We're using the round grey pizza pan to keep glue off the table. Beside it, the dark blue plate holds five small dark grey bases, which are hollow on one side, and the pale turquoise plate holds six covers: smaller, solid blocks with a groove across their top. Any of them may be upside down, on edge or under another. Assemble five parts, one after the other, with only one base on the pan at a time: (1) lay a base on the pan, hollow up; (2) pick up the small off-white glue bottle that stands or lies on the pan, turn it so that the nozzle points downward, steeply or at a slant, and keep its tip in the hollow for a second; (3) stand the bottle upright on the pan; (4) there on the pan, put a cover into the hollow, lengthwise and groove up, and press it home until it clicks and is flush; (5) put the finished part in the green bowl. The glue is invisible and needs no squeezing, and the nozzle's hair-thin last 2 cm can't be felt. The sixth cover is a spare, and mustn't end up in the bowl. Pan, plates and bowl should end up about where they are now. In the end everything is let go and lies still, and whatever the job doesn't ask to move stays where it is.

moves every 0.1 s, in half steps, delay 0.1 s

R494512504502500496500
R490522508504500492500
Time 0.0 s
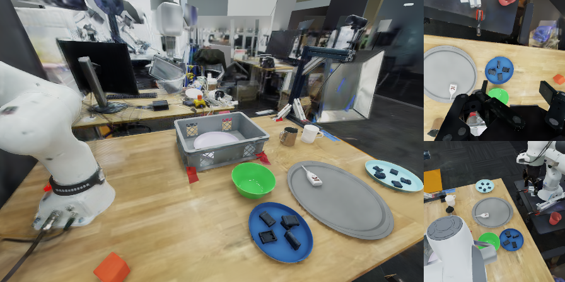C533 R584529300481598492412479457089e667449210

R474556522508500482500
R459586535513502472500
R443620549513502468460
R433644559511502468460
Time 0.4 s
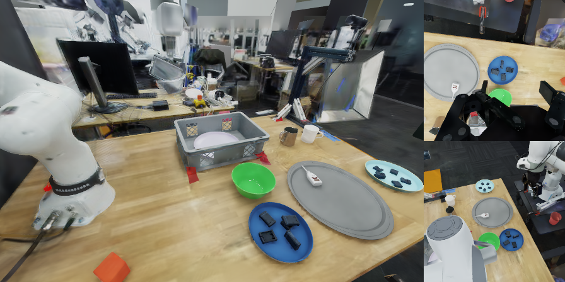C533 R580538302490599497411490456086e661446216

R425658567506502478460
R419660572500502486468
R413658574498502494477
R409658574496502498486
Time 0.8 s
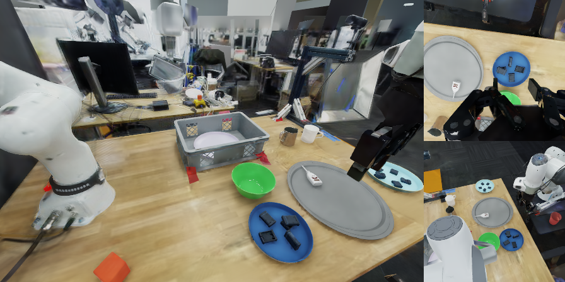C533 R571561310500600502410501456048e647442235

R405660572
R401662570
R399662568
R397664568494502502500
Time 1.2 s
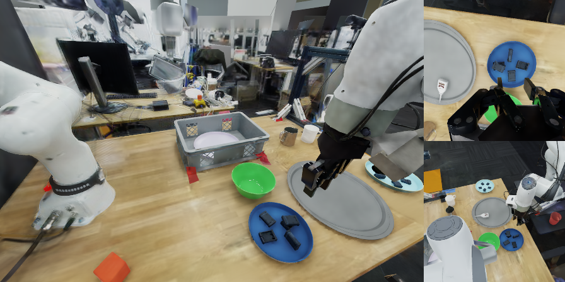C533 R560584318501600502411502455043e632445261

R405654566496502502500
R413644564
R429612553
R443580543
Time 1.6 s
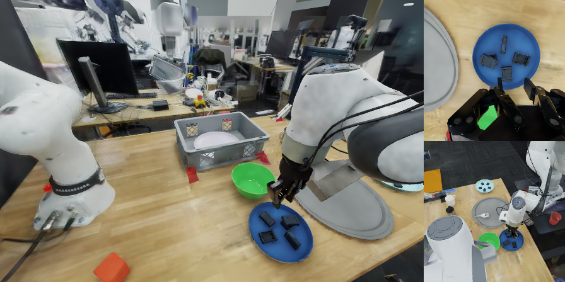C533 R550605325500600499411500455043e621456282

R461544531
R474518526
R484504520
R490498518
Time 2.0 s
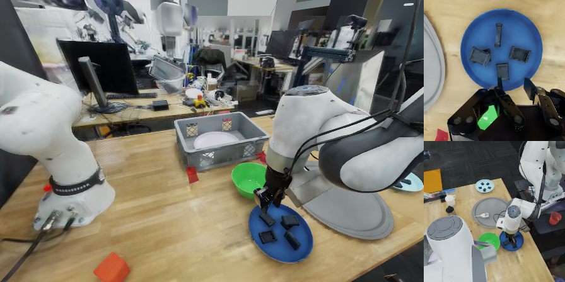C533 R546610327500600498410499456043e617462288

R492498516
R494500514
R496500510
R496502506
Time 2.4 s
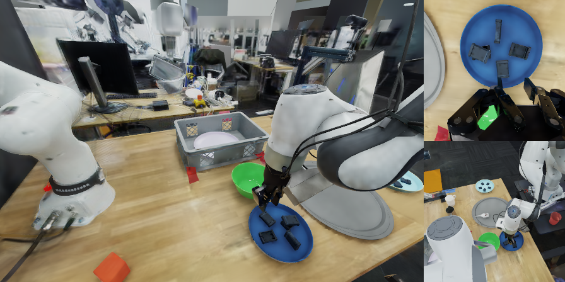C533 R545610328500600500410500456043e616463288

R498504504
R498504502
hold
hold
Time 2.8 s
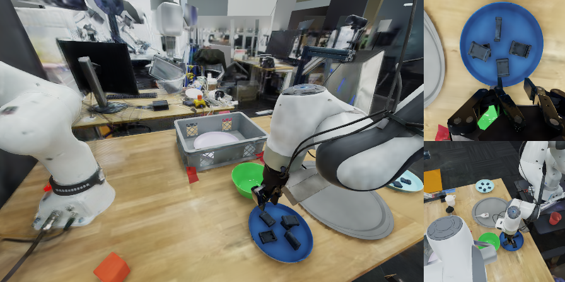C533 R545610329500600500410500456043e616463289

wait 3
R504498498496494498500
R508500496490486496500
R520502494478466488500
R530504491468448479500
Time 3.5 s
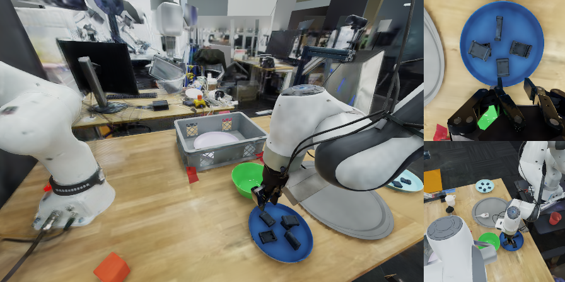C533 R546611329502600499413501451043e616464290

R536504489459432469509
R538504485453422463509
R534506481451416457507
R532506481453414453500
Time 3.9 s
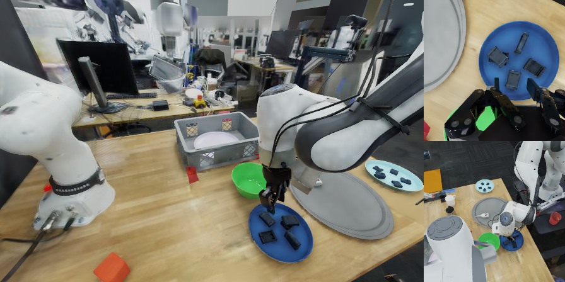C533 R553611328521597487433505426053e615468294

R532508485461414447500
R530508487469414445500
R526508488477420448500
R526504492481428452500
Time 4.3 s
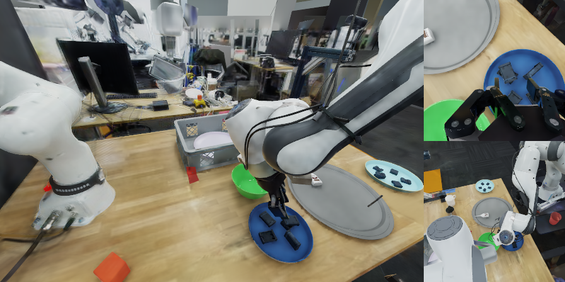C533 R559613326552585488472504404053e608477296

R522500496487446462500
R518494500489462470500
R512490504490478482500
R508486504492488490500
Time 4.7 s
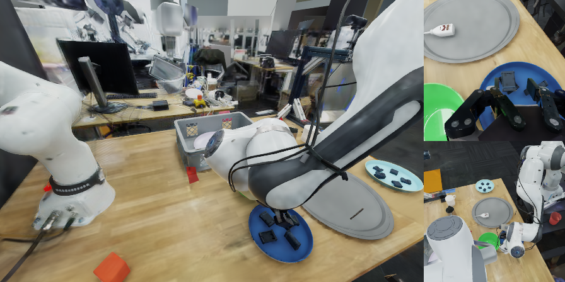C533 R562615325568573502500503400053e599483294

R506486504492494494500
R506486502492496494500
R506486498492498494500
R504486496494498496500
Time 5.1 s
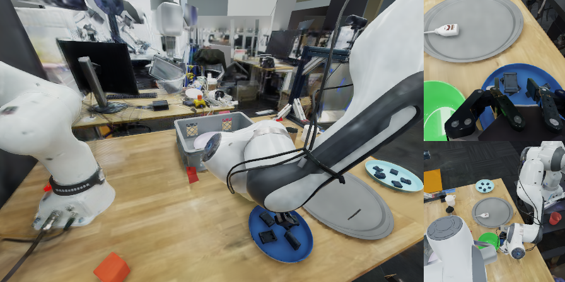C533 R562614326570572503503502400053e598484294

R502490494494498496500
R500494494
R500496492
R498500492
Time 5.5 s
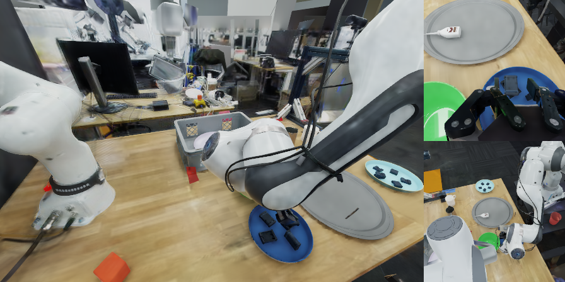C533 R563613326571570503504500400053e598484294

R498500492
R498502494
R498500496
hold
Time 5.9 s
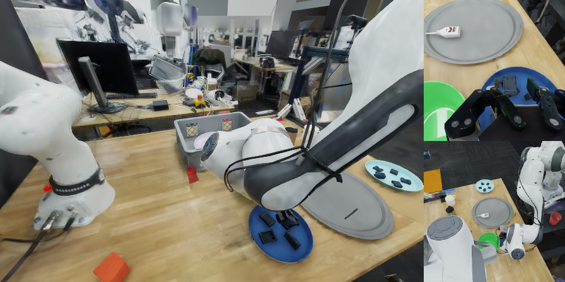C533 R563613326571570503504500400053e598484294

hold
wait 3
R506512498
R512524498
R518540498
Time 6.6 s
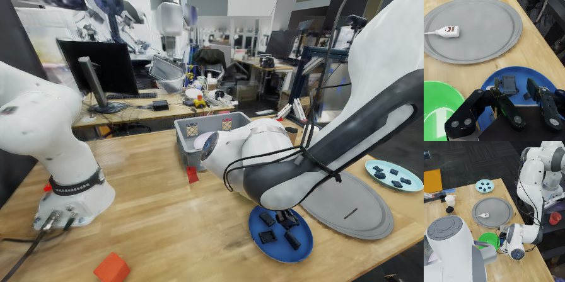C533 R563613325571570502504499400053e598485294

R522554500
R522554504
R518550510504500504500
R514538512506500506500
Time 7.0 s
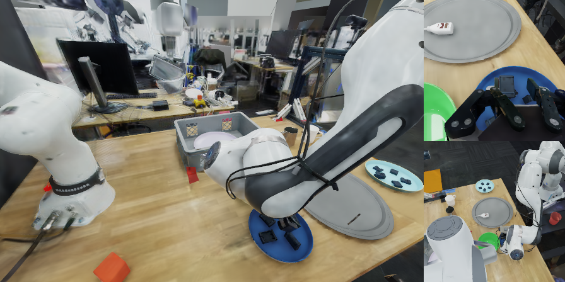C533 R566620323572569500503496400053e597487295

R508526514508498506500
R506516514508498504500
R504510514508498504500
R504508514508498504500
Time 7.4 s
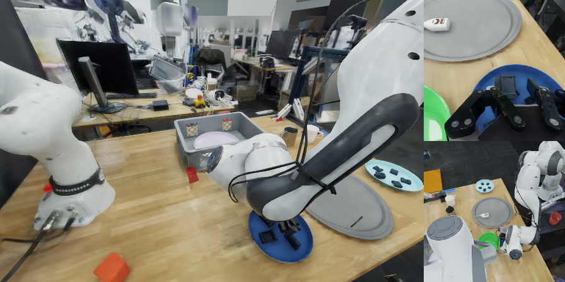C533 R566622323572569499502496400053e597489296

R504508514508498504500
R504508514508498504500
R506508510508498504500
R506504506506498502500
R506500500
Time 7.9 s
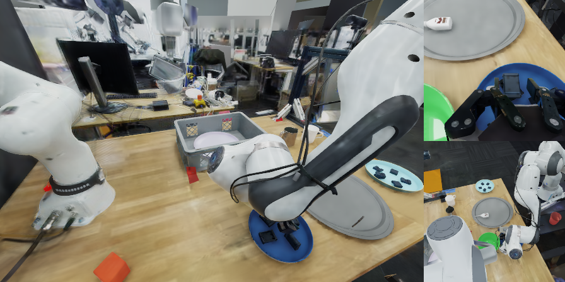C533 R566623325571571501503499400053e597489296

R504496500
R502494500
R500492500
R500492500
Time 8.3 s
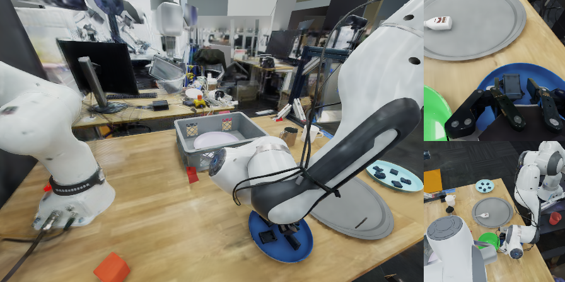C533 R567624325571571502503500400053e597489296

R500492500
R500494500
hold
hold
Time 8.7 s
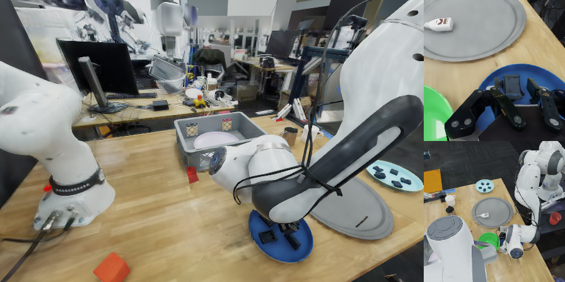C533 R567623325571571503504500400053e598488296

hold
hold
R500502500498500500460
R500502500498500500460
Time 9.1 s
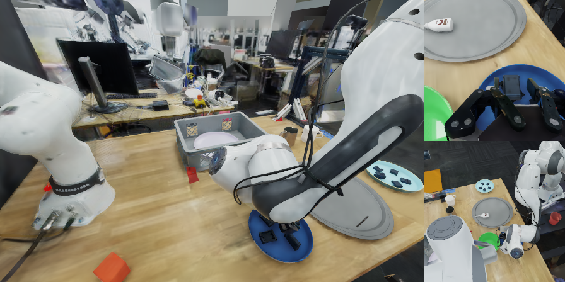C533 R567623325571571503504500400050e598488296

R500502500498500500460
R498502500498500500461
R498502498498500500470
R498502498498500500472
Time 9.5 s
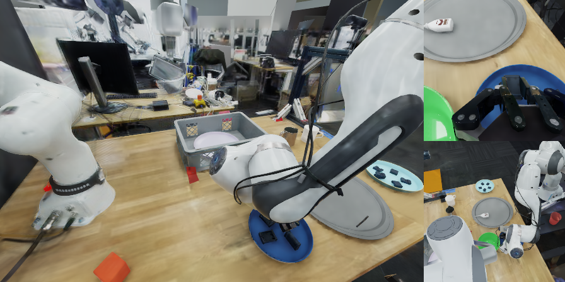C533 R567623325571571503504500400028e598488296

R498502498498500500473
R498488498498500500473
R498474498
R502446500498498504490
R508420502498498506490
R526424508498494522490
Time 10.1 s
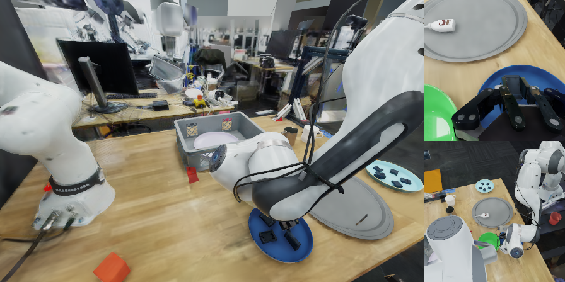C533 R566619326570571504505500400028e600484295

R546438515495490536490
R572464521491486554490
R595480528491480564490
R609490532489476572490
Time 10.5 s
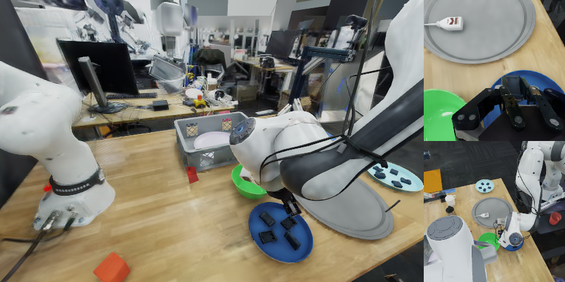C533 R569614331554584505510499400028e609473294

R613492530489474576490
R610492526485474576490
R602492526485472576490
R588494524483474572490
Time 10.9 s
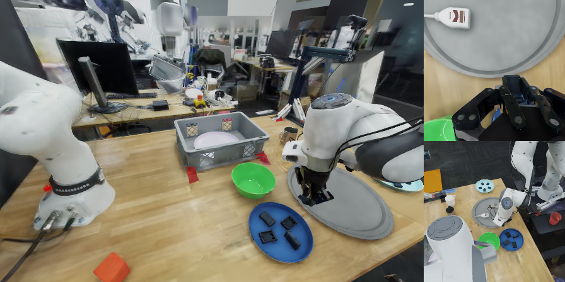C533 R587616339512599501524498403028e634461295

R558492515487480554490
R546496517485482550490
R518498512489486540490
R516506518483484550490
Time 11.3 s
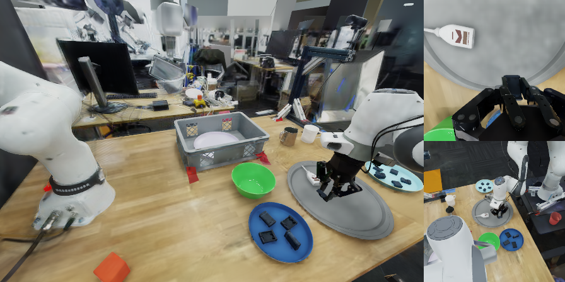C533 R599615343490599495532498405028e653460297

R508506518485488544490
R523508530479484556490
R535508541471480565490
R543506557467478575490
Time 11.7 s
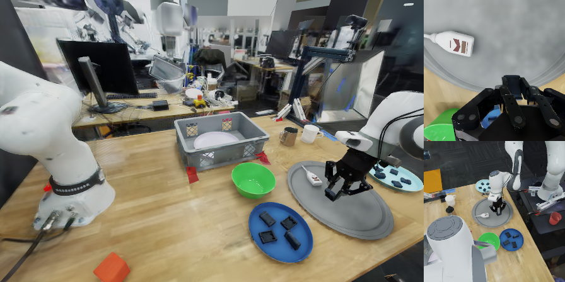C533 R608616343471594483542497409024e678470299

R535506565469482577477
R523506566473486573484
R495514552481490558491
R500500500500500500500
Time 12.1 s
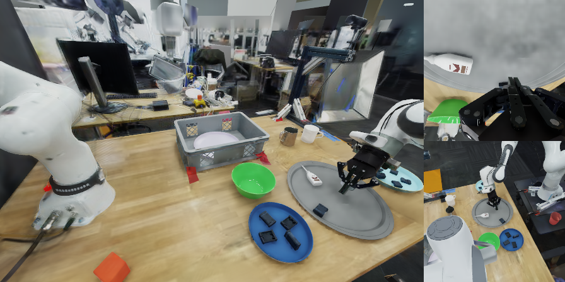C533 R619619349447578467550497413000e701486297

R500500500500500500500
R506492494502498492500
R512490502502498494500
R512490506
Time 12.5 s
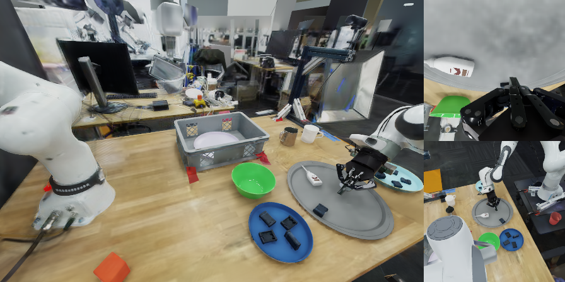C533 R617620349445577467549498413000e705491297

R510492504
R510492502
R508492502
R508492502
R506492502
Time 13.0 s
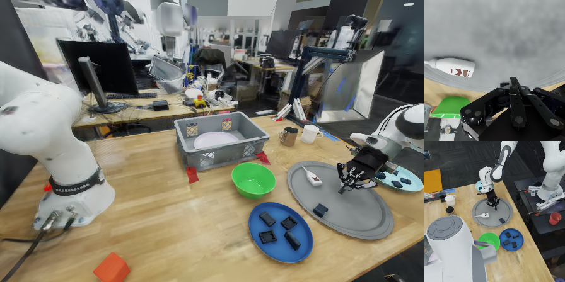C533 R618620349446578468549498413000e704490297

R502494500
R500496500
R498498498
hold
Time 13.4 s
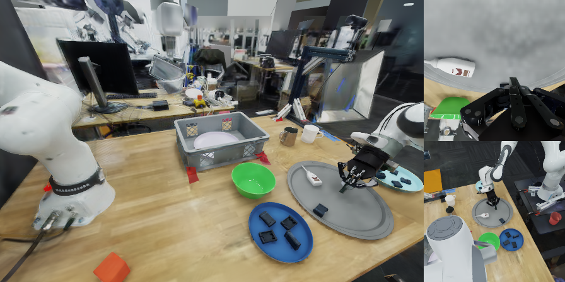C533 R619619349447579468550498413000e704489297

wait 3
R490496494498498502500
R478496490498494504500
R451490473496488508540
R427486461496484512540
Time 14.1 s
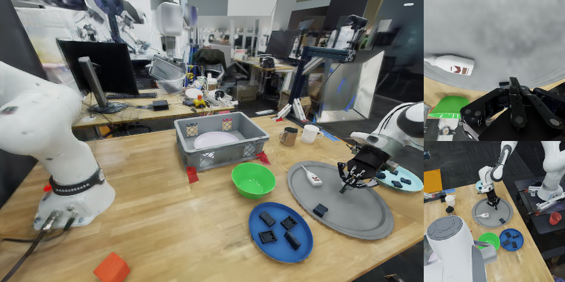C533 R618619348447578467551497414002e704489297

R407486452496480514540
R397486450494478516540
R413492460496482514531
R433496473496488512522
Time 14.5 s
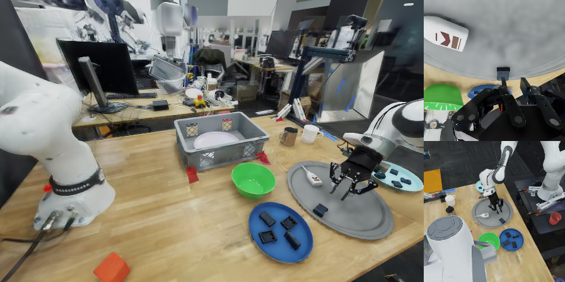C533 R605615340448575459560498420040e701490299

R458500487496494510513
R476502498496498508500
R484502502498500508500
R486502504498500508500
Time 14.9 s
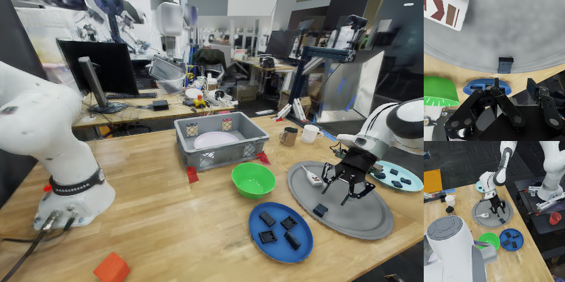C533 R601615338448574457562498422053e700491301

R486502504498500508500
R486502504498500508500
R488502504498500508500
R492500506498500506500
R496500508
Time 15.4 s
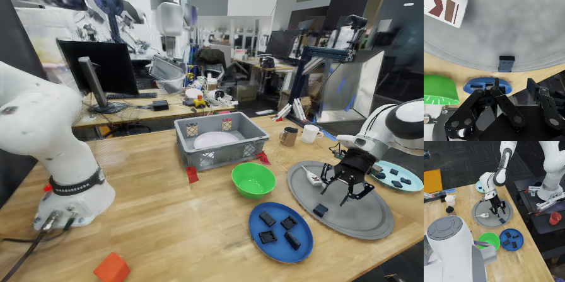C533 R600615337446572457562499422053e700492301

R498502506
hold
hold
hold
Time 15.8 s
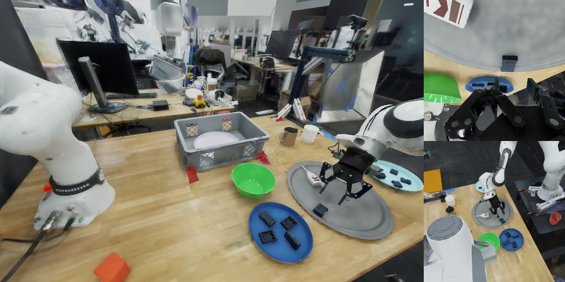C533 R599615338445571456562500422053e701493302

hold
hold
R504502498
R506502500
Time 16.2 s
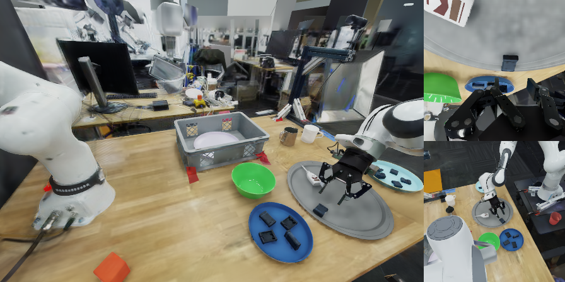C533 R599615338445571456562500422053e700493302

R506502500
R506502500
R504500498
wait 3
R494510494
R486522488
R478540484500500500500
R472554483
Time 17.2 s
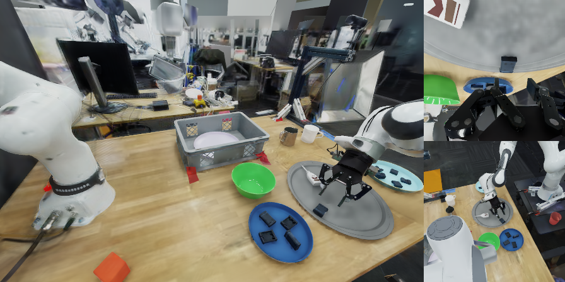C533 R599617336447572455563498423053e699494303

R470554489
R470550493504502506500
R474538500504502506500
R480528504504504506500
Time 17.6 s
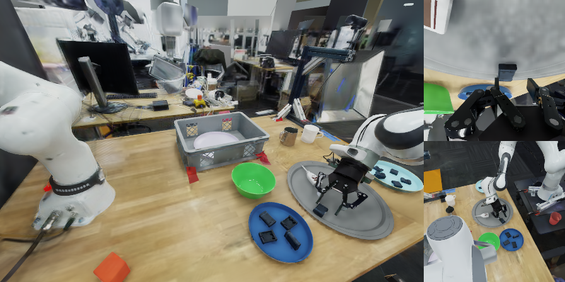C533 R597624334448572454564497423053e697496306

R484520508504504506500
R486514510504504506500
R486512510504502506500
R486510508504502506500
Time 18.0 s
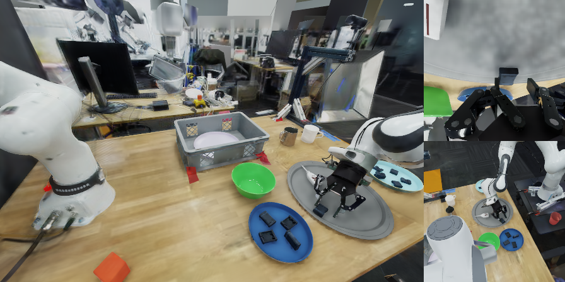C533 R596625334447571454563497423053e696497307

R486510506504502504500
R486508506504502504500
R490506504
R496504502
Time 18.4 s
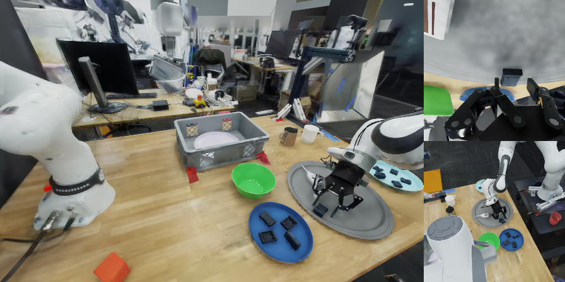C533 R594626334446571455563499423053e697499307

hold
hold
R504496500
R504496500
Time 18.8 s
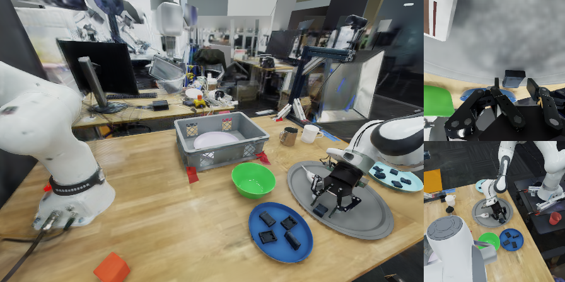C533 R594627335445571456563500422053e697500307

R502496498
R500496498
R500496498
R500496498
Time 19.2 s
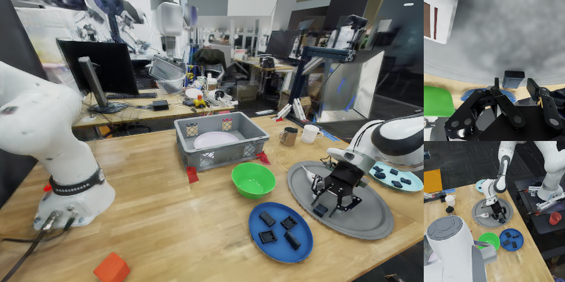C533 R595627335445571456563500422053e698500307

R500496498
R500496498
R500496498
R500496498
R500496496
R502498496
R502498496
R504498498
R504498498
hold
R502498498500500500460
R502500500500500500460
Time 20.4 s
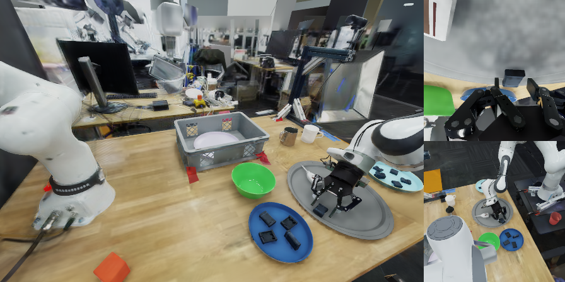C533 R594626335445571456562500422049e698500307

R502500500500500500460
R502500500500500500461
R502500500500500500470
R502500500500500500472
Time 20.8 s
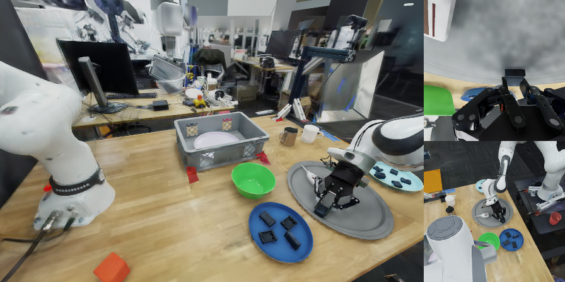C533 R594626335445571456562500422029e698500307

R500500500500500500472
R500488500500500500472
R500474500
R502460502504500494490
R508452504508500488490
R516460508519500472490
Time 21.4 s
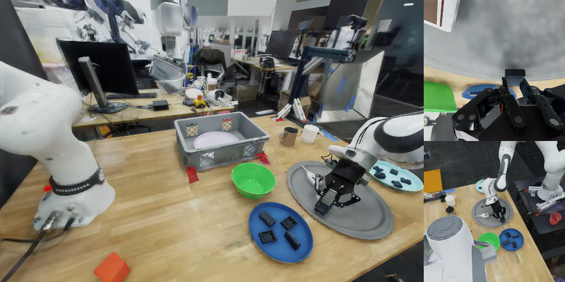C533 R594623335445572457562501422029e697497306

R524474514529500461490
R532486521541500447490
R534492525547498437490
R539496529551498431490
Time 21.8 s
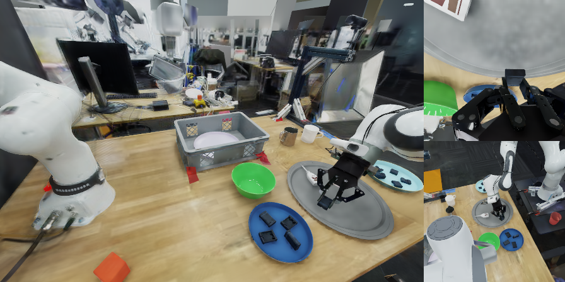C533 R597619337461586469562500421029e685482304

R543492537555498429490
R545484545559498429490
R541476551559500431490
R535470553559500435490
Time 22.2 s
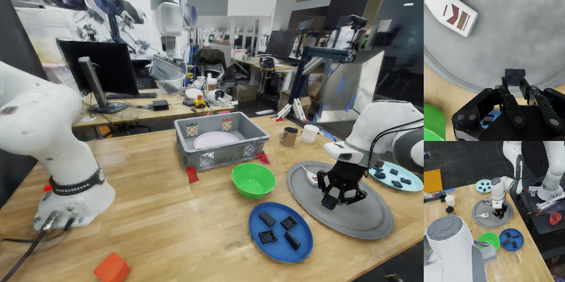C533 R604622340496600492563496423029e657465301

R529470553559500437490
R525474548557500439490
R529482549555502439490
R527488553555502441490
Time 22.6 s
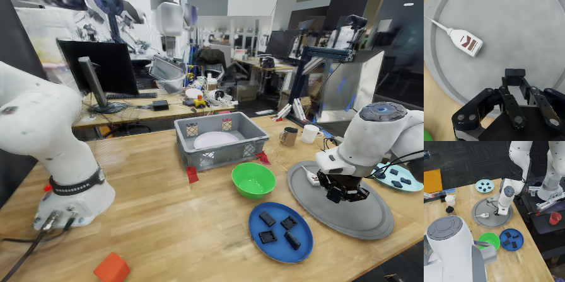C533 R609618344529594519563497422029e634459293

R525494554553502443490
R515504548543500453490
R509520542535500463490
R503540536520500476490
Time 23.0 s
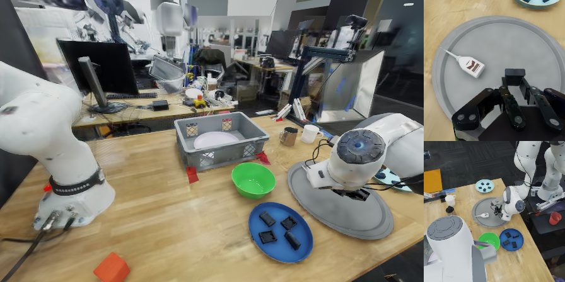C533 R613614348552576540562499422029e623460290

R501554530512500486490
R500554526506500492490
R498548524
R494540522
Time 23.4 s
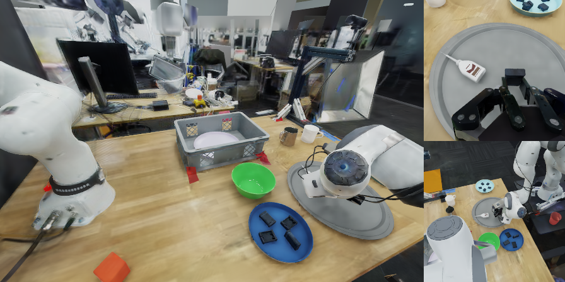C533 R614618349555571543562499421029e619464292

R492536520
R492534518
R492534516
R492532516
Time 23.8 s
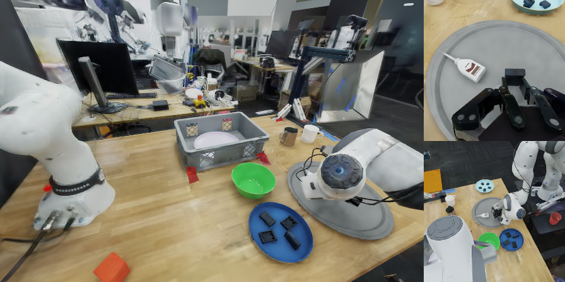C533 R614621350556571543562499421029e618467294

R492530516
R492526516
R492524514
R494524514
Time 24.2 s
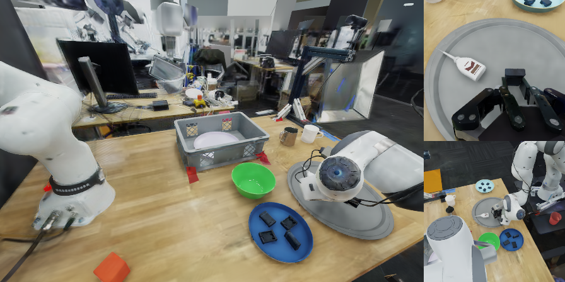C533 R614622350556571543562499421029e617468295

R494522514
R494520512
R496516510
R496514510
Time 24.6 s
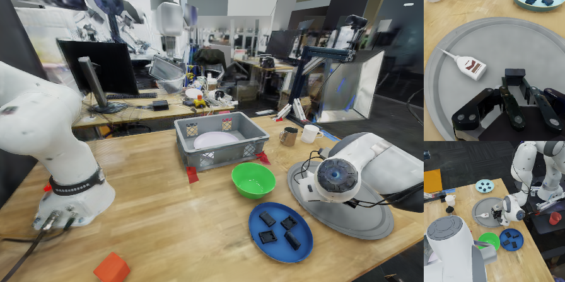C533 R614623350556571543562499421029e616469295

R496512508
R498508506
R498504502
hold
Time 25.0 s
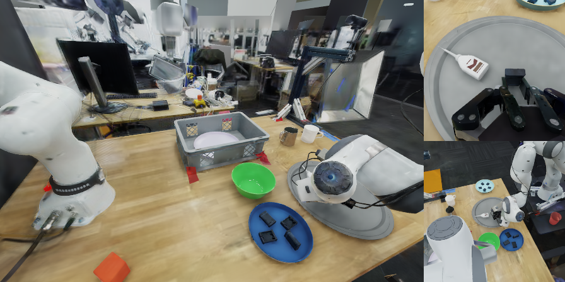C533 R613625352556570544562499422029e615471296

hold
hold
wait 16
R502500498500500500521
R502500498500500500521
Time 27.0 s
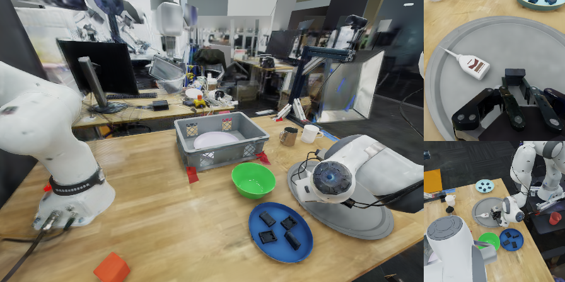C533 R613625352556570544562499422029e615471296

R502500498500500500521
R500500500500500500512
hold
hold
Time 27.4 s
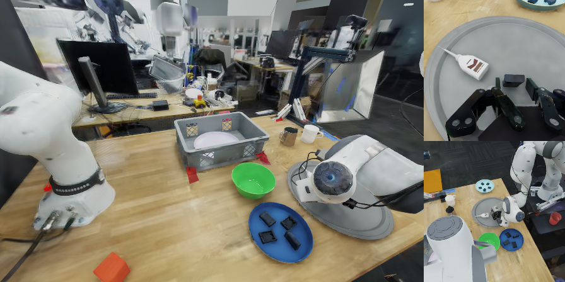C533 R613625351556570544562499422049e615471296

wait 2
R496488498
R492476494
R484450488498500502500
R478428480496500504500
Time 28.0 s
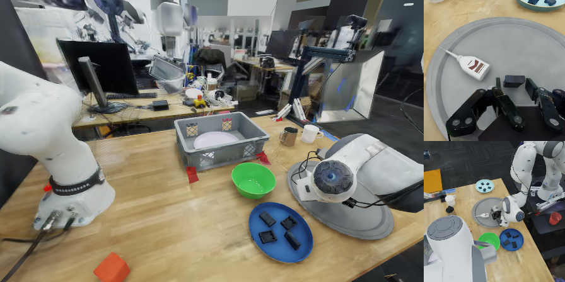C533 R612623352556570545562500422049e616468295

R482430478486500514500
R490438482478500522500
R504462488463500539500
R516482496453500551500
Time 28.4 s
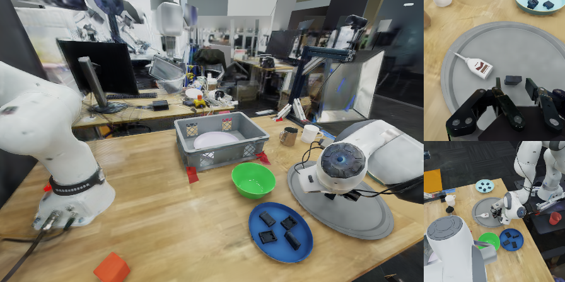C533 R609615350551575542563501422049e621462290

R522492504449500559500
R524496510447500563500
R516498510451500561500
R502498508465498549500
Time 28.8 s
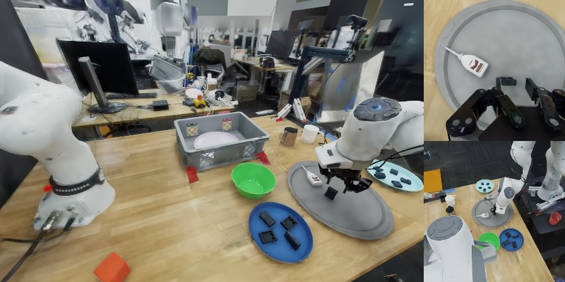C533 R614613351528594519561497421049e635457290

R496500508469496547500
R488500506477496540500
R490500510471496547500
R496504516463498557500
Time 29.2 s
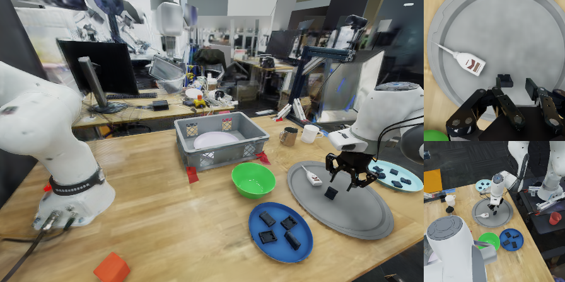C533 R616612351506600501561497421049e651457293

R502508520455498565500
R501510530453500571500
R491510540457500571500
R479508544461502569500
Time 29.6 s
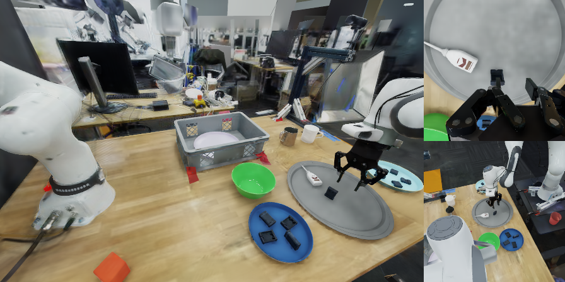C533 R621612350484597480562494422049e666460295

R469508541469502559500
R463506539477502548500
R461502535487502534500
R463498529494500524500
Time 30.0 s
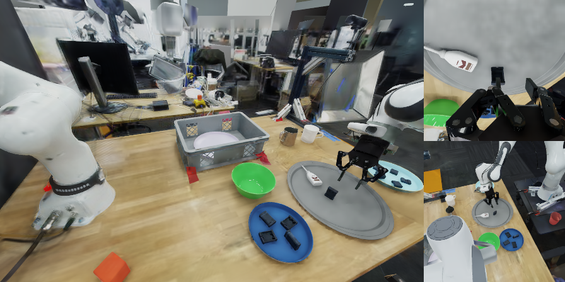C533 R622613352464587466562495422049e682470299

R470496525498500518500
R476494522498500516500
R482494522500502514500
R486496518500502512500
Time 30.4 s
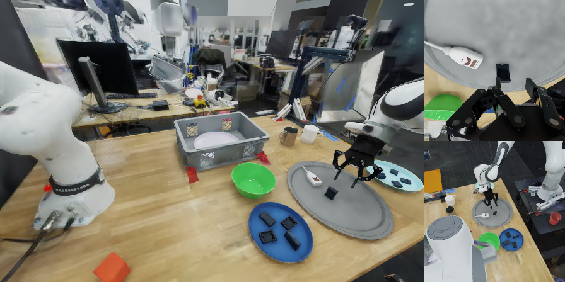C533 R620613354459584464563497422049e684474301

R492500512500502508500
R496502504
hold
hold
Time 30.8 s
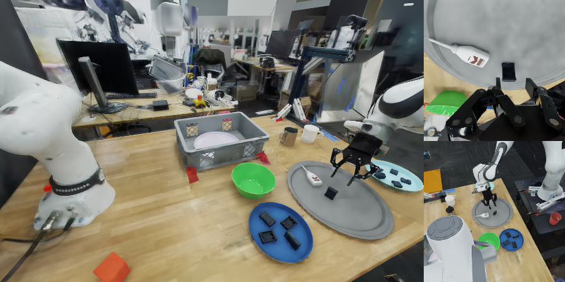C533 R618613356455582464562500422049e686476302

hold
hold
hold
hold
R504498498
R504498498
R504498498
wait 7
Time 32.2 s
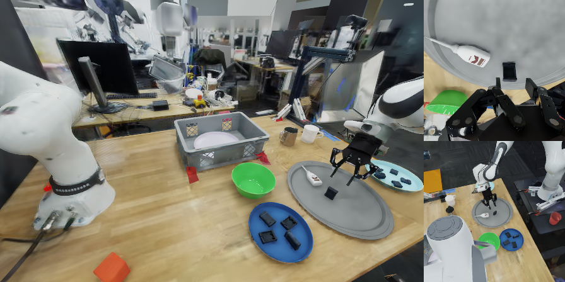C533 R618612356455582465562500422049e686476302

R500500496
R500502496
hold
hold
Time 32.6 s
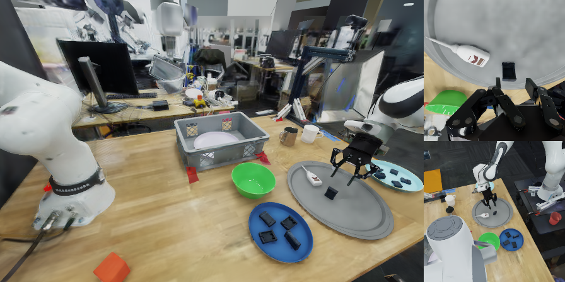C533 R618612356455582464562500422049e686476302

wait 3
R496510498500498500500
R492518494
R484538488500494500500
R476554484500492500500
R474562488502494500500
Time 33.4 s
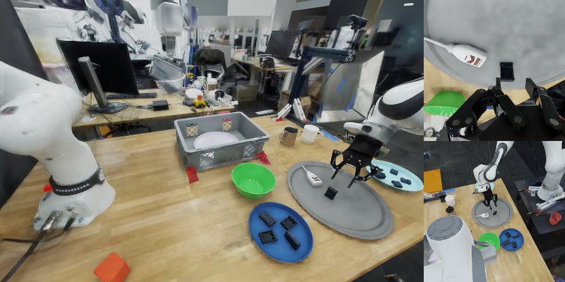C533 R618614354456582463563498422049e685476302

R474566496
R480560502
R484554504
R488544508
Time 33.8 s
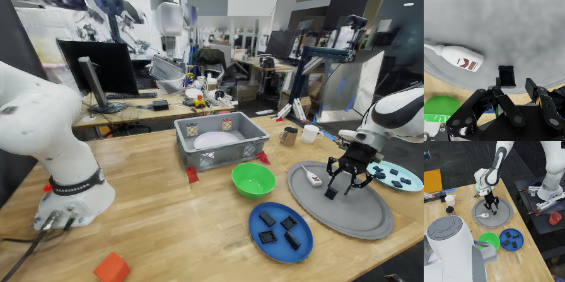C533 R615620351458582461564497423049e683479305

R490536510
R490530512
R492526514504498502500
R492524514504498502500
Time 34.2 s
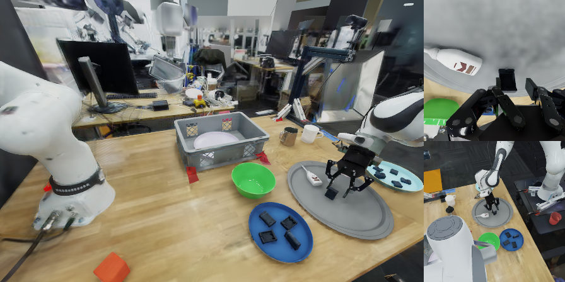C533 R615622350457582461564497423049e683480306

R492524514504498502500
R492524514504498502500
R492522514
R492516512
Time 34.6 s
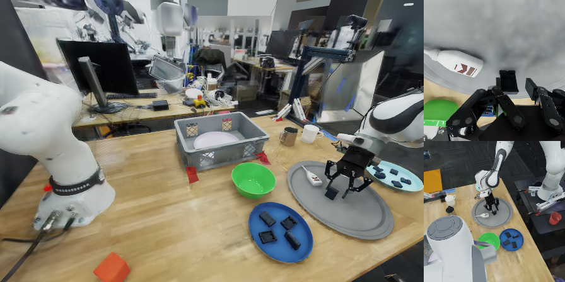C533 R614624351457582462565498424049e684482307

R496508508
R498502506
hold
R502496500
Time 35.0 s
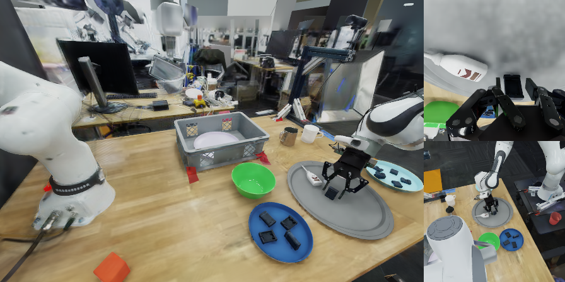C533 R614626352456582462565500424049e684484308

R502496498
R502496496
R502496496
R502496496
R502496496
R502496496
R502496496
R502496496
R502496496
R502496496
R502496496
R502496496
R500496496
hold
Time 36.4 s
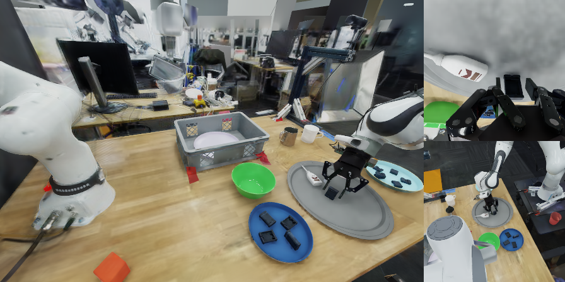C533 R614625352457582463565499424049e684484308

hold
hold
hold
R498500502500500502460
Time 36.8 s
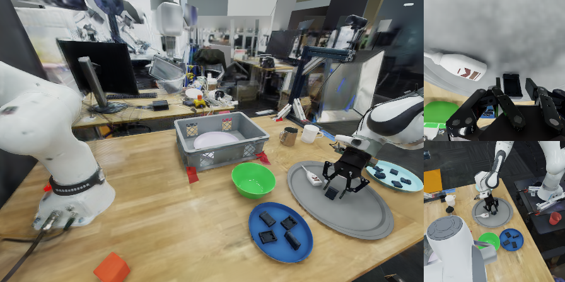C533 R614625352457582462565499424049e684483308

R498500502500500502460
R498500502500500502460
R498500502500500502465
R498500502500500502472
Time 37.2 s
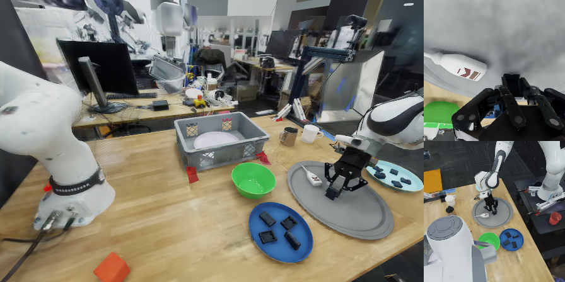C533 R614625352457582462565499424029e684483308

R498500502500500502472
R498486502500500502472
R500474502
R500462502502506496490
R504452498504514490490
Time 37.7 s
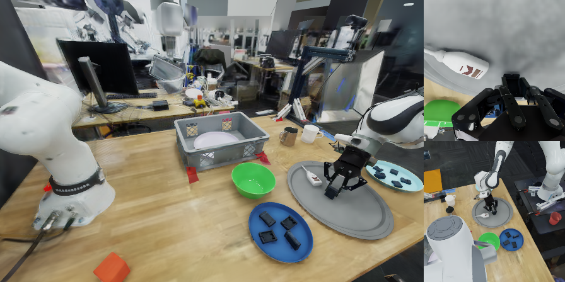C533 R613623353457582463565500424029e684482307

R506458494510530478490
R506468494519546466490
R508480490523560454490
R510488486523570444490
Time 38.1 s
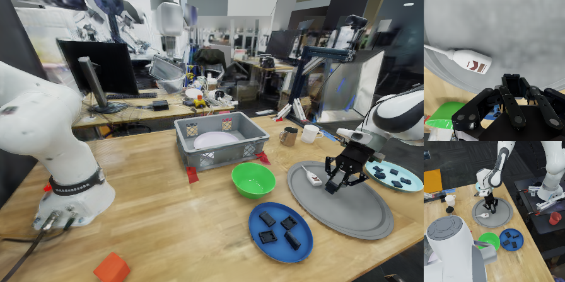C533 R613619354460588474552499415029e679475304

R514490488519576436490
R516486492517572436490
R512476502515556450490
R510474508513554452490
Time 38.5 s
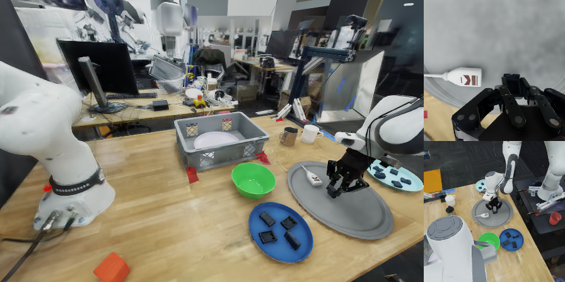C533 R613621351482598490519494402029e658465301

R514478510509544464490
R520488508505554456490
R520494504497564448490
R516496504491572438490
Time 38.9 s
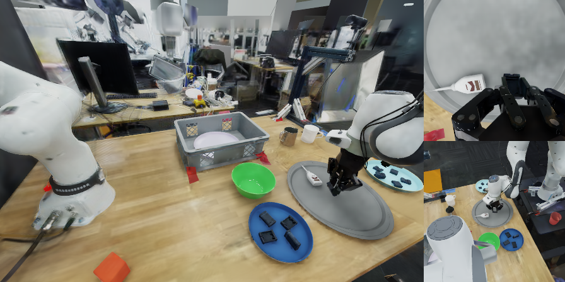C533 R614619351505600495488495401029e636460295

R508494512485576436490
R506498520481576436490
R508508524473576439490
R510520526469578443490
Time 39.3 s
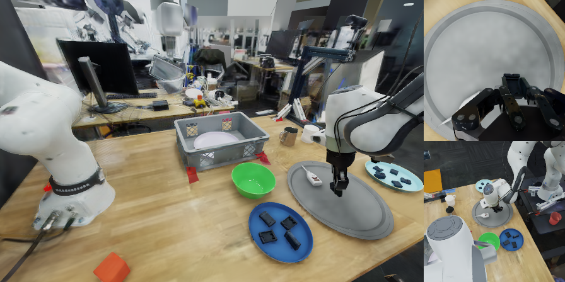C533 R614615348531593478450496413029e624463294

R506528524461576449490
R502532522457576451490
R496534522455572457490
R492536522453570463490
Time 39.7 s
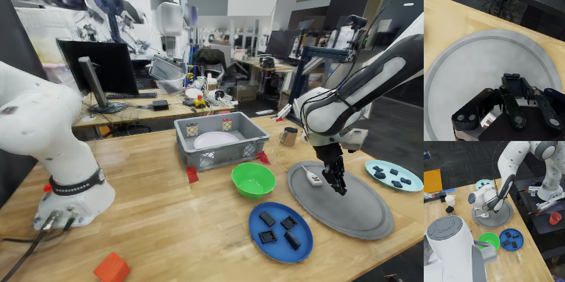C533 R615614348537579451423496436029e619474302

R492538522459560471490
R492540524464550477490
R492548522476534486490
R488552518486522492490
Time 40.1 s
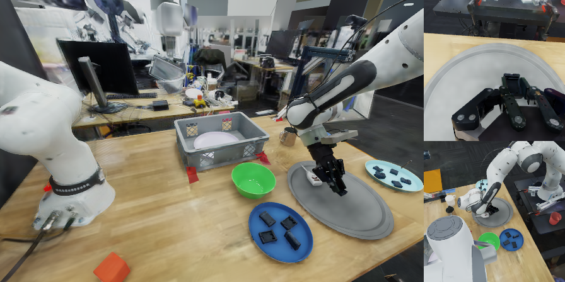C533 R616617349528560425407498463029e618494313

R486548514492512494490
R486538510494506496490
R488530508496504498490
R488528508
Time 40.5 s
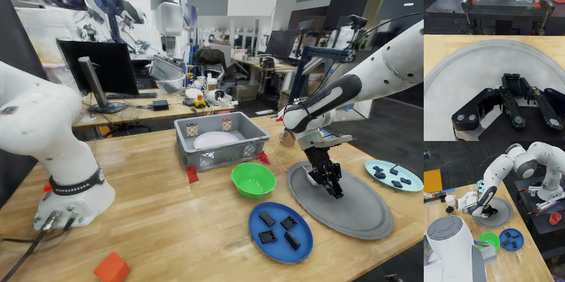C533 R615622350527558423406499466029e619502316

R490526506
R490526504
R490524502498506498490
R490522502498506498490
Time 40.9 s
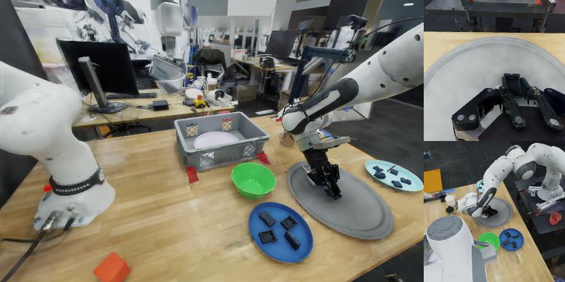C533 R615623350527558423406499466029e618504317

R490520502
R492520504
R492518504
R492516502
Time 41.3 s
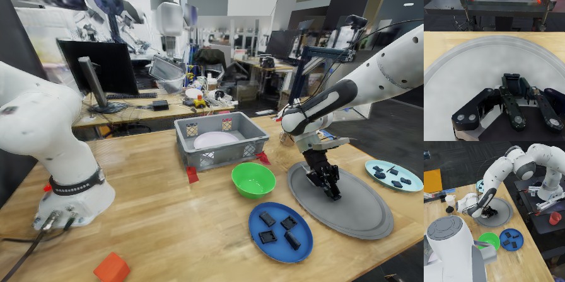C533 R615624350527558423406500466029e618505317

R492516502
R492516502
R494514502
R496510502
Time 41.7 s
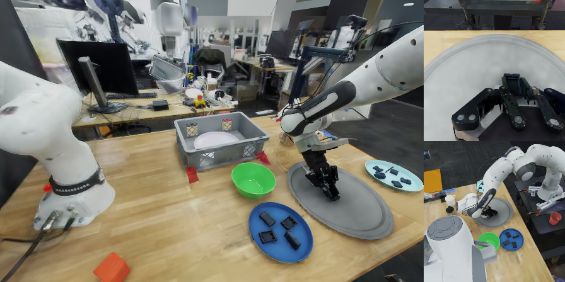C533 R614625350527558423405500467029e618506317

R498504502
hold
hold
hold
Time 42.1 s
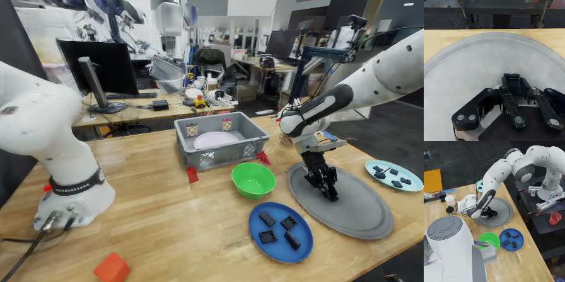C533 R614626351526557422405500468029e618508318

hold
hold
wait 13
R502498498500500500520
R502498498500498500520
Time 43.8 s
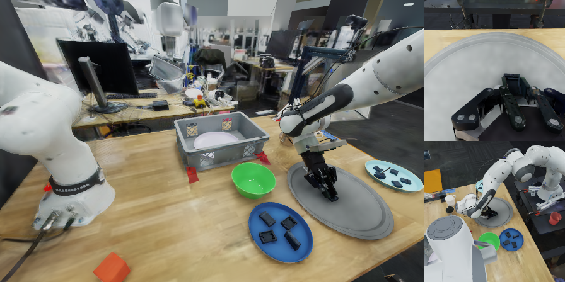C533 R614626350526557422405500468029e619508318

R502498500500498500520
R500498500500498500512
hold
hold
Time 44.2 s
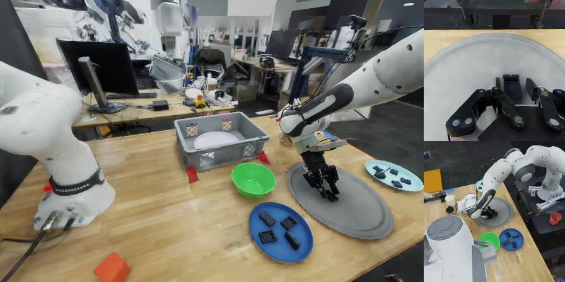C533 R614626350526557422405499468049e619508318

hold
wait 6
R502486504
R500474508
R496452520504502502500
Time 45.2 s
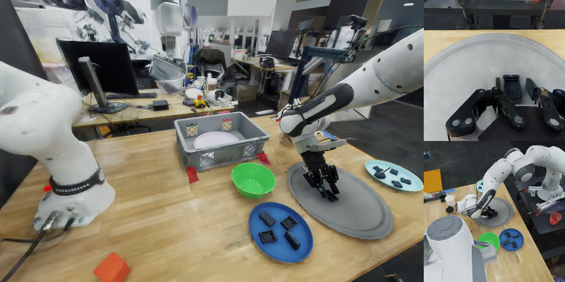C533 R614626350526557422405500468049e619507317

R491436532508504504500
R485440560520514506510
R482452582532522511510
R478468604544530511507
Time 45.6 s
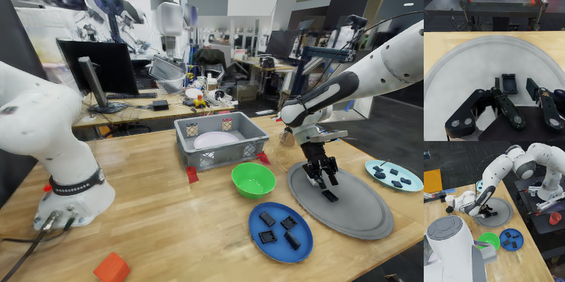C533 R612618356524562425405500469055e620502317

R474480616552536513500
R476488594544532511500
R481492568534526509500
R485498536520518506500
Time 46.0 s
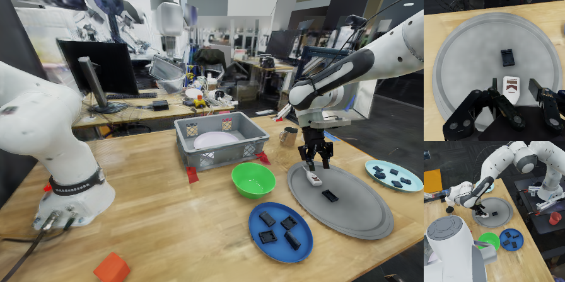C533 R609613374511579440402500482059e623495316

R488506516512512504500
R492510508506510502500
R492510504504508502500
R492508506504508502500
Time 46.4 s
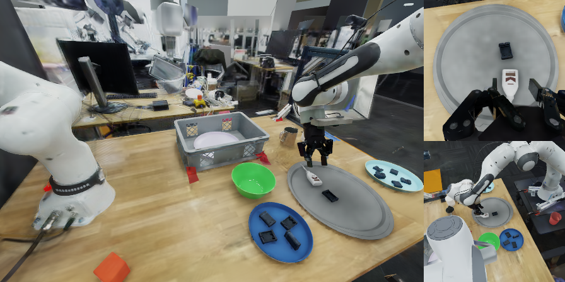C533 R609613375509581443401500484059e624492315

R492508506504508502500
R494506506504506502500
R498502504
hold
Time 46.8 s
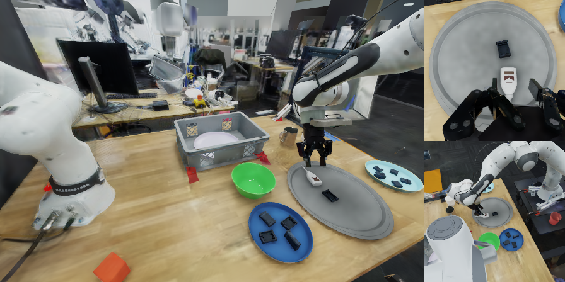C533 R608614376506582444401499488059e624492315

hold
hold
hold
hold
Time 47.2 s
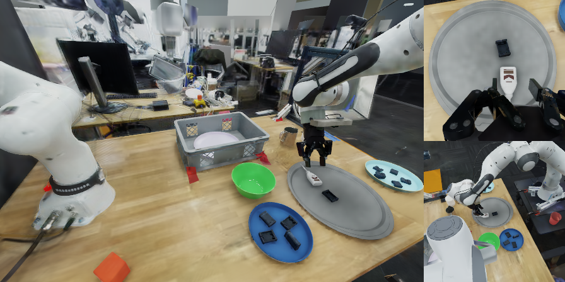C533 R608614376506583444401499488059e623492315

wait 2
R502512496
R502522492
R502540486500498500500
R500554482
R498558482
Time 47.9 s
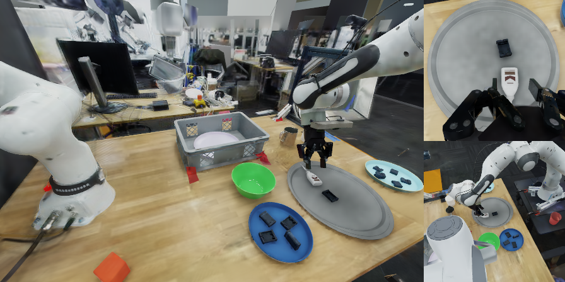C533 R609617374507583444401500488059e623492315

R496560484
R496554490
R496548494
R496538498
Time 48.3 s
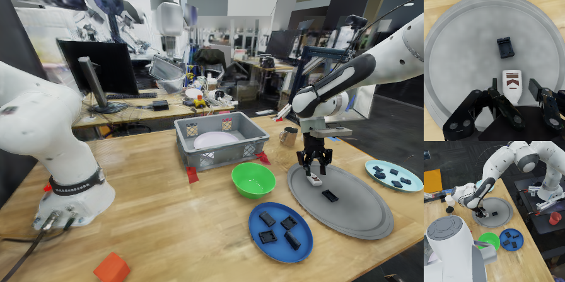C533 R609623371507583445401501488059e622494315

R494530502
R494522502
R492518504
R492516504
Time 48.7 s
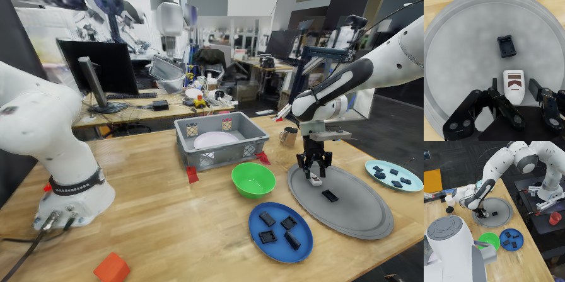C533 R609625371507583445401501488059e622495315

R492516504
R492516504
R494514504
R496512506
R498506510
R500502510
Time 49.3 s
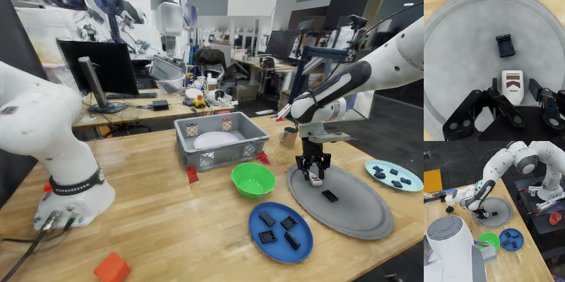C533 R608627370507583444401500487059e622496316

R500500508
hold
hold
R500496496
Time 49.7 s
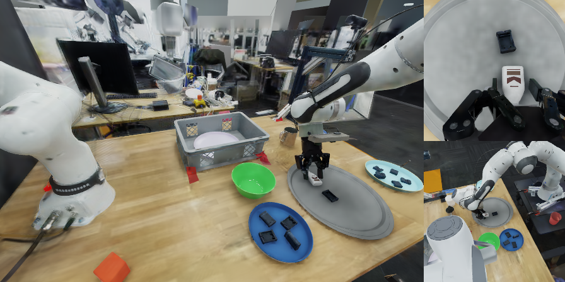C533 R608627372506583445401499487059e622497316

R500496494
R500496494
R502496494
R502496496
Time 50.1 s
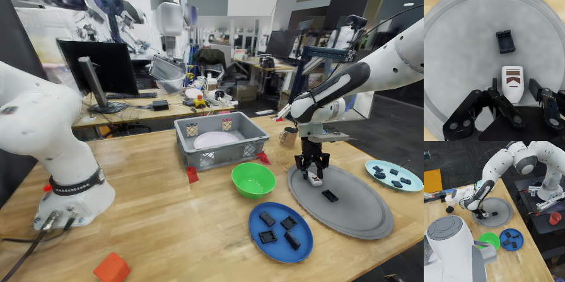C533 R608627372506583444401499487059e622497316

R502496498
hold
hold
hold
R502498500500500498460
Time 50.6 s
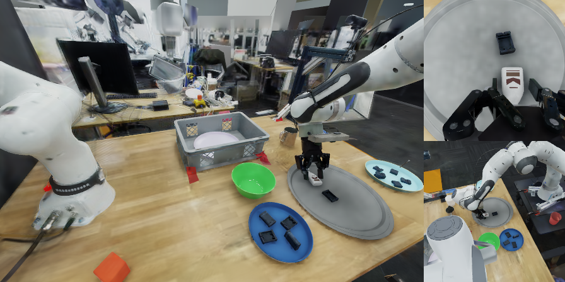C533 R608627371506583444401499487059e622497316

R502498500500500498460
R502498500500500498460
R502498500500500498460
R502498500500500498464
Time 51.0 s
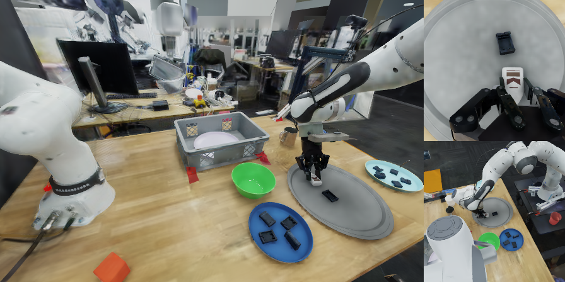C533 R608627371506583444401499487032e622497316

R502500500500500498469
R502500500500500498469
R502486500500500498469
R502474500
R502448492494502498490
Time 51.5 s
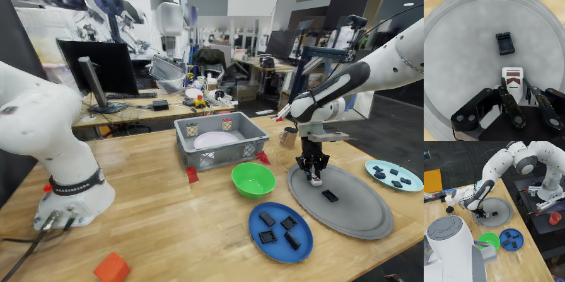C533 R608627371506582444401499487032e622497316

R502426482490504498490
R503422458472510497490
R505426438458518495490
R506436418444524497490
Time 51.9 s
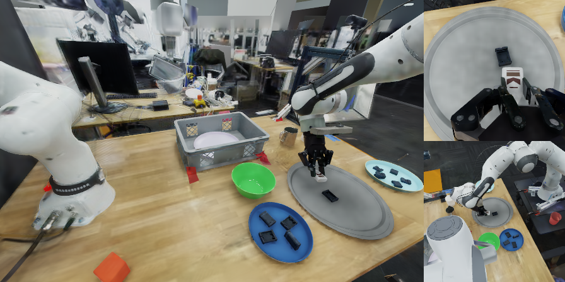C533 R609616366507574434401500490032e624495316

R502448408436530501490
R498458406430534505490
R494464408426534507490
R492466412428534509490
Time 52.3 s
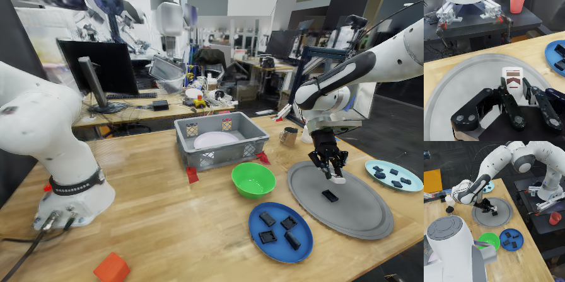C533 R611606352499551414400500502032e628499319

R492466418432532511490
R489476434444528509490
R489482448454524509490
R487500472472516505490
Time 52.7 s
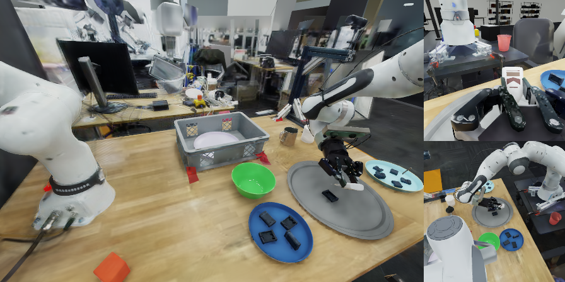C533 R612600337483515403402500517032e634508323

R484512488484510504490
R482514500494508502490
R482510506496506502490
R484504508498506502490
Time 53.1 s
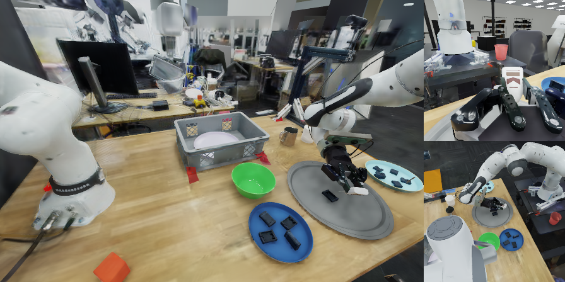C533 R612601334480509402402500520032e636512324

R486504508
R488504508
R488504506
R492504504
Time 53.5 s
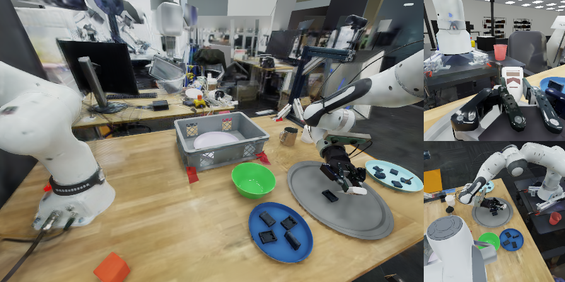C533 R611601335479509403402500521032e636512324

R494504502
R498504502
hold
hold
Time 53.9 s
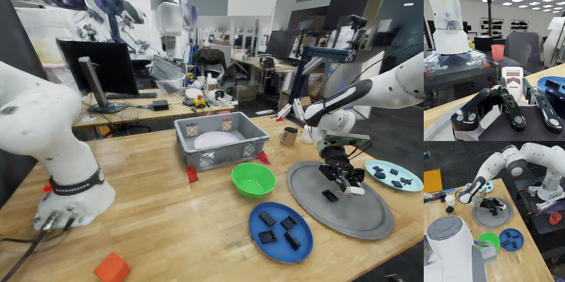C533 R610602335478508403403500522032e637513324

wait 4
R498508500498498500490
R498518500496498500490
R498524500
R498530500
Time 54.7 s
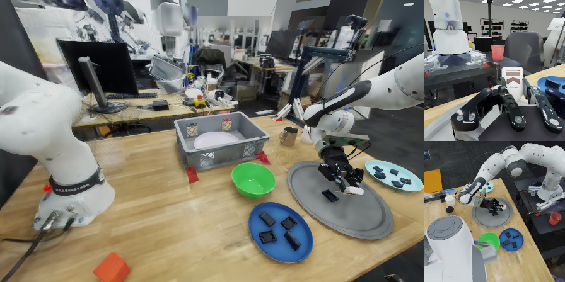C533 R610602335478507403402500522032e637515324

R500526502
R500518502
R500512504
R500508504
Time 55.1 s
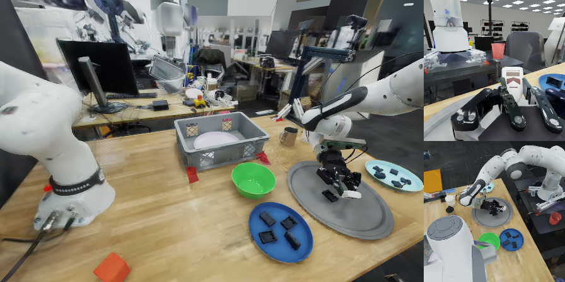C533 R610606335478506403402500522032e637519324

R500504504
R500502504
hold
hold
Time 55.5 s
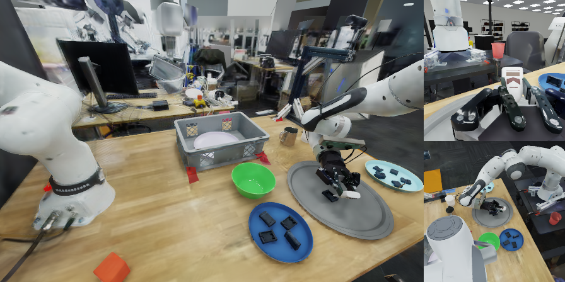C533 R610606335479506403402500521032e637520324

hold
hold
hold
hold
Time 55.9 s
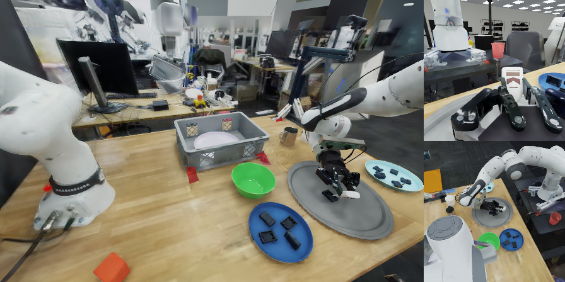C533 R610606336478506403402500522032e637520324

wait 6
R500486498
R500474498
R502460502506502498490
R504448506512504496490
R510452514530506493490
R518464518546510487490
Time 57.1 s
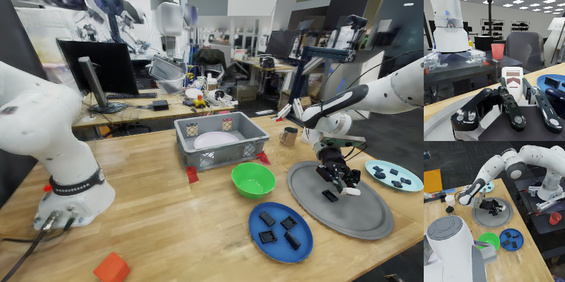C533 R609603338478510403403499522032e637514324

R528482521562514481490
R534490519572514477490
R538496513578514475490
R540498507580512476490
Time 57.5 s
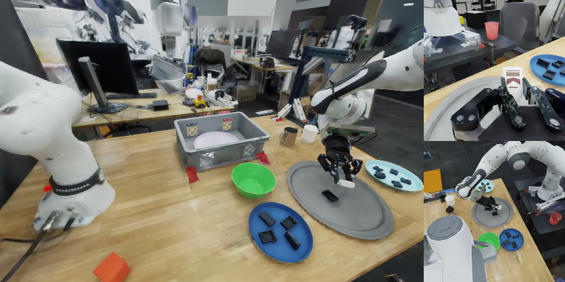C533 R612604347473542414405502531032e636496319

R542498501580510476490
R544498497581510474490
R544498495581510472490
R544498495579512469490
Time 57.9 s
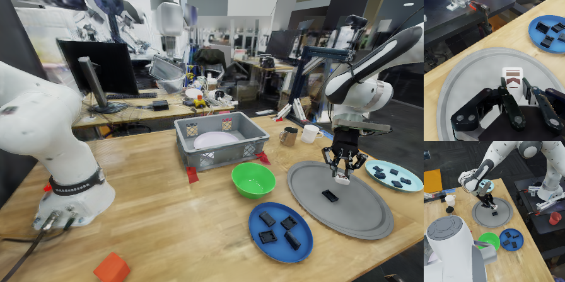C533 R616607354475573436407501538032e634477309

R544498495579512467490
R546496497577510465490
R548496499577510461490
R550496501575508459490
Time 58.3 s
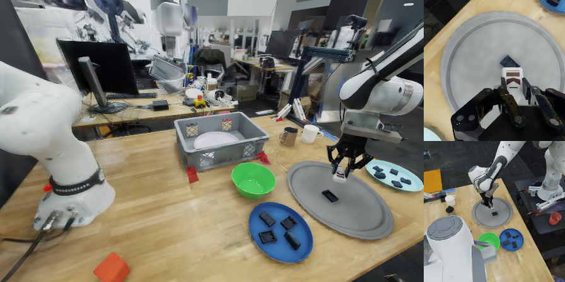C533 R620610361485595471412500547032e630463297

R548494503573508457490
R546494507573506457490
R544496511571506457490
R542498515569506455490
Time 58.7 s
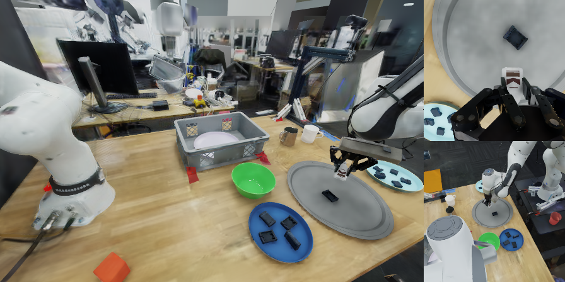C533 R627611366509599513417501556032e619461287

R542506523569504451490
R543508535569504447490
R547510545571504443490
R553504555571504439490
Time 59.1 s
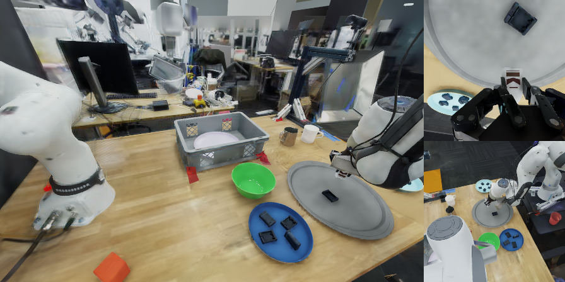C533 R630613368531587538423499564032e595476276

R551500559565500441490
R543492567559496447490
R531494563545492459490
R525498552531492471490
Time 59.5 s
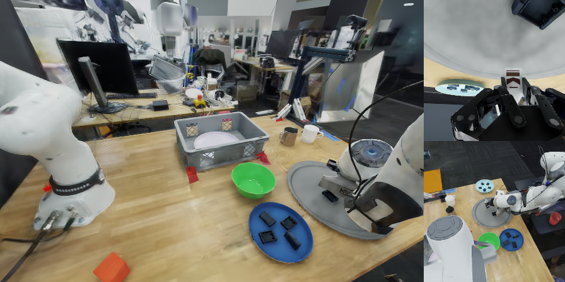C533 R635618370549568555426499568032e574502262

R517494542516492480490
R511490532508494488490
R506488522504494494490
R502488514500496496490
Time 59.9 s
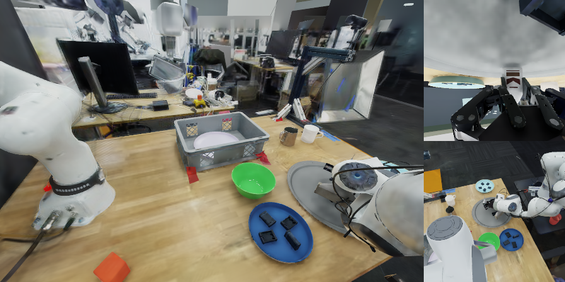C533 R637621375554557562425499567032e570522255

R500488510
R500492508
R502490508
R504488506500494496490
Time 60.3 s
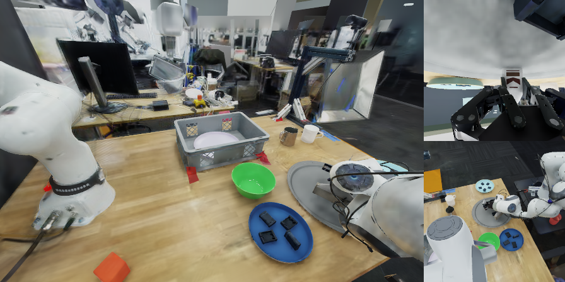C533 R637622375555557561426499567032e570523255

R504490506500494496490
R504492506500494496490
R504492506500494496490
R502492506498494496490
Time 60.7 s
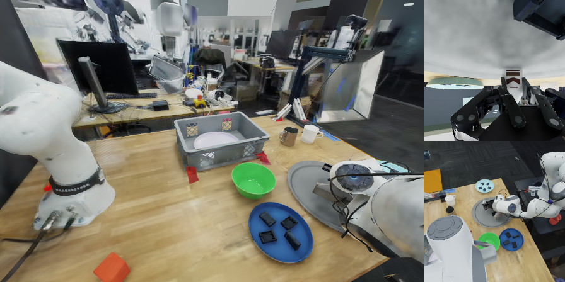C533 R637622376555557562426499567032e570524255

R502492504498494496490
R502490504498494496490
R502490504498494496490
R502490504498494496490
R502490504498494496490
R502490504
R500490504
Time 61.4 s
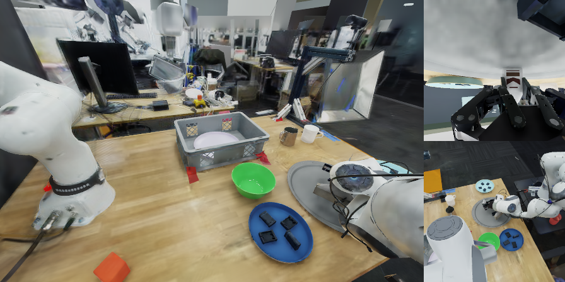C533 R637622376555556562425501566032e570524255

R500492502
R500492500
R500494498
R500494498
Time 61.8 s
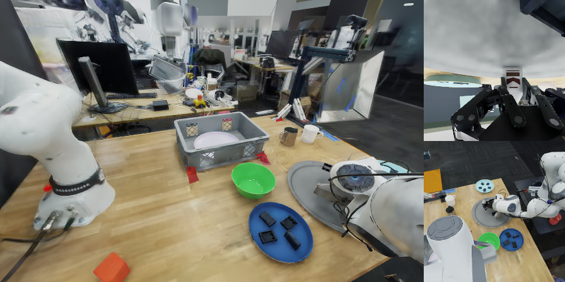C533 R637622376554556563424501565032e570524255

R500496496
R500496496
R500496496
R498496498
R498498498
R498498498
R496498498
R498498498
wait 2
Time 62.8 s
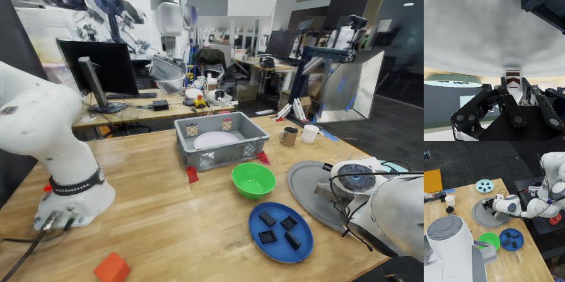C533 R637621376554556563424501565032e570524255

hold
hold
R500500500500500500527
R500500500500500500527
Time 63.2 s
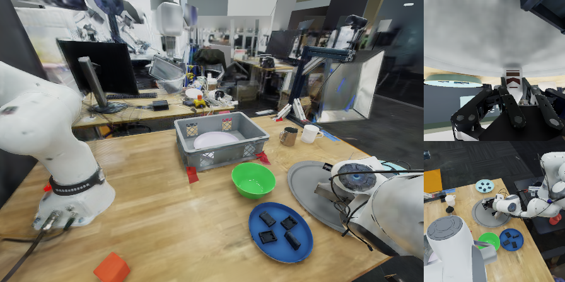C533 R637621376554556563424501565032e570523255

R500500500500500500527
R500500500500500500519
R500500500500500500510
hold
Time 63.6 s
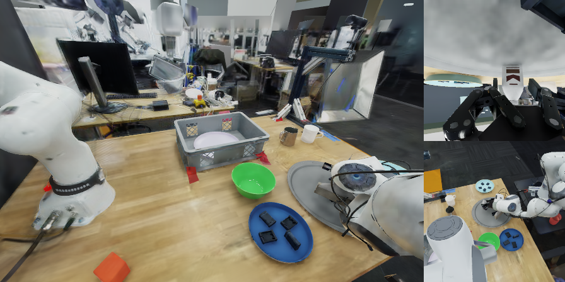C533 R637621376554556563424501565059e570523255

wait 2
R494490494
R488480486
R473450467
R459426449
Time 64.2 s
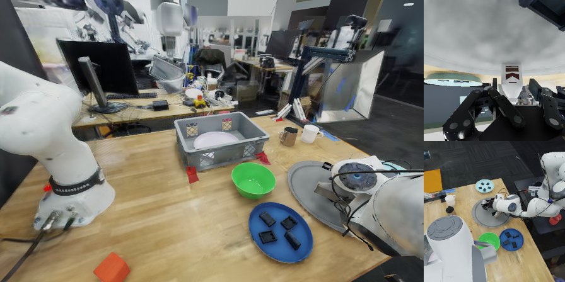C533 R637619376554556563424500565059e570522253

R473416433494502504500
R491418422488504508500
R549440425476506518500
R599460434468506525500
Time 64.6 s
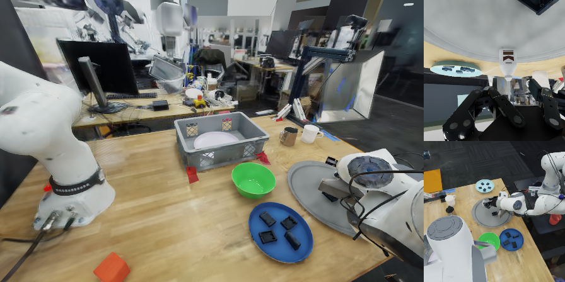C533 R633608369553556564422500563059e571511247

R639478461457506537479
R658492487451506549479
R656498517449504559482e803244764
R639492545451504567492e860268709
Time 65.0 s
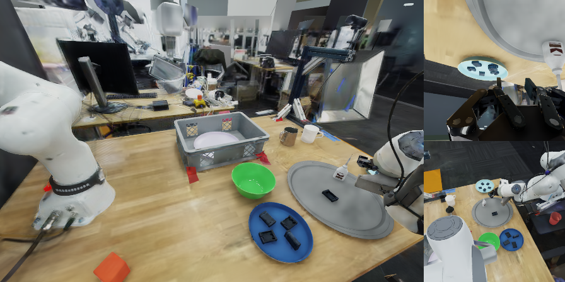C533 R660606361550574546425510565037e589483272

R611486560459504567500e860314635
R585476570469500555500e809364568
R575484567469498547500e765412531
R575484559473498535500e714448510
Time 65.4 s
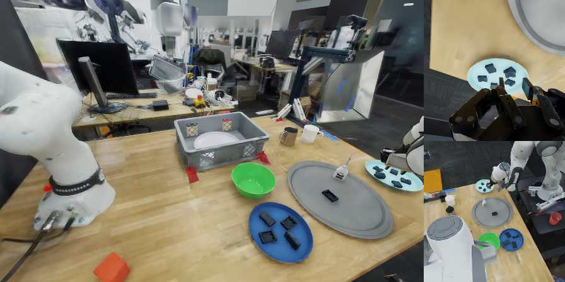C533 R675606366531590532425503566038e624463293

R579502562469498531500e678486515
R563512555472498523500
R573530571465498527500
R564550583461500529500
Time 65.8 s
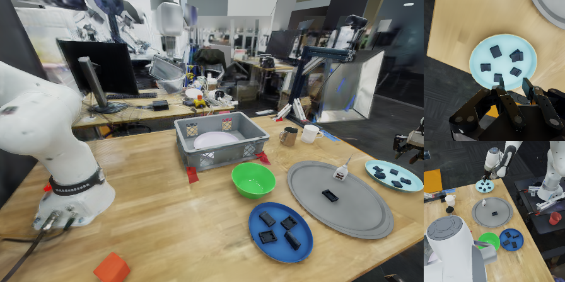C533 R691601376515597519424499565038e654457294

R562564599461500531500
R546574591468500525500
R527582575474502520500
R501582548480502514500
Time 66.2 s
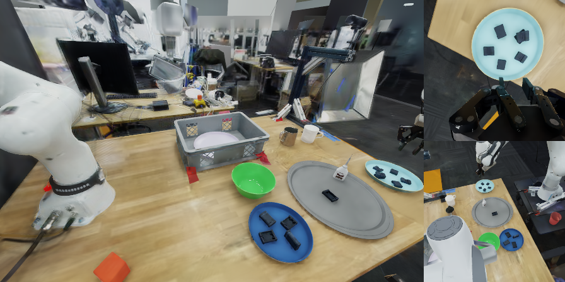C533 R702601386505600508424499564038e663462298

R484572526484502510500
R478560512488502508500
R476550504490502508500
R478544498490504508500
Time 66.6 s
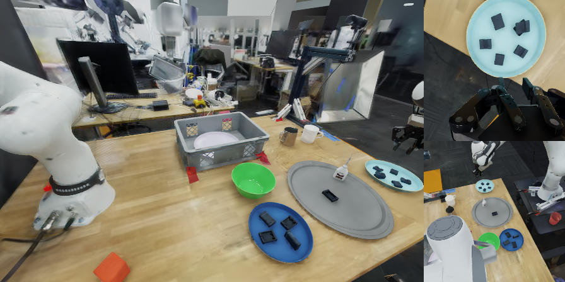C533 R703605391502600504423499564038e666468303

R480544496490504508500
R484540498492504506500
R492532500494502502500
R496520500
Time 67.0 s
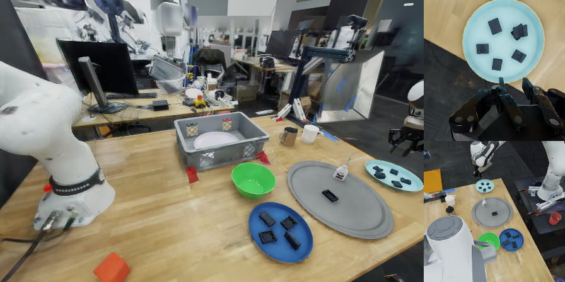C533 R701609391499600500423499564038e667470305

R500506500
hold
R500492498
R500492498
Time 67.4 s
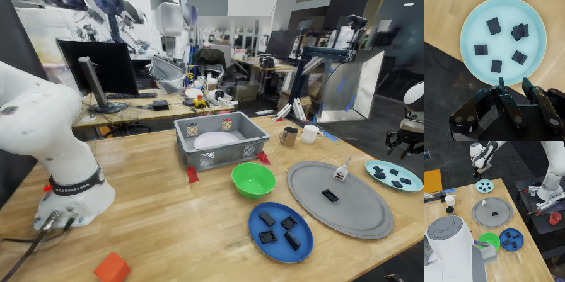C533 R701611392499600500424500565038e667472307

R498494496
R498494494
R498494494
R498494494
R498494494
R498494494
R498496494
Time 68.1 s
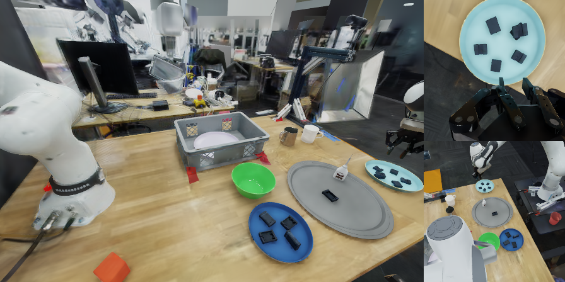C533 R701611392499600500424499565038e667472307

R498498494
R500500494
R500500494
hold
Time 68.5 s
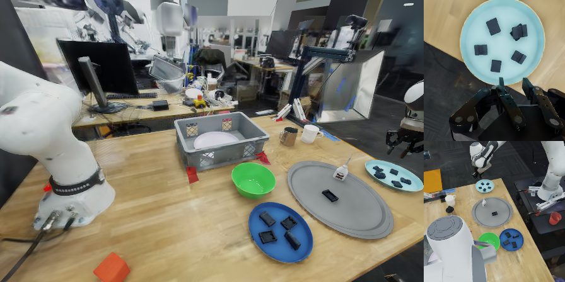C533 R701610391499600500424500565038e667472306

hold
hold
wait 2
R498502498500510500500
R494502494500520502500
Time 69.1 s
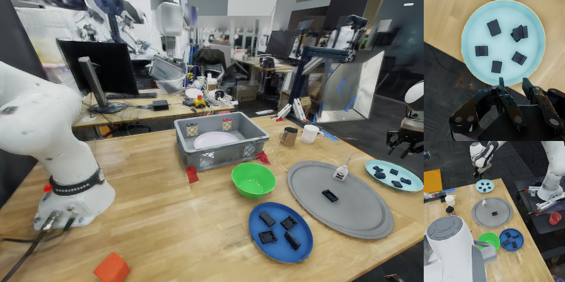C533 R701610391499600499424500565038e667471306

R482506484498548506510
R470506475496570508510
R457508465494596514507
R447508457494614518500
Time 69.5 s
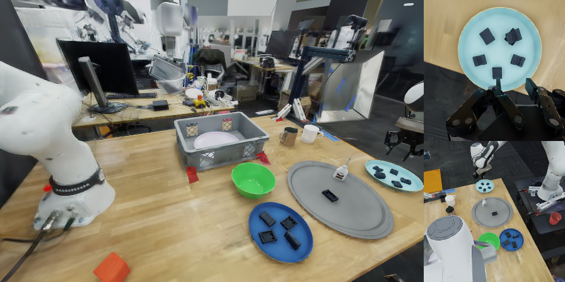C533 R698611388497600498448500585048e665470306

R441508453496624520500
R441506449498630520500
R449504453502620518500
R455504459504612516500
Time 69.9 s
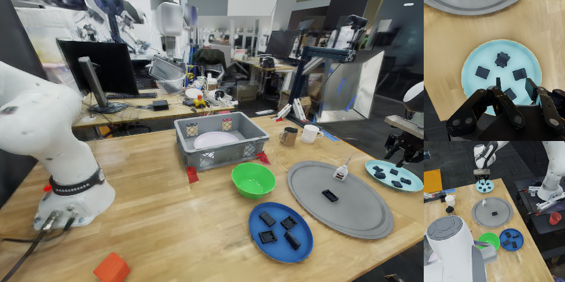C533 R689614381486599501509501600048e662468304

R469502469506584510500
R478498480506562508500
R488496490504538504500
R492496500504522502500
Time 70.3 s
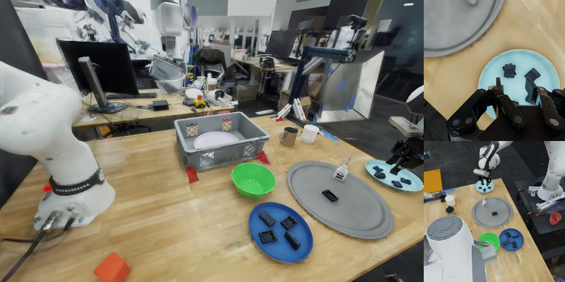C533 R685614376484598506543501590048e661465302

R496496506504512502500
R498498508506508502500
R500498510506506502500
R500500510506506500500
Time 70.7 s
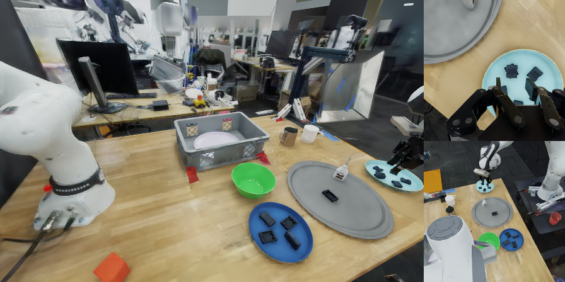C533 R685614375483598507547502589048e660465301

R500500508
R498500504
hold
hold
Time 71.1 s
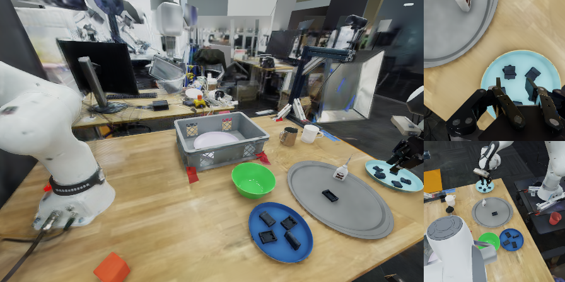C533 R684614376484598509549500587048e660465301

hold
hold
R500512502
R496526506500498502500
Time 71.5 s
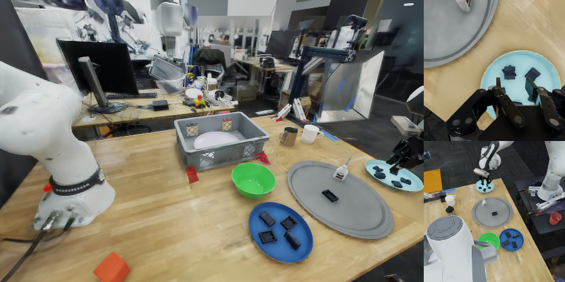C533 R684614376484598510548499587048e660465302

R494544508
R494562510
R498568510
R500566514
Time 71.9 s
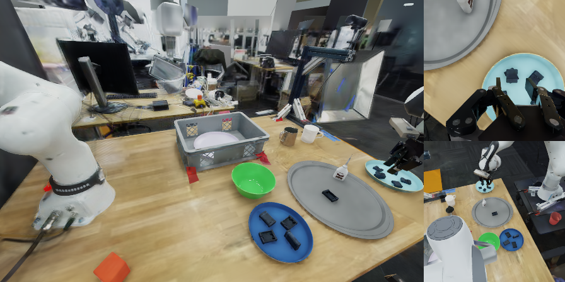C533 R683617376483598510548499588048e661466303

R502554518
R506540520
R506530520
R508522520
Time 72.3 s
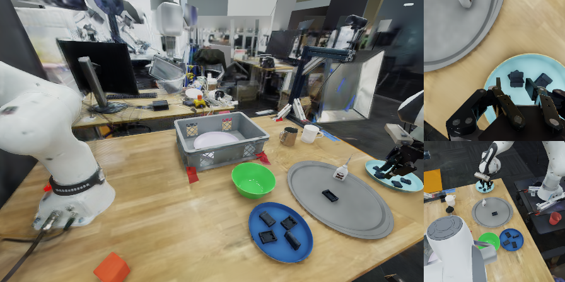C533 R682622375483598509548500588048e661469305

R508520518
R506520518
R506520516
R506520514
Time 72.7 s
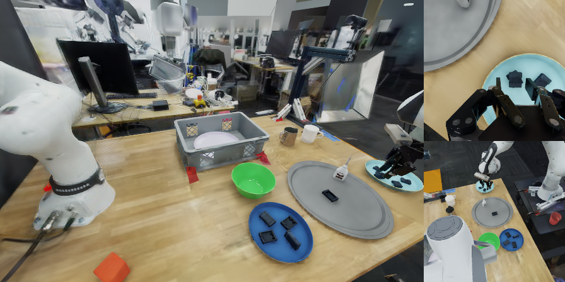C533 R682623377483598510548500588048e662470306

R504516510
R502510506
hold
hold
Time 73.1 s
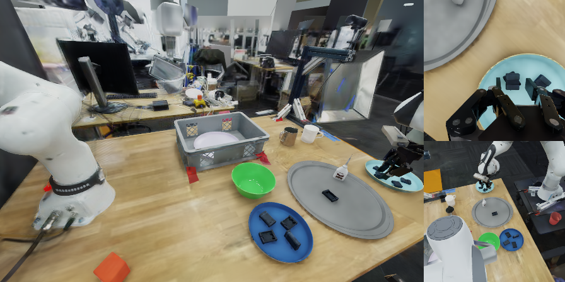C533 R683626378483598509548500588048e662472308

R498494500
R498494498
R498494496
R498494496
R498494496
R498494496
R498494496
R498494496
R498494496
R498494496
R498496496
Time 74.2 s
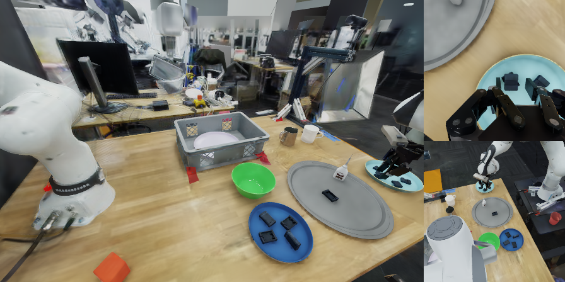C533 R683625379483598510548499588048e662472308

R498496494
R498498492
R498500494
R498500496
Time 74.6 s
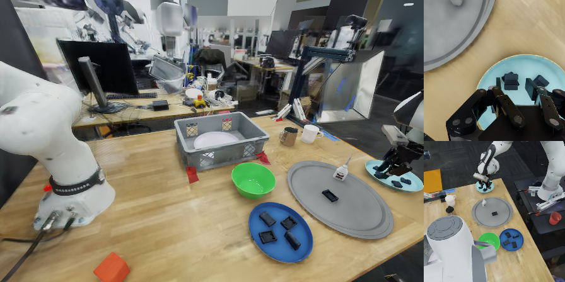C533 R683625378483598510548499588048e662472308

hold
hold
hold
R500500500500498500460
R500500500500498498460
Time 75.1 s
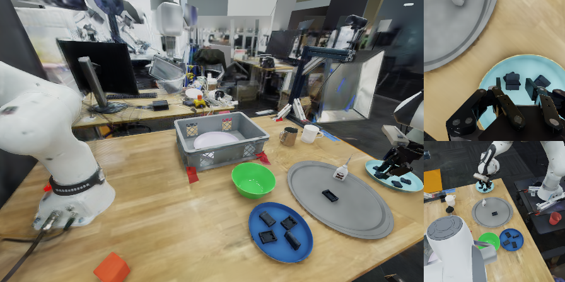C533 R682625378483598510548500588044e662472308

R500500500500498498460
R500500500500500498466
R500500500500500498476
R500500500500500498477
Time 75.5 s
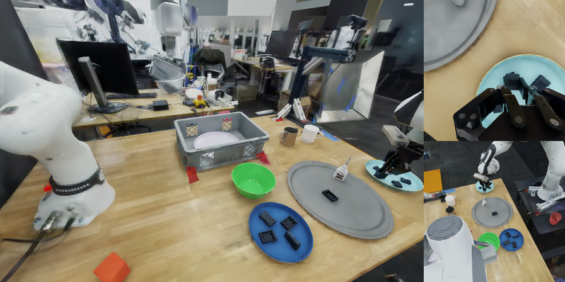C533 R682625378483598510548500588023e662472307

R500500500500500498477
R502486500500500498478
R502472500
R500442496500496498490
R498416490498494498490
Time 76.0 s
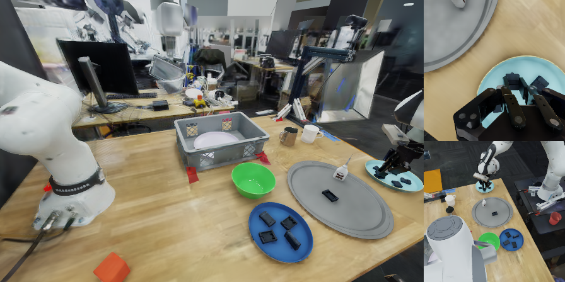C533 R682623378483598510547499588023e661470306

R477414462496470498490
R457422433496448496490
R426448405496416492490
R406468386496392490490
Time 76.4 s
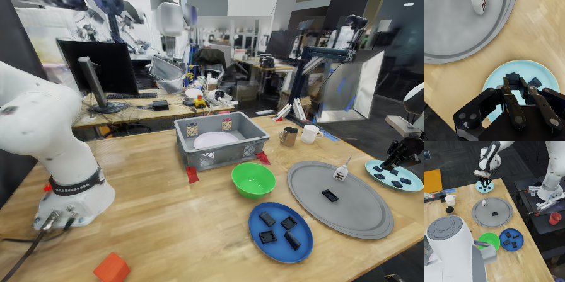C533 R678612375483598507531499595023e658463300

R386484394498376490490
R376490410500368490490
R373490430506364490490
R373490446510364490490
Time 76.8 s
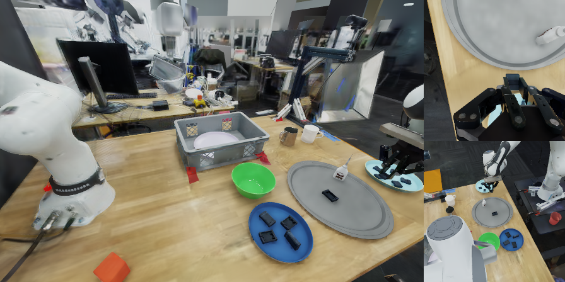C533 R661610359487599495469501595023e653456292

R373490460512364490490
R373490468514364492490
R368494485516362494490
R362500499516362496490
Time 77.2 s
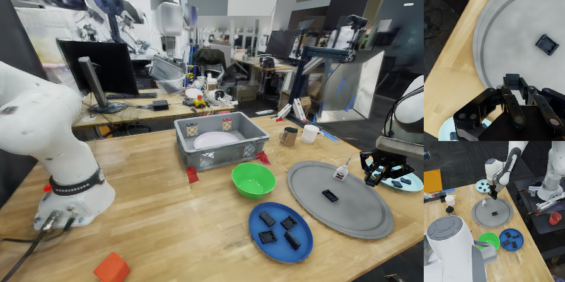C533 R640609352495600492414500551023e646453287

R368510521514372498490
R371520538514382500490
R401524544510410502490
R427530549508434502490
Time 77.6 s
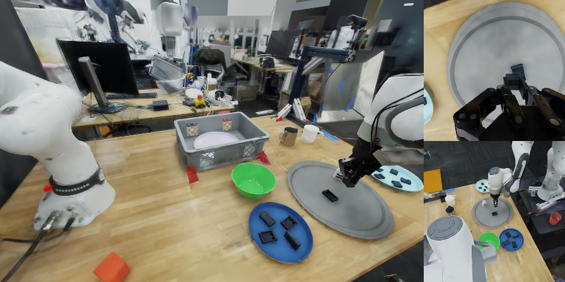C533 R617608351500600497402500482023e641453286

R459528545506462502490
R477526540504480502490
R487522534504490502490
R489518530504494502490
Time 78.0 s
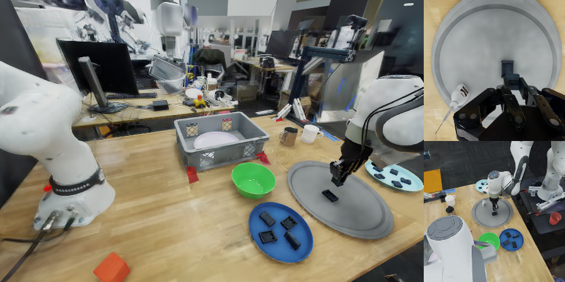C533 R613610353501600498405500468023e639454289

R489516528
R489516528
R492516524
R496512516
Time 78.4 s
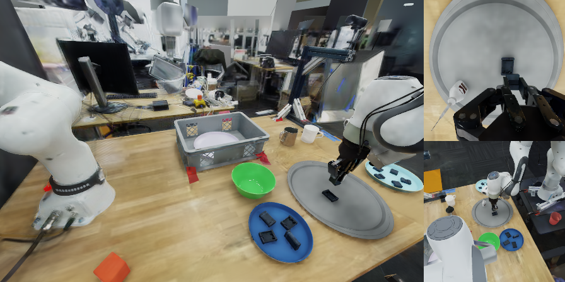C533 R612611355500600500406500466023e639456290

R498508510
R500502504
hold
R500496498
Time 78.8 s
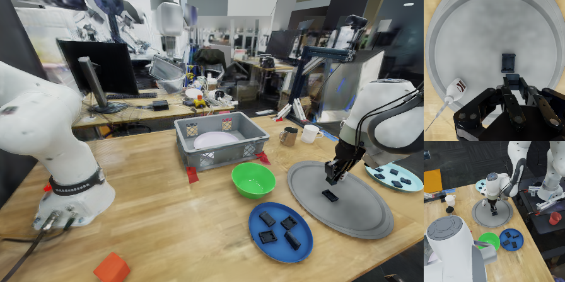C533 R612612357500600500406500466023e639457292

R500494496
R500494496
R500494496
R502496496
R502496496
R502496496
R502496496
R502496496
R502496496
R502496496
R502496496
R502498496
R500498496
hold
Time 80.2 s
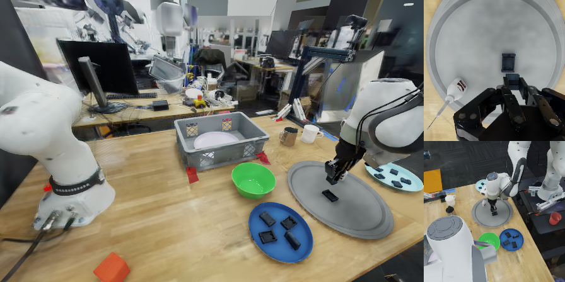C533 R612612357500600500406500466023e639457292

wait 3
R498512500e488508508
R498534500e468520517
R500546502e456526521
R498542504e458526521
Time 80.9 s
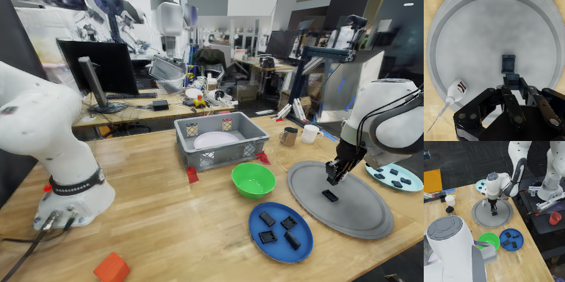C533 R612613356500600500406500467023e638457292

R498536506
R500526510
R502520514
R502516514
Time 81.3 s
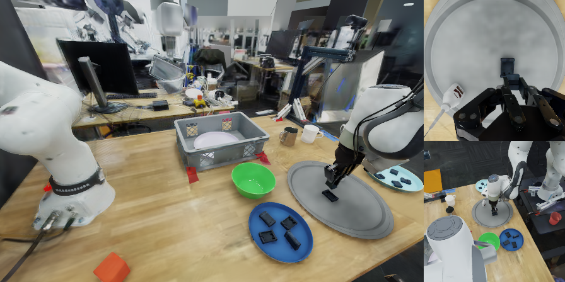C533 R612615355500600499406500467023e635458293

R500516514
R498516512
R496512510
R496508508
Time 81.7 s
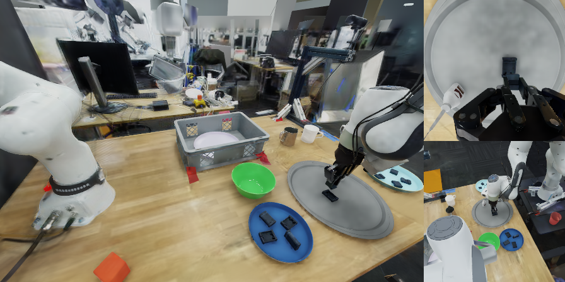C533 R612617356500600500406500466023e634459294

R498504506
hold
hold
hold
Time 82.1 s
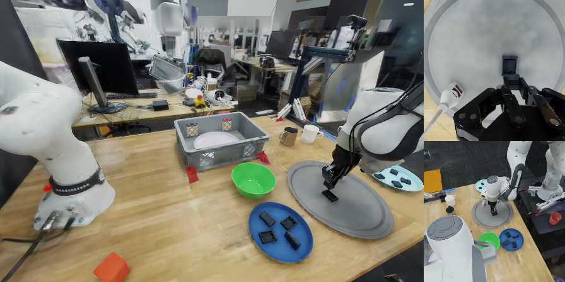C533 R612618357500600500406500466023e633460295

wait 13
R504504490
R506510484
R510520476
R513526472500502500490
R510528478
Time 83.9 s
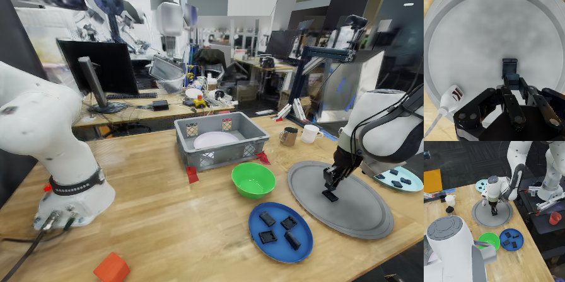C533 R613619355500600499406500466023e633460295

R508526488
R504524496
R502522502
R502522504
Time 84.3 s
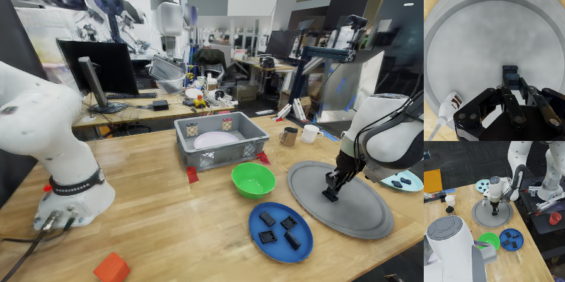C533 R613621352500600499406500466023e633461295

R502520504
R502518504
R502516504
R502516506
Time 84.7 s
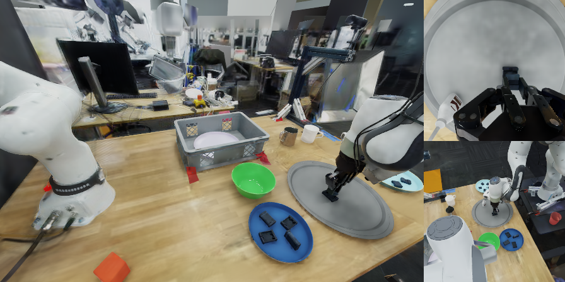C533 R614622352500600499406500466023e633461296

R500514504
R500510504
R498506506
R498502506
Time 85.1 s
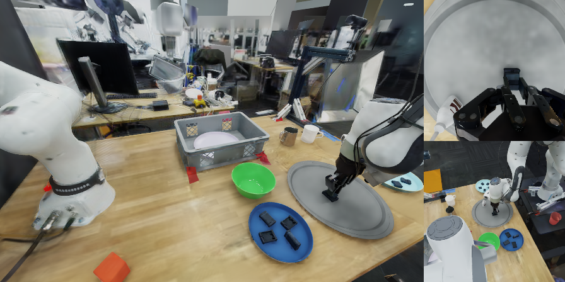C533 R614623352500600499406500466023e632462297

R498500504
hold
R500502498
hold
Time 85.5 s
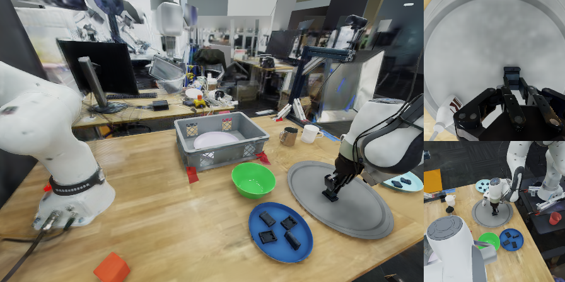C533 R614624352500600500406500467023e632463297

R500504496
R500504496
R500504496
R500506496
R502506494
R502506494
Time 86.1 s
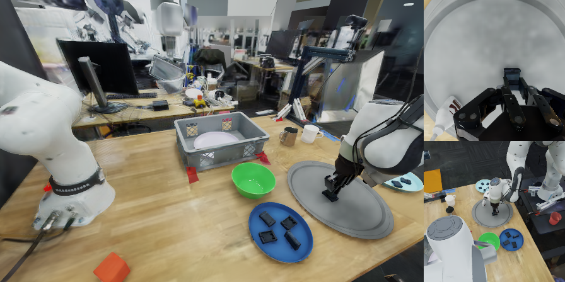C533 R614624352500600499406500467023e632463298

R502508494
R500506496
R500506496
R500504496
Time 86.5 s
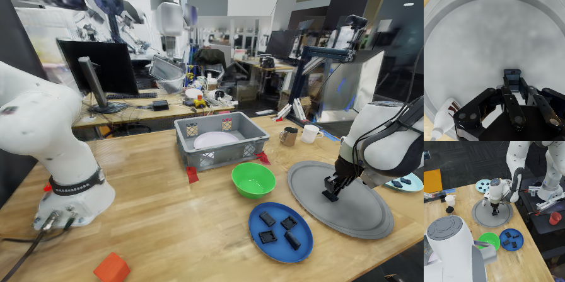C533 R614625352500600500406500467023e632464298

R500504496
R500502496
R500502496
R500502496
R500502496
R500502496
R500502496
R500502496
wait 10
R500500498500500500514
R502498498500500500510
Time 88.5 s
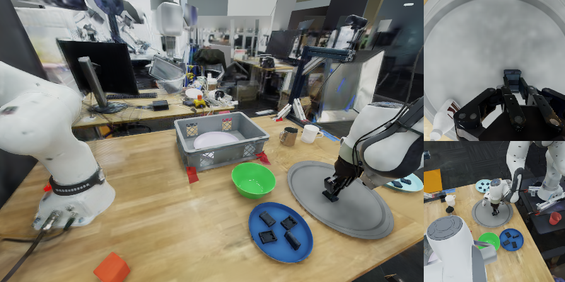C533 R614626351500600500406500467023e632464298

R502498500500500500510
R500496502
R500492506
R500492506
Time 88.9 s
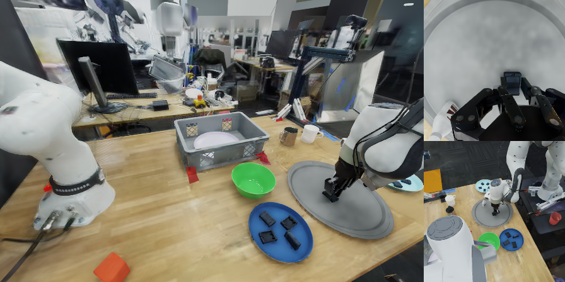C533 R614626351500600499406500467033e632464298

R500482506
R500472506
R498462510
R496456514
R498462508500500500474
R502470502498500498474
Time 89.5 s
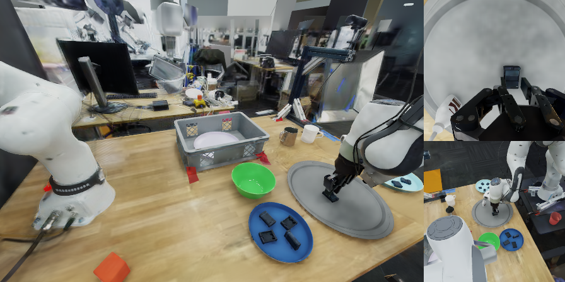C533 R613623353499600501406500467031e632463297

R504482496496500498478
R504492492494500498487
R504500490
R504506492
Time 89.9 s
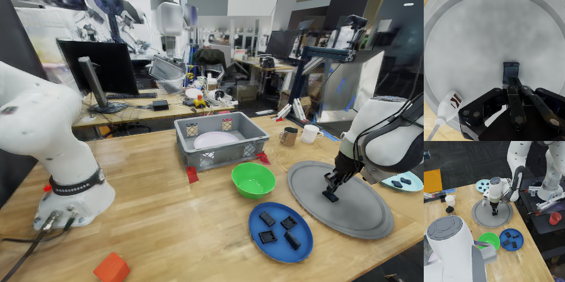C533 R613622354499600502406500467007e632462296

R504508492
R504512492
R504510494
R502508496
R502504498
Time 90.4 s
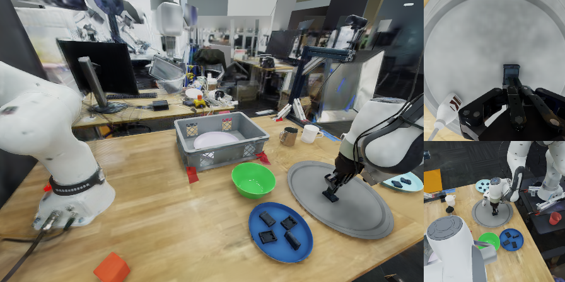C533 R613623353499600501406500467007e632462297

hold
R502504500
R502506500
R502506500
R502508500
R500508502
R500510502
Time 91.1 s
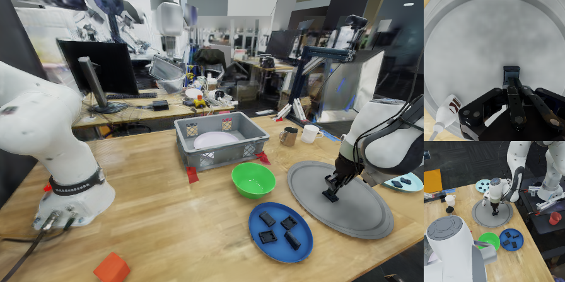C533 R614624352499600500406500467007e632463297

R500510504
R500512506
R500512506
R500514504
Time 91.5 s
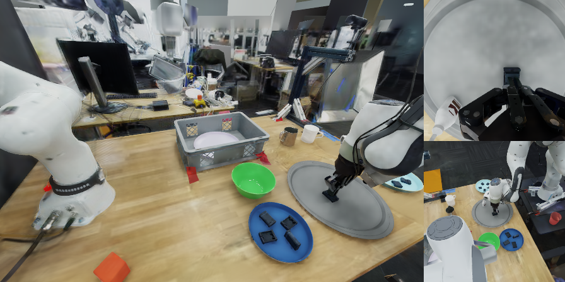C533 R614625352500600500406500467007e632463298

R500514502
R500514502
R500514502
R500510506
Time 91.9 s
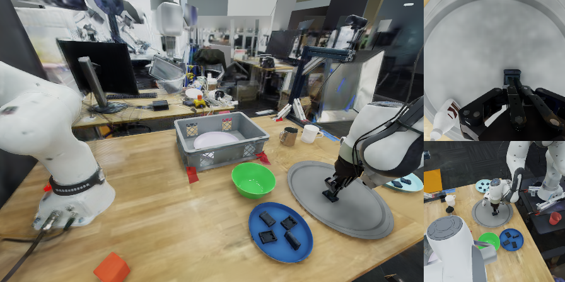C533 R614626351500600499406500467007e632464298

R500510506
R500510506
R500510506
R500510506
R500510506
R500510506
R500510506
R500508506
R500502506
R500496504
R500490504502500500540
R500484504502500500540
R498484502502500500540
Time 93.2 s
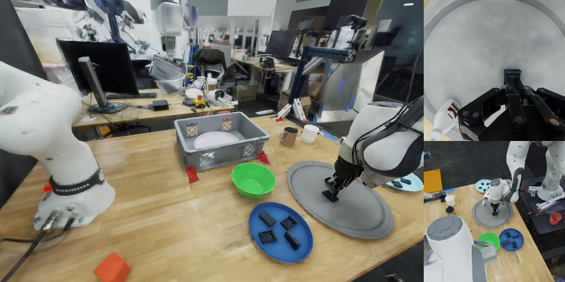C533 R614626352500600499406500467019e632464298

R498486502502500500534
R498486502502500500525
R498486502502500500516
R498490502502500500507
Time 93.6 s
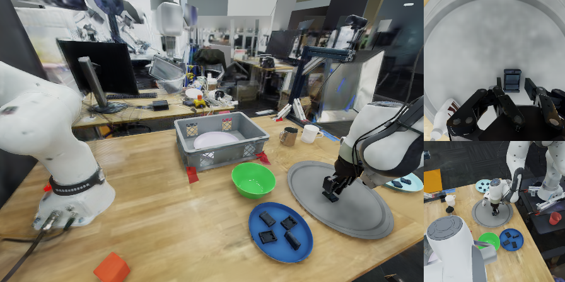C533 R614626352500600499406500467050e632464298

R498494502
R498500502
R500508500
R500512500
R500516500
R500514502
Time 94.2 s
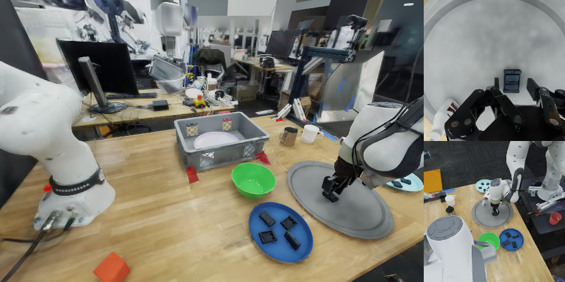C533 R614626351500600499406500467053e631464299

R500508502
R498504504
R498502506
R498500506
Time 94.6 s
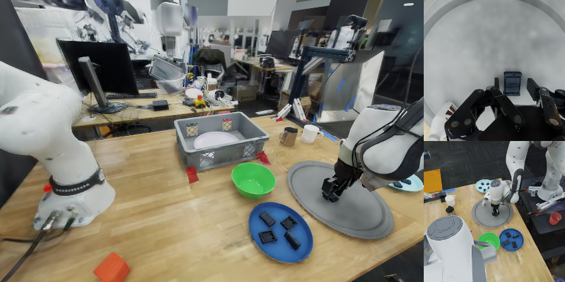C533 R614627351500600499406500467053e631465299

R498502506
R500502504
hold
hold
hold
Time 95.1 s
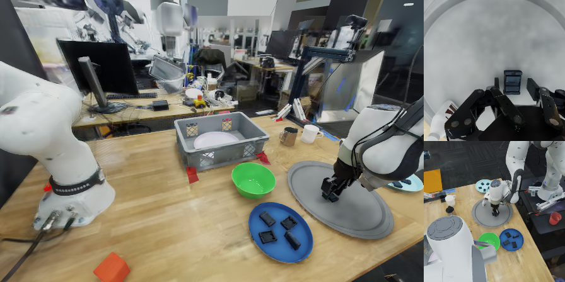C533 R614628352500600500406500467053e631465299

R500500500500498500460
R500500500500498500460
R500498500500498500460
R500498500500500500461
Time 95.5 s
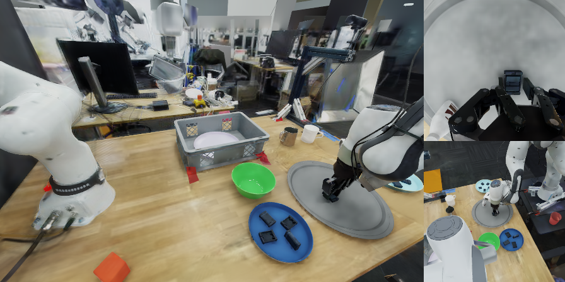C533 R614628352500600500406500467031e631466300

R500498500500500500470
R500498500500500500472
R500498500500500500472
R500486500500500500472
R500474500
R494444500
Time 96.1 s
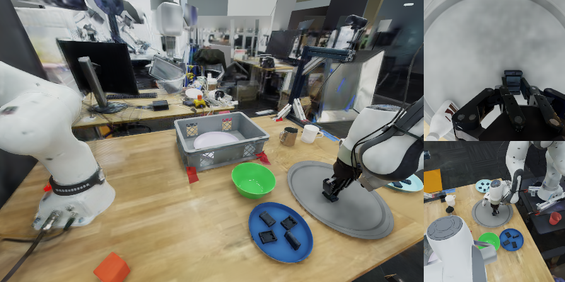C533 R614628352500600500406500467029e631465299

R488414498
R448402497
R412398494
R372412492
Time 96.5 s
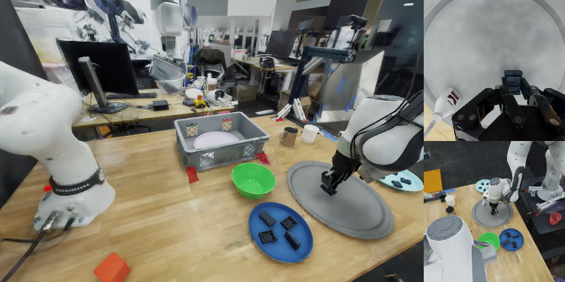C533 R610620355499600502406500467029e631462295

R348428495
R336444499
R334456505494500498490
R334466509494502498490
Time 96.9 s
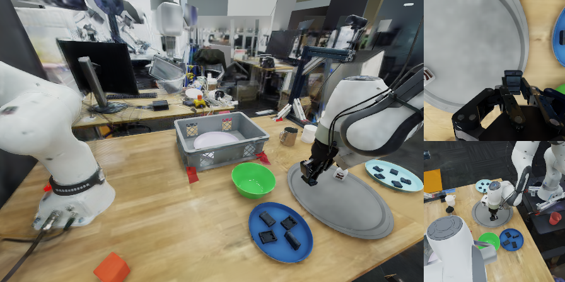C533 R587609355499600502406500466029e625458288

R334476513494502498490
R332490517494502498490
R330500519494502498490
R342510517494500498490
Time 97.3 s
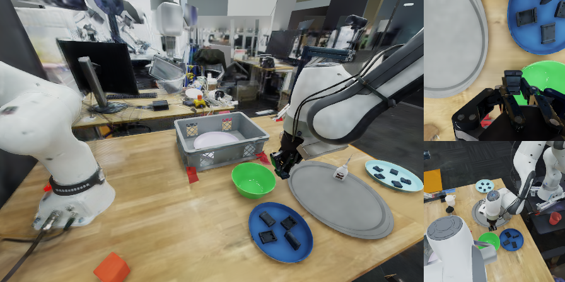C533 R558603357498600502406499466029e616462287

R354520517494500496490
R390522514494500496490
R420520510494502496490
R454514507494502498490
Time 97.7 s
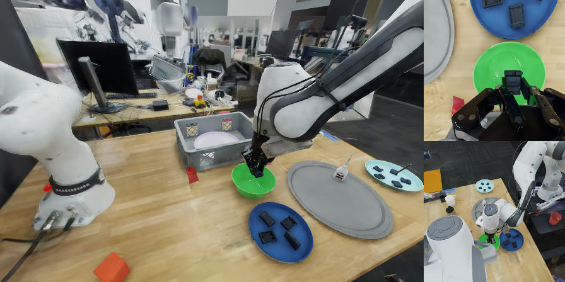C533 R541605359499600502406500466029e608469289

R478508504494502498490
R490502500
R494498494494500498490
R496496492
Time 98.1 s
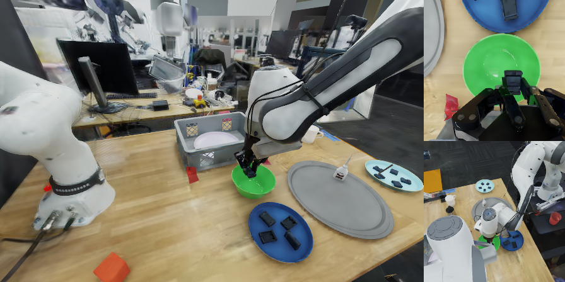C533 R537606360499600502406500467029e605473291

R496496492
R496498494
R498500496
hold
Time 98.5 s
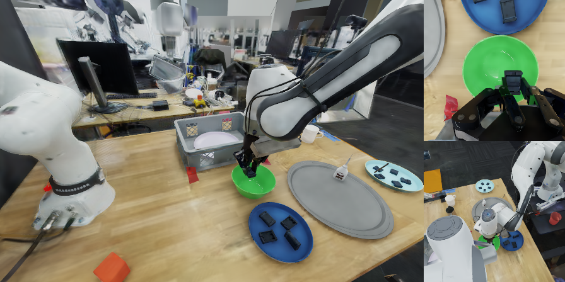C533 R537606359500600500406500466029e605473291

hold
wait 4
R502512500
R506522502
R506548502
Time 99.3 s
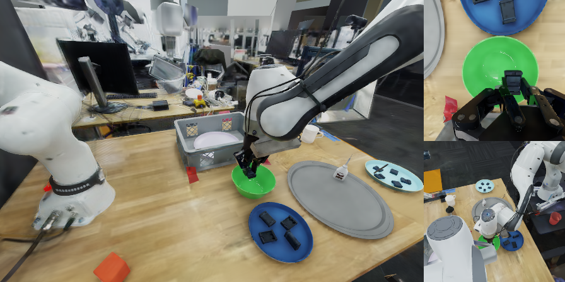C533 R537607359500600499406500467029e605474292

R506570504
R500588506
R496596510
R494584512
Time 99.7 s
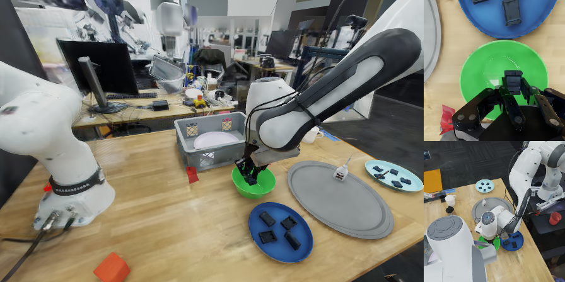C533 R538615358501600498406500467029e604478294

R494570514
R494546514506500502490
R494526516506500502490
R494510514506498502490
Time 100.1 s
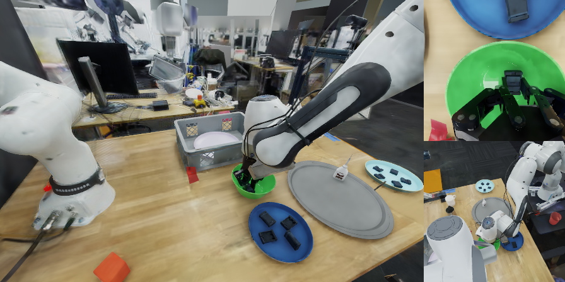C533 R538627358501600497406500467029e601484297

R496502514506498502490
R496500512506498502490
R498500510
R498502510
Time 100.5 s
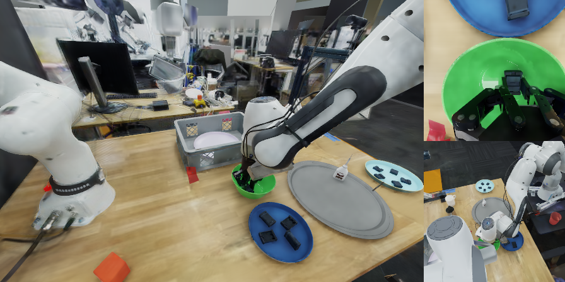C533 R538627358501600498406500467029e601485297

R500502508
R502502506
R504502504
hold
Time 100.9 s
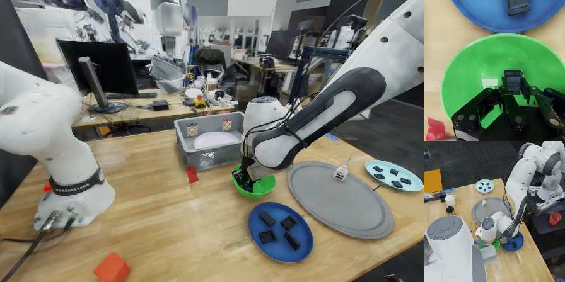C533 R537627360500600500406500467029e601486297

hold
hold
hold
hold
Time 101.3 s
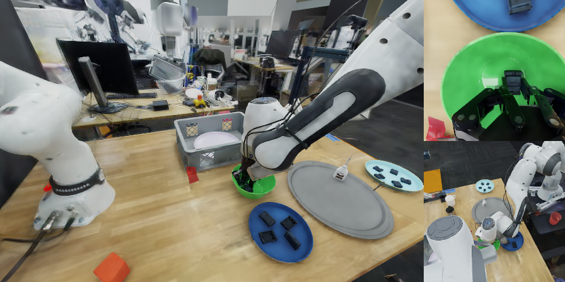C533 R537627360500600500406500466029e600486297

hold
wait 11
R500498498500502500514
R500498498500502500509
R500498498500502500509
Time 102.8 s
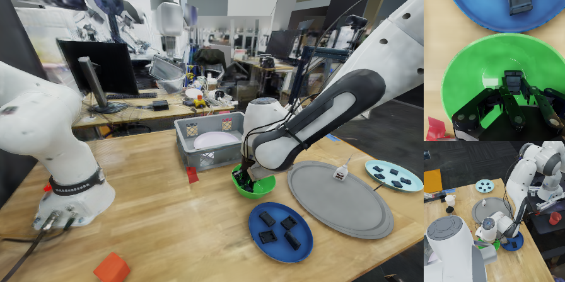C533 R538627360500600500406500466036e600486297

hold
hold
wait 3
R500484498
R500470498
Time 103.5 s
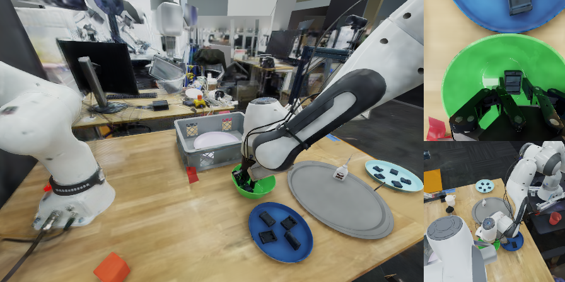C533 R538627360500600500406500467037e601485297

R500432498
R502396496
R508368488494504498500
R514352478490510496500
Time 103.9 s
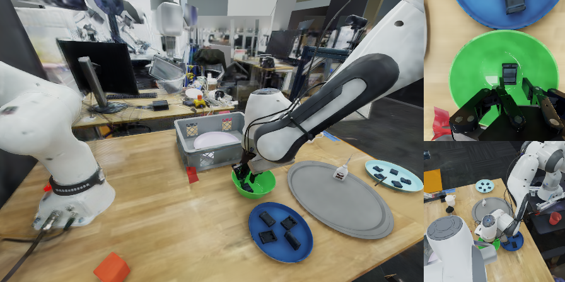C533 R537616361499600502406499467037e603479294

R527378459480524496500
R535414443470538495500
R550460421458558495517
R558494407448572497517
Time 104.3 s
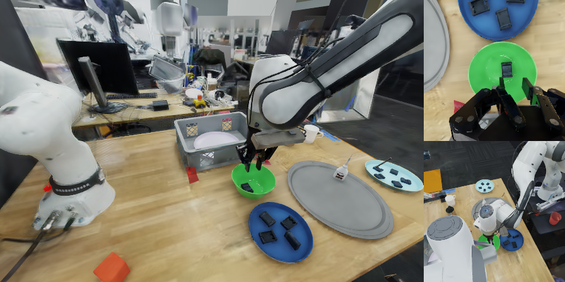C533 R541599355500600491401499483041e609469290

R560514399442582501514
R560520395440586507505
R556518395440588515500
R554514395442588519500
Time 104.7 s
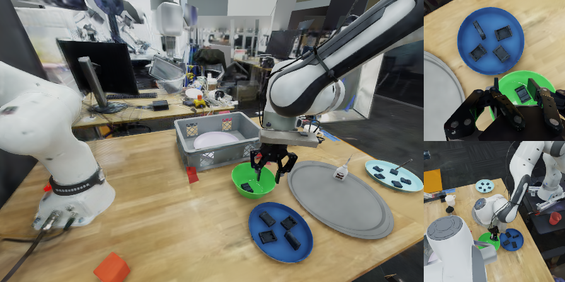C533 R549603343491595469402498522055e613467291

R552512397446586525500
R550510401451584529500
R546516407459582535500
R546522413465580539500
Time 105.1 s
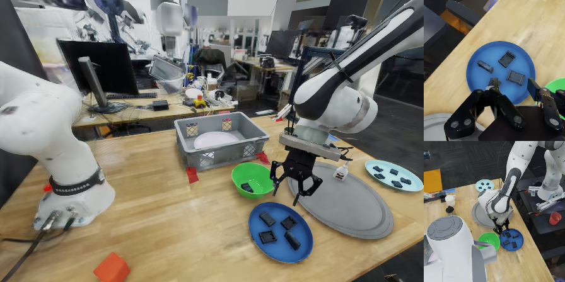C533 R558607328462580454423500563055e623464294

R543528423473572537500
R539530435479564536500
R523522456487548528500
R506516476492534522500
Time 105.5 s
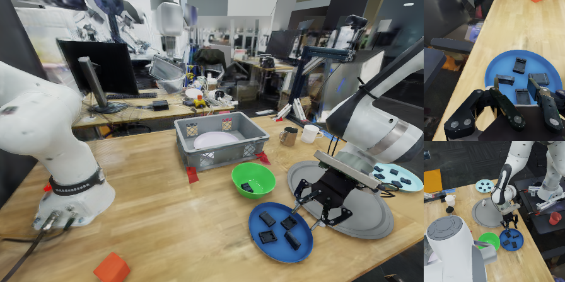C533 R567613315433564463452501588055e631463297

R490508494496520516500
R478500506498510512500
R474496512500506510500
R472494513502504510500
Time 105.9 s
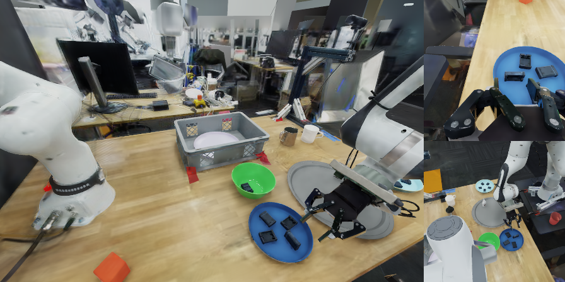C533 R570615311427561468462502592055e635464299

R474494516502502510500
R478496516502502510500
R482496516500502508500
R486500514500502508500
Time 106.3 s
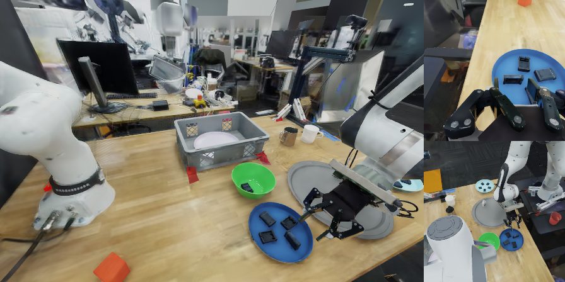C533 R568614312425559469462500593055e635464300

R490502510
R492504506
R496504502
hold
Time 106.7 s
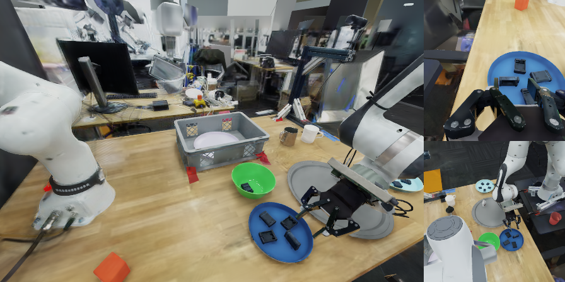C533 R566614314424557470463499593055e636465301

hold
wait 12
R494510496
R488522492
R480540490
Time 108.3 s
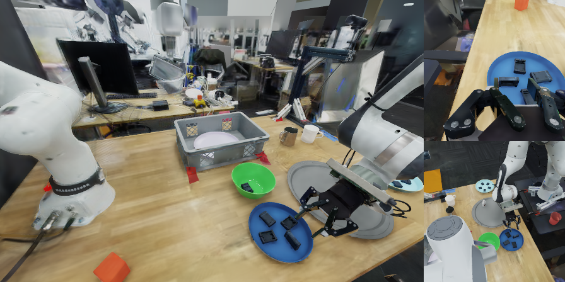C533 R566614313423557470463499593055e635466302

R472558487
R472566489
R476568494
R482558500
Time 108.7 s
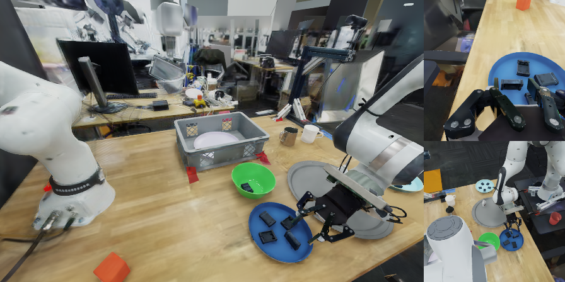C533 R563618311423556469462499593055e634469303

R486548504
R492536506
R494530506
R496526506
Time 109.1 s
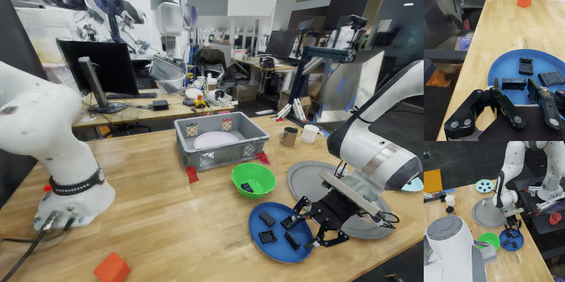C533 R562622310423556469462500593055e632472306

R496524506
R496524504
R496524504
R496520502
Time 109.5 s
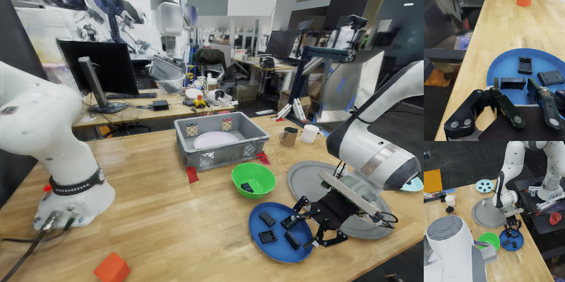C533 R562622311423556469463499593055e632473307

R498516500
R498510502
hold
hold
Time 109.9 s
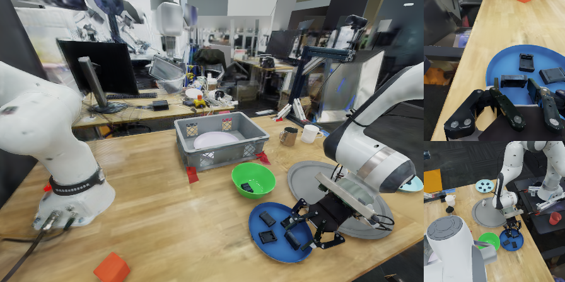C533 R561625311424557469463500593055e632475308

hold
hold
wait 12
R502496500500502498460
R502496500500502498460
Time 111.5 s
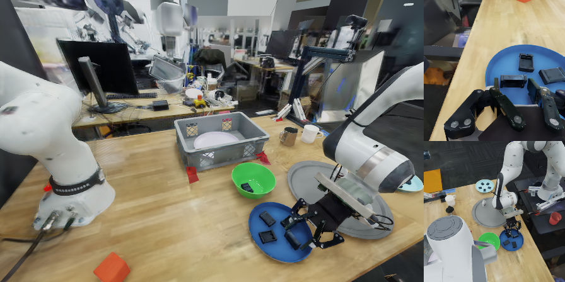C533 R561625311424557470463499593053e632475308

R502498498500500498460
R502498494500500500460
R502498494500500500460
R502498494500500500460
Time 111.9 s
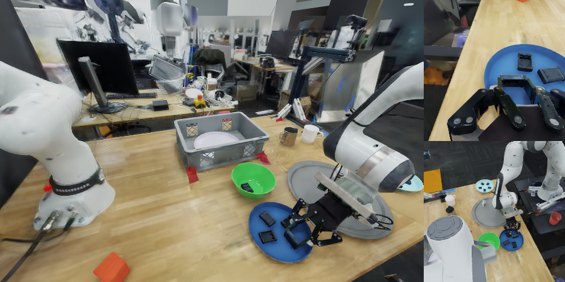C533 R561625312424557470463499593044e632475308

R502498494
R502498496
R500498496
hold
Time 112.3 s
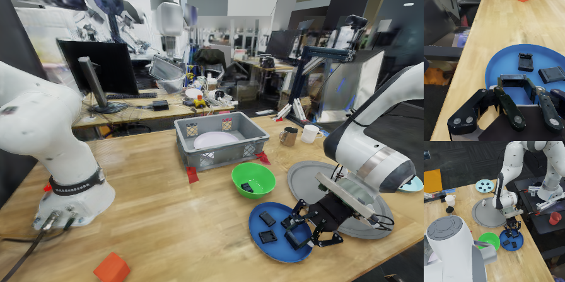C533 R561625311424558470464500593044e632475308

hold
hold
hold
hold
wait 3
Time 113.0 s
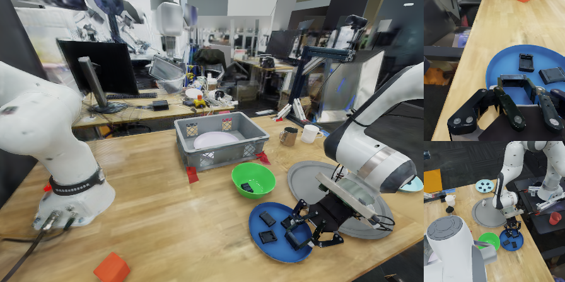C533 R561625311424557470463499593044e632474307

hold
R500486502
R500472502
R504446504500500496490
R510422504500500494490
R528428517504502478490
R548440525509500464490
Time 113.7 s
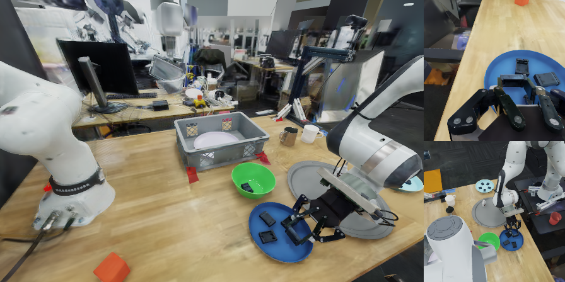C533 R561619312424559472464498593044e632469303

R571466537517500446490
R583482548521500434490
R591494554523500428490
R593500558523502426490
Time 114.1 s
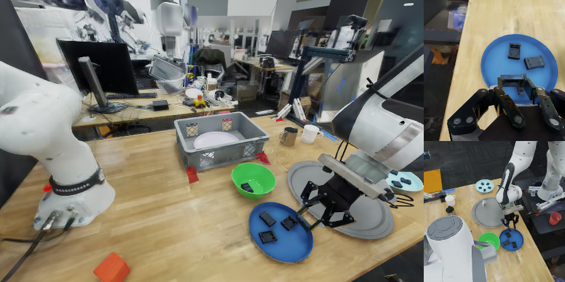C533 R571615320443579479464498593044e631459293

R595504562525504424490
R597508564525504424490
R593510560525504428490
R567508543517504448490
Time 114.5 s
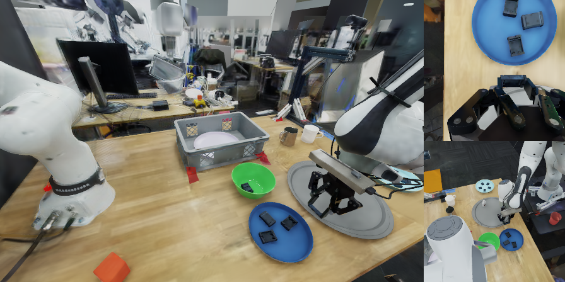C533 R585615330478597492464499593044e624456284

R569510543519504448490
R553508533513504462490
R569514547517504450490
R583520558519504438490
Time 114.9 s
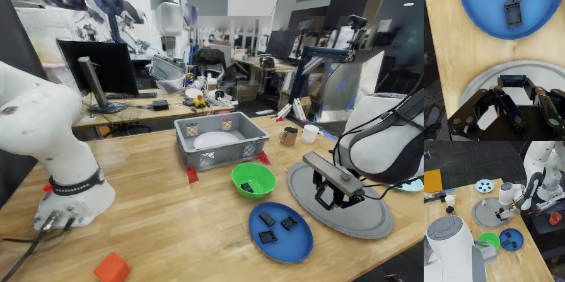C533 R594615335501600502466498594044e615456276

R599524570521502424490
R600524582526502418490
R588524588525500422490
R580524590525500430490
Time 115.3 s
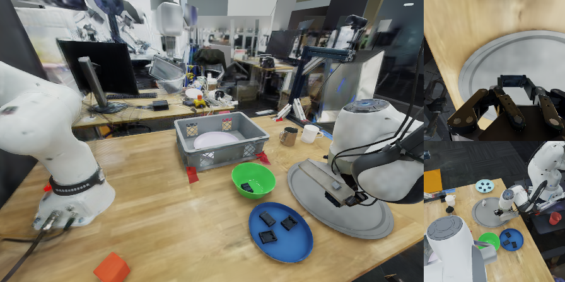C533 R606616339530595509468501595044e601462268

R561530579521498446490
R545534567515498462490
R531530553508498474490
R521522542504498482490
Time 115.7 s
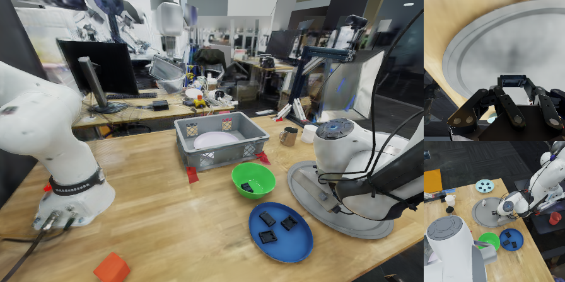C533 R613622346550585517468499595044e587475263

R511518532502498486490
R508518526502500490490
R506518524500500490490
R506520522500500492490
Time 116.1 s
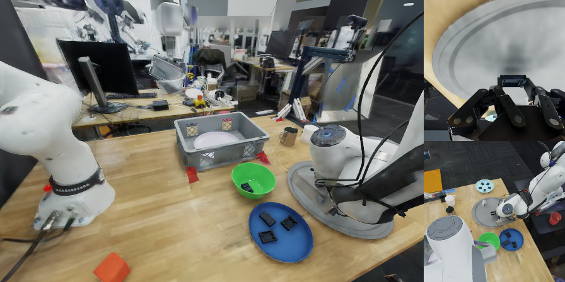C533 R614623347552584519467499595044e584479264

R506518522500500492490
R506516522500500492490
R506514524500500494490
R506512524500500494490
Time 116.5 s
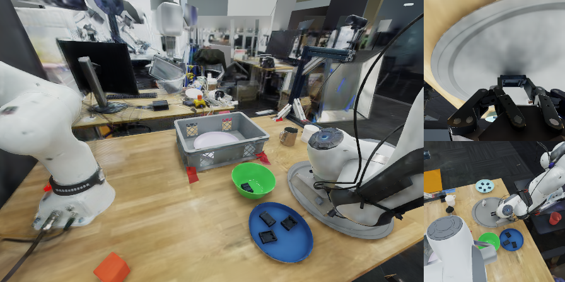C533 R614625347552583519467499594044e583480264

R506510524500500494490
R506510522500500494490
R506510522500500494490
R506510522500500494490
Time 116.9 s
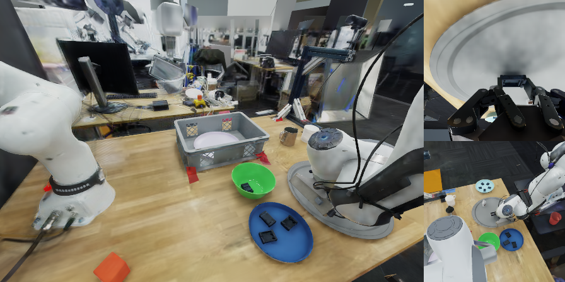C533 R614625348552583518467499595044e583481265

R506508520500500494490
R506506514
R504502506
hold
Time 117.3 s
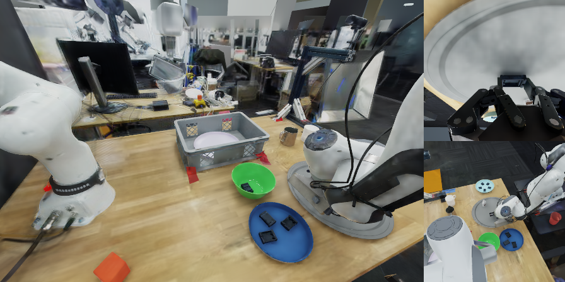C533 R615626350554582519467500595044e582483266

R498496498
R498496496
R498496496
R500496496
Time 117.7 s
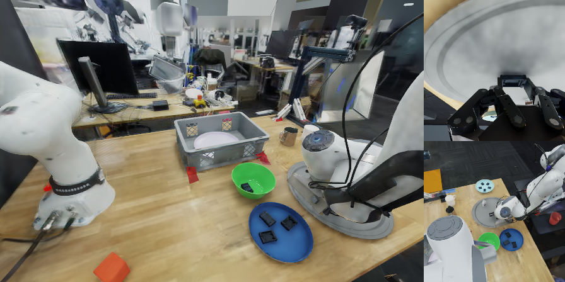C533 R615626350554582519467500594044e582483266

R500496496
R500496496
R500496496
R500496496
R500496496
R500496496
R500496496
R500496496
R500496496
R500496496
R502498498
R502498498
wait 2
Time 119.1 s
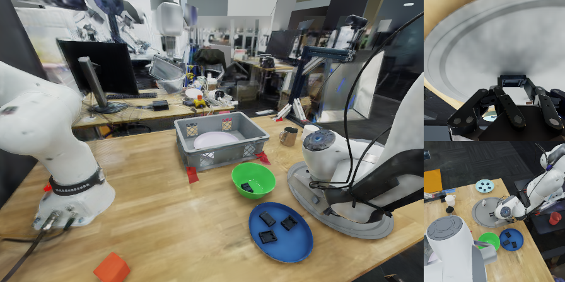C533 R615626350554582518468500595044e582483266

hold
R500500502500500500521
R500500502500500500521
R500500502500500500521
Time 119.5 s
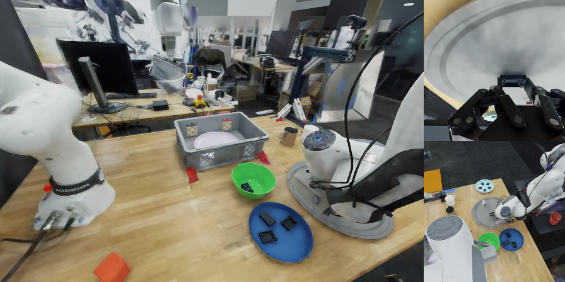C533 R615626350554582518468500595051e583483266

R500500502500500500513
R500500502500500500505
hold
hold
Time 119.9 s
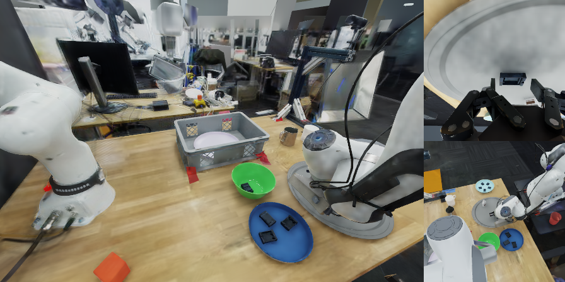C533 R615626350554582518468500595065e583482266

R496486500
R492474500
R492450494500502504500
R494432486498504510500
R515436472491514528500
R535444461487522544500
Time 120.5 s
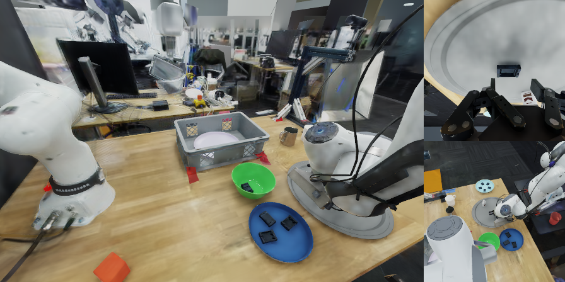C533 R614620351553582519469498595065e586478265

R557460459483532562500
R565468463485538578500
R556476477488540584478
R532474491497530568478
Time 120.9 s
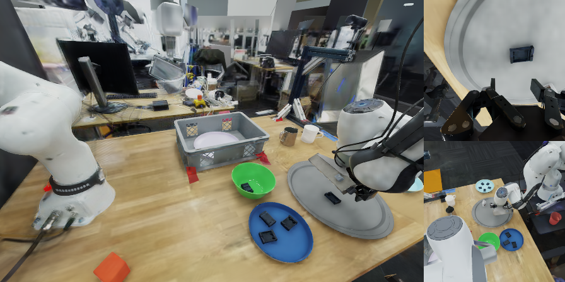C533 R626616344529596502488501599061e605462274

R520472502501526562482
R506478504505520548491
R508488506507522550500
R514494508507520540500
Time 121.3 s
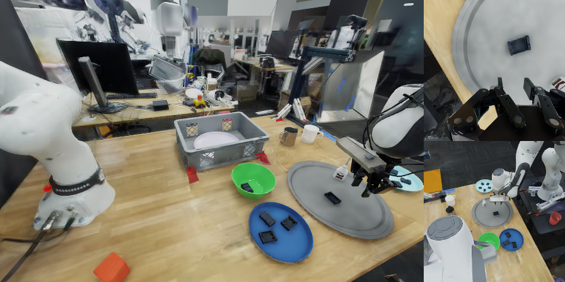C533 R629612345503600499500501600042e626454282

R530494515509528548500
R542494523513534558500
R547494531515540570500
R547496541519542576500
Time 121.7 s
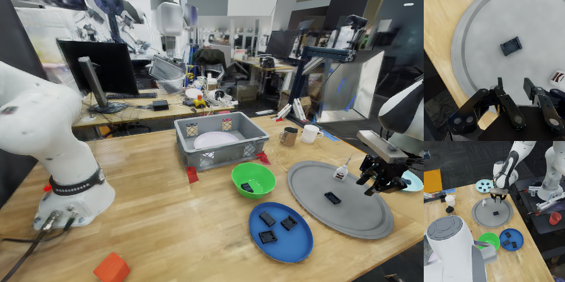C533 R633611346474596505518500598042e641452285

R545496553525544576500
R541502561531544575500
R535512563531544571500
R529530573533544567500
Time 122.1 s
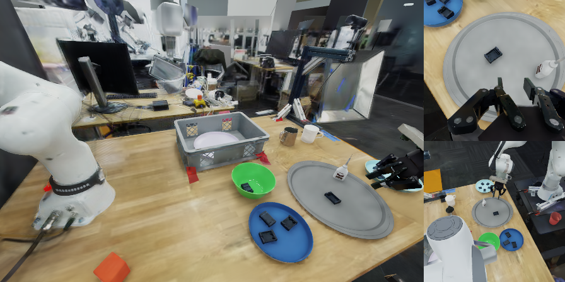C533 R639607351444579524537498593042e654453288

R528544583533544565500
R524554586533540557500
R524564586529538551500
R519564568521530538500
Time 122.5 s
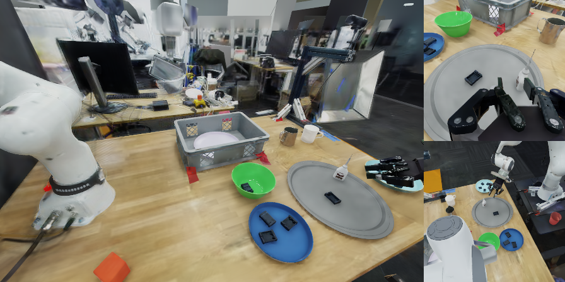C533 R642605362429550549555497583042e666461296

R513560554515524528500
R505552536508516516500
R502542524502510508500
R500536514498508504500
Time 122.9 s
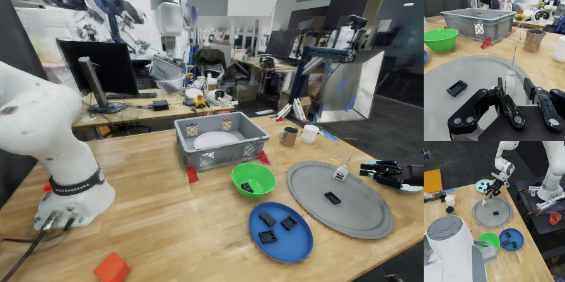C533 R644609369427534560563498577042e673471304

R502532510498506502500
R502530506496508502500
R502532504496508502500
R502530502496506500500
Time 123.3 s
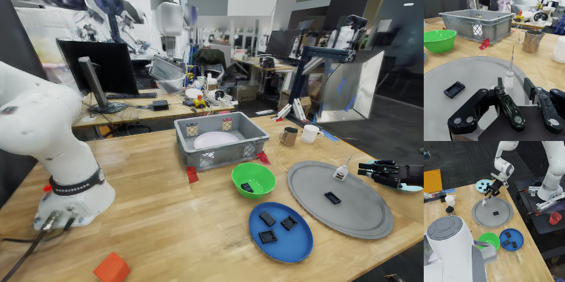C533 R644610370428533561564499576042e674473305

R502526500
R504518502
R504510502
R502502502
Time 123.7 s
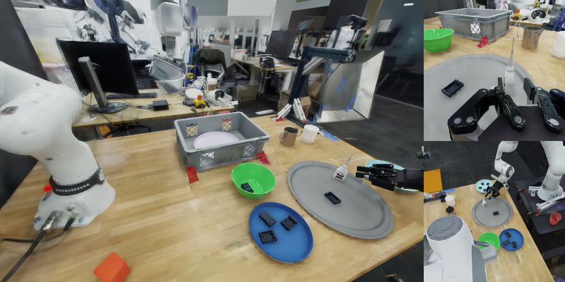C533 R644613370429533562566500575042e675475306

hold
hold
R500496498
R500494498
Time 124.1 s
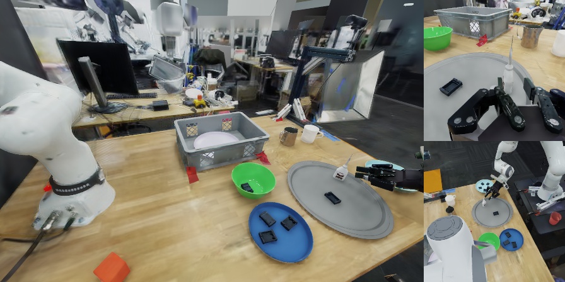C533 R644614370429534562566500575042e675475306

R500494498
R500494498
R500494498
R500494498
R500494498
R498496496
R498498494
R498498494
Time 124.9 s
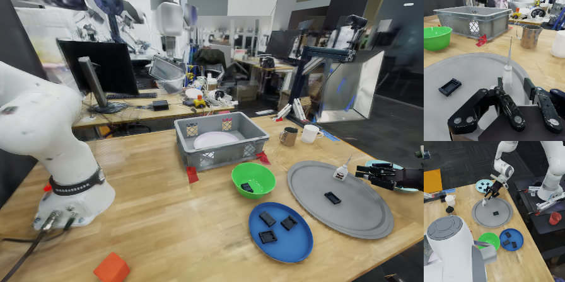C533 R645613371429534562566499575042e675475306

R498500494
hold
hold
hold
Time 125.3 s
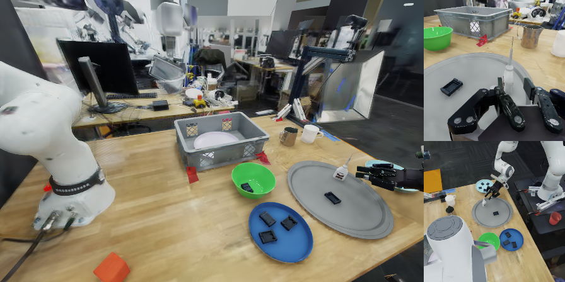C533 R644613370429535562566499575042e675474306

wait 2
R492506506500502500500
R484514512
R470526523500506500500
R457538531
R453546535
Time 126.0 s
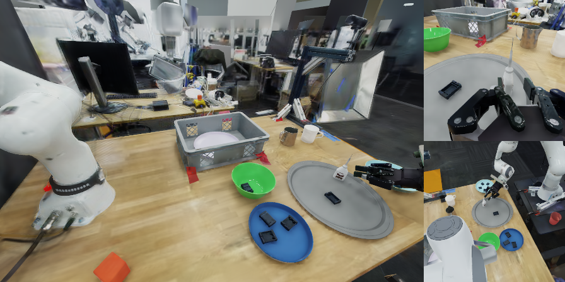C533 R642613372431535563567499574042e674475307

R457552535
R469552535
R477548536
R487542530
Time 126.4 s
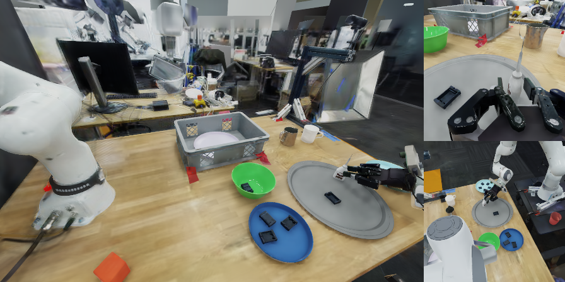C533 R636617375431535563567500574042e672477309

R492536524
R496530520
R498526516
R498524514
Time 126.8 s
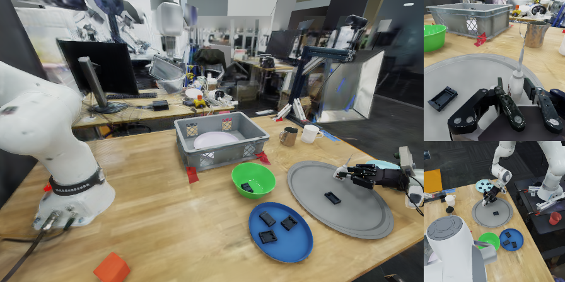C533 R635619376431535563567500574042e671479311

R498524514
R498524514
R498522512
R498516508
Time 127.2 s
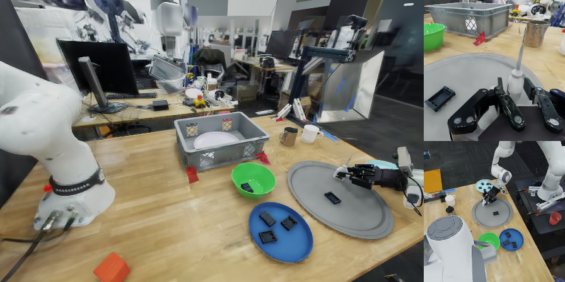C533 R635620377431535563568500574042e671481311

R500510504
hold
R502496502
R502492500
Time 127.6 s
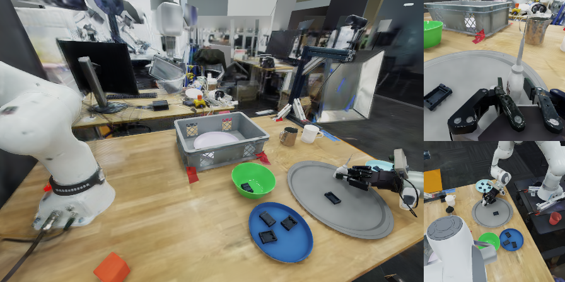C533 R635623378431535563568500574042e672483313

R502492498
R502492498
R502492498
R502492498
R502492498
R500492498
R500492498
R500494498
R498494496
R498496494
R498498494
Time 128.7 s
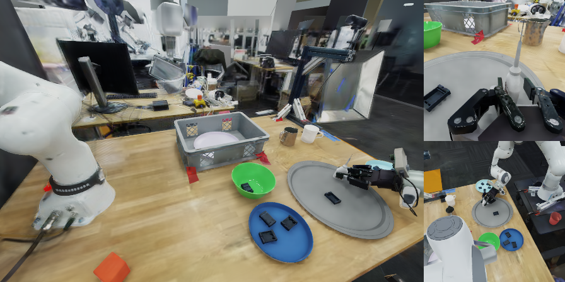C533 R635622378431534564568499574042e672483312

R498498496
hold
hold
hold
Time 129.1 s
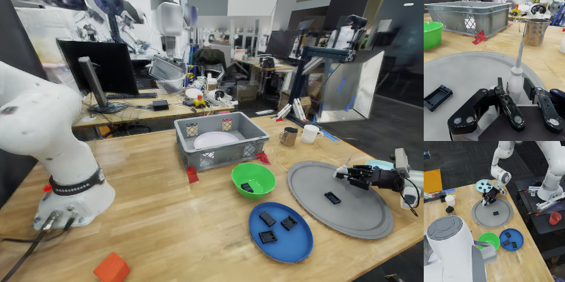C533 R635621378431535564568499574042e672482312

hold
R500502500500500500460
R500502500500500500460
R500502500500500500462
R500502500500500500471
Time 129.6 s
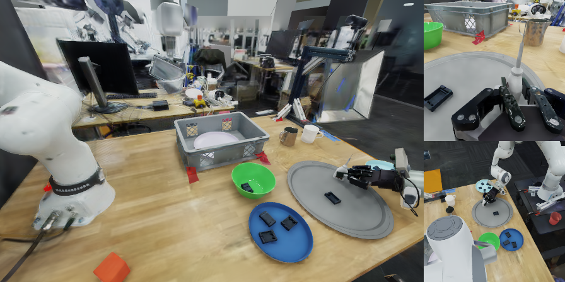C533 R635621378431535564568499574025e672482312

R500502500500500500481
R500502500500500500486
R500502500500500500486
R500488500500500500486
R500474500
R500456498496498496490
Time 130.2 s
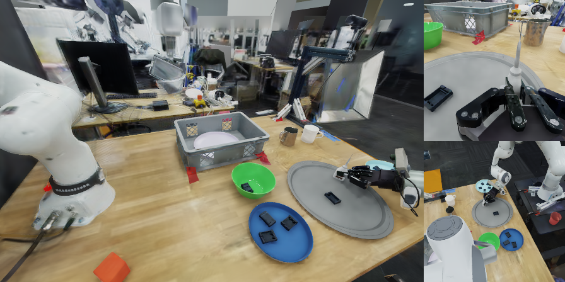C533 R635621378431534564568499574015e671481311

R500442494490496490490
R498444486478490476490
R494448476469484461490
R487456468459476449490
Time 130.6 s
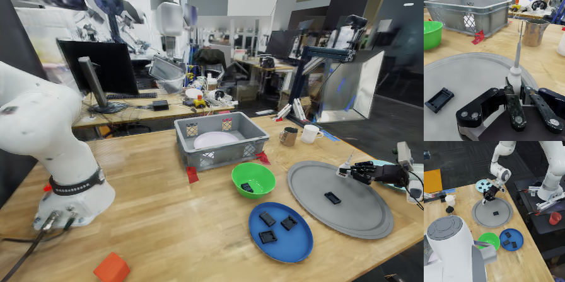C533 R636616377434546559566498575015e667473307

R481462464453474441490
R481466464453472437490
R485470464455474433490
R489476464459474431490
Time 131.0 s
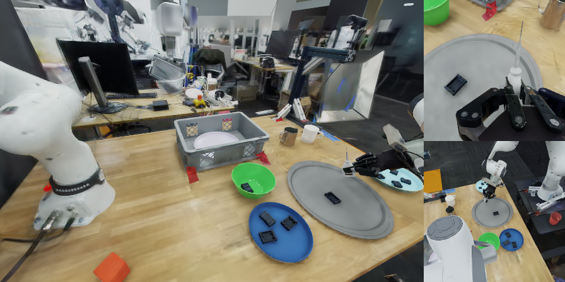C533 R635613373445574539556499583015e656463300

R493482464461476431490
R495486466467478437490
R499490472475484450490
R503492472477484450490
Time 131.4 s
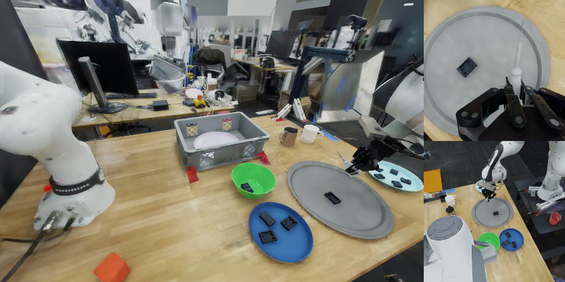C533 R633610368470594516544499590015e644458294

R506492476483488462490
R506490474479486452490
R505486468475482442490
R503484464473478429490
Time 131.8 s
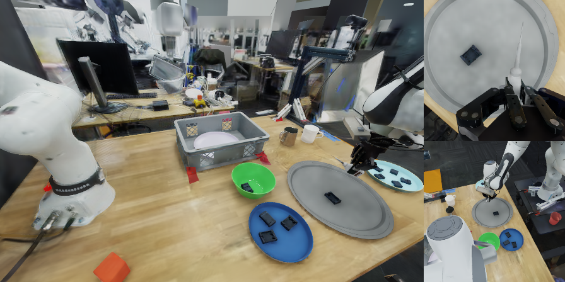C533 R634609365496600503535498594015e632457289

R499484466473476421490
R502486474478476416490
R512488486480476412490
R520486496486476408490
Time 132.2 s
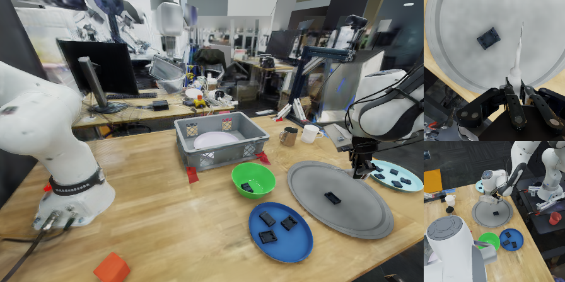C533 R631607355532594492522501598015e617459283

R522484504488474406490
R522480510494472404490
R518474514496472404490
R516472516500470406490
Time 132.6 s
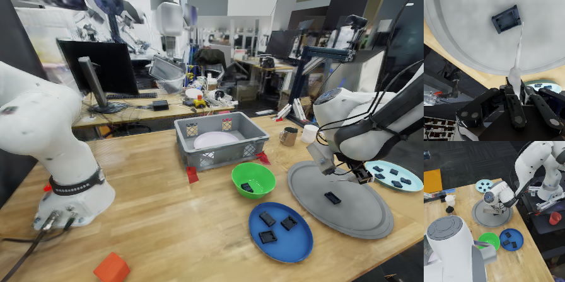C533 R632606349568573491510502599015e600468278

R512470518502470408490
R508472524504474420490
R504476526505478430490
R499486532505484450490
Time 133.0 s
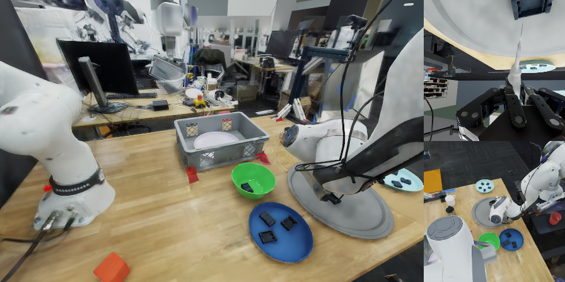C533 R633605346590543500499502600015e586482272

R497496534505490466490
R495494534504494478490
R495486532504496486490
R491480528504496488490
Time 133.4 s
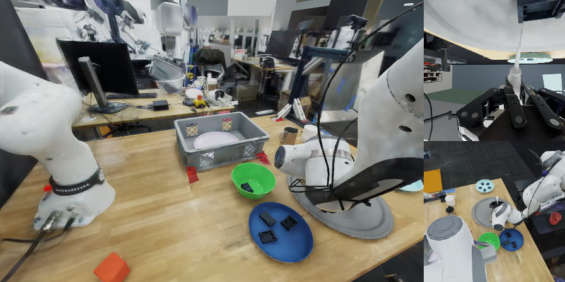C533 R634607347594534504495502600015e580490270

R492478524504498490490
R492478524504498490490
R492478524504498490490
R494484522504498492490
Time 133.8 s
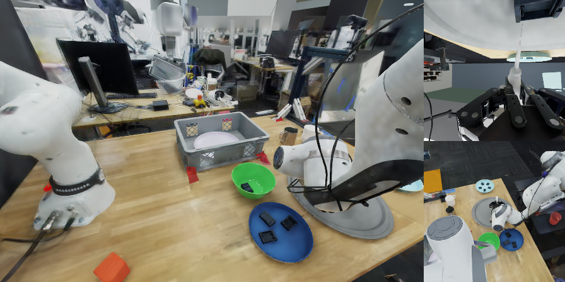C533 R633605349595532504495501600015e580491271

R498490516502498494490
R502496510
R504498504
hold
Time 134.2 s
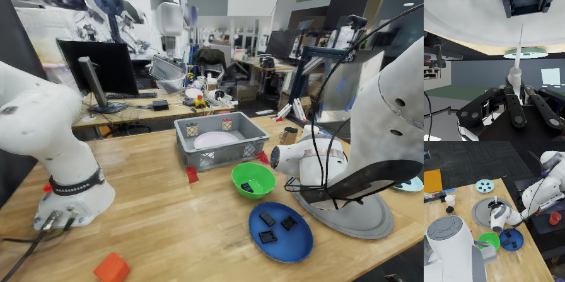C533 R633604351595530505494500600015e579492271

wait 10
R498508500500500504490
R498518502
R500526502
R498532504
R498536504
R500538504
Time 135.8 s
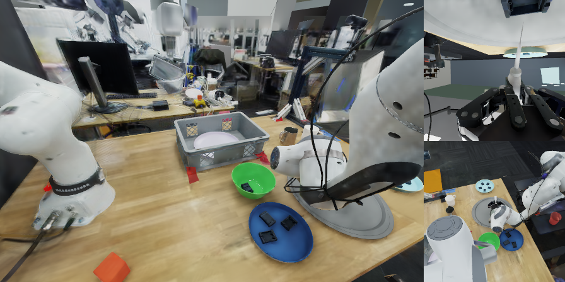C533 R633604351595529506494500600015e579493271

R500536502
R500536502500502506490
R500534502500502506490
R500530502500502506490
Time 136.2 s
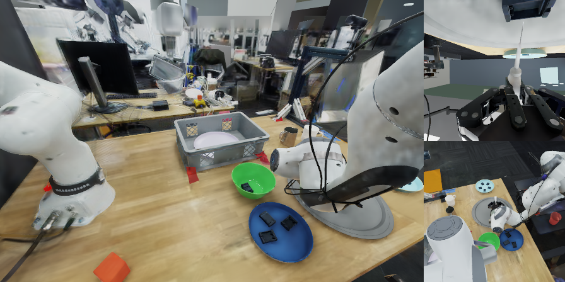C533 R633606351596529507493501600015e579494271

R500530502500502506490
R498528502500502506490
R498528502500502506490
R500524500
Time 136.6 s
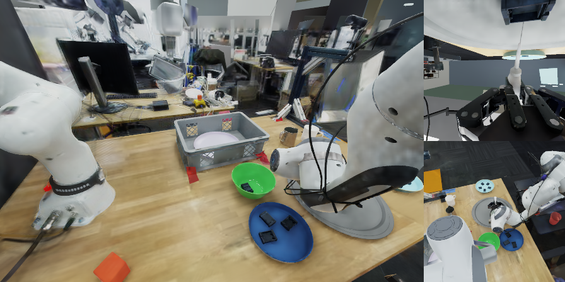C533 R633607351595530507493501600015e579495271

R500518500
R500510500
hold
hold
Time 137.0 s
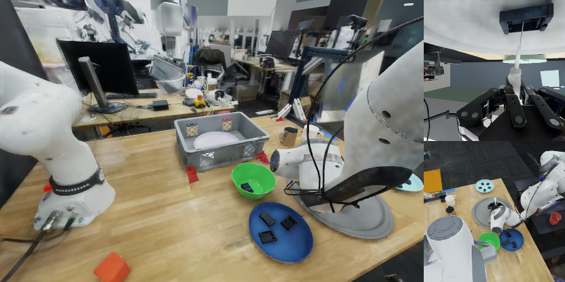C533 R633610351595532506494501600015e579496272

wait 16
R502496498
R502496498
R502496498
R502496498
hold
hold
hold
hold
hold
hold
hold
hold
hold
hold
hold
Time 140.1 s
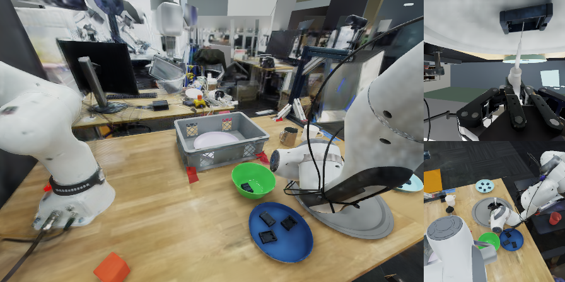C533 R633609351595532506494500600014e579495272

hold
R500488500
R500474500
R500452502494498498490
R500436504488494498490
R500440510466480495490
R502450516446468493490
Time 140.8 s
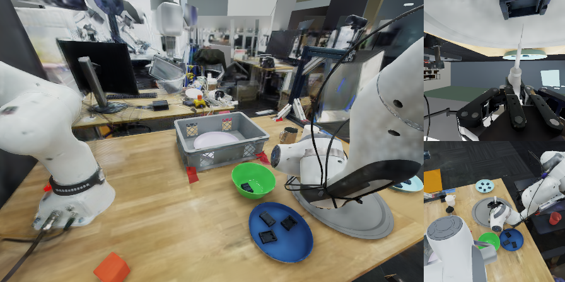C533 R633604352595531506493503600014e580492271

R506470522422452491490
R507486528404442486490
R505502532394436484490
R505514534388434482490
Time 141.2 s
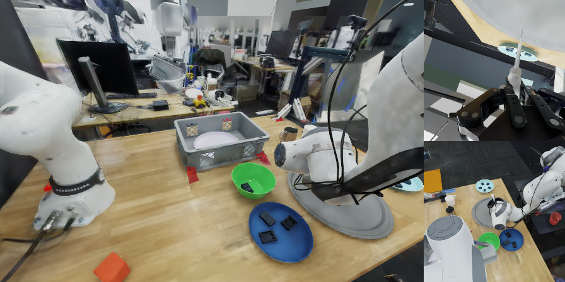C533 R634597355595528516473540588014e582486270

R505520536386434478490
R505522536386434474490
R503522536387434470490
R501524536387434466490
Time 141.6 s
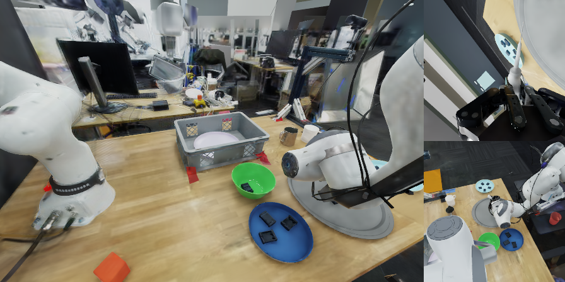C533 R635599361590528532461586534014e586482273

R501524536389434462490
R501526536391434458490
R501528536393434452490
R501530534395432448490
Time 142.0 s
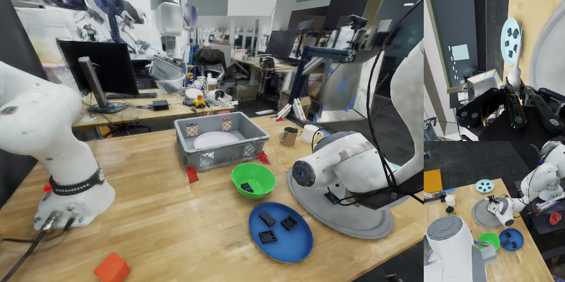C533 R636601366584529545481594473014e588480276

R501532534397432444490
R501532532399432440490
R501534532403434436490
R501536534405434432490
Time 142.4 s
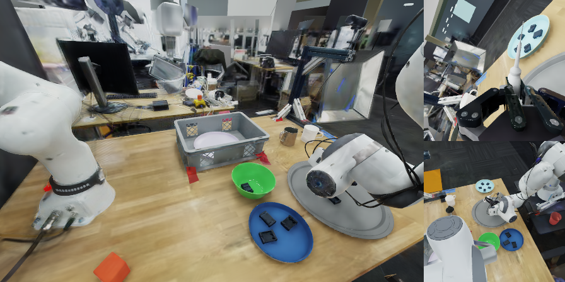C533 R637604371576530558525569432014e590480278

R501540534411434430490
R503544534415436430490
R505550530429446441490
R507554528441454449490
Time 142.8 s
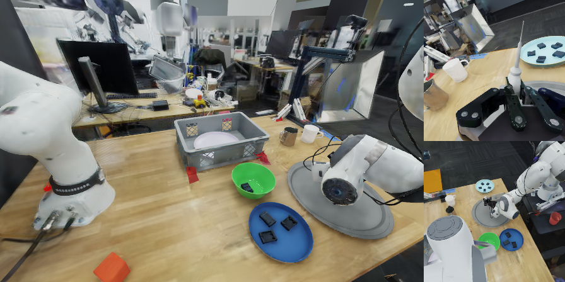C533 R636607375566532568564522427014e591480280

R506560522461468465490
R504566518476480480490
R500562518486488488490
R498556518490492492490
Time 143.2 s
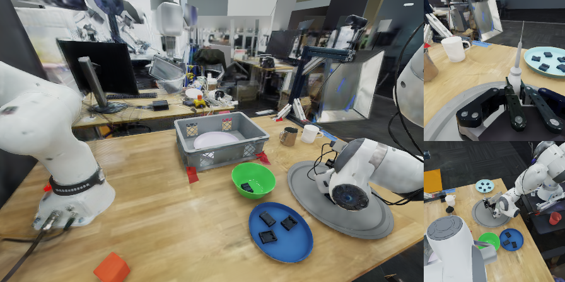C533 R638611376563533570573504432014e590483282

R496552518492494496490
R496550518494496498490
R498546516494496498490
R498546514494498500490
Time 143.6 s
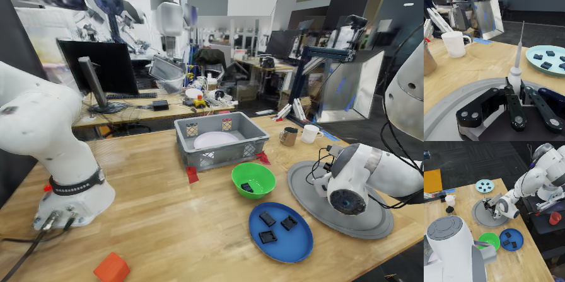C533 R637614376563533571575501433014e588486283

R500544514494498500490
R500540512
R500538512
R500536512
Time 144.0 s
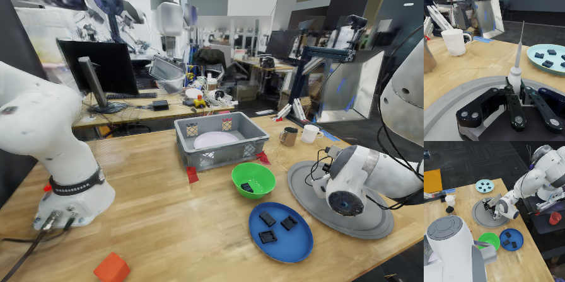C533 R637616377563533571575501434014e588488283

R500536510
R500534510
R500534510
R500532510
R500532510
R502528510
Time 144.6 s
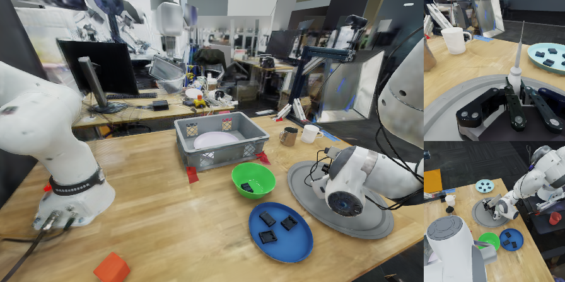C533 R637618377562534571575500434014e588489284

R502520508
R500512506
R498504504
R496498500
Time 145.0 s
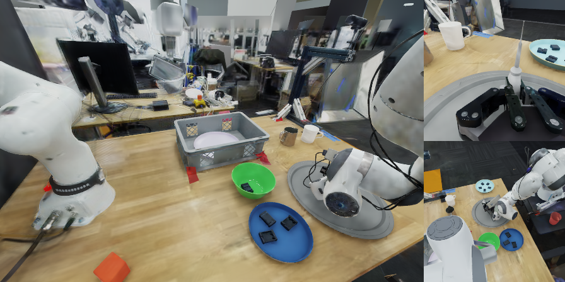C533 R638621378562534570575499434014e587492286

R496494498
R498494498
R498494498500498500527
R498494498500498500527
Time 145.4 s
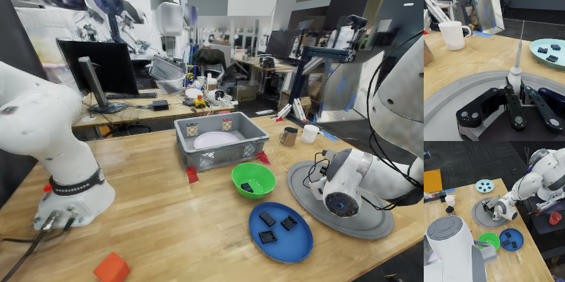C533 R638621378562534570575499434015e587492286

R498494498500500500526
R498494498500500500516
R498494498500500500508
R498494498
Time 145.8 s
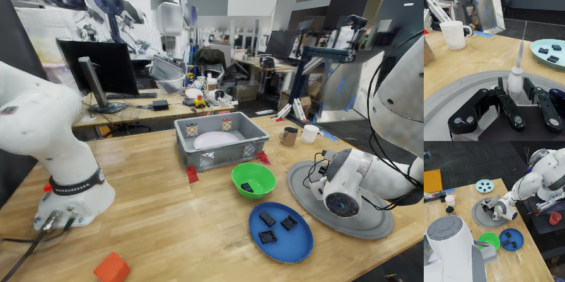C533 R637621378562534571576499435041e587492286

R500494498
R500496496
R502496496
R504496496
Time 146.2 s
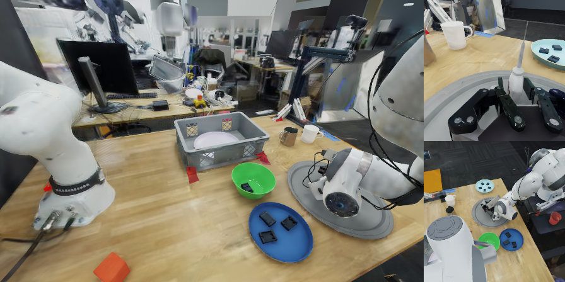C533 R637621378562535571576499435041e587492286

R504496496
R504498496
R502498498
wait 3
R494488494
R488480486
R473454465
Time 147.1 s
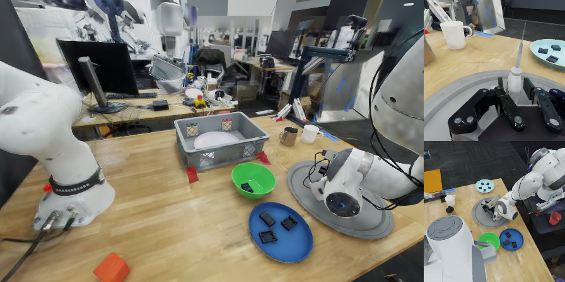C533 R637621378562535571576499435041e587490285

R459432447
R471416427500512504500
R490410412496524508500
R542422401490544516500
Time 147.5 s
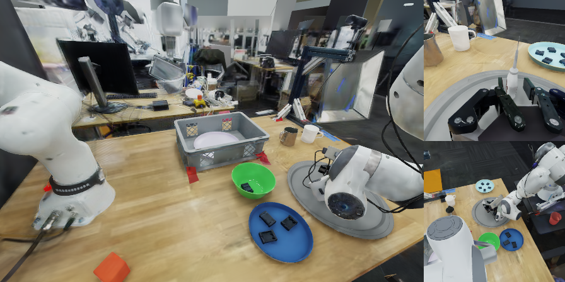C533 R631612370562536570575500433041e590481279

R586436398484558522500
R618452408481572528500
R630466420479578534500
R623480448481582540507
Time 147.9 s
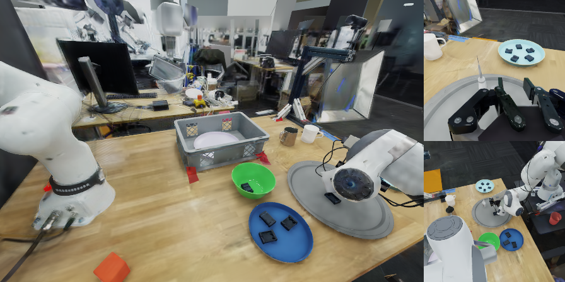C533 R642605358574545549555501417041e599468277

R611490470483582546507
R600496494489584548500
R592502510495584548500
R585506530501584548500
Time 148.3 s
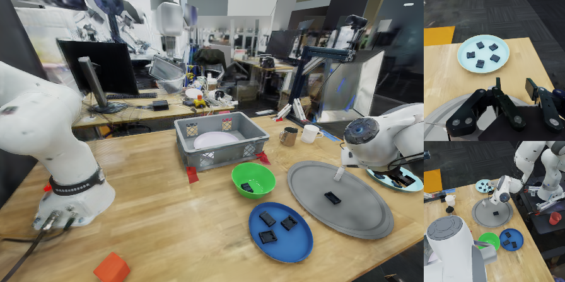C533 R662602351575566507509500400049e618460285

R579512542507584546500
R575518553511586544500
R573522561515586544500
R571532579521588542500
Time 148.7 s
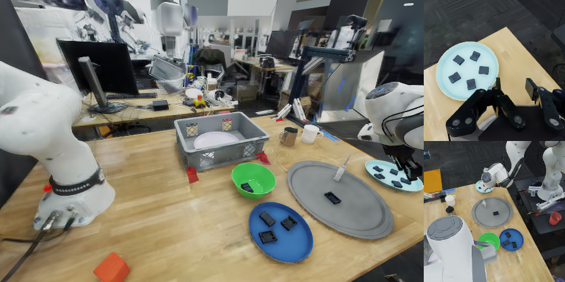C533 R674602355557580483470500404049e630459291

R570540591523590538500
R560560623527592535500
R549576647527592531500
R531586655524580524500
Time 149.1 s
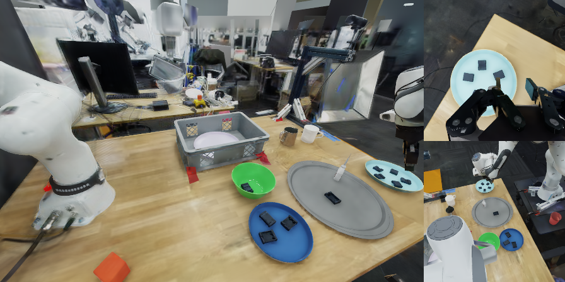C533 R687604370524594477426502433049e643463300

R517592650520570520500
R504586620514554514500
R494574592508542510500
R489558560502526506500
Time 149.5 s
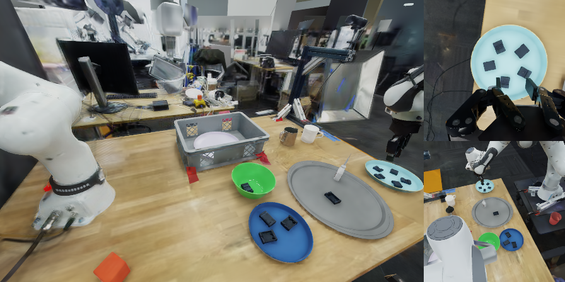C533 R691610386511598483411502454049e649472309

R485544538498518506500
R486534522498512504500
R486530514496510504500
R486530510496508504500
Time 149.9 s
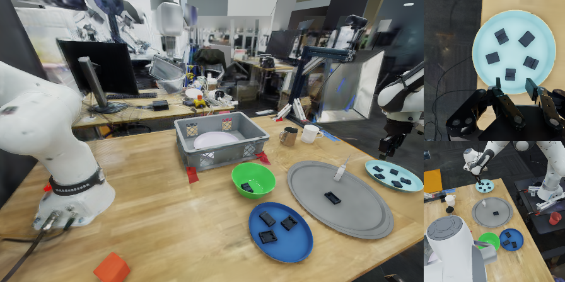C533 R692612391509598484409502459049e650477312

R486530510496508504500
R490528510498506504500
R496522510
R500512506
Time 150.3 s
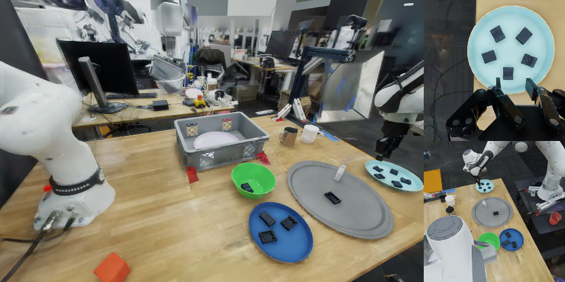C533 R690615391507598482408500462049e650479313

R502502504
R500496502
R498492500
R498494498
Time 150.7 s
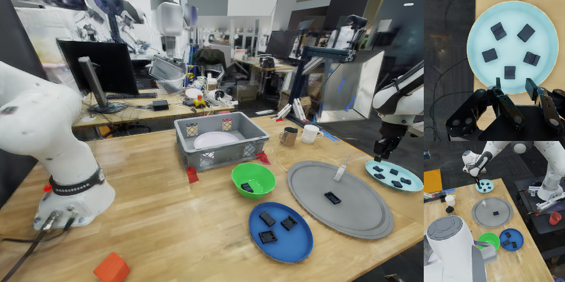C533 R690617392507598482407500463049e651481315

R498496496
R498496494
R498496494
R498496494
R498496494
R498496494
R498496494
R498496494
R498496494
R498496496
hold
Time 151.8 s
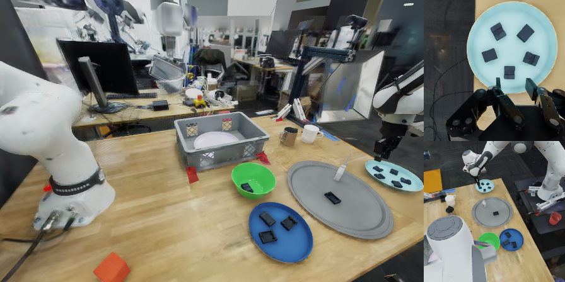C533 R690616392506598482407499463049e651480314

hold
hold
hold
hold
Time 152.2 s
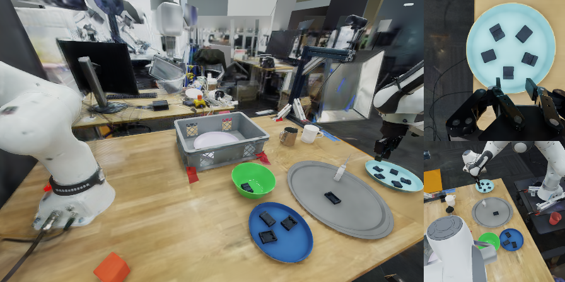C533 R690616391506598482407499463049e651480314

R502514498
R504528496500502498500
R506546492
R508560494
R510564500
R512564504
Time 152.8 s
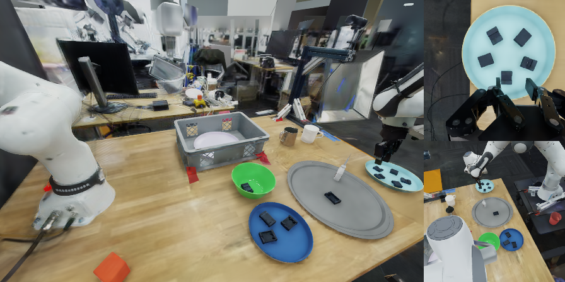C533 R689621388506598481407498463049e651481315

R512550508
R512538512
R510526516
R508520518
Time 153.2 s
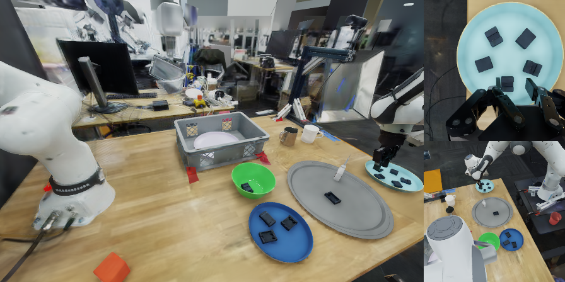C533 R690625387506598480407499463049e651484316

R508518518
R508518518
R508518516
R508514512
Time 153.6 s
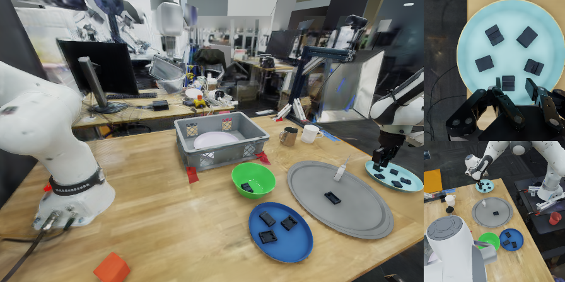C533 R690626388506598482407499464049e651484317

R506510510
R502504506
R500500504
hold
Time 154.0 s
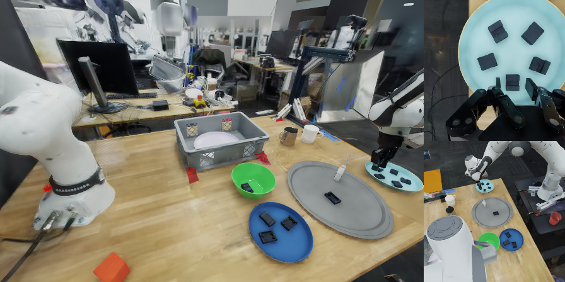C533 R691628389507598482407500464049e652486317

R498496498
R498496498
R498498496
R498498496
R498498496
R498498496
R498498496
R500498496
R500498496
R500498496
R500498496
R500498496
R500498496
R500498496
R500498496
R500498496500500500460
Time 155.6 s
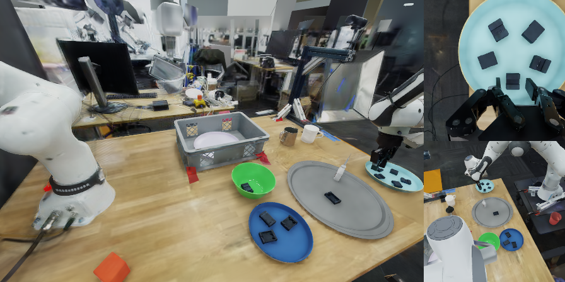C533 R691628390507598482407500464049e651486317

R500498496500500500460
R500496498500500500460
R500496498500500500466
R500496500500500500475
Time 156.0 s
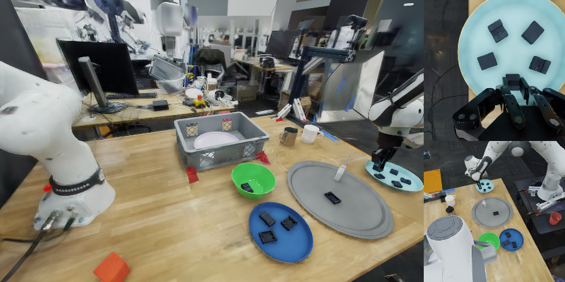C533 R691628389507598482407500464025e651486317

R500496500500500500477
R500496500500500500477
R500496498500500500477
hold
hold
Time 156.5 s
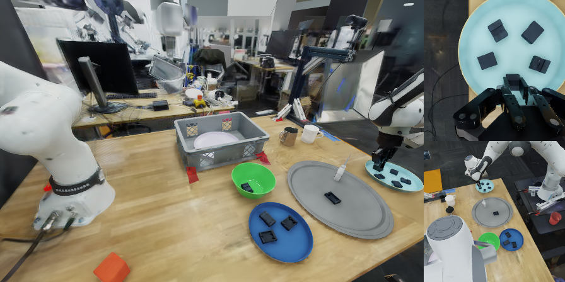C533 R691627389507598482407500464024e652486317

hold
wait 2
R500488500
R500474502
R498442496
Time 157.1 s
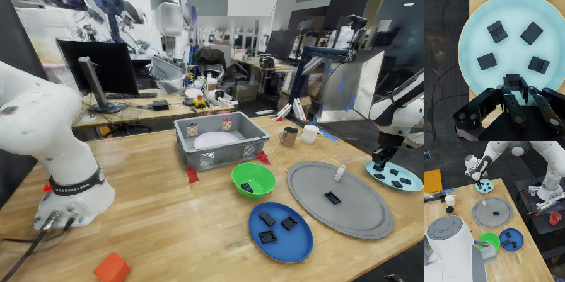C533 R691626390507598483407500464024e651484316

R494414490
R477412458500498500490
R457418427502498500490
R424442389504500500490
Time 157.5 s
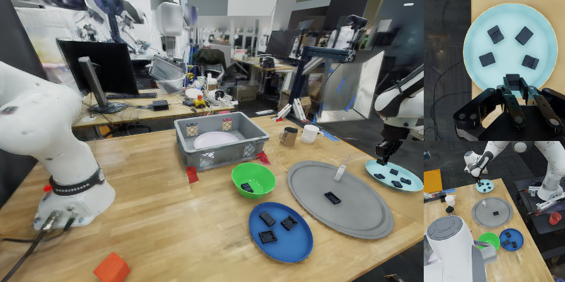C533 R688616387505598483407498465024e650476311

R400462368508500500490
R376480370510500500490
R360486377512500500490
R350490393514500500490
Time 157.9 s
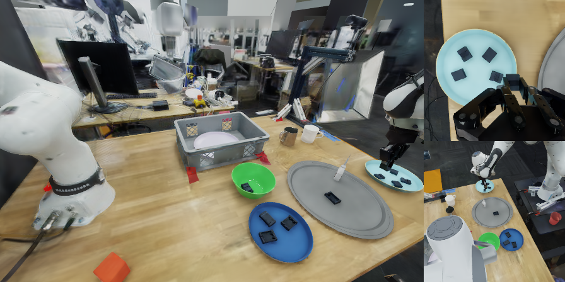C533 R674612372503599485406498465024e646465302

R344492407516502500490
R341494421516502502490
R341498431516502502490
R339504455516504504490
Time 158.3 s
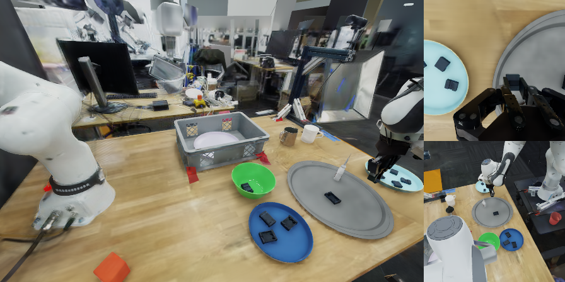C533 R646613356502600491406499465024e638457292

R336512473516504504490
R350520497514504504490
R366526513514504502490
R404528522510506500490
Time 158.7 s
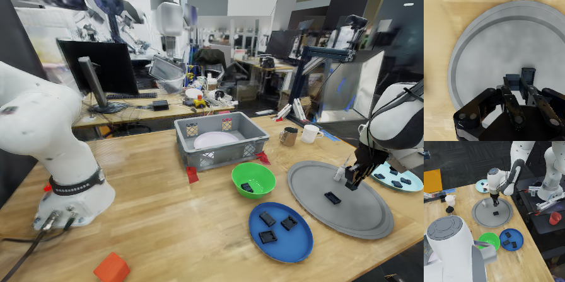C533 R621614351500600496406498465024e631456288

R433530529508506500490
R465528531506504500490
R485524534506504500490
R495520530
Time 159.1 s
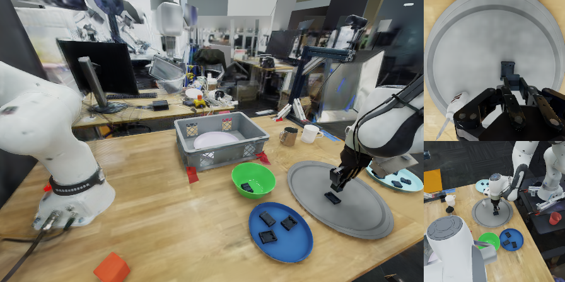C533 R613615351499600498406499466024e627457288

R497518528
R495516528
R495516528
R498516522
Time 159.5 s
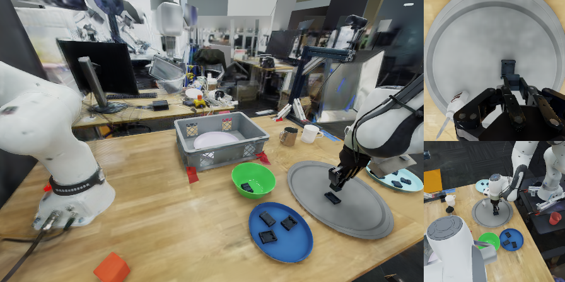C533 R613616352499600499406499467024e627458289

R498514516
R500510508
R498504504
hold
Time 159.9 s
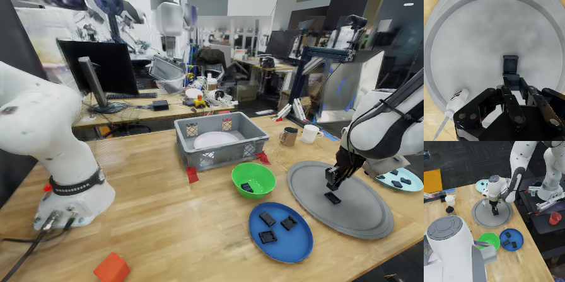C533 R613618354500600500405500468024e626460291

R498494498
R500494496
R500494496
R500494496
R500494496
R500494496
R500494496
R500494496
R500494496
R502496496
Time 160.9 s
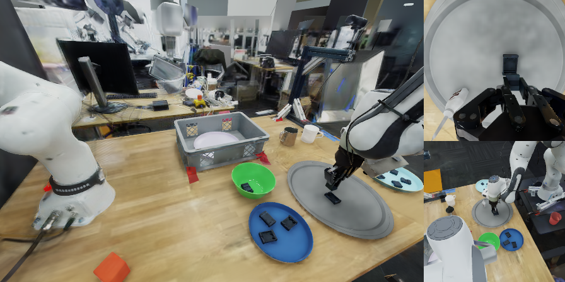C533 R613618355500600500405500468024e625460291

R502496494
R502498494
R502498494
hold
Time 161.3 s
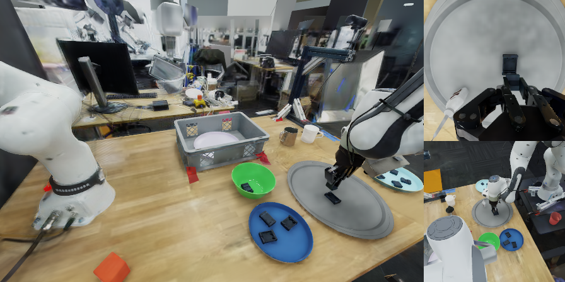C533 R613617354499600500405500468024e626460291

hold
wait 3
R502508494
R506514486
R508524478500502500490
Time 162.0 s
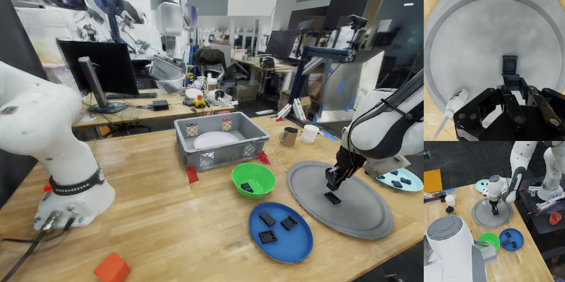C533 R613618353499600500405499468024e626459290

R510532474
R510532482
R508530492
R506528502
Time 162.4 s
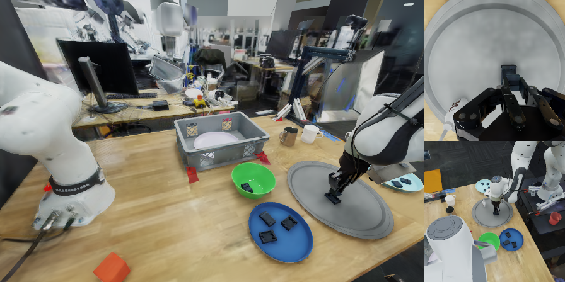C533 R614620349499600499405499469024e626460291

R504526508
R502526508
R502526510
R502524510
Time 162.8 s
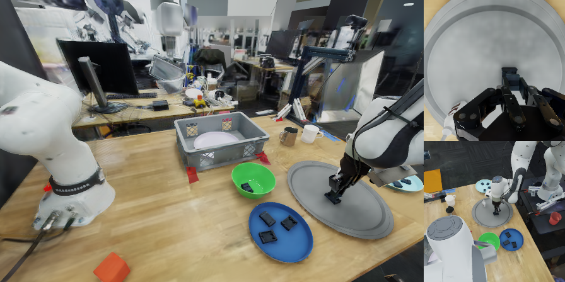C533 R614621348499600499405499469024e626460292

R502522510
R502520512
R502518512
R502516510
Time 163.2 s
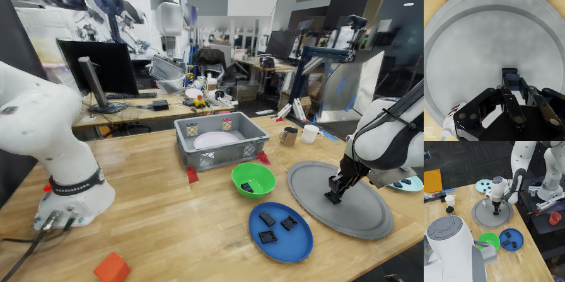C533 R615622348499600500405499469024e626461292

R500512510
R498508508
R498504506
R498502502
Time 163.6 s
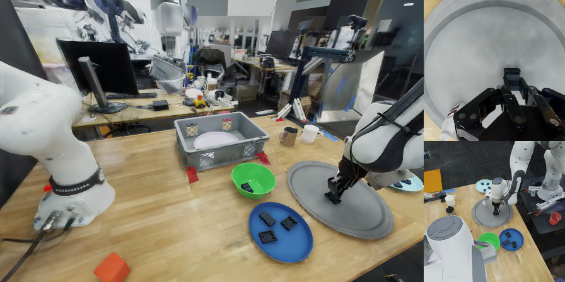C533 R615624349499600500405500468024e625462294

hold
R500500498
R502500496
R502502494
R502502494
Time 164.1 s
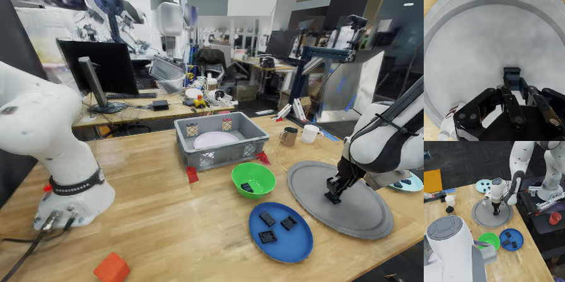C533 R615625350499600500405499468024e625463295

R502502494
R502502492
R502504492
R502504492
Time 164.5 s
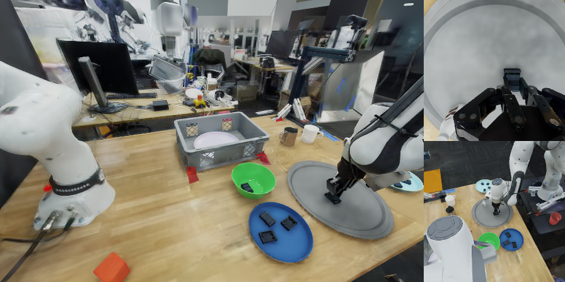C533 R615625349499600500405499468024e625464295

R502504494
R502504494
R502502496
R502502494
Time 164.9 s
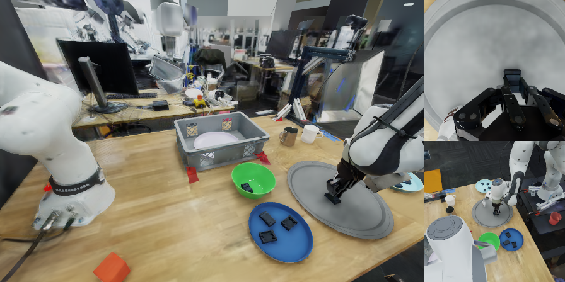C533 R615626349499600500405499469024e625464295

R502502494
R502502494
R502502494
R502502494
R502502494
R502502494
R502500494498500498514
R502500494498500498510
R502500494498500498510
R502498494
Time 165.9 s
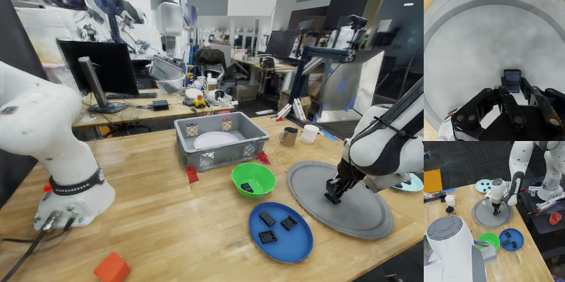C533 R615627349499600500405499469034e625464296

R500494498
R498488502
R500476504
R500466504
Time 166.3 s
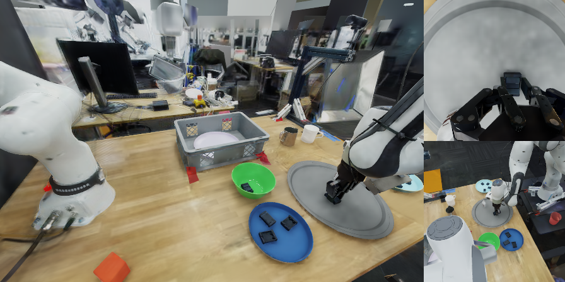C533 R615627348500600500405500468033e624464295

R498456510
R496450512
R496456508498502502473
R496464504498502502473
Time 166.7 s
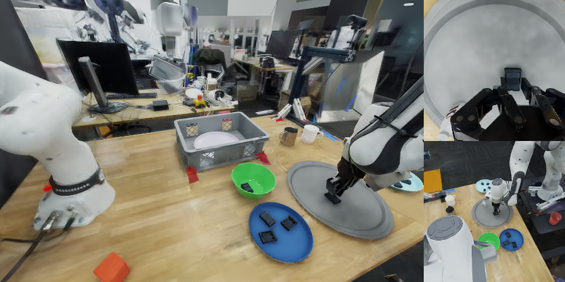C533 R614624350500600501405500468030e624463294

R498476498498502500477
R500486496496502500487
R502494494
R502500494
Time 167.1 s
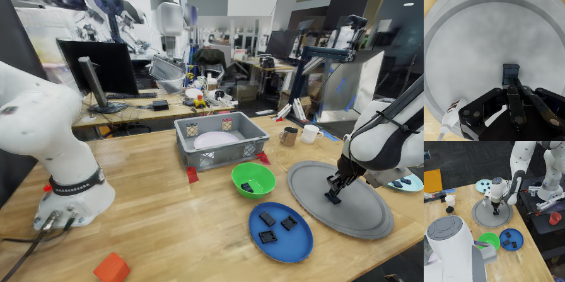C533 R614623351500600501405500468007e625462293

R502504496
R502506496
R502506496
hold
hold
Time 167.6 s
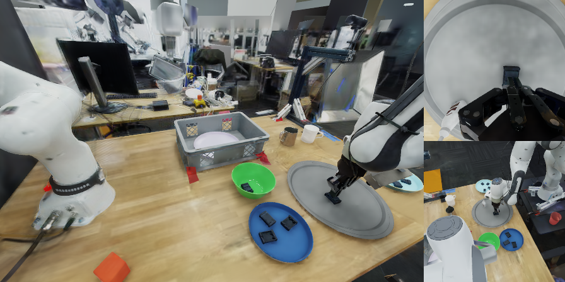C533 R615624350500600500405500468007e624462293

hold
hold
R498500502
R498502502
R498504504
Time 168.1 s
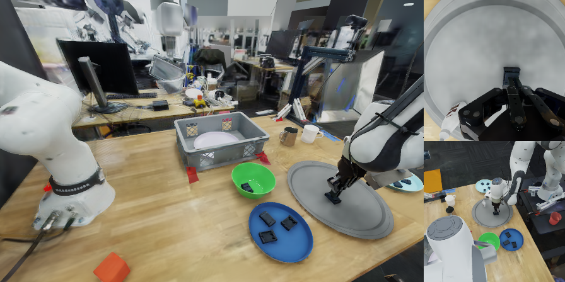C533 R615624350500600500405500469007e625463294

R498506504
R498508504
R498510502
R498512502
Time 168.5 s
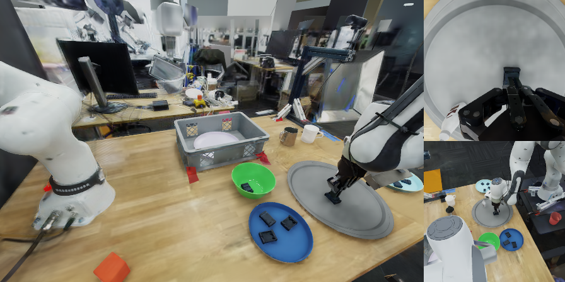C533 R615624350500600500405499469007e625463294

R498512502
R498514502
R500514500
R500514500
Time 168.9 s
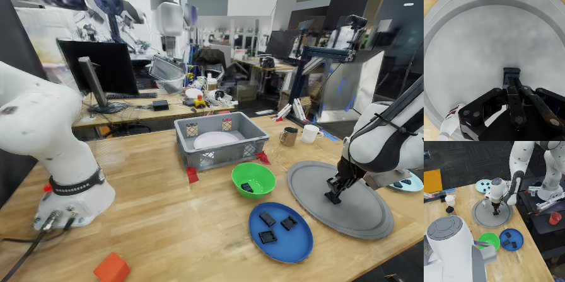C533 R615625350499600499405499469007e625463295

R500514500
R500512504
R500510504
R500510504
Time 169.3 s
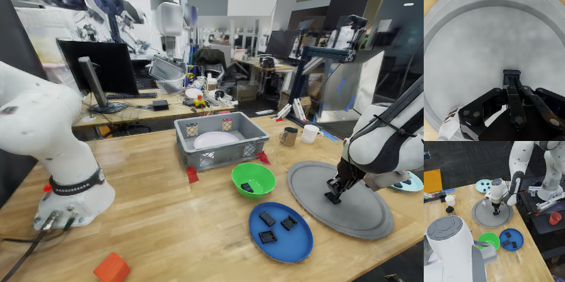C533 R615626349499600499405499469007e625464295

R500510504
R500510504
R500510504
R500510504
R500508504
R500508504
R500502504
R500496502
R500490504502502500540
R502484504502504500540
R502484504502504500540
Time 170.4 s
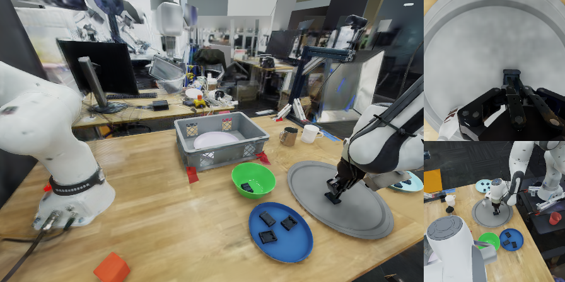C533 R615626349499600499405499470019e625464295

R502486502502504498533
R502486502502502498525
R502486502502502498516
R502490502502500498507
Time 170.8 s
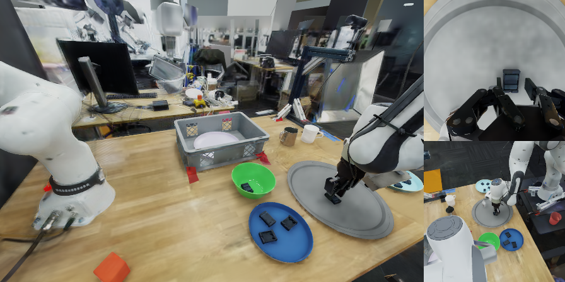C533 R614626349499600499404499471050e625464295

R502494504
R502500502
R502508502
R502512502
R502516504
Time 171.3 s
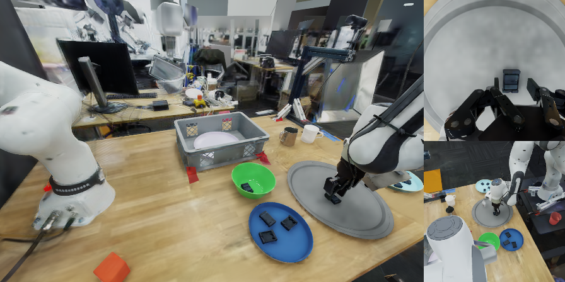C533 R615626349500600499404499471054e625464295

R502514504
R500510506
R498504506
R498502506
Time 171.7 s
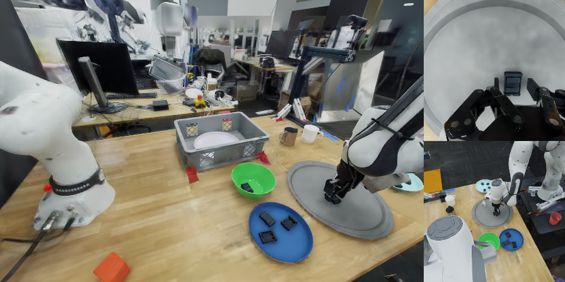C533 R615627349500600499404500471054e624465296

R496500506
R498502504
hold
hold
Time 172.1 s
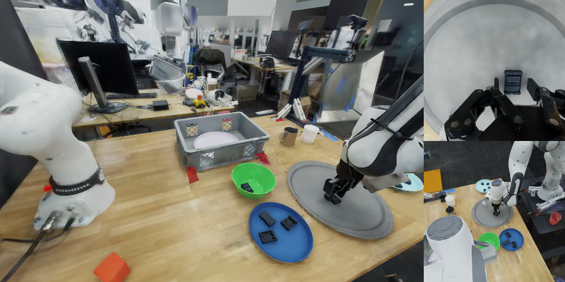C533 R615627350500600500404500471054e624465296

hold
hold
hold
R500498500500500502460
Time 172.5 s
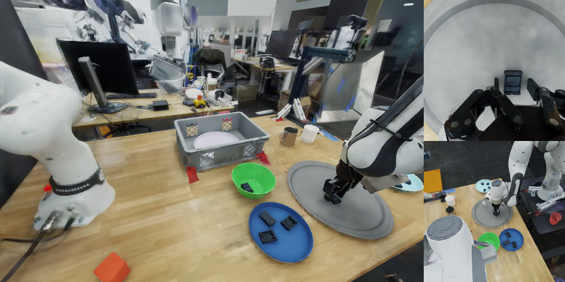C533 R615628350500600500404500471054e624465297

R500498500500500502460
R500498500500500502460
R502498500500500500460
R502498500500500500470
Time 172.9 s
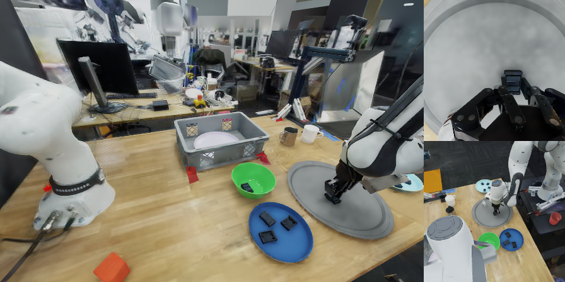C533 R615628350500600500404500471030e624465297

R502498500500500500472
R502498500500500500472
R502484500500500500472
R502470500
R492436502
R482406502
R436396503
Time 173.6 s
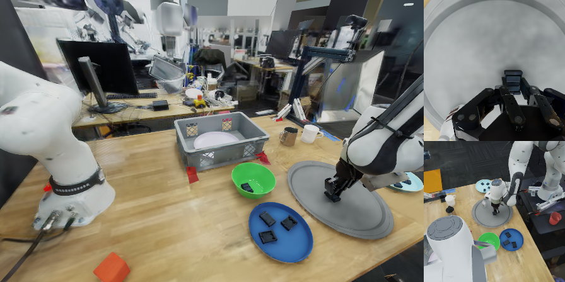C533 R614624352500600501404500471029e624463294

R394398502496498500490
R354414503
R336430511496498498490
R332448519496498496490
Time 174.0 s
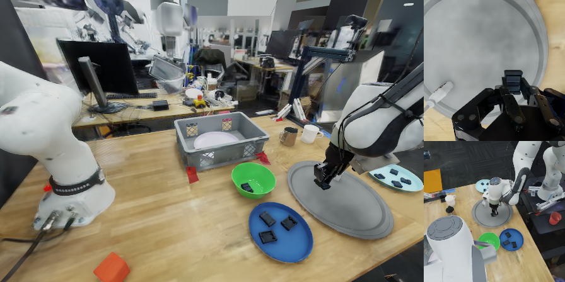C533 R598612354498600502405498470029e622458286

R331458525496498494490
R333472533496498494490
R333484539496498492490
R343504539498498492490
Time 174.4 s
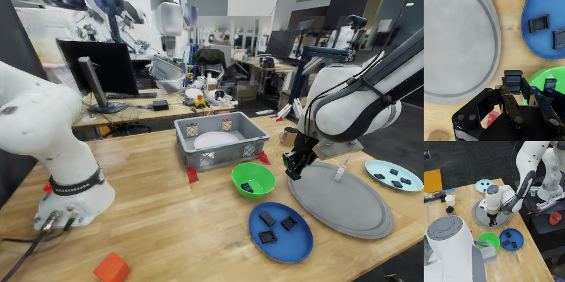C533 R571604357496600501405497468029e615459283

R351518537498498492490
R387526530498498492490
R418526522496498492490
R456520515498500492490
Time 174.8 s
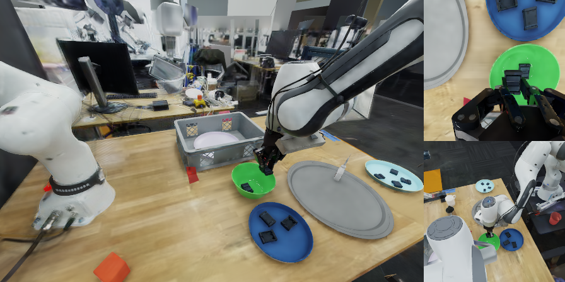C533 R548605361496600501406497466029e606467285

R480512510498500492490
R492504504498500492490
R496500498498500492490
R498498496498502494490
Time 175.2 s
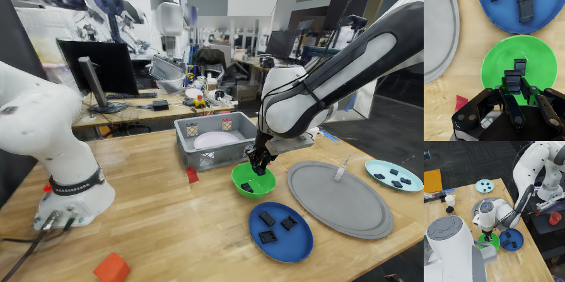C533 R546606363497600501406497466029e604471287

R500498496498502494490
hold
hold
hold
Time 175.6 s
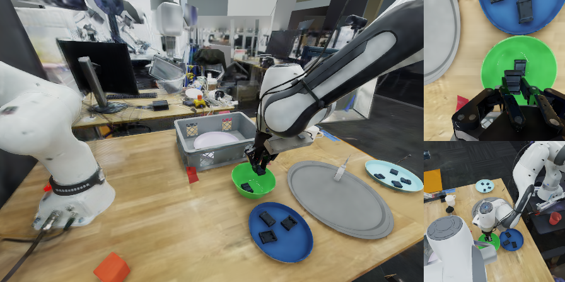C533 R546606362499600500406499467029e603471287

hold
hold
hold
hold
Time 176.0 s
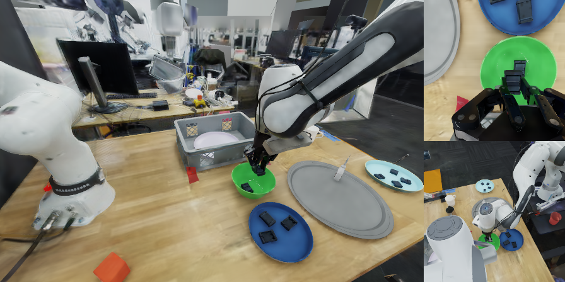C533 R546606362500600500406500467029e603471286

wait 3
R500510498
R500520500
R500546500
R498566502
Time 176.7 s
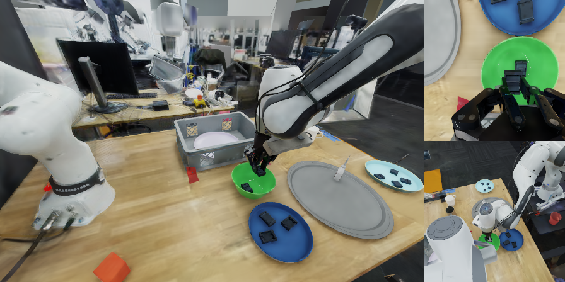C533 R546608362501600500406500467029e602473287

R496582504
R490590506
R488580506
R484566508502500506490
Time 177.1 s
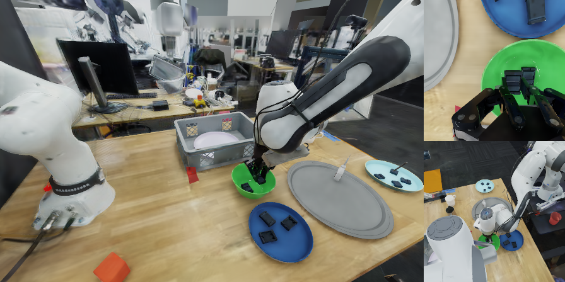C533 R548619362503600500406503466029e599478289

R484544508500500508490
R484526508500502508490
R484512508500502508490
R484504506500502510490
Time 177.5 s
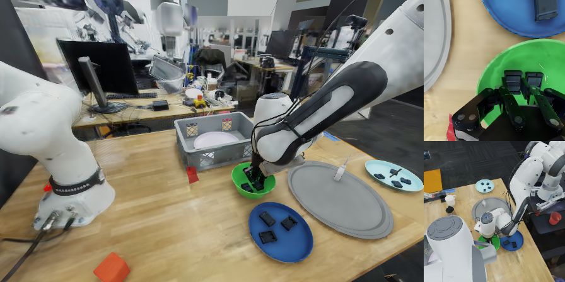C533 R548625362504600500406503465029e597482291

R486502504500502510490
R488502502500502508490
R488504502500502508490
R490504502500502508490
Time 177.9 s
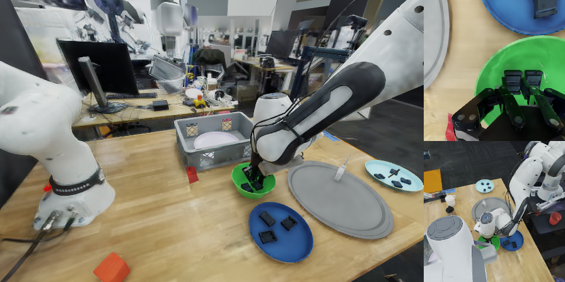C533 R547625362503600500406502466029e597482291

R494504500
hold
hold
hold
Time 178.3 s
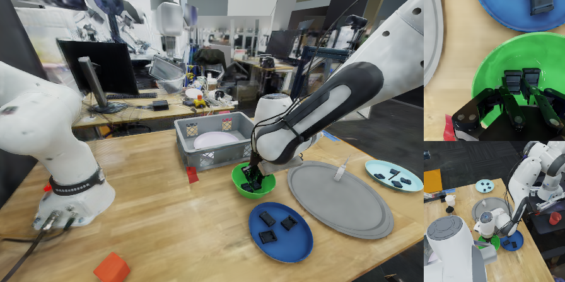C533 R546625363499600500406499467029e598483292

hold
hold
hold
hold
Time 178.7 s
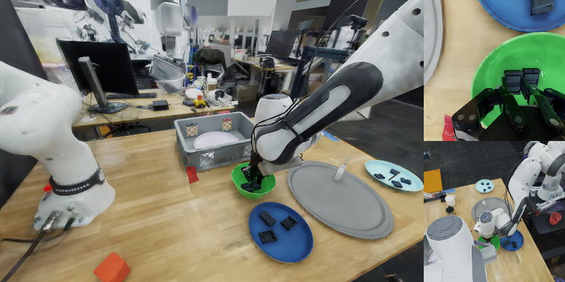C533 R546626363499600500406499466029e598483292

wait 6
R500496500
R500496500
R500496500
hold
hold
R500496500500500500514
R500496500500500500509
R502496500500500500509
hold
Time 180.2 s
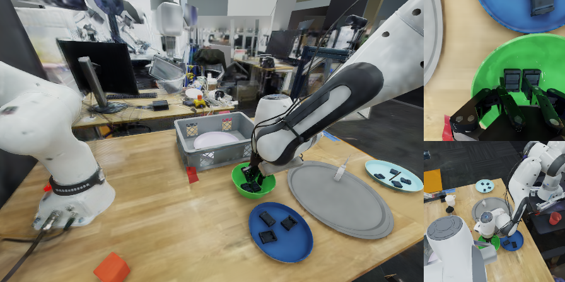C533 R546625363499600500406499466037e598483292

hold
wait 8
R500488500
R500476500
R500438500
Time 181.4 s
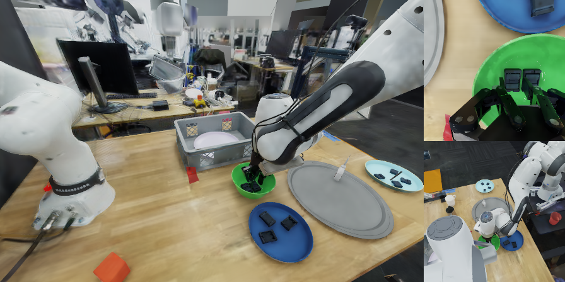C533 R546624363499600500406499466037e599481292

R500406498
R502378488498494498500
R504360480498490496500
R509386460498476496500
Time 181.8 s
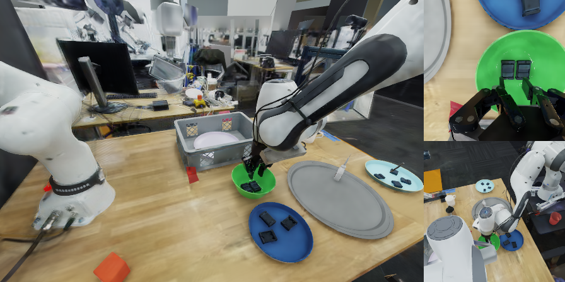C533 R544612364497600501406498466037e601475289

R513418446498464494500
R514466416500438494516
R510500394500418494516
R504526370500396494512
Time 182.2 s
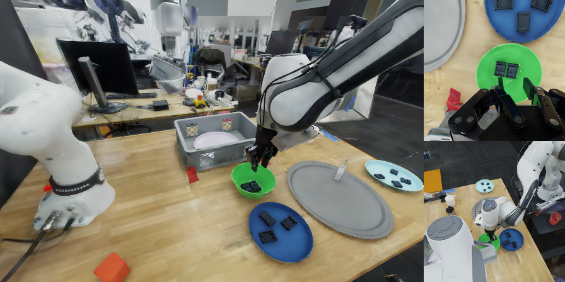C533 R544600356498600500415498447045e606466283

R501536358502382498500
R499546354504374500500
R499548354504370502500
R500554372504380502500
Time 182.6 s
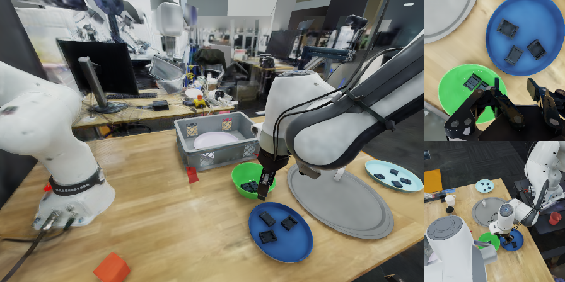C533 R543608331500600498468499405053e608462279

R500556388502392502500
R499546424502420502500
R497536454502444502500
R492524484502468504500
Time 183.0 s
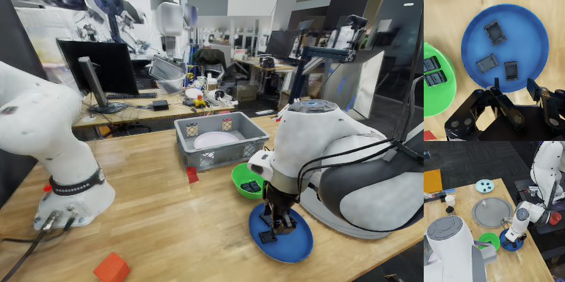C533 R544614315501600499510498401053e607461277

R490516500502482504500
R488512508502490504500
R486510510502494502500
R486510510
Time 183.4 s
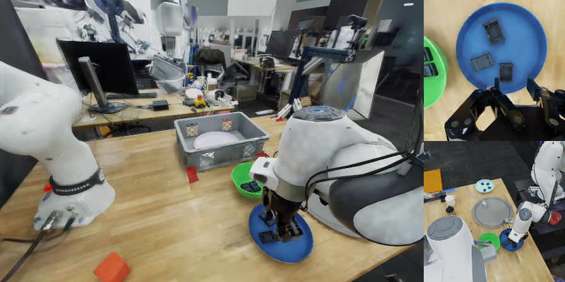C533 R545615313501600499520499402053e607461277

R486510510
R486510510
R486510508
R488508506
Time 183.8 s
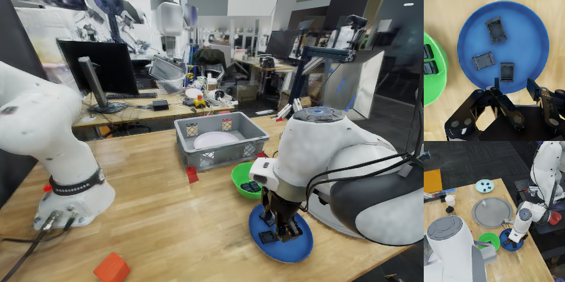C533 R544616314501600500522500402053e607462278

R490504504
R494502502
hold
hold
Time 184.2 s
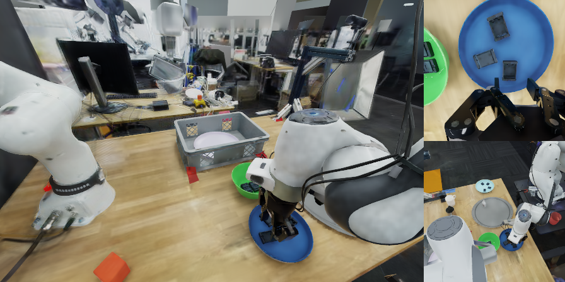C533 R543617314500600500521500402053e607463279

hold
R502498498
R502498498
R502498498
R502498498
R502498498
R502498498
R502498498
R502498498
R502498498
R502498498
R502498498
R508510500
R514522500
R516542502
R514560504
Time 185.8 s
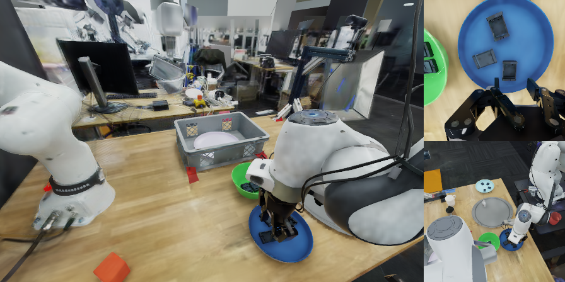C533 R544618314501600499521499402053e606464280

R510562506
R502560508
R496544510
R492530512
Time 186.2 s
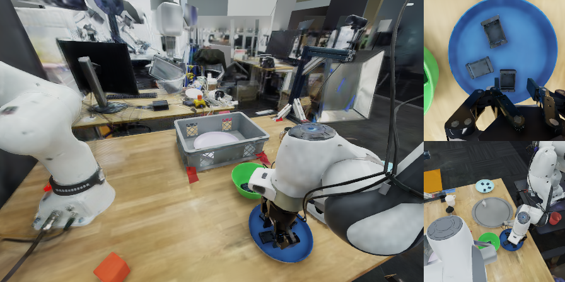C533 R546625313502600498521498402053e604467282

R490518514
R490512514
R490510514
R492510512
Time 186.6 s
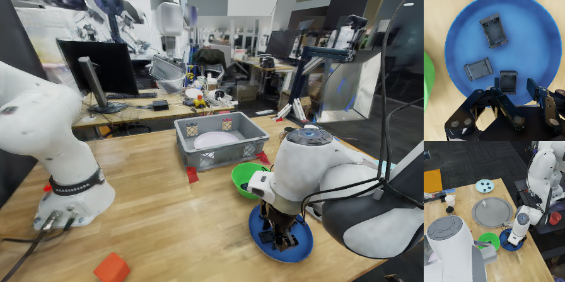C533 R546626313501600499521498402053e602469283

R494510510
R496508506
R498506504
hold
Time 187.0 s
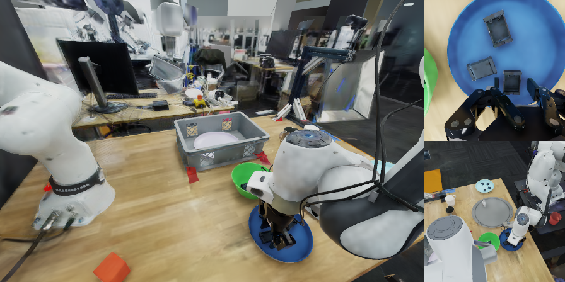C533 R545628314500600500521500402053e601470283

hold
hold
hold
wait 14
R502498498500500500460
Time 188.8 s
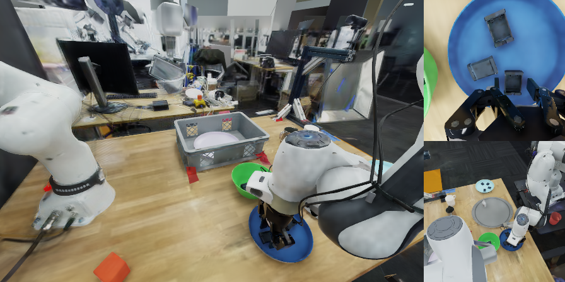C533 R545628315500600500521500402053e601470283

R502498498500500500460
R502498498500500500460
R502498498500500500461
R502498498500500500470
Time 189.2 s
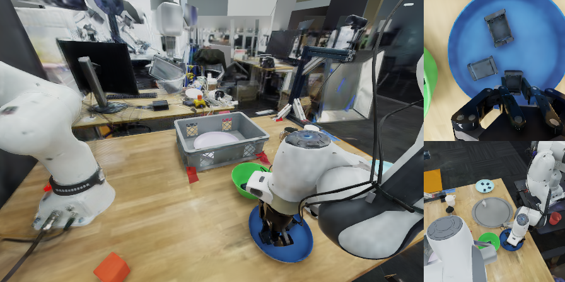C533 R545628315500600500521500402029e601470283

R502498498500500500472
R502498498500500500472
R502498498500500500472
hold
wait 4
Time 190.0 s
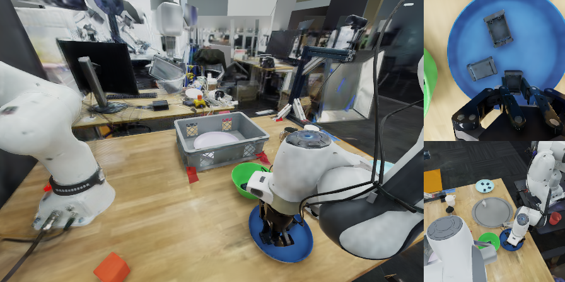C533 R545628315500600500521500402029e602470283

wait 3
R498488500
R498476500
R504448502500502500490
R510426502498504500490
R540428513498520498490
R568440525496536498490
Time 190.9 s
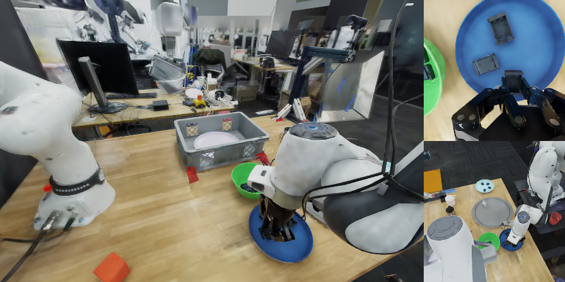C533 R545620316499600502519502402029e605465281

R609466542494560498490
R639488557494576498490
R657502567496586498490
R659506571498592500490
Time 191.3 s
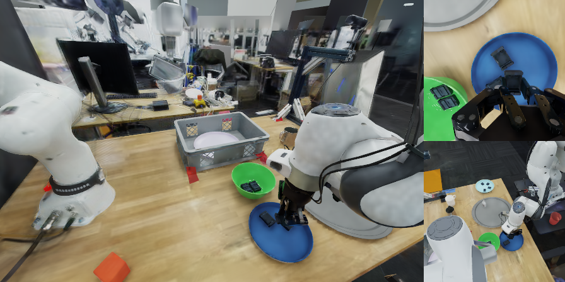C533 R562617325501600501486501401029e613460281

R655506571498594502490
R651506571498594504490
R649506573500594504490
R649506575500596502490
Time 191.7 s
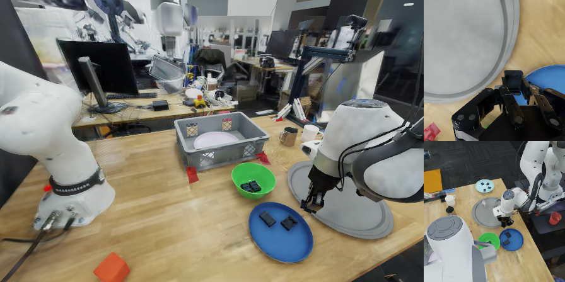C533 R587618336501600500441500419029e620458285

R645506573500592502490
R637508571500590502490
R609516558500572502490
R583528546500558502490
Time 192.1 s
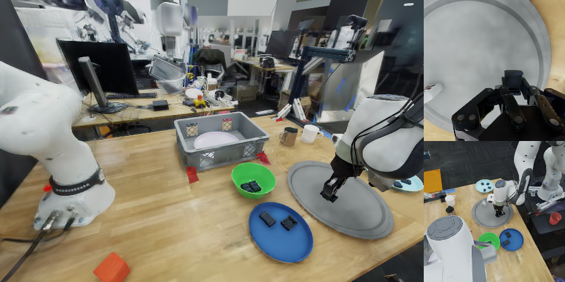C533 R609618347501600500412501453029e626459289

R543544529500536502490
R518560518500520502490
R500560512498510502490
R492554512498506502490
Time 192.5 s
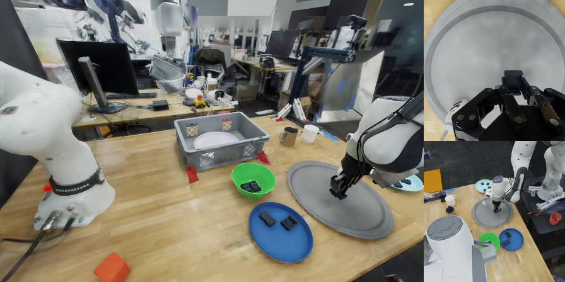C533 R616621348501600501406501465029e628460292

R490542516
R492532518
R492526518
R494524518
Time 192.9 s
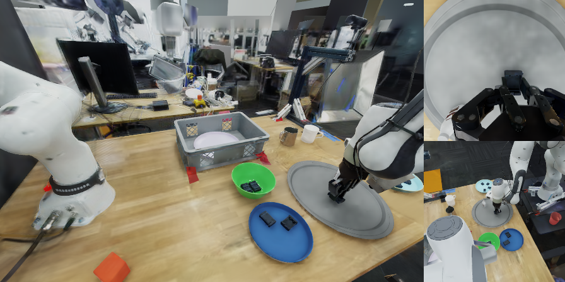C533 R615625348501600500406501466029e627463295

R494522516
R494522516
R494522516
R494522516
R496520514
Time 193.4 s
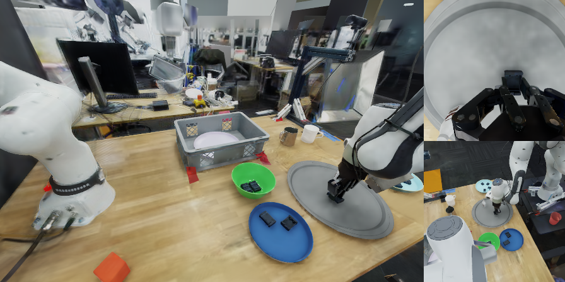C533 R615625349501600500406501467029e626463295

R498516510
R500510506
hold
hold
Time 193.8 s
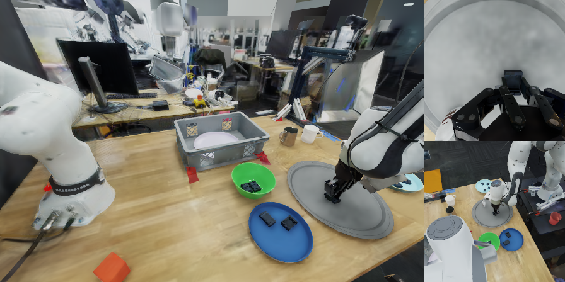C533 R615628350500600500405500468029e626466298

R500496498
R500496498
R500496498500500500520
R500496498500500500520
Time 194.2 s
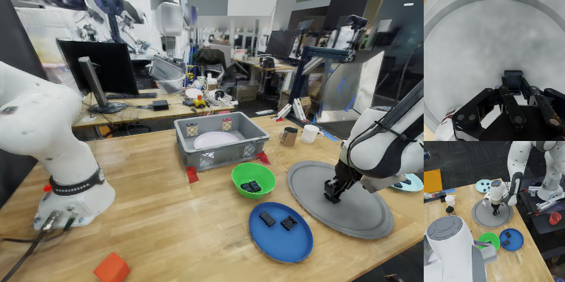C533 R615628350500600500405500468029e626466298

R500496498500500500520
R500496498500500500512
R500496498
R500496498
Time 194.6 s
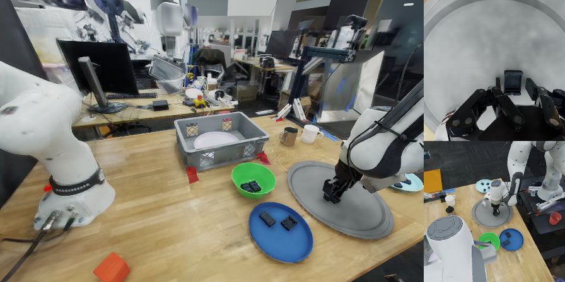C533 R615628350500600500405500468049e626466298

R500496498
R500496498
R500496498
R500496498
R500496498
R500496498
R500496498
R500496498
hold
hold
R500498496
R500500496
R500500496
R500500496
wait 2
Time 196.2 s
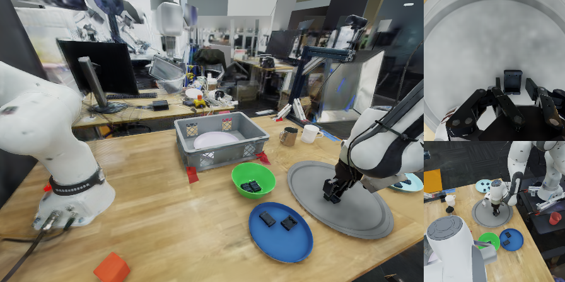C533 R614628350500600500405500467049e626465297

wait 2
R502486500
R502472500
R504454502496494498500
R506440502492486496500
R512446506480464488500
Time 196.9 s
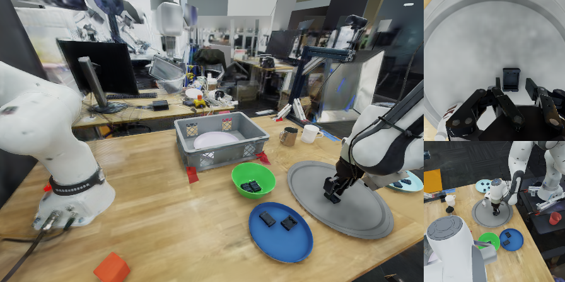C533 R614625350500600499406499467049e627463295

R520456512472446481500
R526472524465426473494
R531486539461416465494
R533496547461410457500
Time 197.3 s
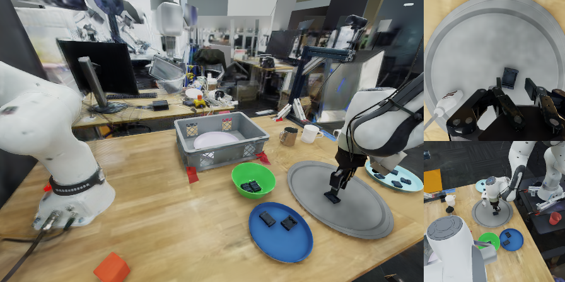C533 R616616350512598484422499438043e626460292

R533506553465408453500
R533516555471408447500
R533520557475408444500
R535520559483410442500
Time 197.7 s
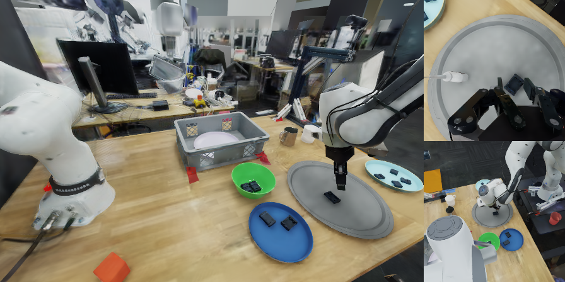C533 R619614353537591480453500412043e621463293

R533516561487412442500
R533512563495414442500
R531506563501416442500
R529502561507418442500
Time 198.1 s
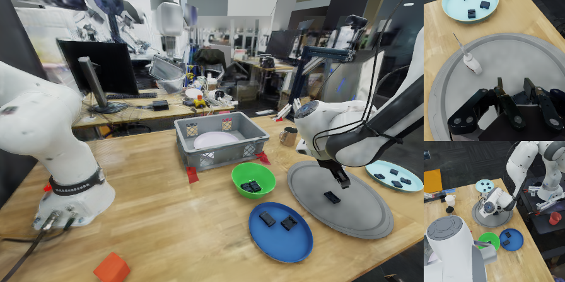C533 R623614358567574502502500400043e610470291

R527500557511420444500
R525500552519422448500
R523500548523424452500
R519502544525430460500
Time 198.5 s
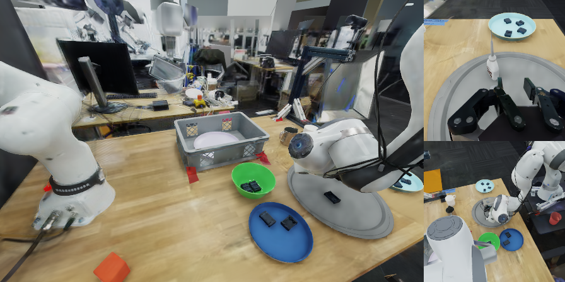C533 R627613364577553535542499409043e600474286

R513506538523434466500
R509508534518450476500
R505510528514462484500
R502512526508476492500
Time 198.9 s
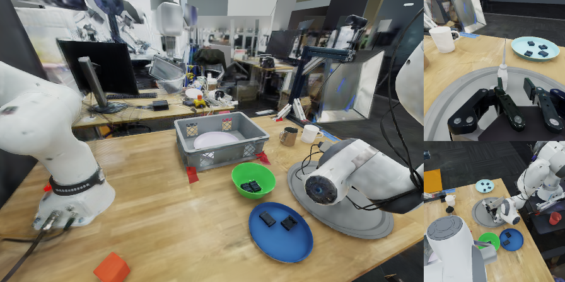C533 R629612366572538558563498422043e593478282

R498510524506486496500
R498510522504492500500
R498510522504492502500
R496510522504492502500
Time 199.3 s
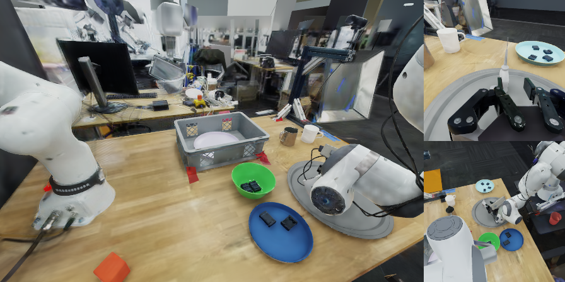C533 R629612367570535562567498426043e591480280

R496510520504494502500
R498512516
R496512512
R496508510
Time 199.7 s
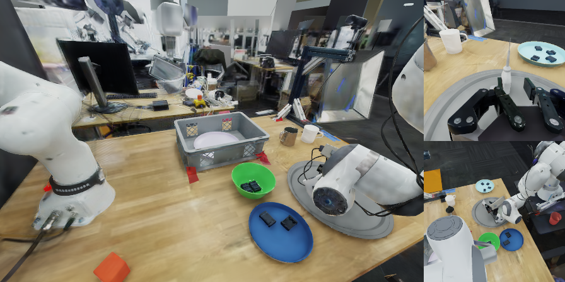C533 R629612368568535564569499427043e590481281

R496506508
R496502504
hold
hold
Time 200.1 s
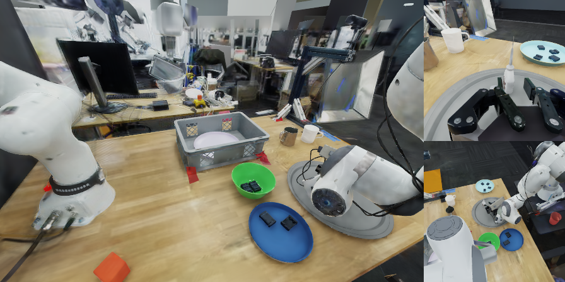C533 R629613370568534565569500428043e590482281

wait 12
R508504504500498500500
R516512510
R530524525
R541538537500496500500
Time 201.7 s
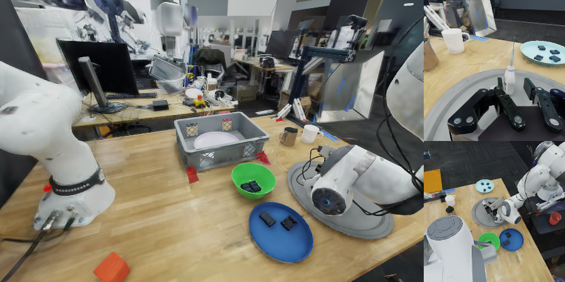C533 R629613370568534565569500428043e590483281

R545546541
R541548545
R529544543
R519538538
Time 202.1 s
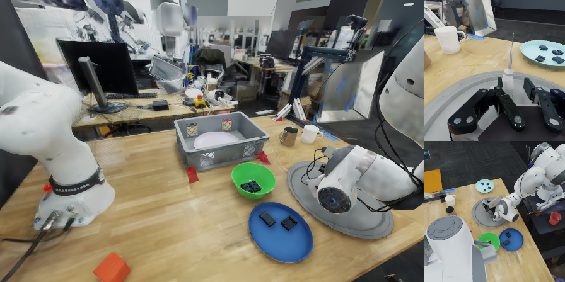C533 R637618374568535565569499428043e590486285

R509530530
R504526524
R500520518
R498516516
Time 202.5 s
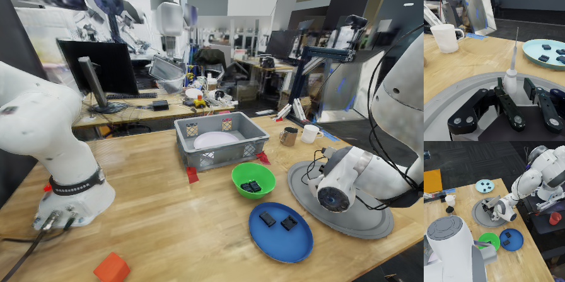C533 R638620377568534565570499428043e590489287

R500514514
R500514512
R500514512
R502514510
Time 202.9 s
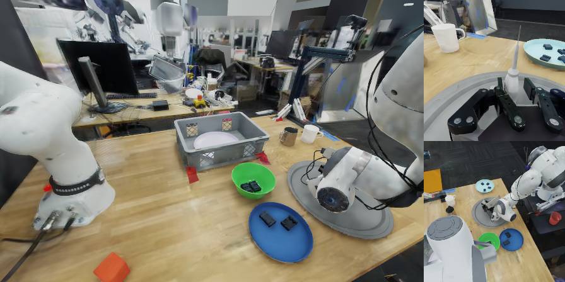C533 R638620377567534566570499429043e589490287

R500510508
R500506504
hold
hold
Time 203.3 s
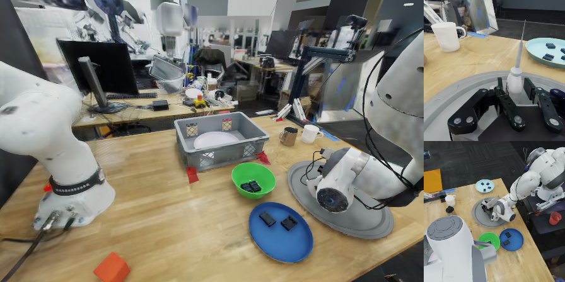C533 R638622379567534566570500429043e589492288

hold
hold
R498498498498500500460
R498498498498500500460
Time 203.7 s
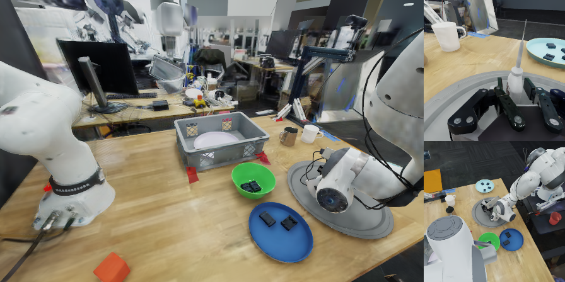C533 R638622379567534566571500429040e589492288

R498498498500500500461
R498498498500500500471
R498498498500500500480
R500498498500500500486
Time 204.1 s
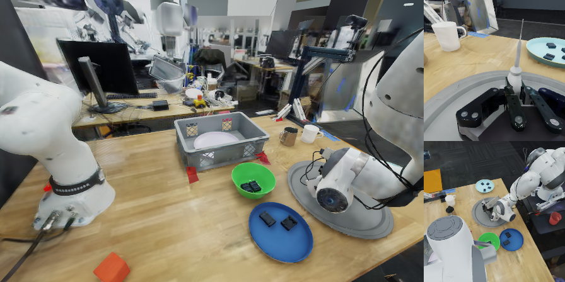C533 R638622379567534566571500429015e589492288

R500498498500500500486
R500498498500500500486
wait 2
R500484498
R500470498
R500446494504504504490
R502426492508508506490
R504418482526524520490
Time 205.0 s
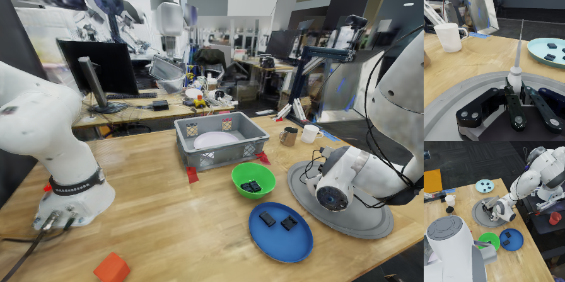C533 R637619379566535566570502429015e590489288

R507418472543538535490
R507430460563554549490
R507442450577564557490
R505454446587568560490
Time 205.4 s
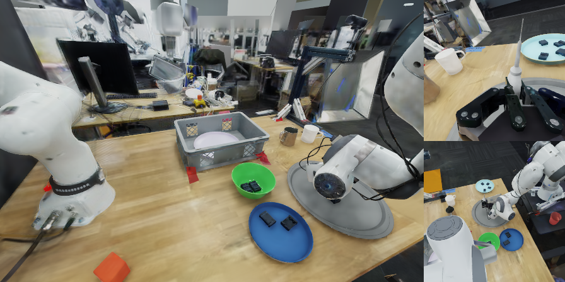C533 R636610377572535560549536421015e593482285

R503462444591570560490
R503466444595572556490
R501468446597572554490
R499470450601572550490
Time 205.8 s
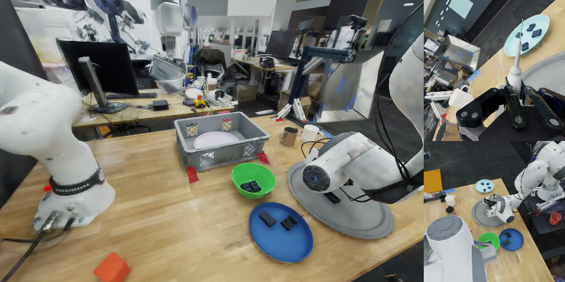C533 R637606370581533549504579439015e592480282

R497470454603572548490
R495472456605572544490
R495474458607572540490
R497474458609570534490
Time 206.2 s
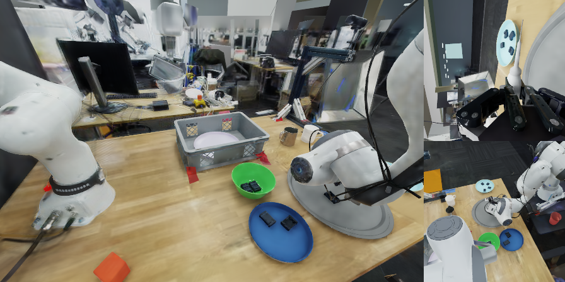C533 R636603364587534536467594491015e591479280

R497476460609570530490
R497478460612570524490
R497482462614572518490
R495488464614572512490
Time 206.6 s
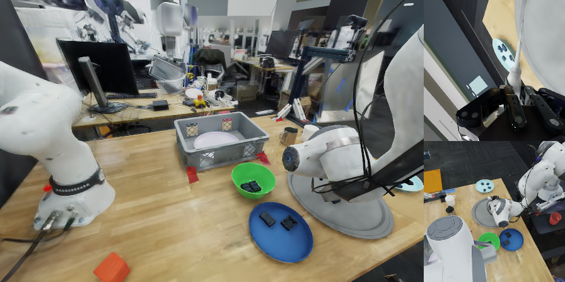C533 R635600358592534521460574554015e589480277

R495492466614570508490
R493496468610566504490
R493500470606564500490
R492506476586552498490
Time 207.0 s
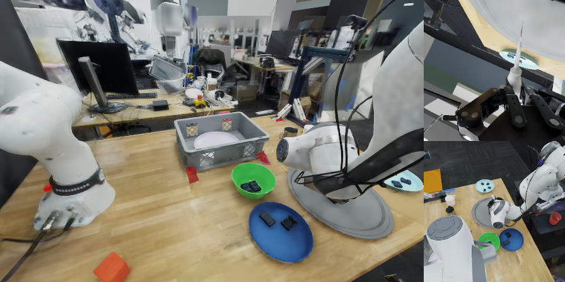C533 R635600352594533506483529594015e586483275

R492512482566540495490
R494522490542526495490
R496526496524516492490
R496520500512510492490
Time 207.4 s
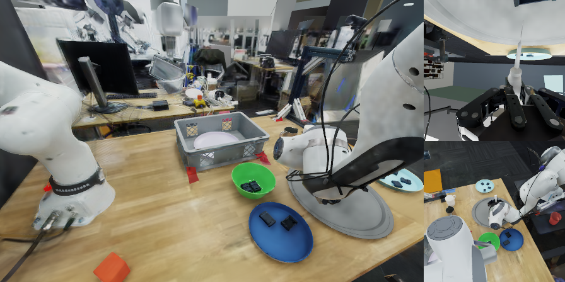C533 R634602350594533500498504600015e583488274

R494512500508506494490
R494504500504506496490
R492500498504504496490
R492498498502504496490
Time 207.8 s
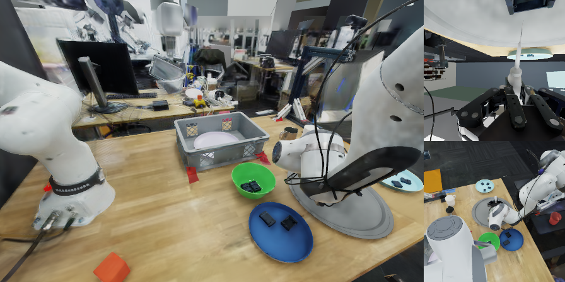C533 R635604350595532501499502600015e582490275

R492498498502504496490
R494498498
hold
hold
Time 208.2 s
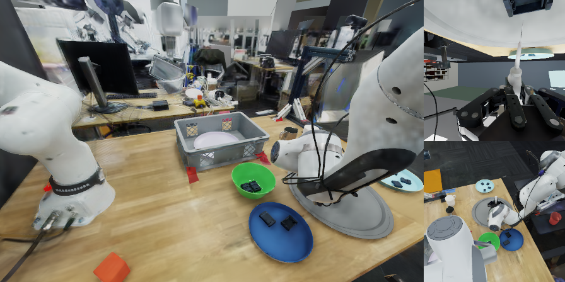C533 R634604350595531499501501600015e581492274

hold
hold
hold
hold
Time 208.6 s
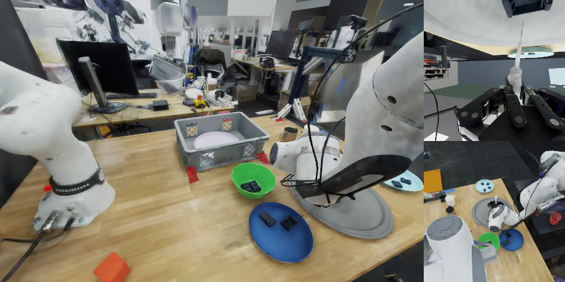C533 R634604350595530500501500600015e580493273

hold
hold
hold
R500510500
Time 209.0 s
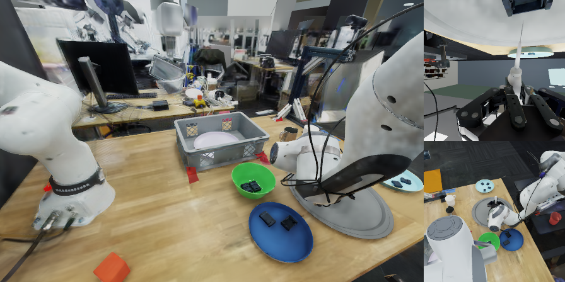C533 R634604350595530499500501600015e580493273

R498520502500502504490
R498526504
R500532506
R500532506
R500530506
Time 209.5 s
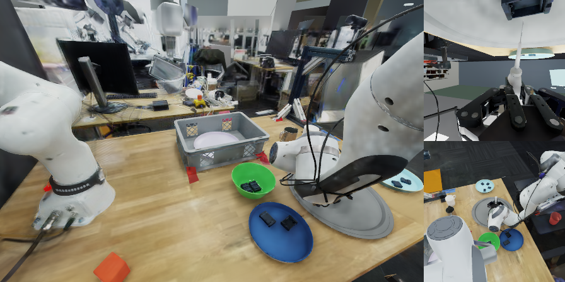C533 R634606350595530498502501600015e580494274

R500528504
R500526504
R500522504
R500520504
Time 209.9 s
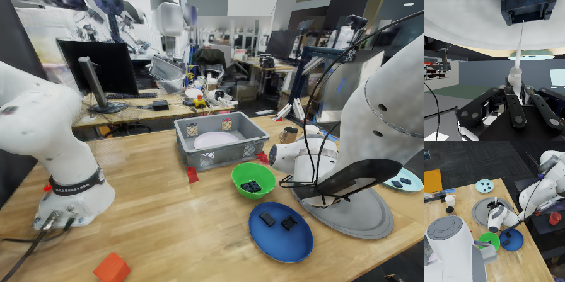C533 R634607350595530498502501600015e580496274

R498520504
R498518504
R500516504
R500512504
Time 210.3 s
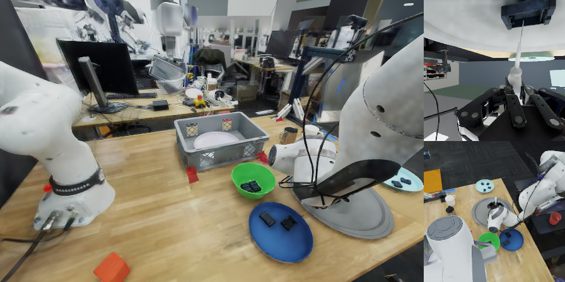C533 R633608350595531498502501600015e580496275

R500506502
R500502502
hold
hold
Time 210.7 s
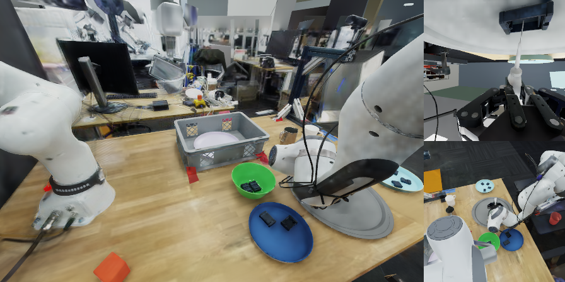C533 R634609351595532498501501600015e580496276

hold
hold
hold
hold
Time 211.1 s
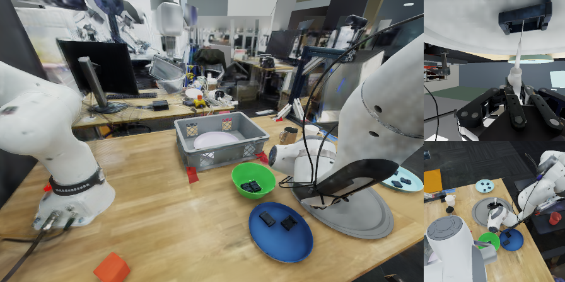C533 R634609351595532498502501600015e580496276

R500484500
R500470500
R500450502494494500490
R502428504490492498490
R502426506466478497490
R506432504444468497490
R510448506418454494490
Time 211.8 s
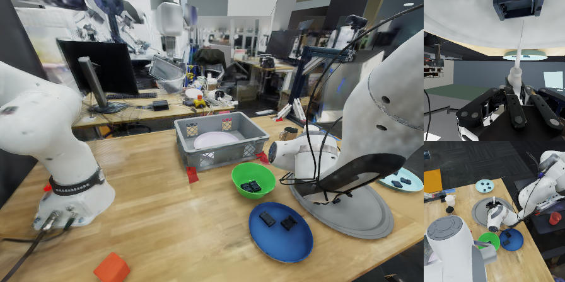C533 R633604354595531503495508600015e581494275

R512466510400444492490
R512484512390438490490
R512494512386436488490
R512500514384436482490
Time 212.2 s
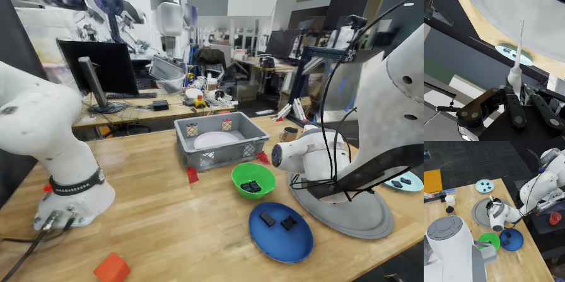C533 R634600359594528518468558575015e583488275

R512500516384436478490
R512502518384436474490
R512504518385434470490
R512504516387434464490
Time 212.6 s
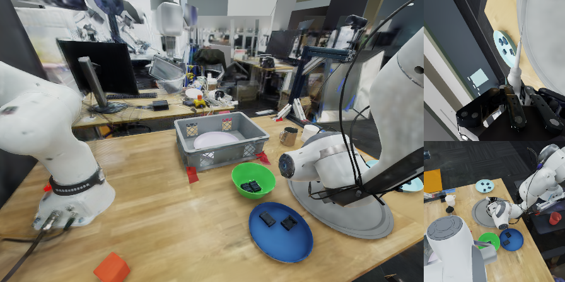C533 R634602365590529533464591520015e586484277

R512506516389434460490
R512506514391436454490
R512508516393434450490
R512510516397434446490
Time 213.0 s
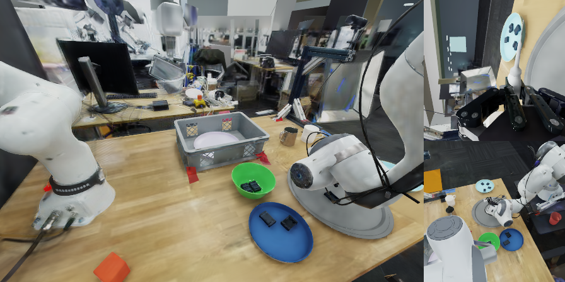C533 R635604370583530548490591460015e589482279

R512510516399434442490
R510512516403434436490
R510514518405434434490
R510518518409434430490
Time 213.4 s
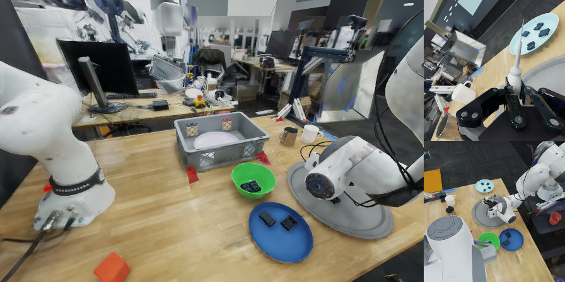C533 R636607374574531561536559427015e590482281

R512520520415436428490
R514524516429446439490
R514528514441454447490
R514538508461470463490
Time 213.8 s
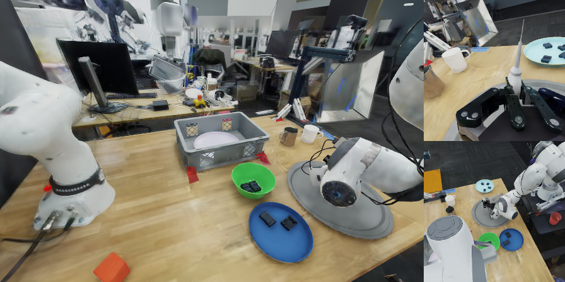C533 R636611378564533569569514429015e591483283

R512544504476482478490
R508538504486490488490
R504534506492494492490
R502528508494494494490
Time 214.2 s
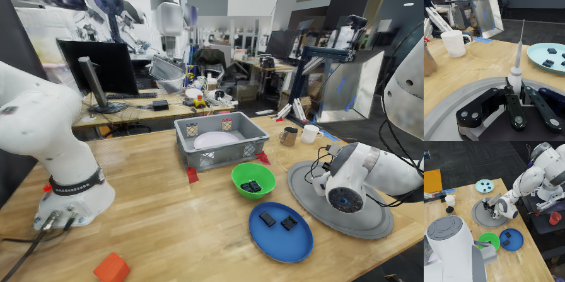C533 R637616377562534570574502433015e589487285

R502524508494496496490
R502520506496498498490
R502520506
R504516504
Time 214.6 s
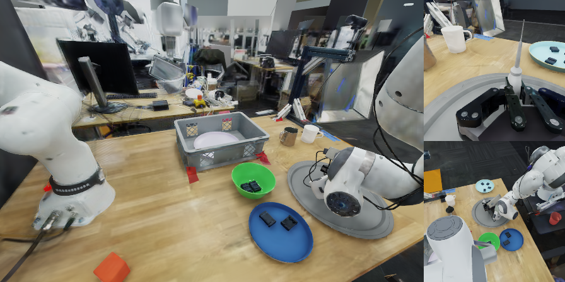C533 R637619378562534571575501434015e588490285

R504514504
R506510504
R504510504
R504508502
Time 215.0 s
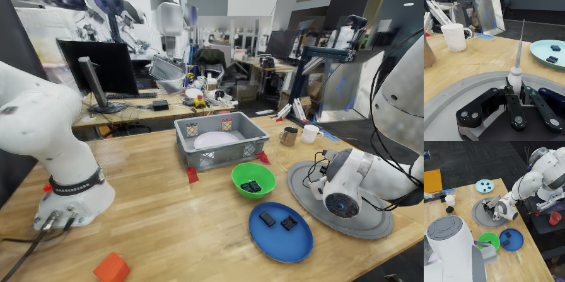C533 R637620378562534571575500434015e588491286

R504506502
R506506502
R506504502
R504504502
R504502502
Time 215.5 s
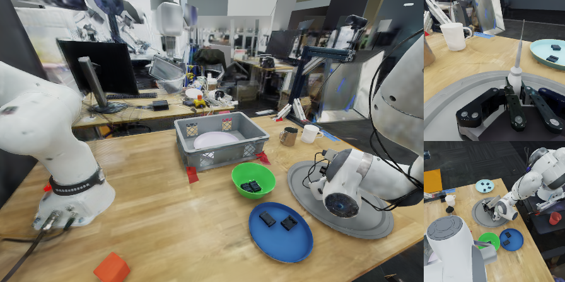C533 R637621378562534571575500434015e588491286

hold
hold
hold
hold
R498498500498498498527
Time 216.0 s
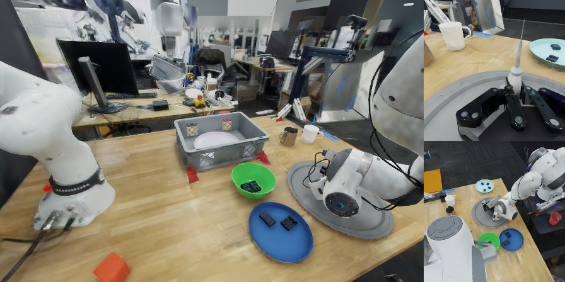C533 R637621378562534570575500434015e588491287

R498498500498498498527
R500498500500498498526
R500498500500500500516
R500498500500500500507
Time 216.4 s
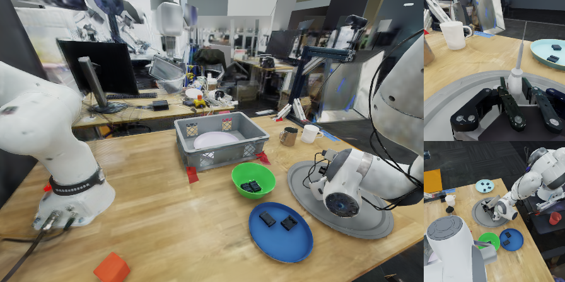C533 R637621378562534571575499434042e588491287

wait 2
R494490492
R488484484
R471460463
R453436443
R462420419496508504500
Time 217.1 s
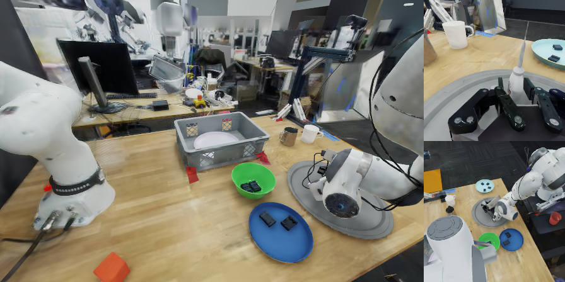C533 R635621378561535571576499435041e588490285

R478410406494514508500
R528420401484526518500
R572434403476534526500
R612454418465546537507
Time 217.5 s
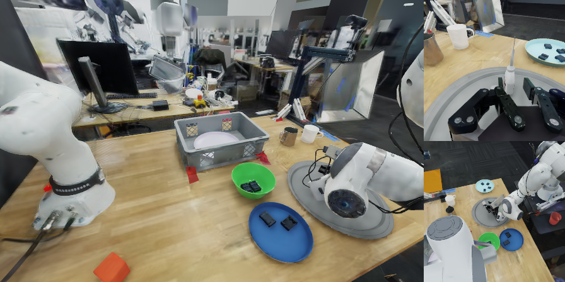C533 R632612367563541566572500431041e594477280

R629470432459552547507
R633482457459556555505
R629488474463558559500
R618494490467558563500
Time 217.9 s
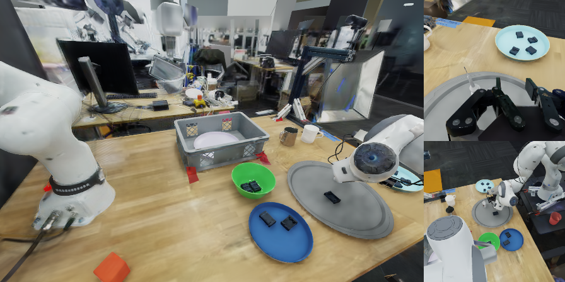C533 R650610362565563542555499416048e609466285

R610500502473556565500
R600510524479554568500
R587518542483550566500
R555514539491536550500
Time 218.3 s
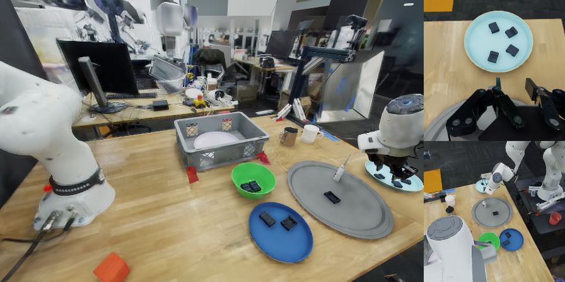C533 R672611365545589510524499403048e634460294

R541522553493532544500
R529530563495530542500
R515532556493526536500
R513534546491520528500
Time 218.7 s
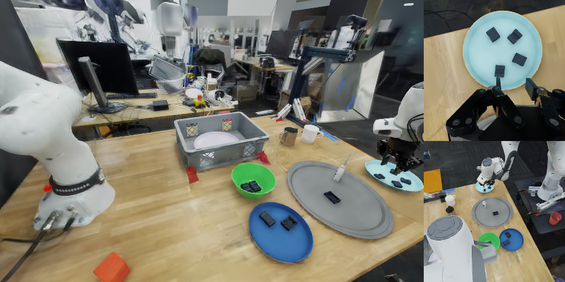C533 R680612374528596505510502401048e650462299

R500532522492512516500
R484528506492508510500
R476524496492504506500
R474518490492504504500
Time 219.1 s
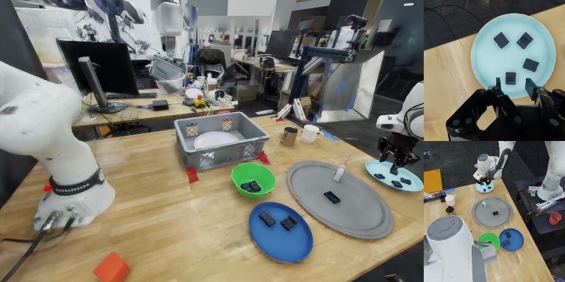C533 R683614379521598504504503400048e657465302

R478516488492502504500
R480514488492504504500
R484512490492502502500
R490508496
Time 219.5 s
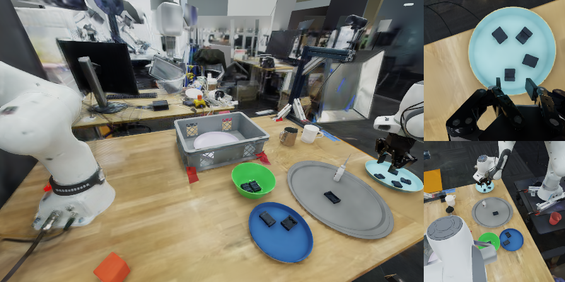C533 R681615378519598502503501400048e657465302

R498504498
hold
hold
hold
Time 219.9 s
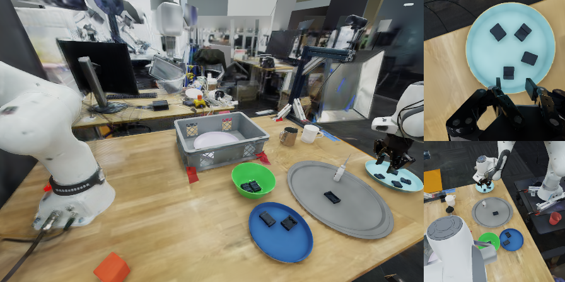C533 R680616378519598500503499400048e657466303

hold
R504512500
R506526500
R510544502
R514558504
R516556506
R516550510
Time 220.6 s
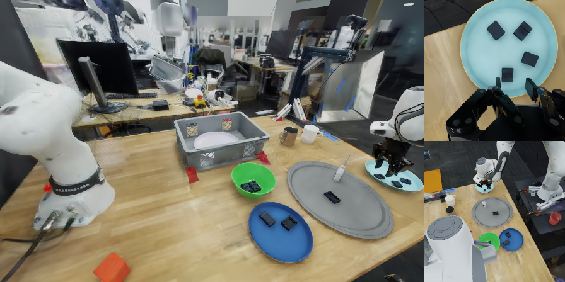C533 R681622377519598497503497400048e657469306

R512536512506500500500
R510522512508500500500
R508512512508500500500
R508504510506500500500
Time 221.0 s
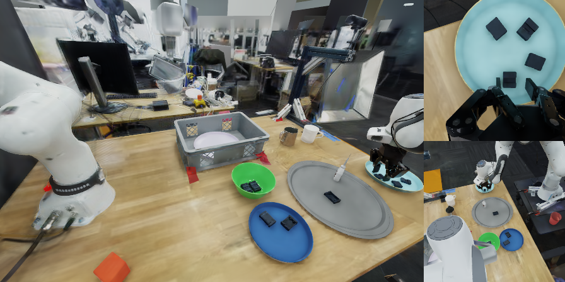C533 R682627377519598497503497400048e658473309

R506502508506500500500
R506500508
R506500506
R506502504
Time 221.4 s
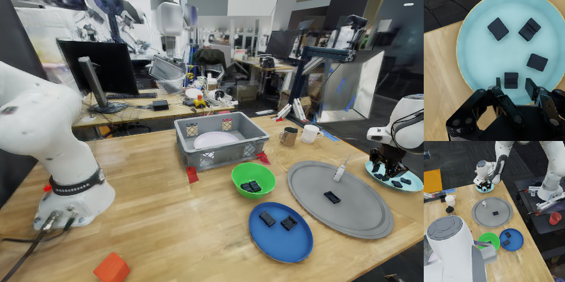C533 R682627378519598499503498400048e658473309

R504502500
hold
hold
hold
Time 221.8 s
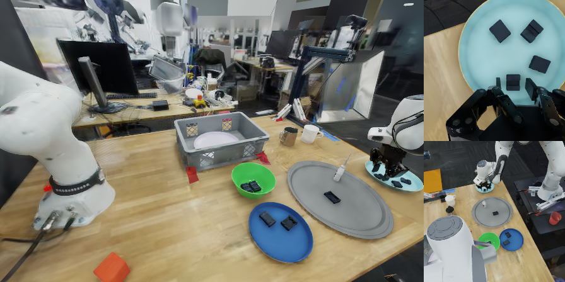C533 R683628378519598500503499400048e658474309

R500498496
R500498496
R500498496
R498498496
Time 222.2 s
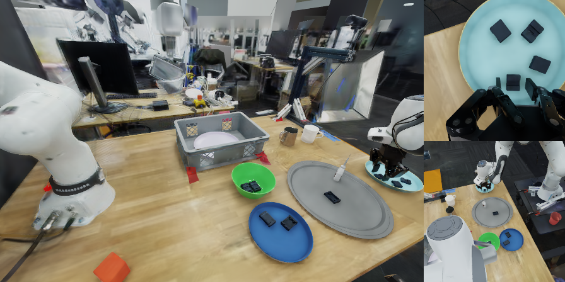C533 R683628378519598500503499400048e658474309

R498496498
R500496498
R500496500
R500496500
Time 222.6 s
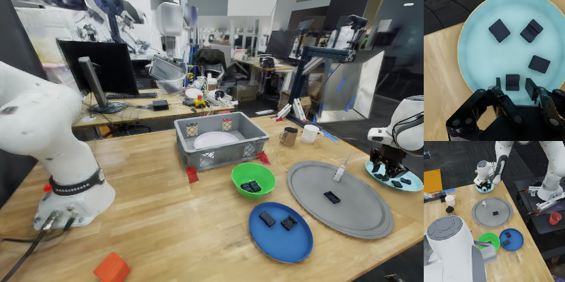C533 R683628378519598500503500400048e658474309

R500496500
R500496500
R500496500
R500496500
R500496500
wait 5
R500500496500500500460
R500500498500500500460
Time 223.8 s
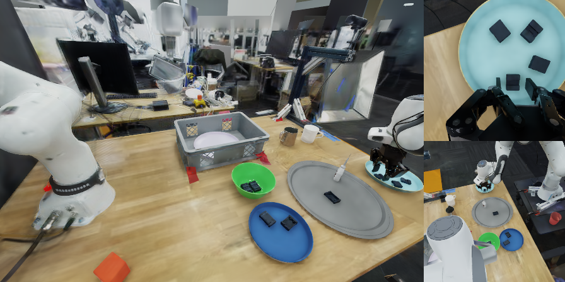C533 R683627378519598500503500400044e658473309

R500500498500500500460
R500500500500500500466
R500500500500500500475
R500500500500500500477
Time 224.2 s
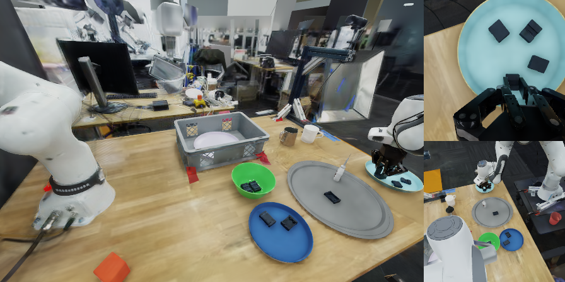C533 R683627378519598500503500400023e658473309

R500500500500500500477
R500486500500500500477
R500472500
R496440496500502500490
R494414490498504500490
R471412455498520504490
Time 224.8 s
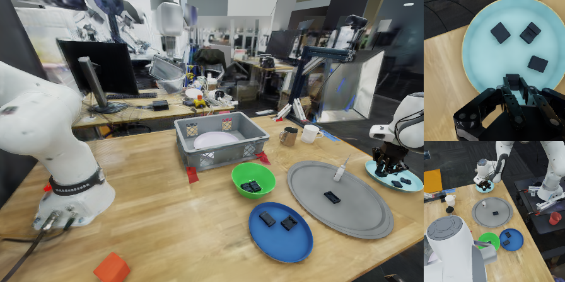C533 R683623379519598501502501400023e658470307

R447418425496532506490
R406444392498554510490
R372464374498570514490
R342480379500582516490
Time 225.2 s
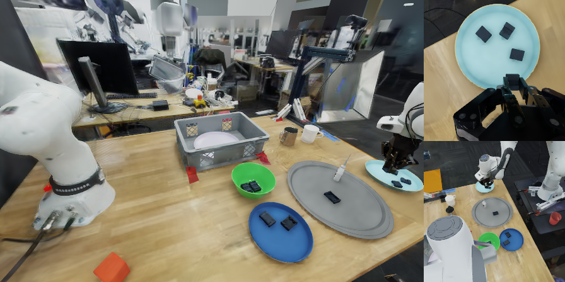C533 R675613368516599498480502402023e654460297

R328486393502588516490
R322492417504590514490
R319496433506592514490
R319506459510592512490
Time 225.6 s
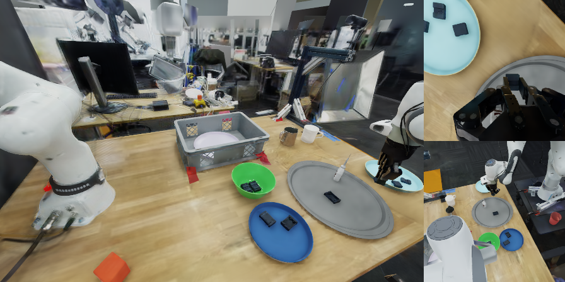C533 R649612354508600494440500420023e646455290

R318516477512590510490
R336526503510580508490
R352534521508570508490
R391538532506552506490
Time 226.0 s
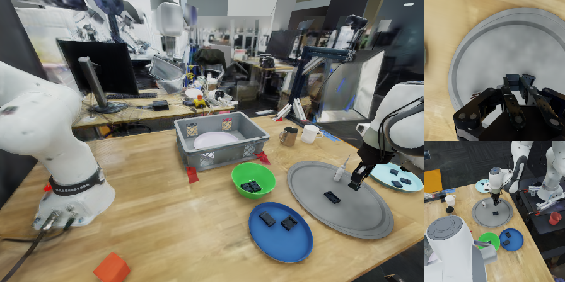C533 R623613350501600498413500451023e637455288

R421538537504540504490
R455534533502524502490
R475528528500514500490
R488524522500508500490
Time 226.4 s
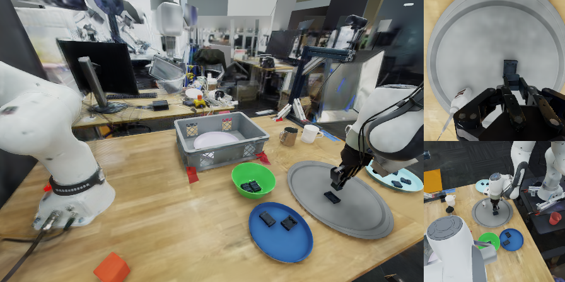C533 R614615352500600500407500464023e632457290

R492520520
R492518518
R490518518
R490516514
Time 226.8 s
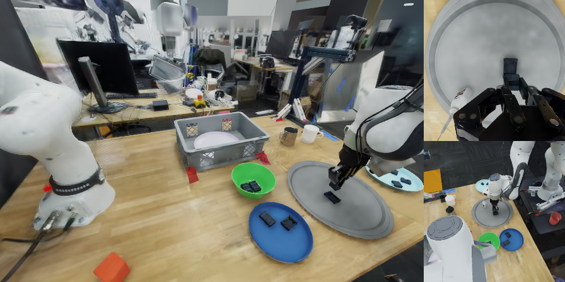C533 R614616353500600500406500466023e632458291

R494514510
R498508506
hold
hold
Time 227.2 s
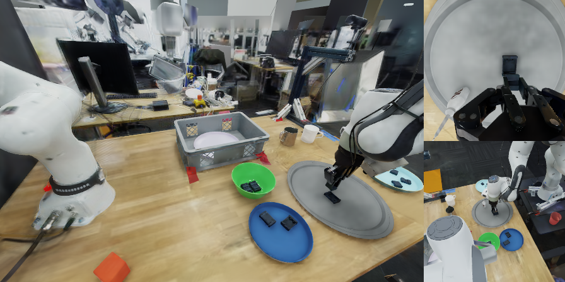C533 R613618355500600500405500468023e630460293

R502496498
R500494496
R500496496
R500496496
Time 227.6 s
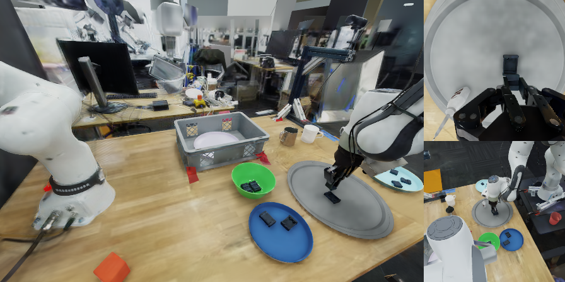C533 R613618355500600500406500467023e630460293

R500496496
R500496496
R500496496
R500496496
R500496496
R500496496
R500496496
R500496496
R500496496
R500496496
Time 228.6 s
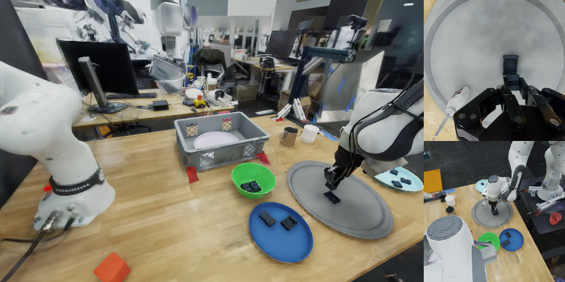C533 R613618355500600500406500467023e630460293

hold
hold
hold
hold
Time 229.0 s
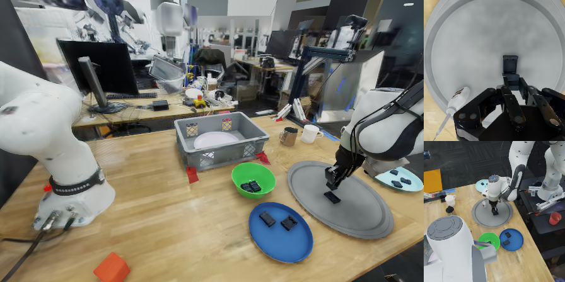C533 R613617355500600500406500467023e630459292

hold
R502508494
R504514486
R508524478
R509530472
R506532480
R504530490
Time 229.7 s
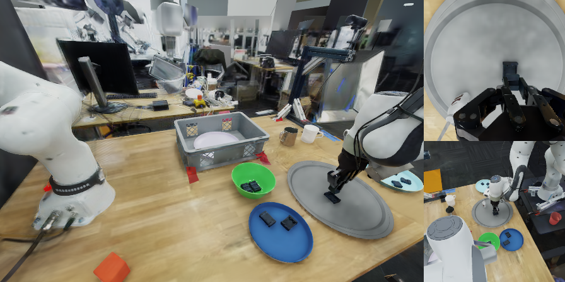C533 R614619351500600500406500467023e630459292

R502528500
R502526504
R502524506
R502524506
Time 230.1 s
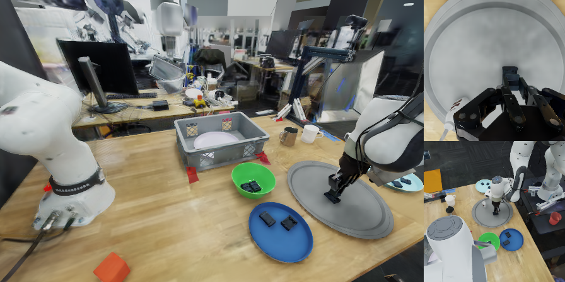C533 R614621350500600500406500467023e630460293

R500522506
R500520508
R500518508
R500518508
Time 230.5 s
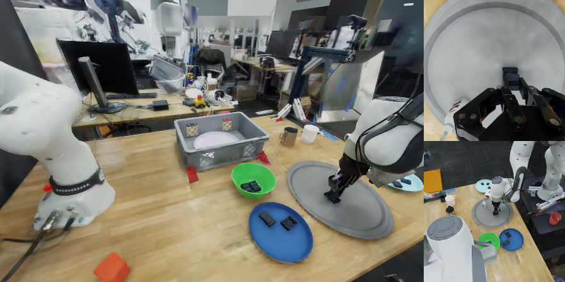C533 R615621349500600500406500467023e629460293

R500518508
R500516508
R500514508
R498510508
R498506506
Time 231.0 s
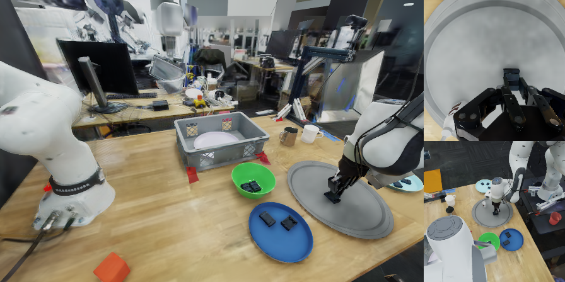C533 R615623350500600500406500467023e629462295

R498502502
R500500498
hold
R502500496
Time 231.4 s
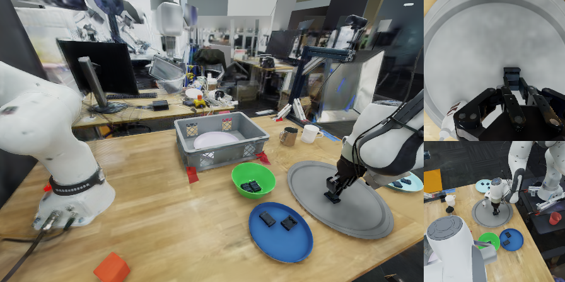C533 R615624350500600500406500467023e629463296

R502502494
R502504492
R504504492
R504504492
R504504492
R502504494
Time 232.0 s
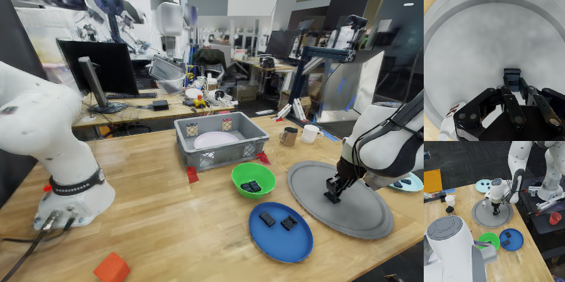C533 R615625350500600500406500467023e629463297

R502504494
R502502494
R502502494
R502502494
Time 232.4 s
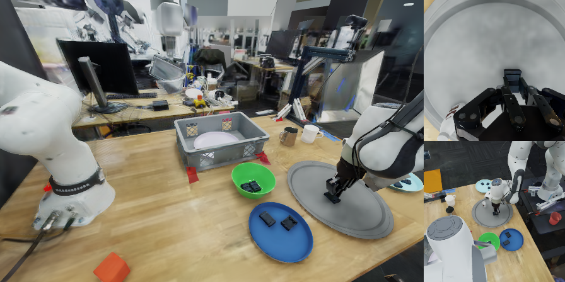C533 R615626350500600500406500467023e629464297

R502502494
R502502494
R502500494
R502500494
R502500494
R502500494
R502500494
R502500494
R502500494
R502500494
R502500494498500500514
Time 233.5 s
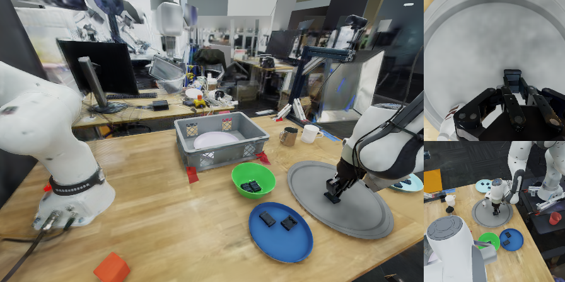C533 R615626350500600500406500467023e629464297

R502498496498500500510
R502498496498500500510
R500496498
R498492506
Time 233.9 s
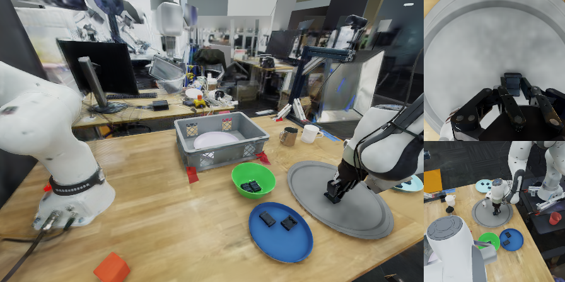C533 R616627348500600499406500467033e629464297

R496490510
R496480512
R496470512
R494460518
R492450522
R494454520500500500474
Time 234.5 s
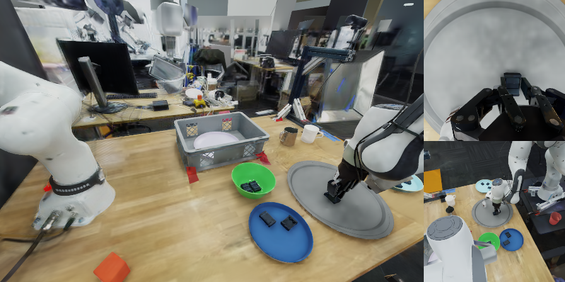C533 R615625349500600500406500467033e629463296

R496462516500500500474
R498474514500500500478
R500484510500500500487
R500494508
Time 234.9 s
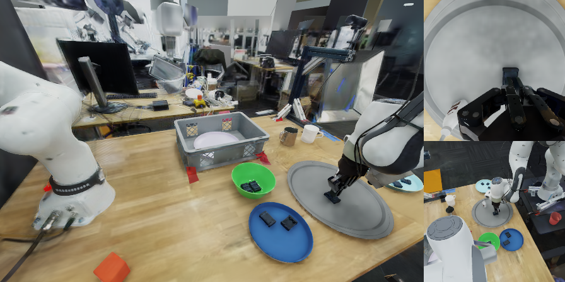C533 R614623350499600500406499467007e630461295

R500500508
R500502510
R500504510
R498504512
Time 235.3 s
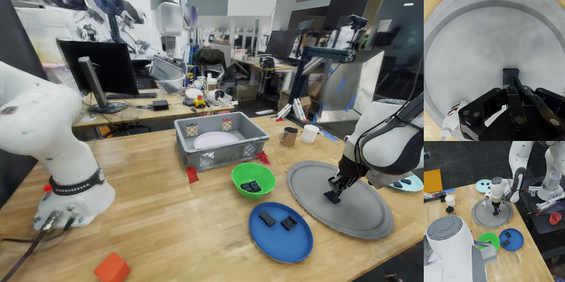C533 R615623349499600500406499467007e630462295

R496502514
R496500514
R496498516
R496498516
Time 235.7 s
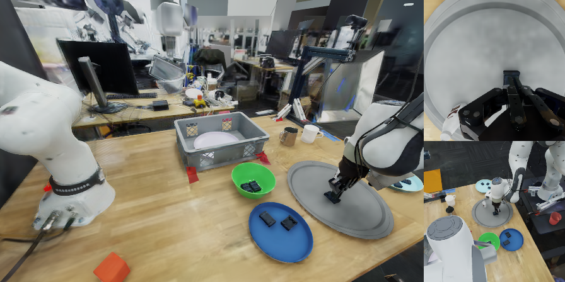C533 R615624349500600499406499467007e630462295

R494500516
R496502514
R496504510
R498508508
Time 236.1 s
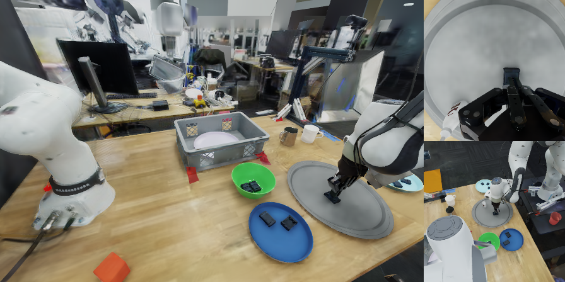C533 R615623350499600500406499467007e630462296

R498510506
R498512506
R498512506
R498512506
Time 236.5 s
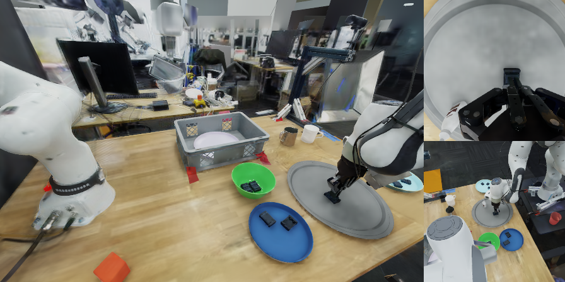C533 R615624350499600499406499467007e630463296

R500514504
R500514504
R500514504
R498512504
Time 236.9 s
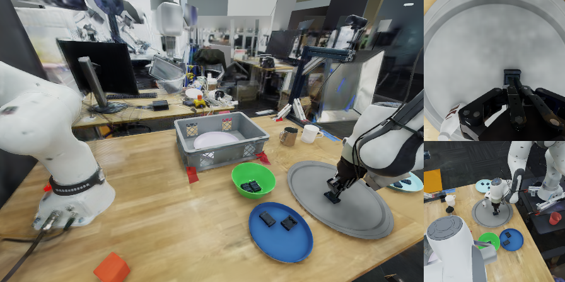C533 R615626350499600499406499467007e630463297

R498510504
R498510504
R498510504
R498510504
R498510504
R498510504
R498510504
R498510504
R498508504
R498504504
R498496504
R498490504502502500540
R498484504502502500540
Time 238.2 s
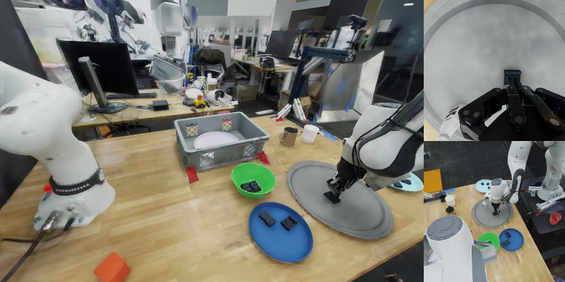C533 R615626350499600499406499467010e630464297

R500486504502502500540
R500486502500502498534
R500486502500502498525
R500486502500502498516
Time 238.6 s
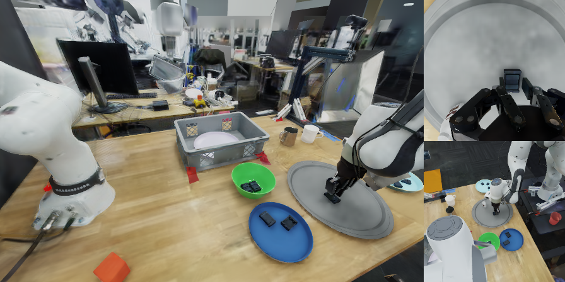C533 R615625350499600500406499467041e630463297

R500490502500502498507
R500494500
R500502500
R500508500
R500512500
R500516500
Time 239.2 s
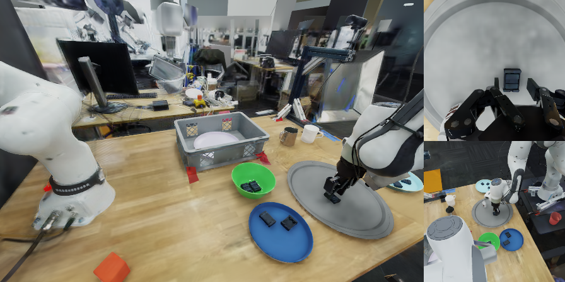C533 R615626350499600500406499467053e629464297

R500514502
R498510504
R498508506
R498504506
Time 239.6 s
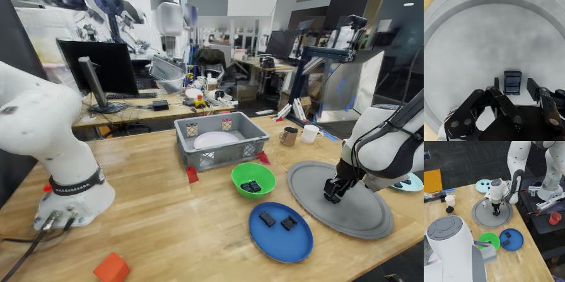C533 R615627350500600499406499467053e629464298

R498504506
R498504504
R498504504
R500504502
hold
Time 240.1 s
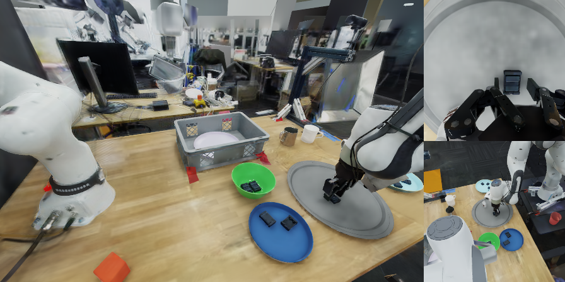C533 R614627350500600499405499467053e629465298

hold
hold
hold
hold
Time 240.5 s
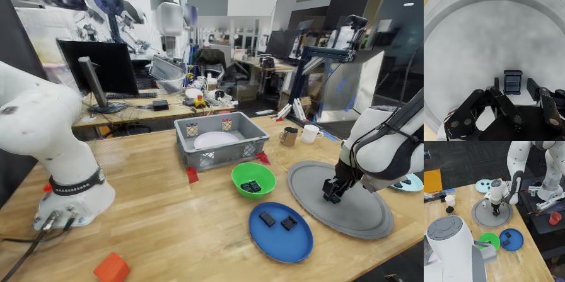C533 R615628350500600500405500468053e628465298

hold
R500498500500500500460
R500498500500500500460
R500498500500500500460
R500498500500500500461
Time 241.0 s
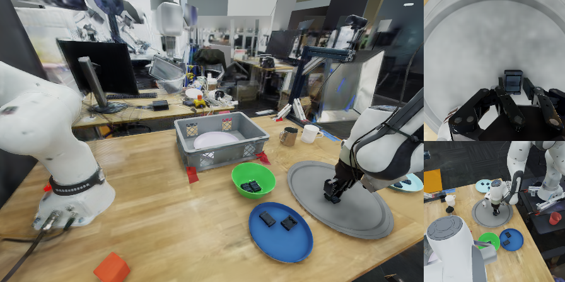C533 R615628350500600500405500468031e628465298

R500498500500500500470
R500498500500500500472
R500498500500500500472
R500486500500500500472
R500472500
R492442500
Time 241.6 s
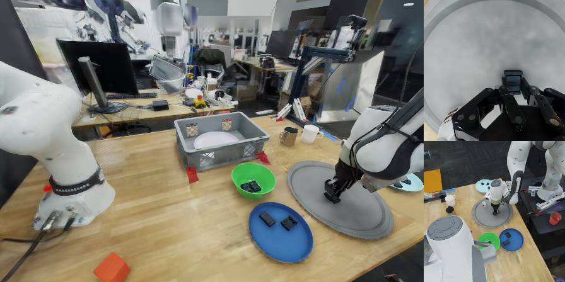C533 R615627351500600500405500468029e628464297

R486414498
R446404497
R412402494
R374416496
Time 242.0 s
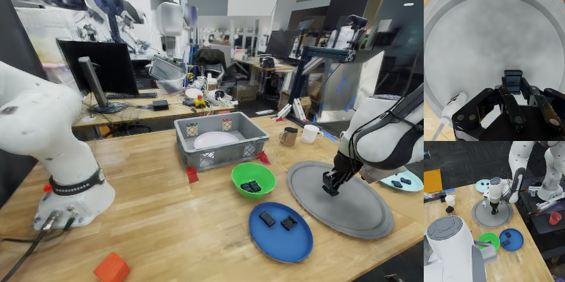C533 R608618353499600501405500469029e627460292

R352432499
R344448507496496498490
R344460513
R346468519496496496490
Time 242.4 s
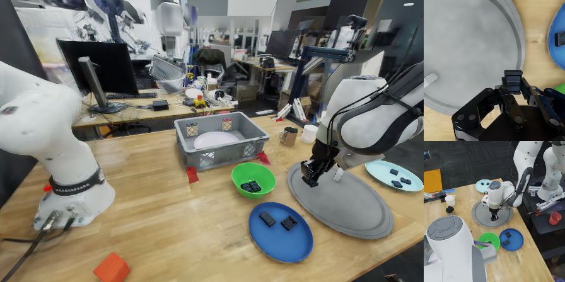C533 R583608354498600501405498468029e621458285

R343478525496498496490
R339492527496498494490
R335504529496498494490
R349516529496498494490
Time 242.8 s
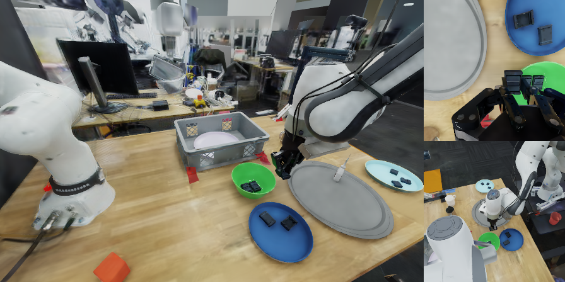C533 R558602356497600501406498467029e613462285

R361526527496498494490
R399528526496498494490
R430526523498498494490
R464518519498498494490
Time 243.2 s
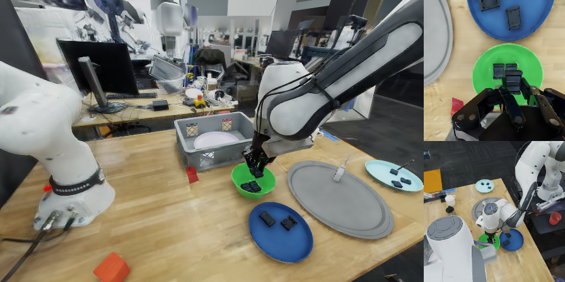C533 R539605358497600501406498467029e605469287

R486512514498498494490
R498506508496500494490
R504502504496500494490
R504500502496498494490
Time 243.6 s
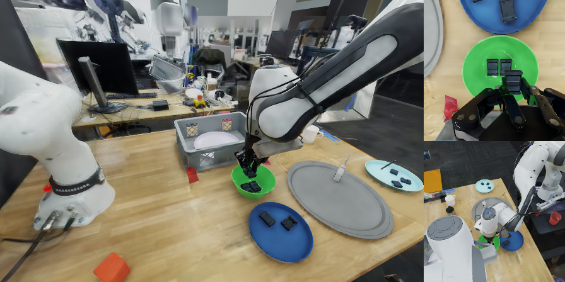C533 R537606360498600501406498467029e603472288

R506500502
R504502502
R502504502
hold
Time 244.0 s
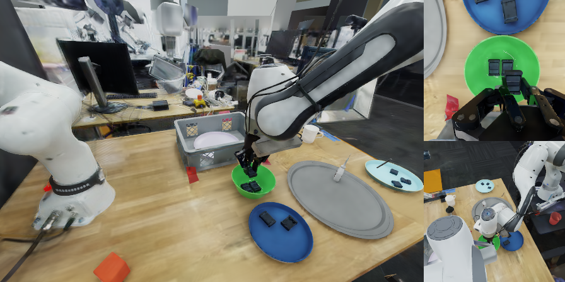C533 R538606360500600500406500466029e603473288

hold
hold
hold
hold
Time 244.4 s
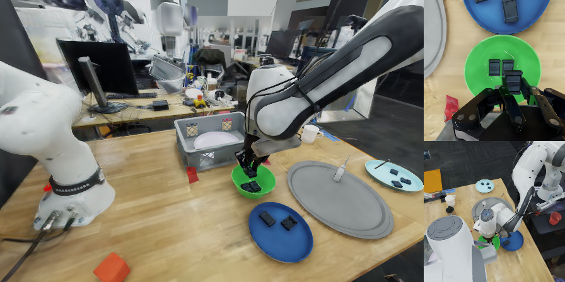C533 R537606360500600500406500466029e603473289

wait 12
R502512498
R502526498
R502556498
R502584498
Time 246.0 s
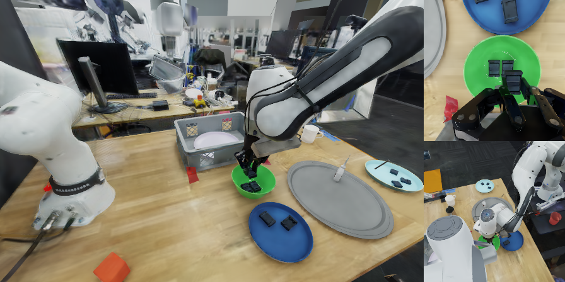C533 R538608359501600499406500466029e602475290

R498592502
R494592506
R488568510504502504490
R486546512504502506490
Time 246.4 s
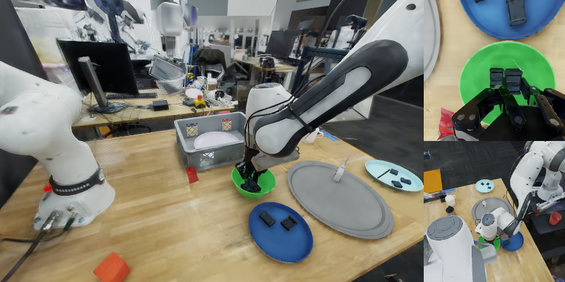C533 R540620358502600498406502466029e600479292

R484524514504500506490
R484512512504500506490
R486506512504500506490
R488506510
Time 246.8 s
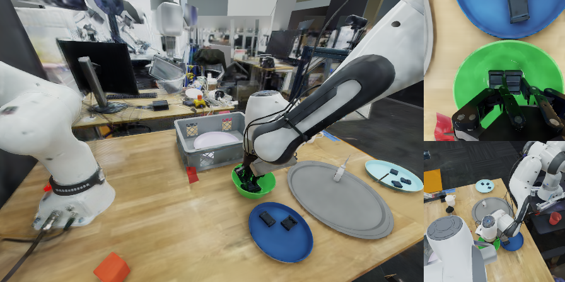C533 R539622359502600499406501466029e599482293

R490508510
R490508508
R492508506
R494508504
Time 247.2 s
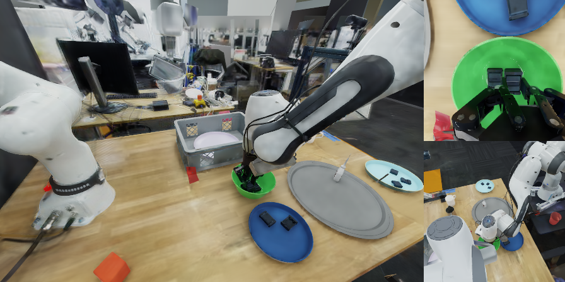C533 R538622359500600500406500466029e599482293

R496504502
hold
hold
hold
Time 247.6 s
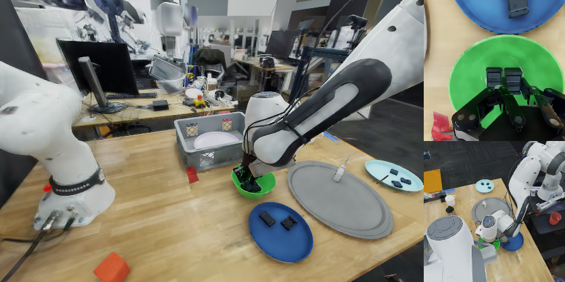C533 R538623360500600500406500466029e599483293

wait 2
R500500498498500500514
R500500498498500500509
R502500498498500500509
hold
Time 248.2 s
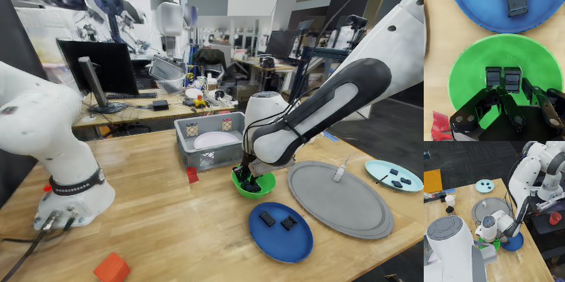C533 R538623360499600500406500466037e599483294

hold
hold
hold
R502486498
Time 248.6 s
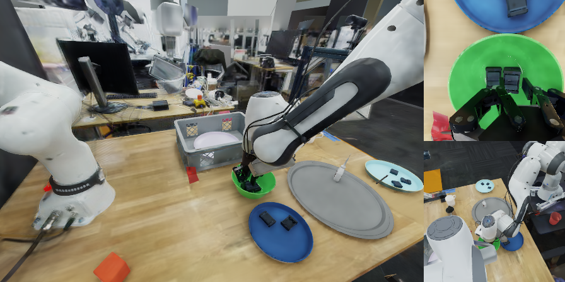C533 R538623360499600500406499466037e599483294

R502470498
R502428498
R504388496
R512364486498508498500
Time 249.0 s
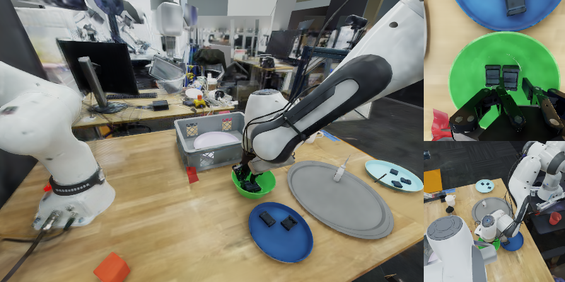C533 R536618361499600500406499466037e600480292

R522354476500516498500
R543392455500538498500
R563434433500556496500
R592482402498586496516
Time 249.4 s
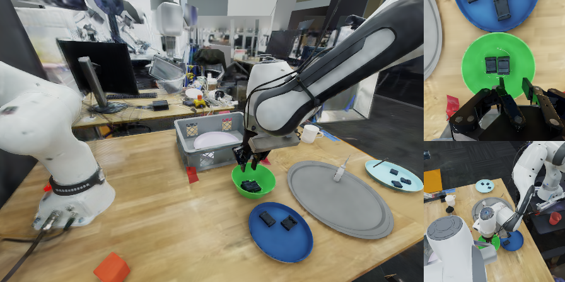C533 R536603360498600500403498475037e604472288

R608512380500610496516
R619532368502628496512
R625540362504636498500
R619546368504630498500
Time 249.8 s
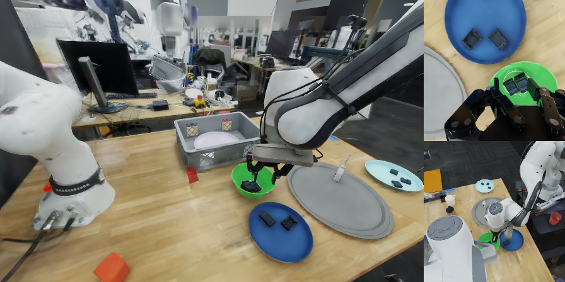C533 R548607346500600498404500528053e606465281

R612550380504620498500
R590538410506592500500
R569524437506568500500
R545504465506542500500
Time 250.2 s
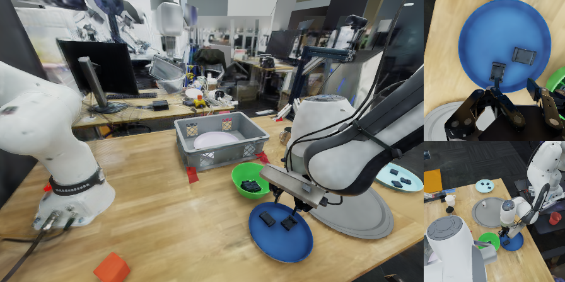C533 R562617330501600498433502574053e605462275

R528490483506524502500
R518482492504514502500
R514480496504510502500
R514480494504508502500
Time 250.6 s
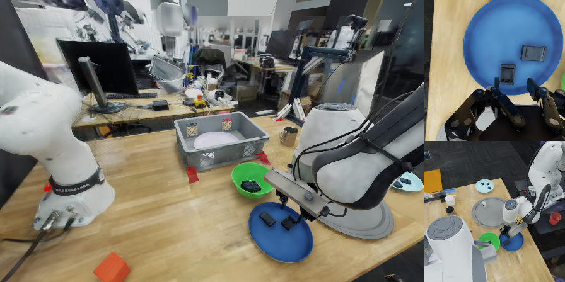C533 R564619327500600498442502581053e605462274

R514480494504506500500
R512482494
R508488494
R504494496
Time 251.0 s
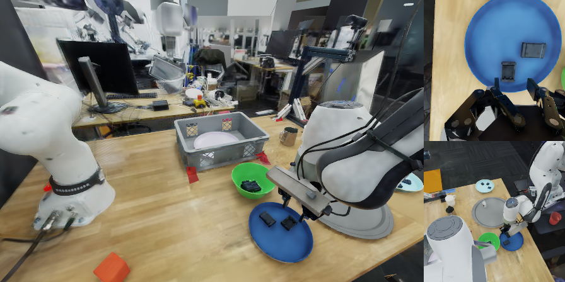C533 R566617326500600500444500583053e606460273

hold
hold
R502504504
R500504504
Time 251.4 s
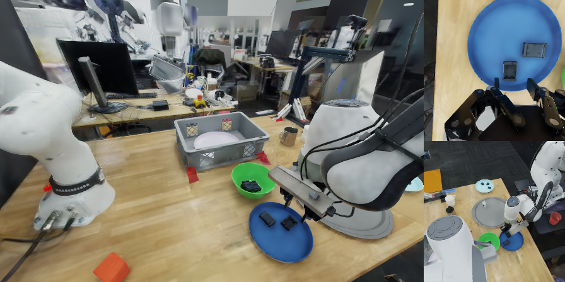C533 R566616326500600500445500583053e607459272

R500504504
R500504504
R500504504
R498504502
R498504502
R498504502
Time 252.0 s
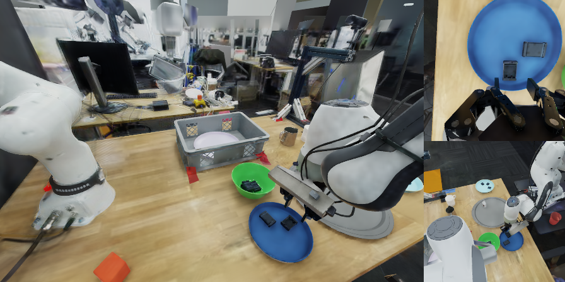C533 R566616326500600500444500583053e606459273

R498504502
R498504502
R498504502
R498504502
R498502502
R498502502
R496502502
R498500502
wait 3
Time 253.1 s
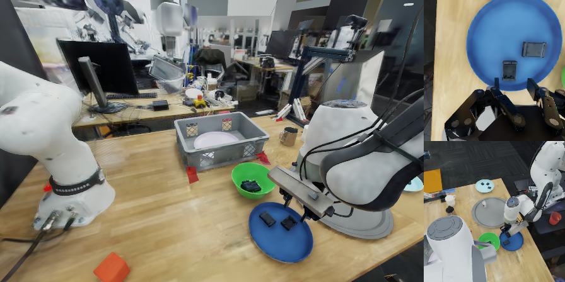C533 R566617326500600500444500583053e606460273

hold
R496512498
R492526494
R490544494
R488560494
R490560496
R494554500
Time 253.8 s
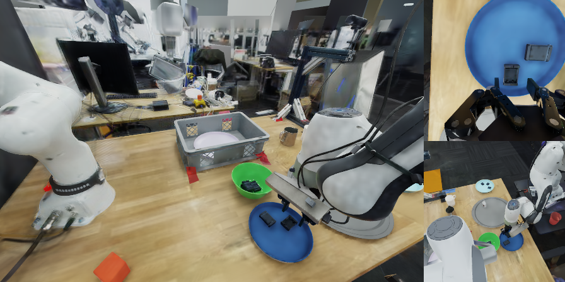C533 R565623325502600501443500582053e603463275

R494538502
R494524502498504504500
R492510502498504504500
R492504500
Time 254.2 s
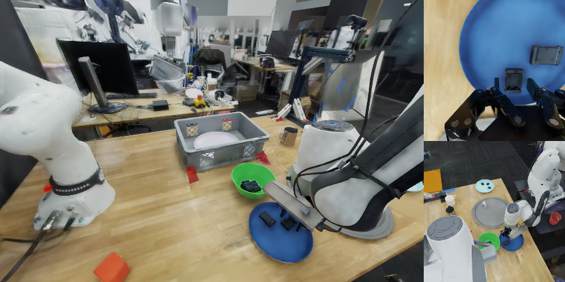C533 R566628326502600501444501583053e600467277

R492500500
R494500498
R496500496
R496500496
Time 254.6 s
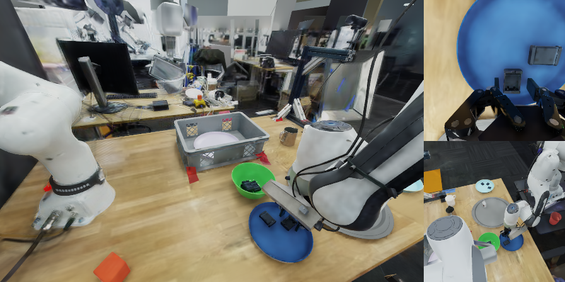C533 R565628326502600501445500583053e600468277

R496500498
hold
hold
hold
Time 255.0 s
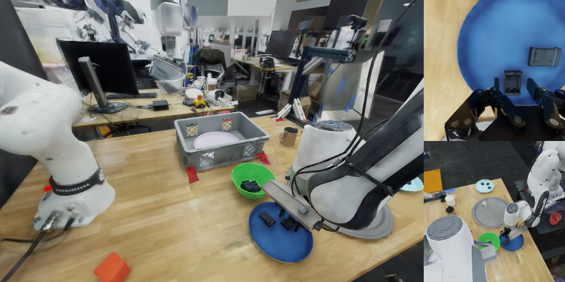C533 R565628325501600500445500584053e600468278

hold
R500500498500498500460
R500500498500500500460
R500500498500500500460
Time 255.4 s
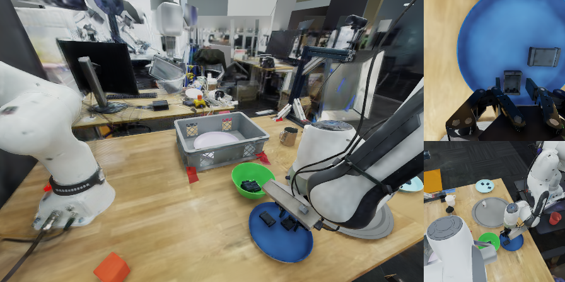C533 R564628325500600500445500583040e600468278

R502500500500500500461
R502500500500500500470
R502500500500500500472
R502500500500500500472
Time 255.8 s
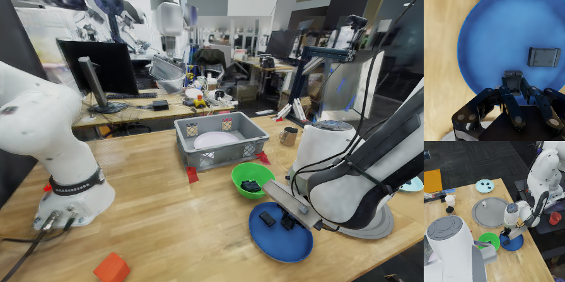C533 R564628325500600500445500583029e601467277

R502486500500500500472
R502472500
R506444502500496500490
R512416504500494500490
R542416513500474500490
R572428515498454498490
R617454528498426496490
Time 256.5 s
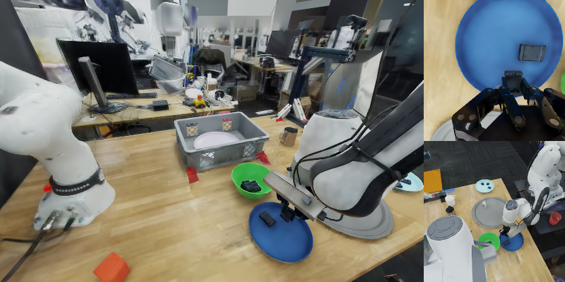C533 R566620330498600502437497578029e605463278

R651476541496404494490
R669488553496388496490
R671494559498380498490
R665494561500378500490
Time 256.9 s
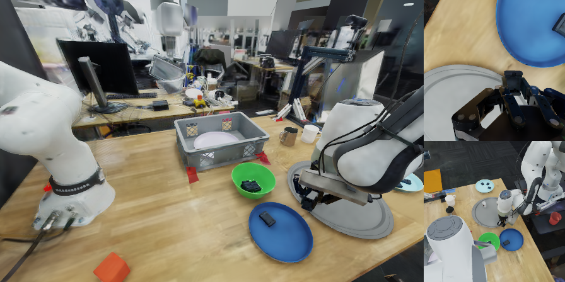C533 R585619338500600500410500543029e615460283

R659494557500378500490
R629500544500396500490
R603506534500412500490
R558524515500442500490
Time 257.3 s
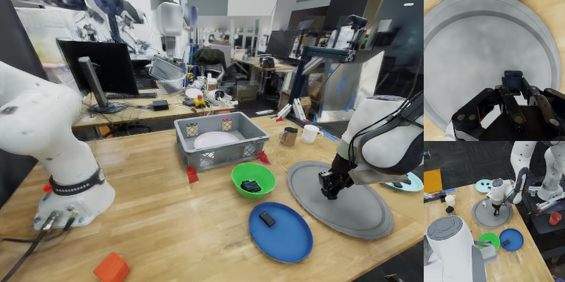C533 R610620349500600500401499487029e629460293

R524542500500466500490
R500544492500482498490
R492540492500488498490
R492528498500492498490
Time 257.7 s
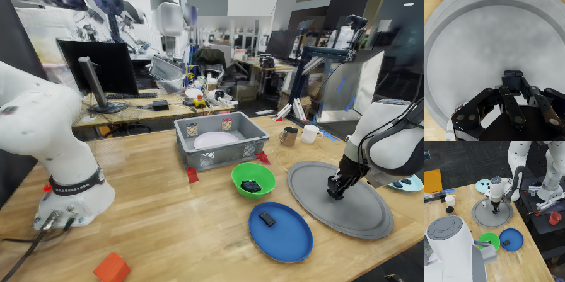C533 R615625350499600500405499470029e633463297

R496518502
R498510504
R498506504
R500506504
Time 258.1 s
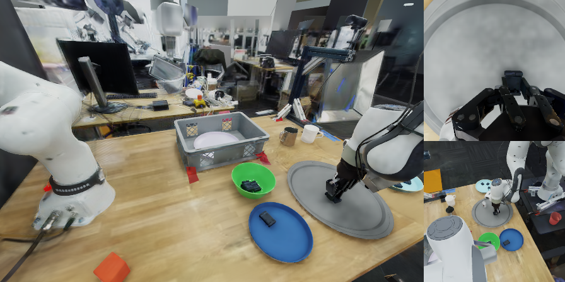C533 R615627350499600500405499469029e632464299

R500504502
R500504502
hold
hold
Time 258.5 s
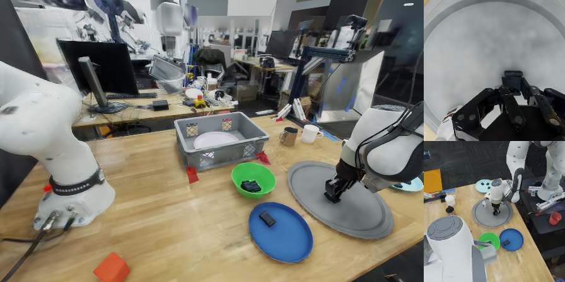C533 R614627350499600500406499467029e632465299

hold
hold
hold
R500500500500502500521
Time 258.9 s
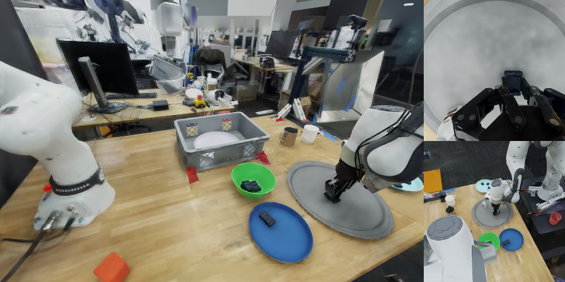C533 R615628350500600500406500467029e632465299

R500500500500500500521
R500500500500500500521
R500500500500500500512
hold
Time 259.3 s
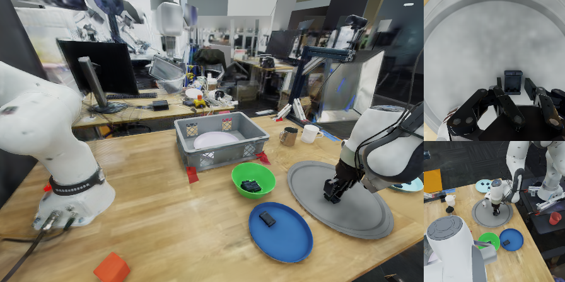C533 R615628350500600500405500467048e632465299

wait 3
R500486498
R500472498
R502452500496492498500
R504434502492486496500
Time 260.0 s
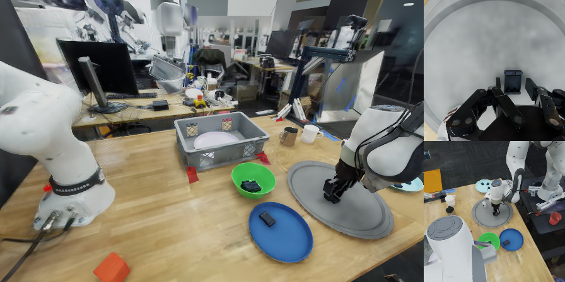C533 R614627351500600500406500467049e632464298

R512434504480464488500
R518440506470446483500
R524454512460426475494
R528466519457414469494
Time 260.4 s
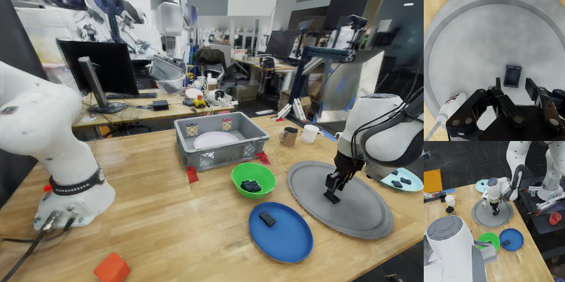C533 R616620352509599490415502447047e632462296

R528476525457410461500
R522486526459408457500
R518496526463408453500
R517500528469410449500
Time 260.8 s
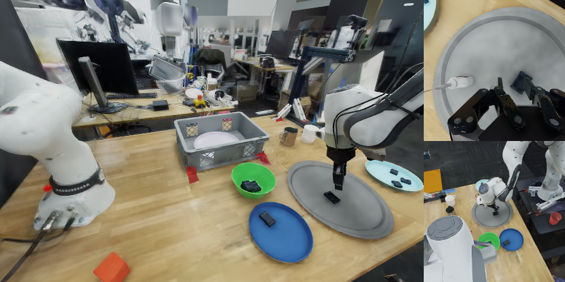C533 R620616355532593482444504417042e629464297

R519500530475412448500
R521496532481414448500
R521492532487416446500
R523486530491418446500
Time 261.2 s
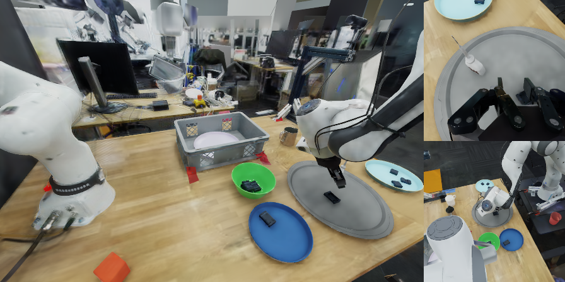C533 R623617360564577499493504400042e618470298

R521484528497422446500
R522484526503424448500
R524482520509426450500
R526482516515428454500
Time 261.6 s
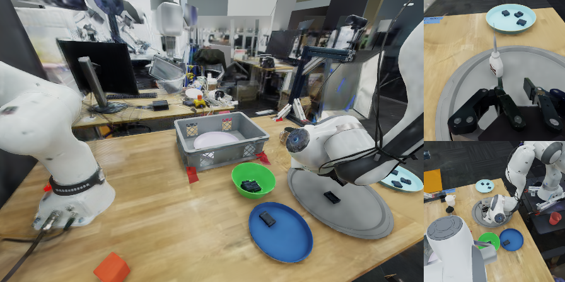C533 R625616366575558531537503407042e609474295

R524482510517436458500
R522482508517442464500
R518482504515458472500
R514484500510470480500
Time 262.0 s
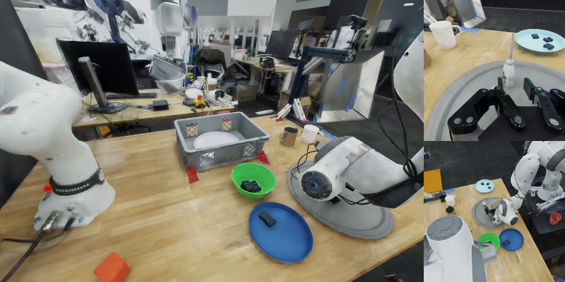C533 R627615369569540560566501424042e602477292

R512484498506484488500
R510484496504494492500
R510484496
R510486494
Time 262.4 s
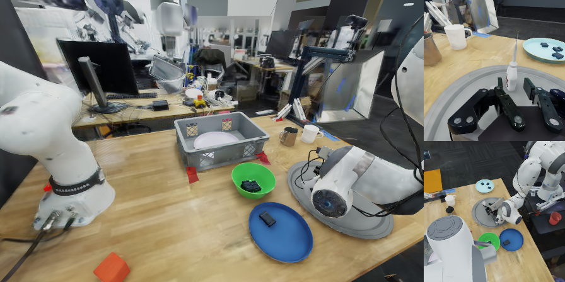C533 R627615370566536566571500429042e599479290

R510488494
R510488494
R508490492
R506492492
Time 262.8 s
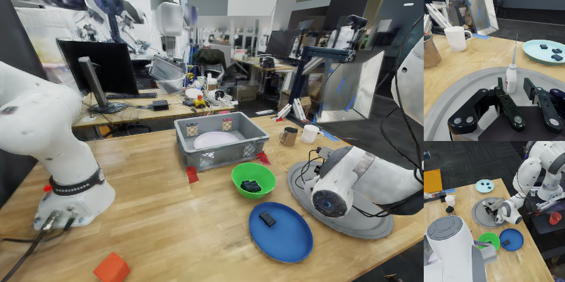C533 R628614370567534566571499429042e599479290

R502494494
R500494496
R498494496
R498494496
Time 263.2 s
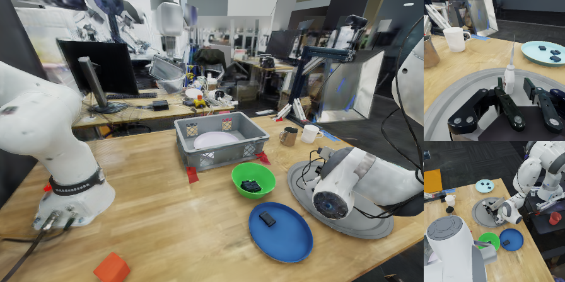C533 R628614369567534566571499429042e599479290

R498496496
R498496498
hold
hold
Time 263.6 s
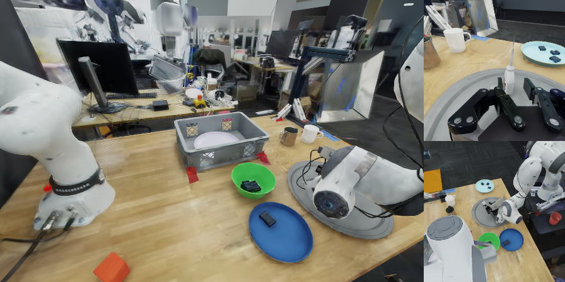C533 R628613369567534566571499429042e599478290

hold
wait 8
R508510506
R516516512500498500500
R528528527
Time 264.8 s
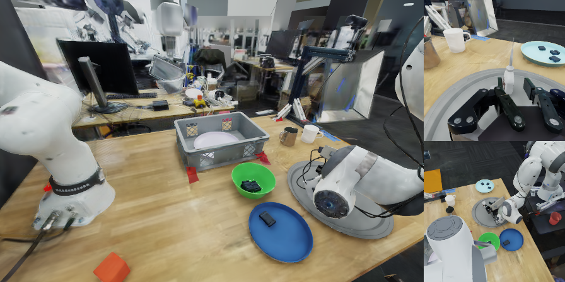C533 R629613369567534566570499429042e600478290

R537540539500494500500
R537548547500494500500
R533554551500494502500
R523552548500494502500
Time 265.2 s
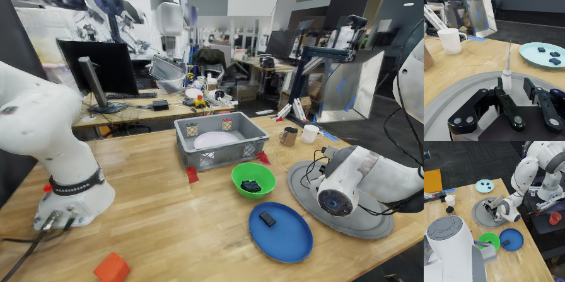C533 R635615372568533566570498429042e601480293

R515548544500494504500
R505540536500494504500
R501532530500494504500
R498526524500494504500
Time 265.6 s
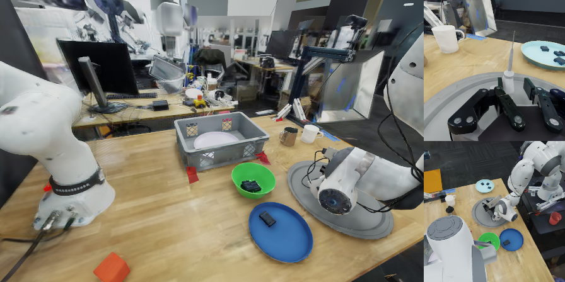C533 R638619375568533566570498429042e601483296

R496524520500494504500
R496522520500494504500
R496522520500494502500
R496522520500494502500
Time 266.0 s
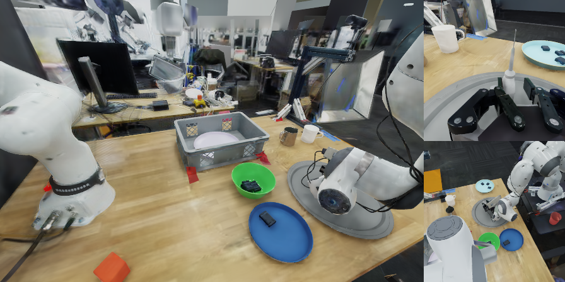C533 R638619376567534566570499429042e601484297

R496518516
R496514510
R496506506
R494500502
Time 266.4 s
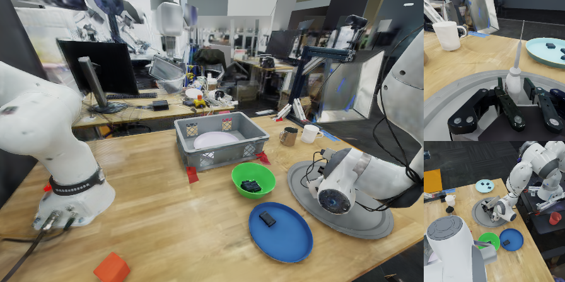C533 R638622378566534567571499430042e600486297

R496496500
R498496498
R500496498
R502496496
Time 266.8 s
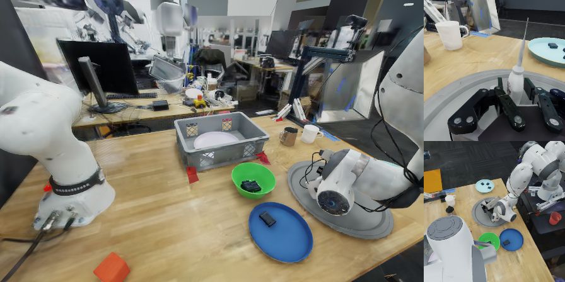C533 R637622378565534568572499431042e599487297

R504498496
R502498496
R502498496
R502498496
R502498496
R502498496
R502498496
R502498496
R502498496
R502498498
R500496498
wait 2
R500496498500500502460
R500496498500500502460
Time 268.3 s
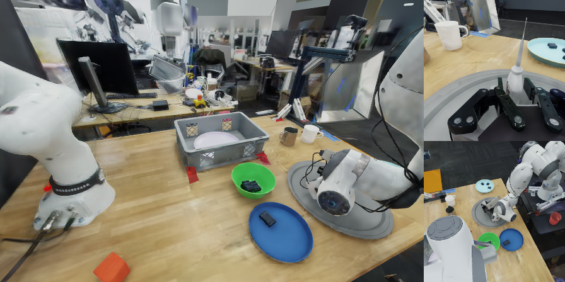C533 R637622378565534568572499431041e599487297

R500498498500500500462
R500500500498500500471
R500500500498500500480
R500502500498500500486
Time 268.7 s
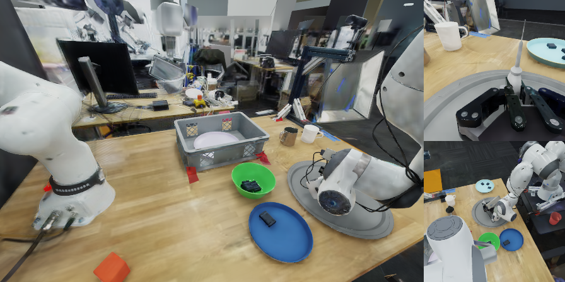C533 R637621378565534567572500430015e600486297

R500500502500500500486
R500488502500500500486
R500474502
R500450500504504504490
R500430496508508506490
R500428488526522520490
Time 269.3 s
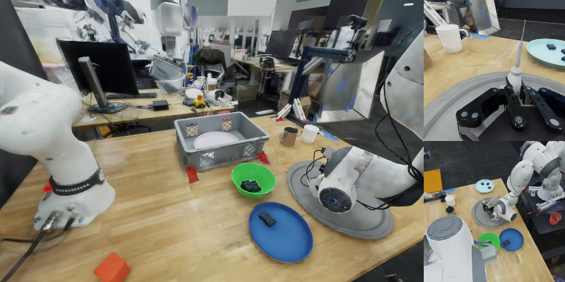C533 R637617378565535567571502430015e601483295

R500430478541536535490
R501442468563550549490
R497452462577560557490
R493462456587566560490
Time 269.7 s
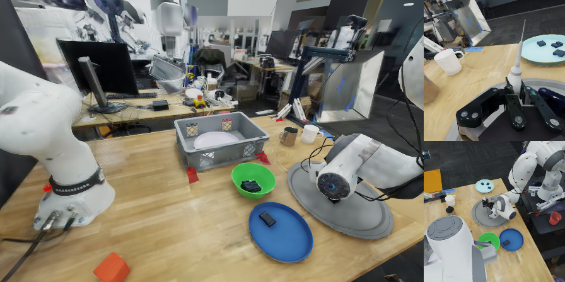C533 R637609376572535560549536421015e604476293

R491466456591568558490
R491470458595568556490
R491472462599568552490
R491474466603570548490
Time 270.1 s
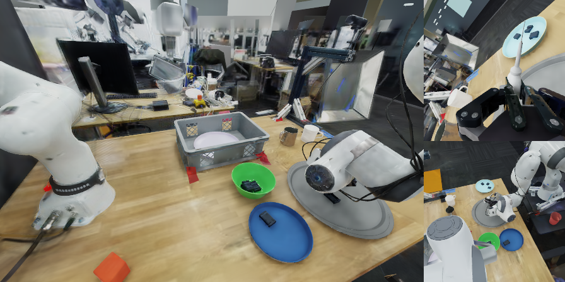C533 R637605369580535549503578438015e603474290

R489476468605570546490
R487478468607570542490
R487480466607568538490
R489482466609568532490
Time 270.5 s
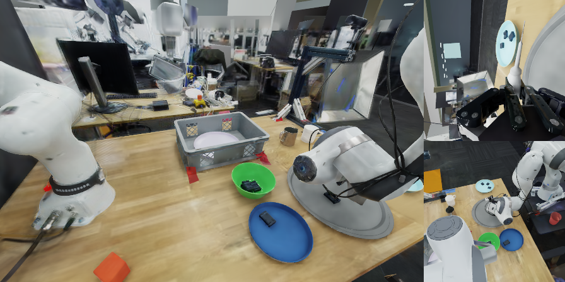C533 R636602363586535536466594491015e602474288

R489482466610570526490
R491484468612570522490
R491488470612570518490
R491494470614568512490
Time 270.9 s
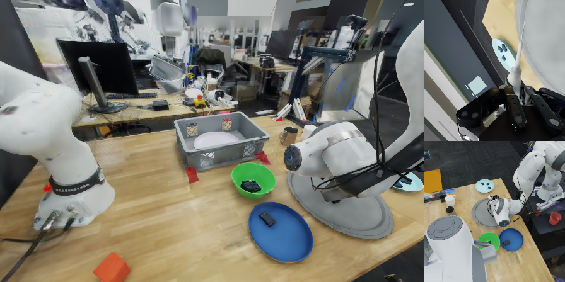C533 R635600358591535524458578546015e600474287

R491498470614570506490
R491504472608566502490
R488508474602564498490
R488514480582552494490
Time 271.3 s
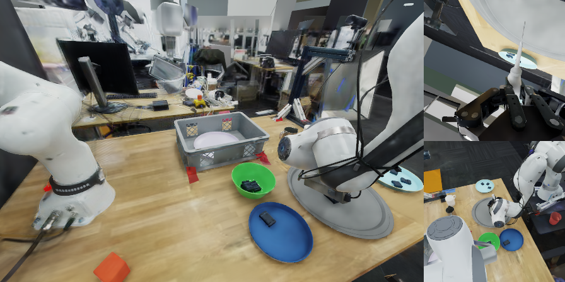C533 R634599353593535509478534591015e598476286

R490520486566540491490
R492528492540524491490
R494534496522514488490
R494526500512508490490e456554491
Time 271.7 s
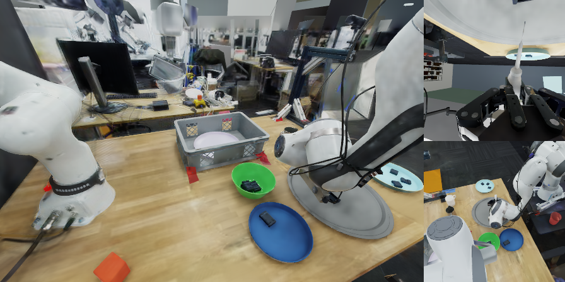C533 R634602350594535501497503600015e595479285

R494520502506504490490e460548489
R492512504504502490490
R490510506502500492490
R490510506502500494490
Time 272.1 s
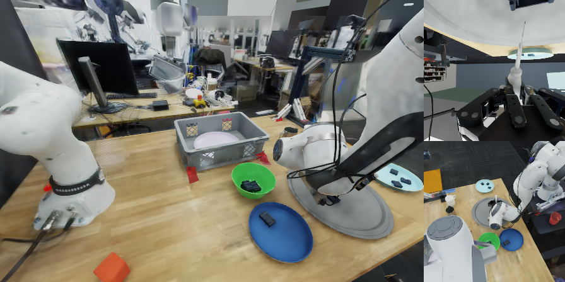C533 R634603349594533501499501600015e592482285

R492510506502500494490
R494508504
R496506502
hold
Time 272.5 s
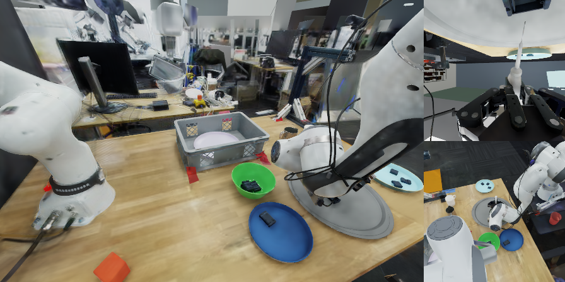C533 R633604350595532501499500600015e591484284

hold
R500492498
R500492498
R500494498
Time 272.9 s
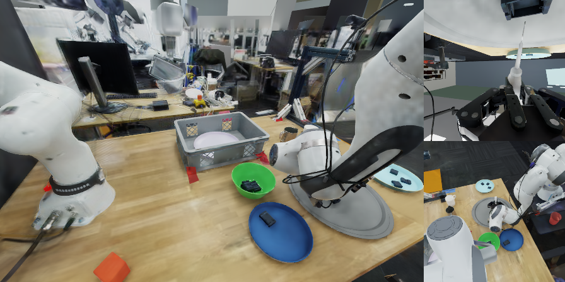C533 R633605350595530501499500600015e589486284

R500496498
R500498498
R500498498
hold
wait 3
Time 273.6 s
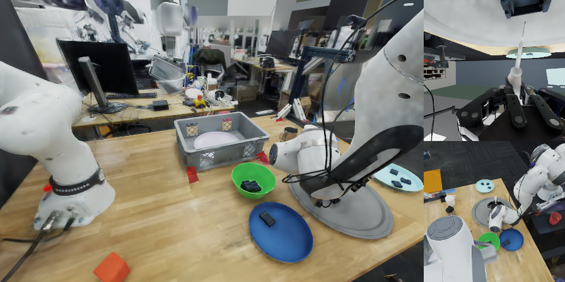C533 R633604351595530501499500600015e589486284

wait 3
R502500496
R502500496
R502500496
R502500496
R502502496
R500502496
hold
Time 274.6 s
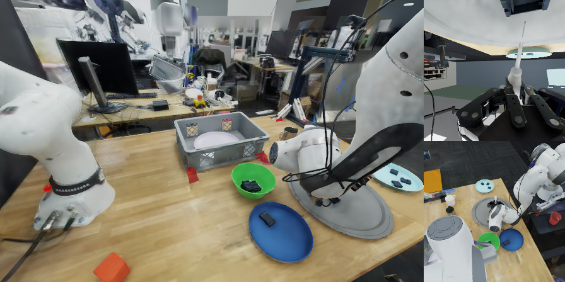C533 R633604350595530501499500600015e590486284

R498512498
R498520500
R500526502500500502490
R500532504
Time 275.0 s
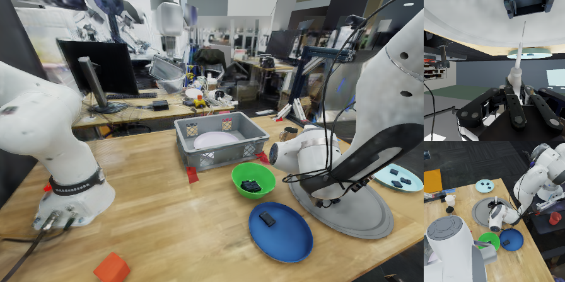C533 R633604350595531501499501600015e590486284

R502532506e478532494
R500532508e474534490
R500528514
R502524518
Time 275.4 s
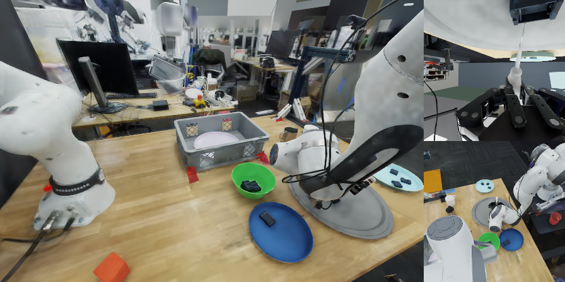C533 R633607348595532498501502600015e589486284

R500520520504496498490
R500518520504496498490
R500516522504496498490e476530488
R500514522504494498490e476530486
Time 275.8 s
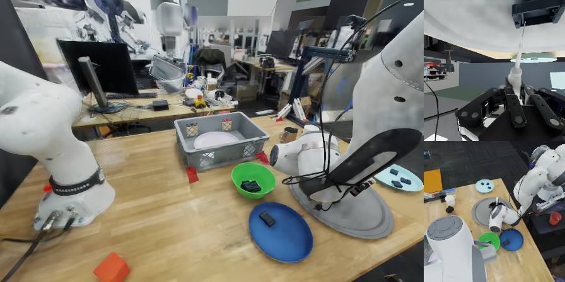C533 R633608348595532498502502600015e588488284

R498514524504494498490
R498512518502494496490
R498510514
R498506510
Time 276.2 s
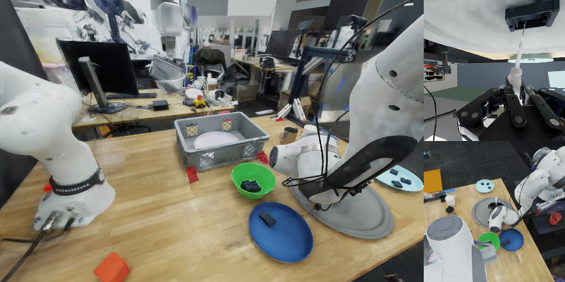C533 R633609350595531501499501600015e586490282

R500502506
hold
hold
hold
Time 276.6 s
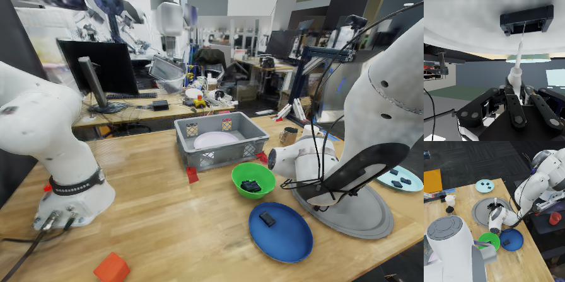C533 R633610351595531501499500600015e585492282

R500498496
R500498496
R500498496
R500498496
R500498496
R500498496
R500498496
R500498496
R500498496
R500498496
R500498496
R502500494
R502500494
R502500494
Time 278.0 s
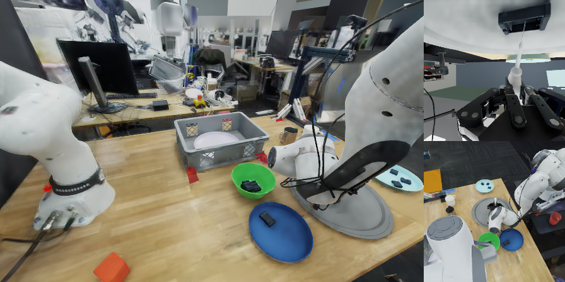C533 R633609351595531501499501600015e586491282

hold
hold
hold
hold
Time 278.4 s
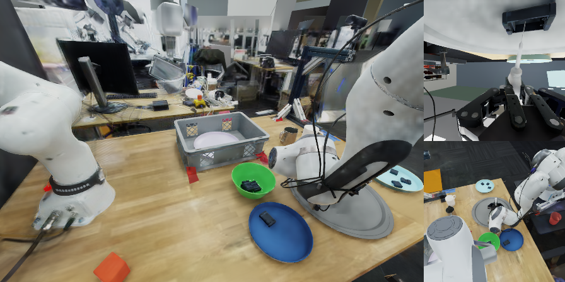C533 R633609350595531500499501600015e586490282

hold
R500486502
R500472502
R500452504496496500490
R502432506490492498490
R506432514468478495490e512454476
R508440520448466493490e512456478
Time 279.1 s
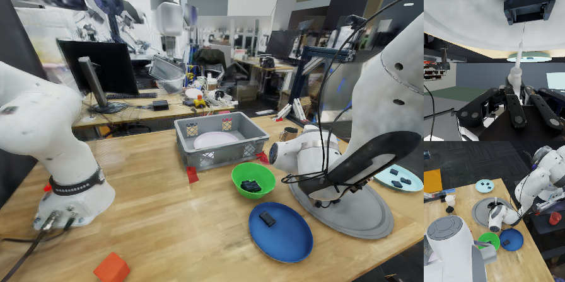C533 R632605350594533500498505600015e587487282

R509458528424450489490
R509476532408438486490
R509492536398432484490
R507502536392430482490
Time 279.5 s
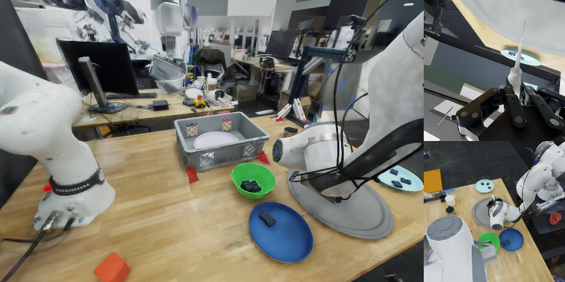C533 R633599355594530512474547584015e590481281

R507508538390430478490
R507510540390430476490
R507512540391430472490
R507512538391430468490
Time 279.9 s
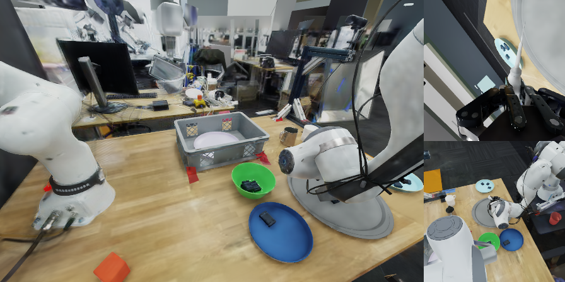C533 R634600360591530528461586533015e593479282

R505514538393430462490
R505514536395430458490
R505516536397430452490
R505518536399428448490
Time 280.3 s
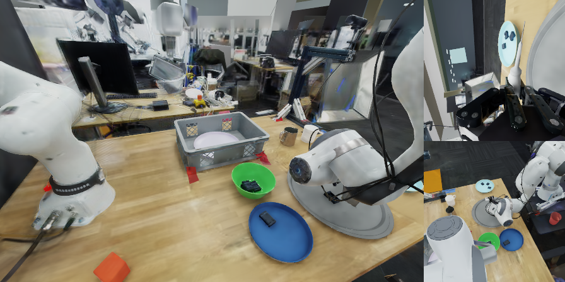C533 R635602365586531541475595479015e595477283

R505520536401428444490
R505522536403428440490
R505524536407430436490
R505524538409430432490
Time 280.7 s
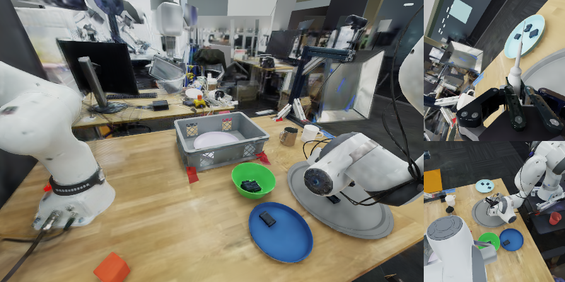C533 R636605371576532556523568430015e597476285

R505528538415430430490
R507530540419432428490
R509536534433442437490
R509542532445450445490
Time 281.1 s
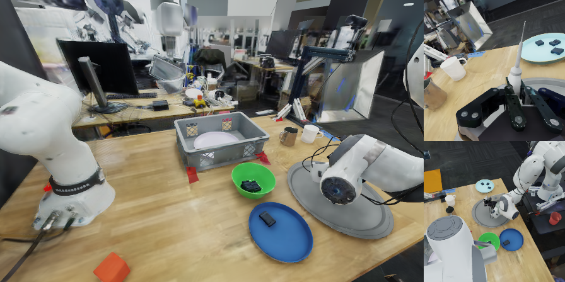C533 R636608374568534566559528425015e598476287

R508552524463466463490
R506558520478478476490
R504552520488488486490
R500546522494492490490
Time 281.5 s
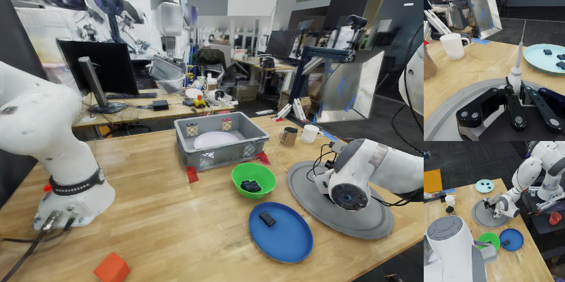C533 R637612375563535569573503432015e597479288

R496540524496492494490
R496538522498494496490
R496536522498494496490
R498534520500494496490
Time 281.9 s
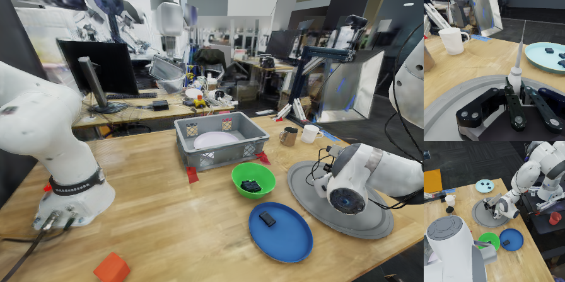C533 R637616375563535569574500433015e595483289

R498532520
R498530520
R498526520
R498524520
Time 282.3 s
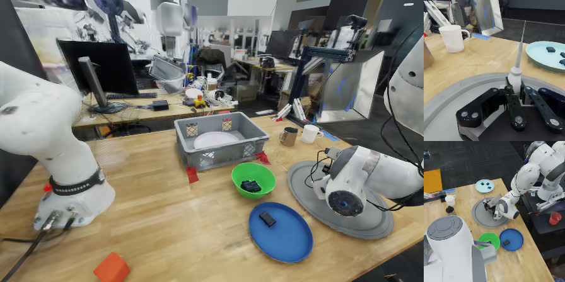C533 R637618376563535570575499433015e595484290

R500522518
R500522518
R500520516
R500520518
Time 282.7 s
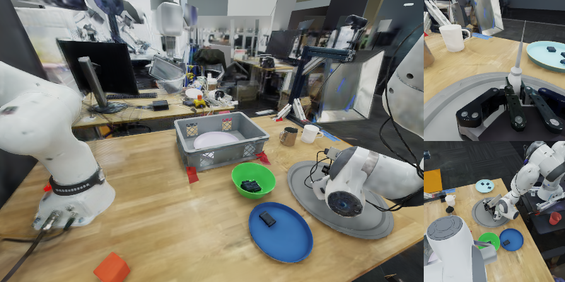C533 R637618376563534570575499433015e594485290

R500518516
R502514512
R502508508
R502502504
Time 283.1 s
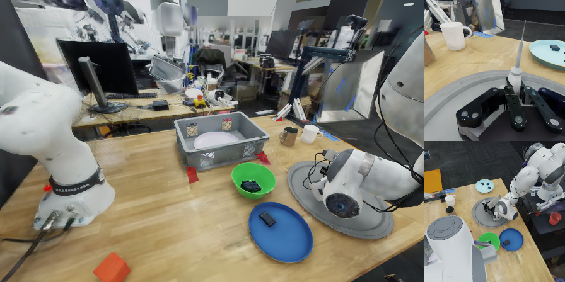C533 R637621378562534571575499434014e593488291

R500496502
R500494500
R500494500
R500494498
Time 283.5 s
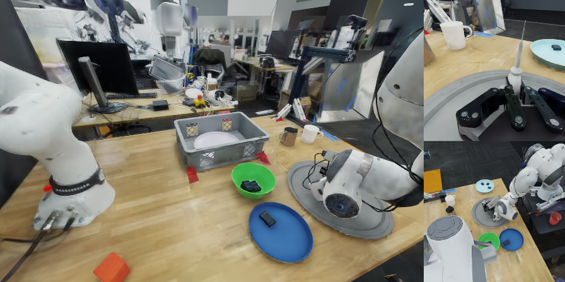C533 R637621378562534571576499434014e593489291

R498496498
R498496498
R498496498
R498496498
R498496498
R498496498
R500496498
R500496496
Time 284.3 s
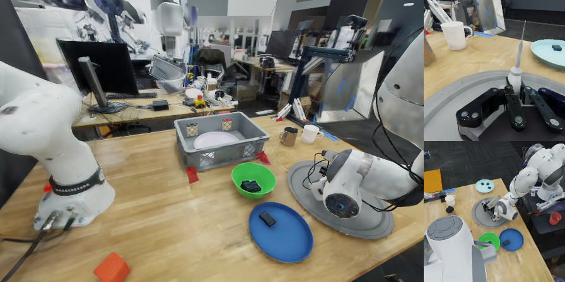C533 R637621378562534571576499435014e593489291

R502496496
R502498496
R502498496
R502498496
R502498496
R502498496498502502527
R500498498500502502527
R500498498500502500526
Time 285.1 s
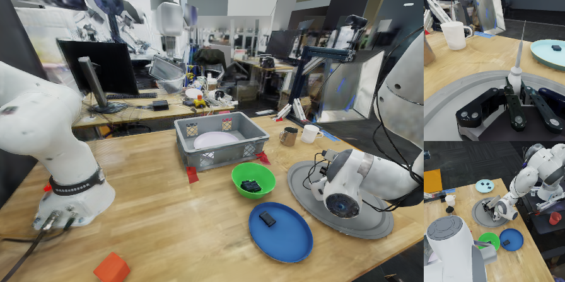C533 R637621378562534571576499435025e593488291

R500500500500500500516
R502500498500500500507
hold
hold
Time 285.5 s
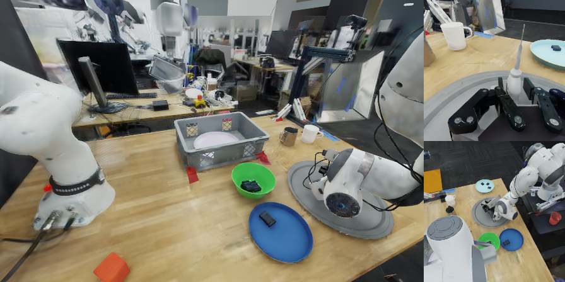C533 R637621378562534571576499435041e593487290

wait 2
R492492494
R484484486
R467458461
R453436441500502500500
R467426423496512504500
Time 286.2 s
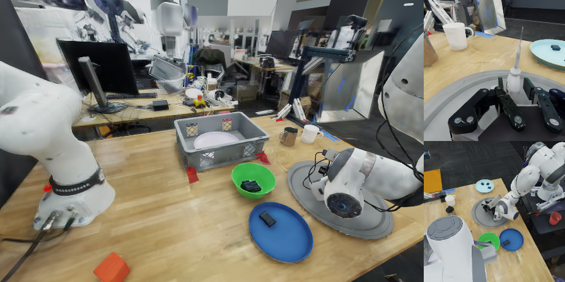C533 R635619376561535571576500435041e593485289

R488422414490522506500
R542436415482538514500
R586452420476552522500
R619470434471562531507
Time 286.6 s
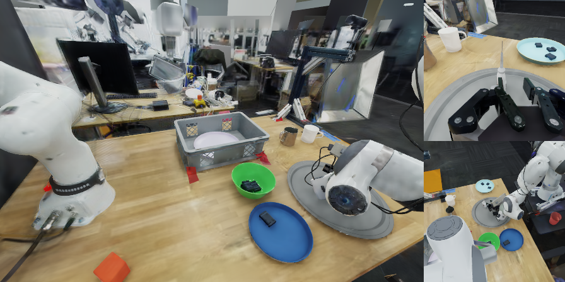C533 R635610363568543560565502424041e600472283

R635484449469570539507
R641492469473574545505
R638496483477574550500
R634500497483574554500
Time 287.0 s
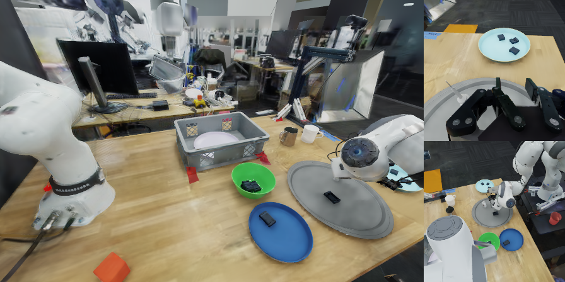C533 R653608357574561530537501407048e614463287

R630506502489576556500
R630510514495576556500
R630512526501576556500
R629522546509576556500
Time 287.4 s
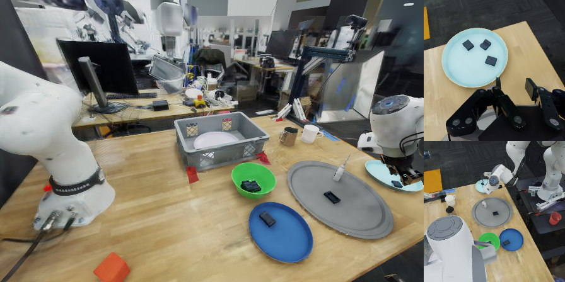C533 R675608356558581498494501400048e633459293

R629532562515578556500
R616540580517572550500
R604552592517566544500
R570558583513548532500
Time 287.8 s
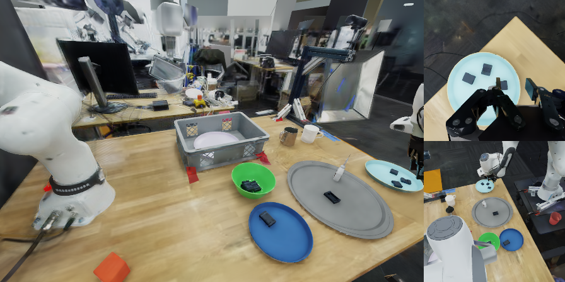C533 R698609364526596487449502414048e653461298

R541560569508532524500
R509554546502516514500
R489546530498506510500
R484536520496502506500
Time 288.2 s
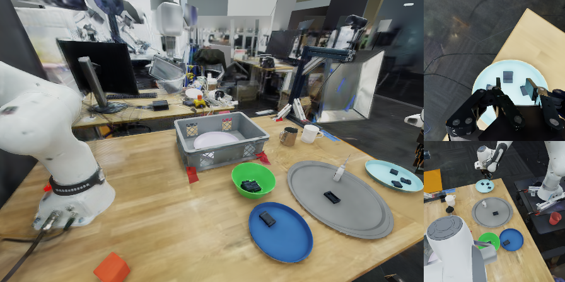C533 R705612371517598490438503422048e662465302

R484530514494500506500
R490526510494500504500
R490526508494500504500
R494524504494500504500
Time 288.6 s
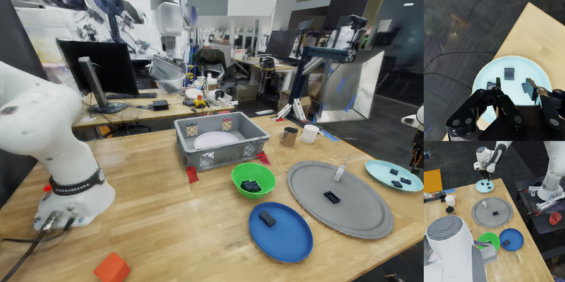C533 R704614373516598489437502422048e662467303

R496518502
R500510502
hold
hold
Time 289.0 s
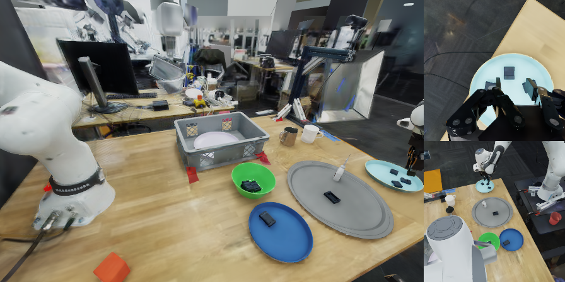C533 R703617373515598487437499422048e662469305

R500494498
R498494498
R498496496
R498496496
R498496496
R498496496
R498496496
R498496496
R498496496
R498496496
R498496496
R498496496
R498498496
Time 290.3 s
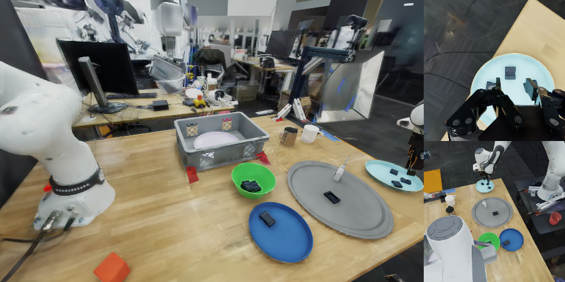C533 R703617373515598487437499422048e663469305

R498498496
hold
hold
hold
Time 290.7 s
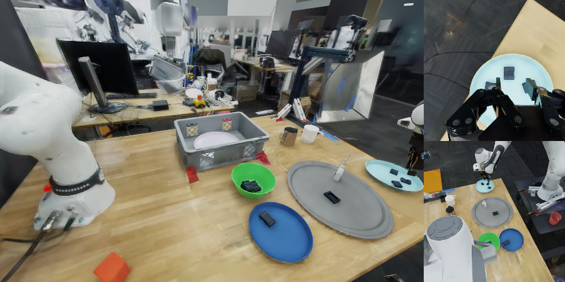C533 R703616373514598487437499422048e663469305

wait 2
R502514500
R504528496
R508546494
R510562496
R514566502
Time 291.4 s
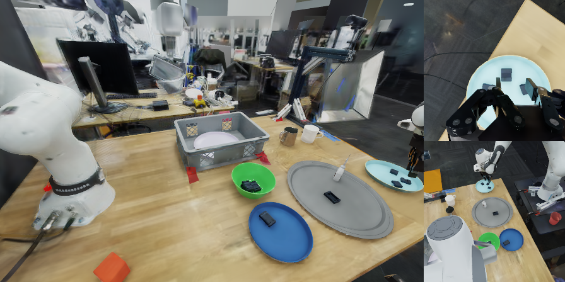C533 R703618371514598486437498422048e663469305

R514566506
R514554512
R512540516
R512528520
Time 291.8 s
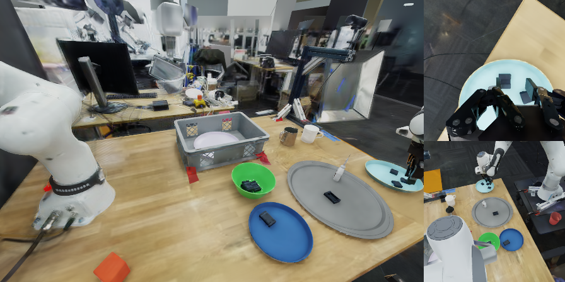C533 R703624369514598485437497422048e664472307

R512522522
R512520524
R512520522
R512520518
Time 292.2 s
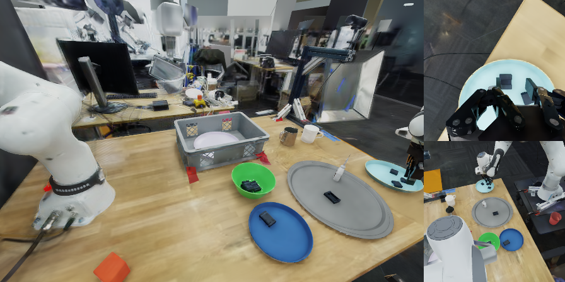C533 R704625370514598486437498422048e664474308

R508516512
R504510508
R502502504
hold
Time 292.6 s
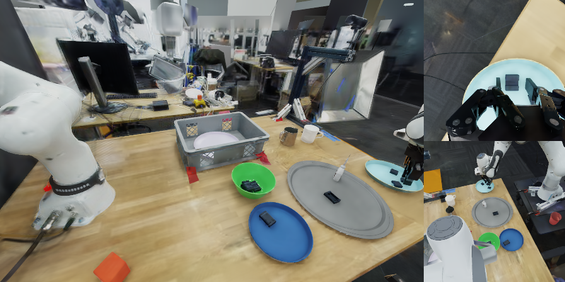C533 R705628371514598487437499422048e665476310

R500494498
R498494498
R498496496
R498496496
R498496496
R498496496
R498496496
R498496496
R498496496
R498496496
R498496496
R498496496
R498496496
R498496496
R498496496
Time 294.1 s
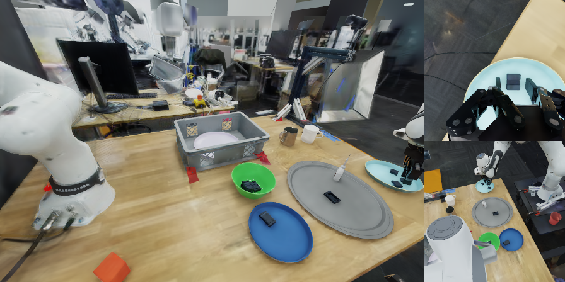C533 R705628372514598488437499422048e665476310

R500498496
hold
hold
R500500500500500500460
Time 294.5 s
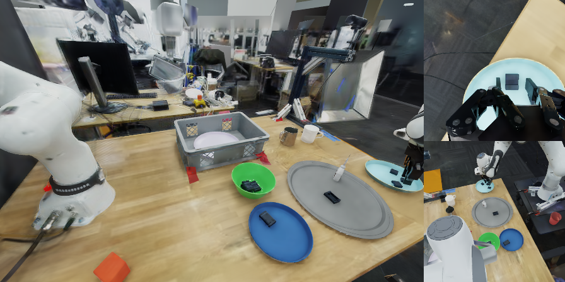C533 R705627371514598487437499422048e665475310

R500500500500500500460
R500500500500500500460
R500500500500500500466
R500500500500500500475
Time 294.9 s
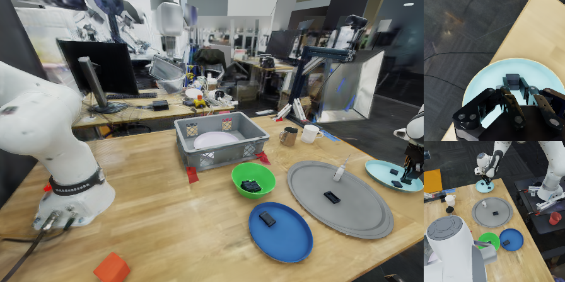C533 R705627371514598487437499422023e665475310

R500502500500500500478
R500500500500500500478
R500488500500500500478
R500474502
R496440500
R490412496
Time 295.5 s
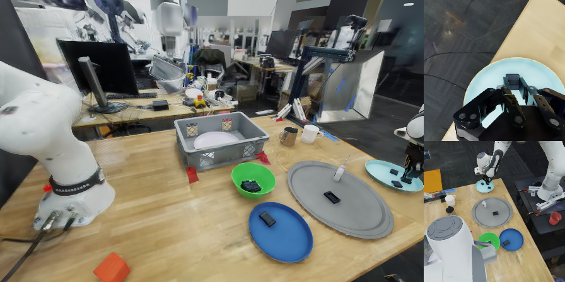C533 R705625372515598488438500422023e664473308

R452410485500508502490
R414418476502514504490
R367444465504522506490
R333466459504526508490
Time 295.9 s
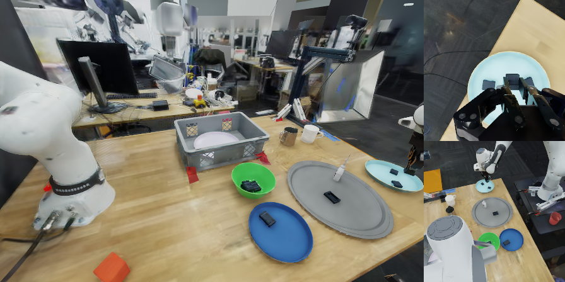C533 R697613371513599489433501425023e661465302

R317482455506530508490
R313490456508532508490
R317496461510534508490
R323500463510536508490
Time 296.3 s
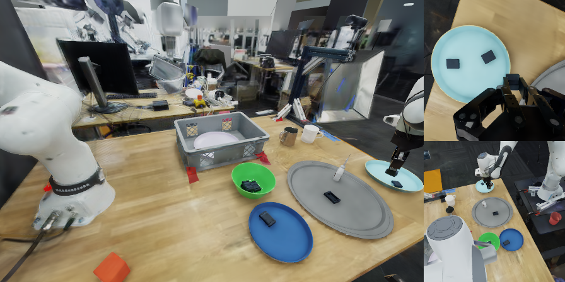C533 R668611365508599490423500436023e652459296

R327502465512536508490
R329504467512536508490
R329510467512536508490
R329518469512536508490
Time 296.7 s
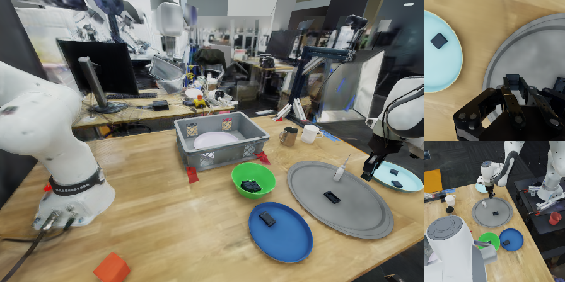C533 R641612360504600493414500449023e643457293

R342524473512532506490
R358530477510530504490
R398530486508524504490
R430530495506520502490
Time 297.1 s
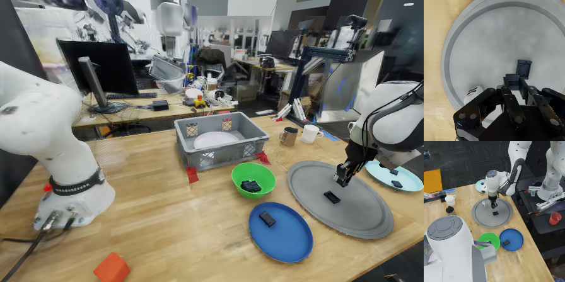C533 R619614355501600497408500460023e636457291

R466528505504514502490
R490524510504510502490
R500520514502506502490
R502518514
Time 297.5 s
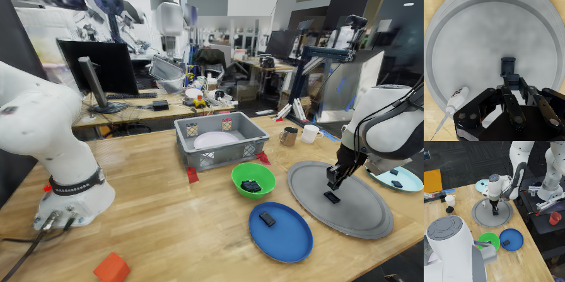C533 R613615353500600499406500465023e633458291

R502516514e482514512
R502516514e482514512
R502516512
R500512512
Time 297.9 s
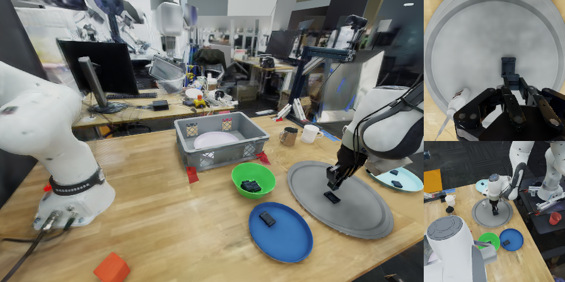C533 R613616354499600499405499467023e632458292

R498508510
R498502508
R498500504
hold
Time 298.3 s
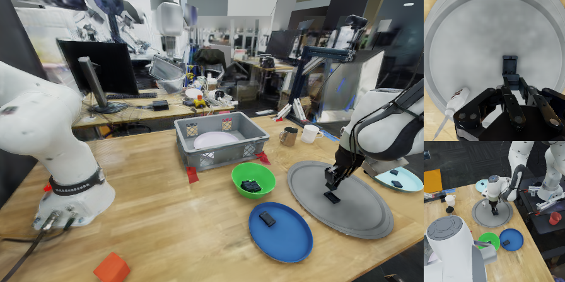C533 R613618355499600500406499467023e630460293

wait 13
R504504490
R506510482
R510518474
R511526470
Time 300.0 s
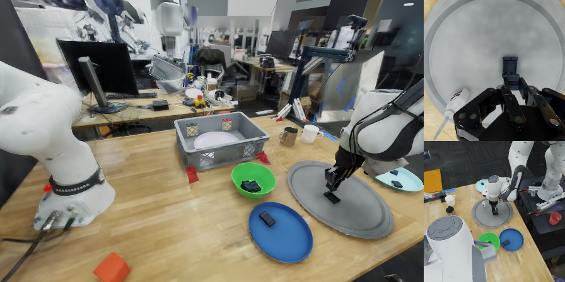C533 R613618354500600499406499467023e630460293

R508526478
R504524488
R498522496
R496518502
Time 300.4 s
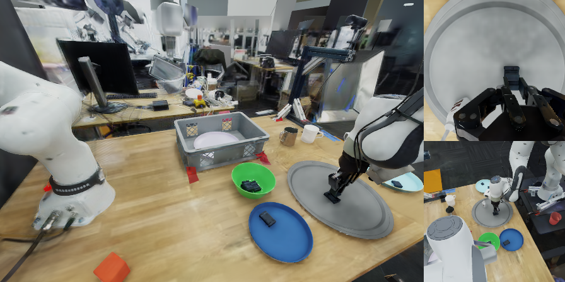C533 R615621350500600498406500467023e630460293

R494516502
R494516504
R494514504
R494512504
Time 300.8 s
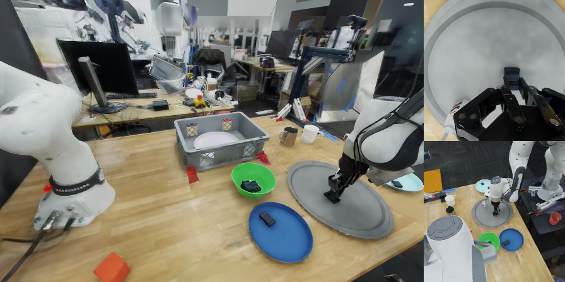C533 R615622350500600498406500467023e629461294

R494510506
R494510506
R496510504
R498508504
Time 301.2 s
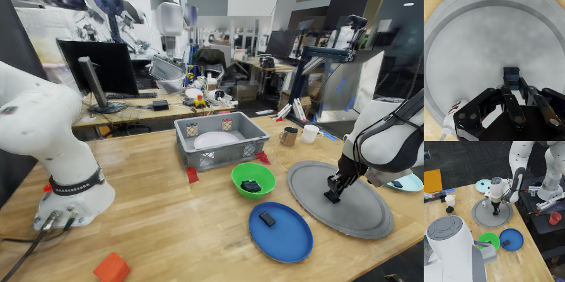C533 R614623350500600499406499467023e629462295

R500506504
R500502504
R500502502
hold
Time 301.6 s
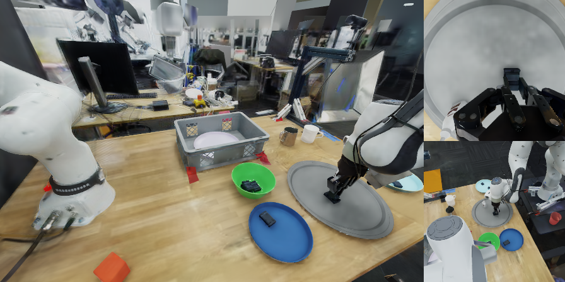C533 R615624350499600500406499467023e630462296

hold
R500502500
R500504498
R500504498
R500506496
R502506496
R502506496
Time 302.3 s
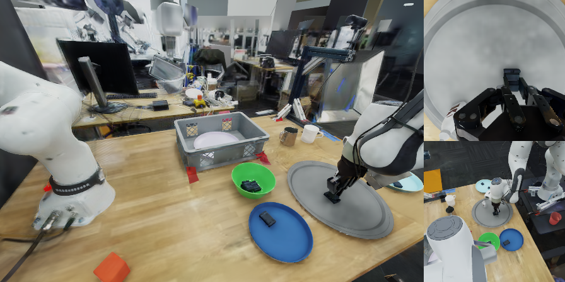C533 R615624350499600500406499467023e629463296

R502506496
R502506498
R500506498
R500504498
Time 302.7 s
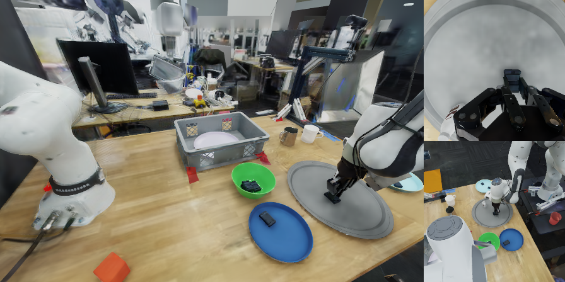C533 R615625350499600500406499467023e629463297

R500504498
R500502498
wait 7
R500500498500502498514
R500500498500502498510
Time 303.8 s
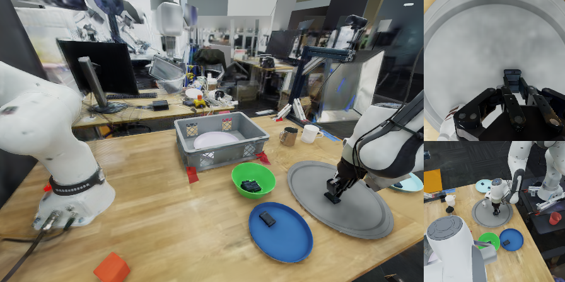C533 R615626350499600500406499467023e629464297

R500498498500502498510
hold
R500494500
R502492502
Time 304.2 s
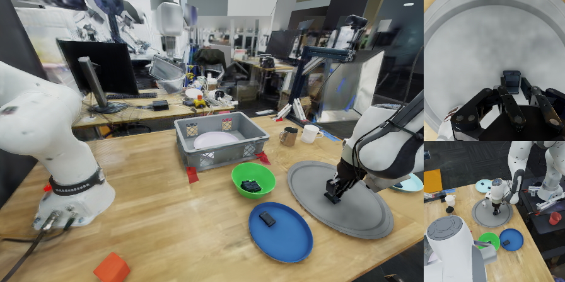C533 R614626349499600499406499466033e629464297

R502484502
R502474502
R500464506
R498456510
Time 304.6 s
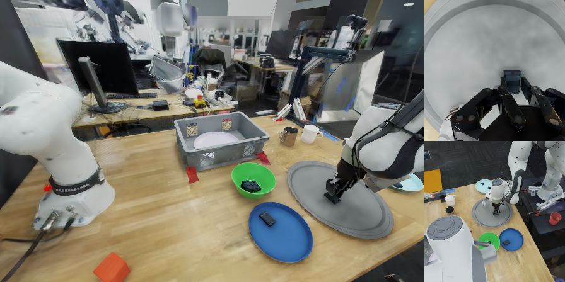C533 R615625350500600500406500467033e628463296

R498460506498500502474
R498468502498500502474
R500480496498500500478
R502490494498500500487
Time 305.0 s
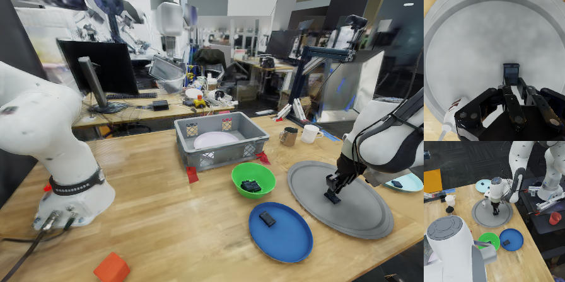C533 R614622352500600501405500467010e629462294

R504500492
R504506492
R504508492
R504512492
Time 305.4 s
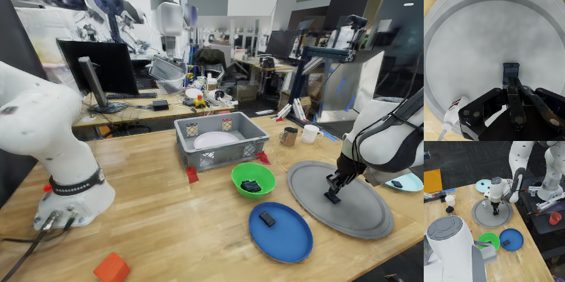C533 R614622351500600501405500467007e629462295

R502510494
R502506496
R500504498
hold
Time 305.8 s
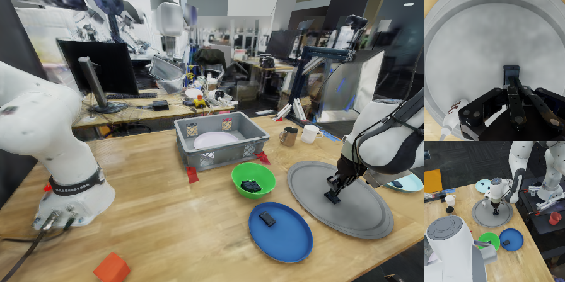C533 R614623351500600500405500467007e628462295

hold
R500504500
R500506500
R500506500
R500508502
R498508502
R498510504
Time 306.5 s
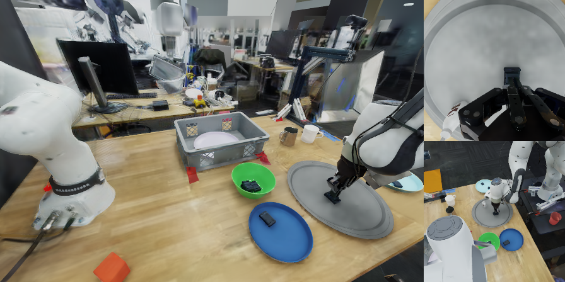C533 R615624350500600500405500467007e628462295

R496510504
R498512504
R498514502
R498514502
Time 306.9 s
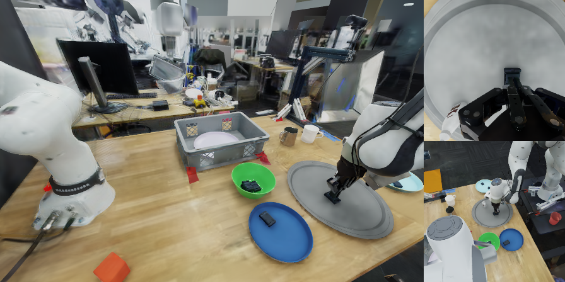C533 R615625350500600500405500467007e628463296

R498512502
R498510502
R498510502
R498510502
R498510502
R498510502
R498510502
R498508502
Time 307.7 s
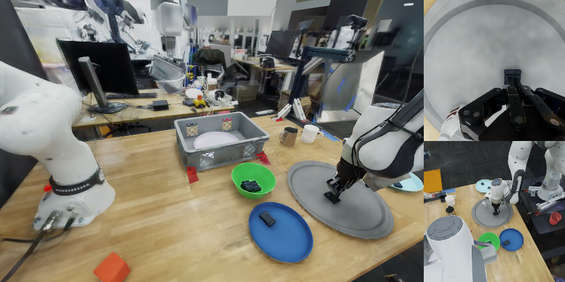C533 R615626350500600500405500468007e628464297

R498508502
R498508502
R498508502
R498502502
R498496502
R498490502500498500540
R498484502500496500540
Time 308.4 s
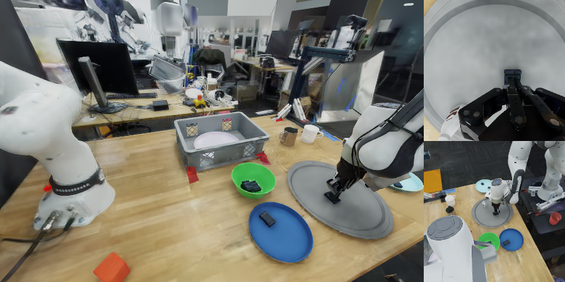C533 R615626350500600500405500468008e628464297

R498486500500496500540
R498486500500496500534
R498486500500496500525
R498486500500496500516
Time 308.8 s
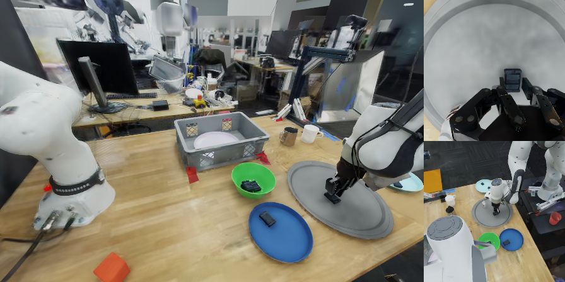C533 R615626350500600500405500468045e628464297

R498490500500496500507
R498494500
R498502498
R500508498
R500512498
R502516498
R502516500
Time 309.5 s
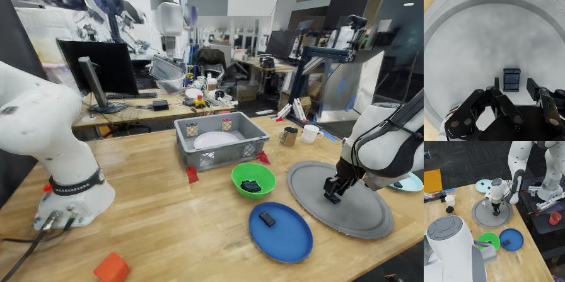C533 R614626350500600500406500467053e628464297

R502514502
R500512504
R500510506
R500508506
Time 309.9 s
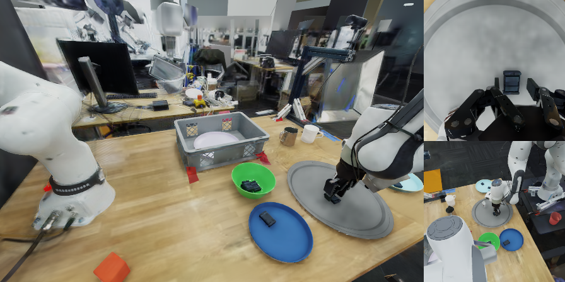C533 R614627349500600499406500467053e628464297

R500508504
R502506502
hold
hold
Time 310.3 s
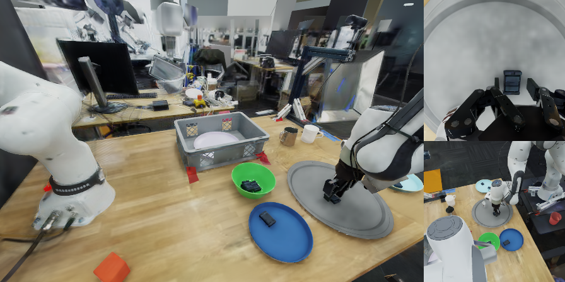C533 R614628350500600500406500466053e628465298

hold
hold
hold
hold
R500498500500500500460
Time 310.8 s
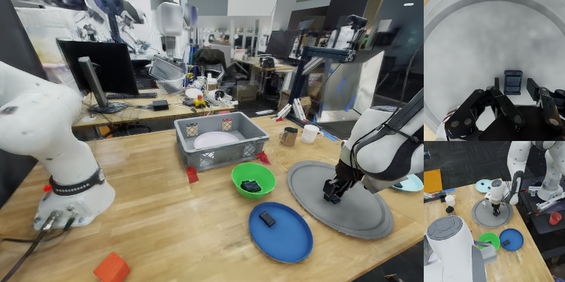C533 R615628350500600500406500466053e628465298

R500498500500500500460
R500498500500500500460
R500498500500500500461
R500498500500500500471
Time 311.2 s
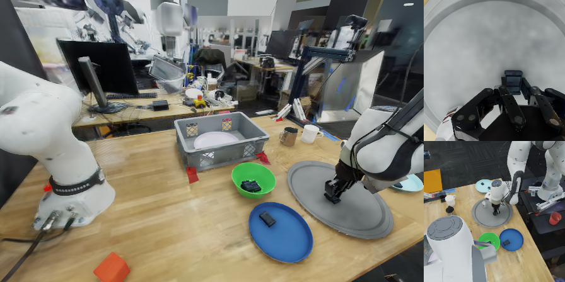C533 R615628350500600500406500466029e628465298

R500498500500500500472
R500498500500500500472
R500484500500500500472
R500470500
R490436500
R482406500
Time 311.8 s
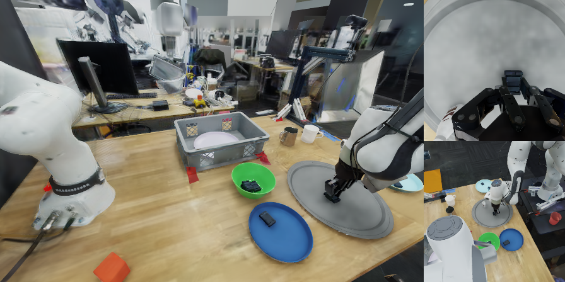C533 R614627351500600501406500465029e628464297

R440398501
R402400502
R360416505
R338434511
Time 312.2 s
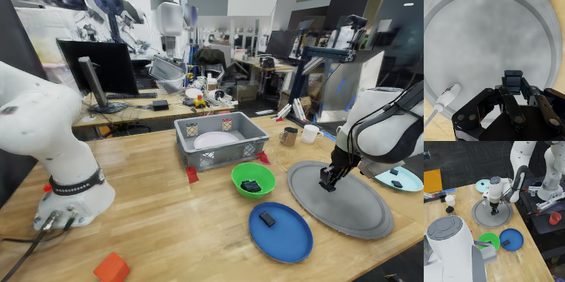C533 R602613354498600502407499464029e627458289

R330450519496504496490
R331462525496504496490
R331476531496504496490
R329490537496504494490
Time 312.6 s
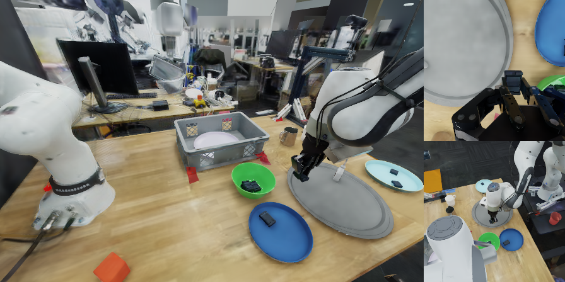C533 R575604357497600502407498464029e620459285

R337508535496504494490
R345524533496504494490
R379530526496504494490
R412532520496504494490
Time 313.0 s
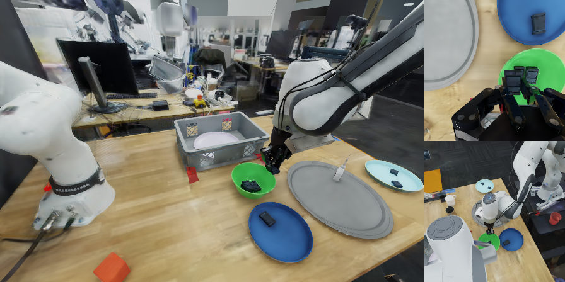C533 R552603361497600501406498465029e612465287

R450524513496504494490
R472516505496502494490
R486508498496502496490
R490504494
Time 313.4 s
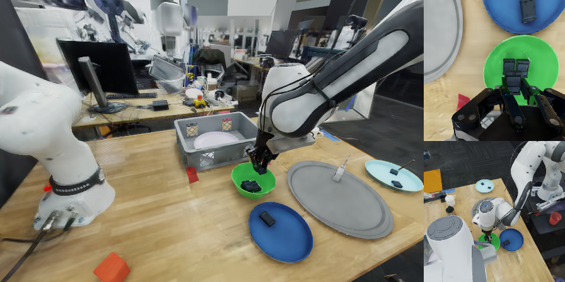C533 R547606364498600501406498465029e607470289

R492504492
R494504490496502496490
R494504492
R494504494
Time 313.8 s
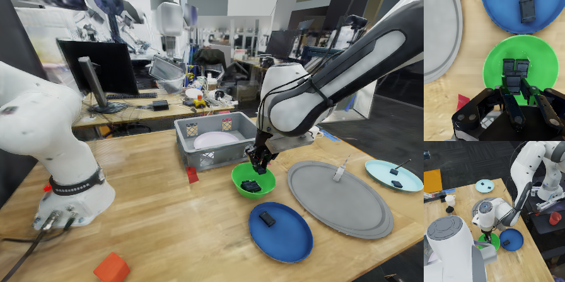C533 R546606363499600500406499466029e607470290

R496504496
hold
hold
hold
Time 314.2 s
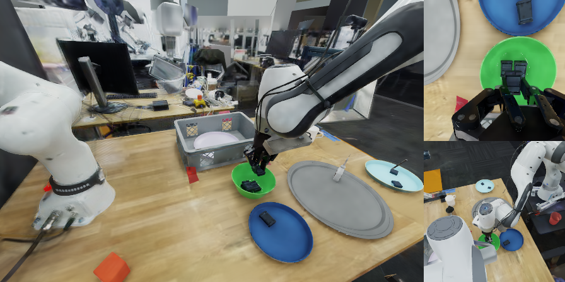C533 R545606362500600499406499466029e606471290

R502498502
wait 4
R500510500
R502524500
R502552500
R500576502
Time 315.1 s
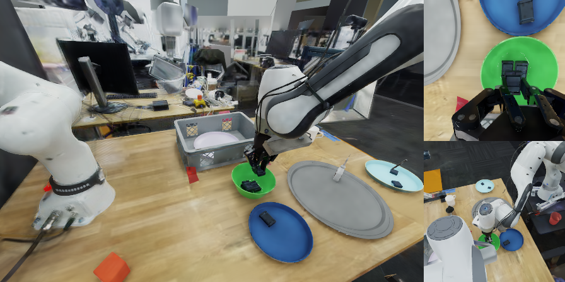C533 R546608362501600499406500466029e605472290

R496580506
R492578508
R488556510
R488536510504500504490
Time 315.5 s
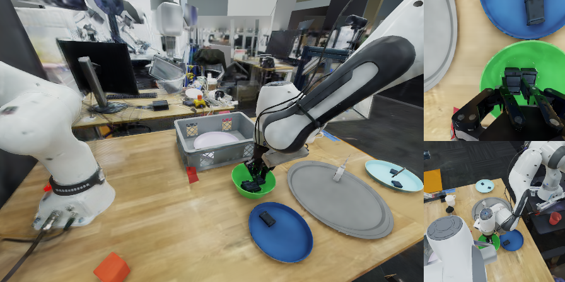C533 R548619361502600498406501466029e603477293

R486516510504500506490
R486506510504502506490
R488502508504502506490
R490502506504502506490
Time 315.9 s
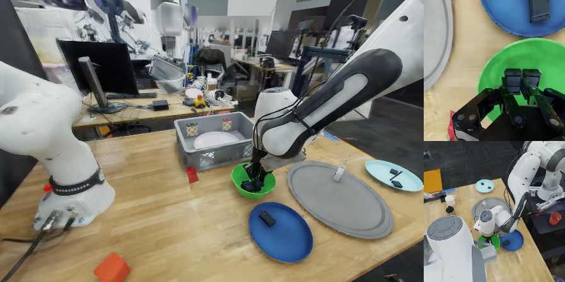C533 R547621362502600499406501466029e602479294

R492504504
R492504504
R494504500
R496504498
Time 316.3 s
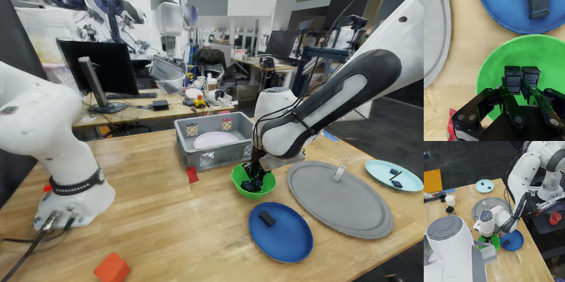C533 R546621363501600500406501466029e602480294

R498502496
R498500494
R500498494
R500498494
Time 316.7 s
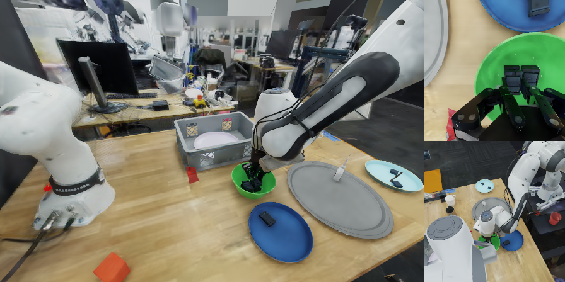C533 R546621363500600501406500466029e602480294

R502498496
R502496498
R502496498
R502496498
R502496498
R502496498
R502496498
R502496498
R502496498
R502496500
R502496500
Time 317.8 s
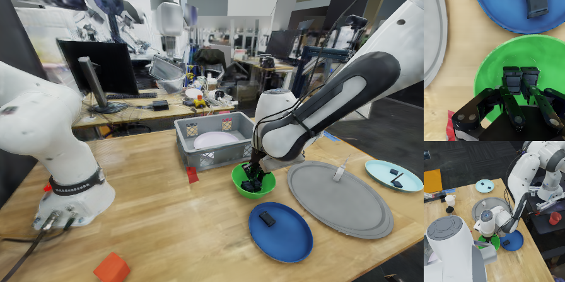C533 R546622362500600500406500467029e602480294

hold
hold
hold
R500500500498498500514
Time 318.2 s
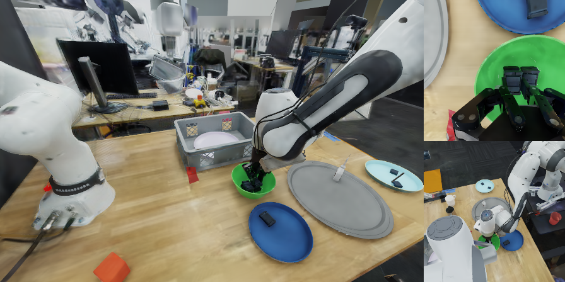C533 R546621362499600500406500467029e602479294

R500502500498498500509
R500502500500500500509
hold
hold
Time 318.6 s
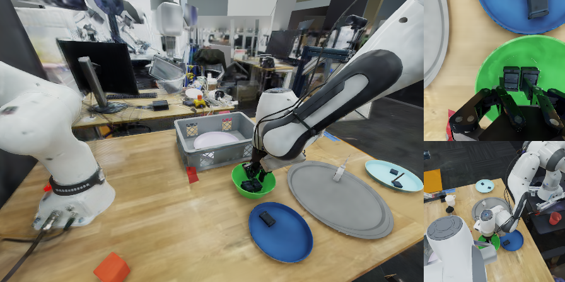C533 R546621362499600500406499466037e602479294

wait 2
R498486500
R498472500
R500432500
R502396498
R522374486494492494500
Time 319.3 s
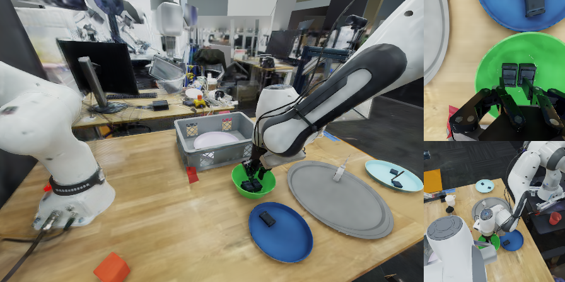C533 R545617363498600501406499466037e603477293

R544364477492484492500
R591392462484462488500
R631424448478444484500
R645462435472422475519
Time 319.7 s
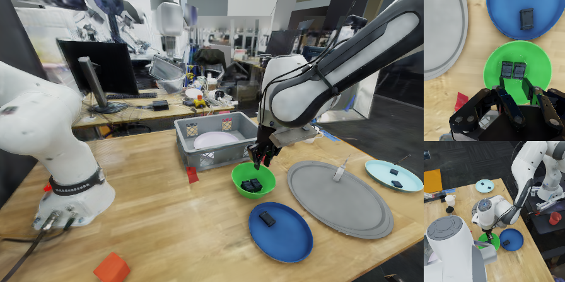C533 R549600361501600496410499456037e610467288

R637486427471408471519
R598504422473400465516
R564514421475396462507
R531520425481394458500
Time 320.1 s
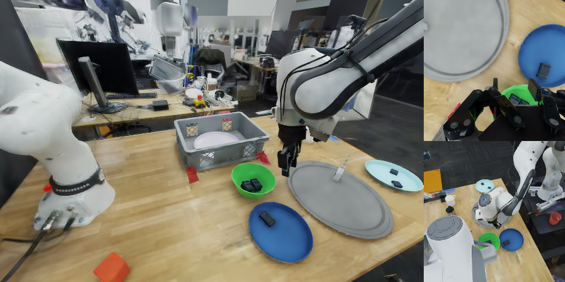C533 R568597350519597485439499421057e615461285

R511524432485394454500
R491534442493396452500
R477544450497398452500
R443562457503402452500
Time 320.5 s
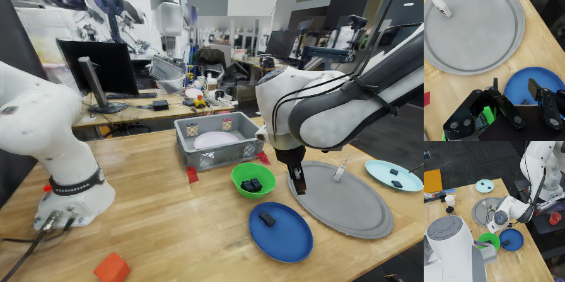C533 R570600337545589494488500401057e610463282

R413572464509406454500
R388576478513418460500
R374576490515430466500
R394562508512448474500
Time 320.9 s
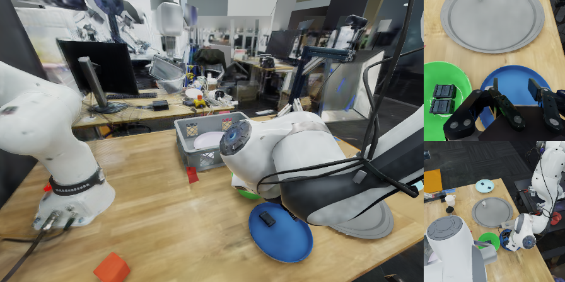C533 R559609326558579521535499406057e597470277

R418548520512464480500
R449530533510480486500
R469514537508490492500
R481506538506494494500
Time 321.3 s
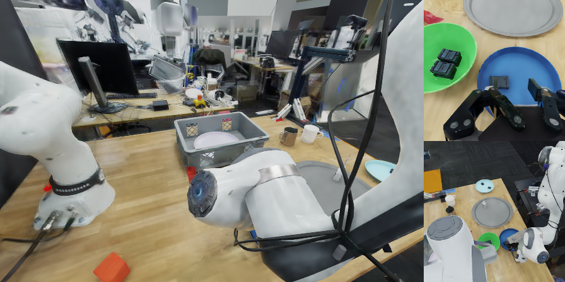C533 R548616323559573534552498414057e588479274

R485500534506496496500
R487500530508498496500
R489502528508498496500
R492506522506498498500
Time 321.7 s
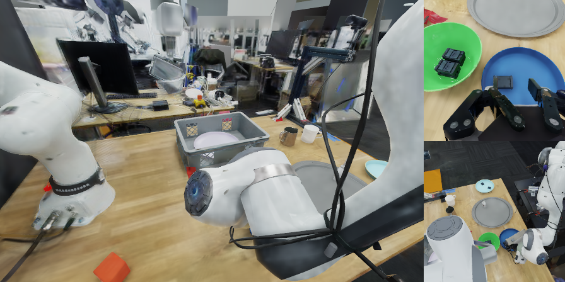C533 R547615325560572536553498415057e587481274

R494508516
R496506508
hold
hold
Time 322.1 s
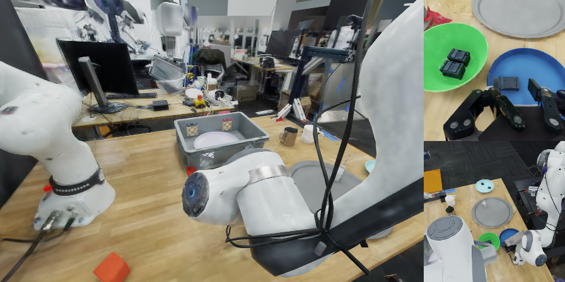C533 R546617327560571537554499416057e586483275

R500496498
R500496496
R502496496
R502496496
R502496496
R502496498
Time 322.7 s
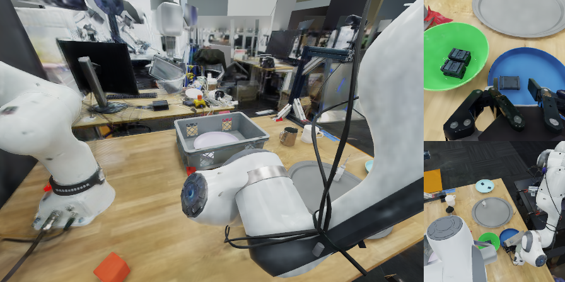C533 R546617327560571537554499416057e586483275

R504496498
R504496500
R504496500
R504496500
R502496498
R502496498
R502496498
R504496498
R504498498
hold
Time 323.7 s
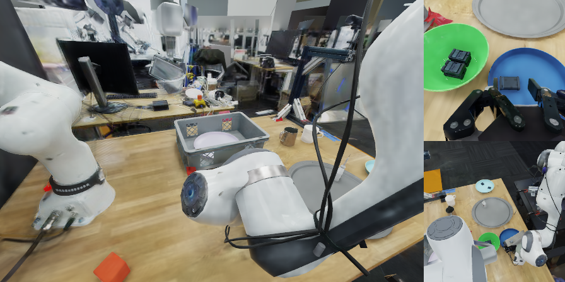C533 R546616327560571537553499415057e586483274

hold
hold
hold
hold
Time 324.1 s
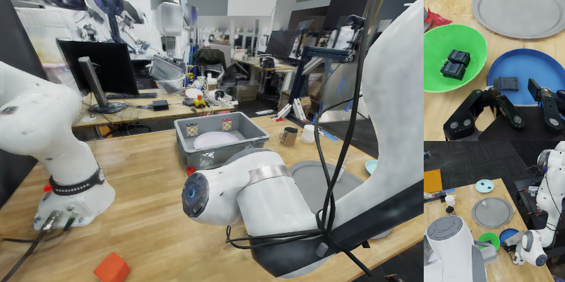C533 R547616327560571537553499415057e586483274

R502514504
R506526506
R512542510
R514558514
R510564514
R506562514
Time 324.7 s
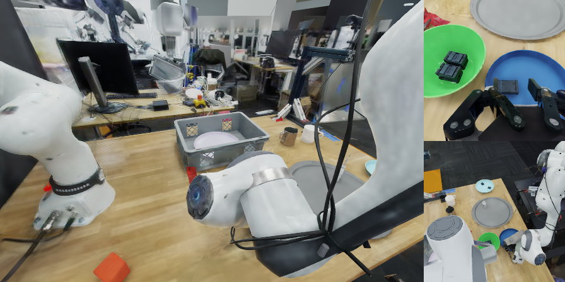C533 R550620328561570537553499415057e586484275

R500552512
R496540510
R490530508
R488526508
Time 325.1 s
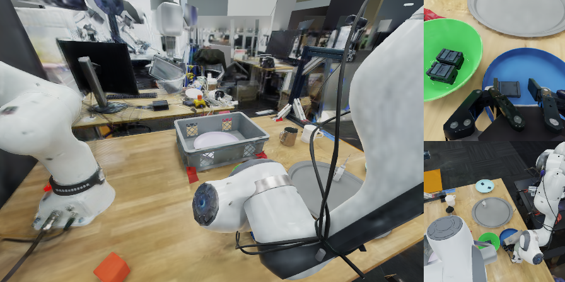C533 R551623329561570537553499415057e585486276

R488524508
R488524508
R488524508
R490520508
R492516508
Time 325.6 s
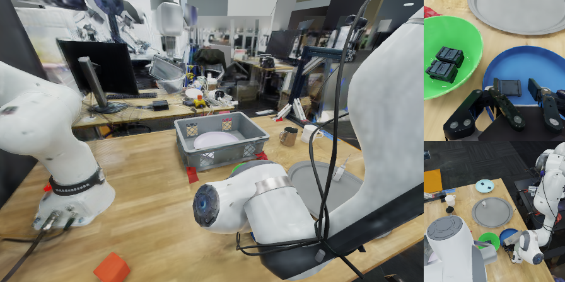C533 R551625329560571538554499416057e584486276

R492510506
R494504504
R496500500
R498498498
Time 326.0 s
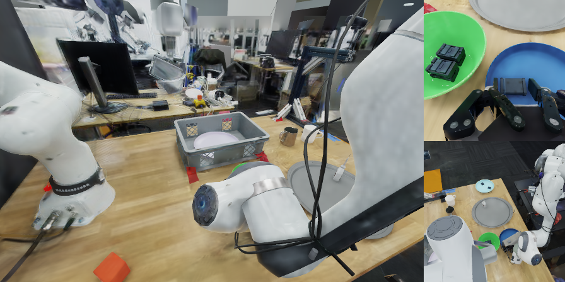C533 R550627330560571537553500415057e584488277

R500496496
R500498496
R502498496
R502498496
R502496498
R502496498
R504496500
R504496500
R504496500
R502496498
R502496498
R502496498
R502496498
R504496500
R502496500
R502496500
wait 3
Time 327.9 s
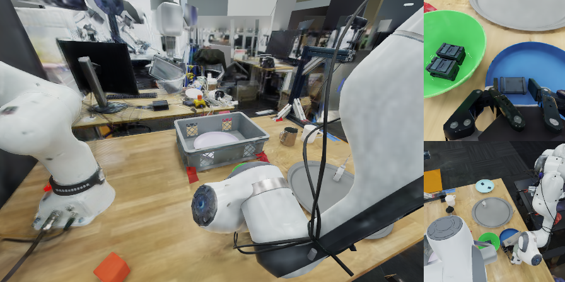C533 R550627330560571537553500415057e584488277

hold
R500498500500500498460
R502498498500500498460
R500500498500500500460
R498500498500500500460
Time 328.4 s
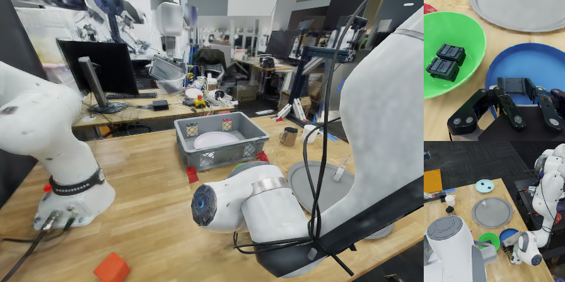C533 R550626330560571537553499415044e584488277

R498500500500500500460
R500500500500500500460
R498488496
R496474494
R498448488498500502490
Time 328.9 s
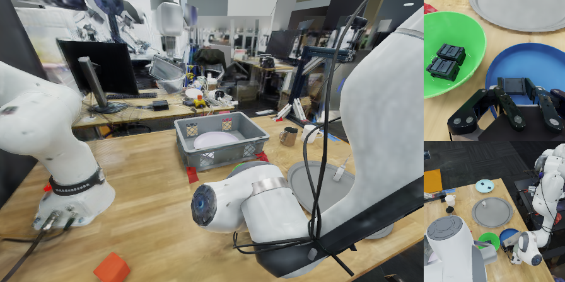C533 R550625330560571537553499416044e585487276

R500426484496502506490
R524432488490508518490
R546444493481512530490
R576472503471520547490
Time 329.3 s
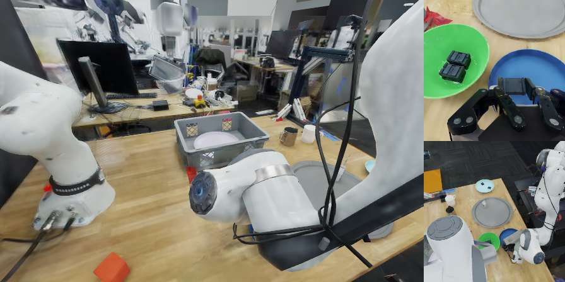C533 R549616330557574536553501415044e590479277

R598494512463524561490
R614502516461526571490
R618502516463528577490
R614498512466528579490
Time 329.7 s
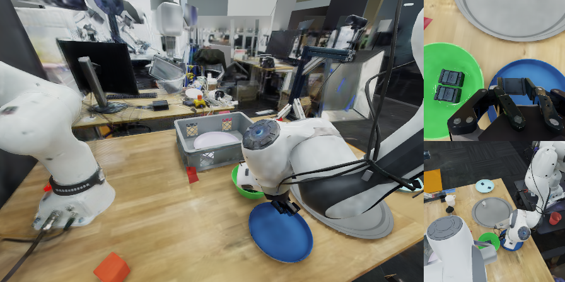C533 R563617335533593515543499410044e607467284

R606496510468528581490
R594494508475526576490
R568492507485520558490
R560496511489518552490
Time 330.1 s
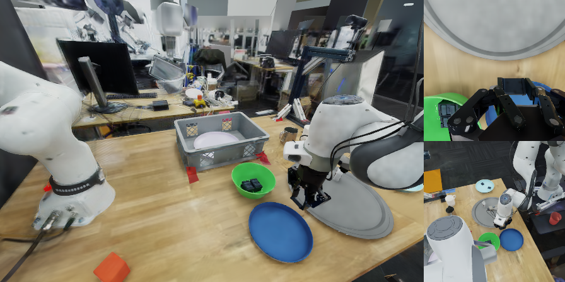C533 R579618338497600497531498405044e629461293

R540494509493516542490
R540500513491518546490
R534504519493516544490
R544512523491520552490
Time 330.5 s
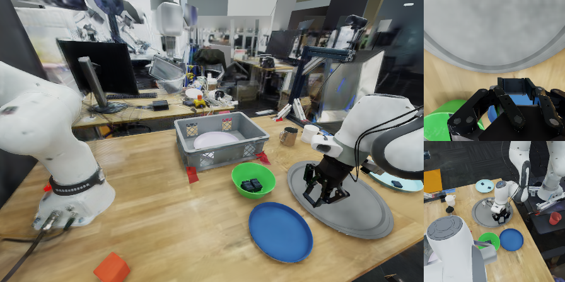C533 R587616339479597493526499403044e649462298

R532512525493518548490
R539514531493522558490
R521510528495520548490
R531508535495524560490
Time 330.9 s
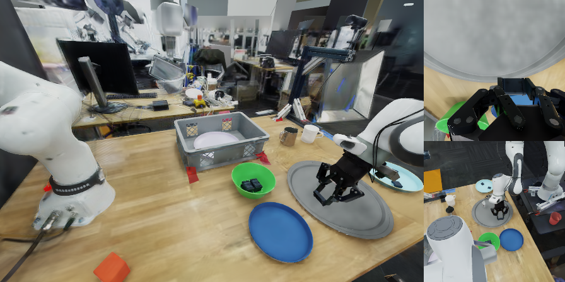C533 R597617341459591490519498402044e675470301

R531510535495522562490
R535512535495522564490
R521522532497518552490
R501532532499514540490
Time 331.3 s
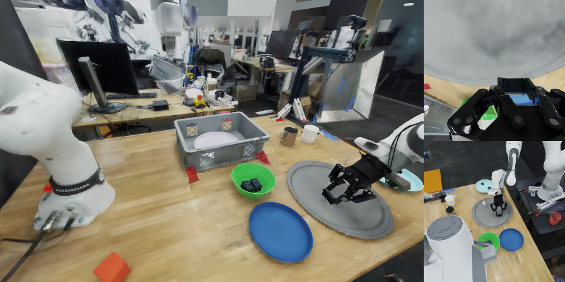C533 R605618343440580492512499401044e698482298

R482532526500508526490
R474532520500504514490
R480532514498502506490
R490534510
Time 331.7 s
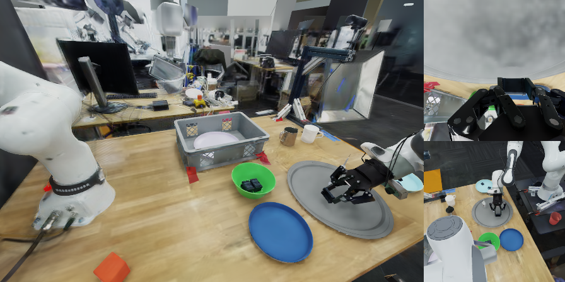C533 R604620345430571495507500400044e710495294

R498536510
R500538508
R500534508
R500532508
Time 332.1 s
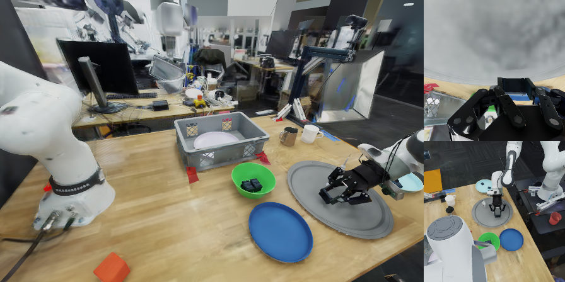C533 R604622346430571494508500400044e709497295

R500530508
R500530506
R500528506
R498526506
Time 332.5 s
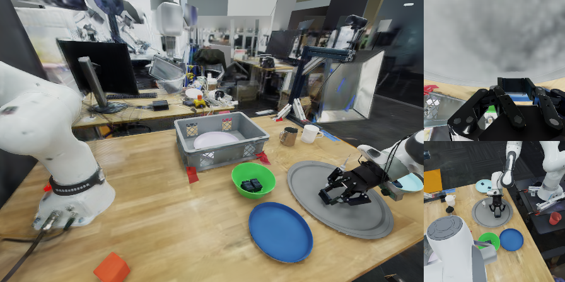C533 R604623346430571494508500400044e709498296

R498524508
R500524508
R498522506
R498514506
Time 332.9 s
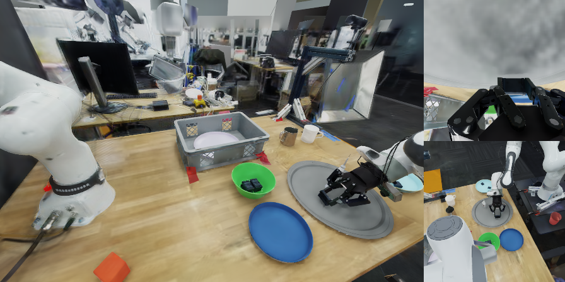C533 R604625346430571494508499400044e709499296

R498508506
R498500504
hold
hold
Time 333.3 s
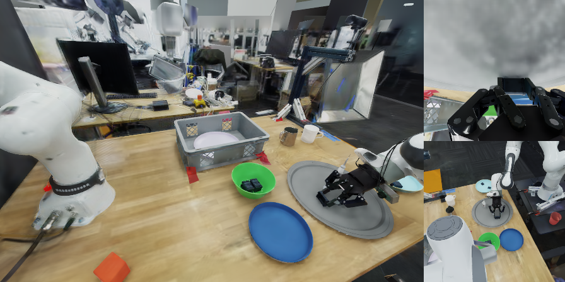C533 R603626347429570495507500400044e709501297

R502496498
R502496498
R502496498
R502496498
R502496498
R502496498
R502496498
R502496498
R502496498
R502496498
R502496498
R502498496
R502498496
hold
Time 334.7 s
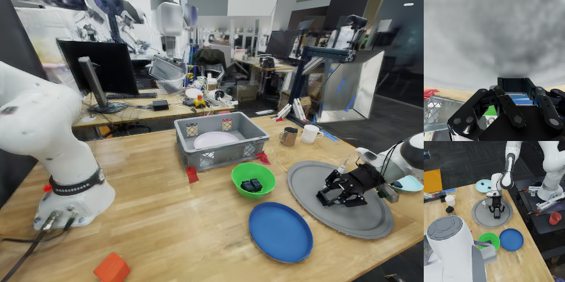C533 R604626347429571495507500400044e709501297

hold
hold
hold
R500500500500500502521
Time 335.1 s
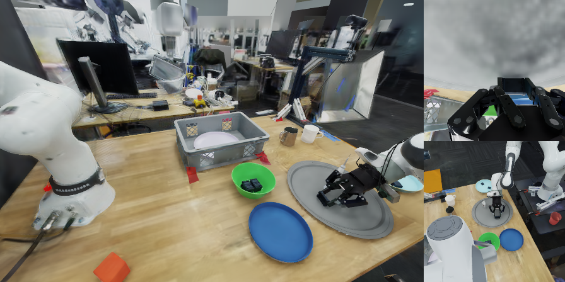C533 R604626347430571495507500400044e709500297

R500500500500500502521
R500500500500500502521
R500500500500500502513
R498500500500500502505
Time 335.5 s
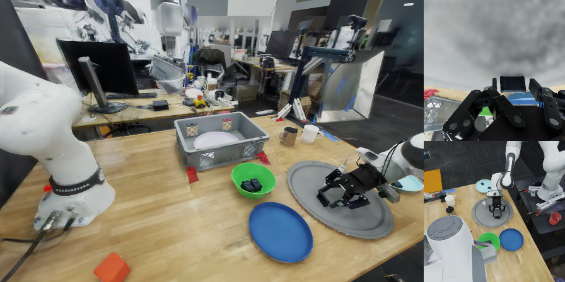C533 R604626347430571495507500400062e709500297

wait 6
R502490500
R506478500
R516456500500500498500
R526440498500500492500
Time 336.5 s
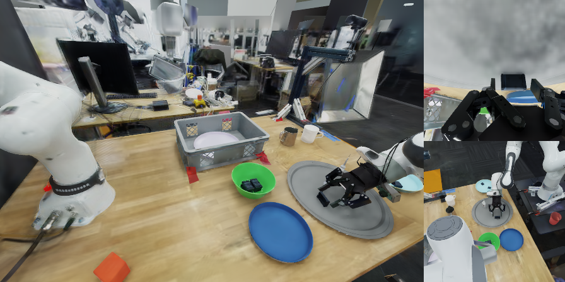C533 R604623347428570496506501400065e710499295

R526444494498498476500
R524456490499498460500
R512476486497498440500
R504490490501498422500
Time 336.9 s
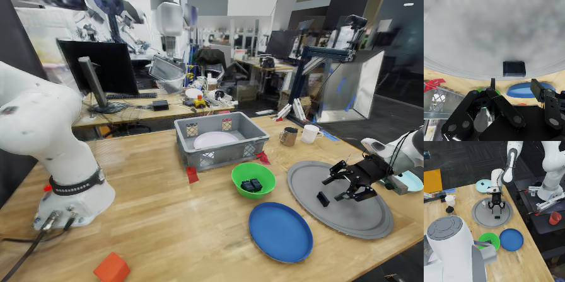C533 R605617347434575496507500400065e702489295

R500496498506500410500
R506494508510500412500
R510474526515502426500
R511464534517504434500
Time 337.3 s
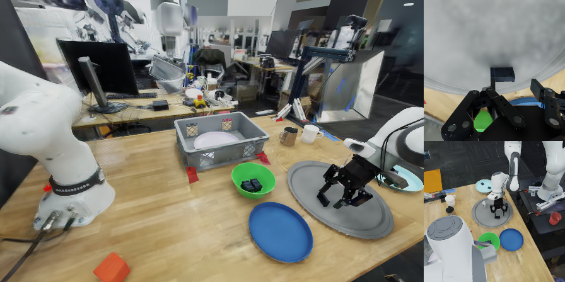C533 R602621342466594491511495401065e672470302

R513462536515508450500
R511470528513508450500
R503472528511506458500
R493474528511504448500
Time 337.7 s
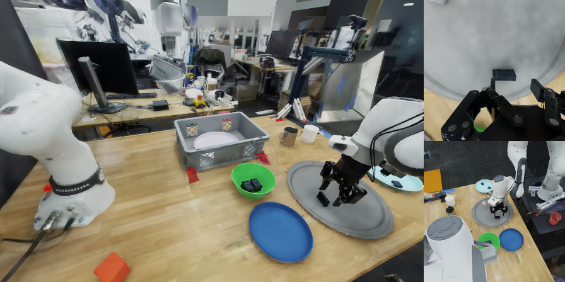C533 R603619343488599496509497400065e647461297

R483474530511504438500
R475472530513504428500
R465470531515504422500
R461472533515504422500
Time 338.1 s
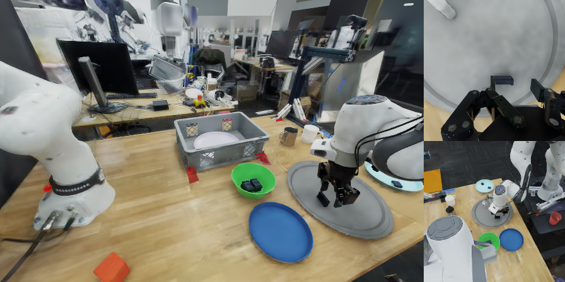C533 R604618342525597497509495401065e627460291

R461482537515502424500
R463494539515502430500
R465504539515502438500
R467508537513502454500
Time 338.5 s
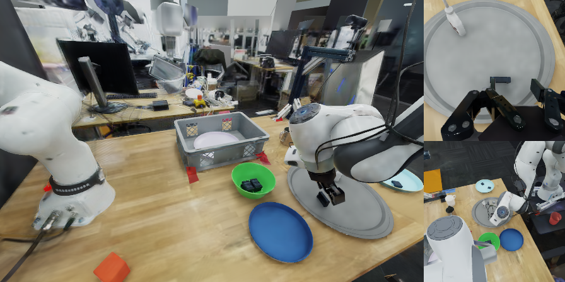C533 R601615342560580501508495400065e612466288

R469508535511502466500
R473502534510502480500
R475496532510502490500
R476492526510502496500
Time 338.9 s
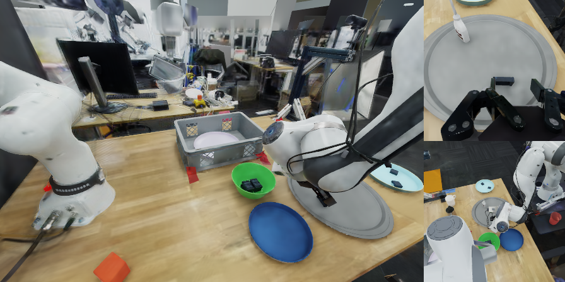C533 R600617343570572502507495400065e604473290

R476488522508502498500
R474488518508500500500
R474490516508500500500
R478492512508500500500
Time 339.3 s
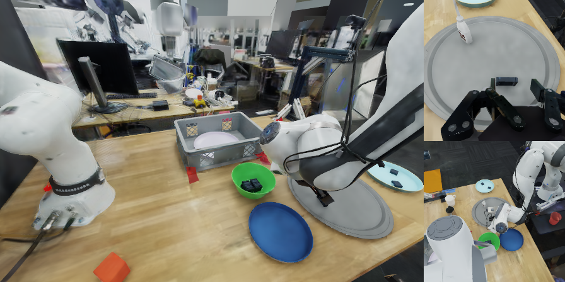C533 R600616345571571502507497400065e603474290

R486496508
R494500504
hold
hold
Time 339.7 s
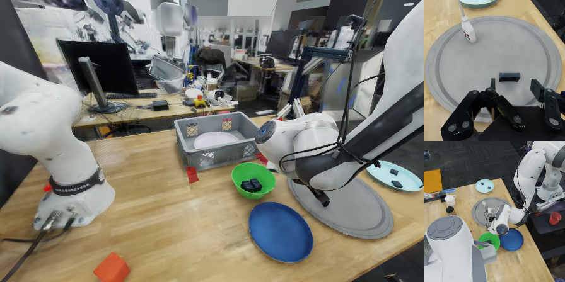C533 R597615346571571505507500400065e602474289

hold
hold
hold
hold
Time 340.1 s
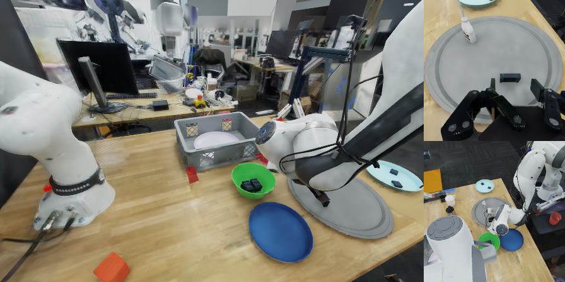C533 R598616346571570505507500400065e602475289

R506512498
R512524498
R520544498
R526560500500498502500
R524562502
R520556502
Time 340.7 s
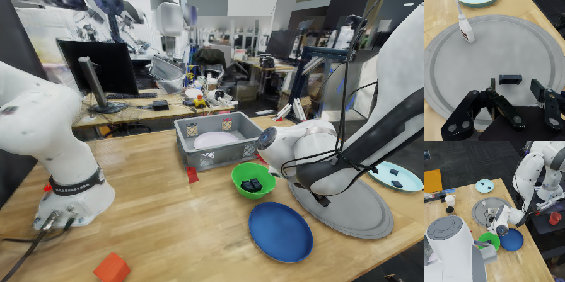C533 R600620346572569505507500400065e601477290

R512540502
R504526502
R500516504
R496510506
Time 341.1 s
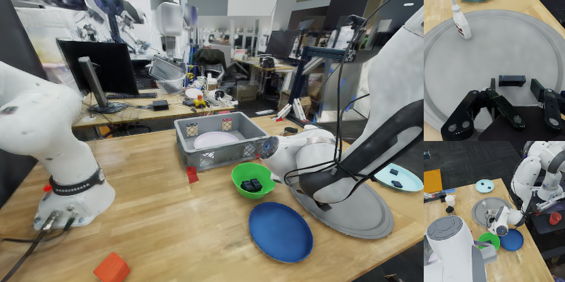C533 R603625346572569505507499400065e600480292

R496508506
R496508504
R498508504
R500506502
R502506500
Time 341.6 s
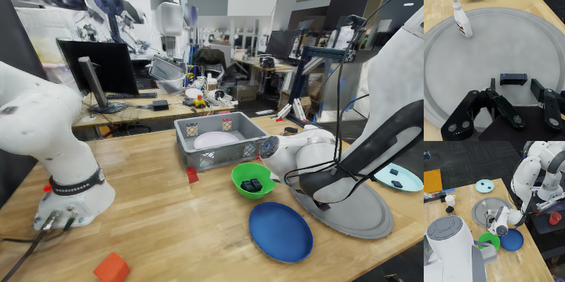C533 R602626347571570505507500400065e600480292

R502504498
R500502496
R500500496
R500498496
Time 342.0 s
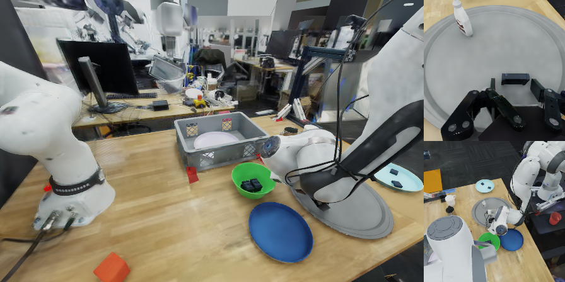C533 R603627347571571505507500400065e600480293

R500498496
R500498496
R500498496
R500498496
R498496498
R498496498
R498496498
R498496498
R500496498
R500496500
R500496500
R500496500
R500496500
R500496500
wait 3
R502500498498500500460
R502500498498500500460
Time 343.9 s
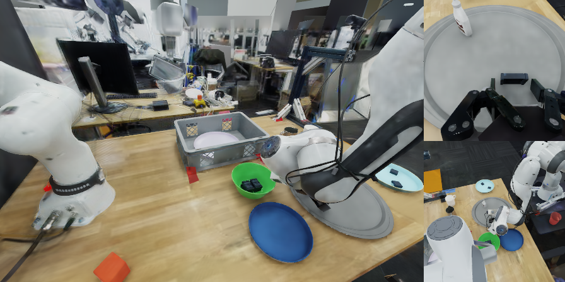C533 R602627347570571505507500400063e600480293

R500500500498500500460
R500500500498500500460
R500500500500500500460
R500500500500500500460
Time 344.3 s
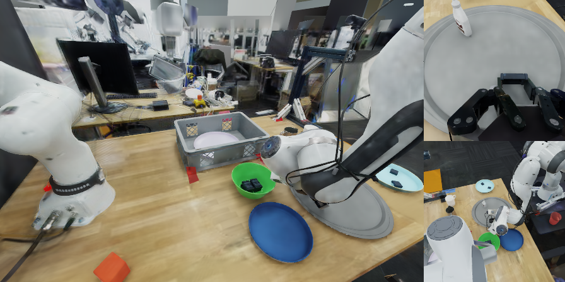C533 R603627346570571505507500400044e600480293

R500486500500500500460
R500472500
R502452500498498506490
R506434500498498510490
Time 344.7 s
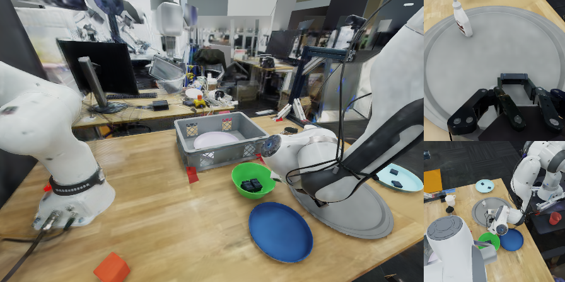C533 R602625347570571505508500400044e602477292

R512436500495496528490
R516446500493492544490
R524462500491490562490
R532470497489488572490
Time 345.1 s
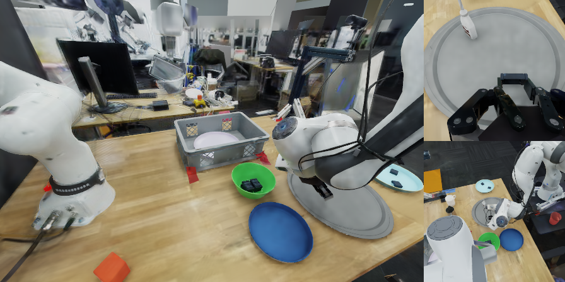C533 R602618348560580506510500401044e609469290

R532476495487488578490
R528480491486488582490
R522482490486488582490
R518486494487490576490
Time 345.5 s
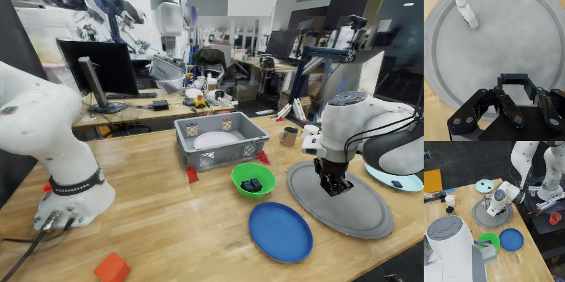C533 R606615349518598501518498402044e629459290

R514488498491492556490
R512494502493492550490
R502496506495494542490
R500502506493492548490
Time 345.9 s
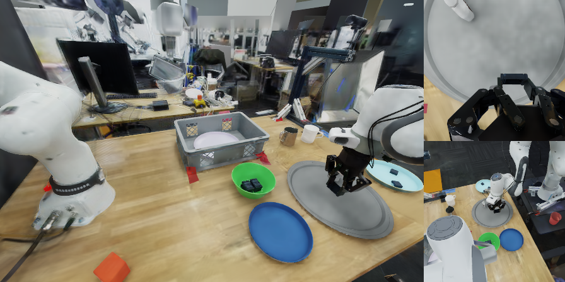C533 R610613348491600496522498403044e647457292

R498506510493494542490
R500512514489494556490
R500516516485492568490
R500520516479492578490
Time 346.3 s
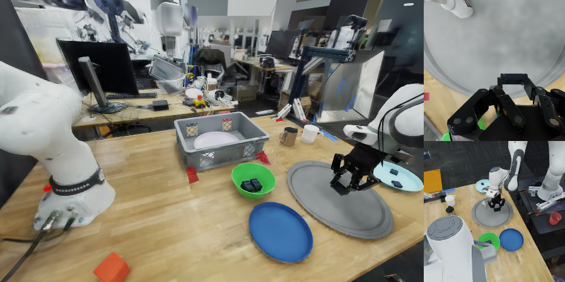C533 R613613346472595490528498404044e666460294

R497520528478494586490
R487526538481496578490
R475530540485498570490
R465540537491500552490
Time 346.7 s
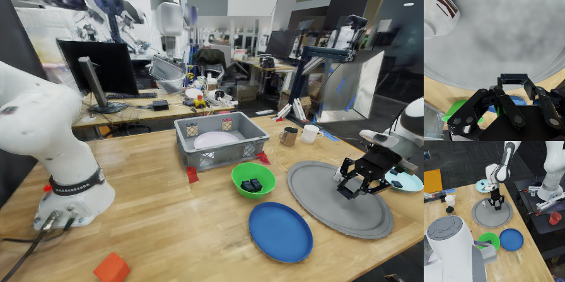C533 R618616346445580478533497406044e691473295

R461546531493502534490
R468542525496502522490
R478538520498500514490
R488534516498500508490
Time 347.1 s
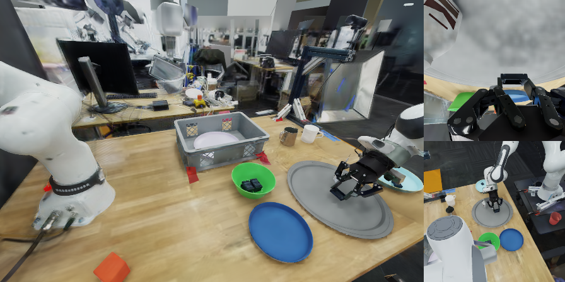C533 R614620348435573478532500405044e700484297

R494532516
R496532514
R496532514
R496530512
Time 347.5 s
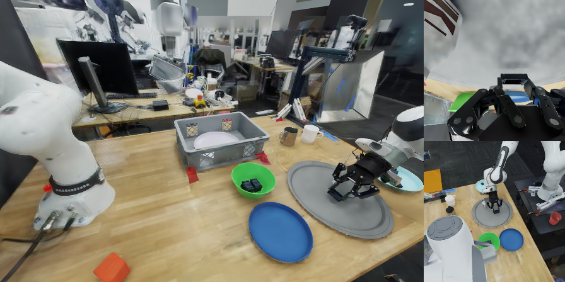C533 R614622348434572477532500405044e700487299

R496530512
R496528512
R498526512
R498524514
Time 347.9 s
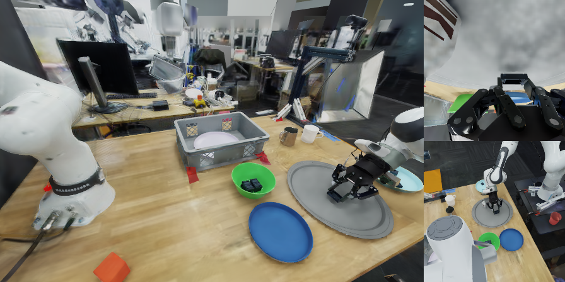C533 R613623348434572477532499405044e700488299

R498524514
R498524512
R496524512
R496520510
R496514508
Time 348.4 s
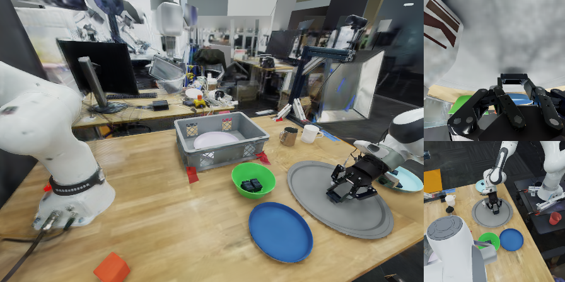C533 R613625349434571477532500405044e700489300

R498506506
hold
hold
R502496496
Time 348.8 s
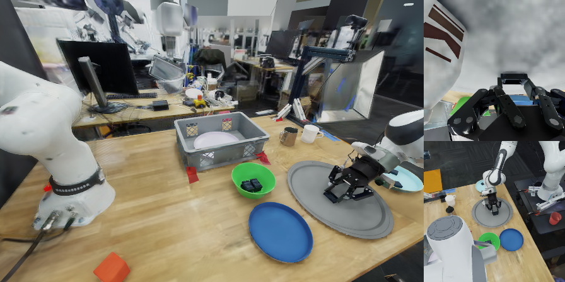C533 R613626350433570478532500405044e700492301

R502496496
R502496494
R502496494
R502496494
R502496496
R502496496
R502496496
R502496498
R502496498
R502496498
R502496498
R502496498
R500498498
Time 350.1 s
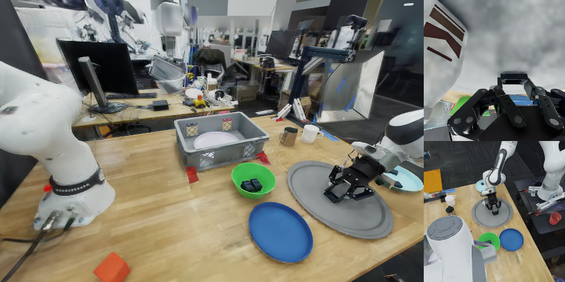C533 R613626350433571477532500405044e700491301

R500498498
hold
hold
R498498500500500500521
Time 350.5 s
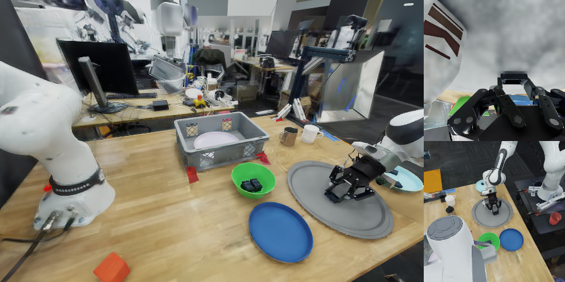C533 R613626350433571477533500405044e700491301

R498500500500500500521
R498500500500500500521
R500500502500500500513
hold
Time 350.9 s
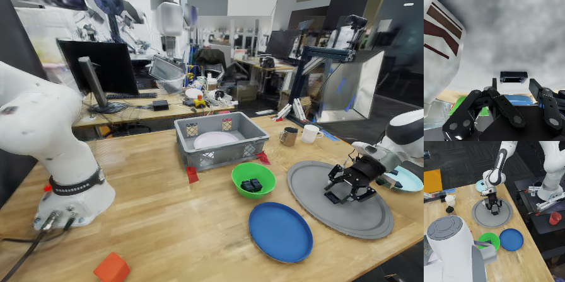C533 R613626349433571477533500406065e700491301

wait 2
R498486498
R496472496
R498454492502500494500
R500442490504498488500
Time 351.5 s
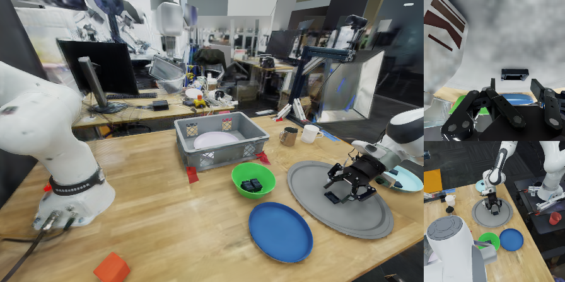C533 R612624350433571477533501406065e699489301

R510452494511494468500
R518464502517490452500
R524480512525486432500
R526490522531484423500
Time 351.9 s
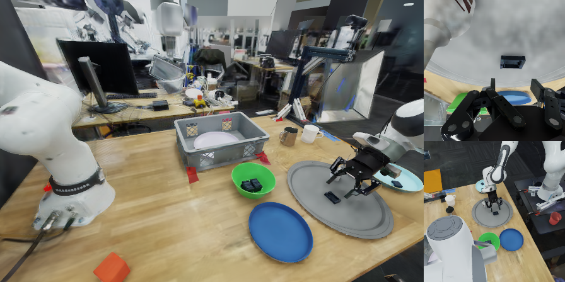C533 R613617350446581478537500407065e689477299

R531492531538482415478
R533488537544482415478
R533482539543484425481
R523476534537490445491
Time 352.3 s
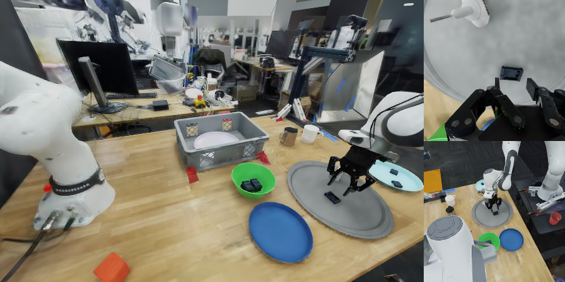C533 R617619353487599490547497412043e662464299

R521480532535490453500
R518486526527494466500
R521494528531492459500
R518498526533490455500
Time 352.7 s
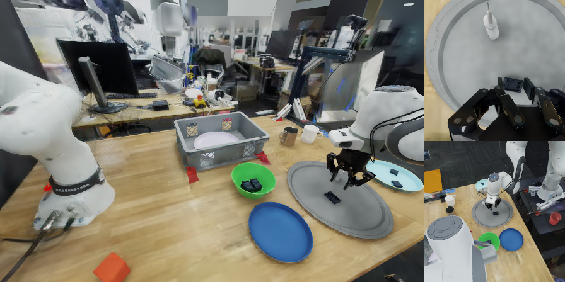C533 R620616356511599504551497414042e641459294

R510498526531490461500
R503498534537488455500
R509498542541486447500
R517500548547484439500
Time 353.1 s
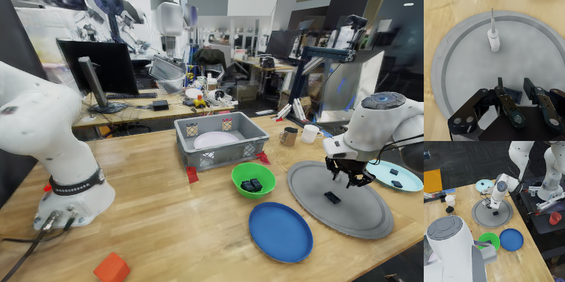C533 R622614357531593519556499417042e628458290

R515506554549482435500
R513510556553482435500
R513512558555480435500
R511514556551480439500
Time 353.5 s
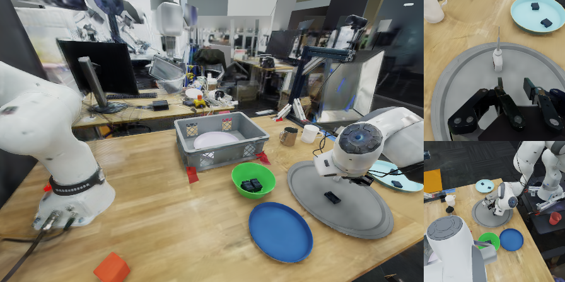C533 R626611361556570544562499421042e612463285

R509516554549482445500
R507518548537486459500
R503518542529488469500
R501518534516492482500
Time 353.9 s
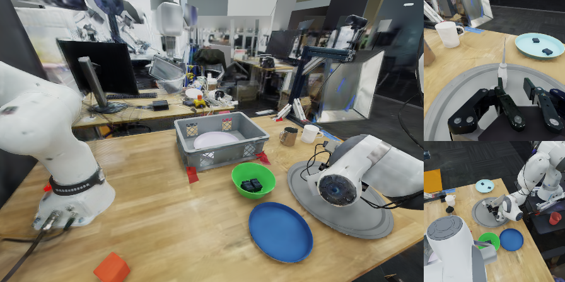C533 R628611365568540562568499426042e597474282

R501514530510494490500
R500512524504496494500
R500510520
R498510516
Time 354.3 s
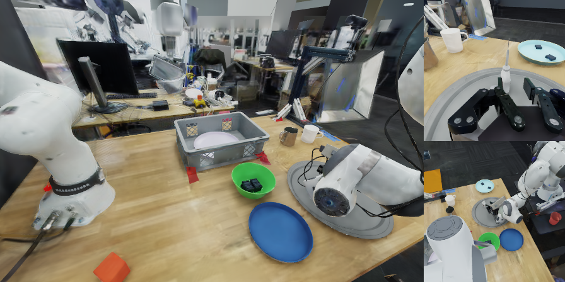C533 R628612367568535564569500427042e593479282

R498512514
R498512512
R498510508
R498508504
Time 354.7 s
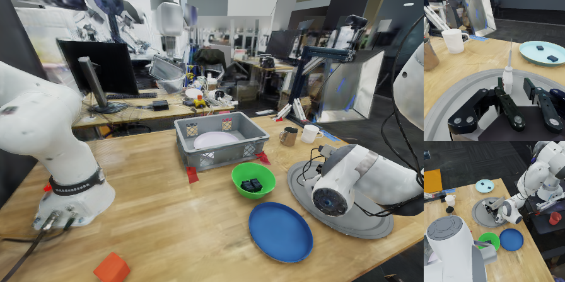C533 R628613369568534565569499428042e592480282

R498504502
hold
hold
hold
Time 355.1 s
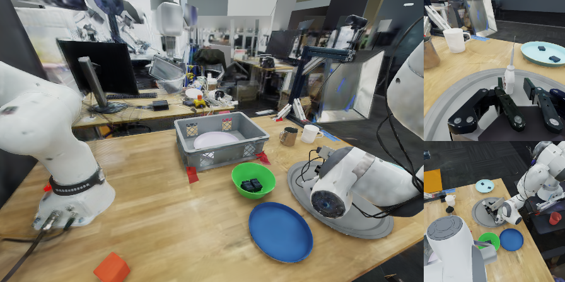C533 R628613369568533566570499428042e591481282

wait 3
R508506502
R516512510500498502500
R528524525
R541538535
R543546539
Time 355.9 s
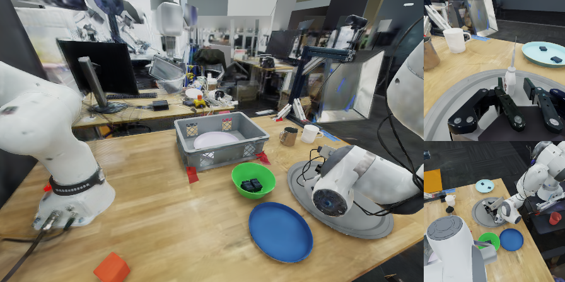C533 R630614371567534566570499429042e591482283

R541548541
R531542535
R523536530
R514528522
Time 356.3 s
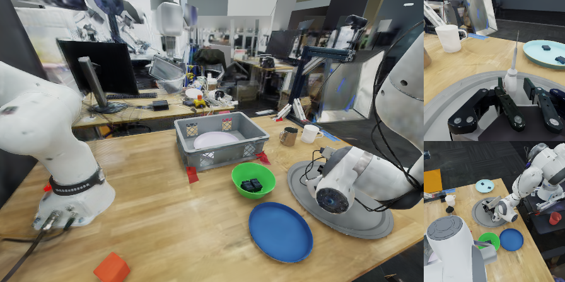C533 R636618375567534566570499429042e591487287

R508522516
R504516512
R502512508
R502510506
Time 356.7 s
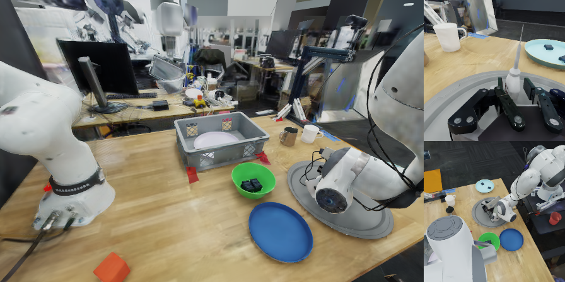C533 R637620377567534566570499429042e591490289

R502510506
R504510506
R502508504
R502506502
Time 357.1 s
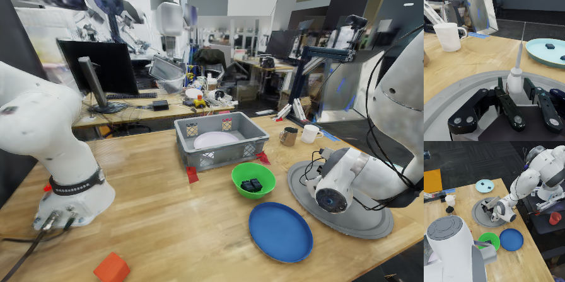C533 R637621378567534566570499429042e591490289

hold
R496502498
R496500498
R496500496
hold
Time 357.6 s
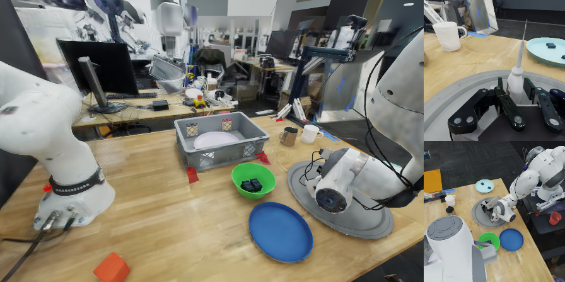C533 R637622378567534566571500429042e591491290

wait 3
R502496498
R502496498
R502496498
R502496498
R502496498
R502496498
R502496498
R502496498
hold
hold
R502496498500498500460
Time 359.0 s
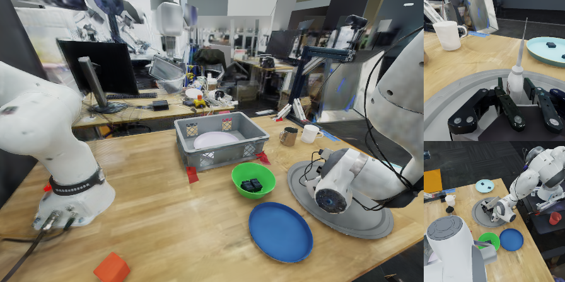C533 R637622378567534566571499429042e591491290

R502496498500498500460
R500496500500498500462
R500496500500500500472
R498496502500500500481
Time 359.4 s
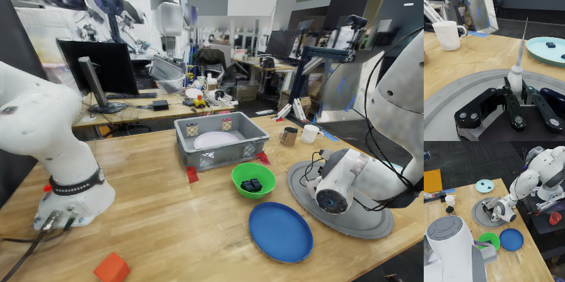C533 R637622378567534566571499429017e591491290

R498496500500500500486
R500496500500500500486
R500498500500500500486
hold
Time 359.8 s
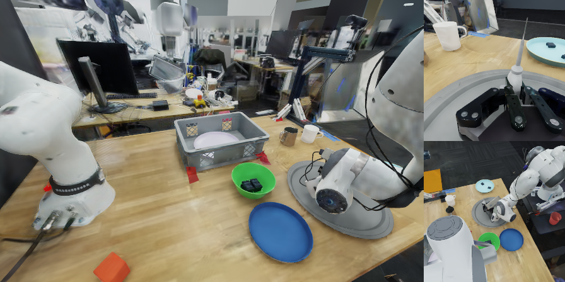C533 R637622378567534566571500429015e591490290

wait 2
R500486500
R500472500
R500450498504502504490
R500432496508506508490
R498428488526522522490
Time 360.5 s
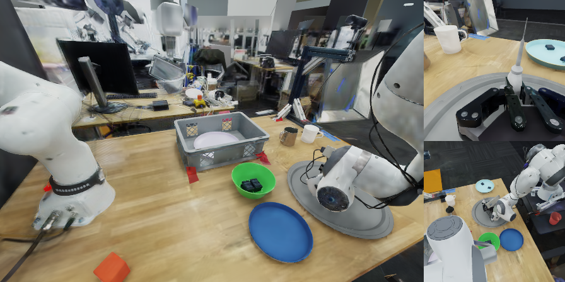C533 R637618378567534566570501429015e592487289

R496432478541534537490
R495446464561550551490
R495460456575560559490
R495470452585566564490
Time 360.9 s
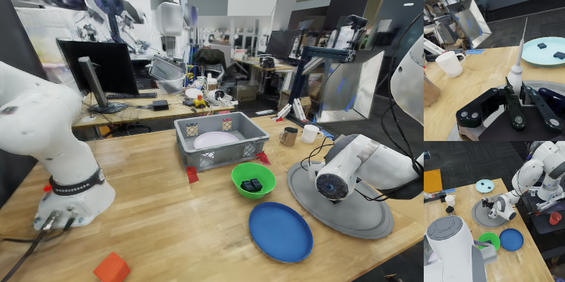C533 R637608376572533561550536421015e595480286

R493476452589568564490
R493482454593570560490
R491482456597570558490
R487484462599570554490
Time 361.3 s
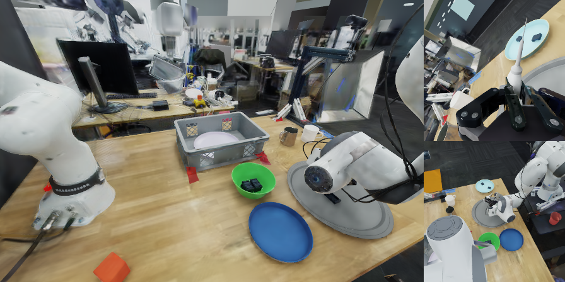C533 R638604369581532549505579439015e594478283

R485486464603568552490
R483488466605568546490
R485490468607568542490
R485490470609568538490
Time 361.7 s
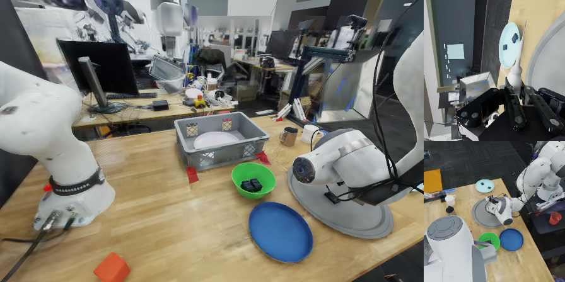C533 R637601363587532537472595484015e593477281

R485492472609568534490
R484496474611568528490
R484498476614568522490
R484502478616566516490
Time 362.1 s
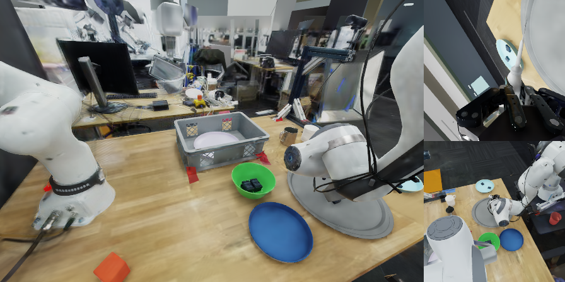C533 R636598356592533520462575554015e591478278

R482506478616566510490
R482512480610562506490
R480516484606560502490
R482522492586548500490
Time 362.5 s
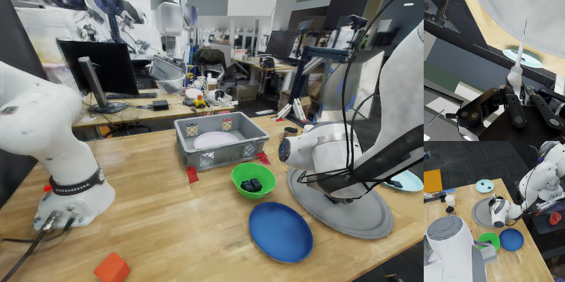C533 R636597350595532506484530594015e588481276

R482528498568538499490
R484536506544522499490
R484542510526512496490
R486534514514506496490
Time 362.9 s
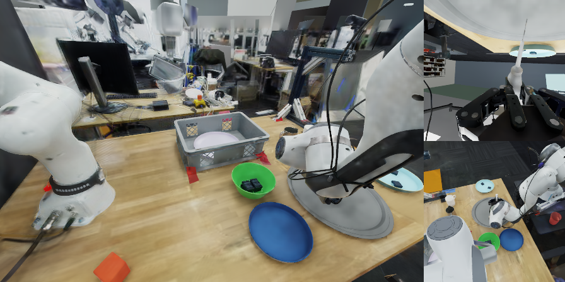C533 R636600348595532499499505600015e585485275

R484528514508502498490
R482522514506502498490
R482518514
R482516514
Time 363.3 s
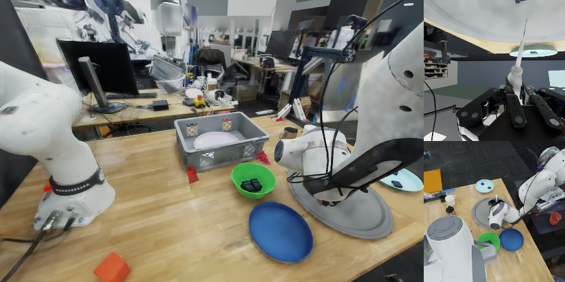C533 R636602349595531499500502600015e584488276

R482514512
R486512512
R492506508
R498502506
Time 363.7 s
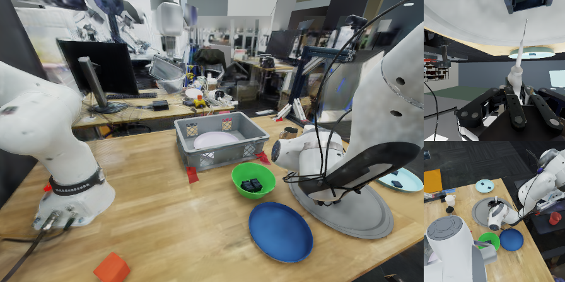C533 R634604350595531499501500600015e583490276

hold
hold
R502496498
R500496498
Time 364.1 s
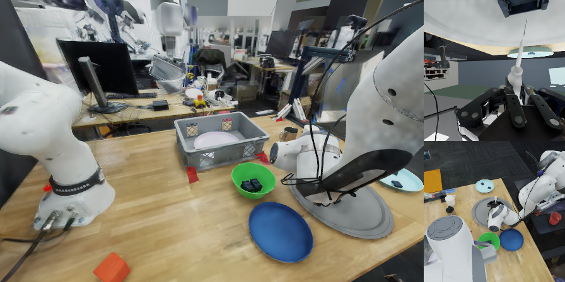C533 R634604350595530499501499600015e581492275

R500498496
R498498496
R498498496
R498498496
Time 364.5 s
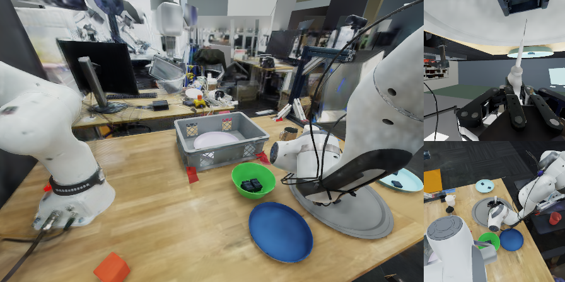C533 R634604351595530499501500600015e582492275

R498498496
R498498496
hold
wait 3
R502502496
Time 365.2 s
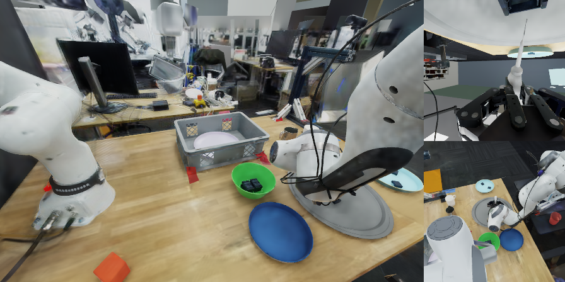C533 R634604351595530499501500600015e582492275

R504502496
R504502496
R502502498
hold
hold
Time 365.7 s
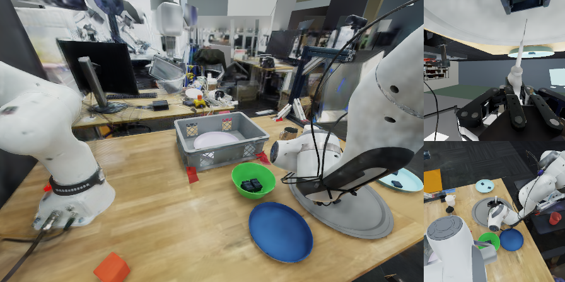C533 R634604350595530499501500600015e582491275

R498512500
R498522500500498502490
R500528500
R502532502
R504530506
R506530510
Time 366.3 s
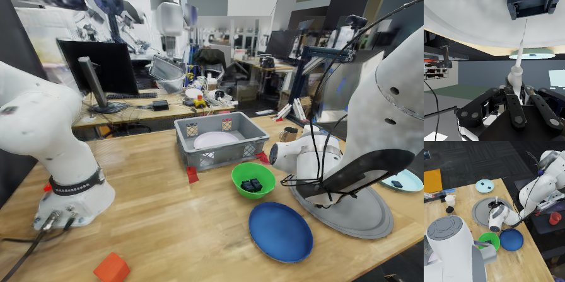C533 R633605349595531499501502600015e582492275

R506528512
R506528514
R506526514
R506524514
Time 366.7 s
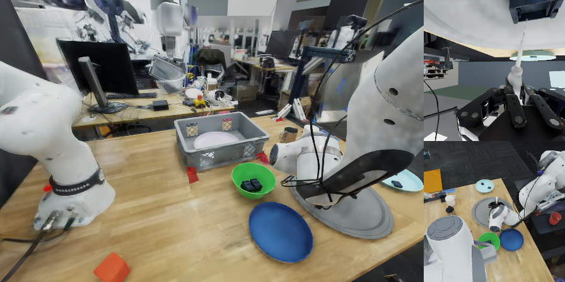C533 R633606348595531498501502600015e582492276

R504522514
R504522514
R504518514
R502514512
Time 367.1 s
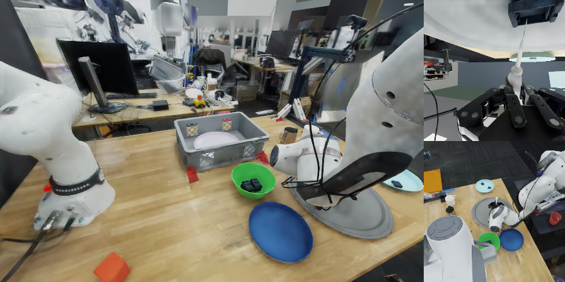C533 R634608349595531499500502600015e581493276

R498508510
R496502506
R496498504
R498496500
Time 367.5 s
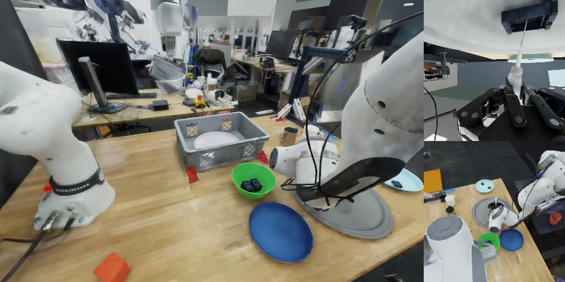C533 R634609350595531500500500600015e581495276

R500496498
R500496498
R502496498
R502496498
R502496498
R500496498
R500496498
R500496498
R500496498
R500496498
R500496498
R500496498
R500496498
R500496498
R498496498
R498496498
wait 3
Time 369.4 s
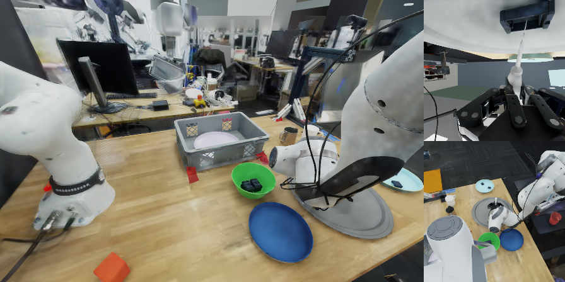C533 R634609350595531499500500600015e581495276

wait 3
R502486498
R502474498
R502452500494496500490
R502436502488492500490
R504440510466478499490
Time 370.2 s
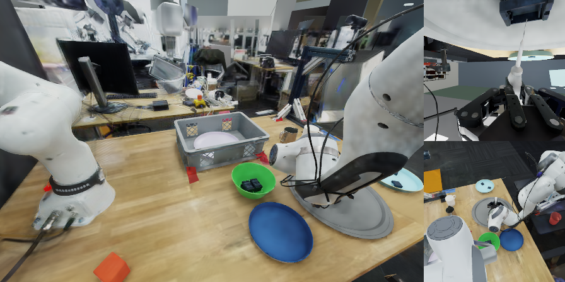C533 R634606350595531499501501600015e581493276

R506450518446464497490
R508468524422450495490
R509486530406440492490
R507504534394432490490
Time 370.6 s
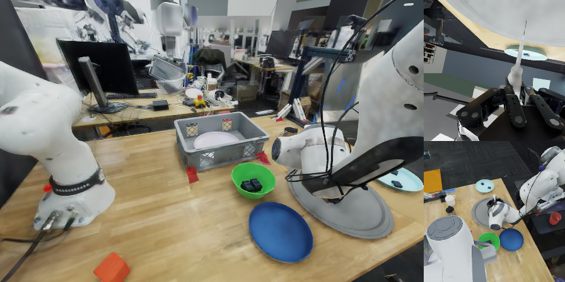C533 R634597353596529507483535592015e584486274

R505516536390430490490
R507522536388430486490
R505522536388430482490
R505524536388430476490
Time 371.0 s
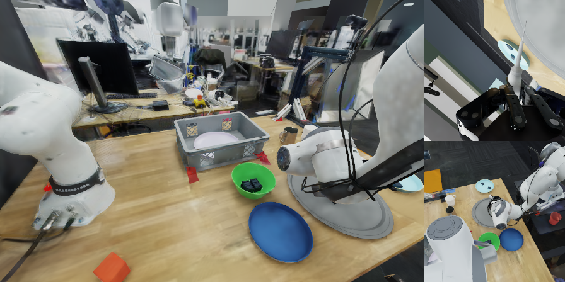C533 R635598359593528524463579550015e587482276

R503524536389430472490
R501526534391430466490
R501528534391430462490
R501530534393430458490
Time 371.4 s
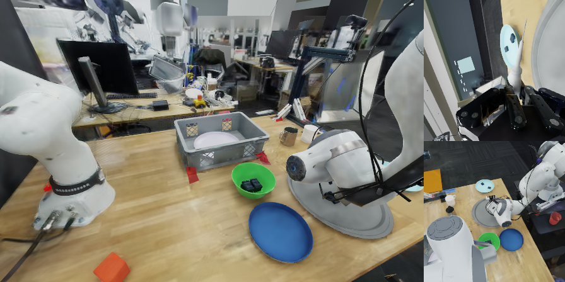C533 R636600364588529537471596496015e589480277

R501532532395430454490
R501534532397430448490
R501536530399430446490
R499538530403430440490
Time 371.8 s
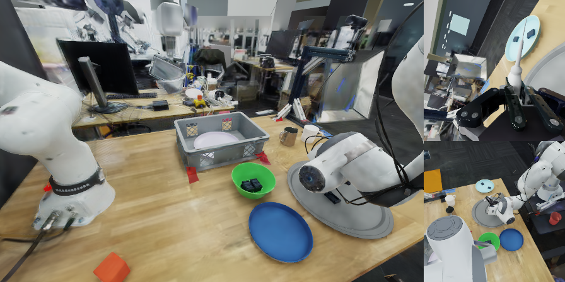C533 R637602370581529551506582443015e591479280

R501540530405430438490
R501544528409432434490
R503546528413434432490
R504550526427442441490
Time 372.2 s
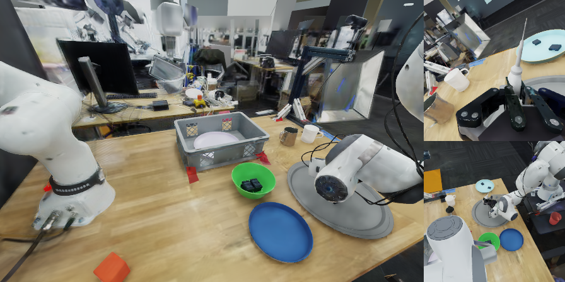C533 R636606375570531565556534424015e592480282

R506556522439452451490
R506564514459466467490
R506572510474480480490
R502566508484488490490
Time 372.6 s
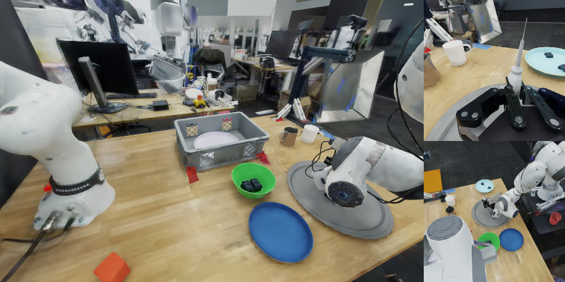C533 R637610377564532570573504431015e592482284

R498562510490490496490
R496556510492492498490
R496552510492494500490
R496550508492496502490
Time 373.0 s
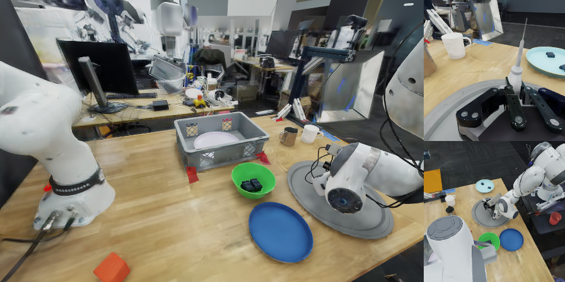C533 R637614377563532571574501433015e590486285

R498550508494496502490
R500546506494496502490
R500544506494496502490
R500540504494498504490
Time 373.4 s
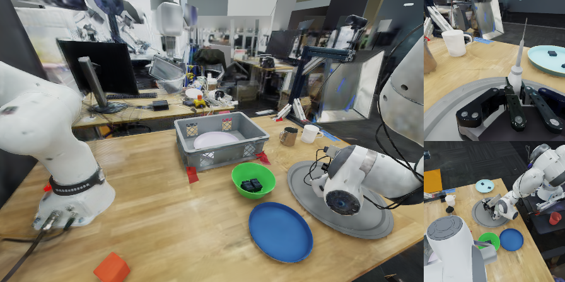C533 R637616378563532571575500433015e589488285

R500540504494498504490
R500538504494498504490
R500536504494498504490
R500536502494498504490
R500536502494498504490
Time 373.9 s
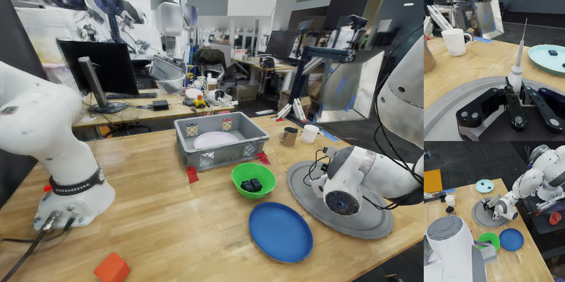C533 R637617378563533571575500433015e589489286

R500530504
R500520504
R500510504
hold
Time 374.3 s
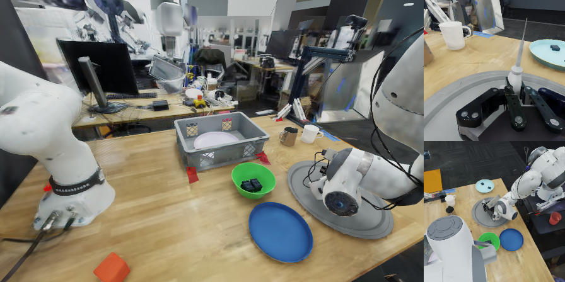C533 R637621378562535570575499434015e589491287

hold
R498496498
R498496498
R498496498
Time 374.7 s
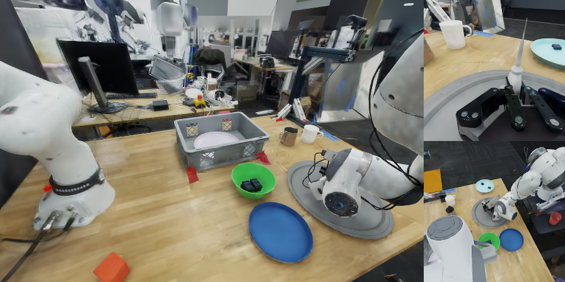C533 R637621379562535571575499434015e589491287

R498496498
R498496498
R498496498
R498496498
R498496498
R498496498
R500496498
R500496498
R500496498
R500496498
R502496498
R502496498
R502498496
R504498496
R504498496500500498527
R502498498500500498527
R502498500500500500526
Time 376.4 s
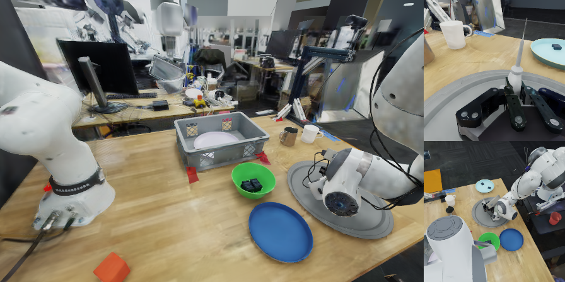C533 R637621378562535570575499434020e589491287

R500498500502500500516
R500498500502500500507
hold
hold
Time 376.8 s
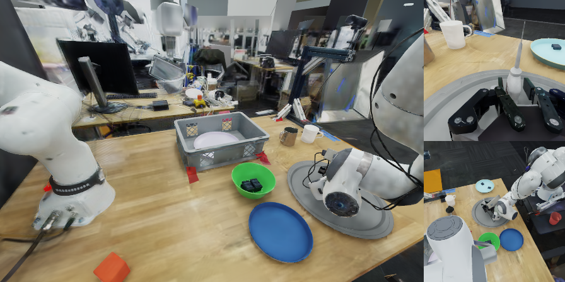C533 R637621378562535570575499434041e589491287

hold
R496488496
R492476492
R478446476
R467418461
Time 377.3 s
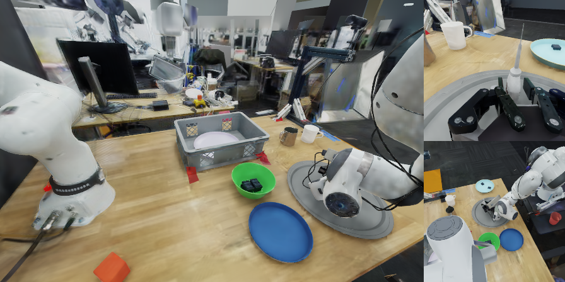C533 R636619377561534571576500435041e589487285

R463386445498508500500
R465362435496516500500
R493364440492536504500
R519374450490550506500
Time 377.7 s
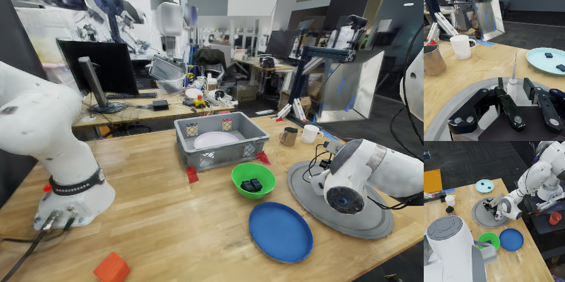C533 R630606372564533570573502432041e592477279

R549398467488566510500
R568418481486576512500
R576440491486582516500
R574452503488582516500
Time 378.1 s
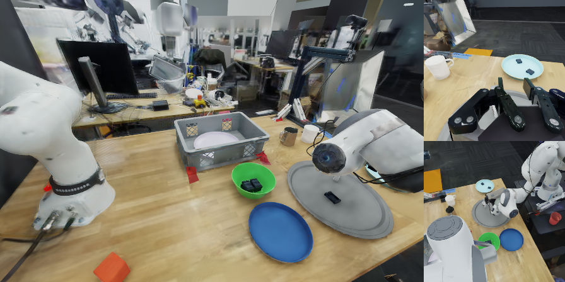C533 R638588366583539540542502409041e604464277

R568466511492584516507
R562476513494584516507
R556488515496584516505
R552500517496582516500
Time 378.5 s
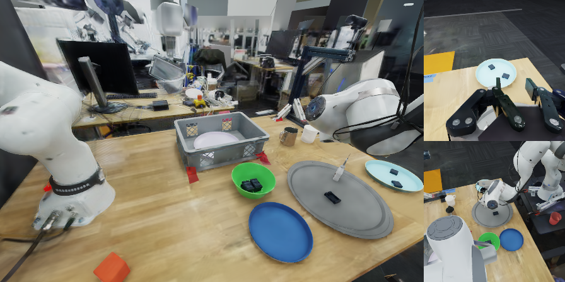C533 R650581365589546505505502400048e610463282

R552512519498584514500
R550520521500584512500
R550528525500584512500
R549534529502584512500
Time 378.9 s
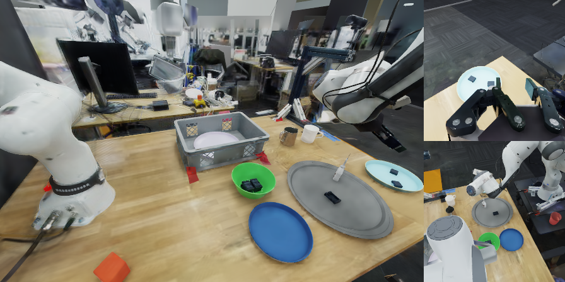C533 R662579364576554463455502411048e616468294

R549540531504584512500
R549546533506586512500
R551552533508586510500
R551558535510588508500
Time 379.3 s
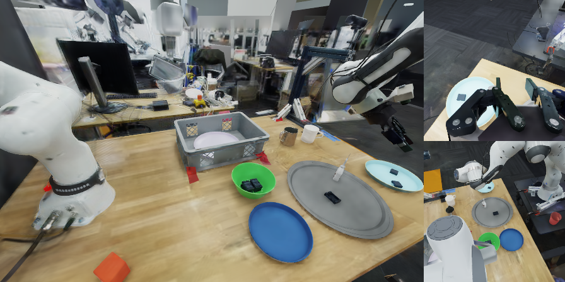C533 R671581364553559439424500435048e623476305

R553578537510588506500
R555594537512590504500
R557624537512590502500
R557648537512588500500
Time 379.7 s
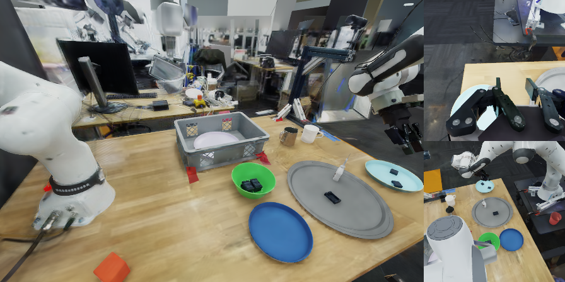C533 R683590365513566426401500483048e638488316

R551654535510580500500
R541654535508572500500
R523624532506554500500
R511596532504538500500
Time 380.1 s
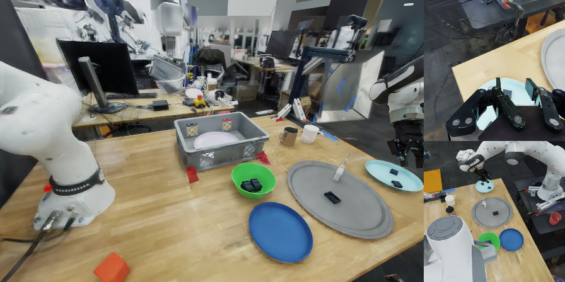C533 R693609366483570430403500523048e653500322

R495562532504520500500
R485540532502510500500
R481528530
R482524526
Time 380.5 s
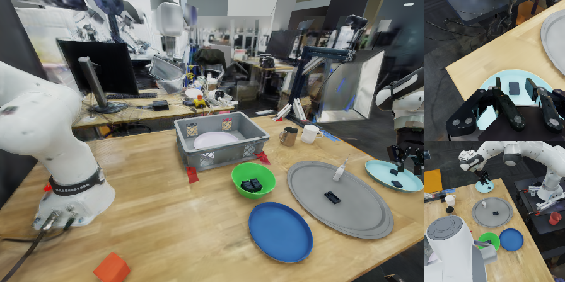C533 R694613367478571432405501531048e658505324

R486526520
R488526516
R492526514
R496518514
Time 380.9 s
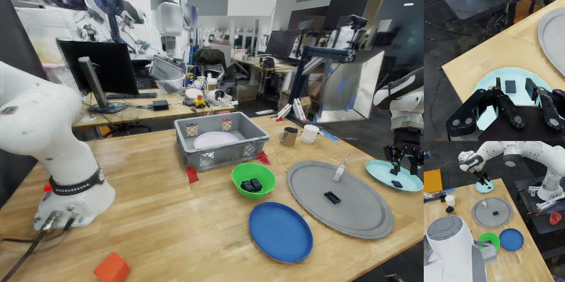C533 R693615368477570433405501532048e658507324

R500506512
R500496512
R500492508
R498492504
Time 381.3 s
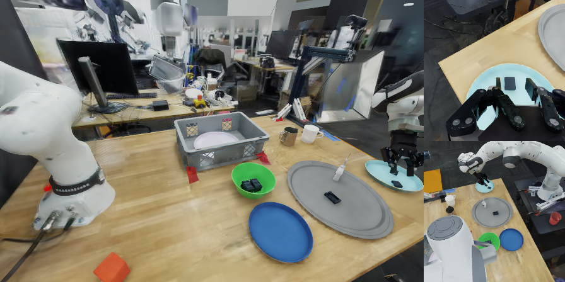C533 R692617370477570433405500532048e659511324

R498496500
R498498496
R498498496
R498498496
R498498496
R498498496
R498498496
R498498496
R498498496
R498498496
R498496498
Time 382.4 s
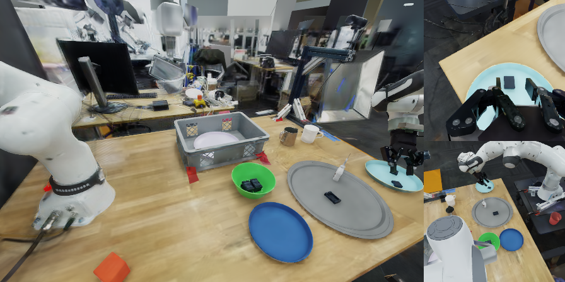C533 R692617370477570433405500532048e659511324

R498496500
R500496500
hold
hold
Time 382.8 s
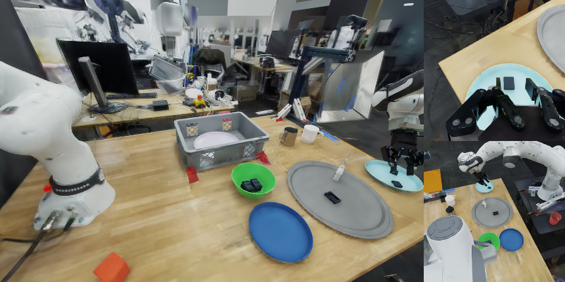C533 R692616370477570433405500533048e659510324

hold
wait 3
R500514498
R498526492
R496542486
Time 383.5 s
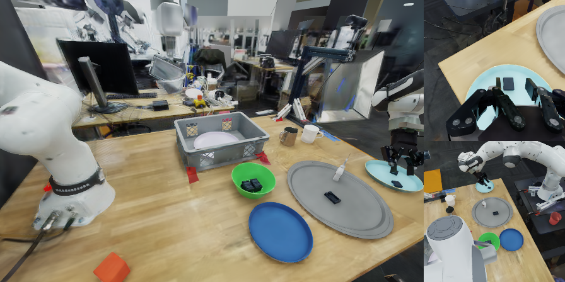C533 R692617369476570433405500533048e659510324

R496552482
R498550482
R500546486
R502536492
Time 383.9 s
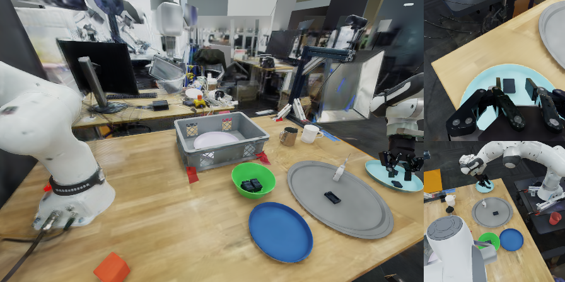C533 R690622367476570433406500533048e658510324

R504530496
R506522500
R506518502
R508516502
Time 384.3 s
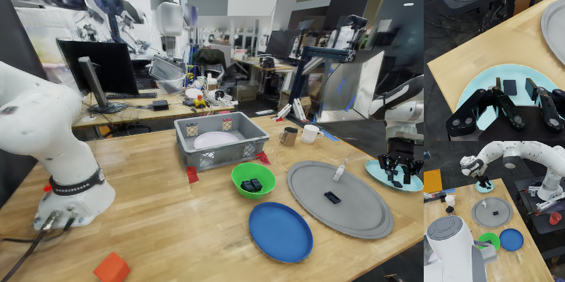C533 R690624366476570433406500533048e657510324

R508516504
R508516504
R508516504
R506514502
R506510504
R504506504
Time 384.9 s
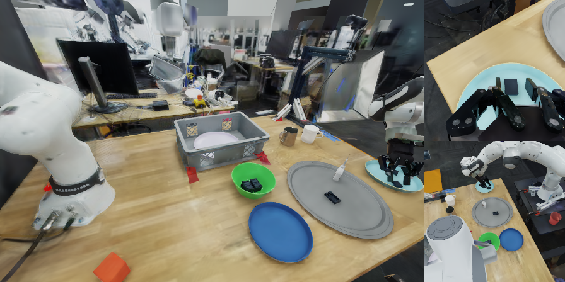C533 R690626365477570433406500533048e657511325

R504502506
R506500506
R506498504
R504498502
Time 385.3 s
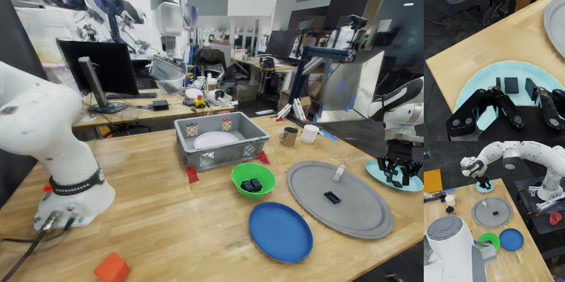C533 R691627366477571433405500532048e658512325

hold
hold
R498496496
R498496496
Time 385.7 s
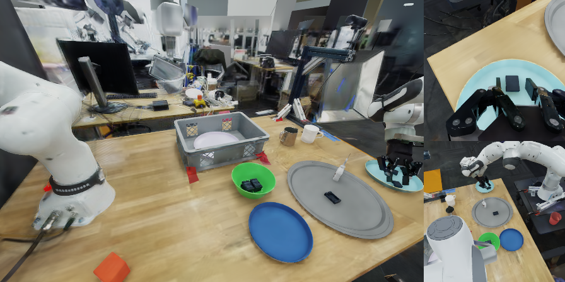C533 R691627366478571433405500532048e658512325

R498496496
R498496496
R498496498
hold
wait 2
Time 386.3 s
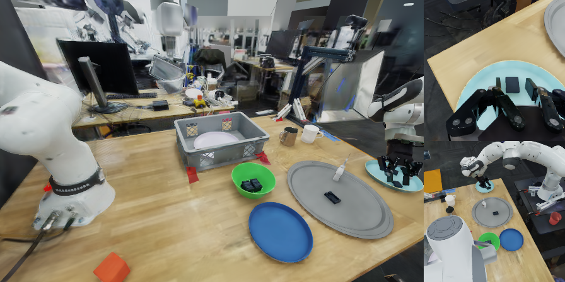C533 R691626366477570433405500532048e658512325

R500498500500500500460
R500498500500500500460
R500498500500500500460
R500498500500500500466
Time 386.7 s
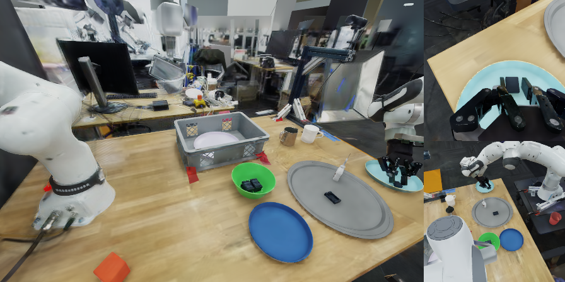C533 R691626366477570433405500532025e658512325

R500500500500500500475
R500500500500500500478
R500500500500500500478
R500486500500500500478
R500474500
R496446498504502500490
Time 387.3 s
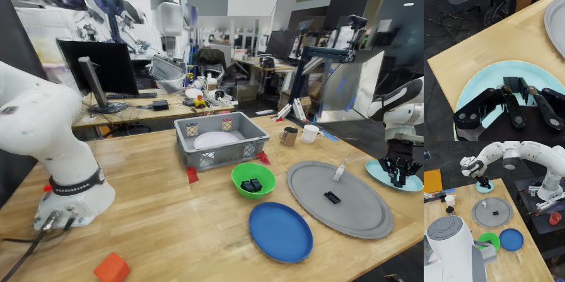C533 R691626366477570433405500532023e657511325

R492422498506504498490
R474424490518512492490
R456434479528520489490
R431460467542532479490
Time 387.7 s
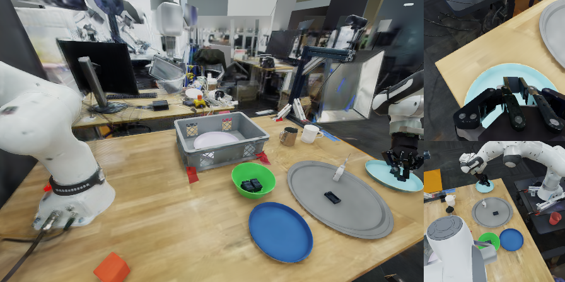C533 R691617369477575438406500535023e654502322

R411480452553544473490
R399490438557550467490
R392494416557554463490
R392500394553556459490
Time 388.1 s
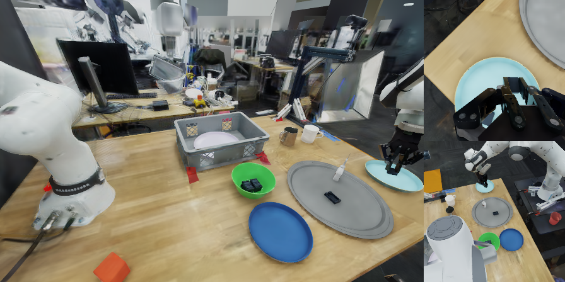C533 R683616374480592465414500551023e643485316

R396502382551558457490
R404500390549556451490
R410492406549554447490
R414488418545554441490
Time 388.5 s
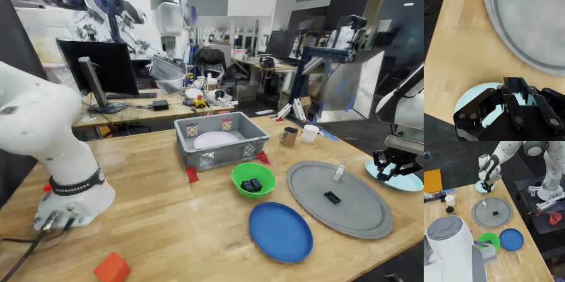C533 R669618365497600495432501573023e627470301

R417488426543552439490
R429492435537548439490
R463492455529534449490
R479494468529534441490
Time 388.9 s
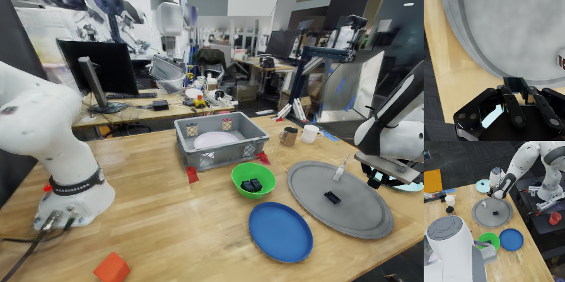C533 R652618356523597510454502589023e605470286

R486494478527538435490
R480492478525544426490
R480494490523536426490
R488494504525528430490
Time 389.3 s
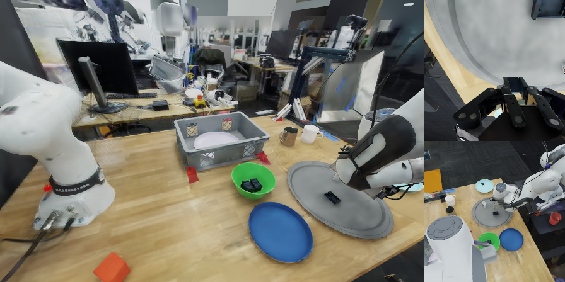C533 R643619348548587509474505597023e580487264

R512504516521516448490
R530514523515510466490
R536512523508506480490
R532512517502504490490
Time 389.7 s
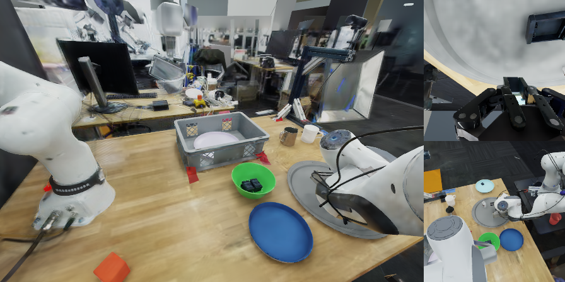C533 R640621348568572511483500599023e570510247

R520514508500504496490
R512516502
R508516498
R508516496
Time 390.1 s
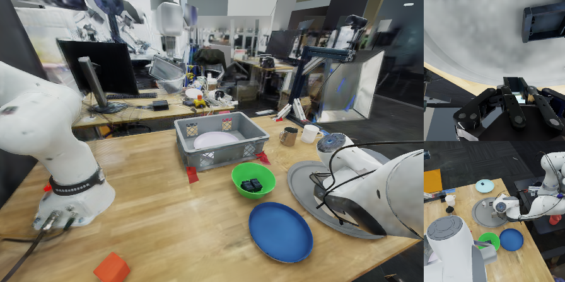C533 R641623350569571511485500599023e570513248

R510512496
R512508498
R512506498
R512506498
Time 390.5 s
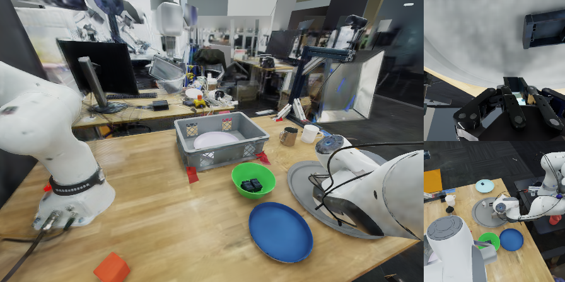C533 R641625350569571510485500599023e570514249

R512504498
R510504498
R510502498
R510502498
R510502500
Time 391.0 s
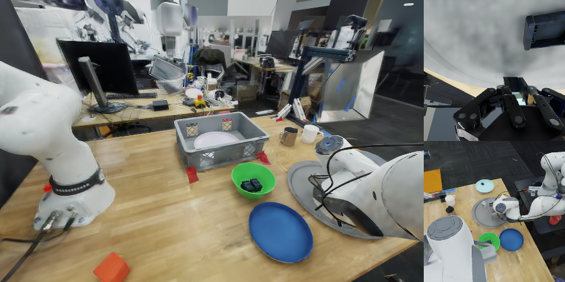C533 R641625349569571510485501599023e570514249

R508500502
R504500502
hold
hold
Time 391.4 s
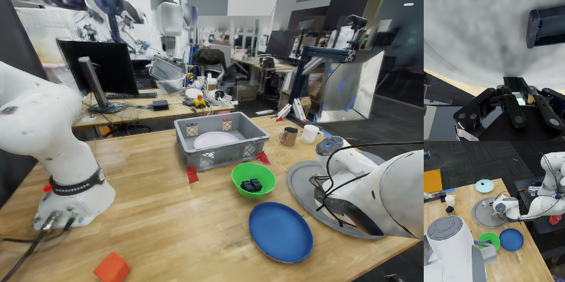C533 R643626350570571510486501599023e570514250

hold
hold
hold
hold
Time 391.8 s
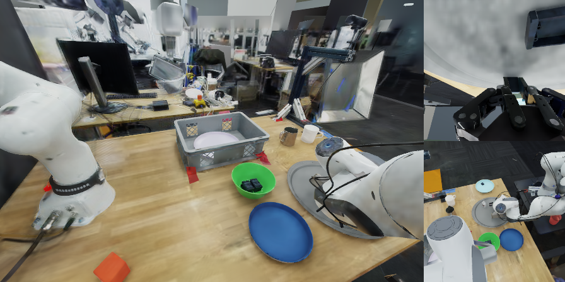C533 R643626350570571510485500599023e570514250

hold
hold
hold
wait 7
R500498500500500498521
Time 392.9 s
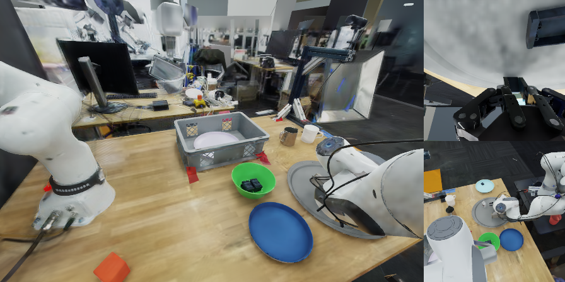C533 R643625349570571510485500599023e570514250

R500500500500500498521
R500500500500500498521
R500500500500500500512
hold
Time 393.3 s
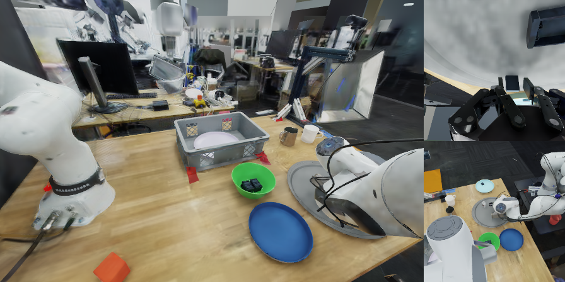C533 R643625349570571510485501599042e570514250

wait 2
R496488500
R490478500
R482454498500500502500
R476434496500500506500
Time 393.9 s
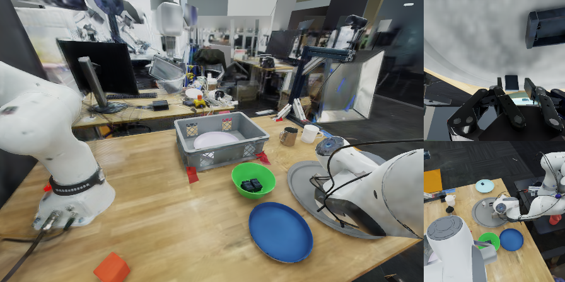C533 R642625350570571511484500599044e570513250

R482436492496502520500
R490448488491502534500
R502470486485502554500
R510486492485502572500
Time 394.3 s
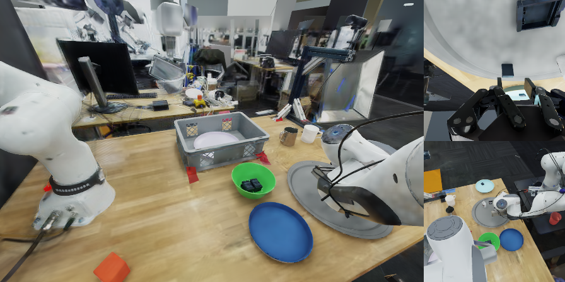C533 R640616350564576512483499599044e573501252

R514494496484504584500
R510498500484504590500
R500496504486502594500
R492492508490500596500
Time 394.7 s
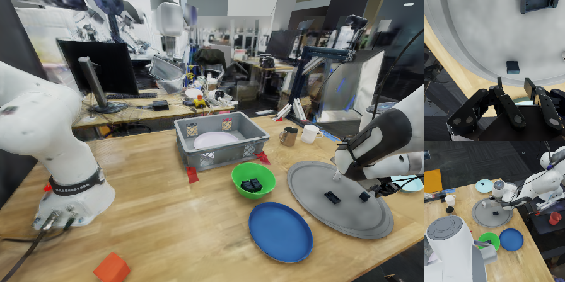C533 R646617349538592504485502599044e584483267

R488486510492500596500
R490484512494500592500
R488484512494500592500
R488488516494498588500
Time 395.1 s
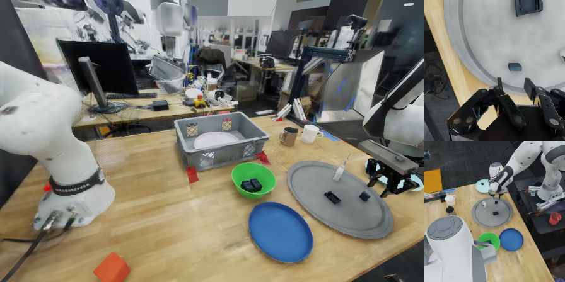C533 R649616348489599495486503599044e614465288

R494492520496498586500
R498498522494498584500
R502504522495500576500
R506514522495500566500
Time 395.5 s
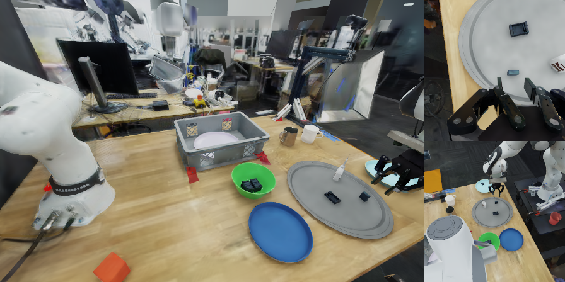C533 R649612349448585492486500599044e632464298

R506524518495498548500
R500532514495496534500
R492534512496496520500
R488532512498496512500
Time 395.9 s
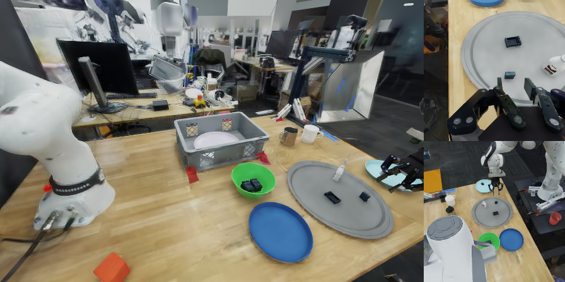C533 R652611349433574492487499599044e641468305

R486528512498498508500
R488524510500498506500
R492520508500500506500
R498520506
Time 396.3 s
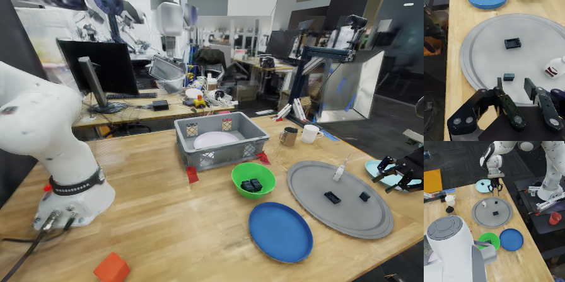C533 R650613350431572490485499599044e641471307

R502516502
R502512500
R502504500
hold
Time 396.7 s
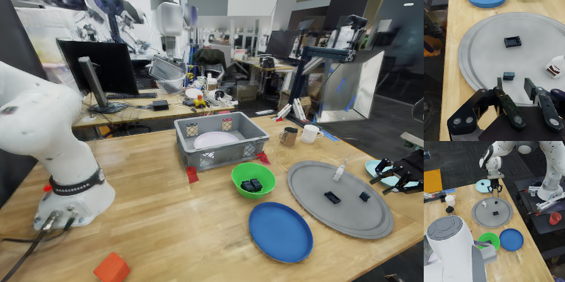C533 R650616351430571490485500599044e641474309

R498494502
R498494502
R498494500
R498494500
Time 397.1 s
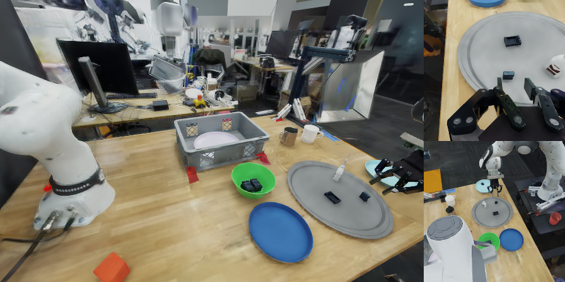C533 R650616351430571490485500599044e641474309

R498494498
R498494498
R498494498
R498494498
R498494498
R498494498
R498496496
R498498496
R500500494
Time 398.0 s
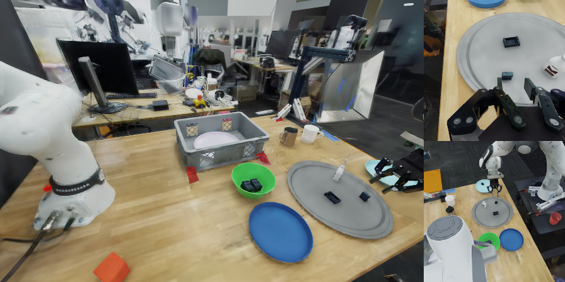C533 R650615351430571490485499599044e641474309

R500500496
hold
hold
hold
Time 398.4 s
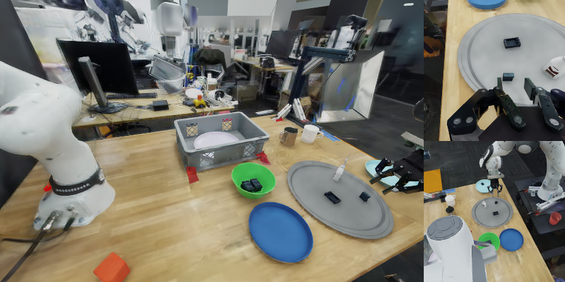C533 R650615351430570490485499599044e641473309

hold
R496514498
R488528496
R482546496
R478562496500498498500
R482566498
R490566498
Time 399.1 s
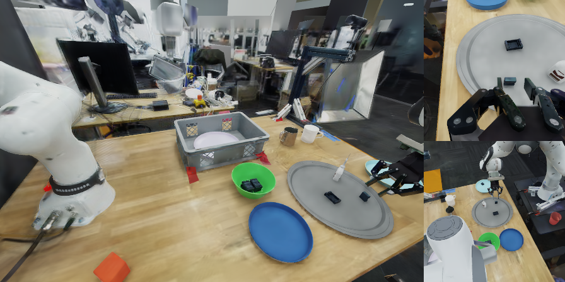C533 R645619349429570489485500599044e641475310

R498556502
R506546506
R510536512
R512530514
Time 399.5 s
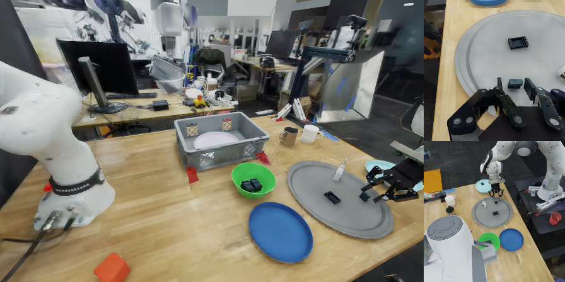C533 R643623348429570489485501599044e640477311

R512526514
R510526512
R510526512
R508524508
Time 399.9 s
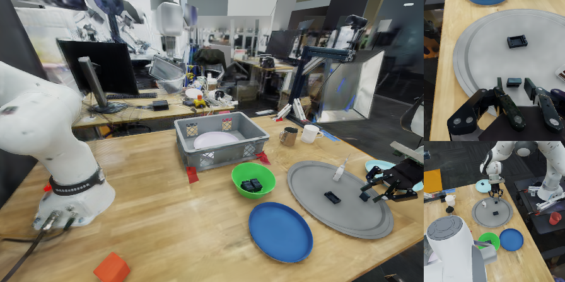C533 R644623349429570489485500599044e640478312

R506520504
R504512502
R502504502
hold
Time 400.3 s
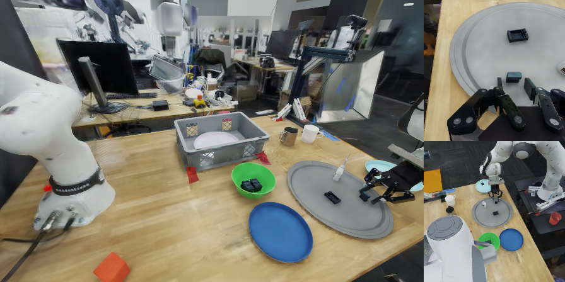C533 R645627349430571489484500599044e640481313

R498494502
R498492500
R498492498
R498494498
R498494498
R498494498
R498494498
R498494498
R498494498
R498494498
R498494498
R498494498
R498496496
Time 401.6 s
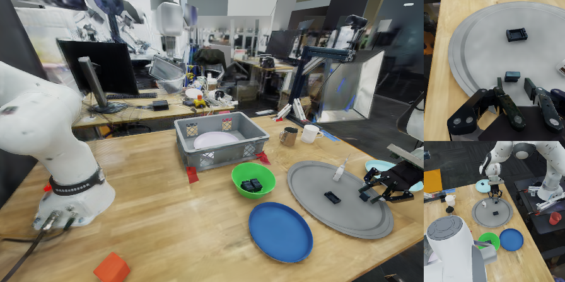C533 R645627350430571489484499599044e640481314

R498496496
R500498496
hold
hold
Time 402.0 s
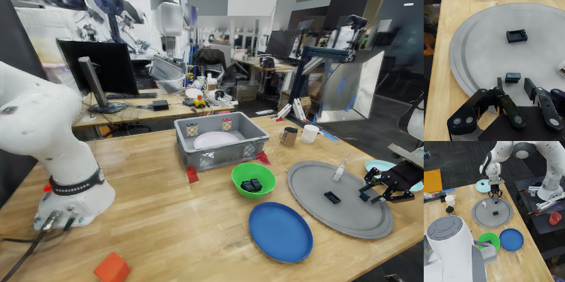C533 R645626350430571490484499599044e640480313

R500500500498500500460
R500500500500500500460
R500500500500500500460
R500500500500500500470
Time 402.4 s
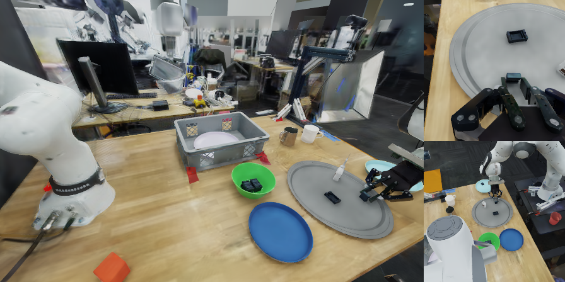C533 R645626350430571490484499599023e640480313

R500500500500500500478
R500500500500500500478
R500488500500500500478
R500474500
R500460500500498492490
R502450498500494486490
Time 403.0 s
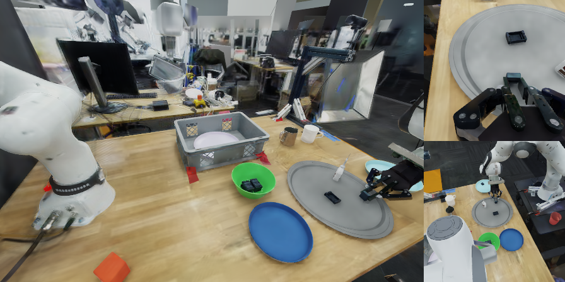C533 R645625350430571490485499599023e639479312

R500458494505488468490
R500472492509484452490
R496484490513478436490
R492490486515476426490
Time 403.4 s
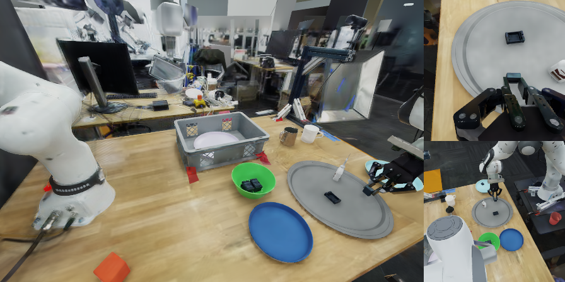C533 R646620351441580490480498598023e634472306

R494492486519474422490
R498492486521474422490
R504492488525472422490
R510492492527472425490
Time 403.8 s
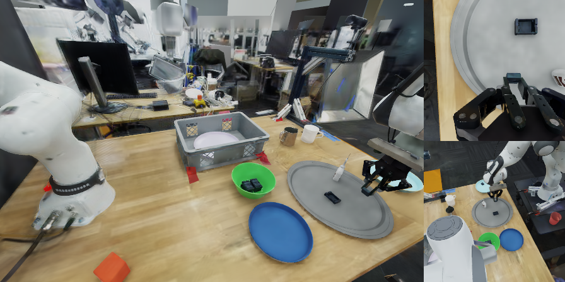C533 R643620350478597494468499595023e621465294

R512492496531472425490
R514492500533472425490
R518494504535472425490
R522498508538472421490
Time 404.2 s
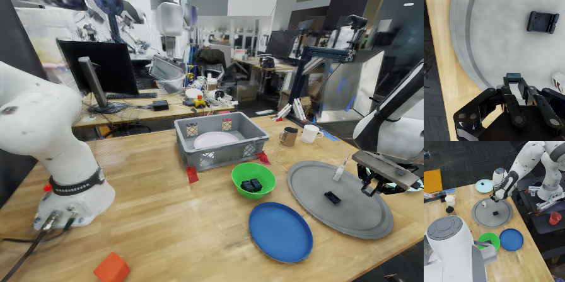C533 R642618348516598511455498589023e603468280

R526498516542472421490
R528498525544470421490
R527500533541472431490
R527498539537476439490
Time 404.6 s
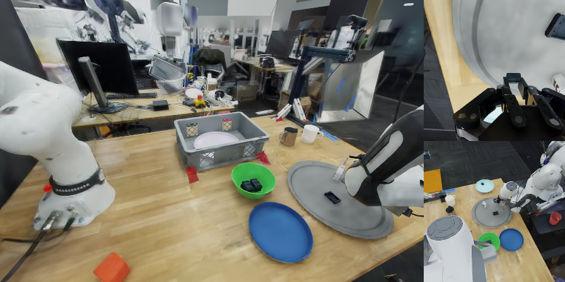C533 R641619345541587526447499585023e585480266

R525506542529482457490
R521514546523486470490
R513518546514490482490
R505520542508492490490
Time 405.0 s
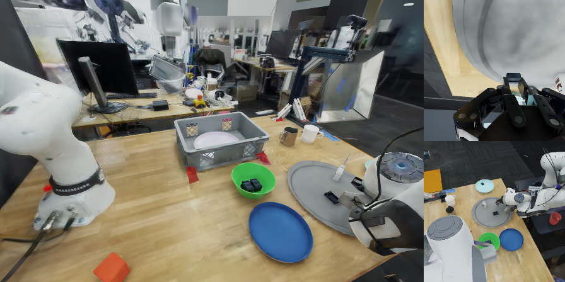C533 R645621345556573540441501580023e572500250

R497520538506494494490
R493522532506494498490
R493522528504496498490
R496522526504496498490
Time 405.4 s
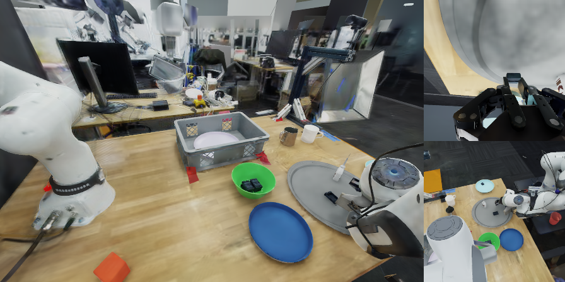C533 R645622347556572541440501580023e571504250

R496518526504496498490
R496516526504494498490
R496516524504494498490
R496514524504494498490
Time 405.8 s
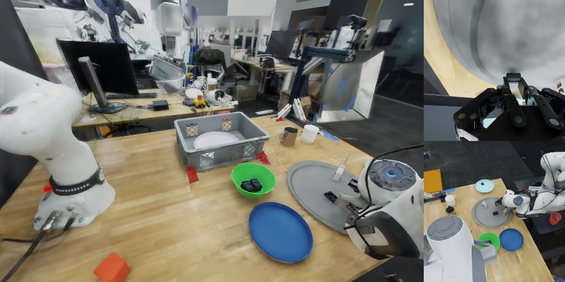C533 R645624347556572541440501580023e571505251

R496512524504494498490
R496510524504494498490
R496508524504494498490
R496508524504494498490
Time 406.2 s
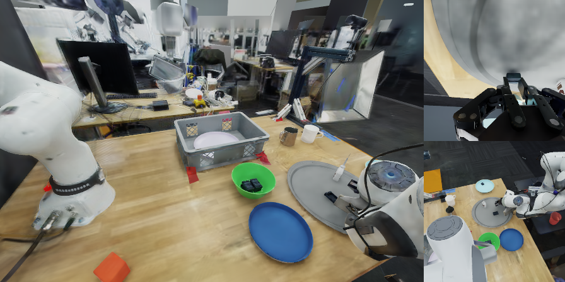C533 R645625347556572541440501580023e571506252

R496508524504494498490
R498508522502496498490
R500506516
R500502510
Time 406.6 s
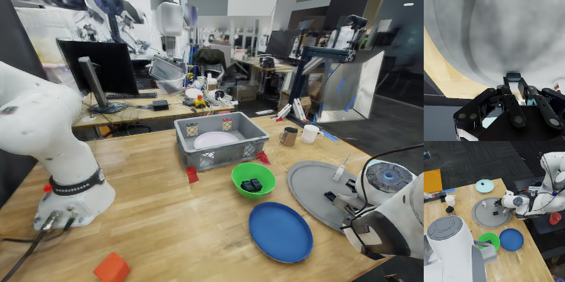C533 R645626349556571543440500580023e571507253

R500500504
hold
R498496498
R498496498
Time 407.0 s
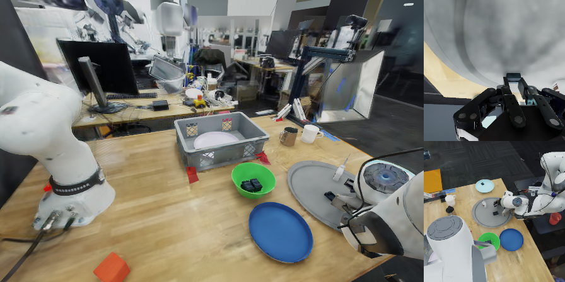C533 R645626351556571543439500579023e571509253

R498496498
R498496498
R498496498
R498496498
R498496498
R498496498
R498496498
R498496496
R498498496
R498498496
R498498496
R500498496
R502498496
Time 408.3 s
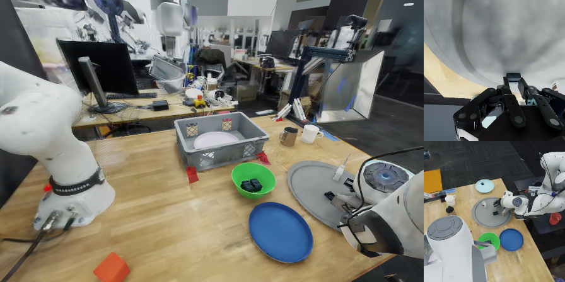C533 R644626351556571543439500579023e571508253

R502500494
R502500496
R502500498500500498521
R502502498500500498521
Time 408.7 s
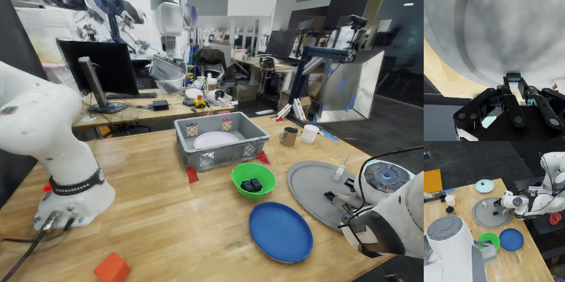C533 R645625350556571543439500579023e571508253

R502502498500500500521
R502502500500500500512
hold
hold
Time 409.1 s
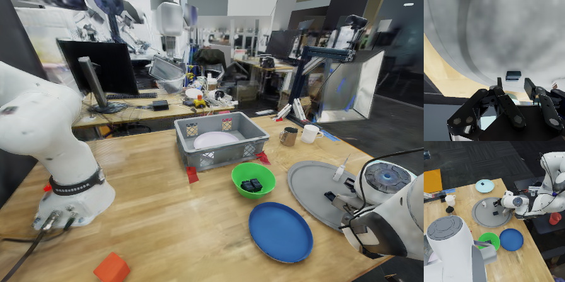C533 R645625350556571543438500579044e571508253

hold
hold
hold
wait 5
R496502502
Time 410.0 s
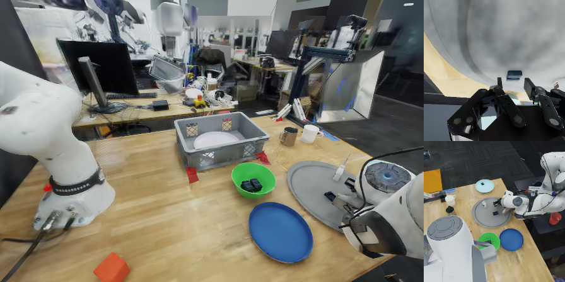C533 R645625350556571543439501579044e571508253

R496502502
R492490498
R488480496
R484460492498500504500
R480442488496500506500
R488446486484500518500
R494458484473502530500
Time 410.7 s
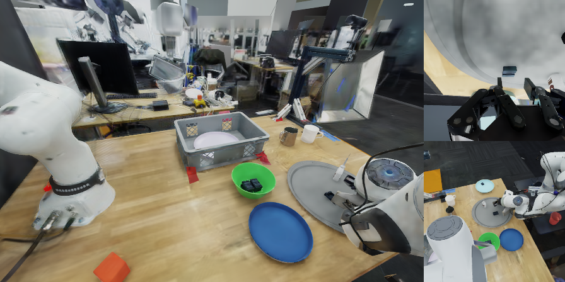C533 R643622351555571544438499578044e572504254

R502472486461502545500
R506478498455504559500
R502478504451504569500
R494470512453502575500
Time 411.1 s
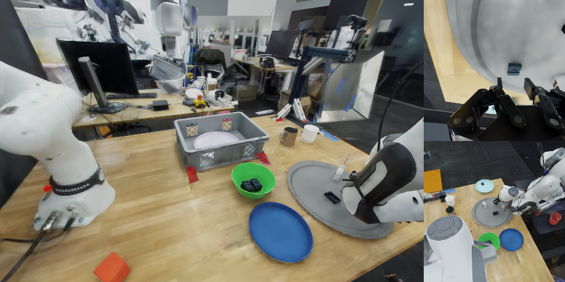C533 R646621350540588526439504579044e589481272

R484470508453500577500
R474476502453498577500
R470484493455496567500
R472494489459496557500
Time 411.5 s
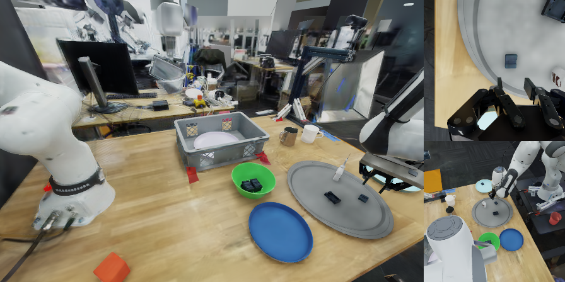C533 R648616354504600505440498580044e618462288

R474506484465496539500
R476516480472496525500
R476522476478494514500
R476524474482496506500
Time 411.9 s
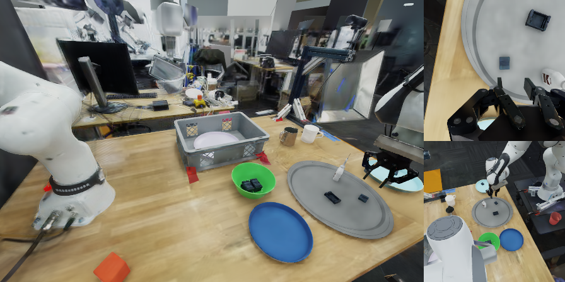C533 R648613355485599495440495580044e629459291

R481526472486496502500
R485526472486496500500
R489526472486498498500
R491526472486498498500
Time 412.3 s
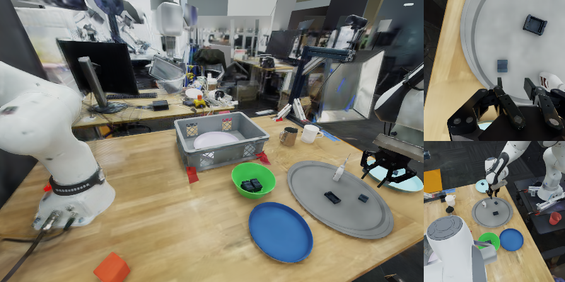C533 R646613355484598493439495579044e629459292

R494524478488500498500
R496518486492500498500
R498510494
hold
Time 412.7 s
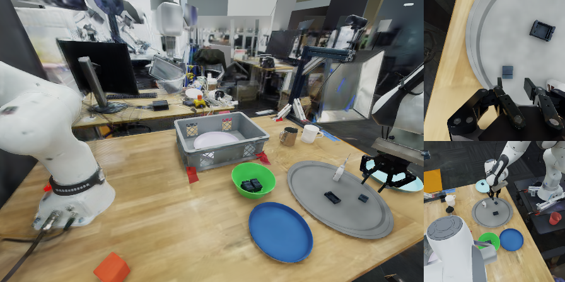C533 R645616352484598488438499579044e628461293

hold
R498496502
R498496500
hold
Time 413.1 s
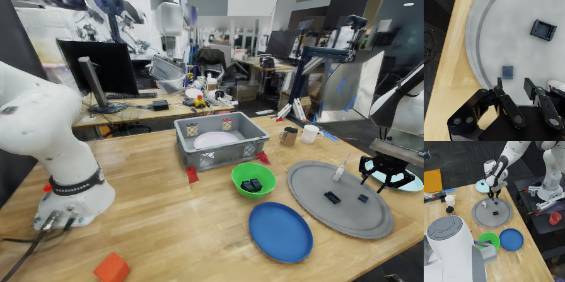C533 R645617352485598488438500579044e627461293

R500496498
R500496498
R500496498
R500496498
R500496498
R500496498
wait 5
R498510494
R496524490
R494542488
R490560490
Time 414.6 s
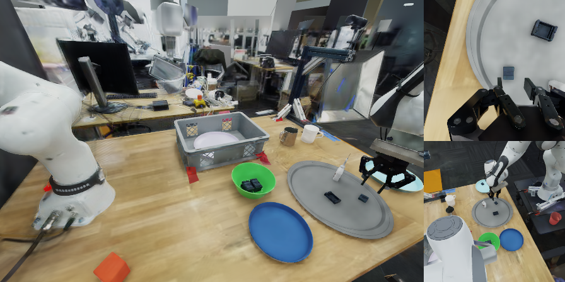C533 R644617351484598488439500579044e627462294

R496566496
R504566500
R508556506504498496500
R508544514504498496500
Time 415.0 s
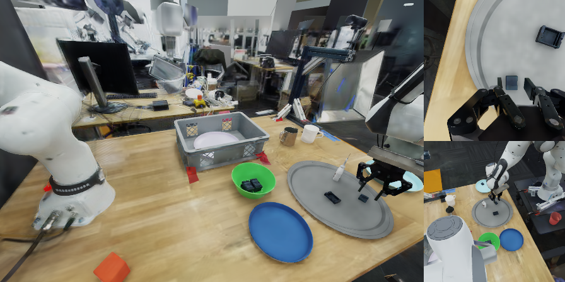C533 R643623347483598487439500579044e626464296

R508534518
R508528520
R508526520
R508524518
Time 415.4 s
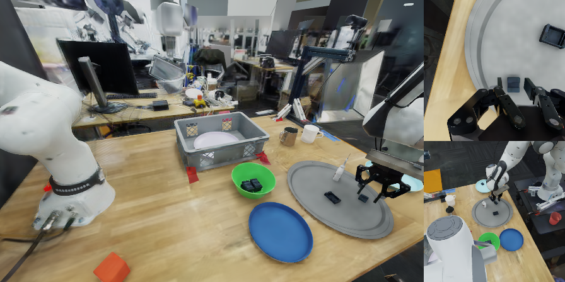C533 R643624348484598487439501579044e625465297

R508526516
R508524512
R506518508
R504510506
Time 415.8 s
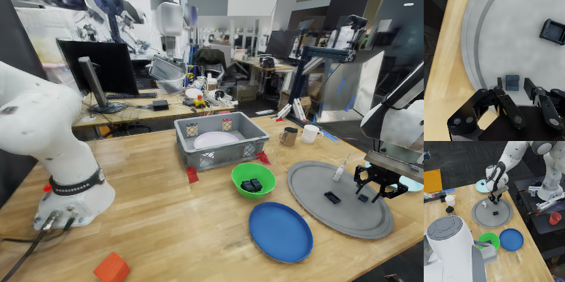C533 R644627349485598488438500579044e625467299

R500502504
R498496502
R498494500
R498494498
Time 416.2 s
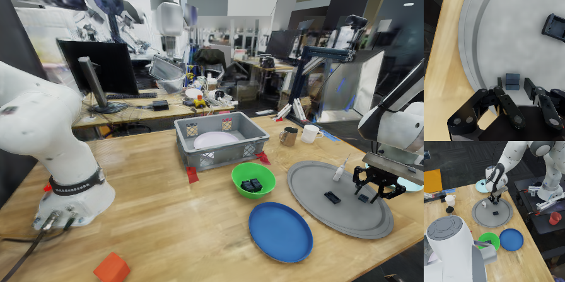C533 R644628350485598488438500579044e625468300

R498494498
R498494498
R498494498
R498494498
R498494498
R498494498
R498494498
R498494496
R500496496
R500498494
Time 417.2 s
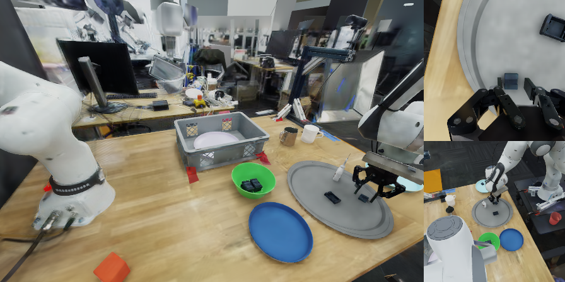C533 R644627350485598489438499579044e625468300

R502498494
R502500494
hold
hold
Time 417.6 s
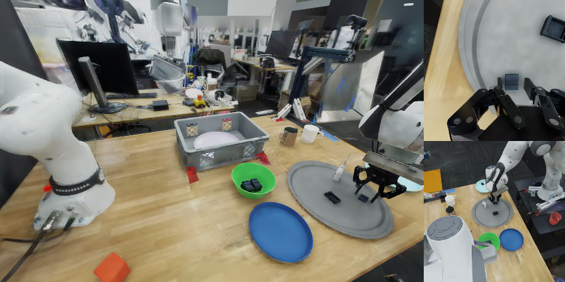C533 R644627350485598489438500579044e625468299

hold
R500500502500500500460
R500500502500500500460
R500500502500500500461
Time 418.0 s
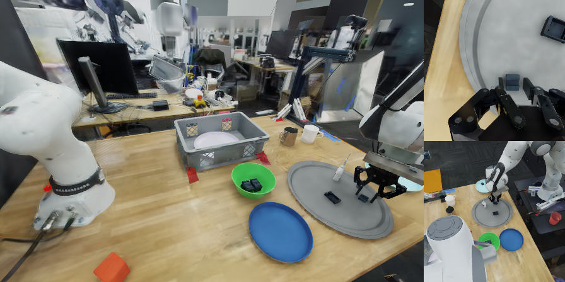C533 R644627350485598488438500579031e625468299

R500500502500500500470
R500500502500500500477
R500500502500500500477
R500488502500500500477
R500474502
R494458502500492498490
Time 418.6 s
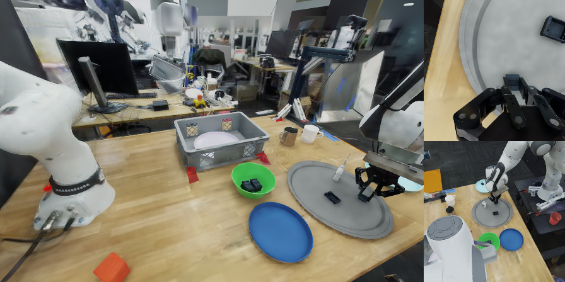C533 R644627350485598489438499579023e625467299

R486446498500482498490
R460454495502458496490
R440466495504438494490
R418478496508412492490
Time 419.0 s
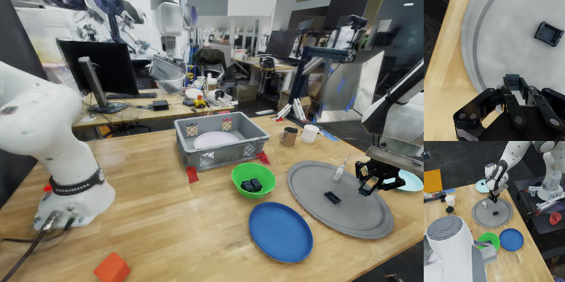C533 R640620352488599489426498568023e624463294

R410488502512392488490
R404494506516380490490
R400496508518376492490
R412496508516386496490
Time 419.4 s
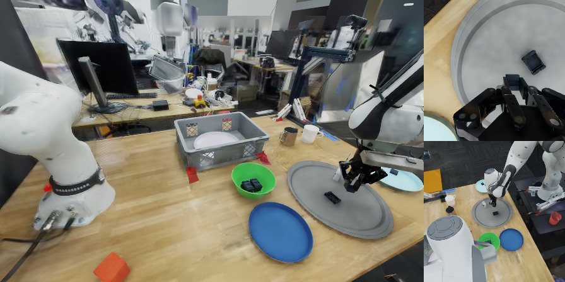C533 R627618353496600492403498525023e621461290

R424496509514396498490
R446496507510420500490
R464496503508440500490
R484498502504464500490
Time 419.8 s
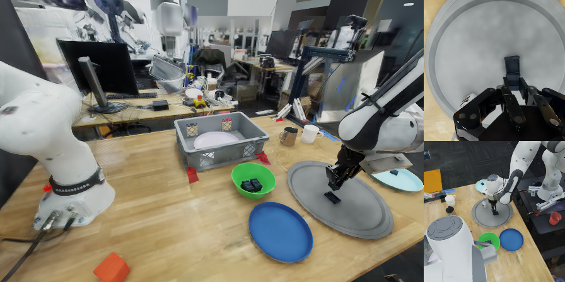C533 R615618355499600498403499476023e618461288

R496500498502480500490
R502502498500488500490
R502502498500492500490
R502502496
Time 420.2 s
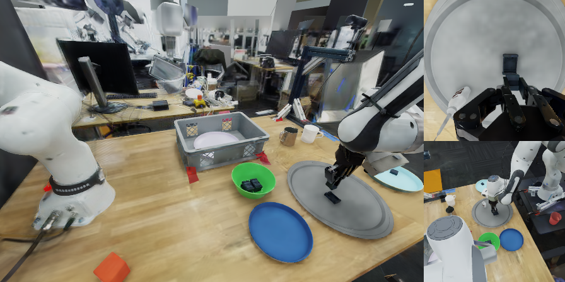C533 R613617355499600500406499466023e619461288

R500502496
R500502496
hold
hold
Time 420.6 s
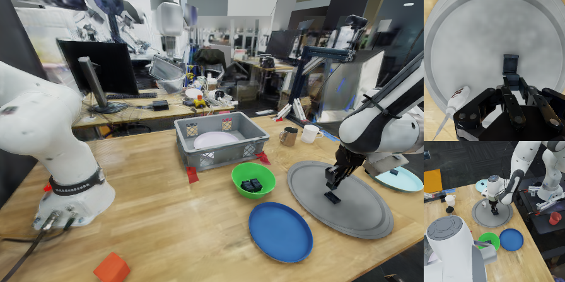C533 R613617355499600500407499464023e619461288

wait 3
R502506492
R506514484500504498490
R508522474
R509528470500506500490
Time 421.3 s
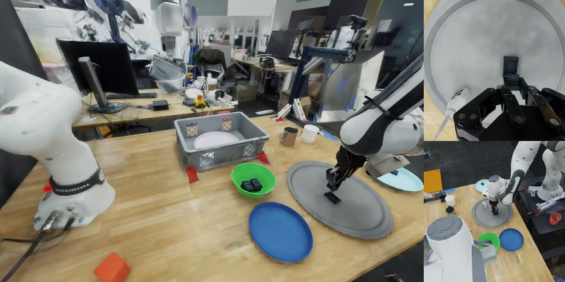C533 R614618353500600500407500464023e620461288

R506528478500506500490
R504528488500506500490
R502524498
R502524502
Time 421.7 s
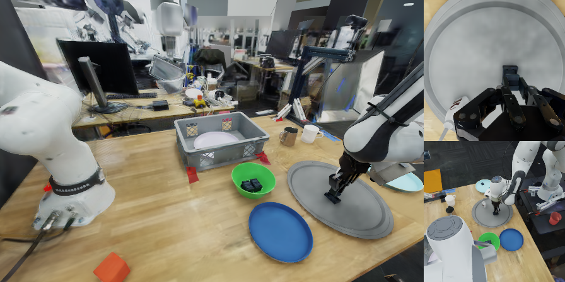C533 R614620350500600500406500465023e620461289

R502524504
R502524504
R502524504
R502522504
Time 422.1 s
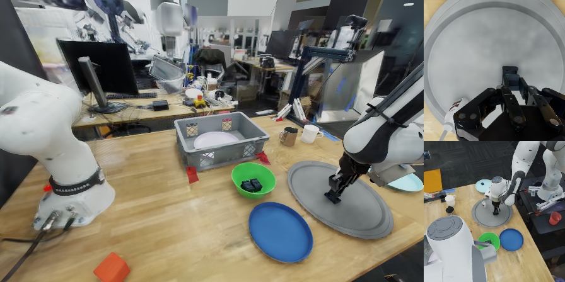C533 R614621350499600500406499465023e620461289

R502520506
R502518506
R502518506
R500518506
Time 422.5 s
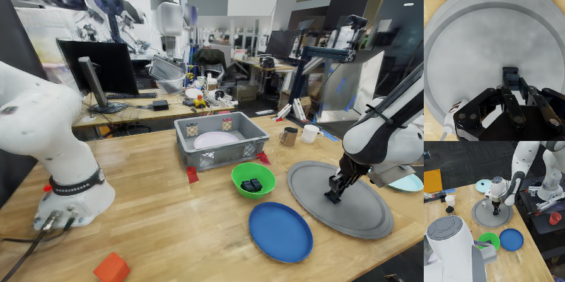C533 R615622349500600500406499466023e620462290

R498514508
R496510508
R496506506
R498502502
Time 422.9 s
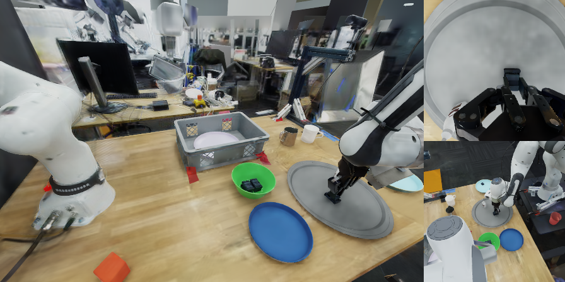C533 R615624350500600500406500466023e619463291

R500500498
R500500496
R500500496
R502502494
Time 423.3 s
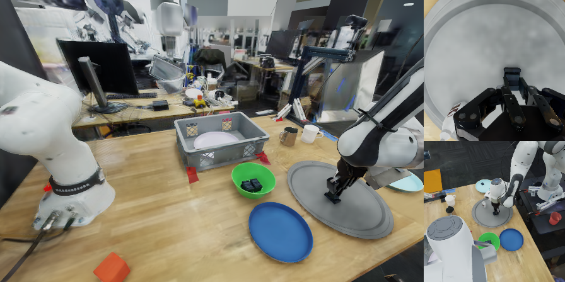C533 R615624350500600500406500466023e618464292

R502502494
R502502494
R504504494
R504504494
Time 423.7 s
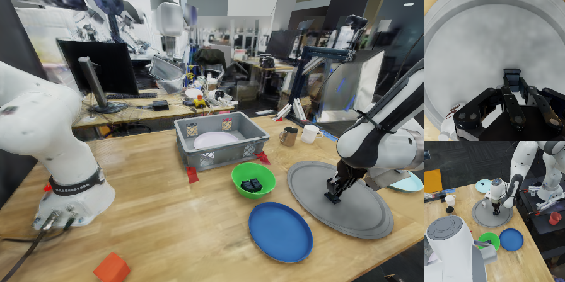C533 R615625350500600500406500466023e618465292

R504504494
R504504496
R504502496
R504502496
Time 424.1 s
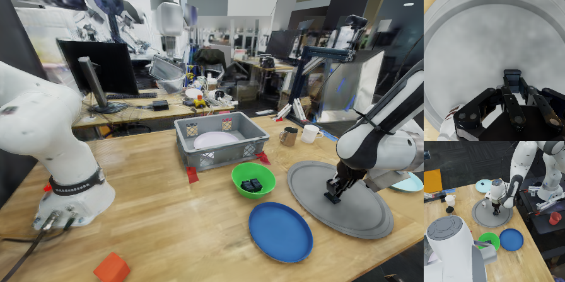C533 R615626350500600500406500466023e618465292

R504500496
R504500496
R502500496
R502500496
R502500496
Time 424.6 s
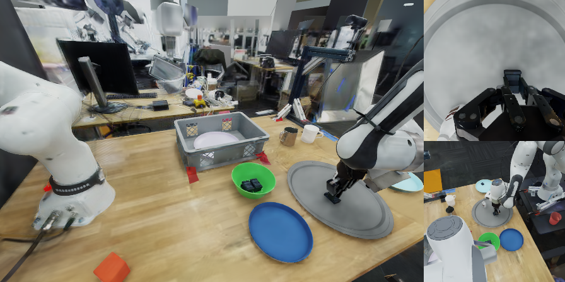C533 R615626350500600500406500466023e618465293

R502500496
R502500496
R502500496500500500514
R502498496500500500510
R502498496500500500510
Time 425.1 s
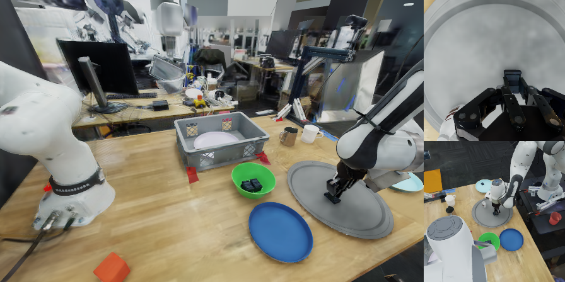C533 R615626350500600500406500466031e618465293

R502498494
R500496496
R500492496
R500482498
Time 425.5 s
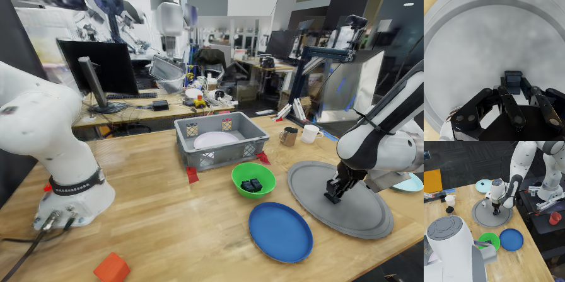C533 R615626349500600500406500466033e619465293

R498470500
R496462506
R494452510
R494458506498500500474
R494466498496500500474
R496478494496502500478
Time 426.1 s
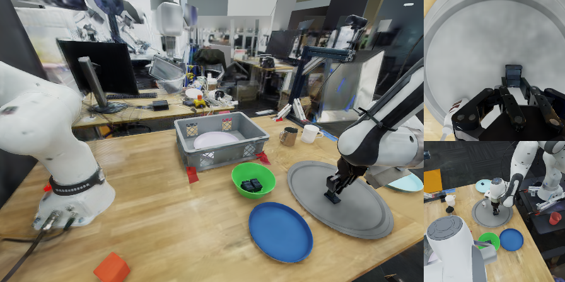C533 R615623352500600502406500465020e619464291

R498486492496502500487
R498494490
R498500490
R498504490
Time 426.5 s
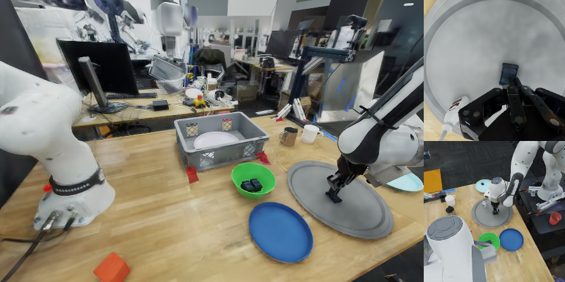C533 R615623352500600502406500465007e619463291

R498506492
R498506494
R498504496
hold
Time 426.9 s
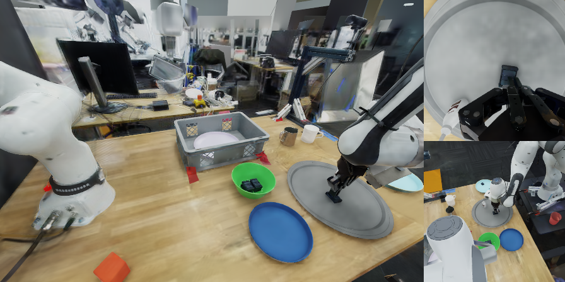C533 R615624351500600501406500465007e619463291

hold
hold
R498502500
hold
R498504500
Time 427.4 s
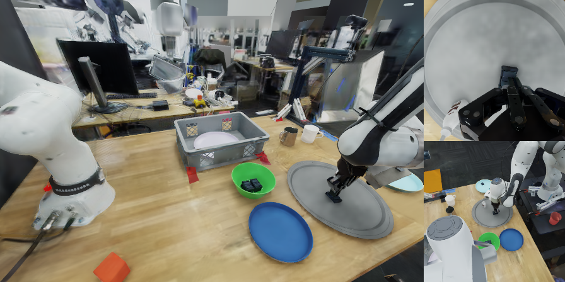C533 R615624351500600501406500466007e619464291

R498506500
R500508502
R500510502
R500512504
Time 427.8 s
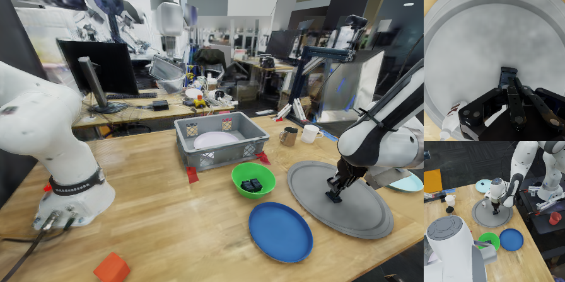C533 R614624350500600500406500467007e619464292

R500512502
R500514502
R500514502
R502514502
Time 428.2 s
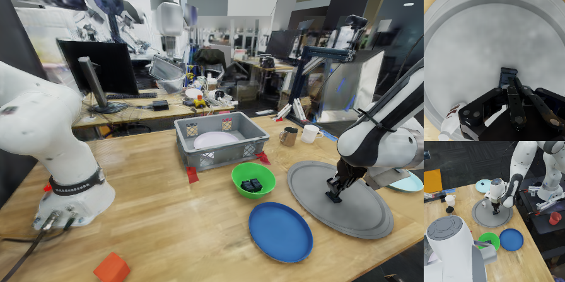C533 R614625350499600499406499467007e619464292

R502510504
R502510504
R502510504
R502510504
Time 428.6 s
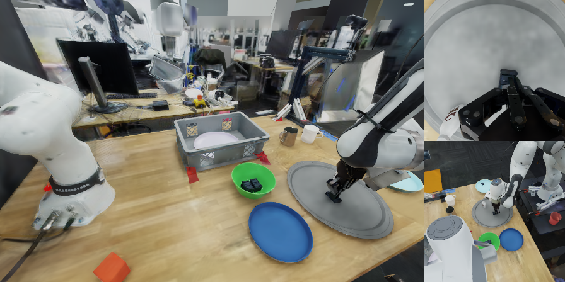C533 R614626349499600499406499467007e619465293

R502510504
R502510504
R502510504
R502510504
R502510504
R502510504
R502502504
R502496502
R506492504502504498540
R508488506502512498540
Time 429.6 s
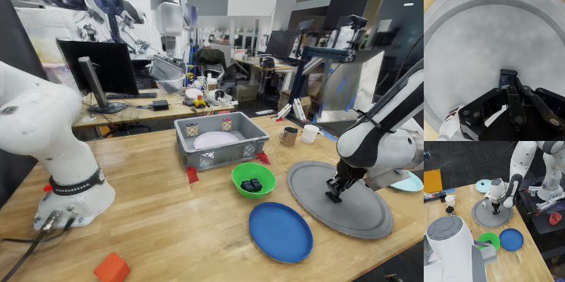C533 R614626350499600499405499467009e619465293

R512486506502518498540
R516486508502520498534
R512486506502514498525
R506488502500508500516
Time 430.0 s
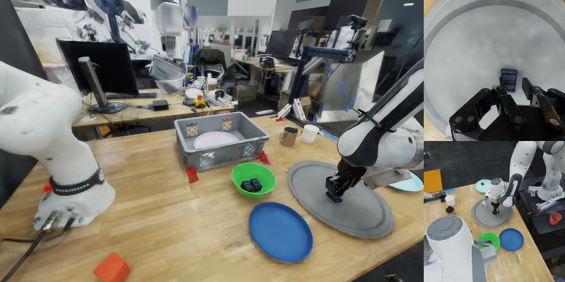C533 R616625351500600500403500476046e619465293

R500488500500504500507
R498488498
R498492498
R498496498
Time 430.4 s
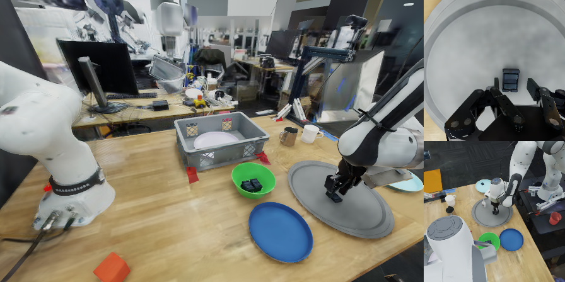C533 R617625351500600500403500477054e619465293

R498504498
R498512498
R498516500
R498520500
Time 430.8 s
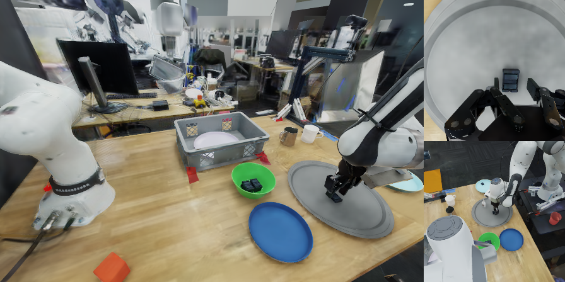C533 R616625351500600500403500477054e619465293

R498516502
R498514506
R498510508
R500508508
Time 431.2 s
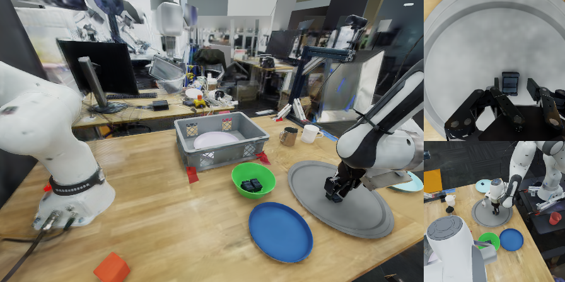C533 R616627350500600499403500478054e618465293

R500506508
R500506508
R500506508
R500504506
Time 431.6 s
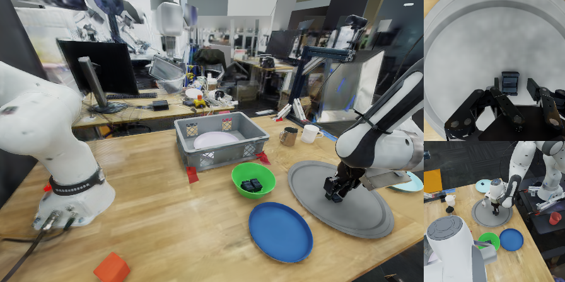C533 R616627350500600499402499478054e618466294

R502504504
hold
hold
hold
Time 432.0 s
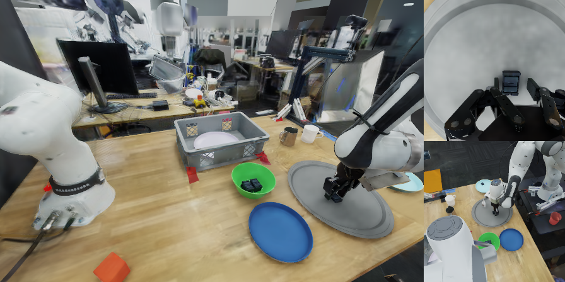C533 R616628351500600500403500478054e618466294

hold
hold
R500498500500500500460
R500498500500500500460
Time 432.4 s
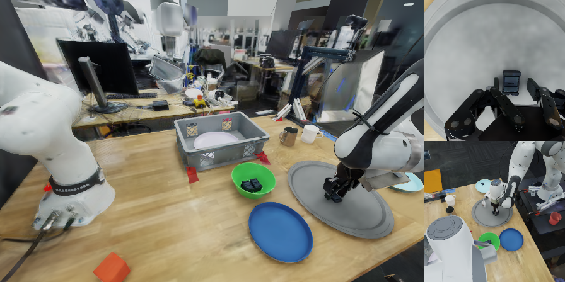C533 R616628351500600500403500477050e618467294

R500498500500500500460
R500498500500500500461
R500498500500500500470
R500498500500500500472
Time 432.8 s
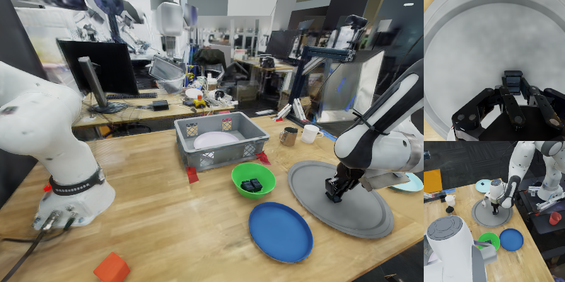C533 R616628351500600500403500477029e618466294

R500498500500500500472
R500486500500500500472
R500472500
R494442500
R486414498
R446404495
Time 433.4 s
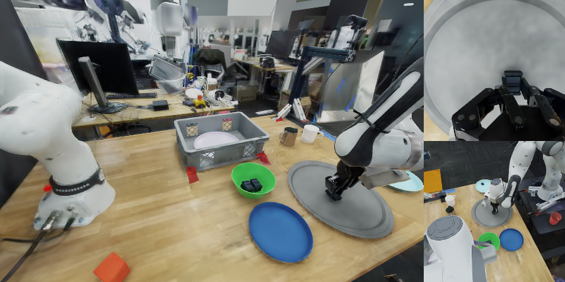C533 R616624354500600502403501477029e618464291

R410404490496498502490
R374418488496496500490
R354434493494494500490
R344448501494494498490
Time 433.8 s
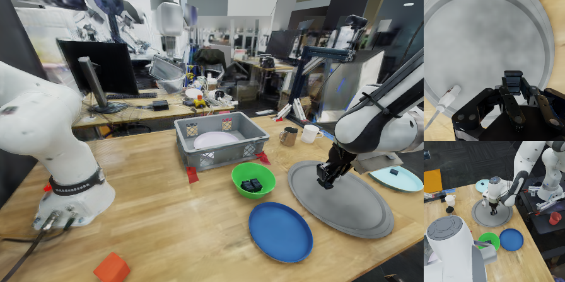C533 R599612355498600502403499474029e616459283

R344458511494496496490
R348466519496496494490
R349476525496496492490
R349490529496494492490
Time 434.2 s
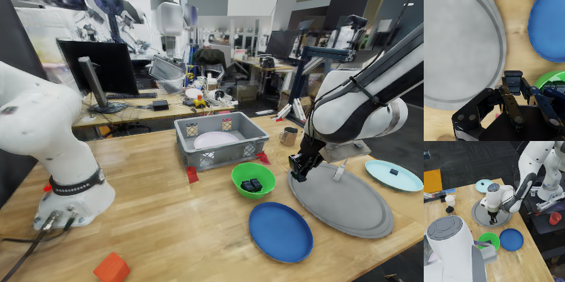C533 R576605355496600501405496470029e611460279

R347500531498494490490
R357514529498496490490
R369524528498496490490
R404528522498498490490
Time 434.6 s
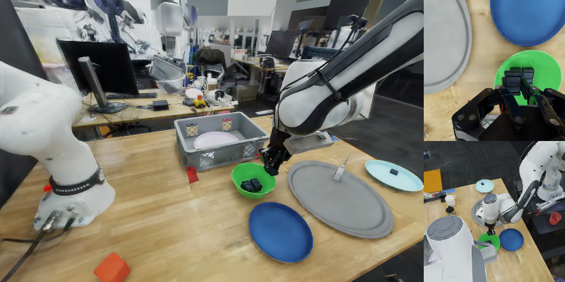C533 R552602359495600501406496467029e603465279

R434526519498498490490
R468518513498500490490
R488510510498502490490
R498504504498502490490
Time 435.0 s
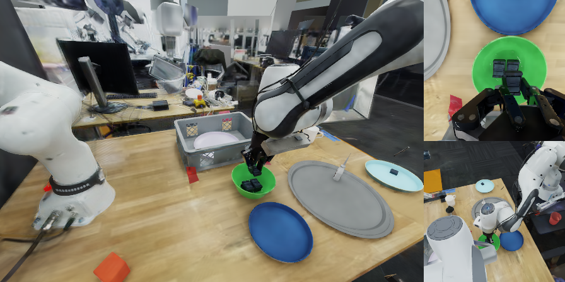C533 R541606361496600501406496465029e598472281

R504502500498502490490
R506502500498502492490
R508502498498502492490
R506502500498502494490
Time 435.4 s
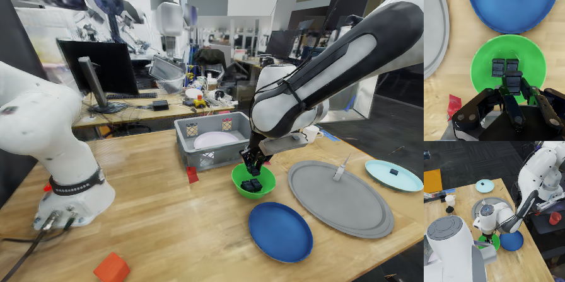C533 R541606361498600500406498465029e597473281

R504502502
R504502502
hold
hold
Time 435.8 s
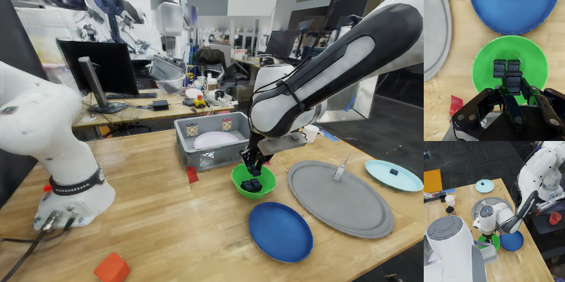C533 R541606361499600499406499466029e597473281

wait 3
R500510498
R500520498
R500546498
R498570498
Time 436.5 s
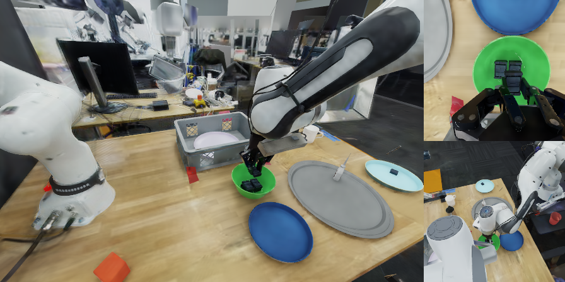C533 R542608361501600499406500466029e596475282

R494574502
R490572504
R486552506504500506490
R484532506504500506490
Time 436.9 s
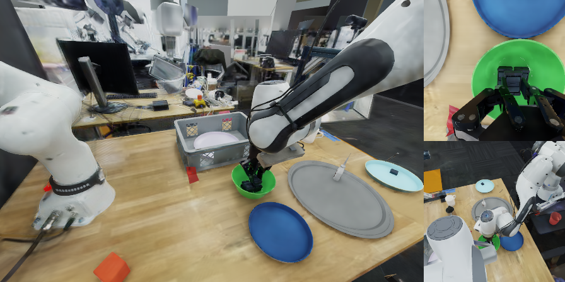C533 R544617360503600499406502465029e594479284

R482516504502502508490
R482506504502502508490
R482502502502502508490
R484502502502502508490
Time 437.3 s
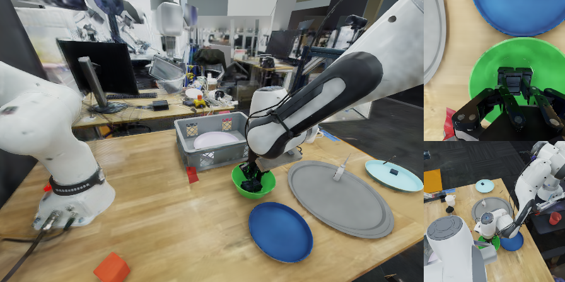C533 R544619361503600500406503465029e593481284

R486504500502502508490
R486504500500502508490
R490504500500502506490
R494504500
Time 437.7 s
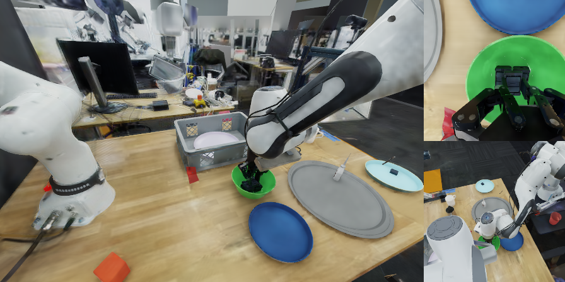C533 R542620361501600500406501466029e593481285

hold
hold
hold
hold
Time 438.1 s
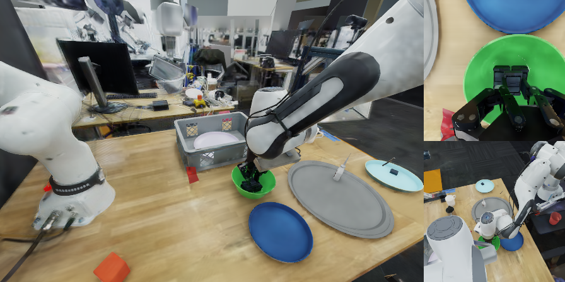C533 R542620361500600500406500467029e593482285

hold
R502498500500498500514
R502498500500500500509
R502498500500500500509
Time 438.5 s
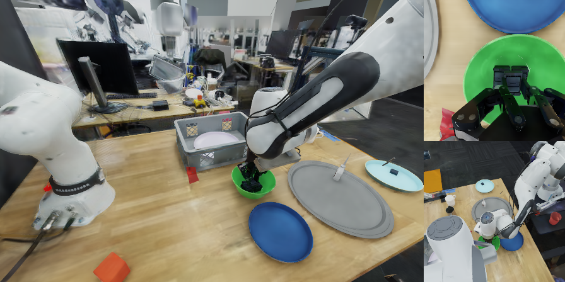C533 R542620361500600500406500466036e593482285

hold
hold
hold
R500486498
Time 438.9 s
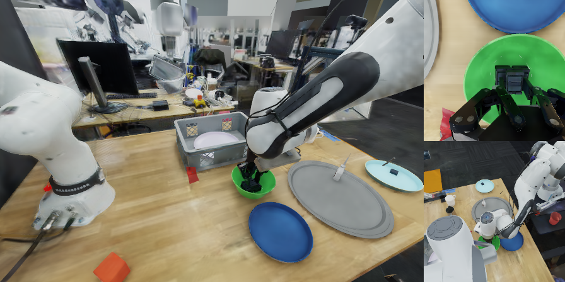C533 R542620361500600500406500466037e593481285

R500472498
R500432498500500500533
R502394498500500500533
R506364494500500498530
R516350486498500496521
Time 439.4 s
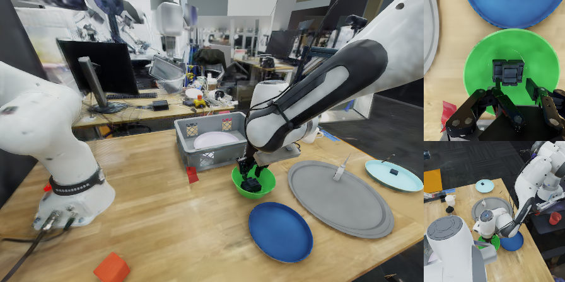C533 R539611364497600501406498466059e595477283

R522374478496500494512
R526404474496502492500
R528446475498502490500
R528474477498502490500
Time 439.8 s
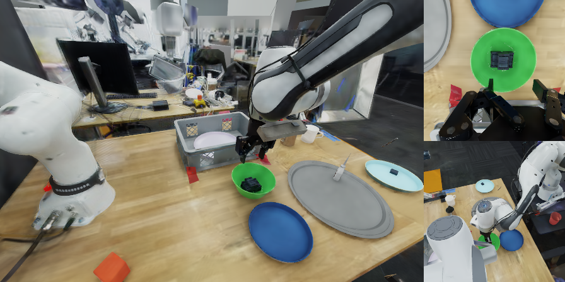C533 R538596364496600500407496465071e599470280

R526492478498502490500
R526496480498504490500
R524494484498504490500
R522490486500504492500
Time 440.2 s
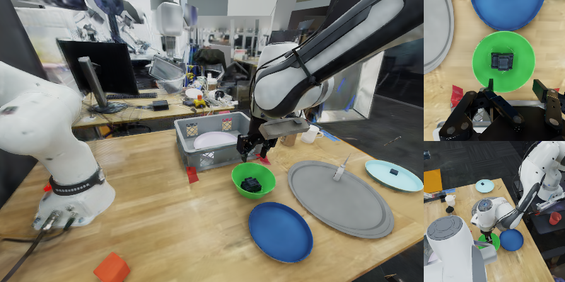C533 R540595363497600500406497465071e600468279

R516490488500502494500
R512490490
R508492492
R504496496
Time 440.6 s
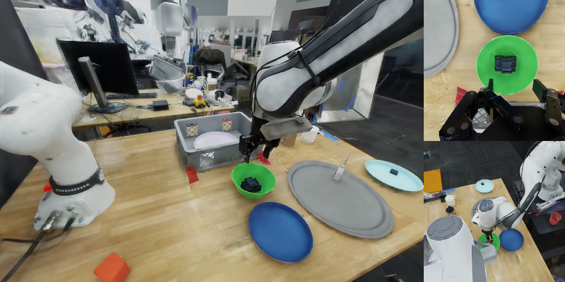C533 R541594361500600500406500466071e601467278

hold
hold
hold
R498502502
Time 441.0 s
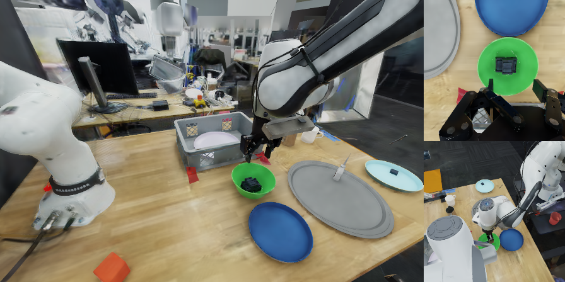C533 R542593361500600500406500466071e601467278

R498502504
R498502504
R498502504
R498502504
R498502504
R498502504
R498502504
R498502504
R498502504
R498502504
R498502504
R498502504
R498502504
R498502504
R498502504
R498502502
R496502502
R496502502
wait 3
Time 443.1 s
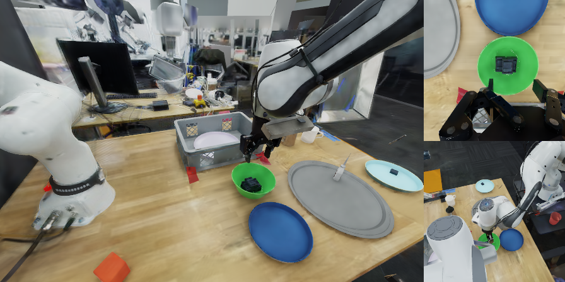C533 R542593361500600500406500466071e601467278

done
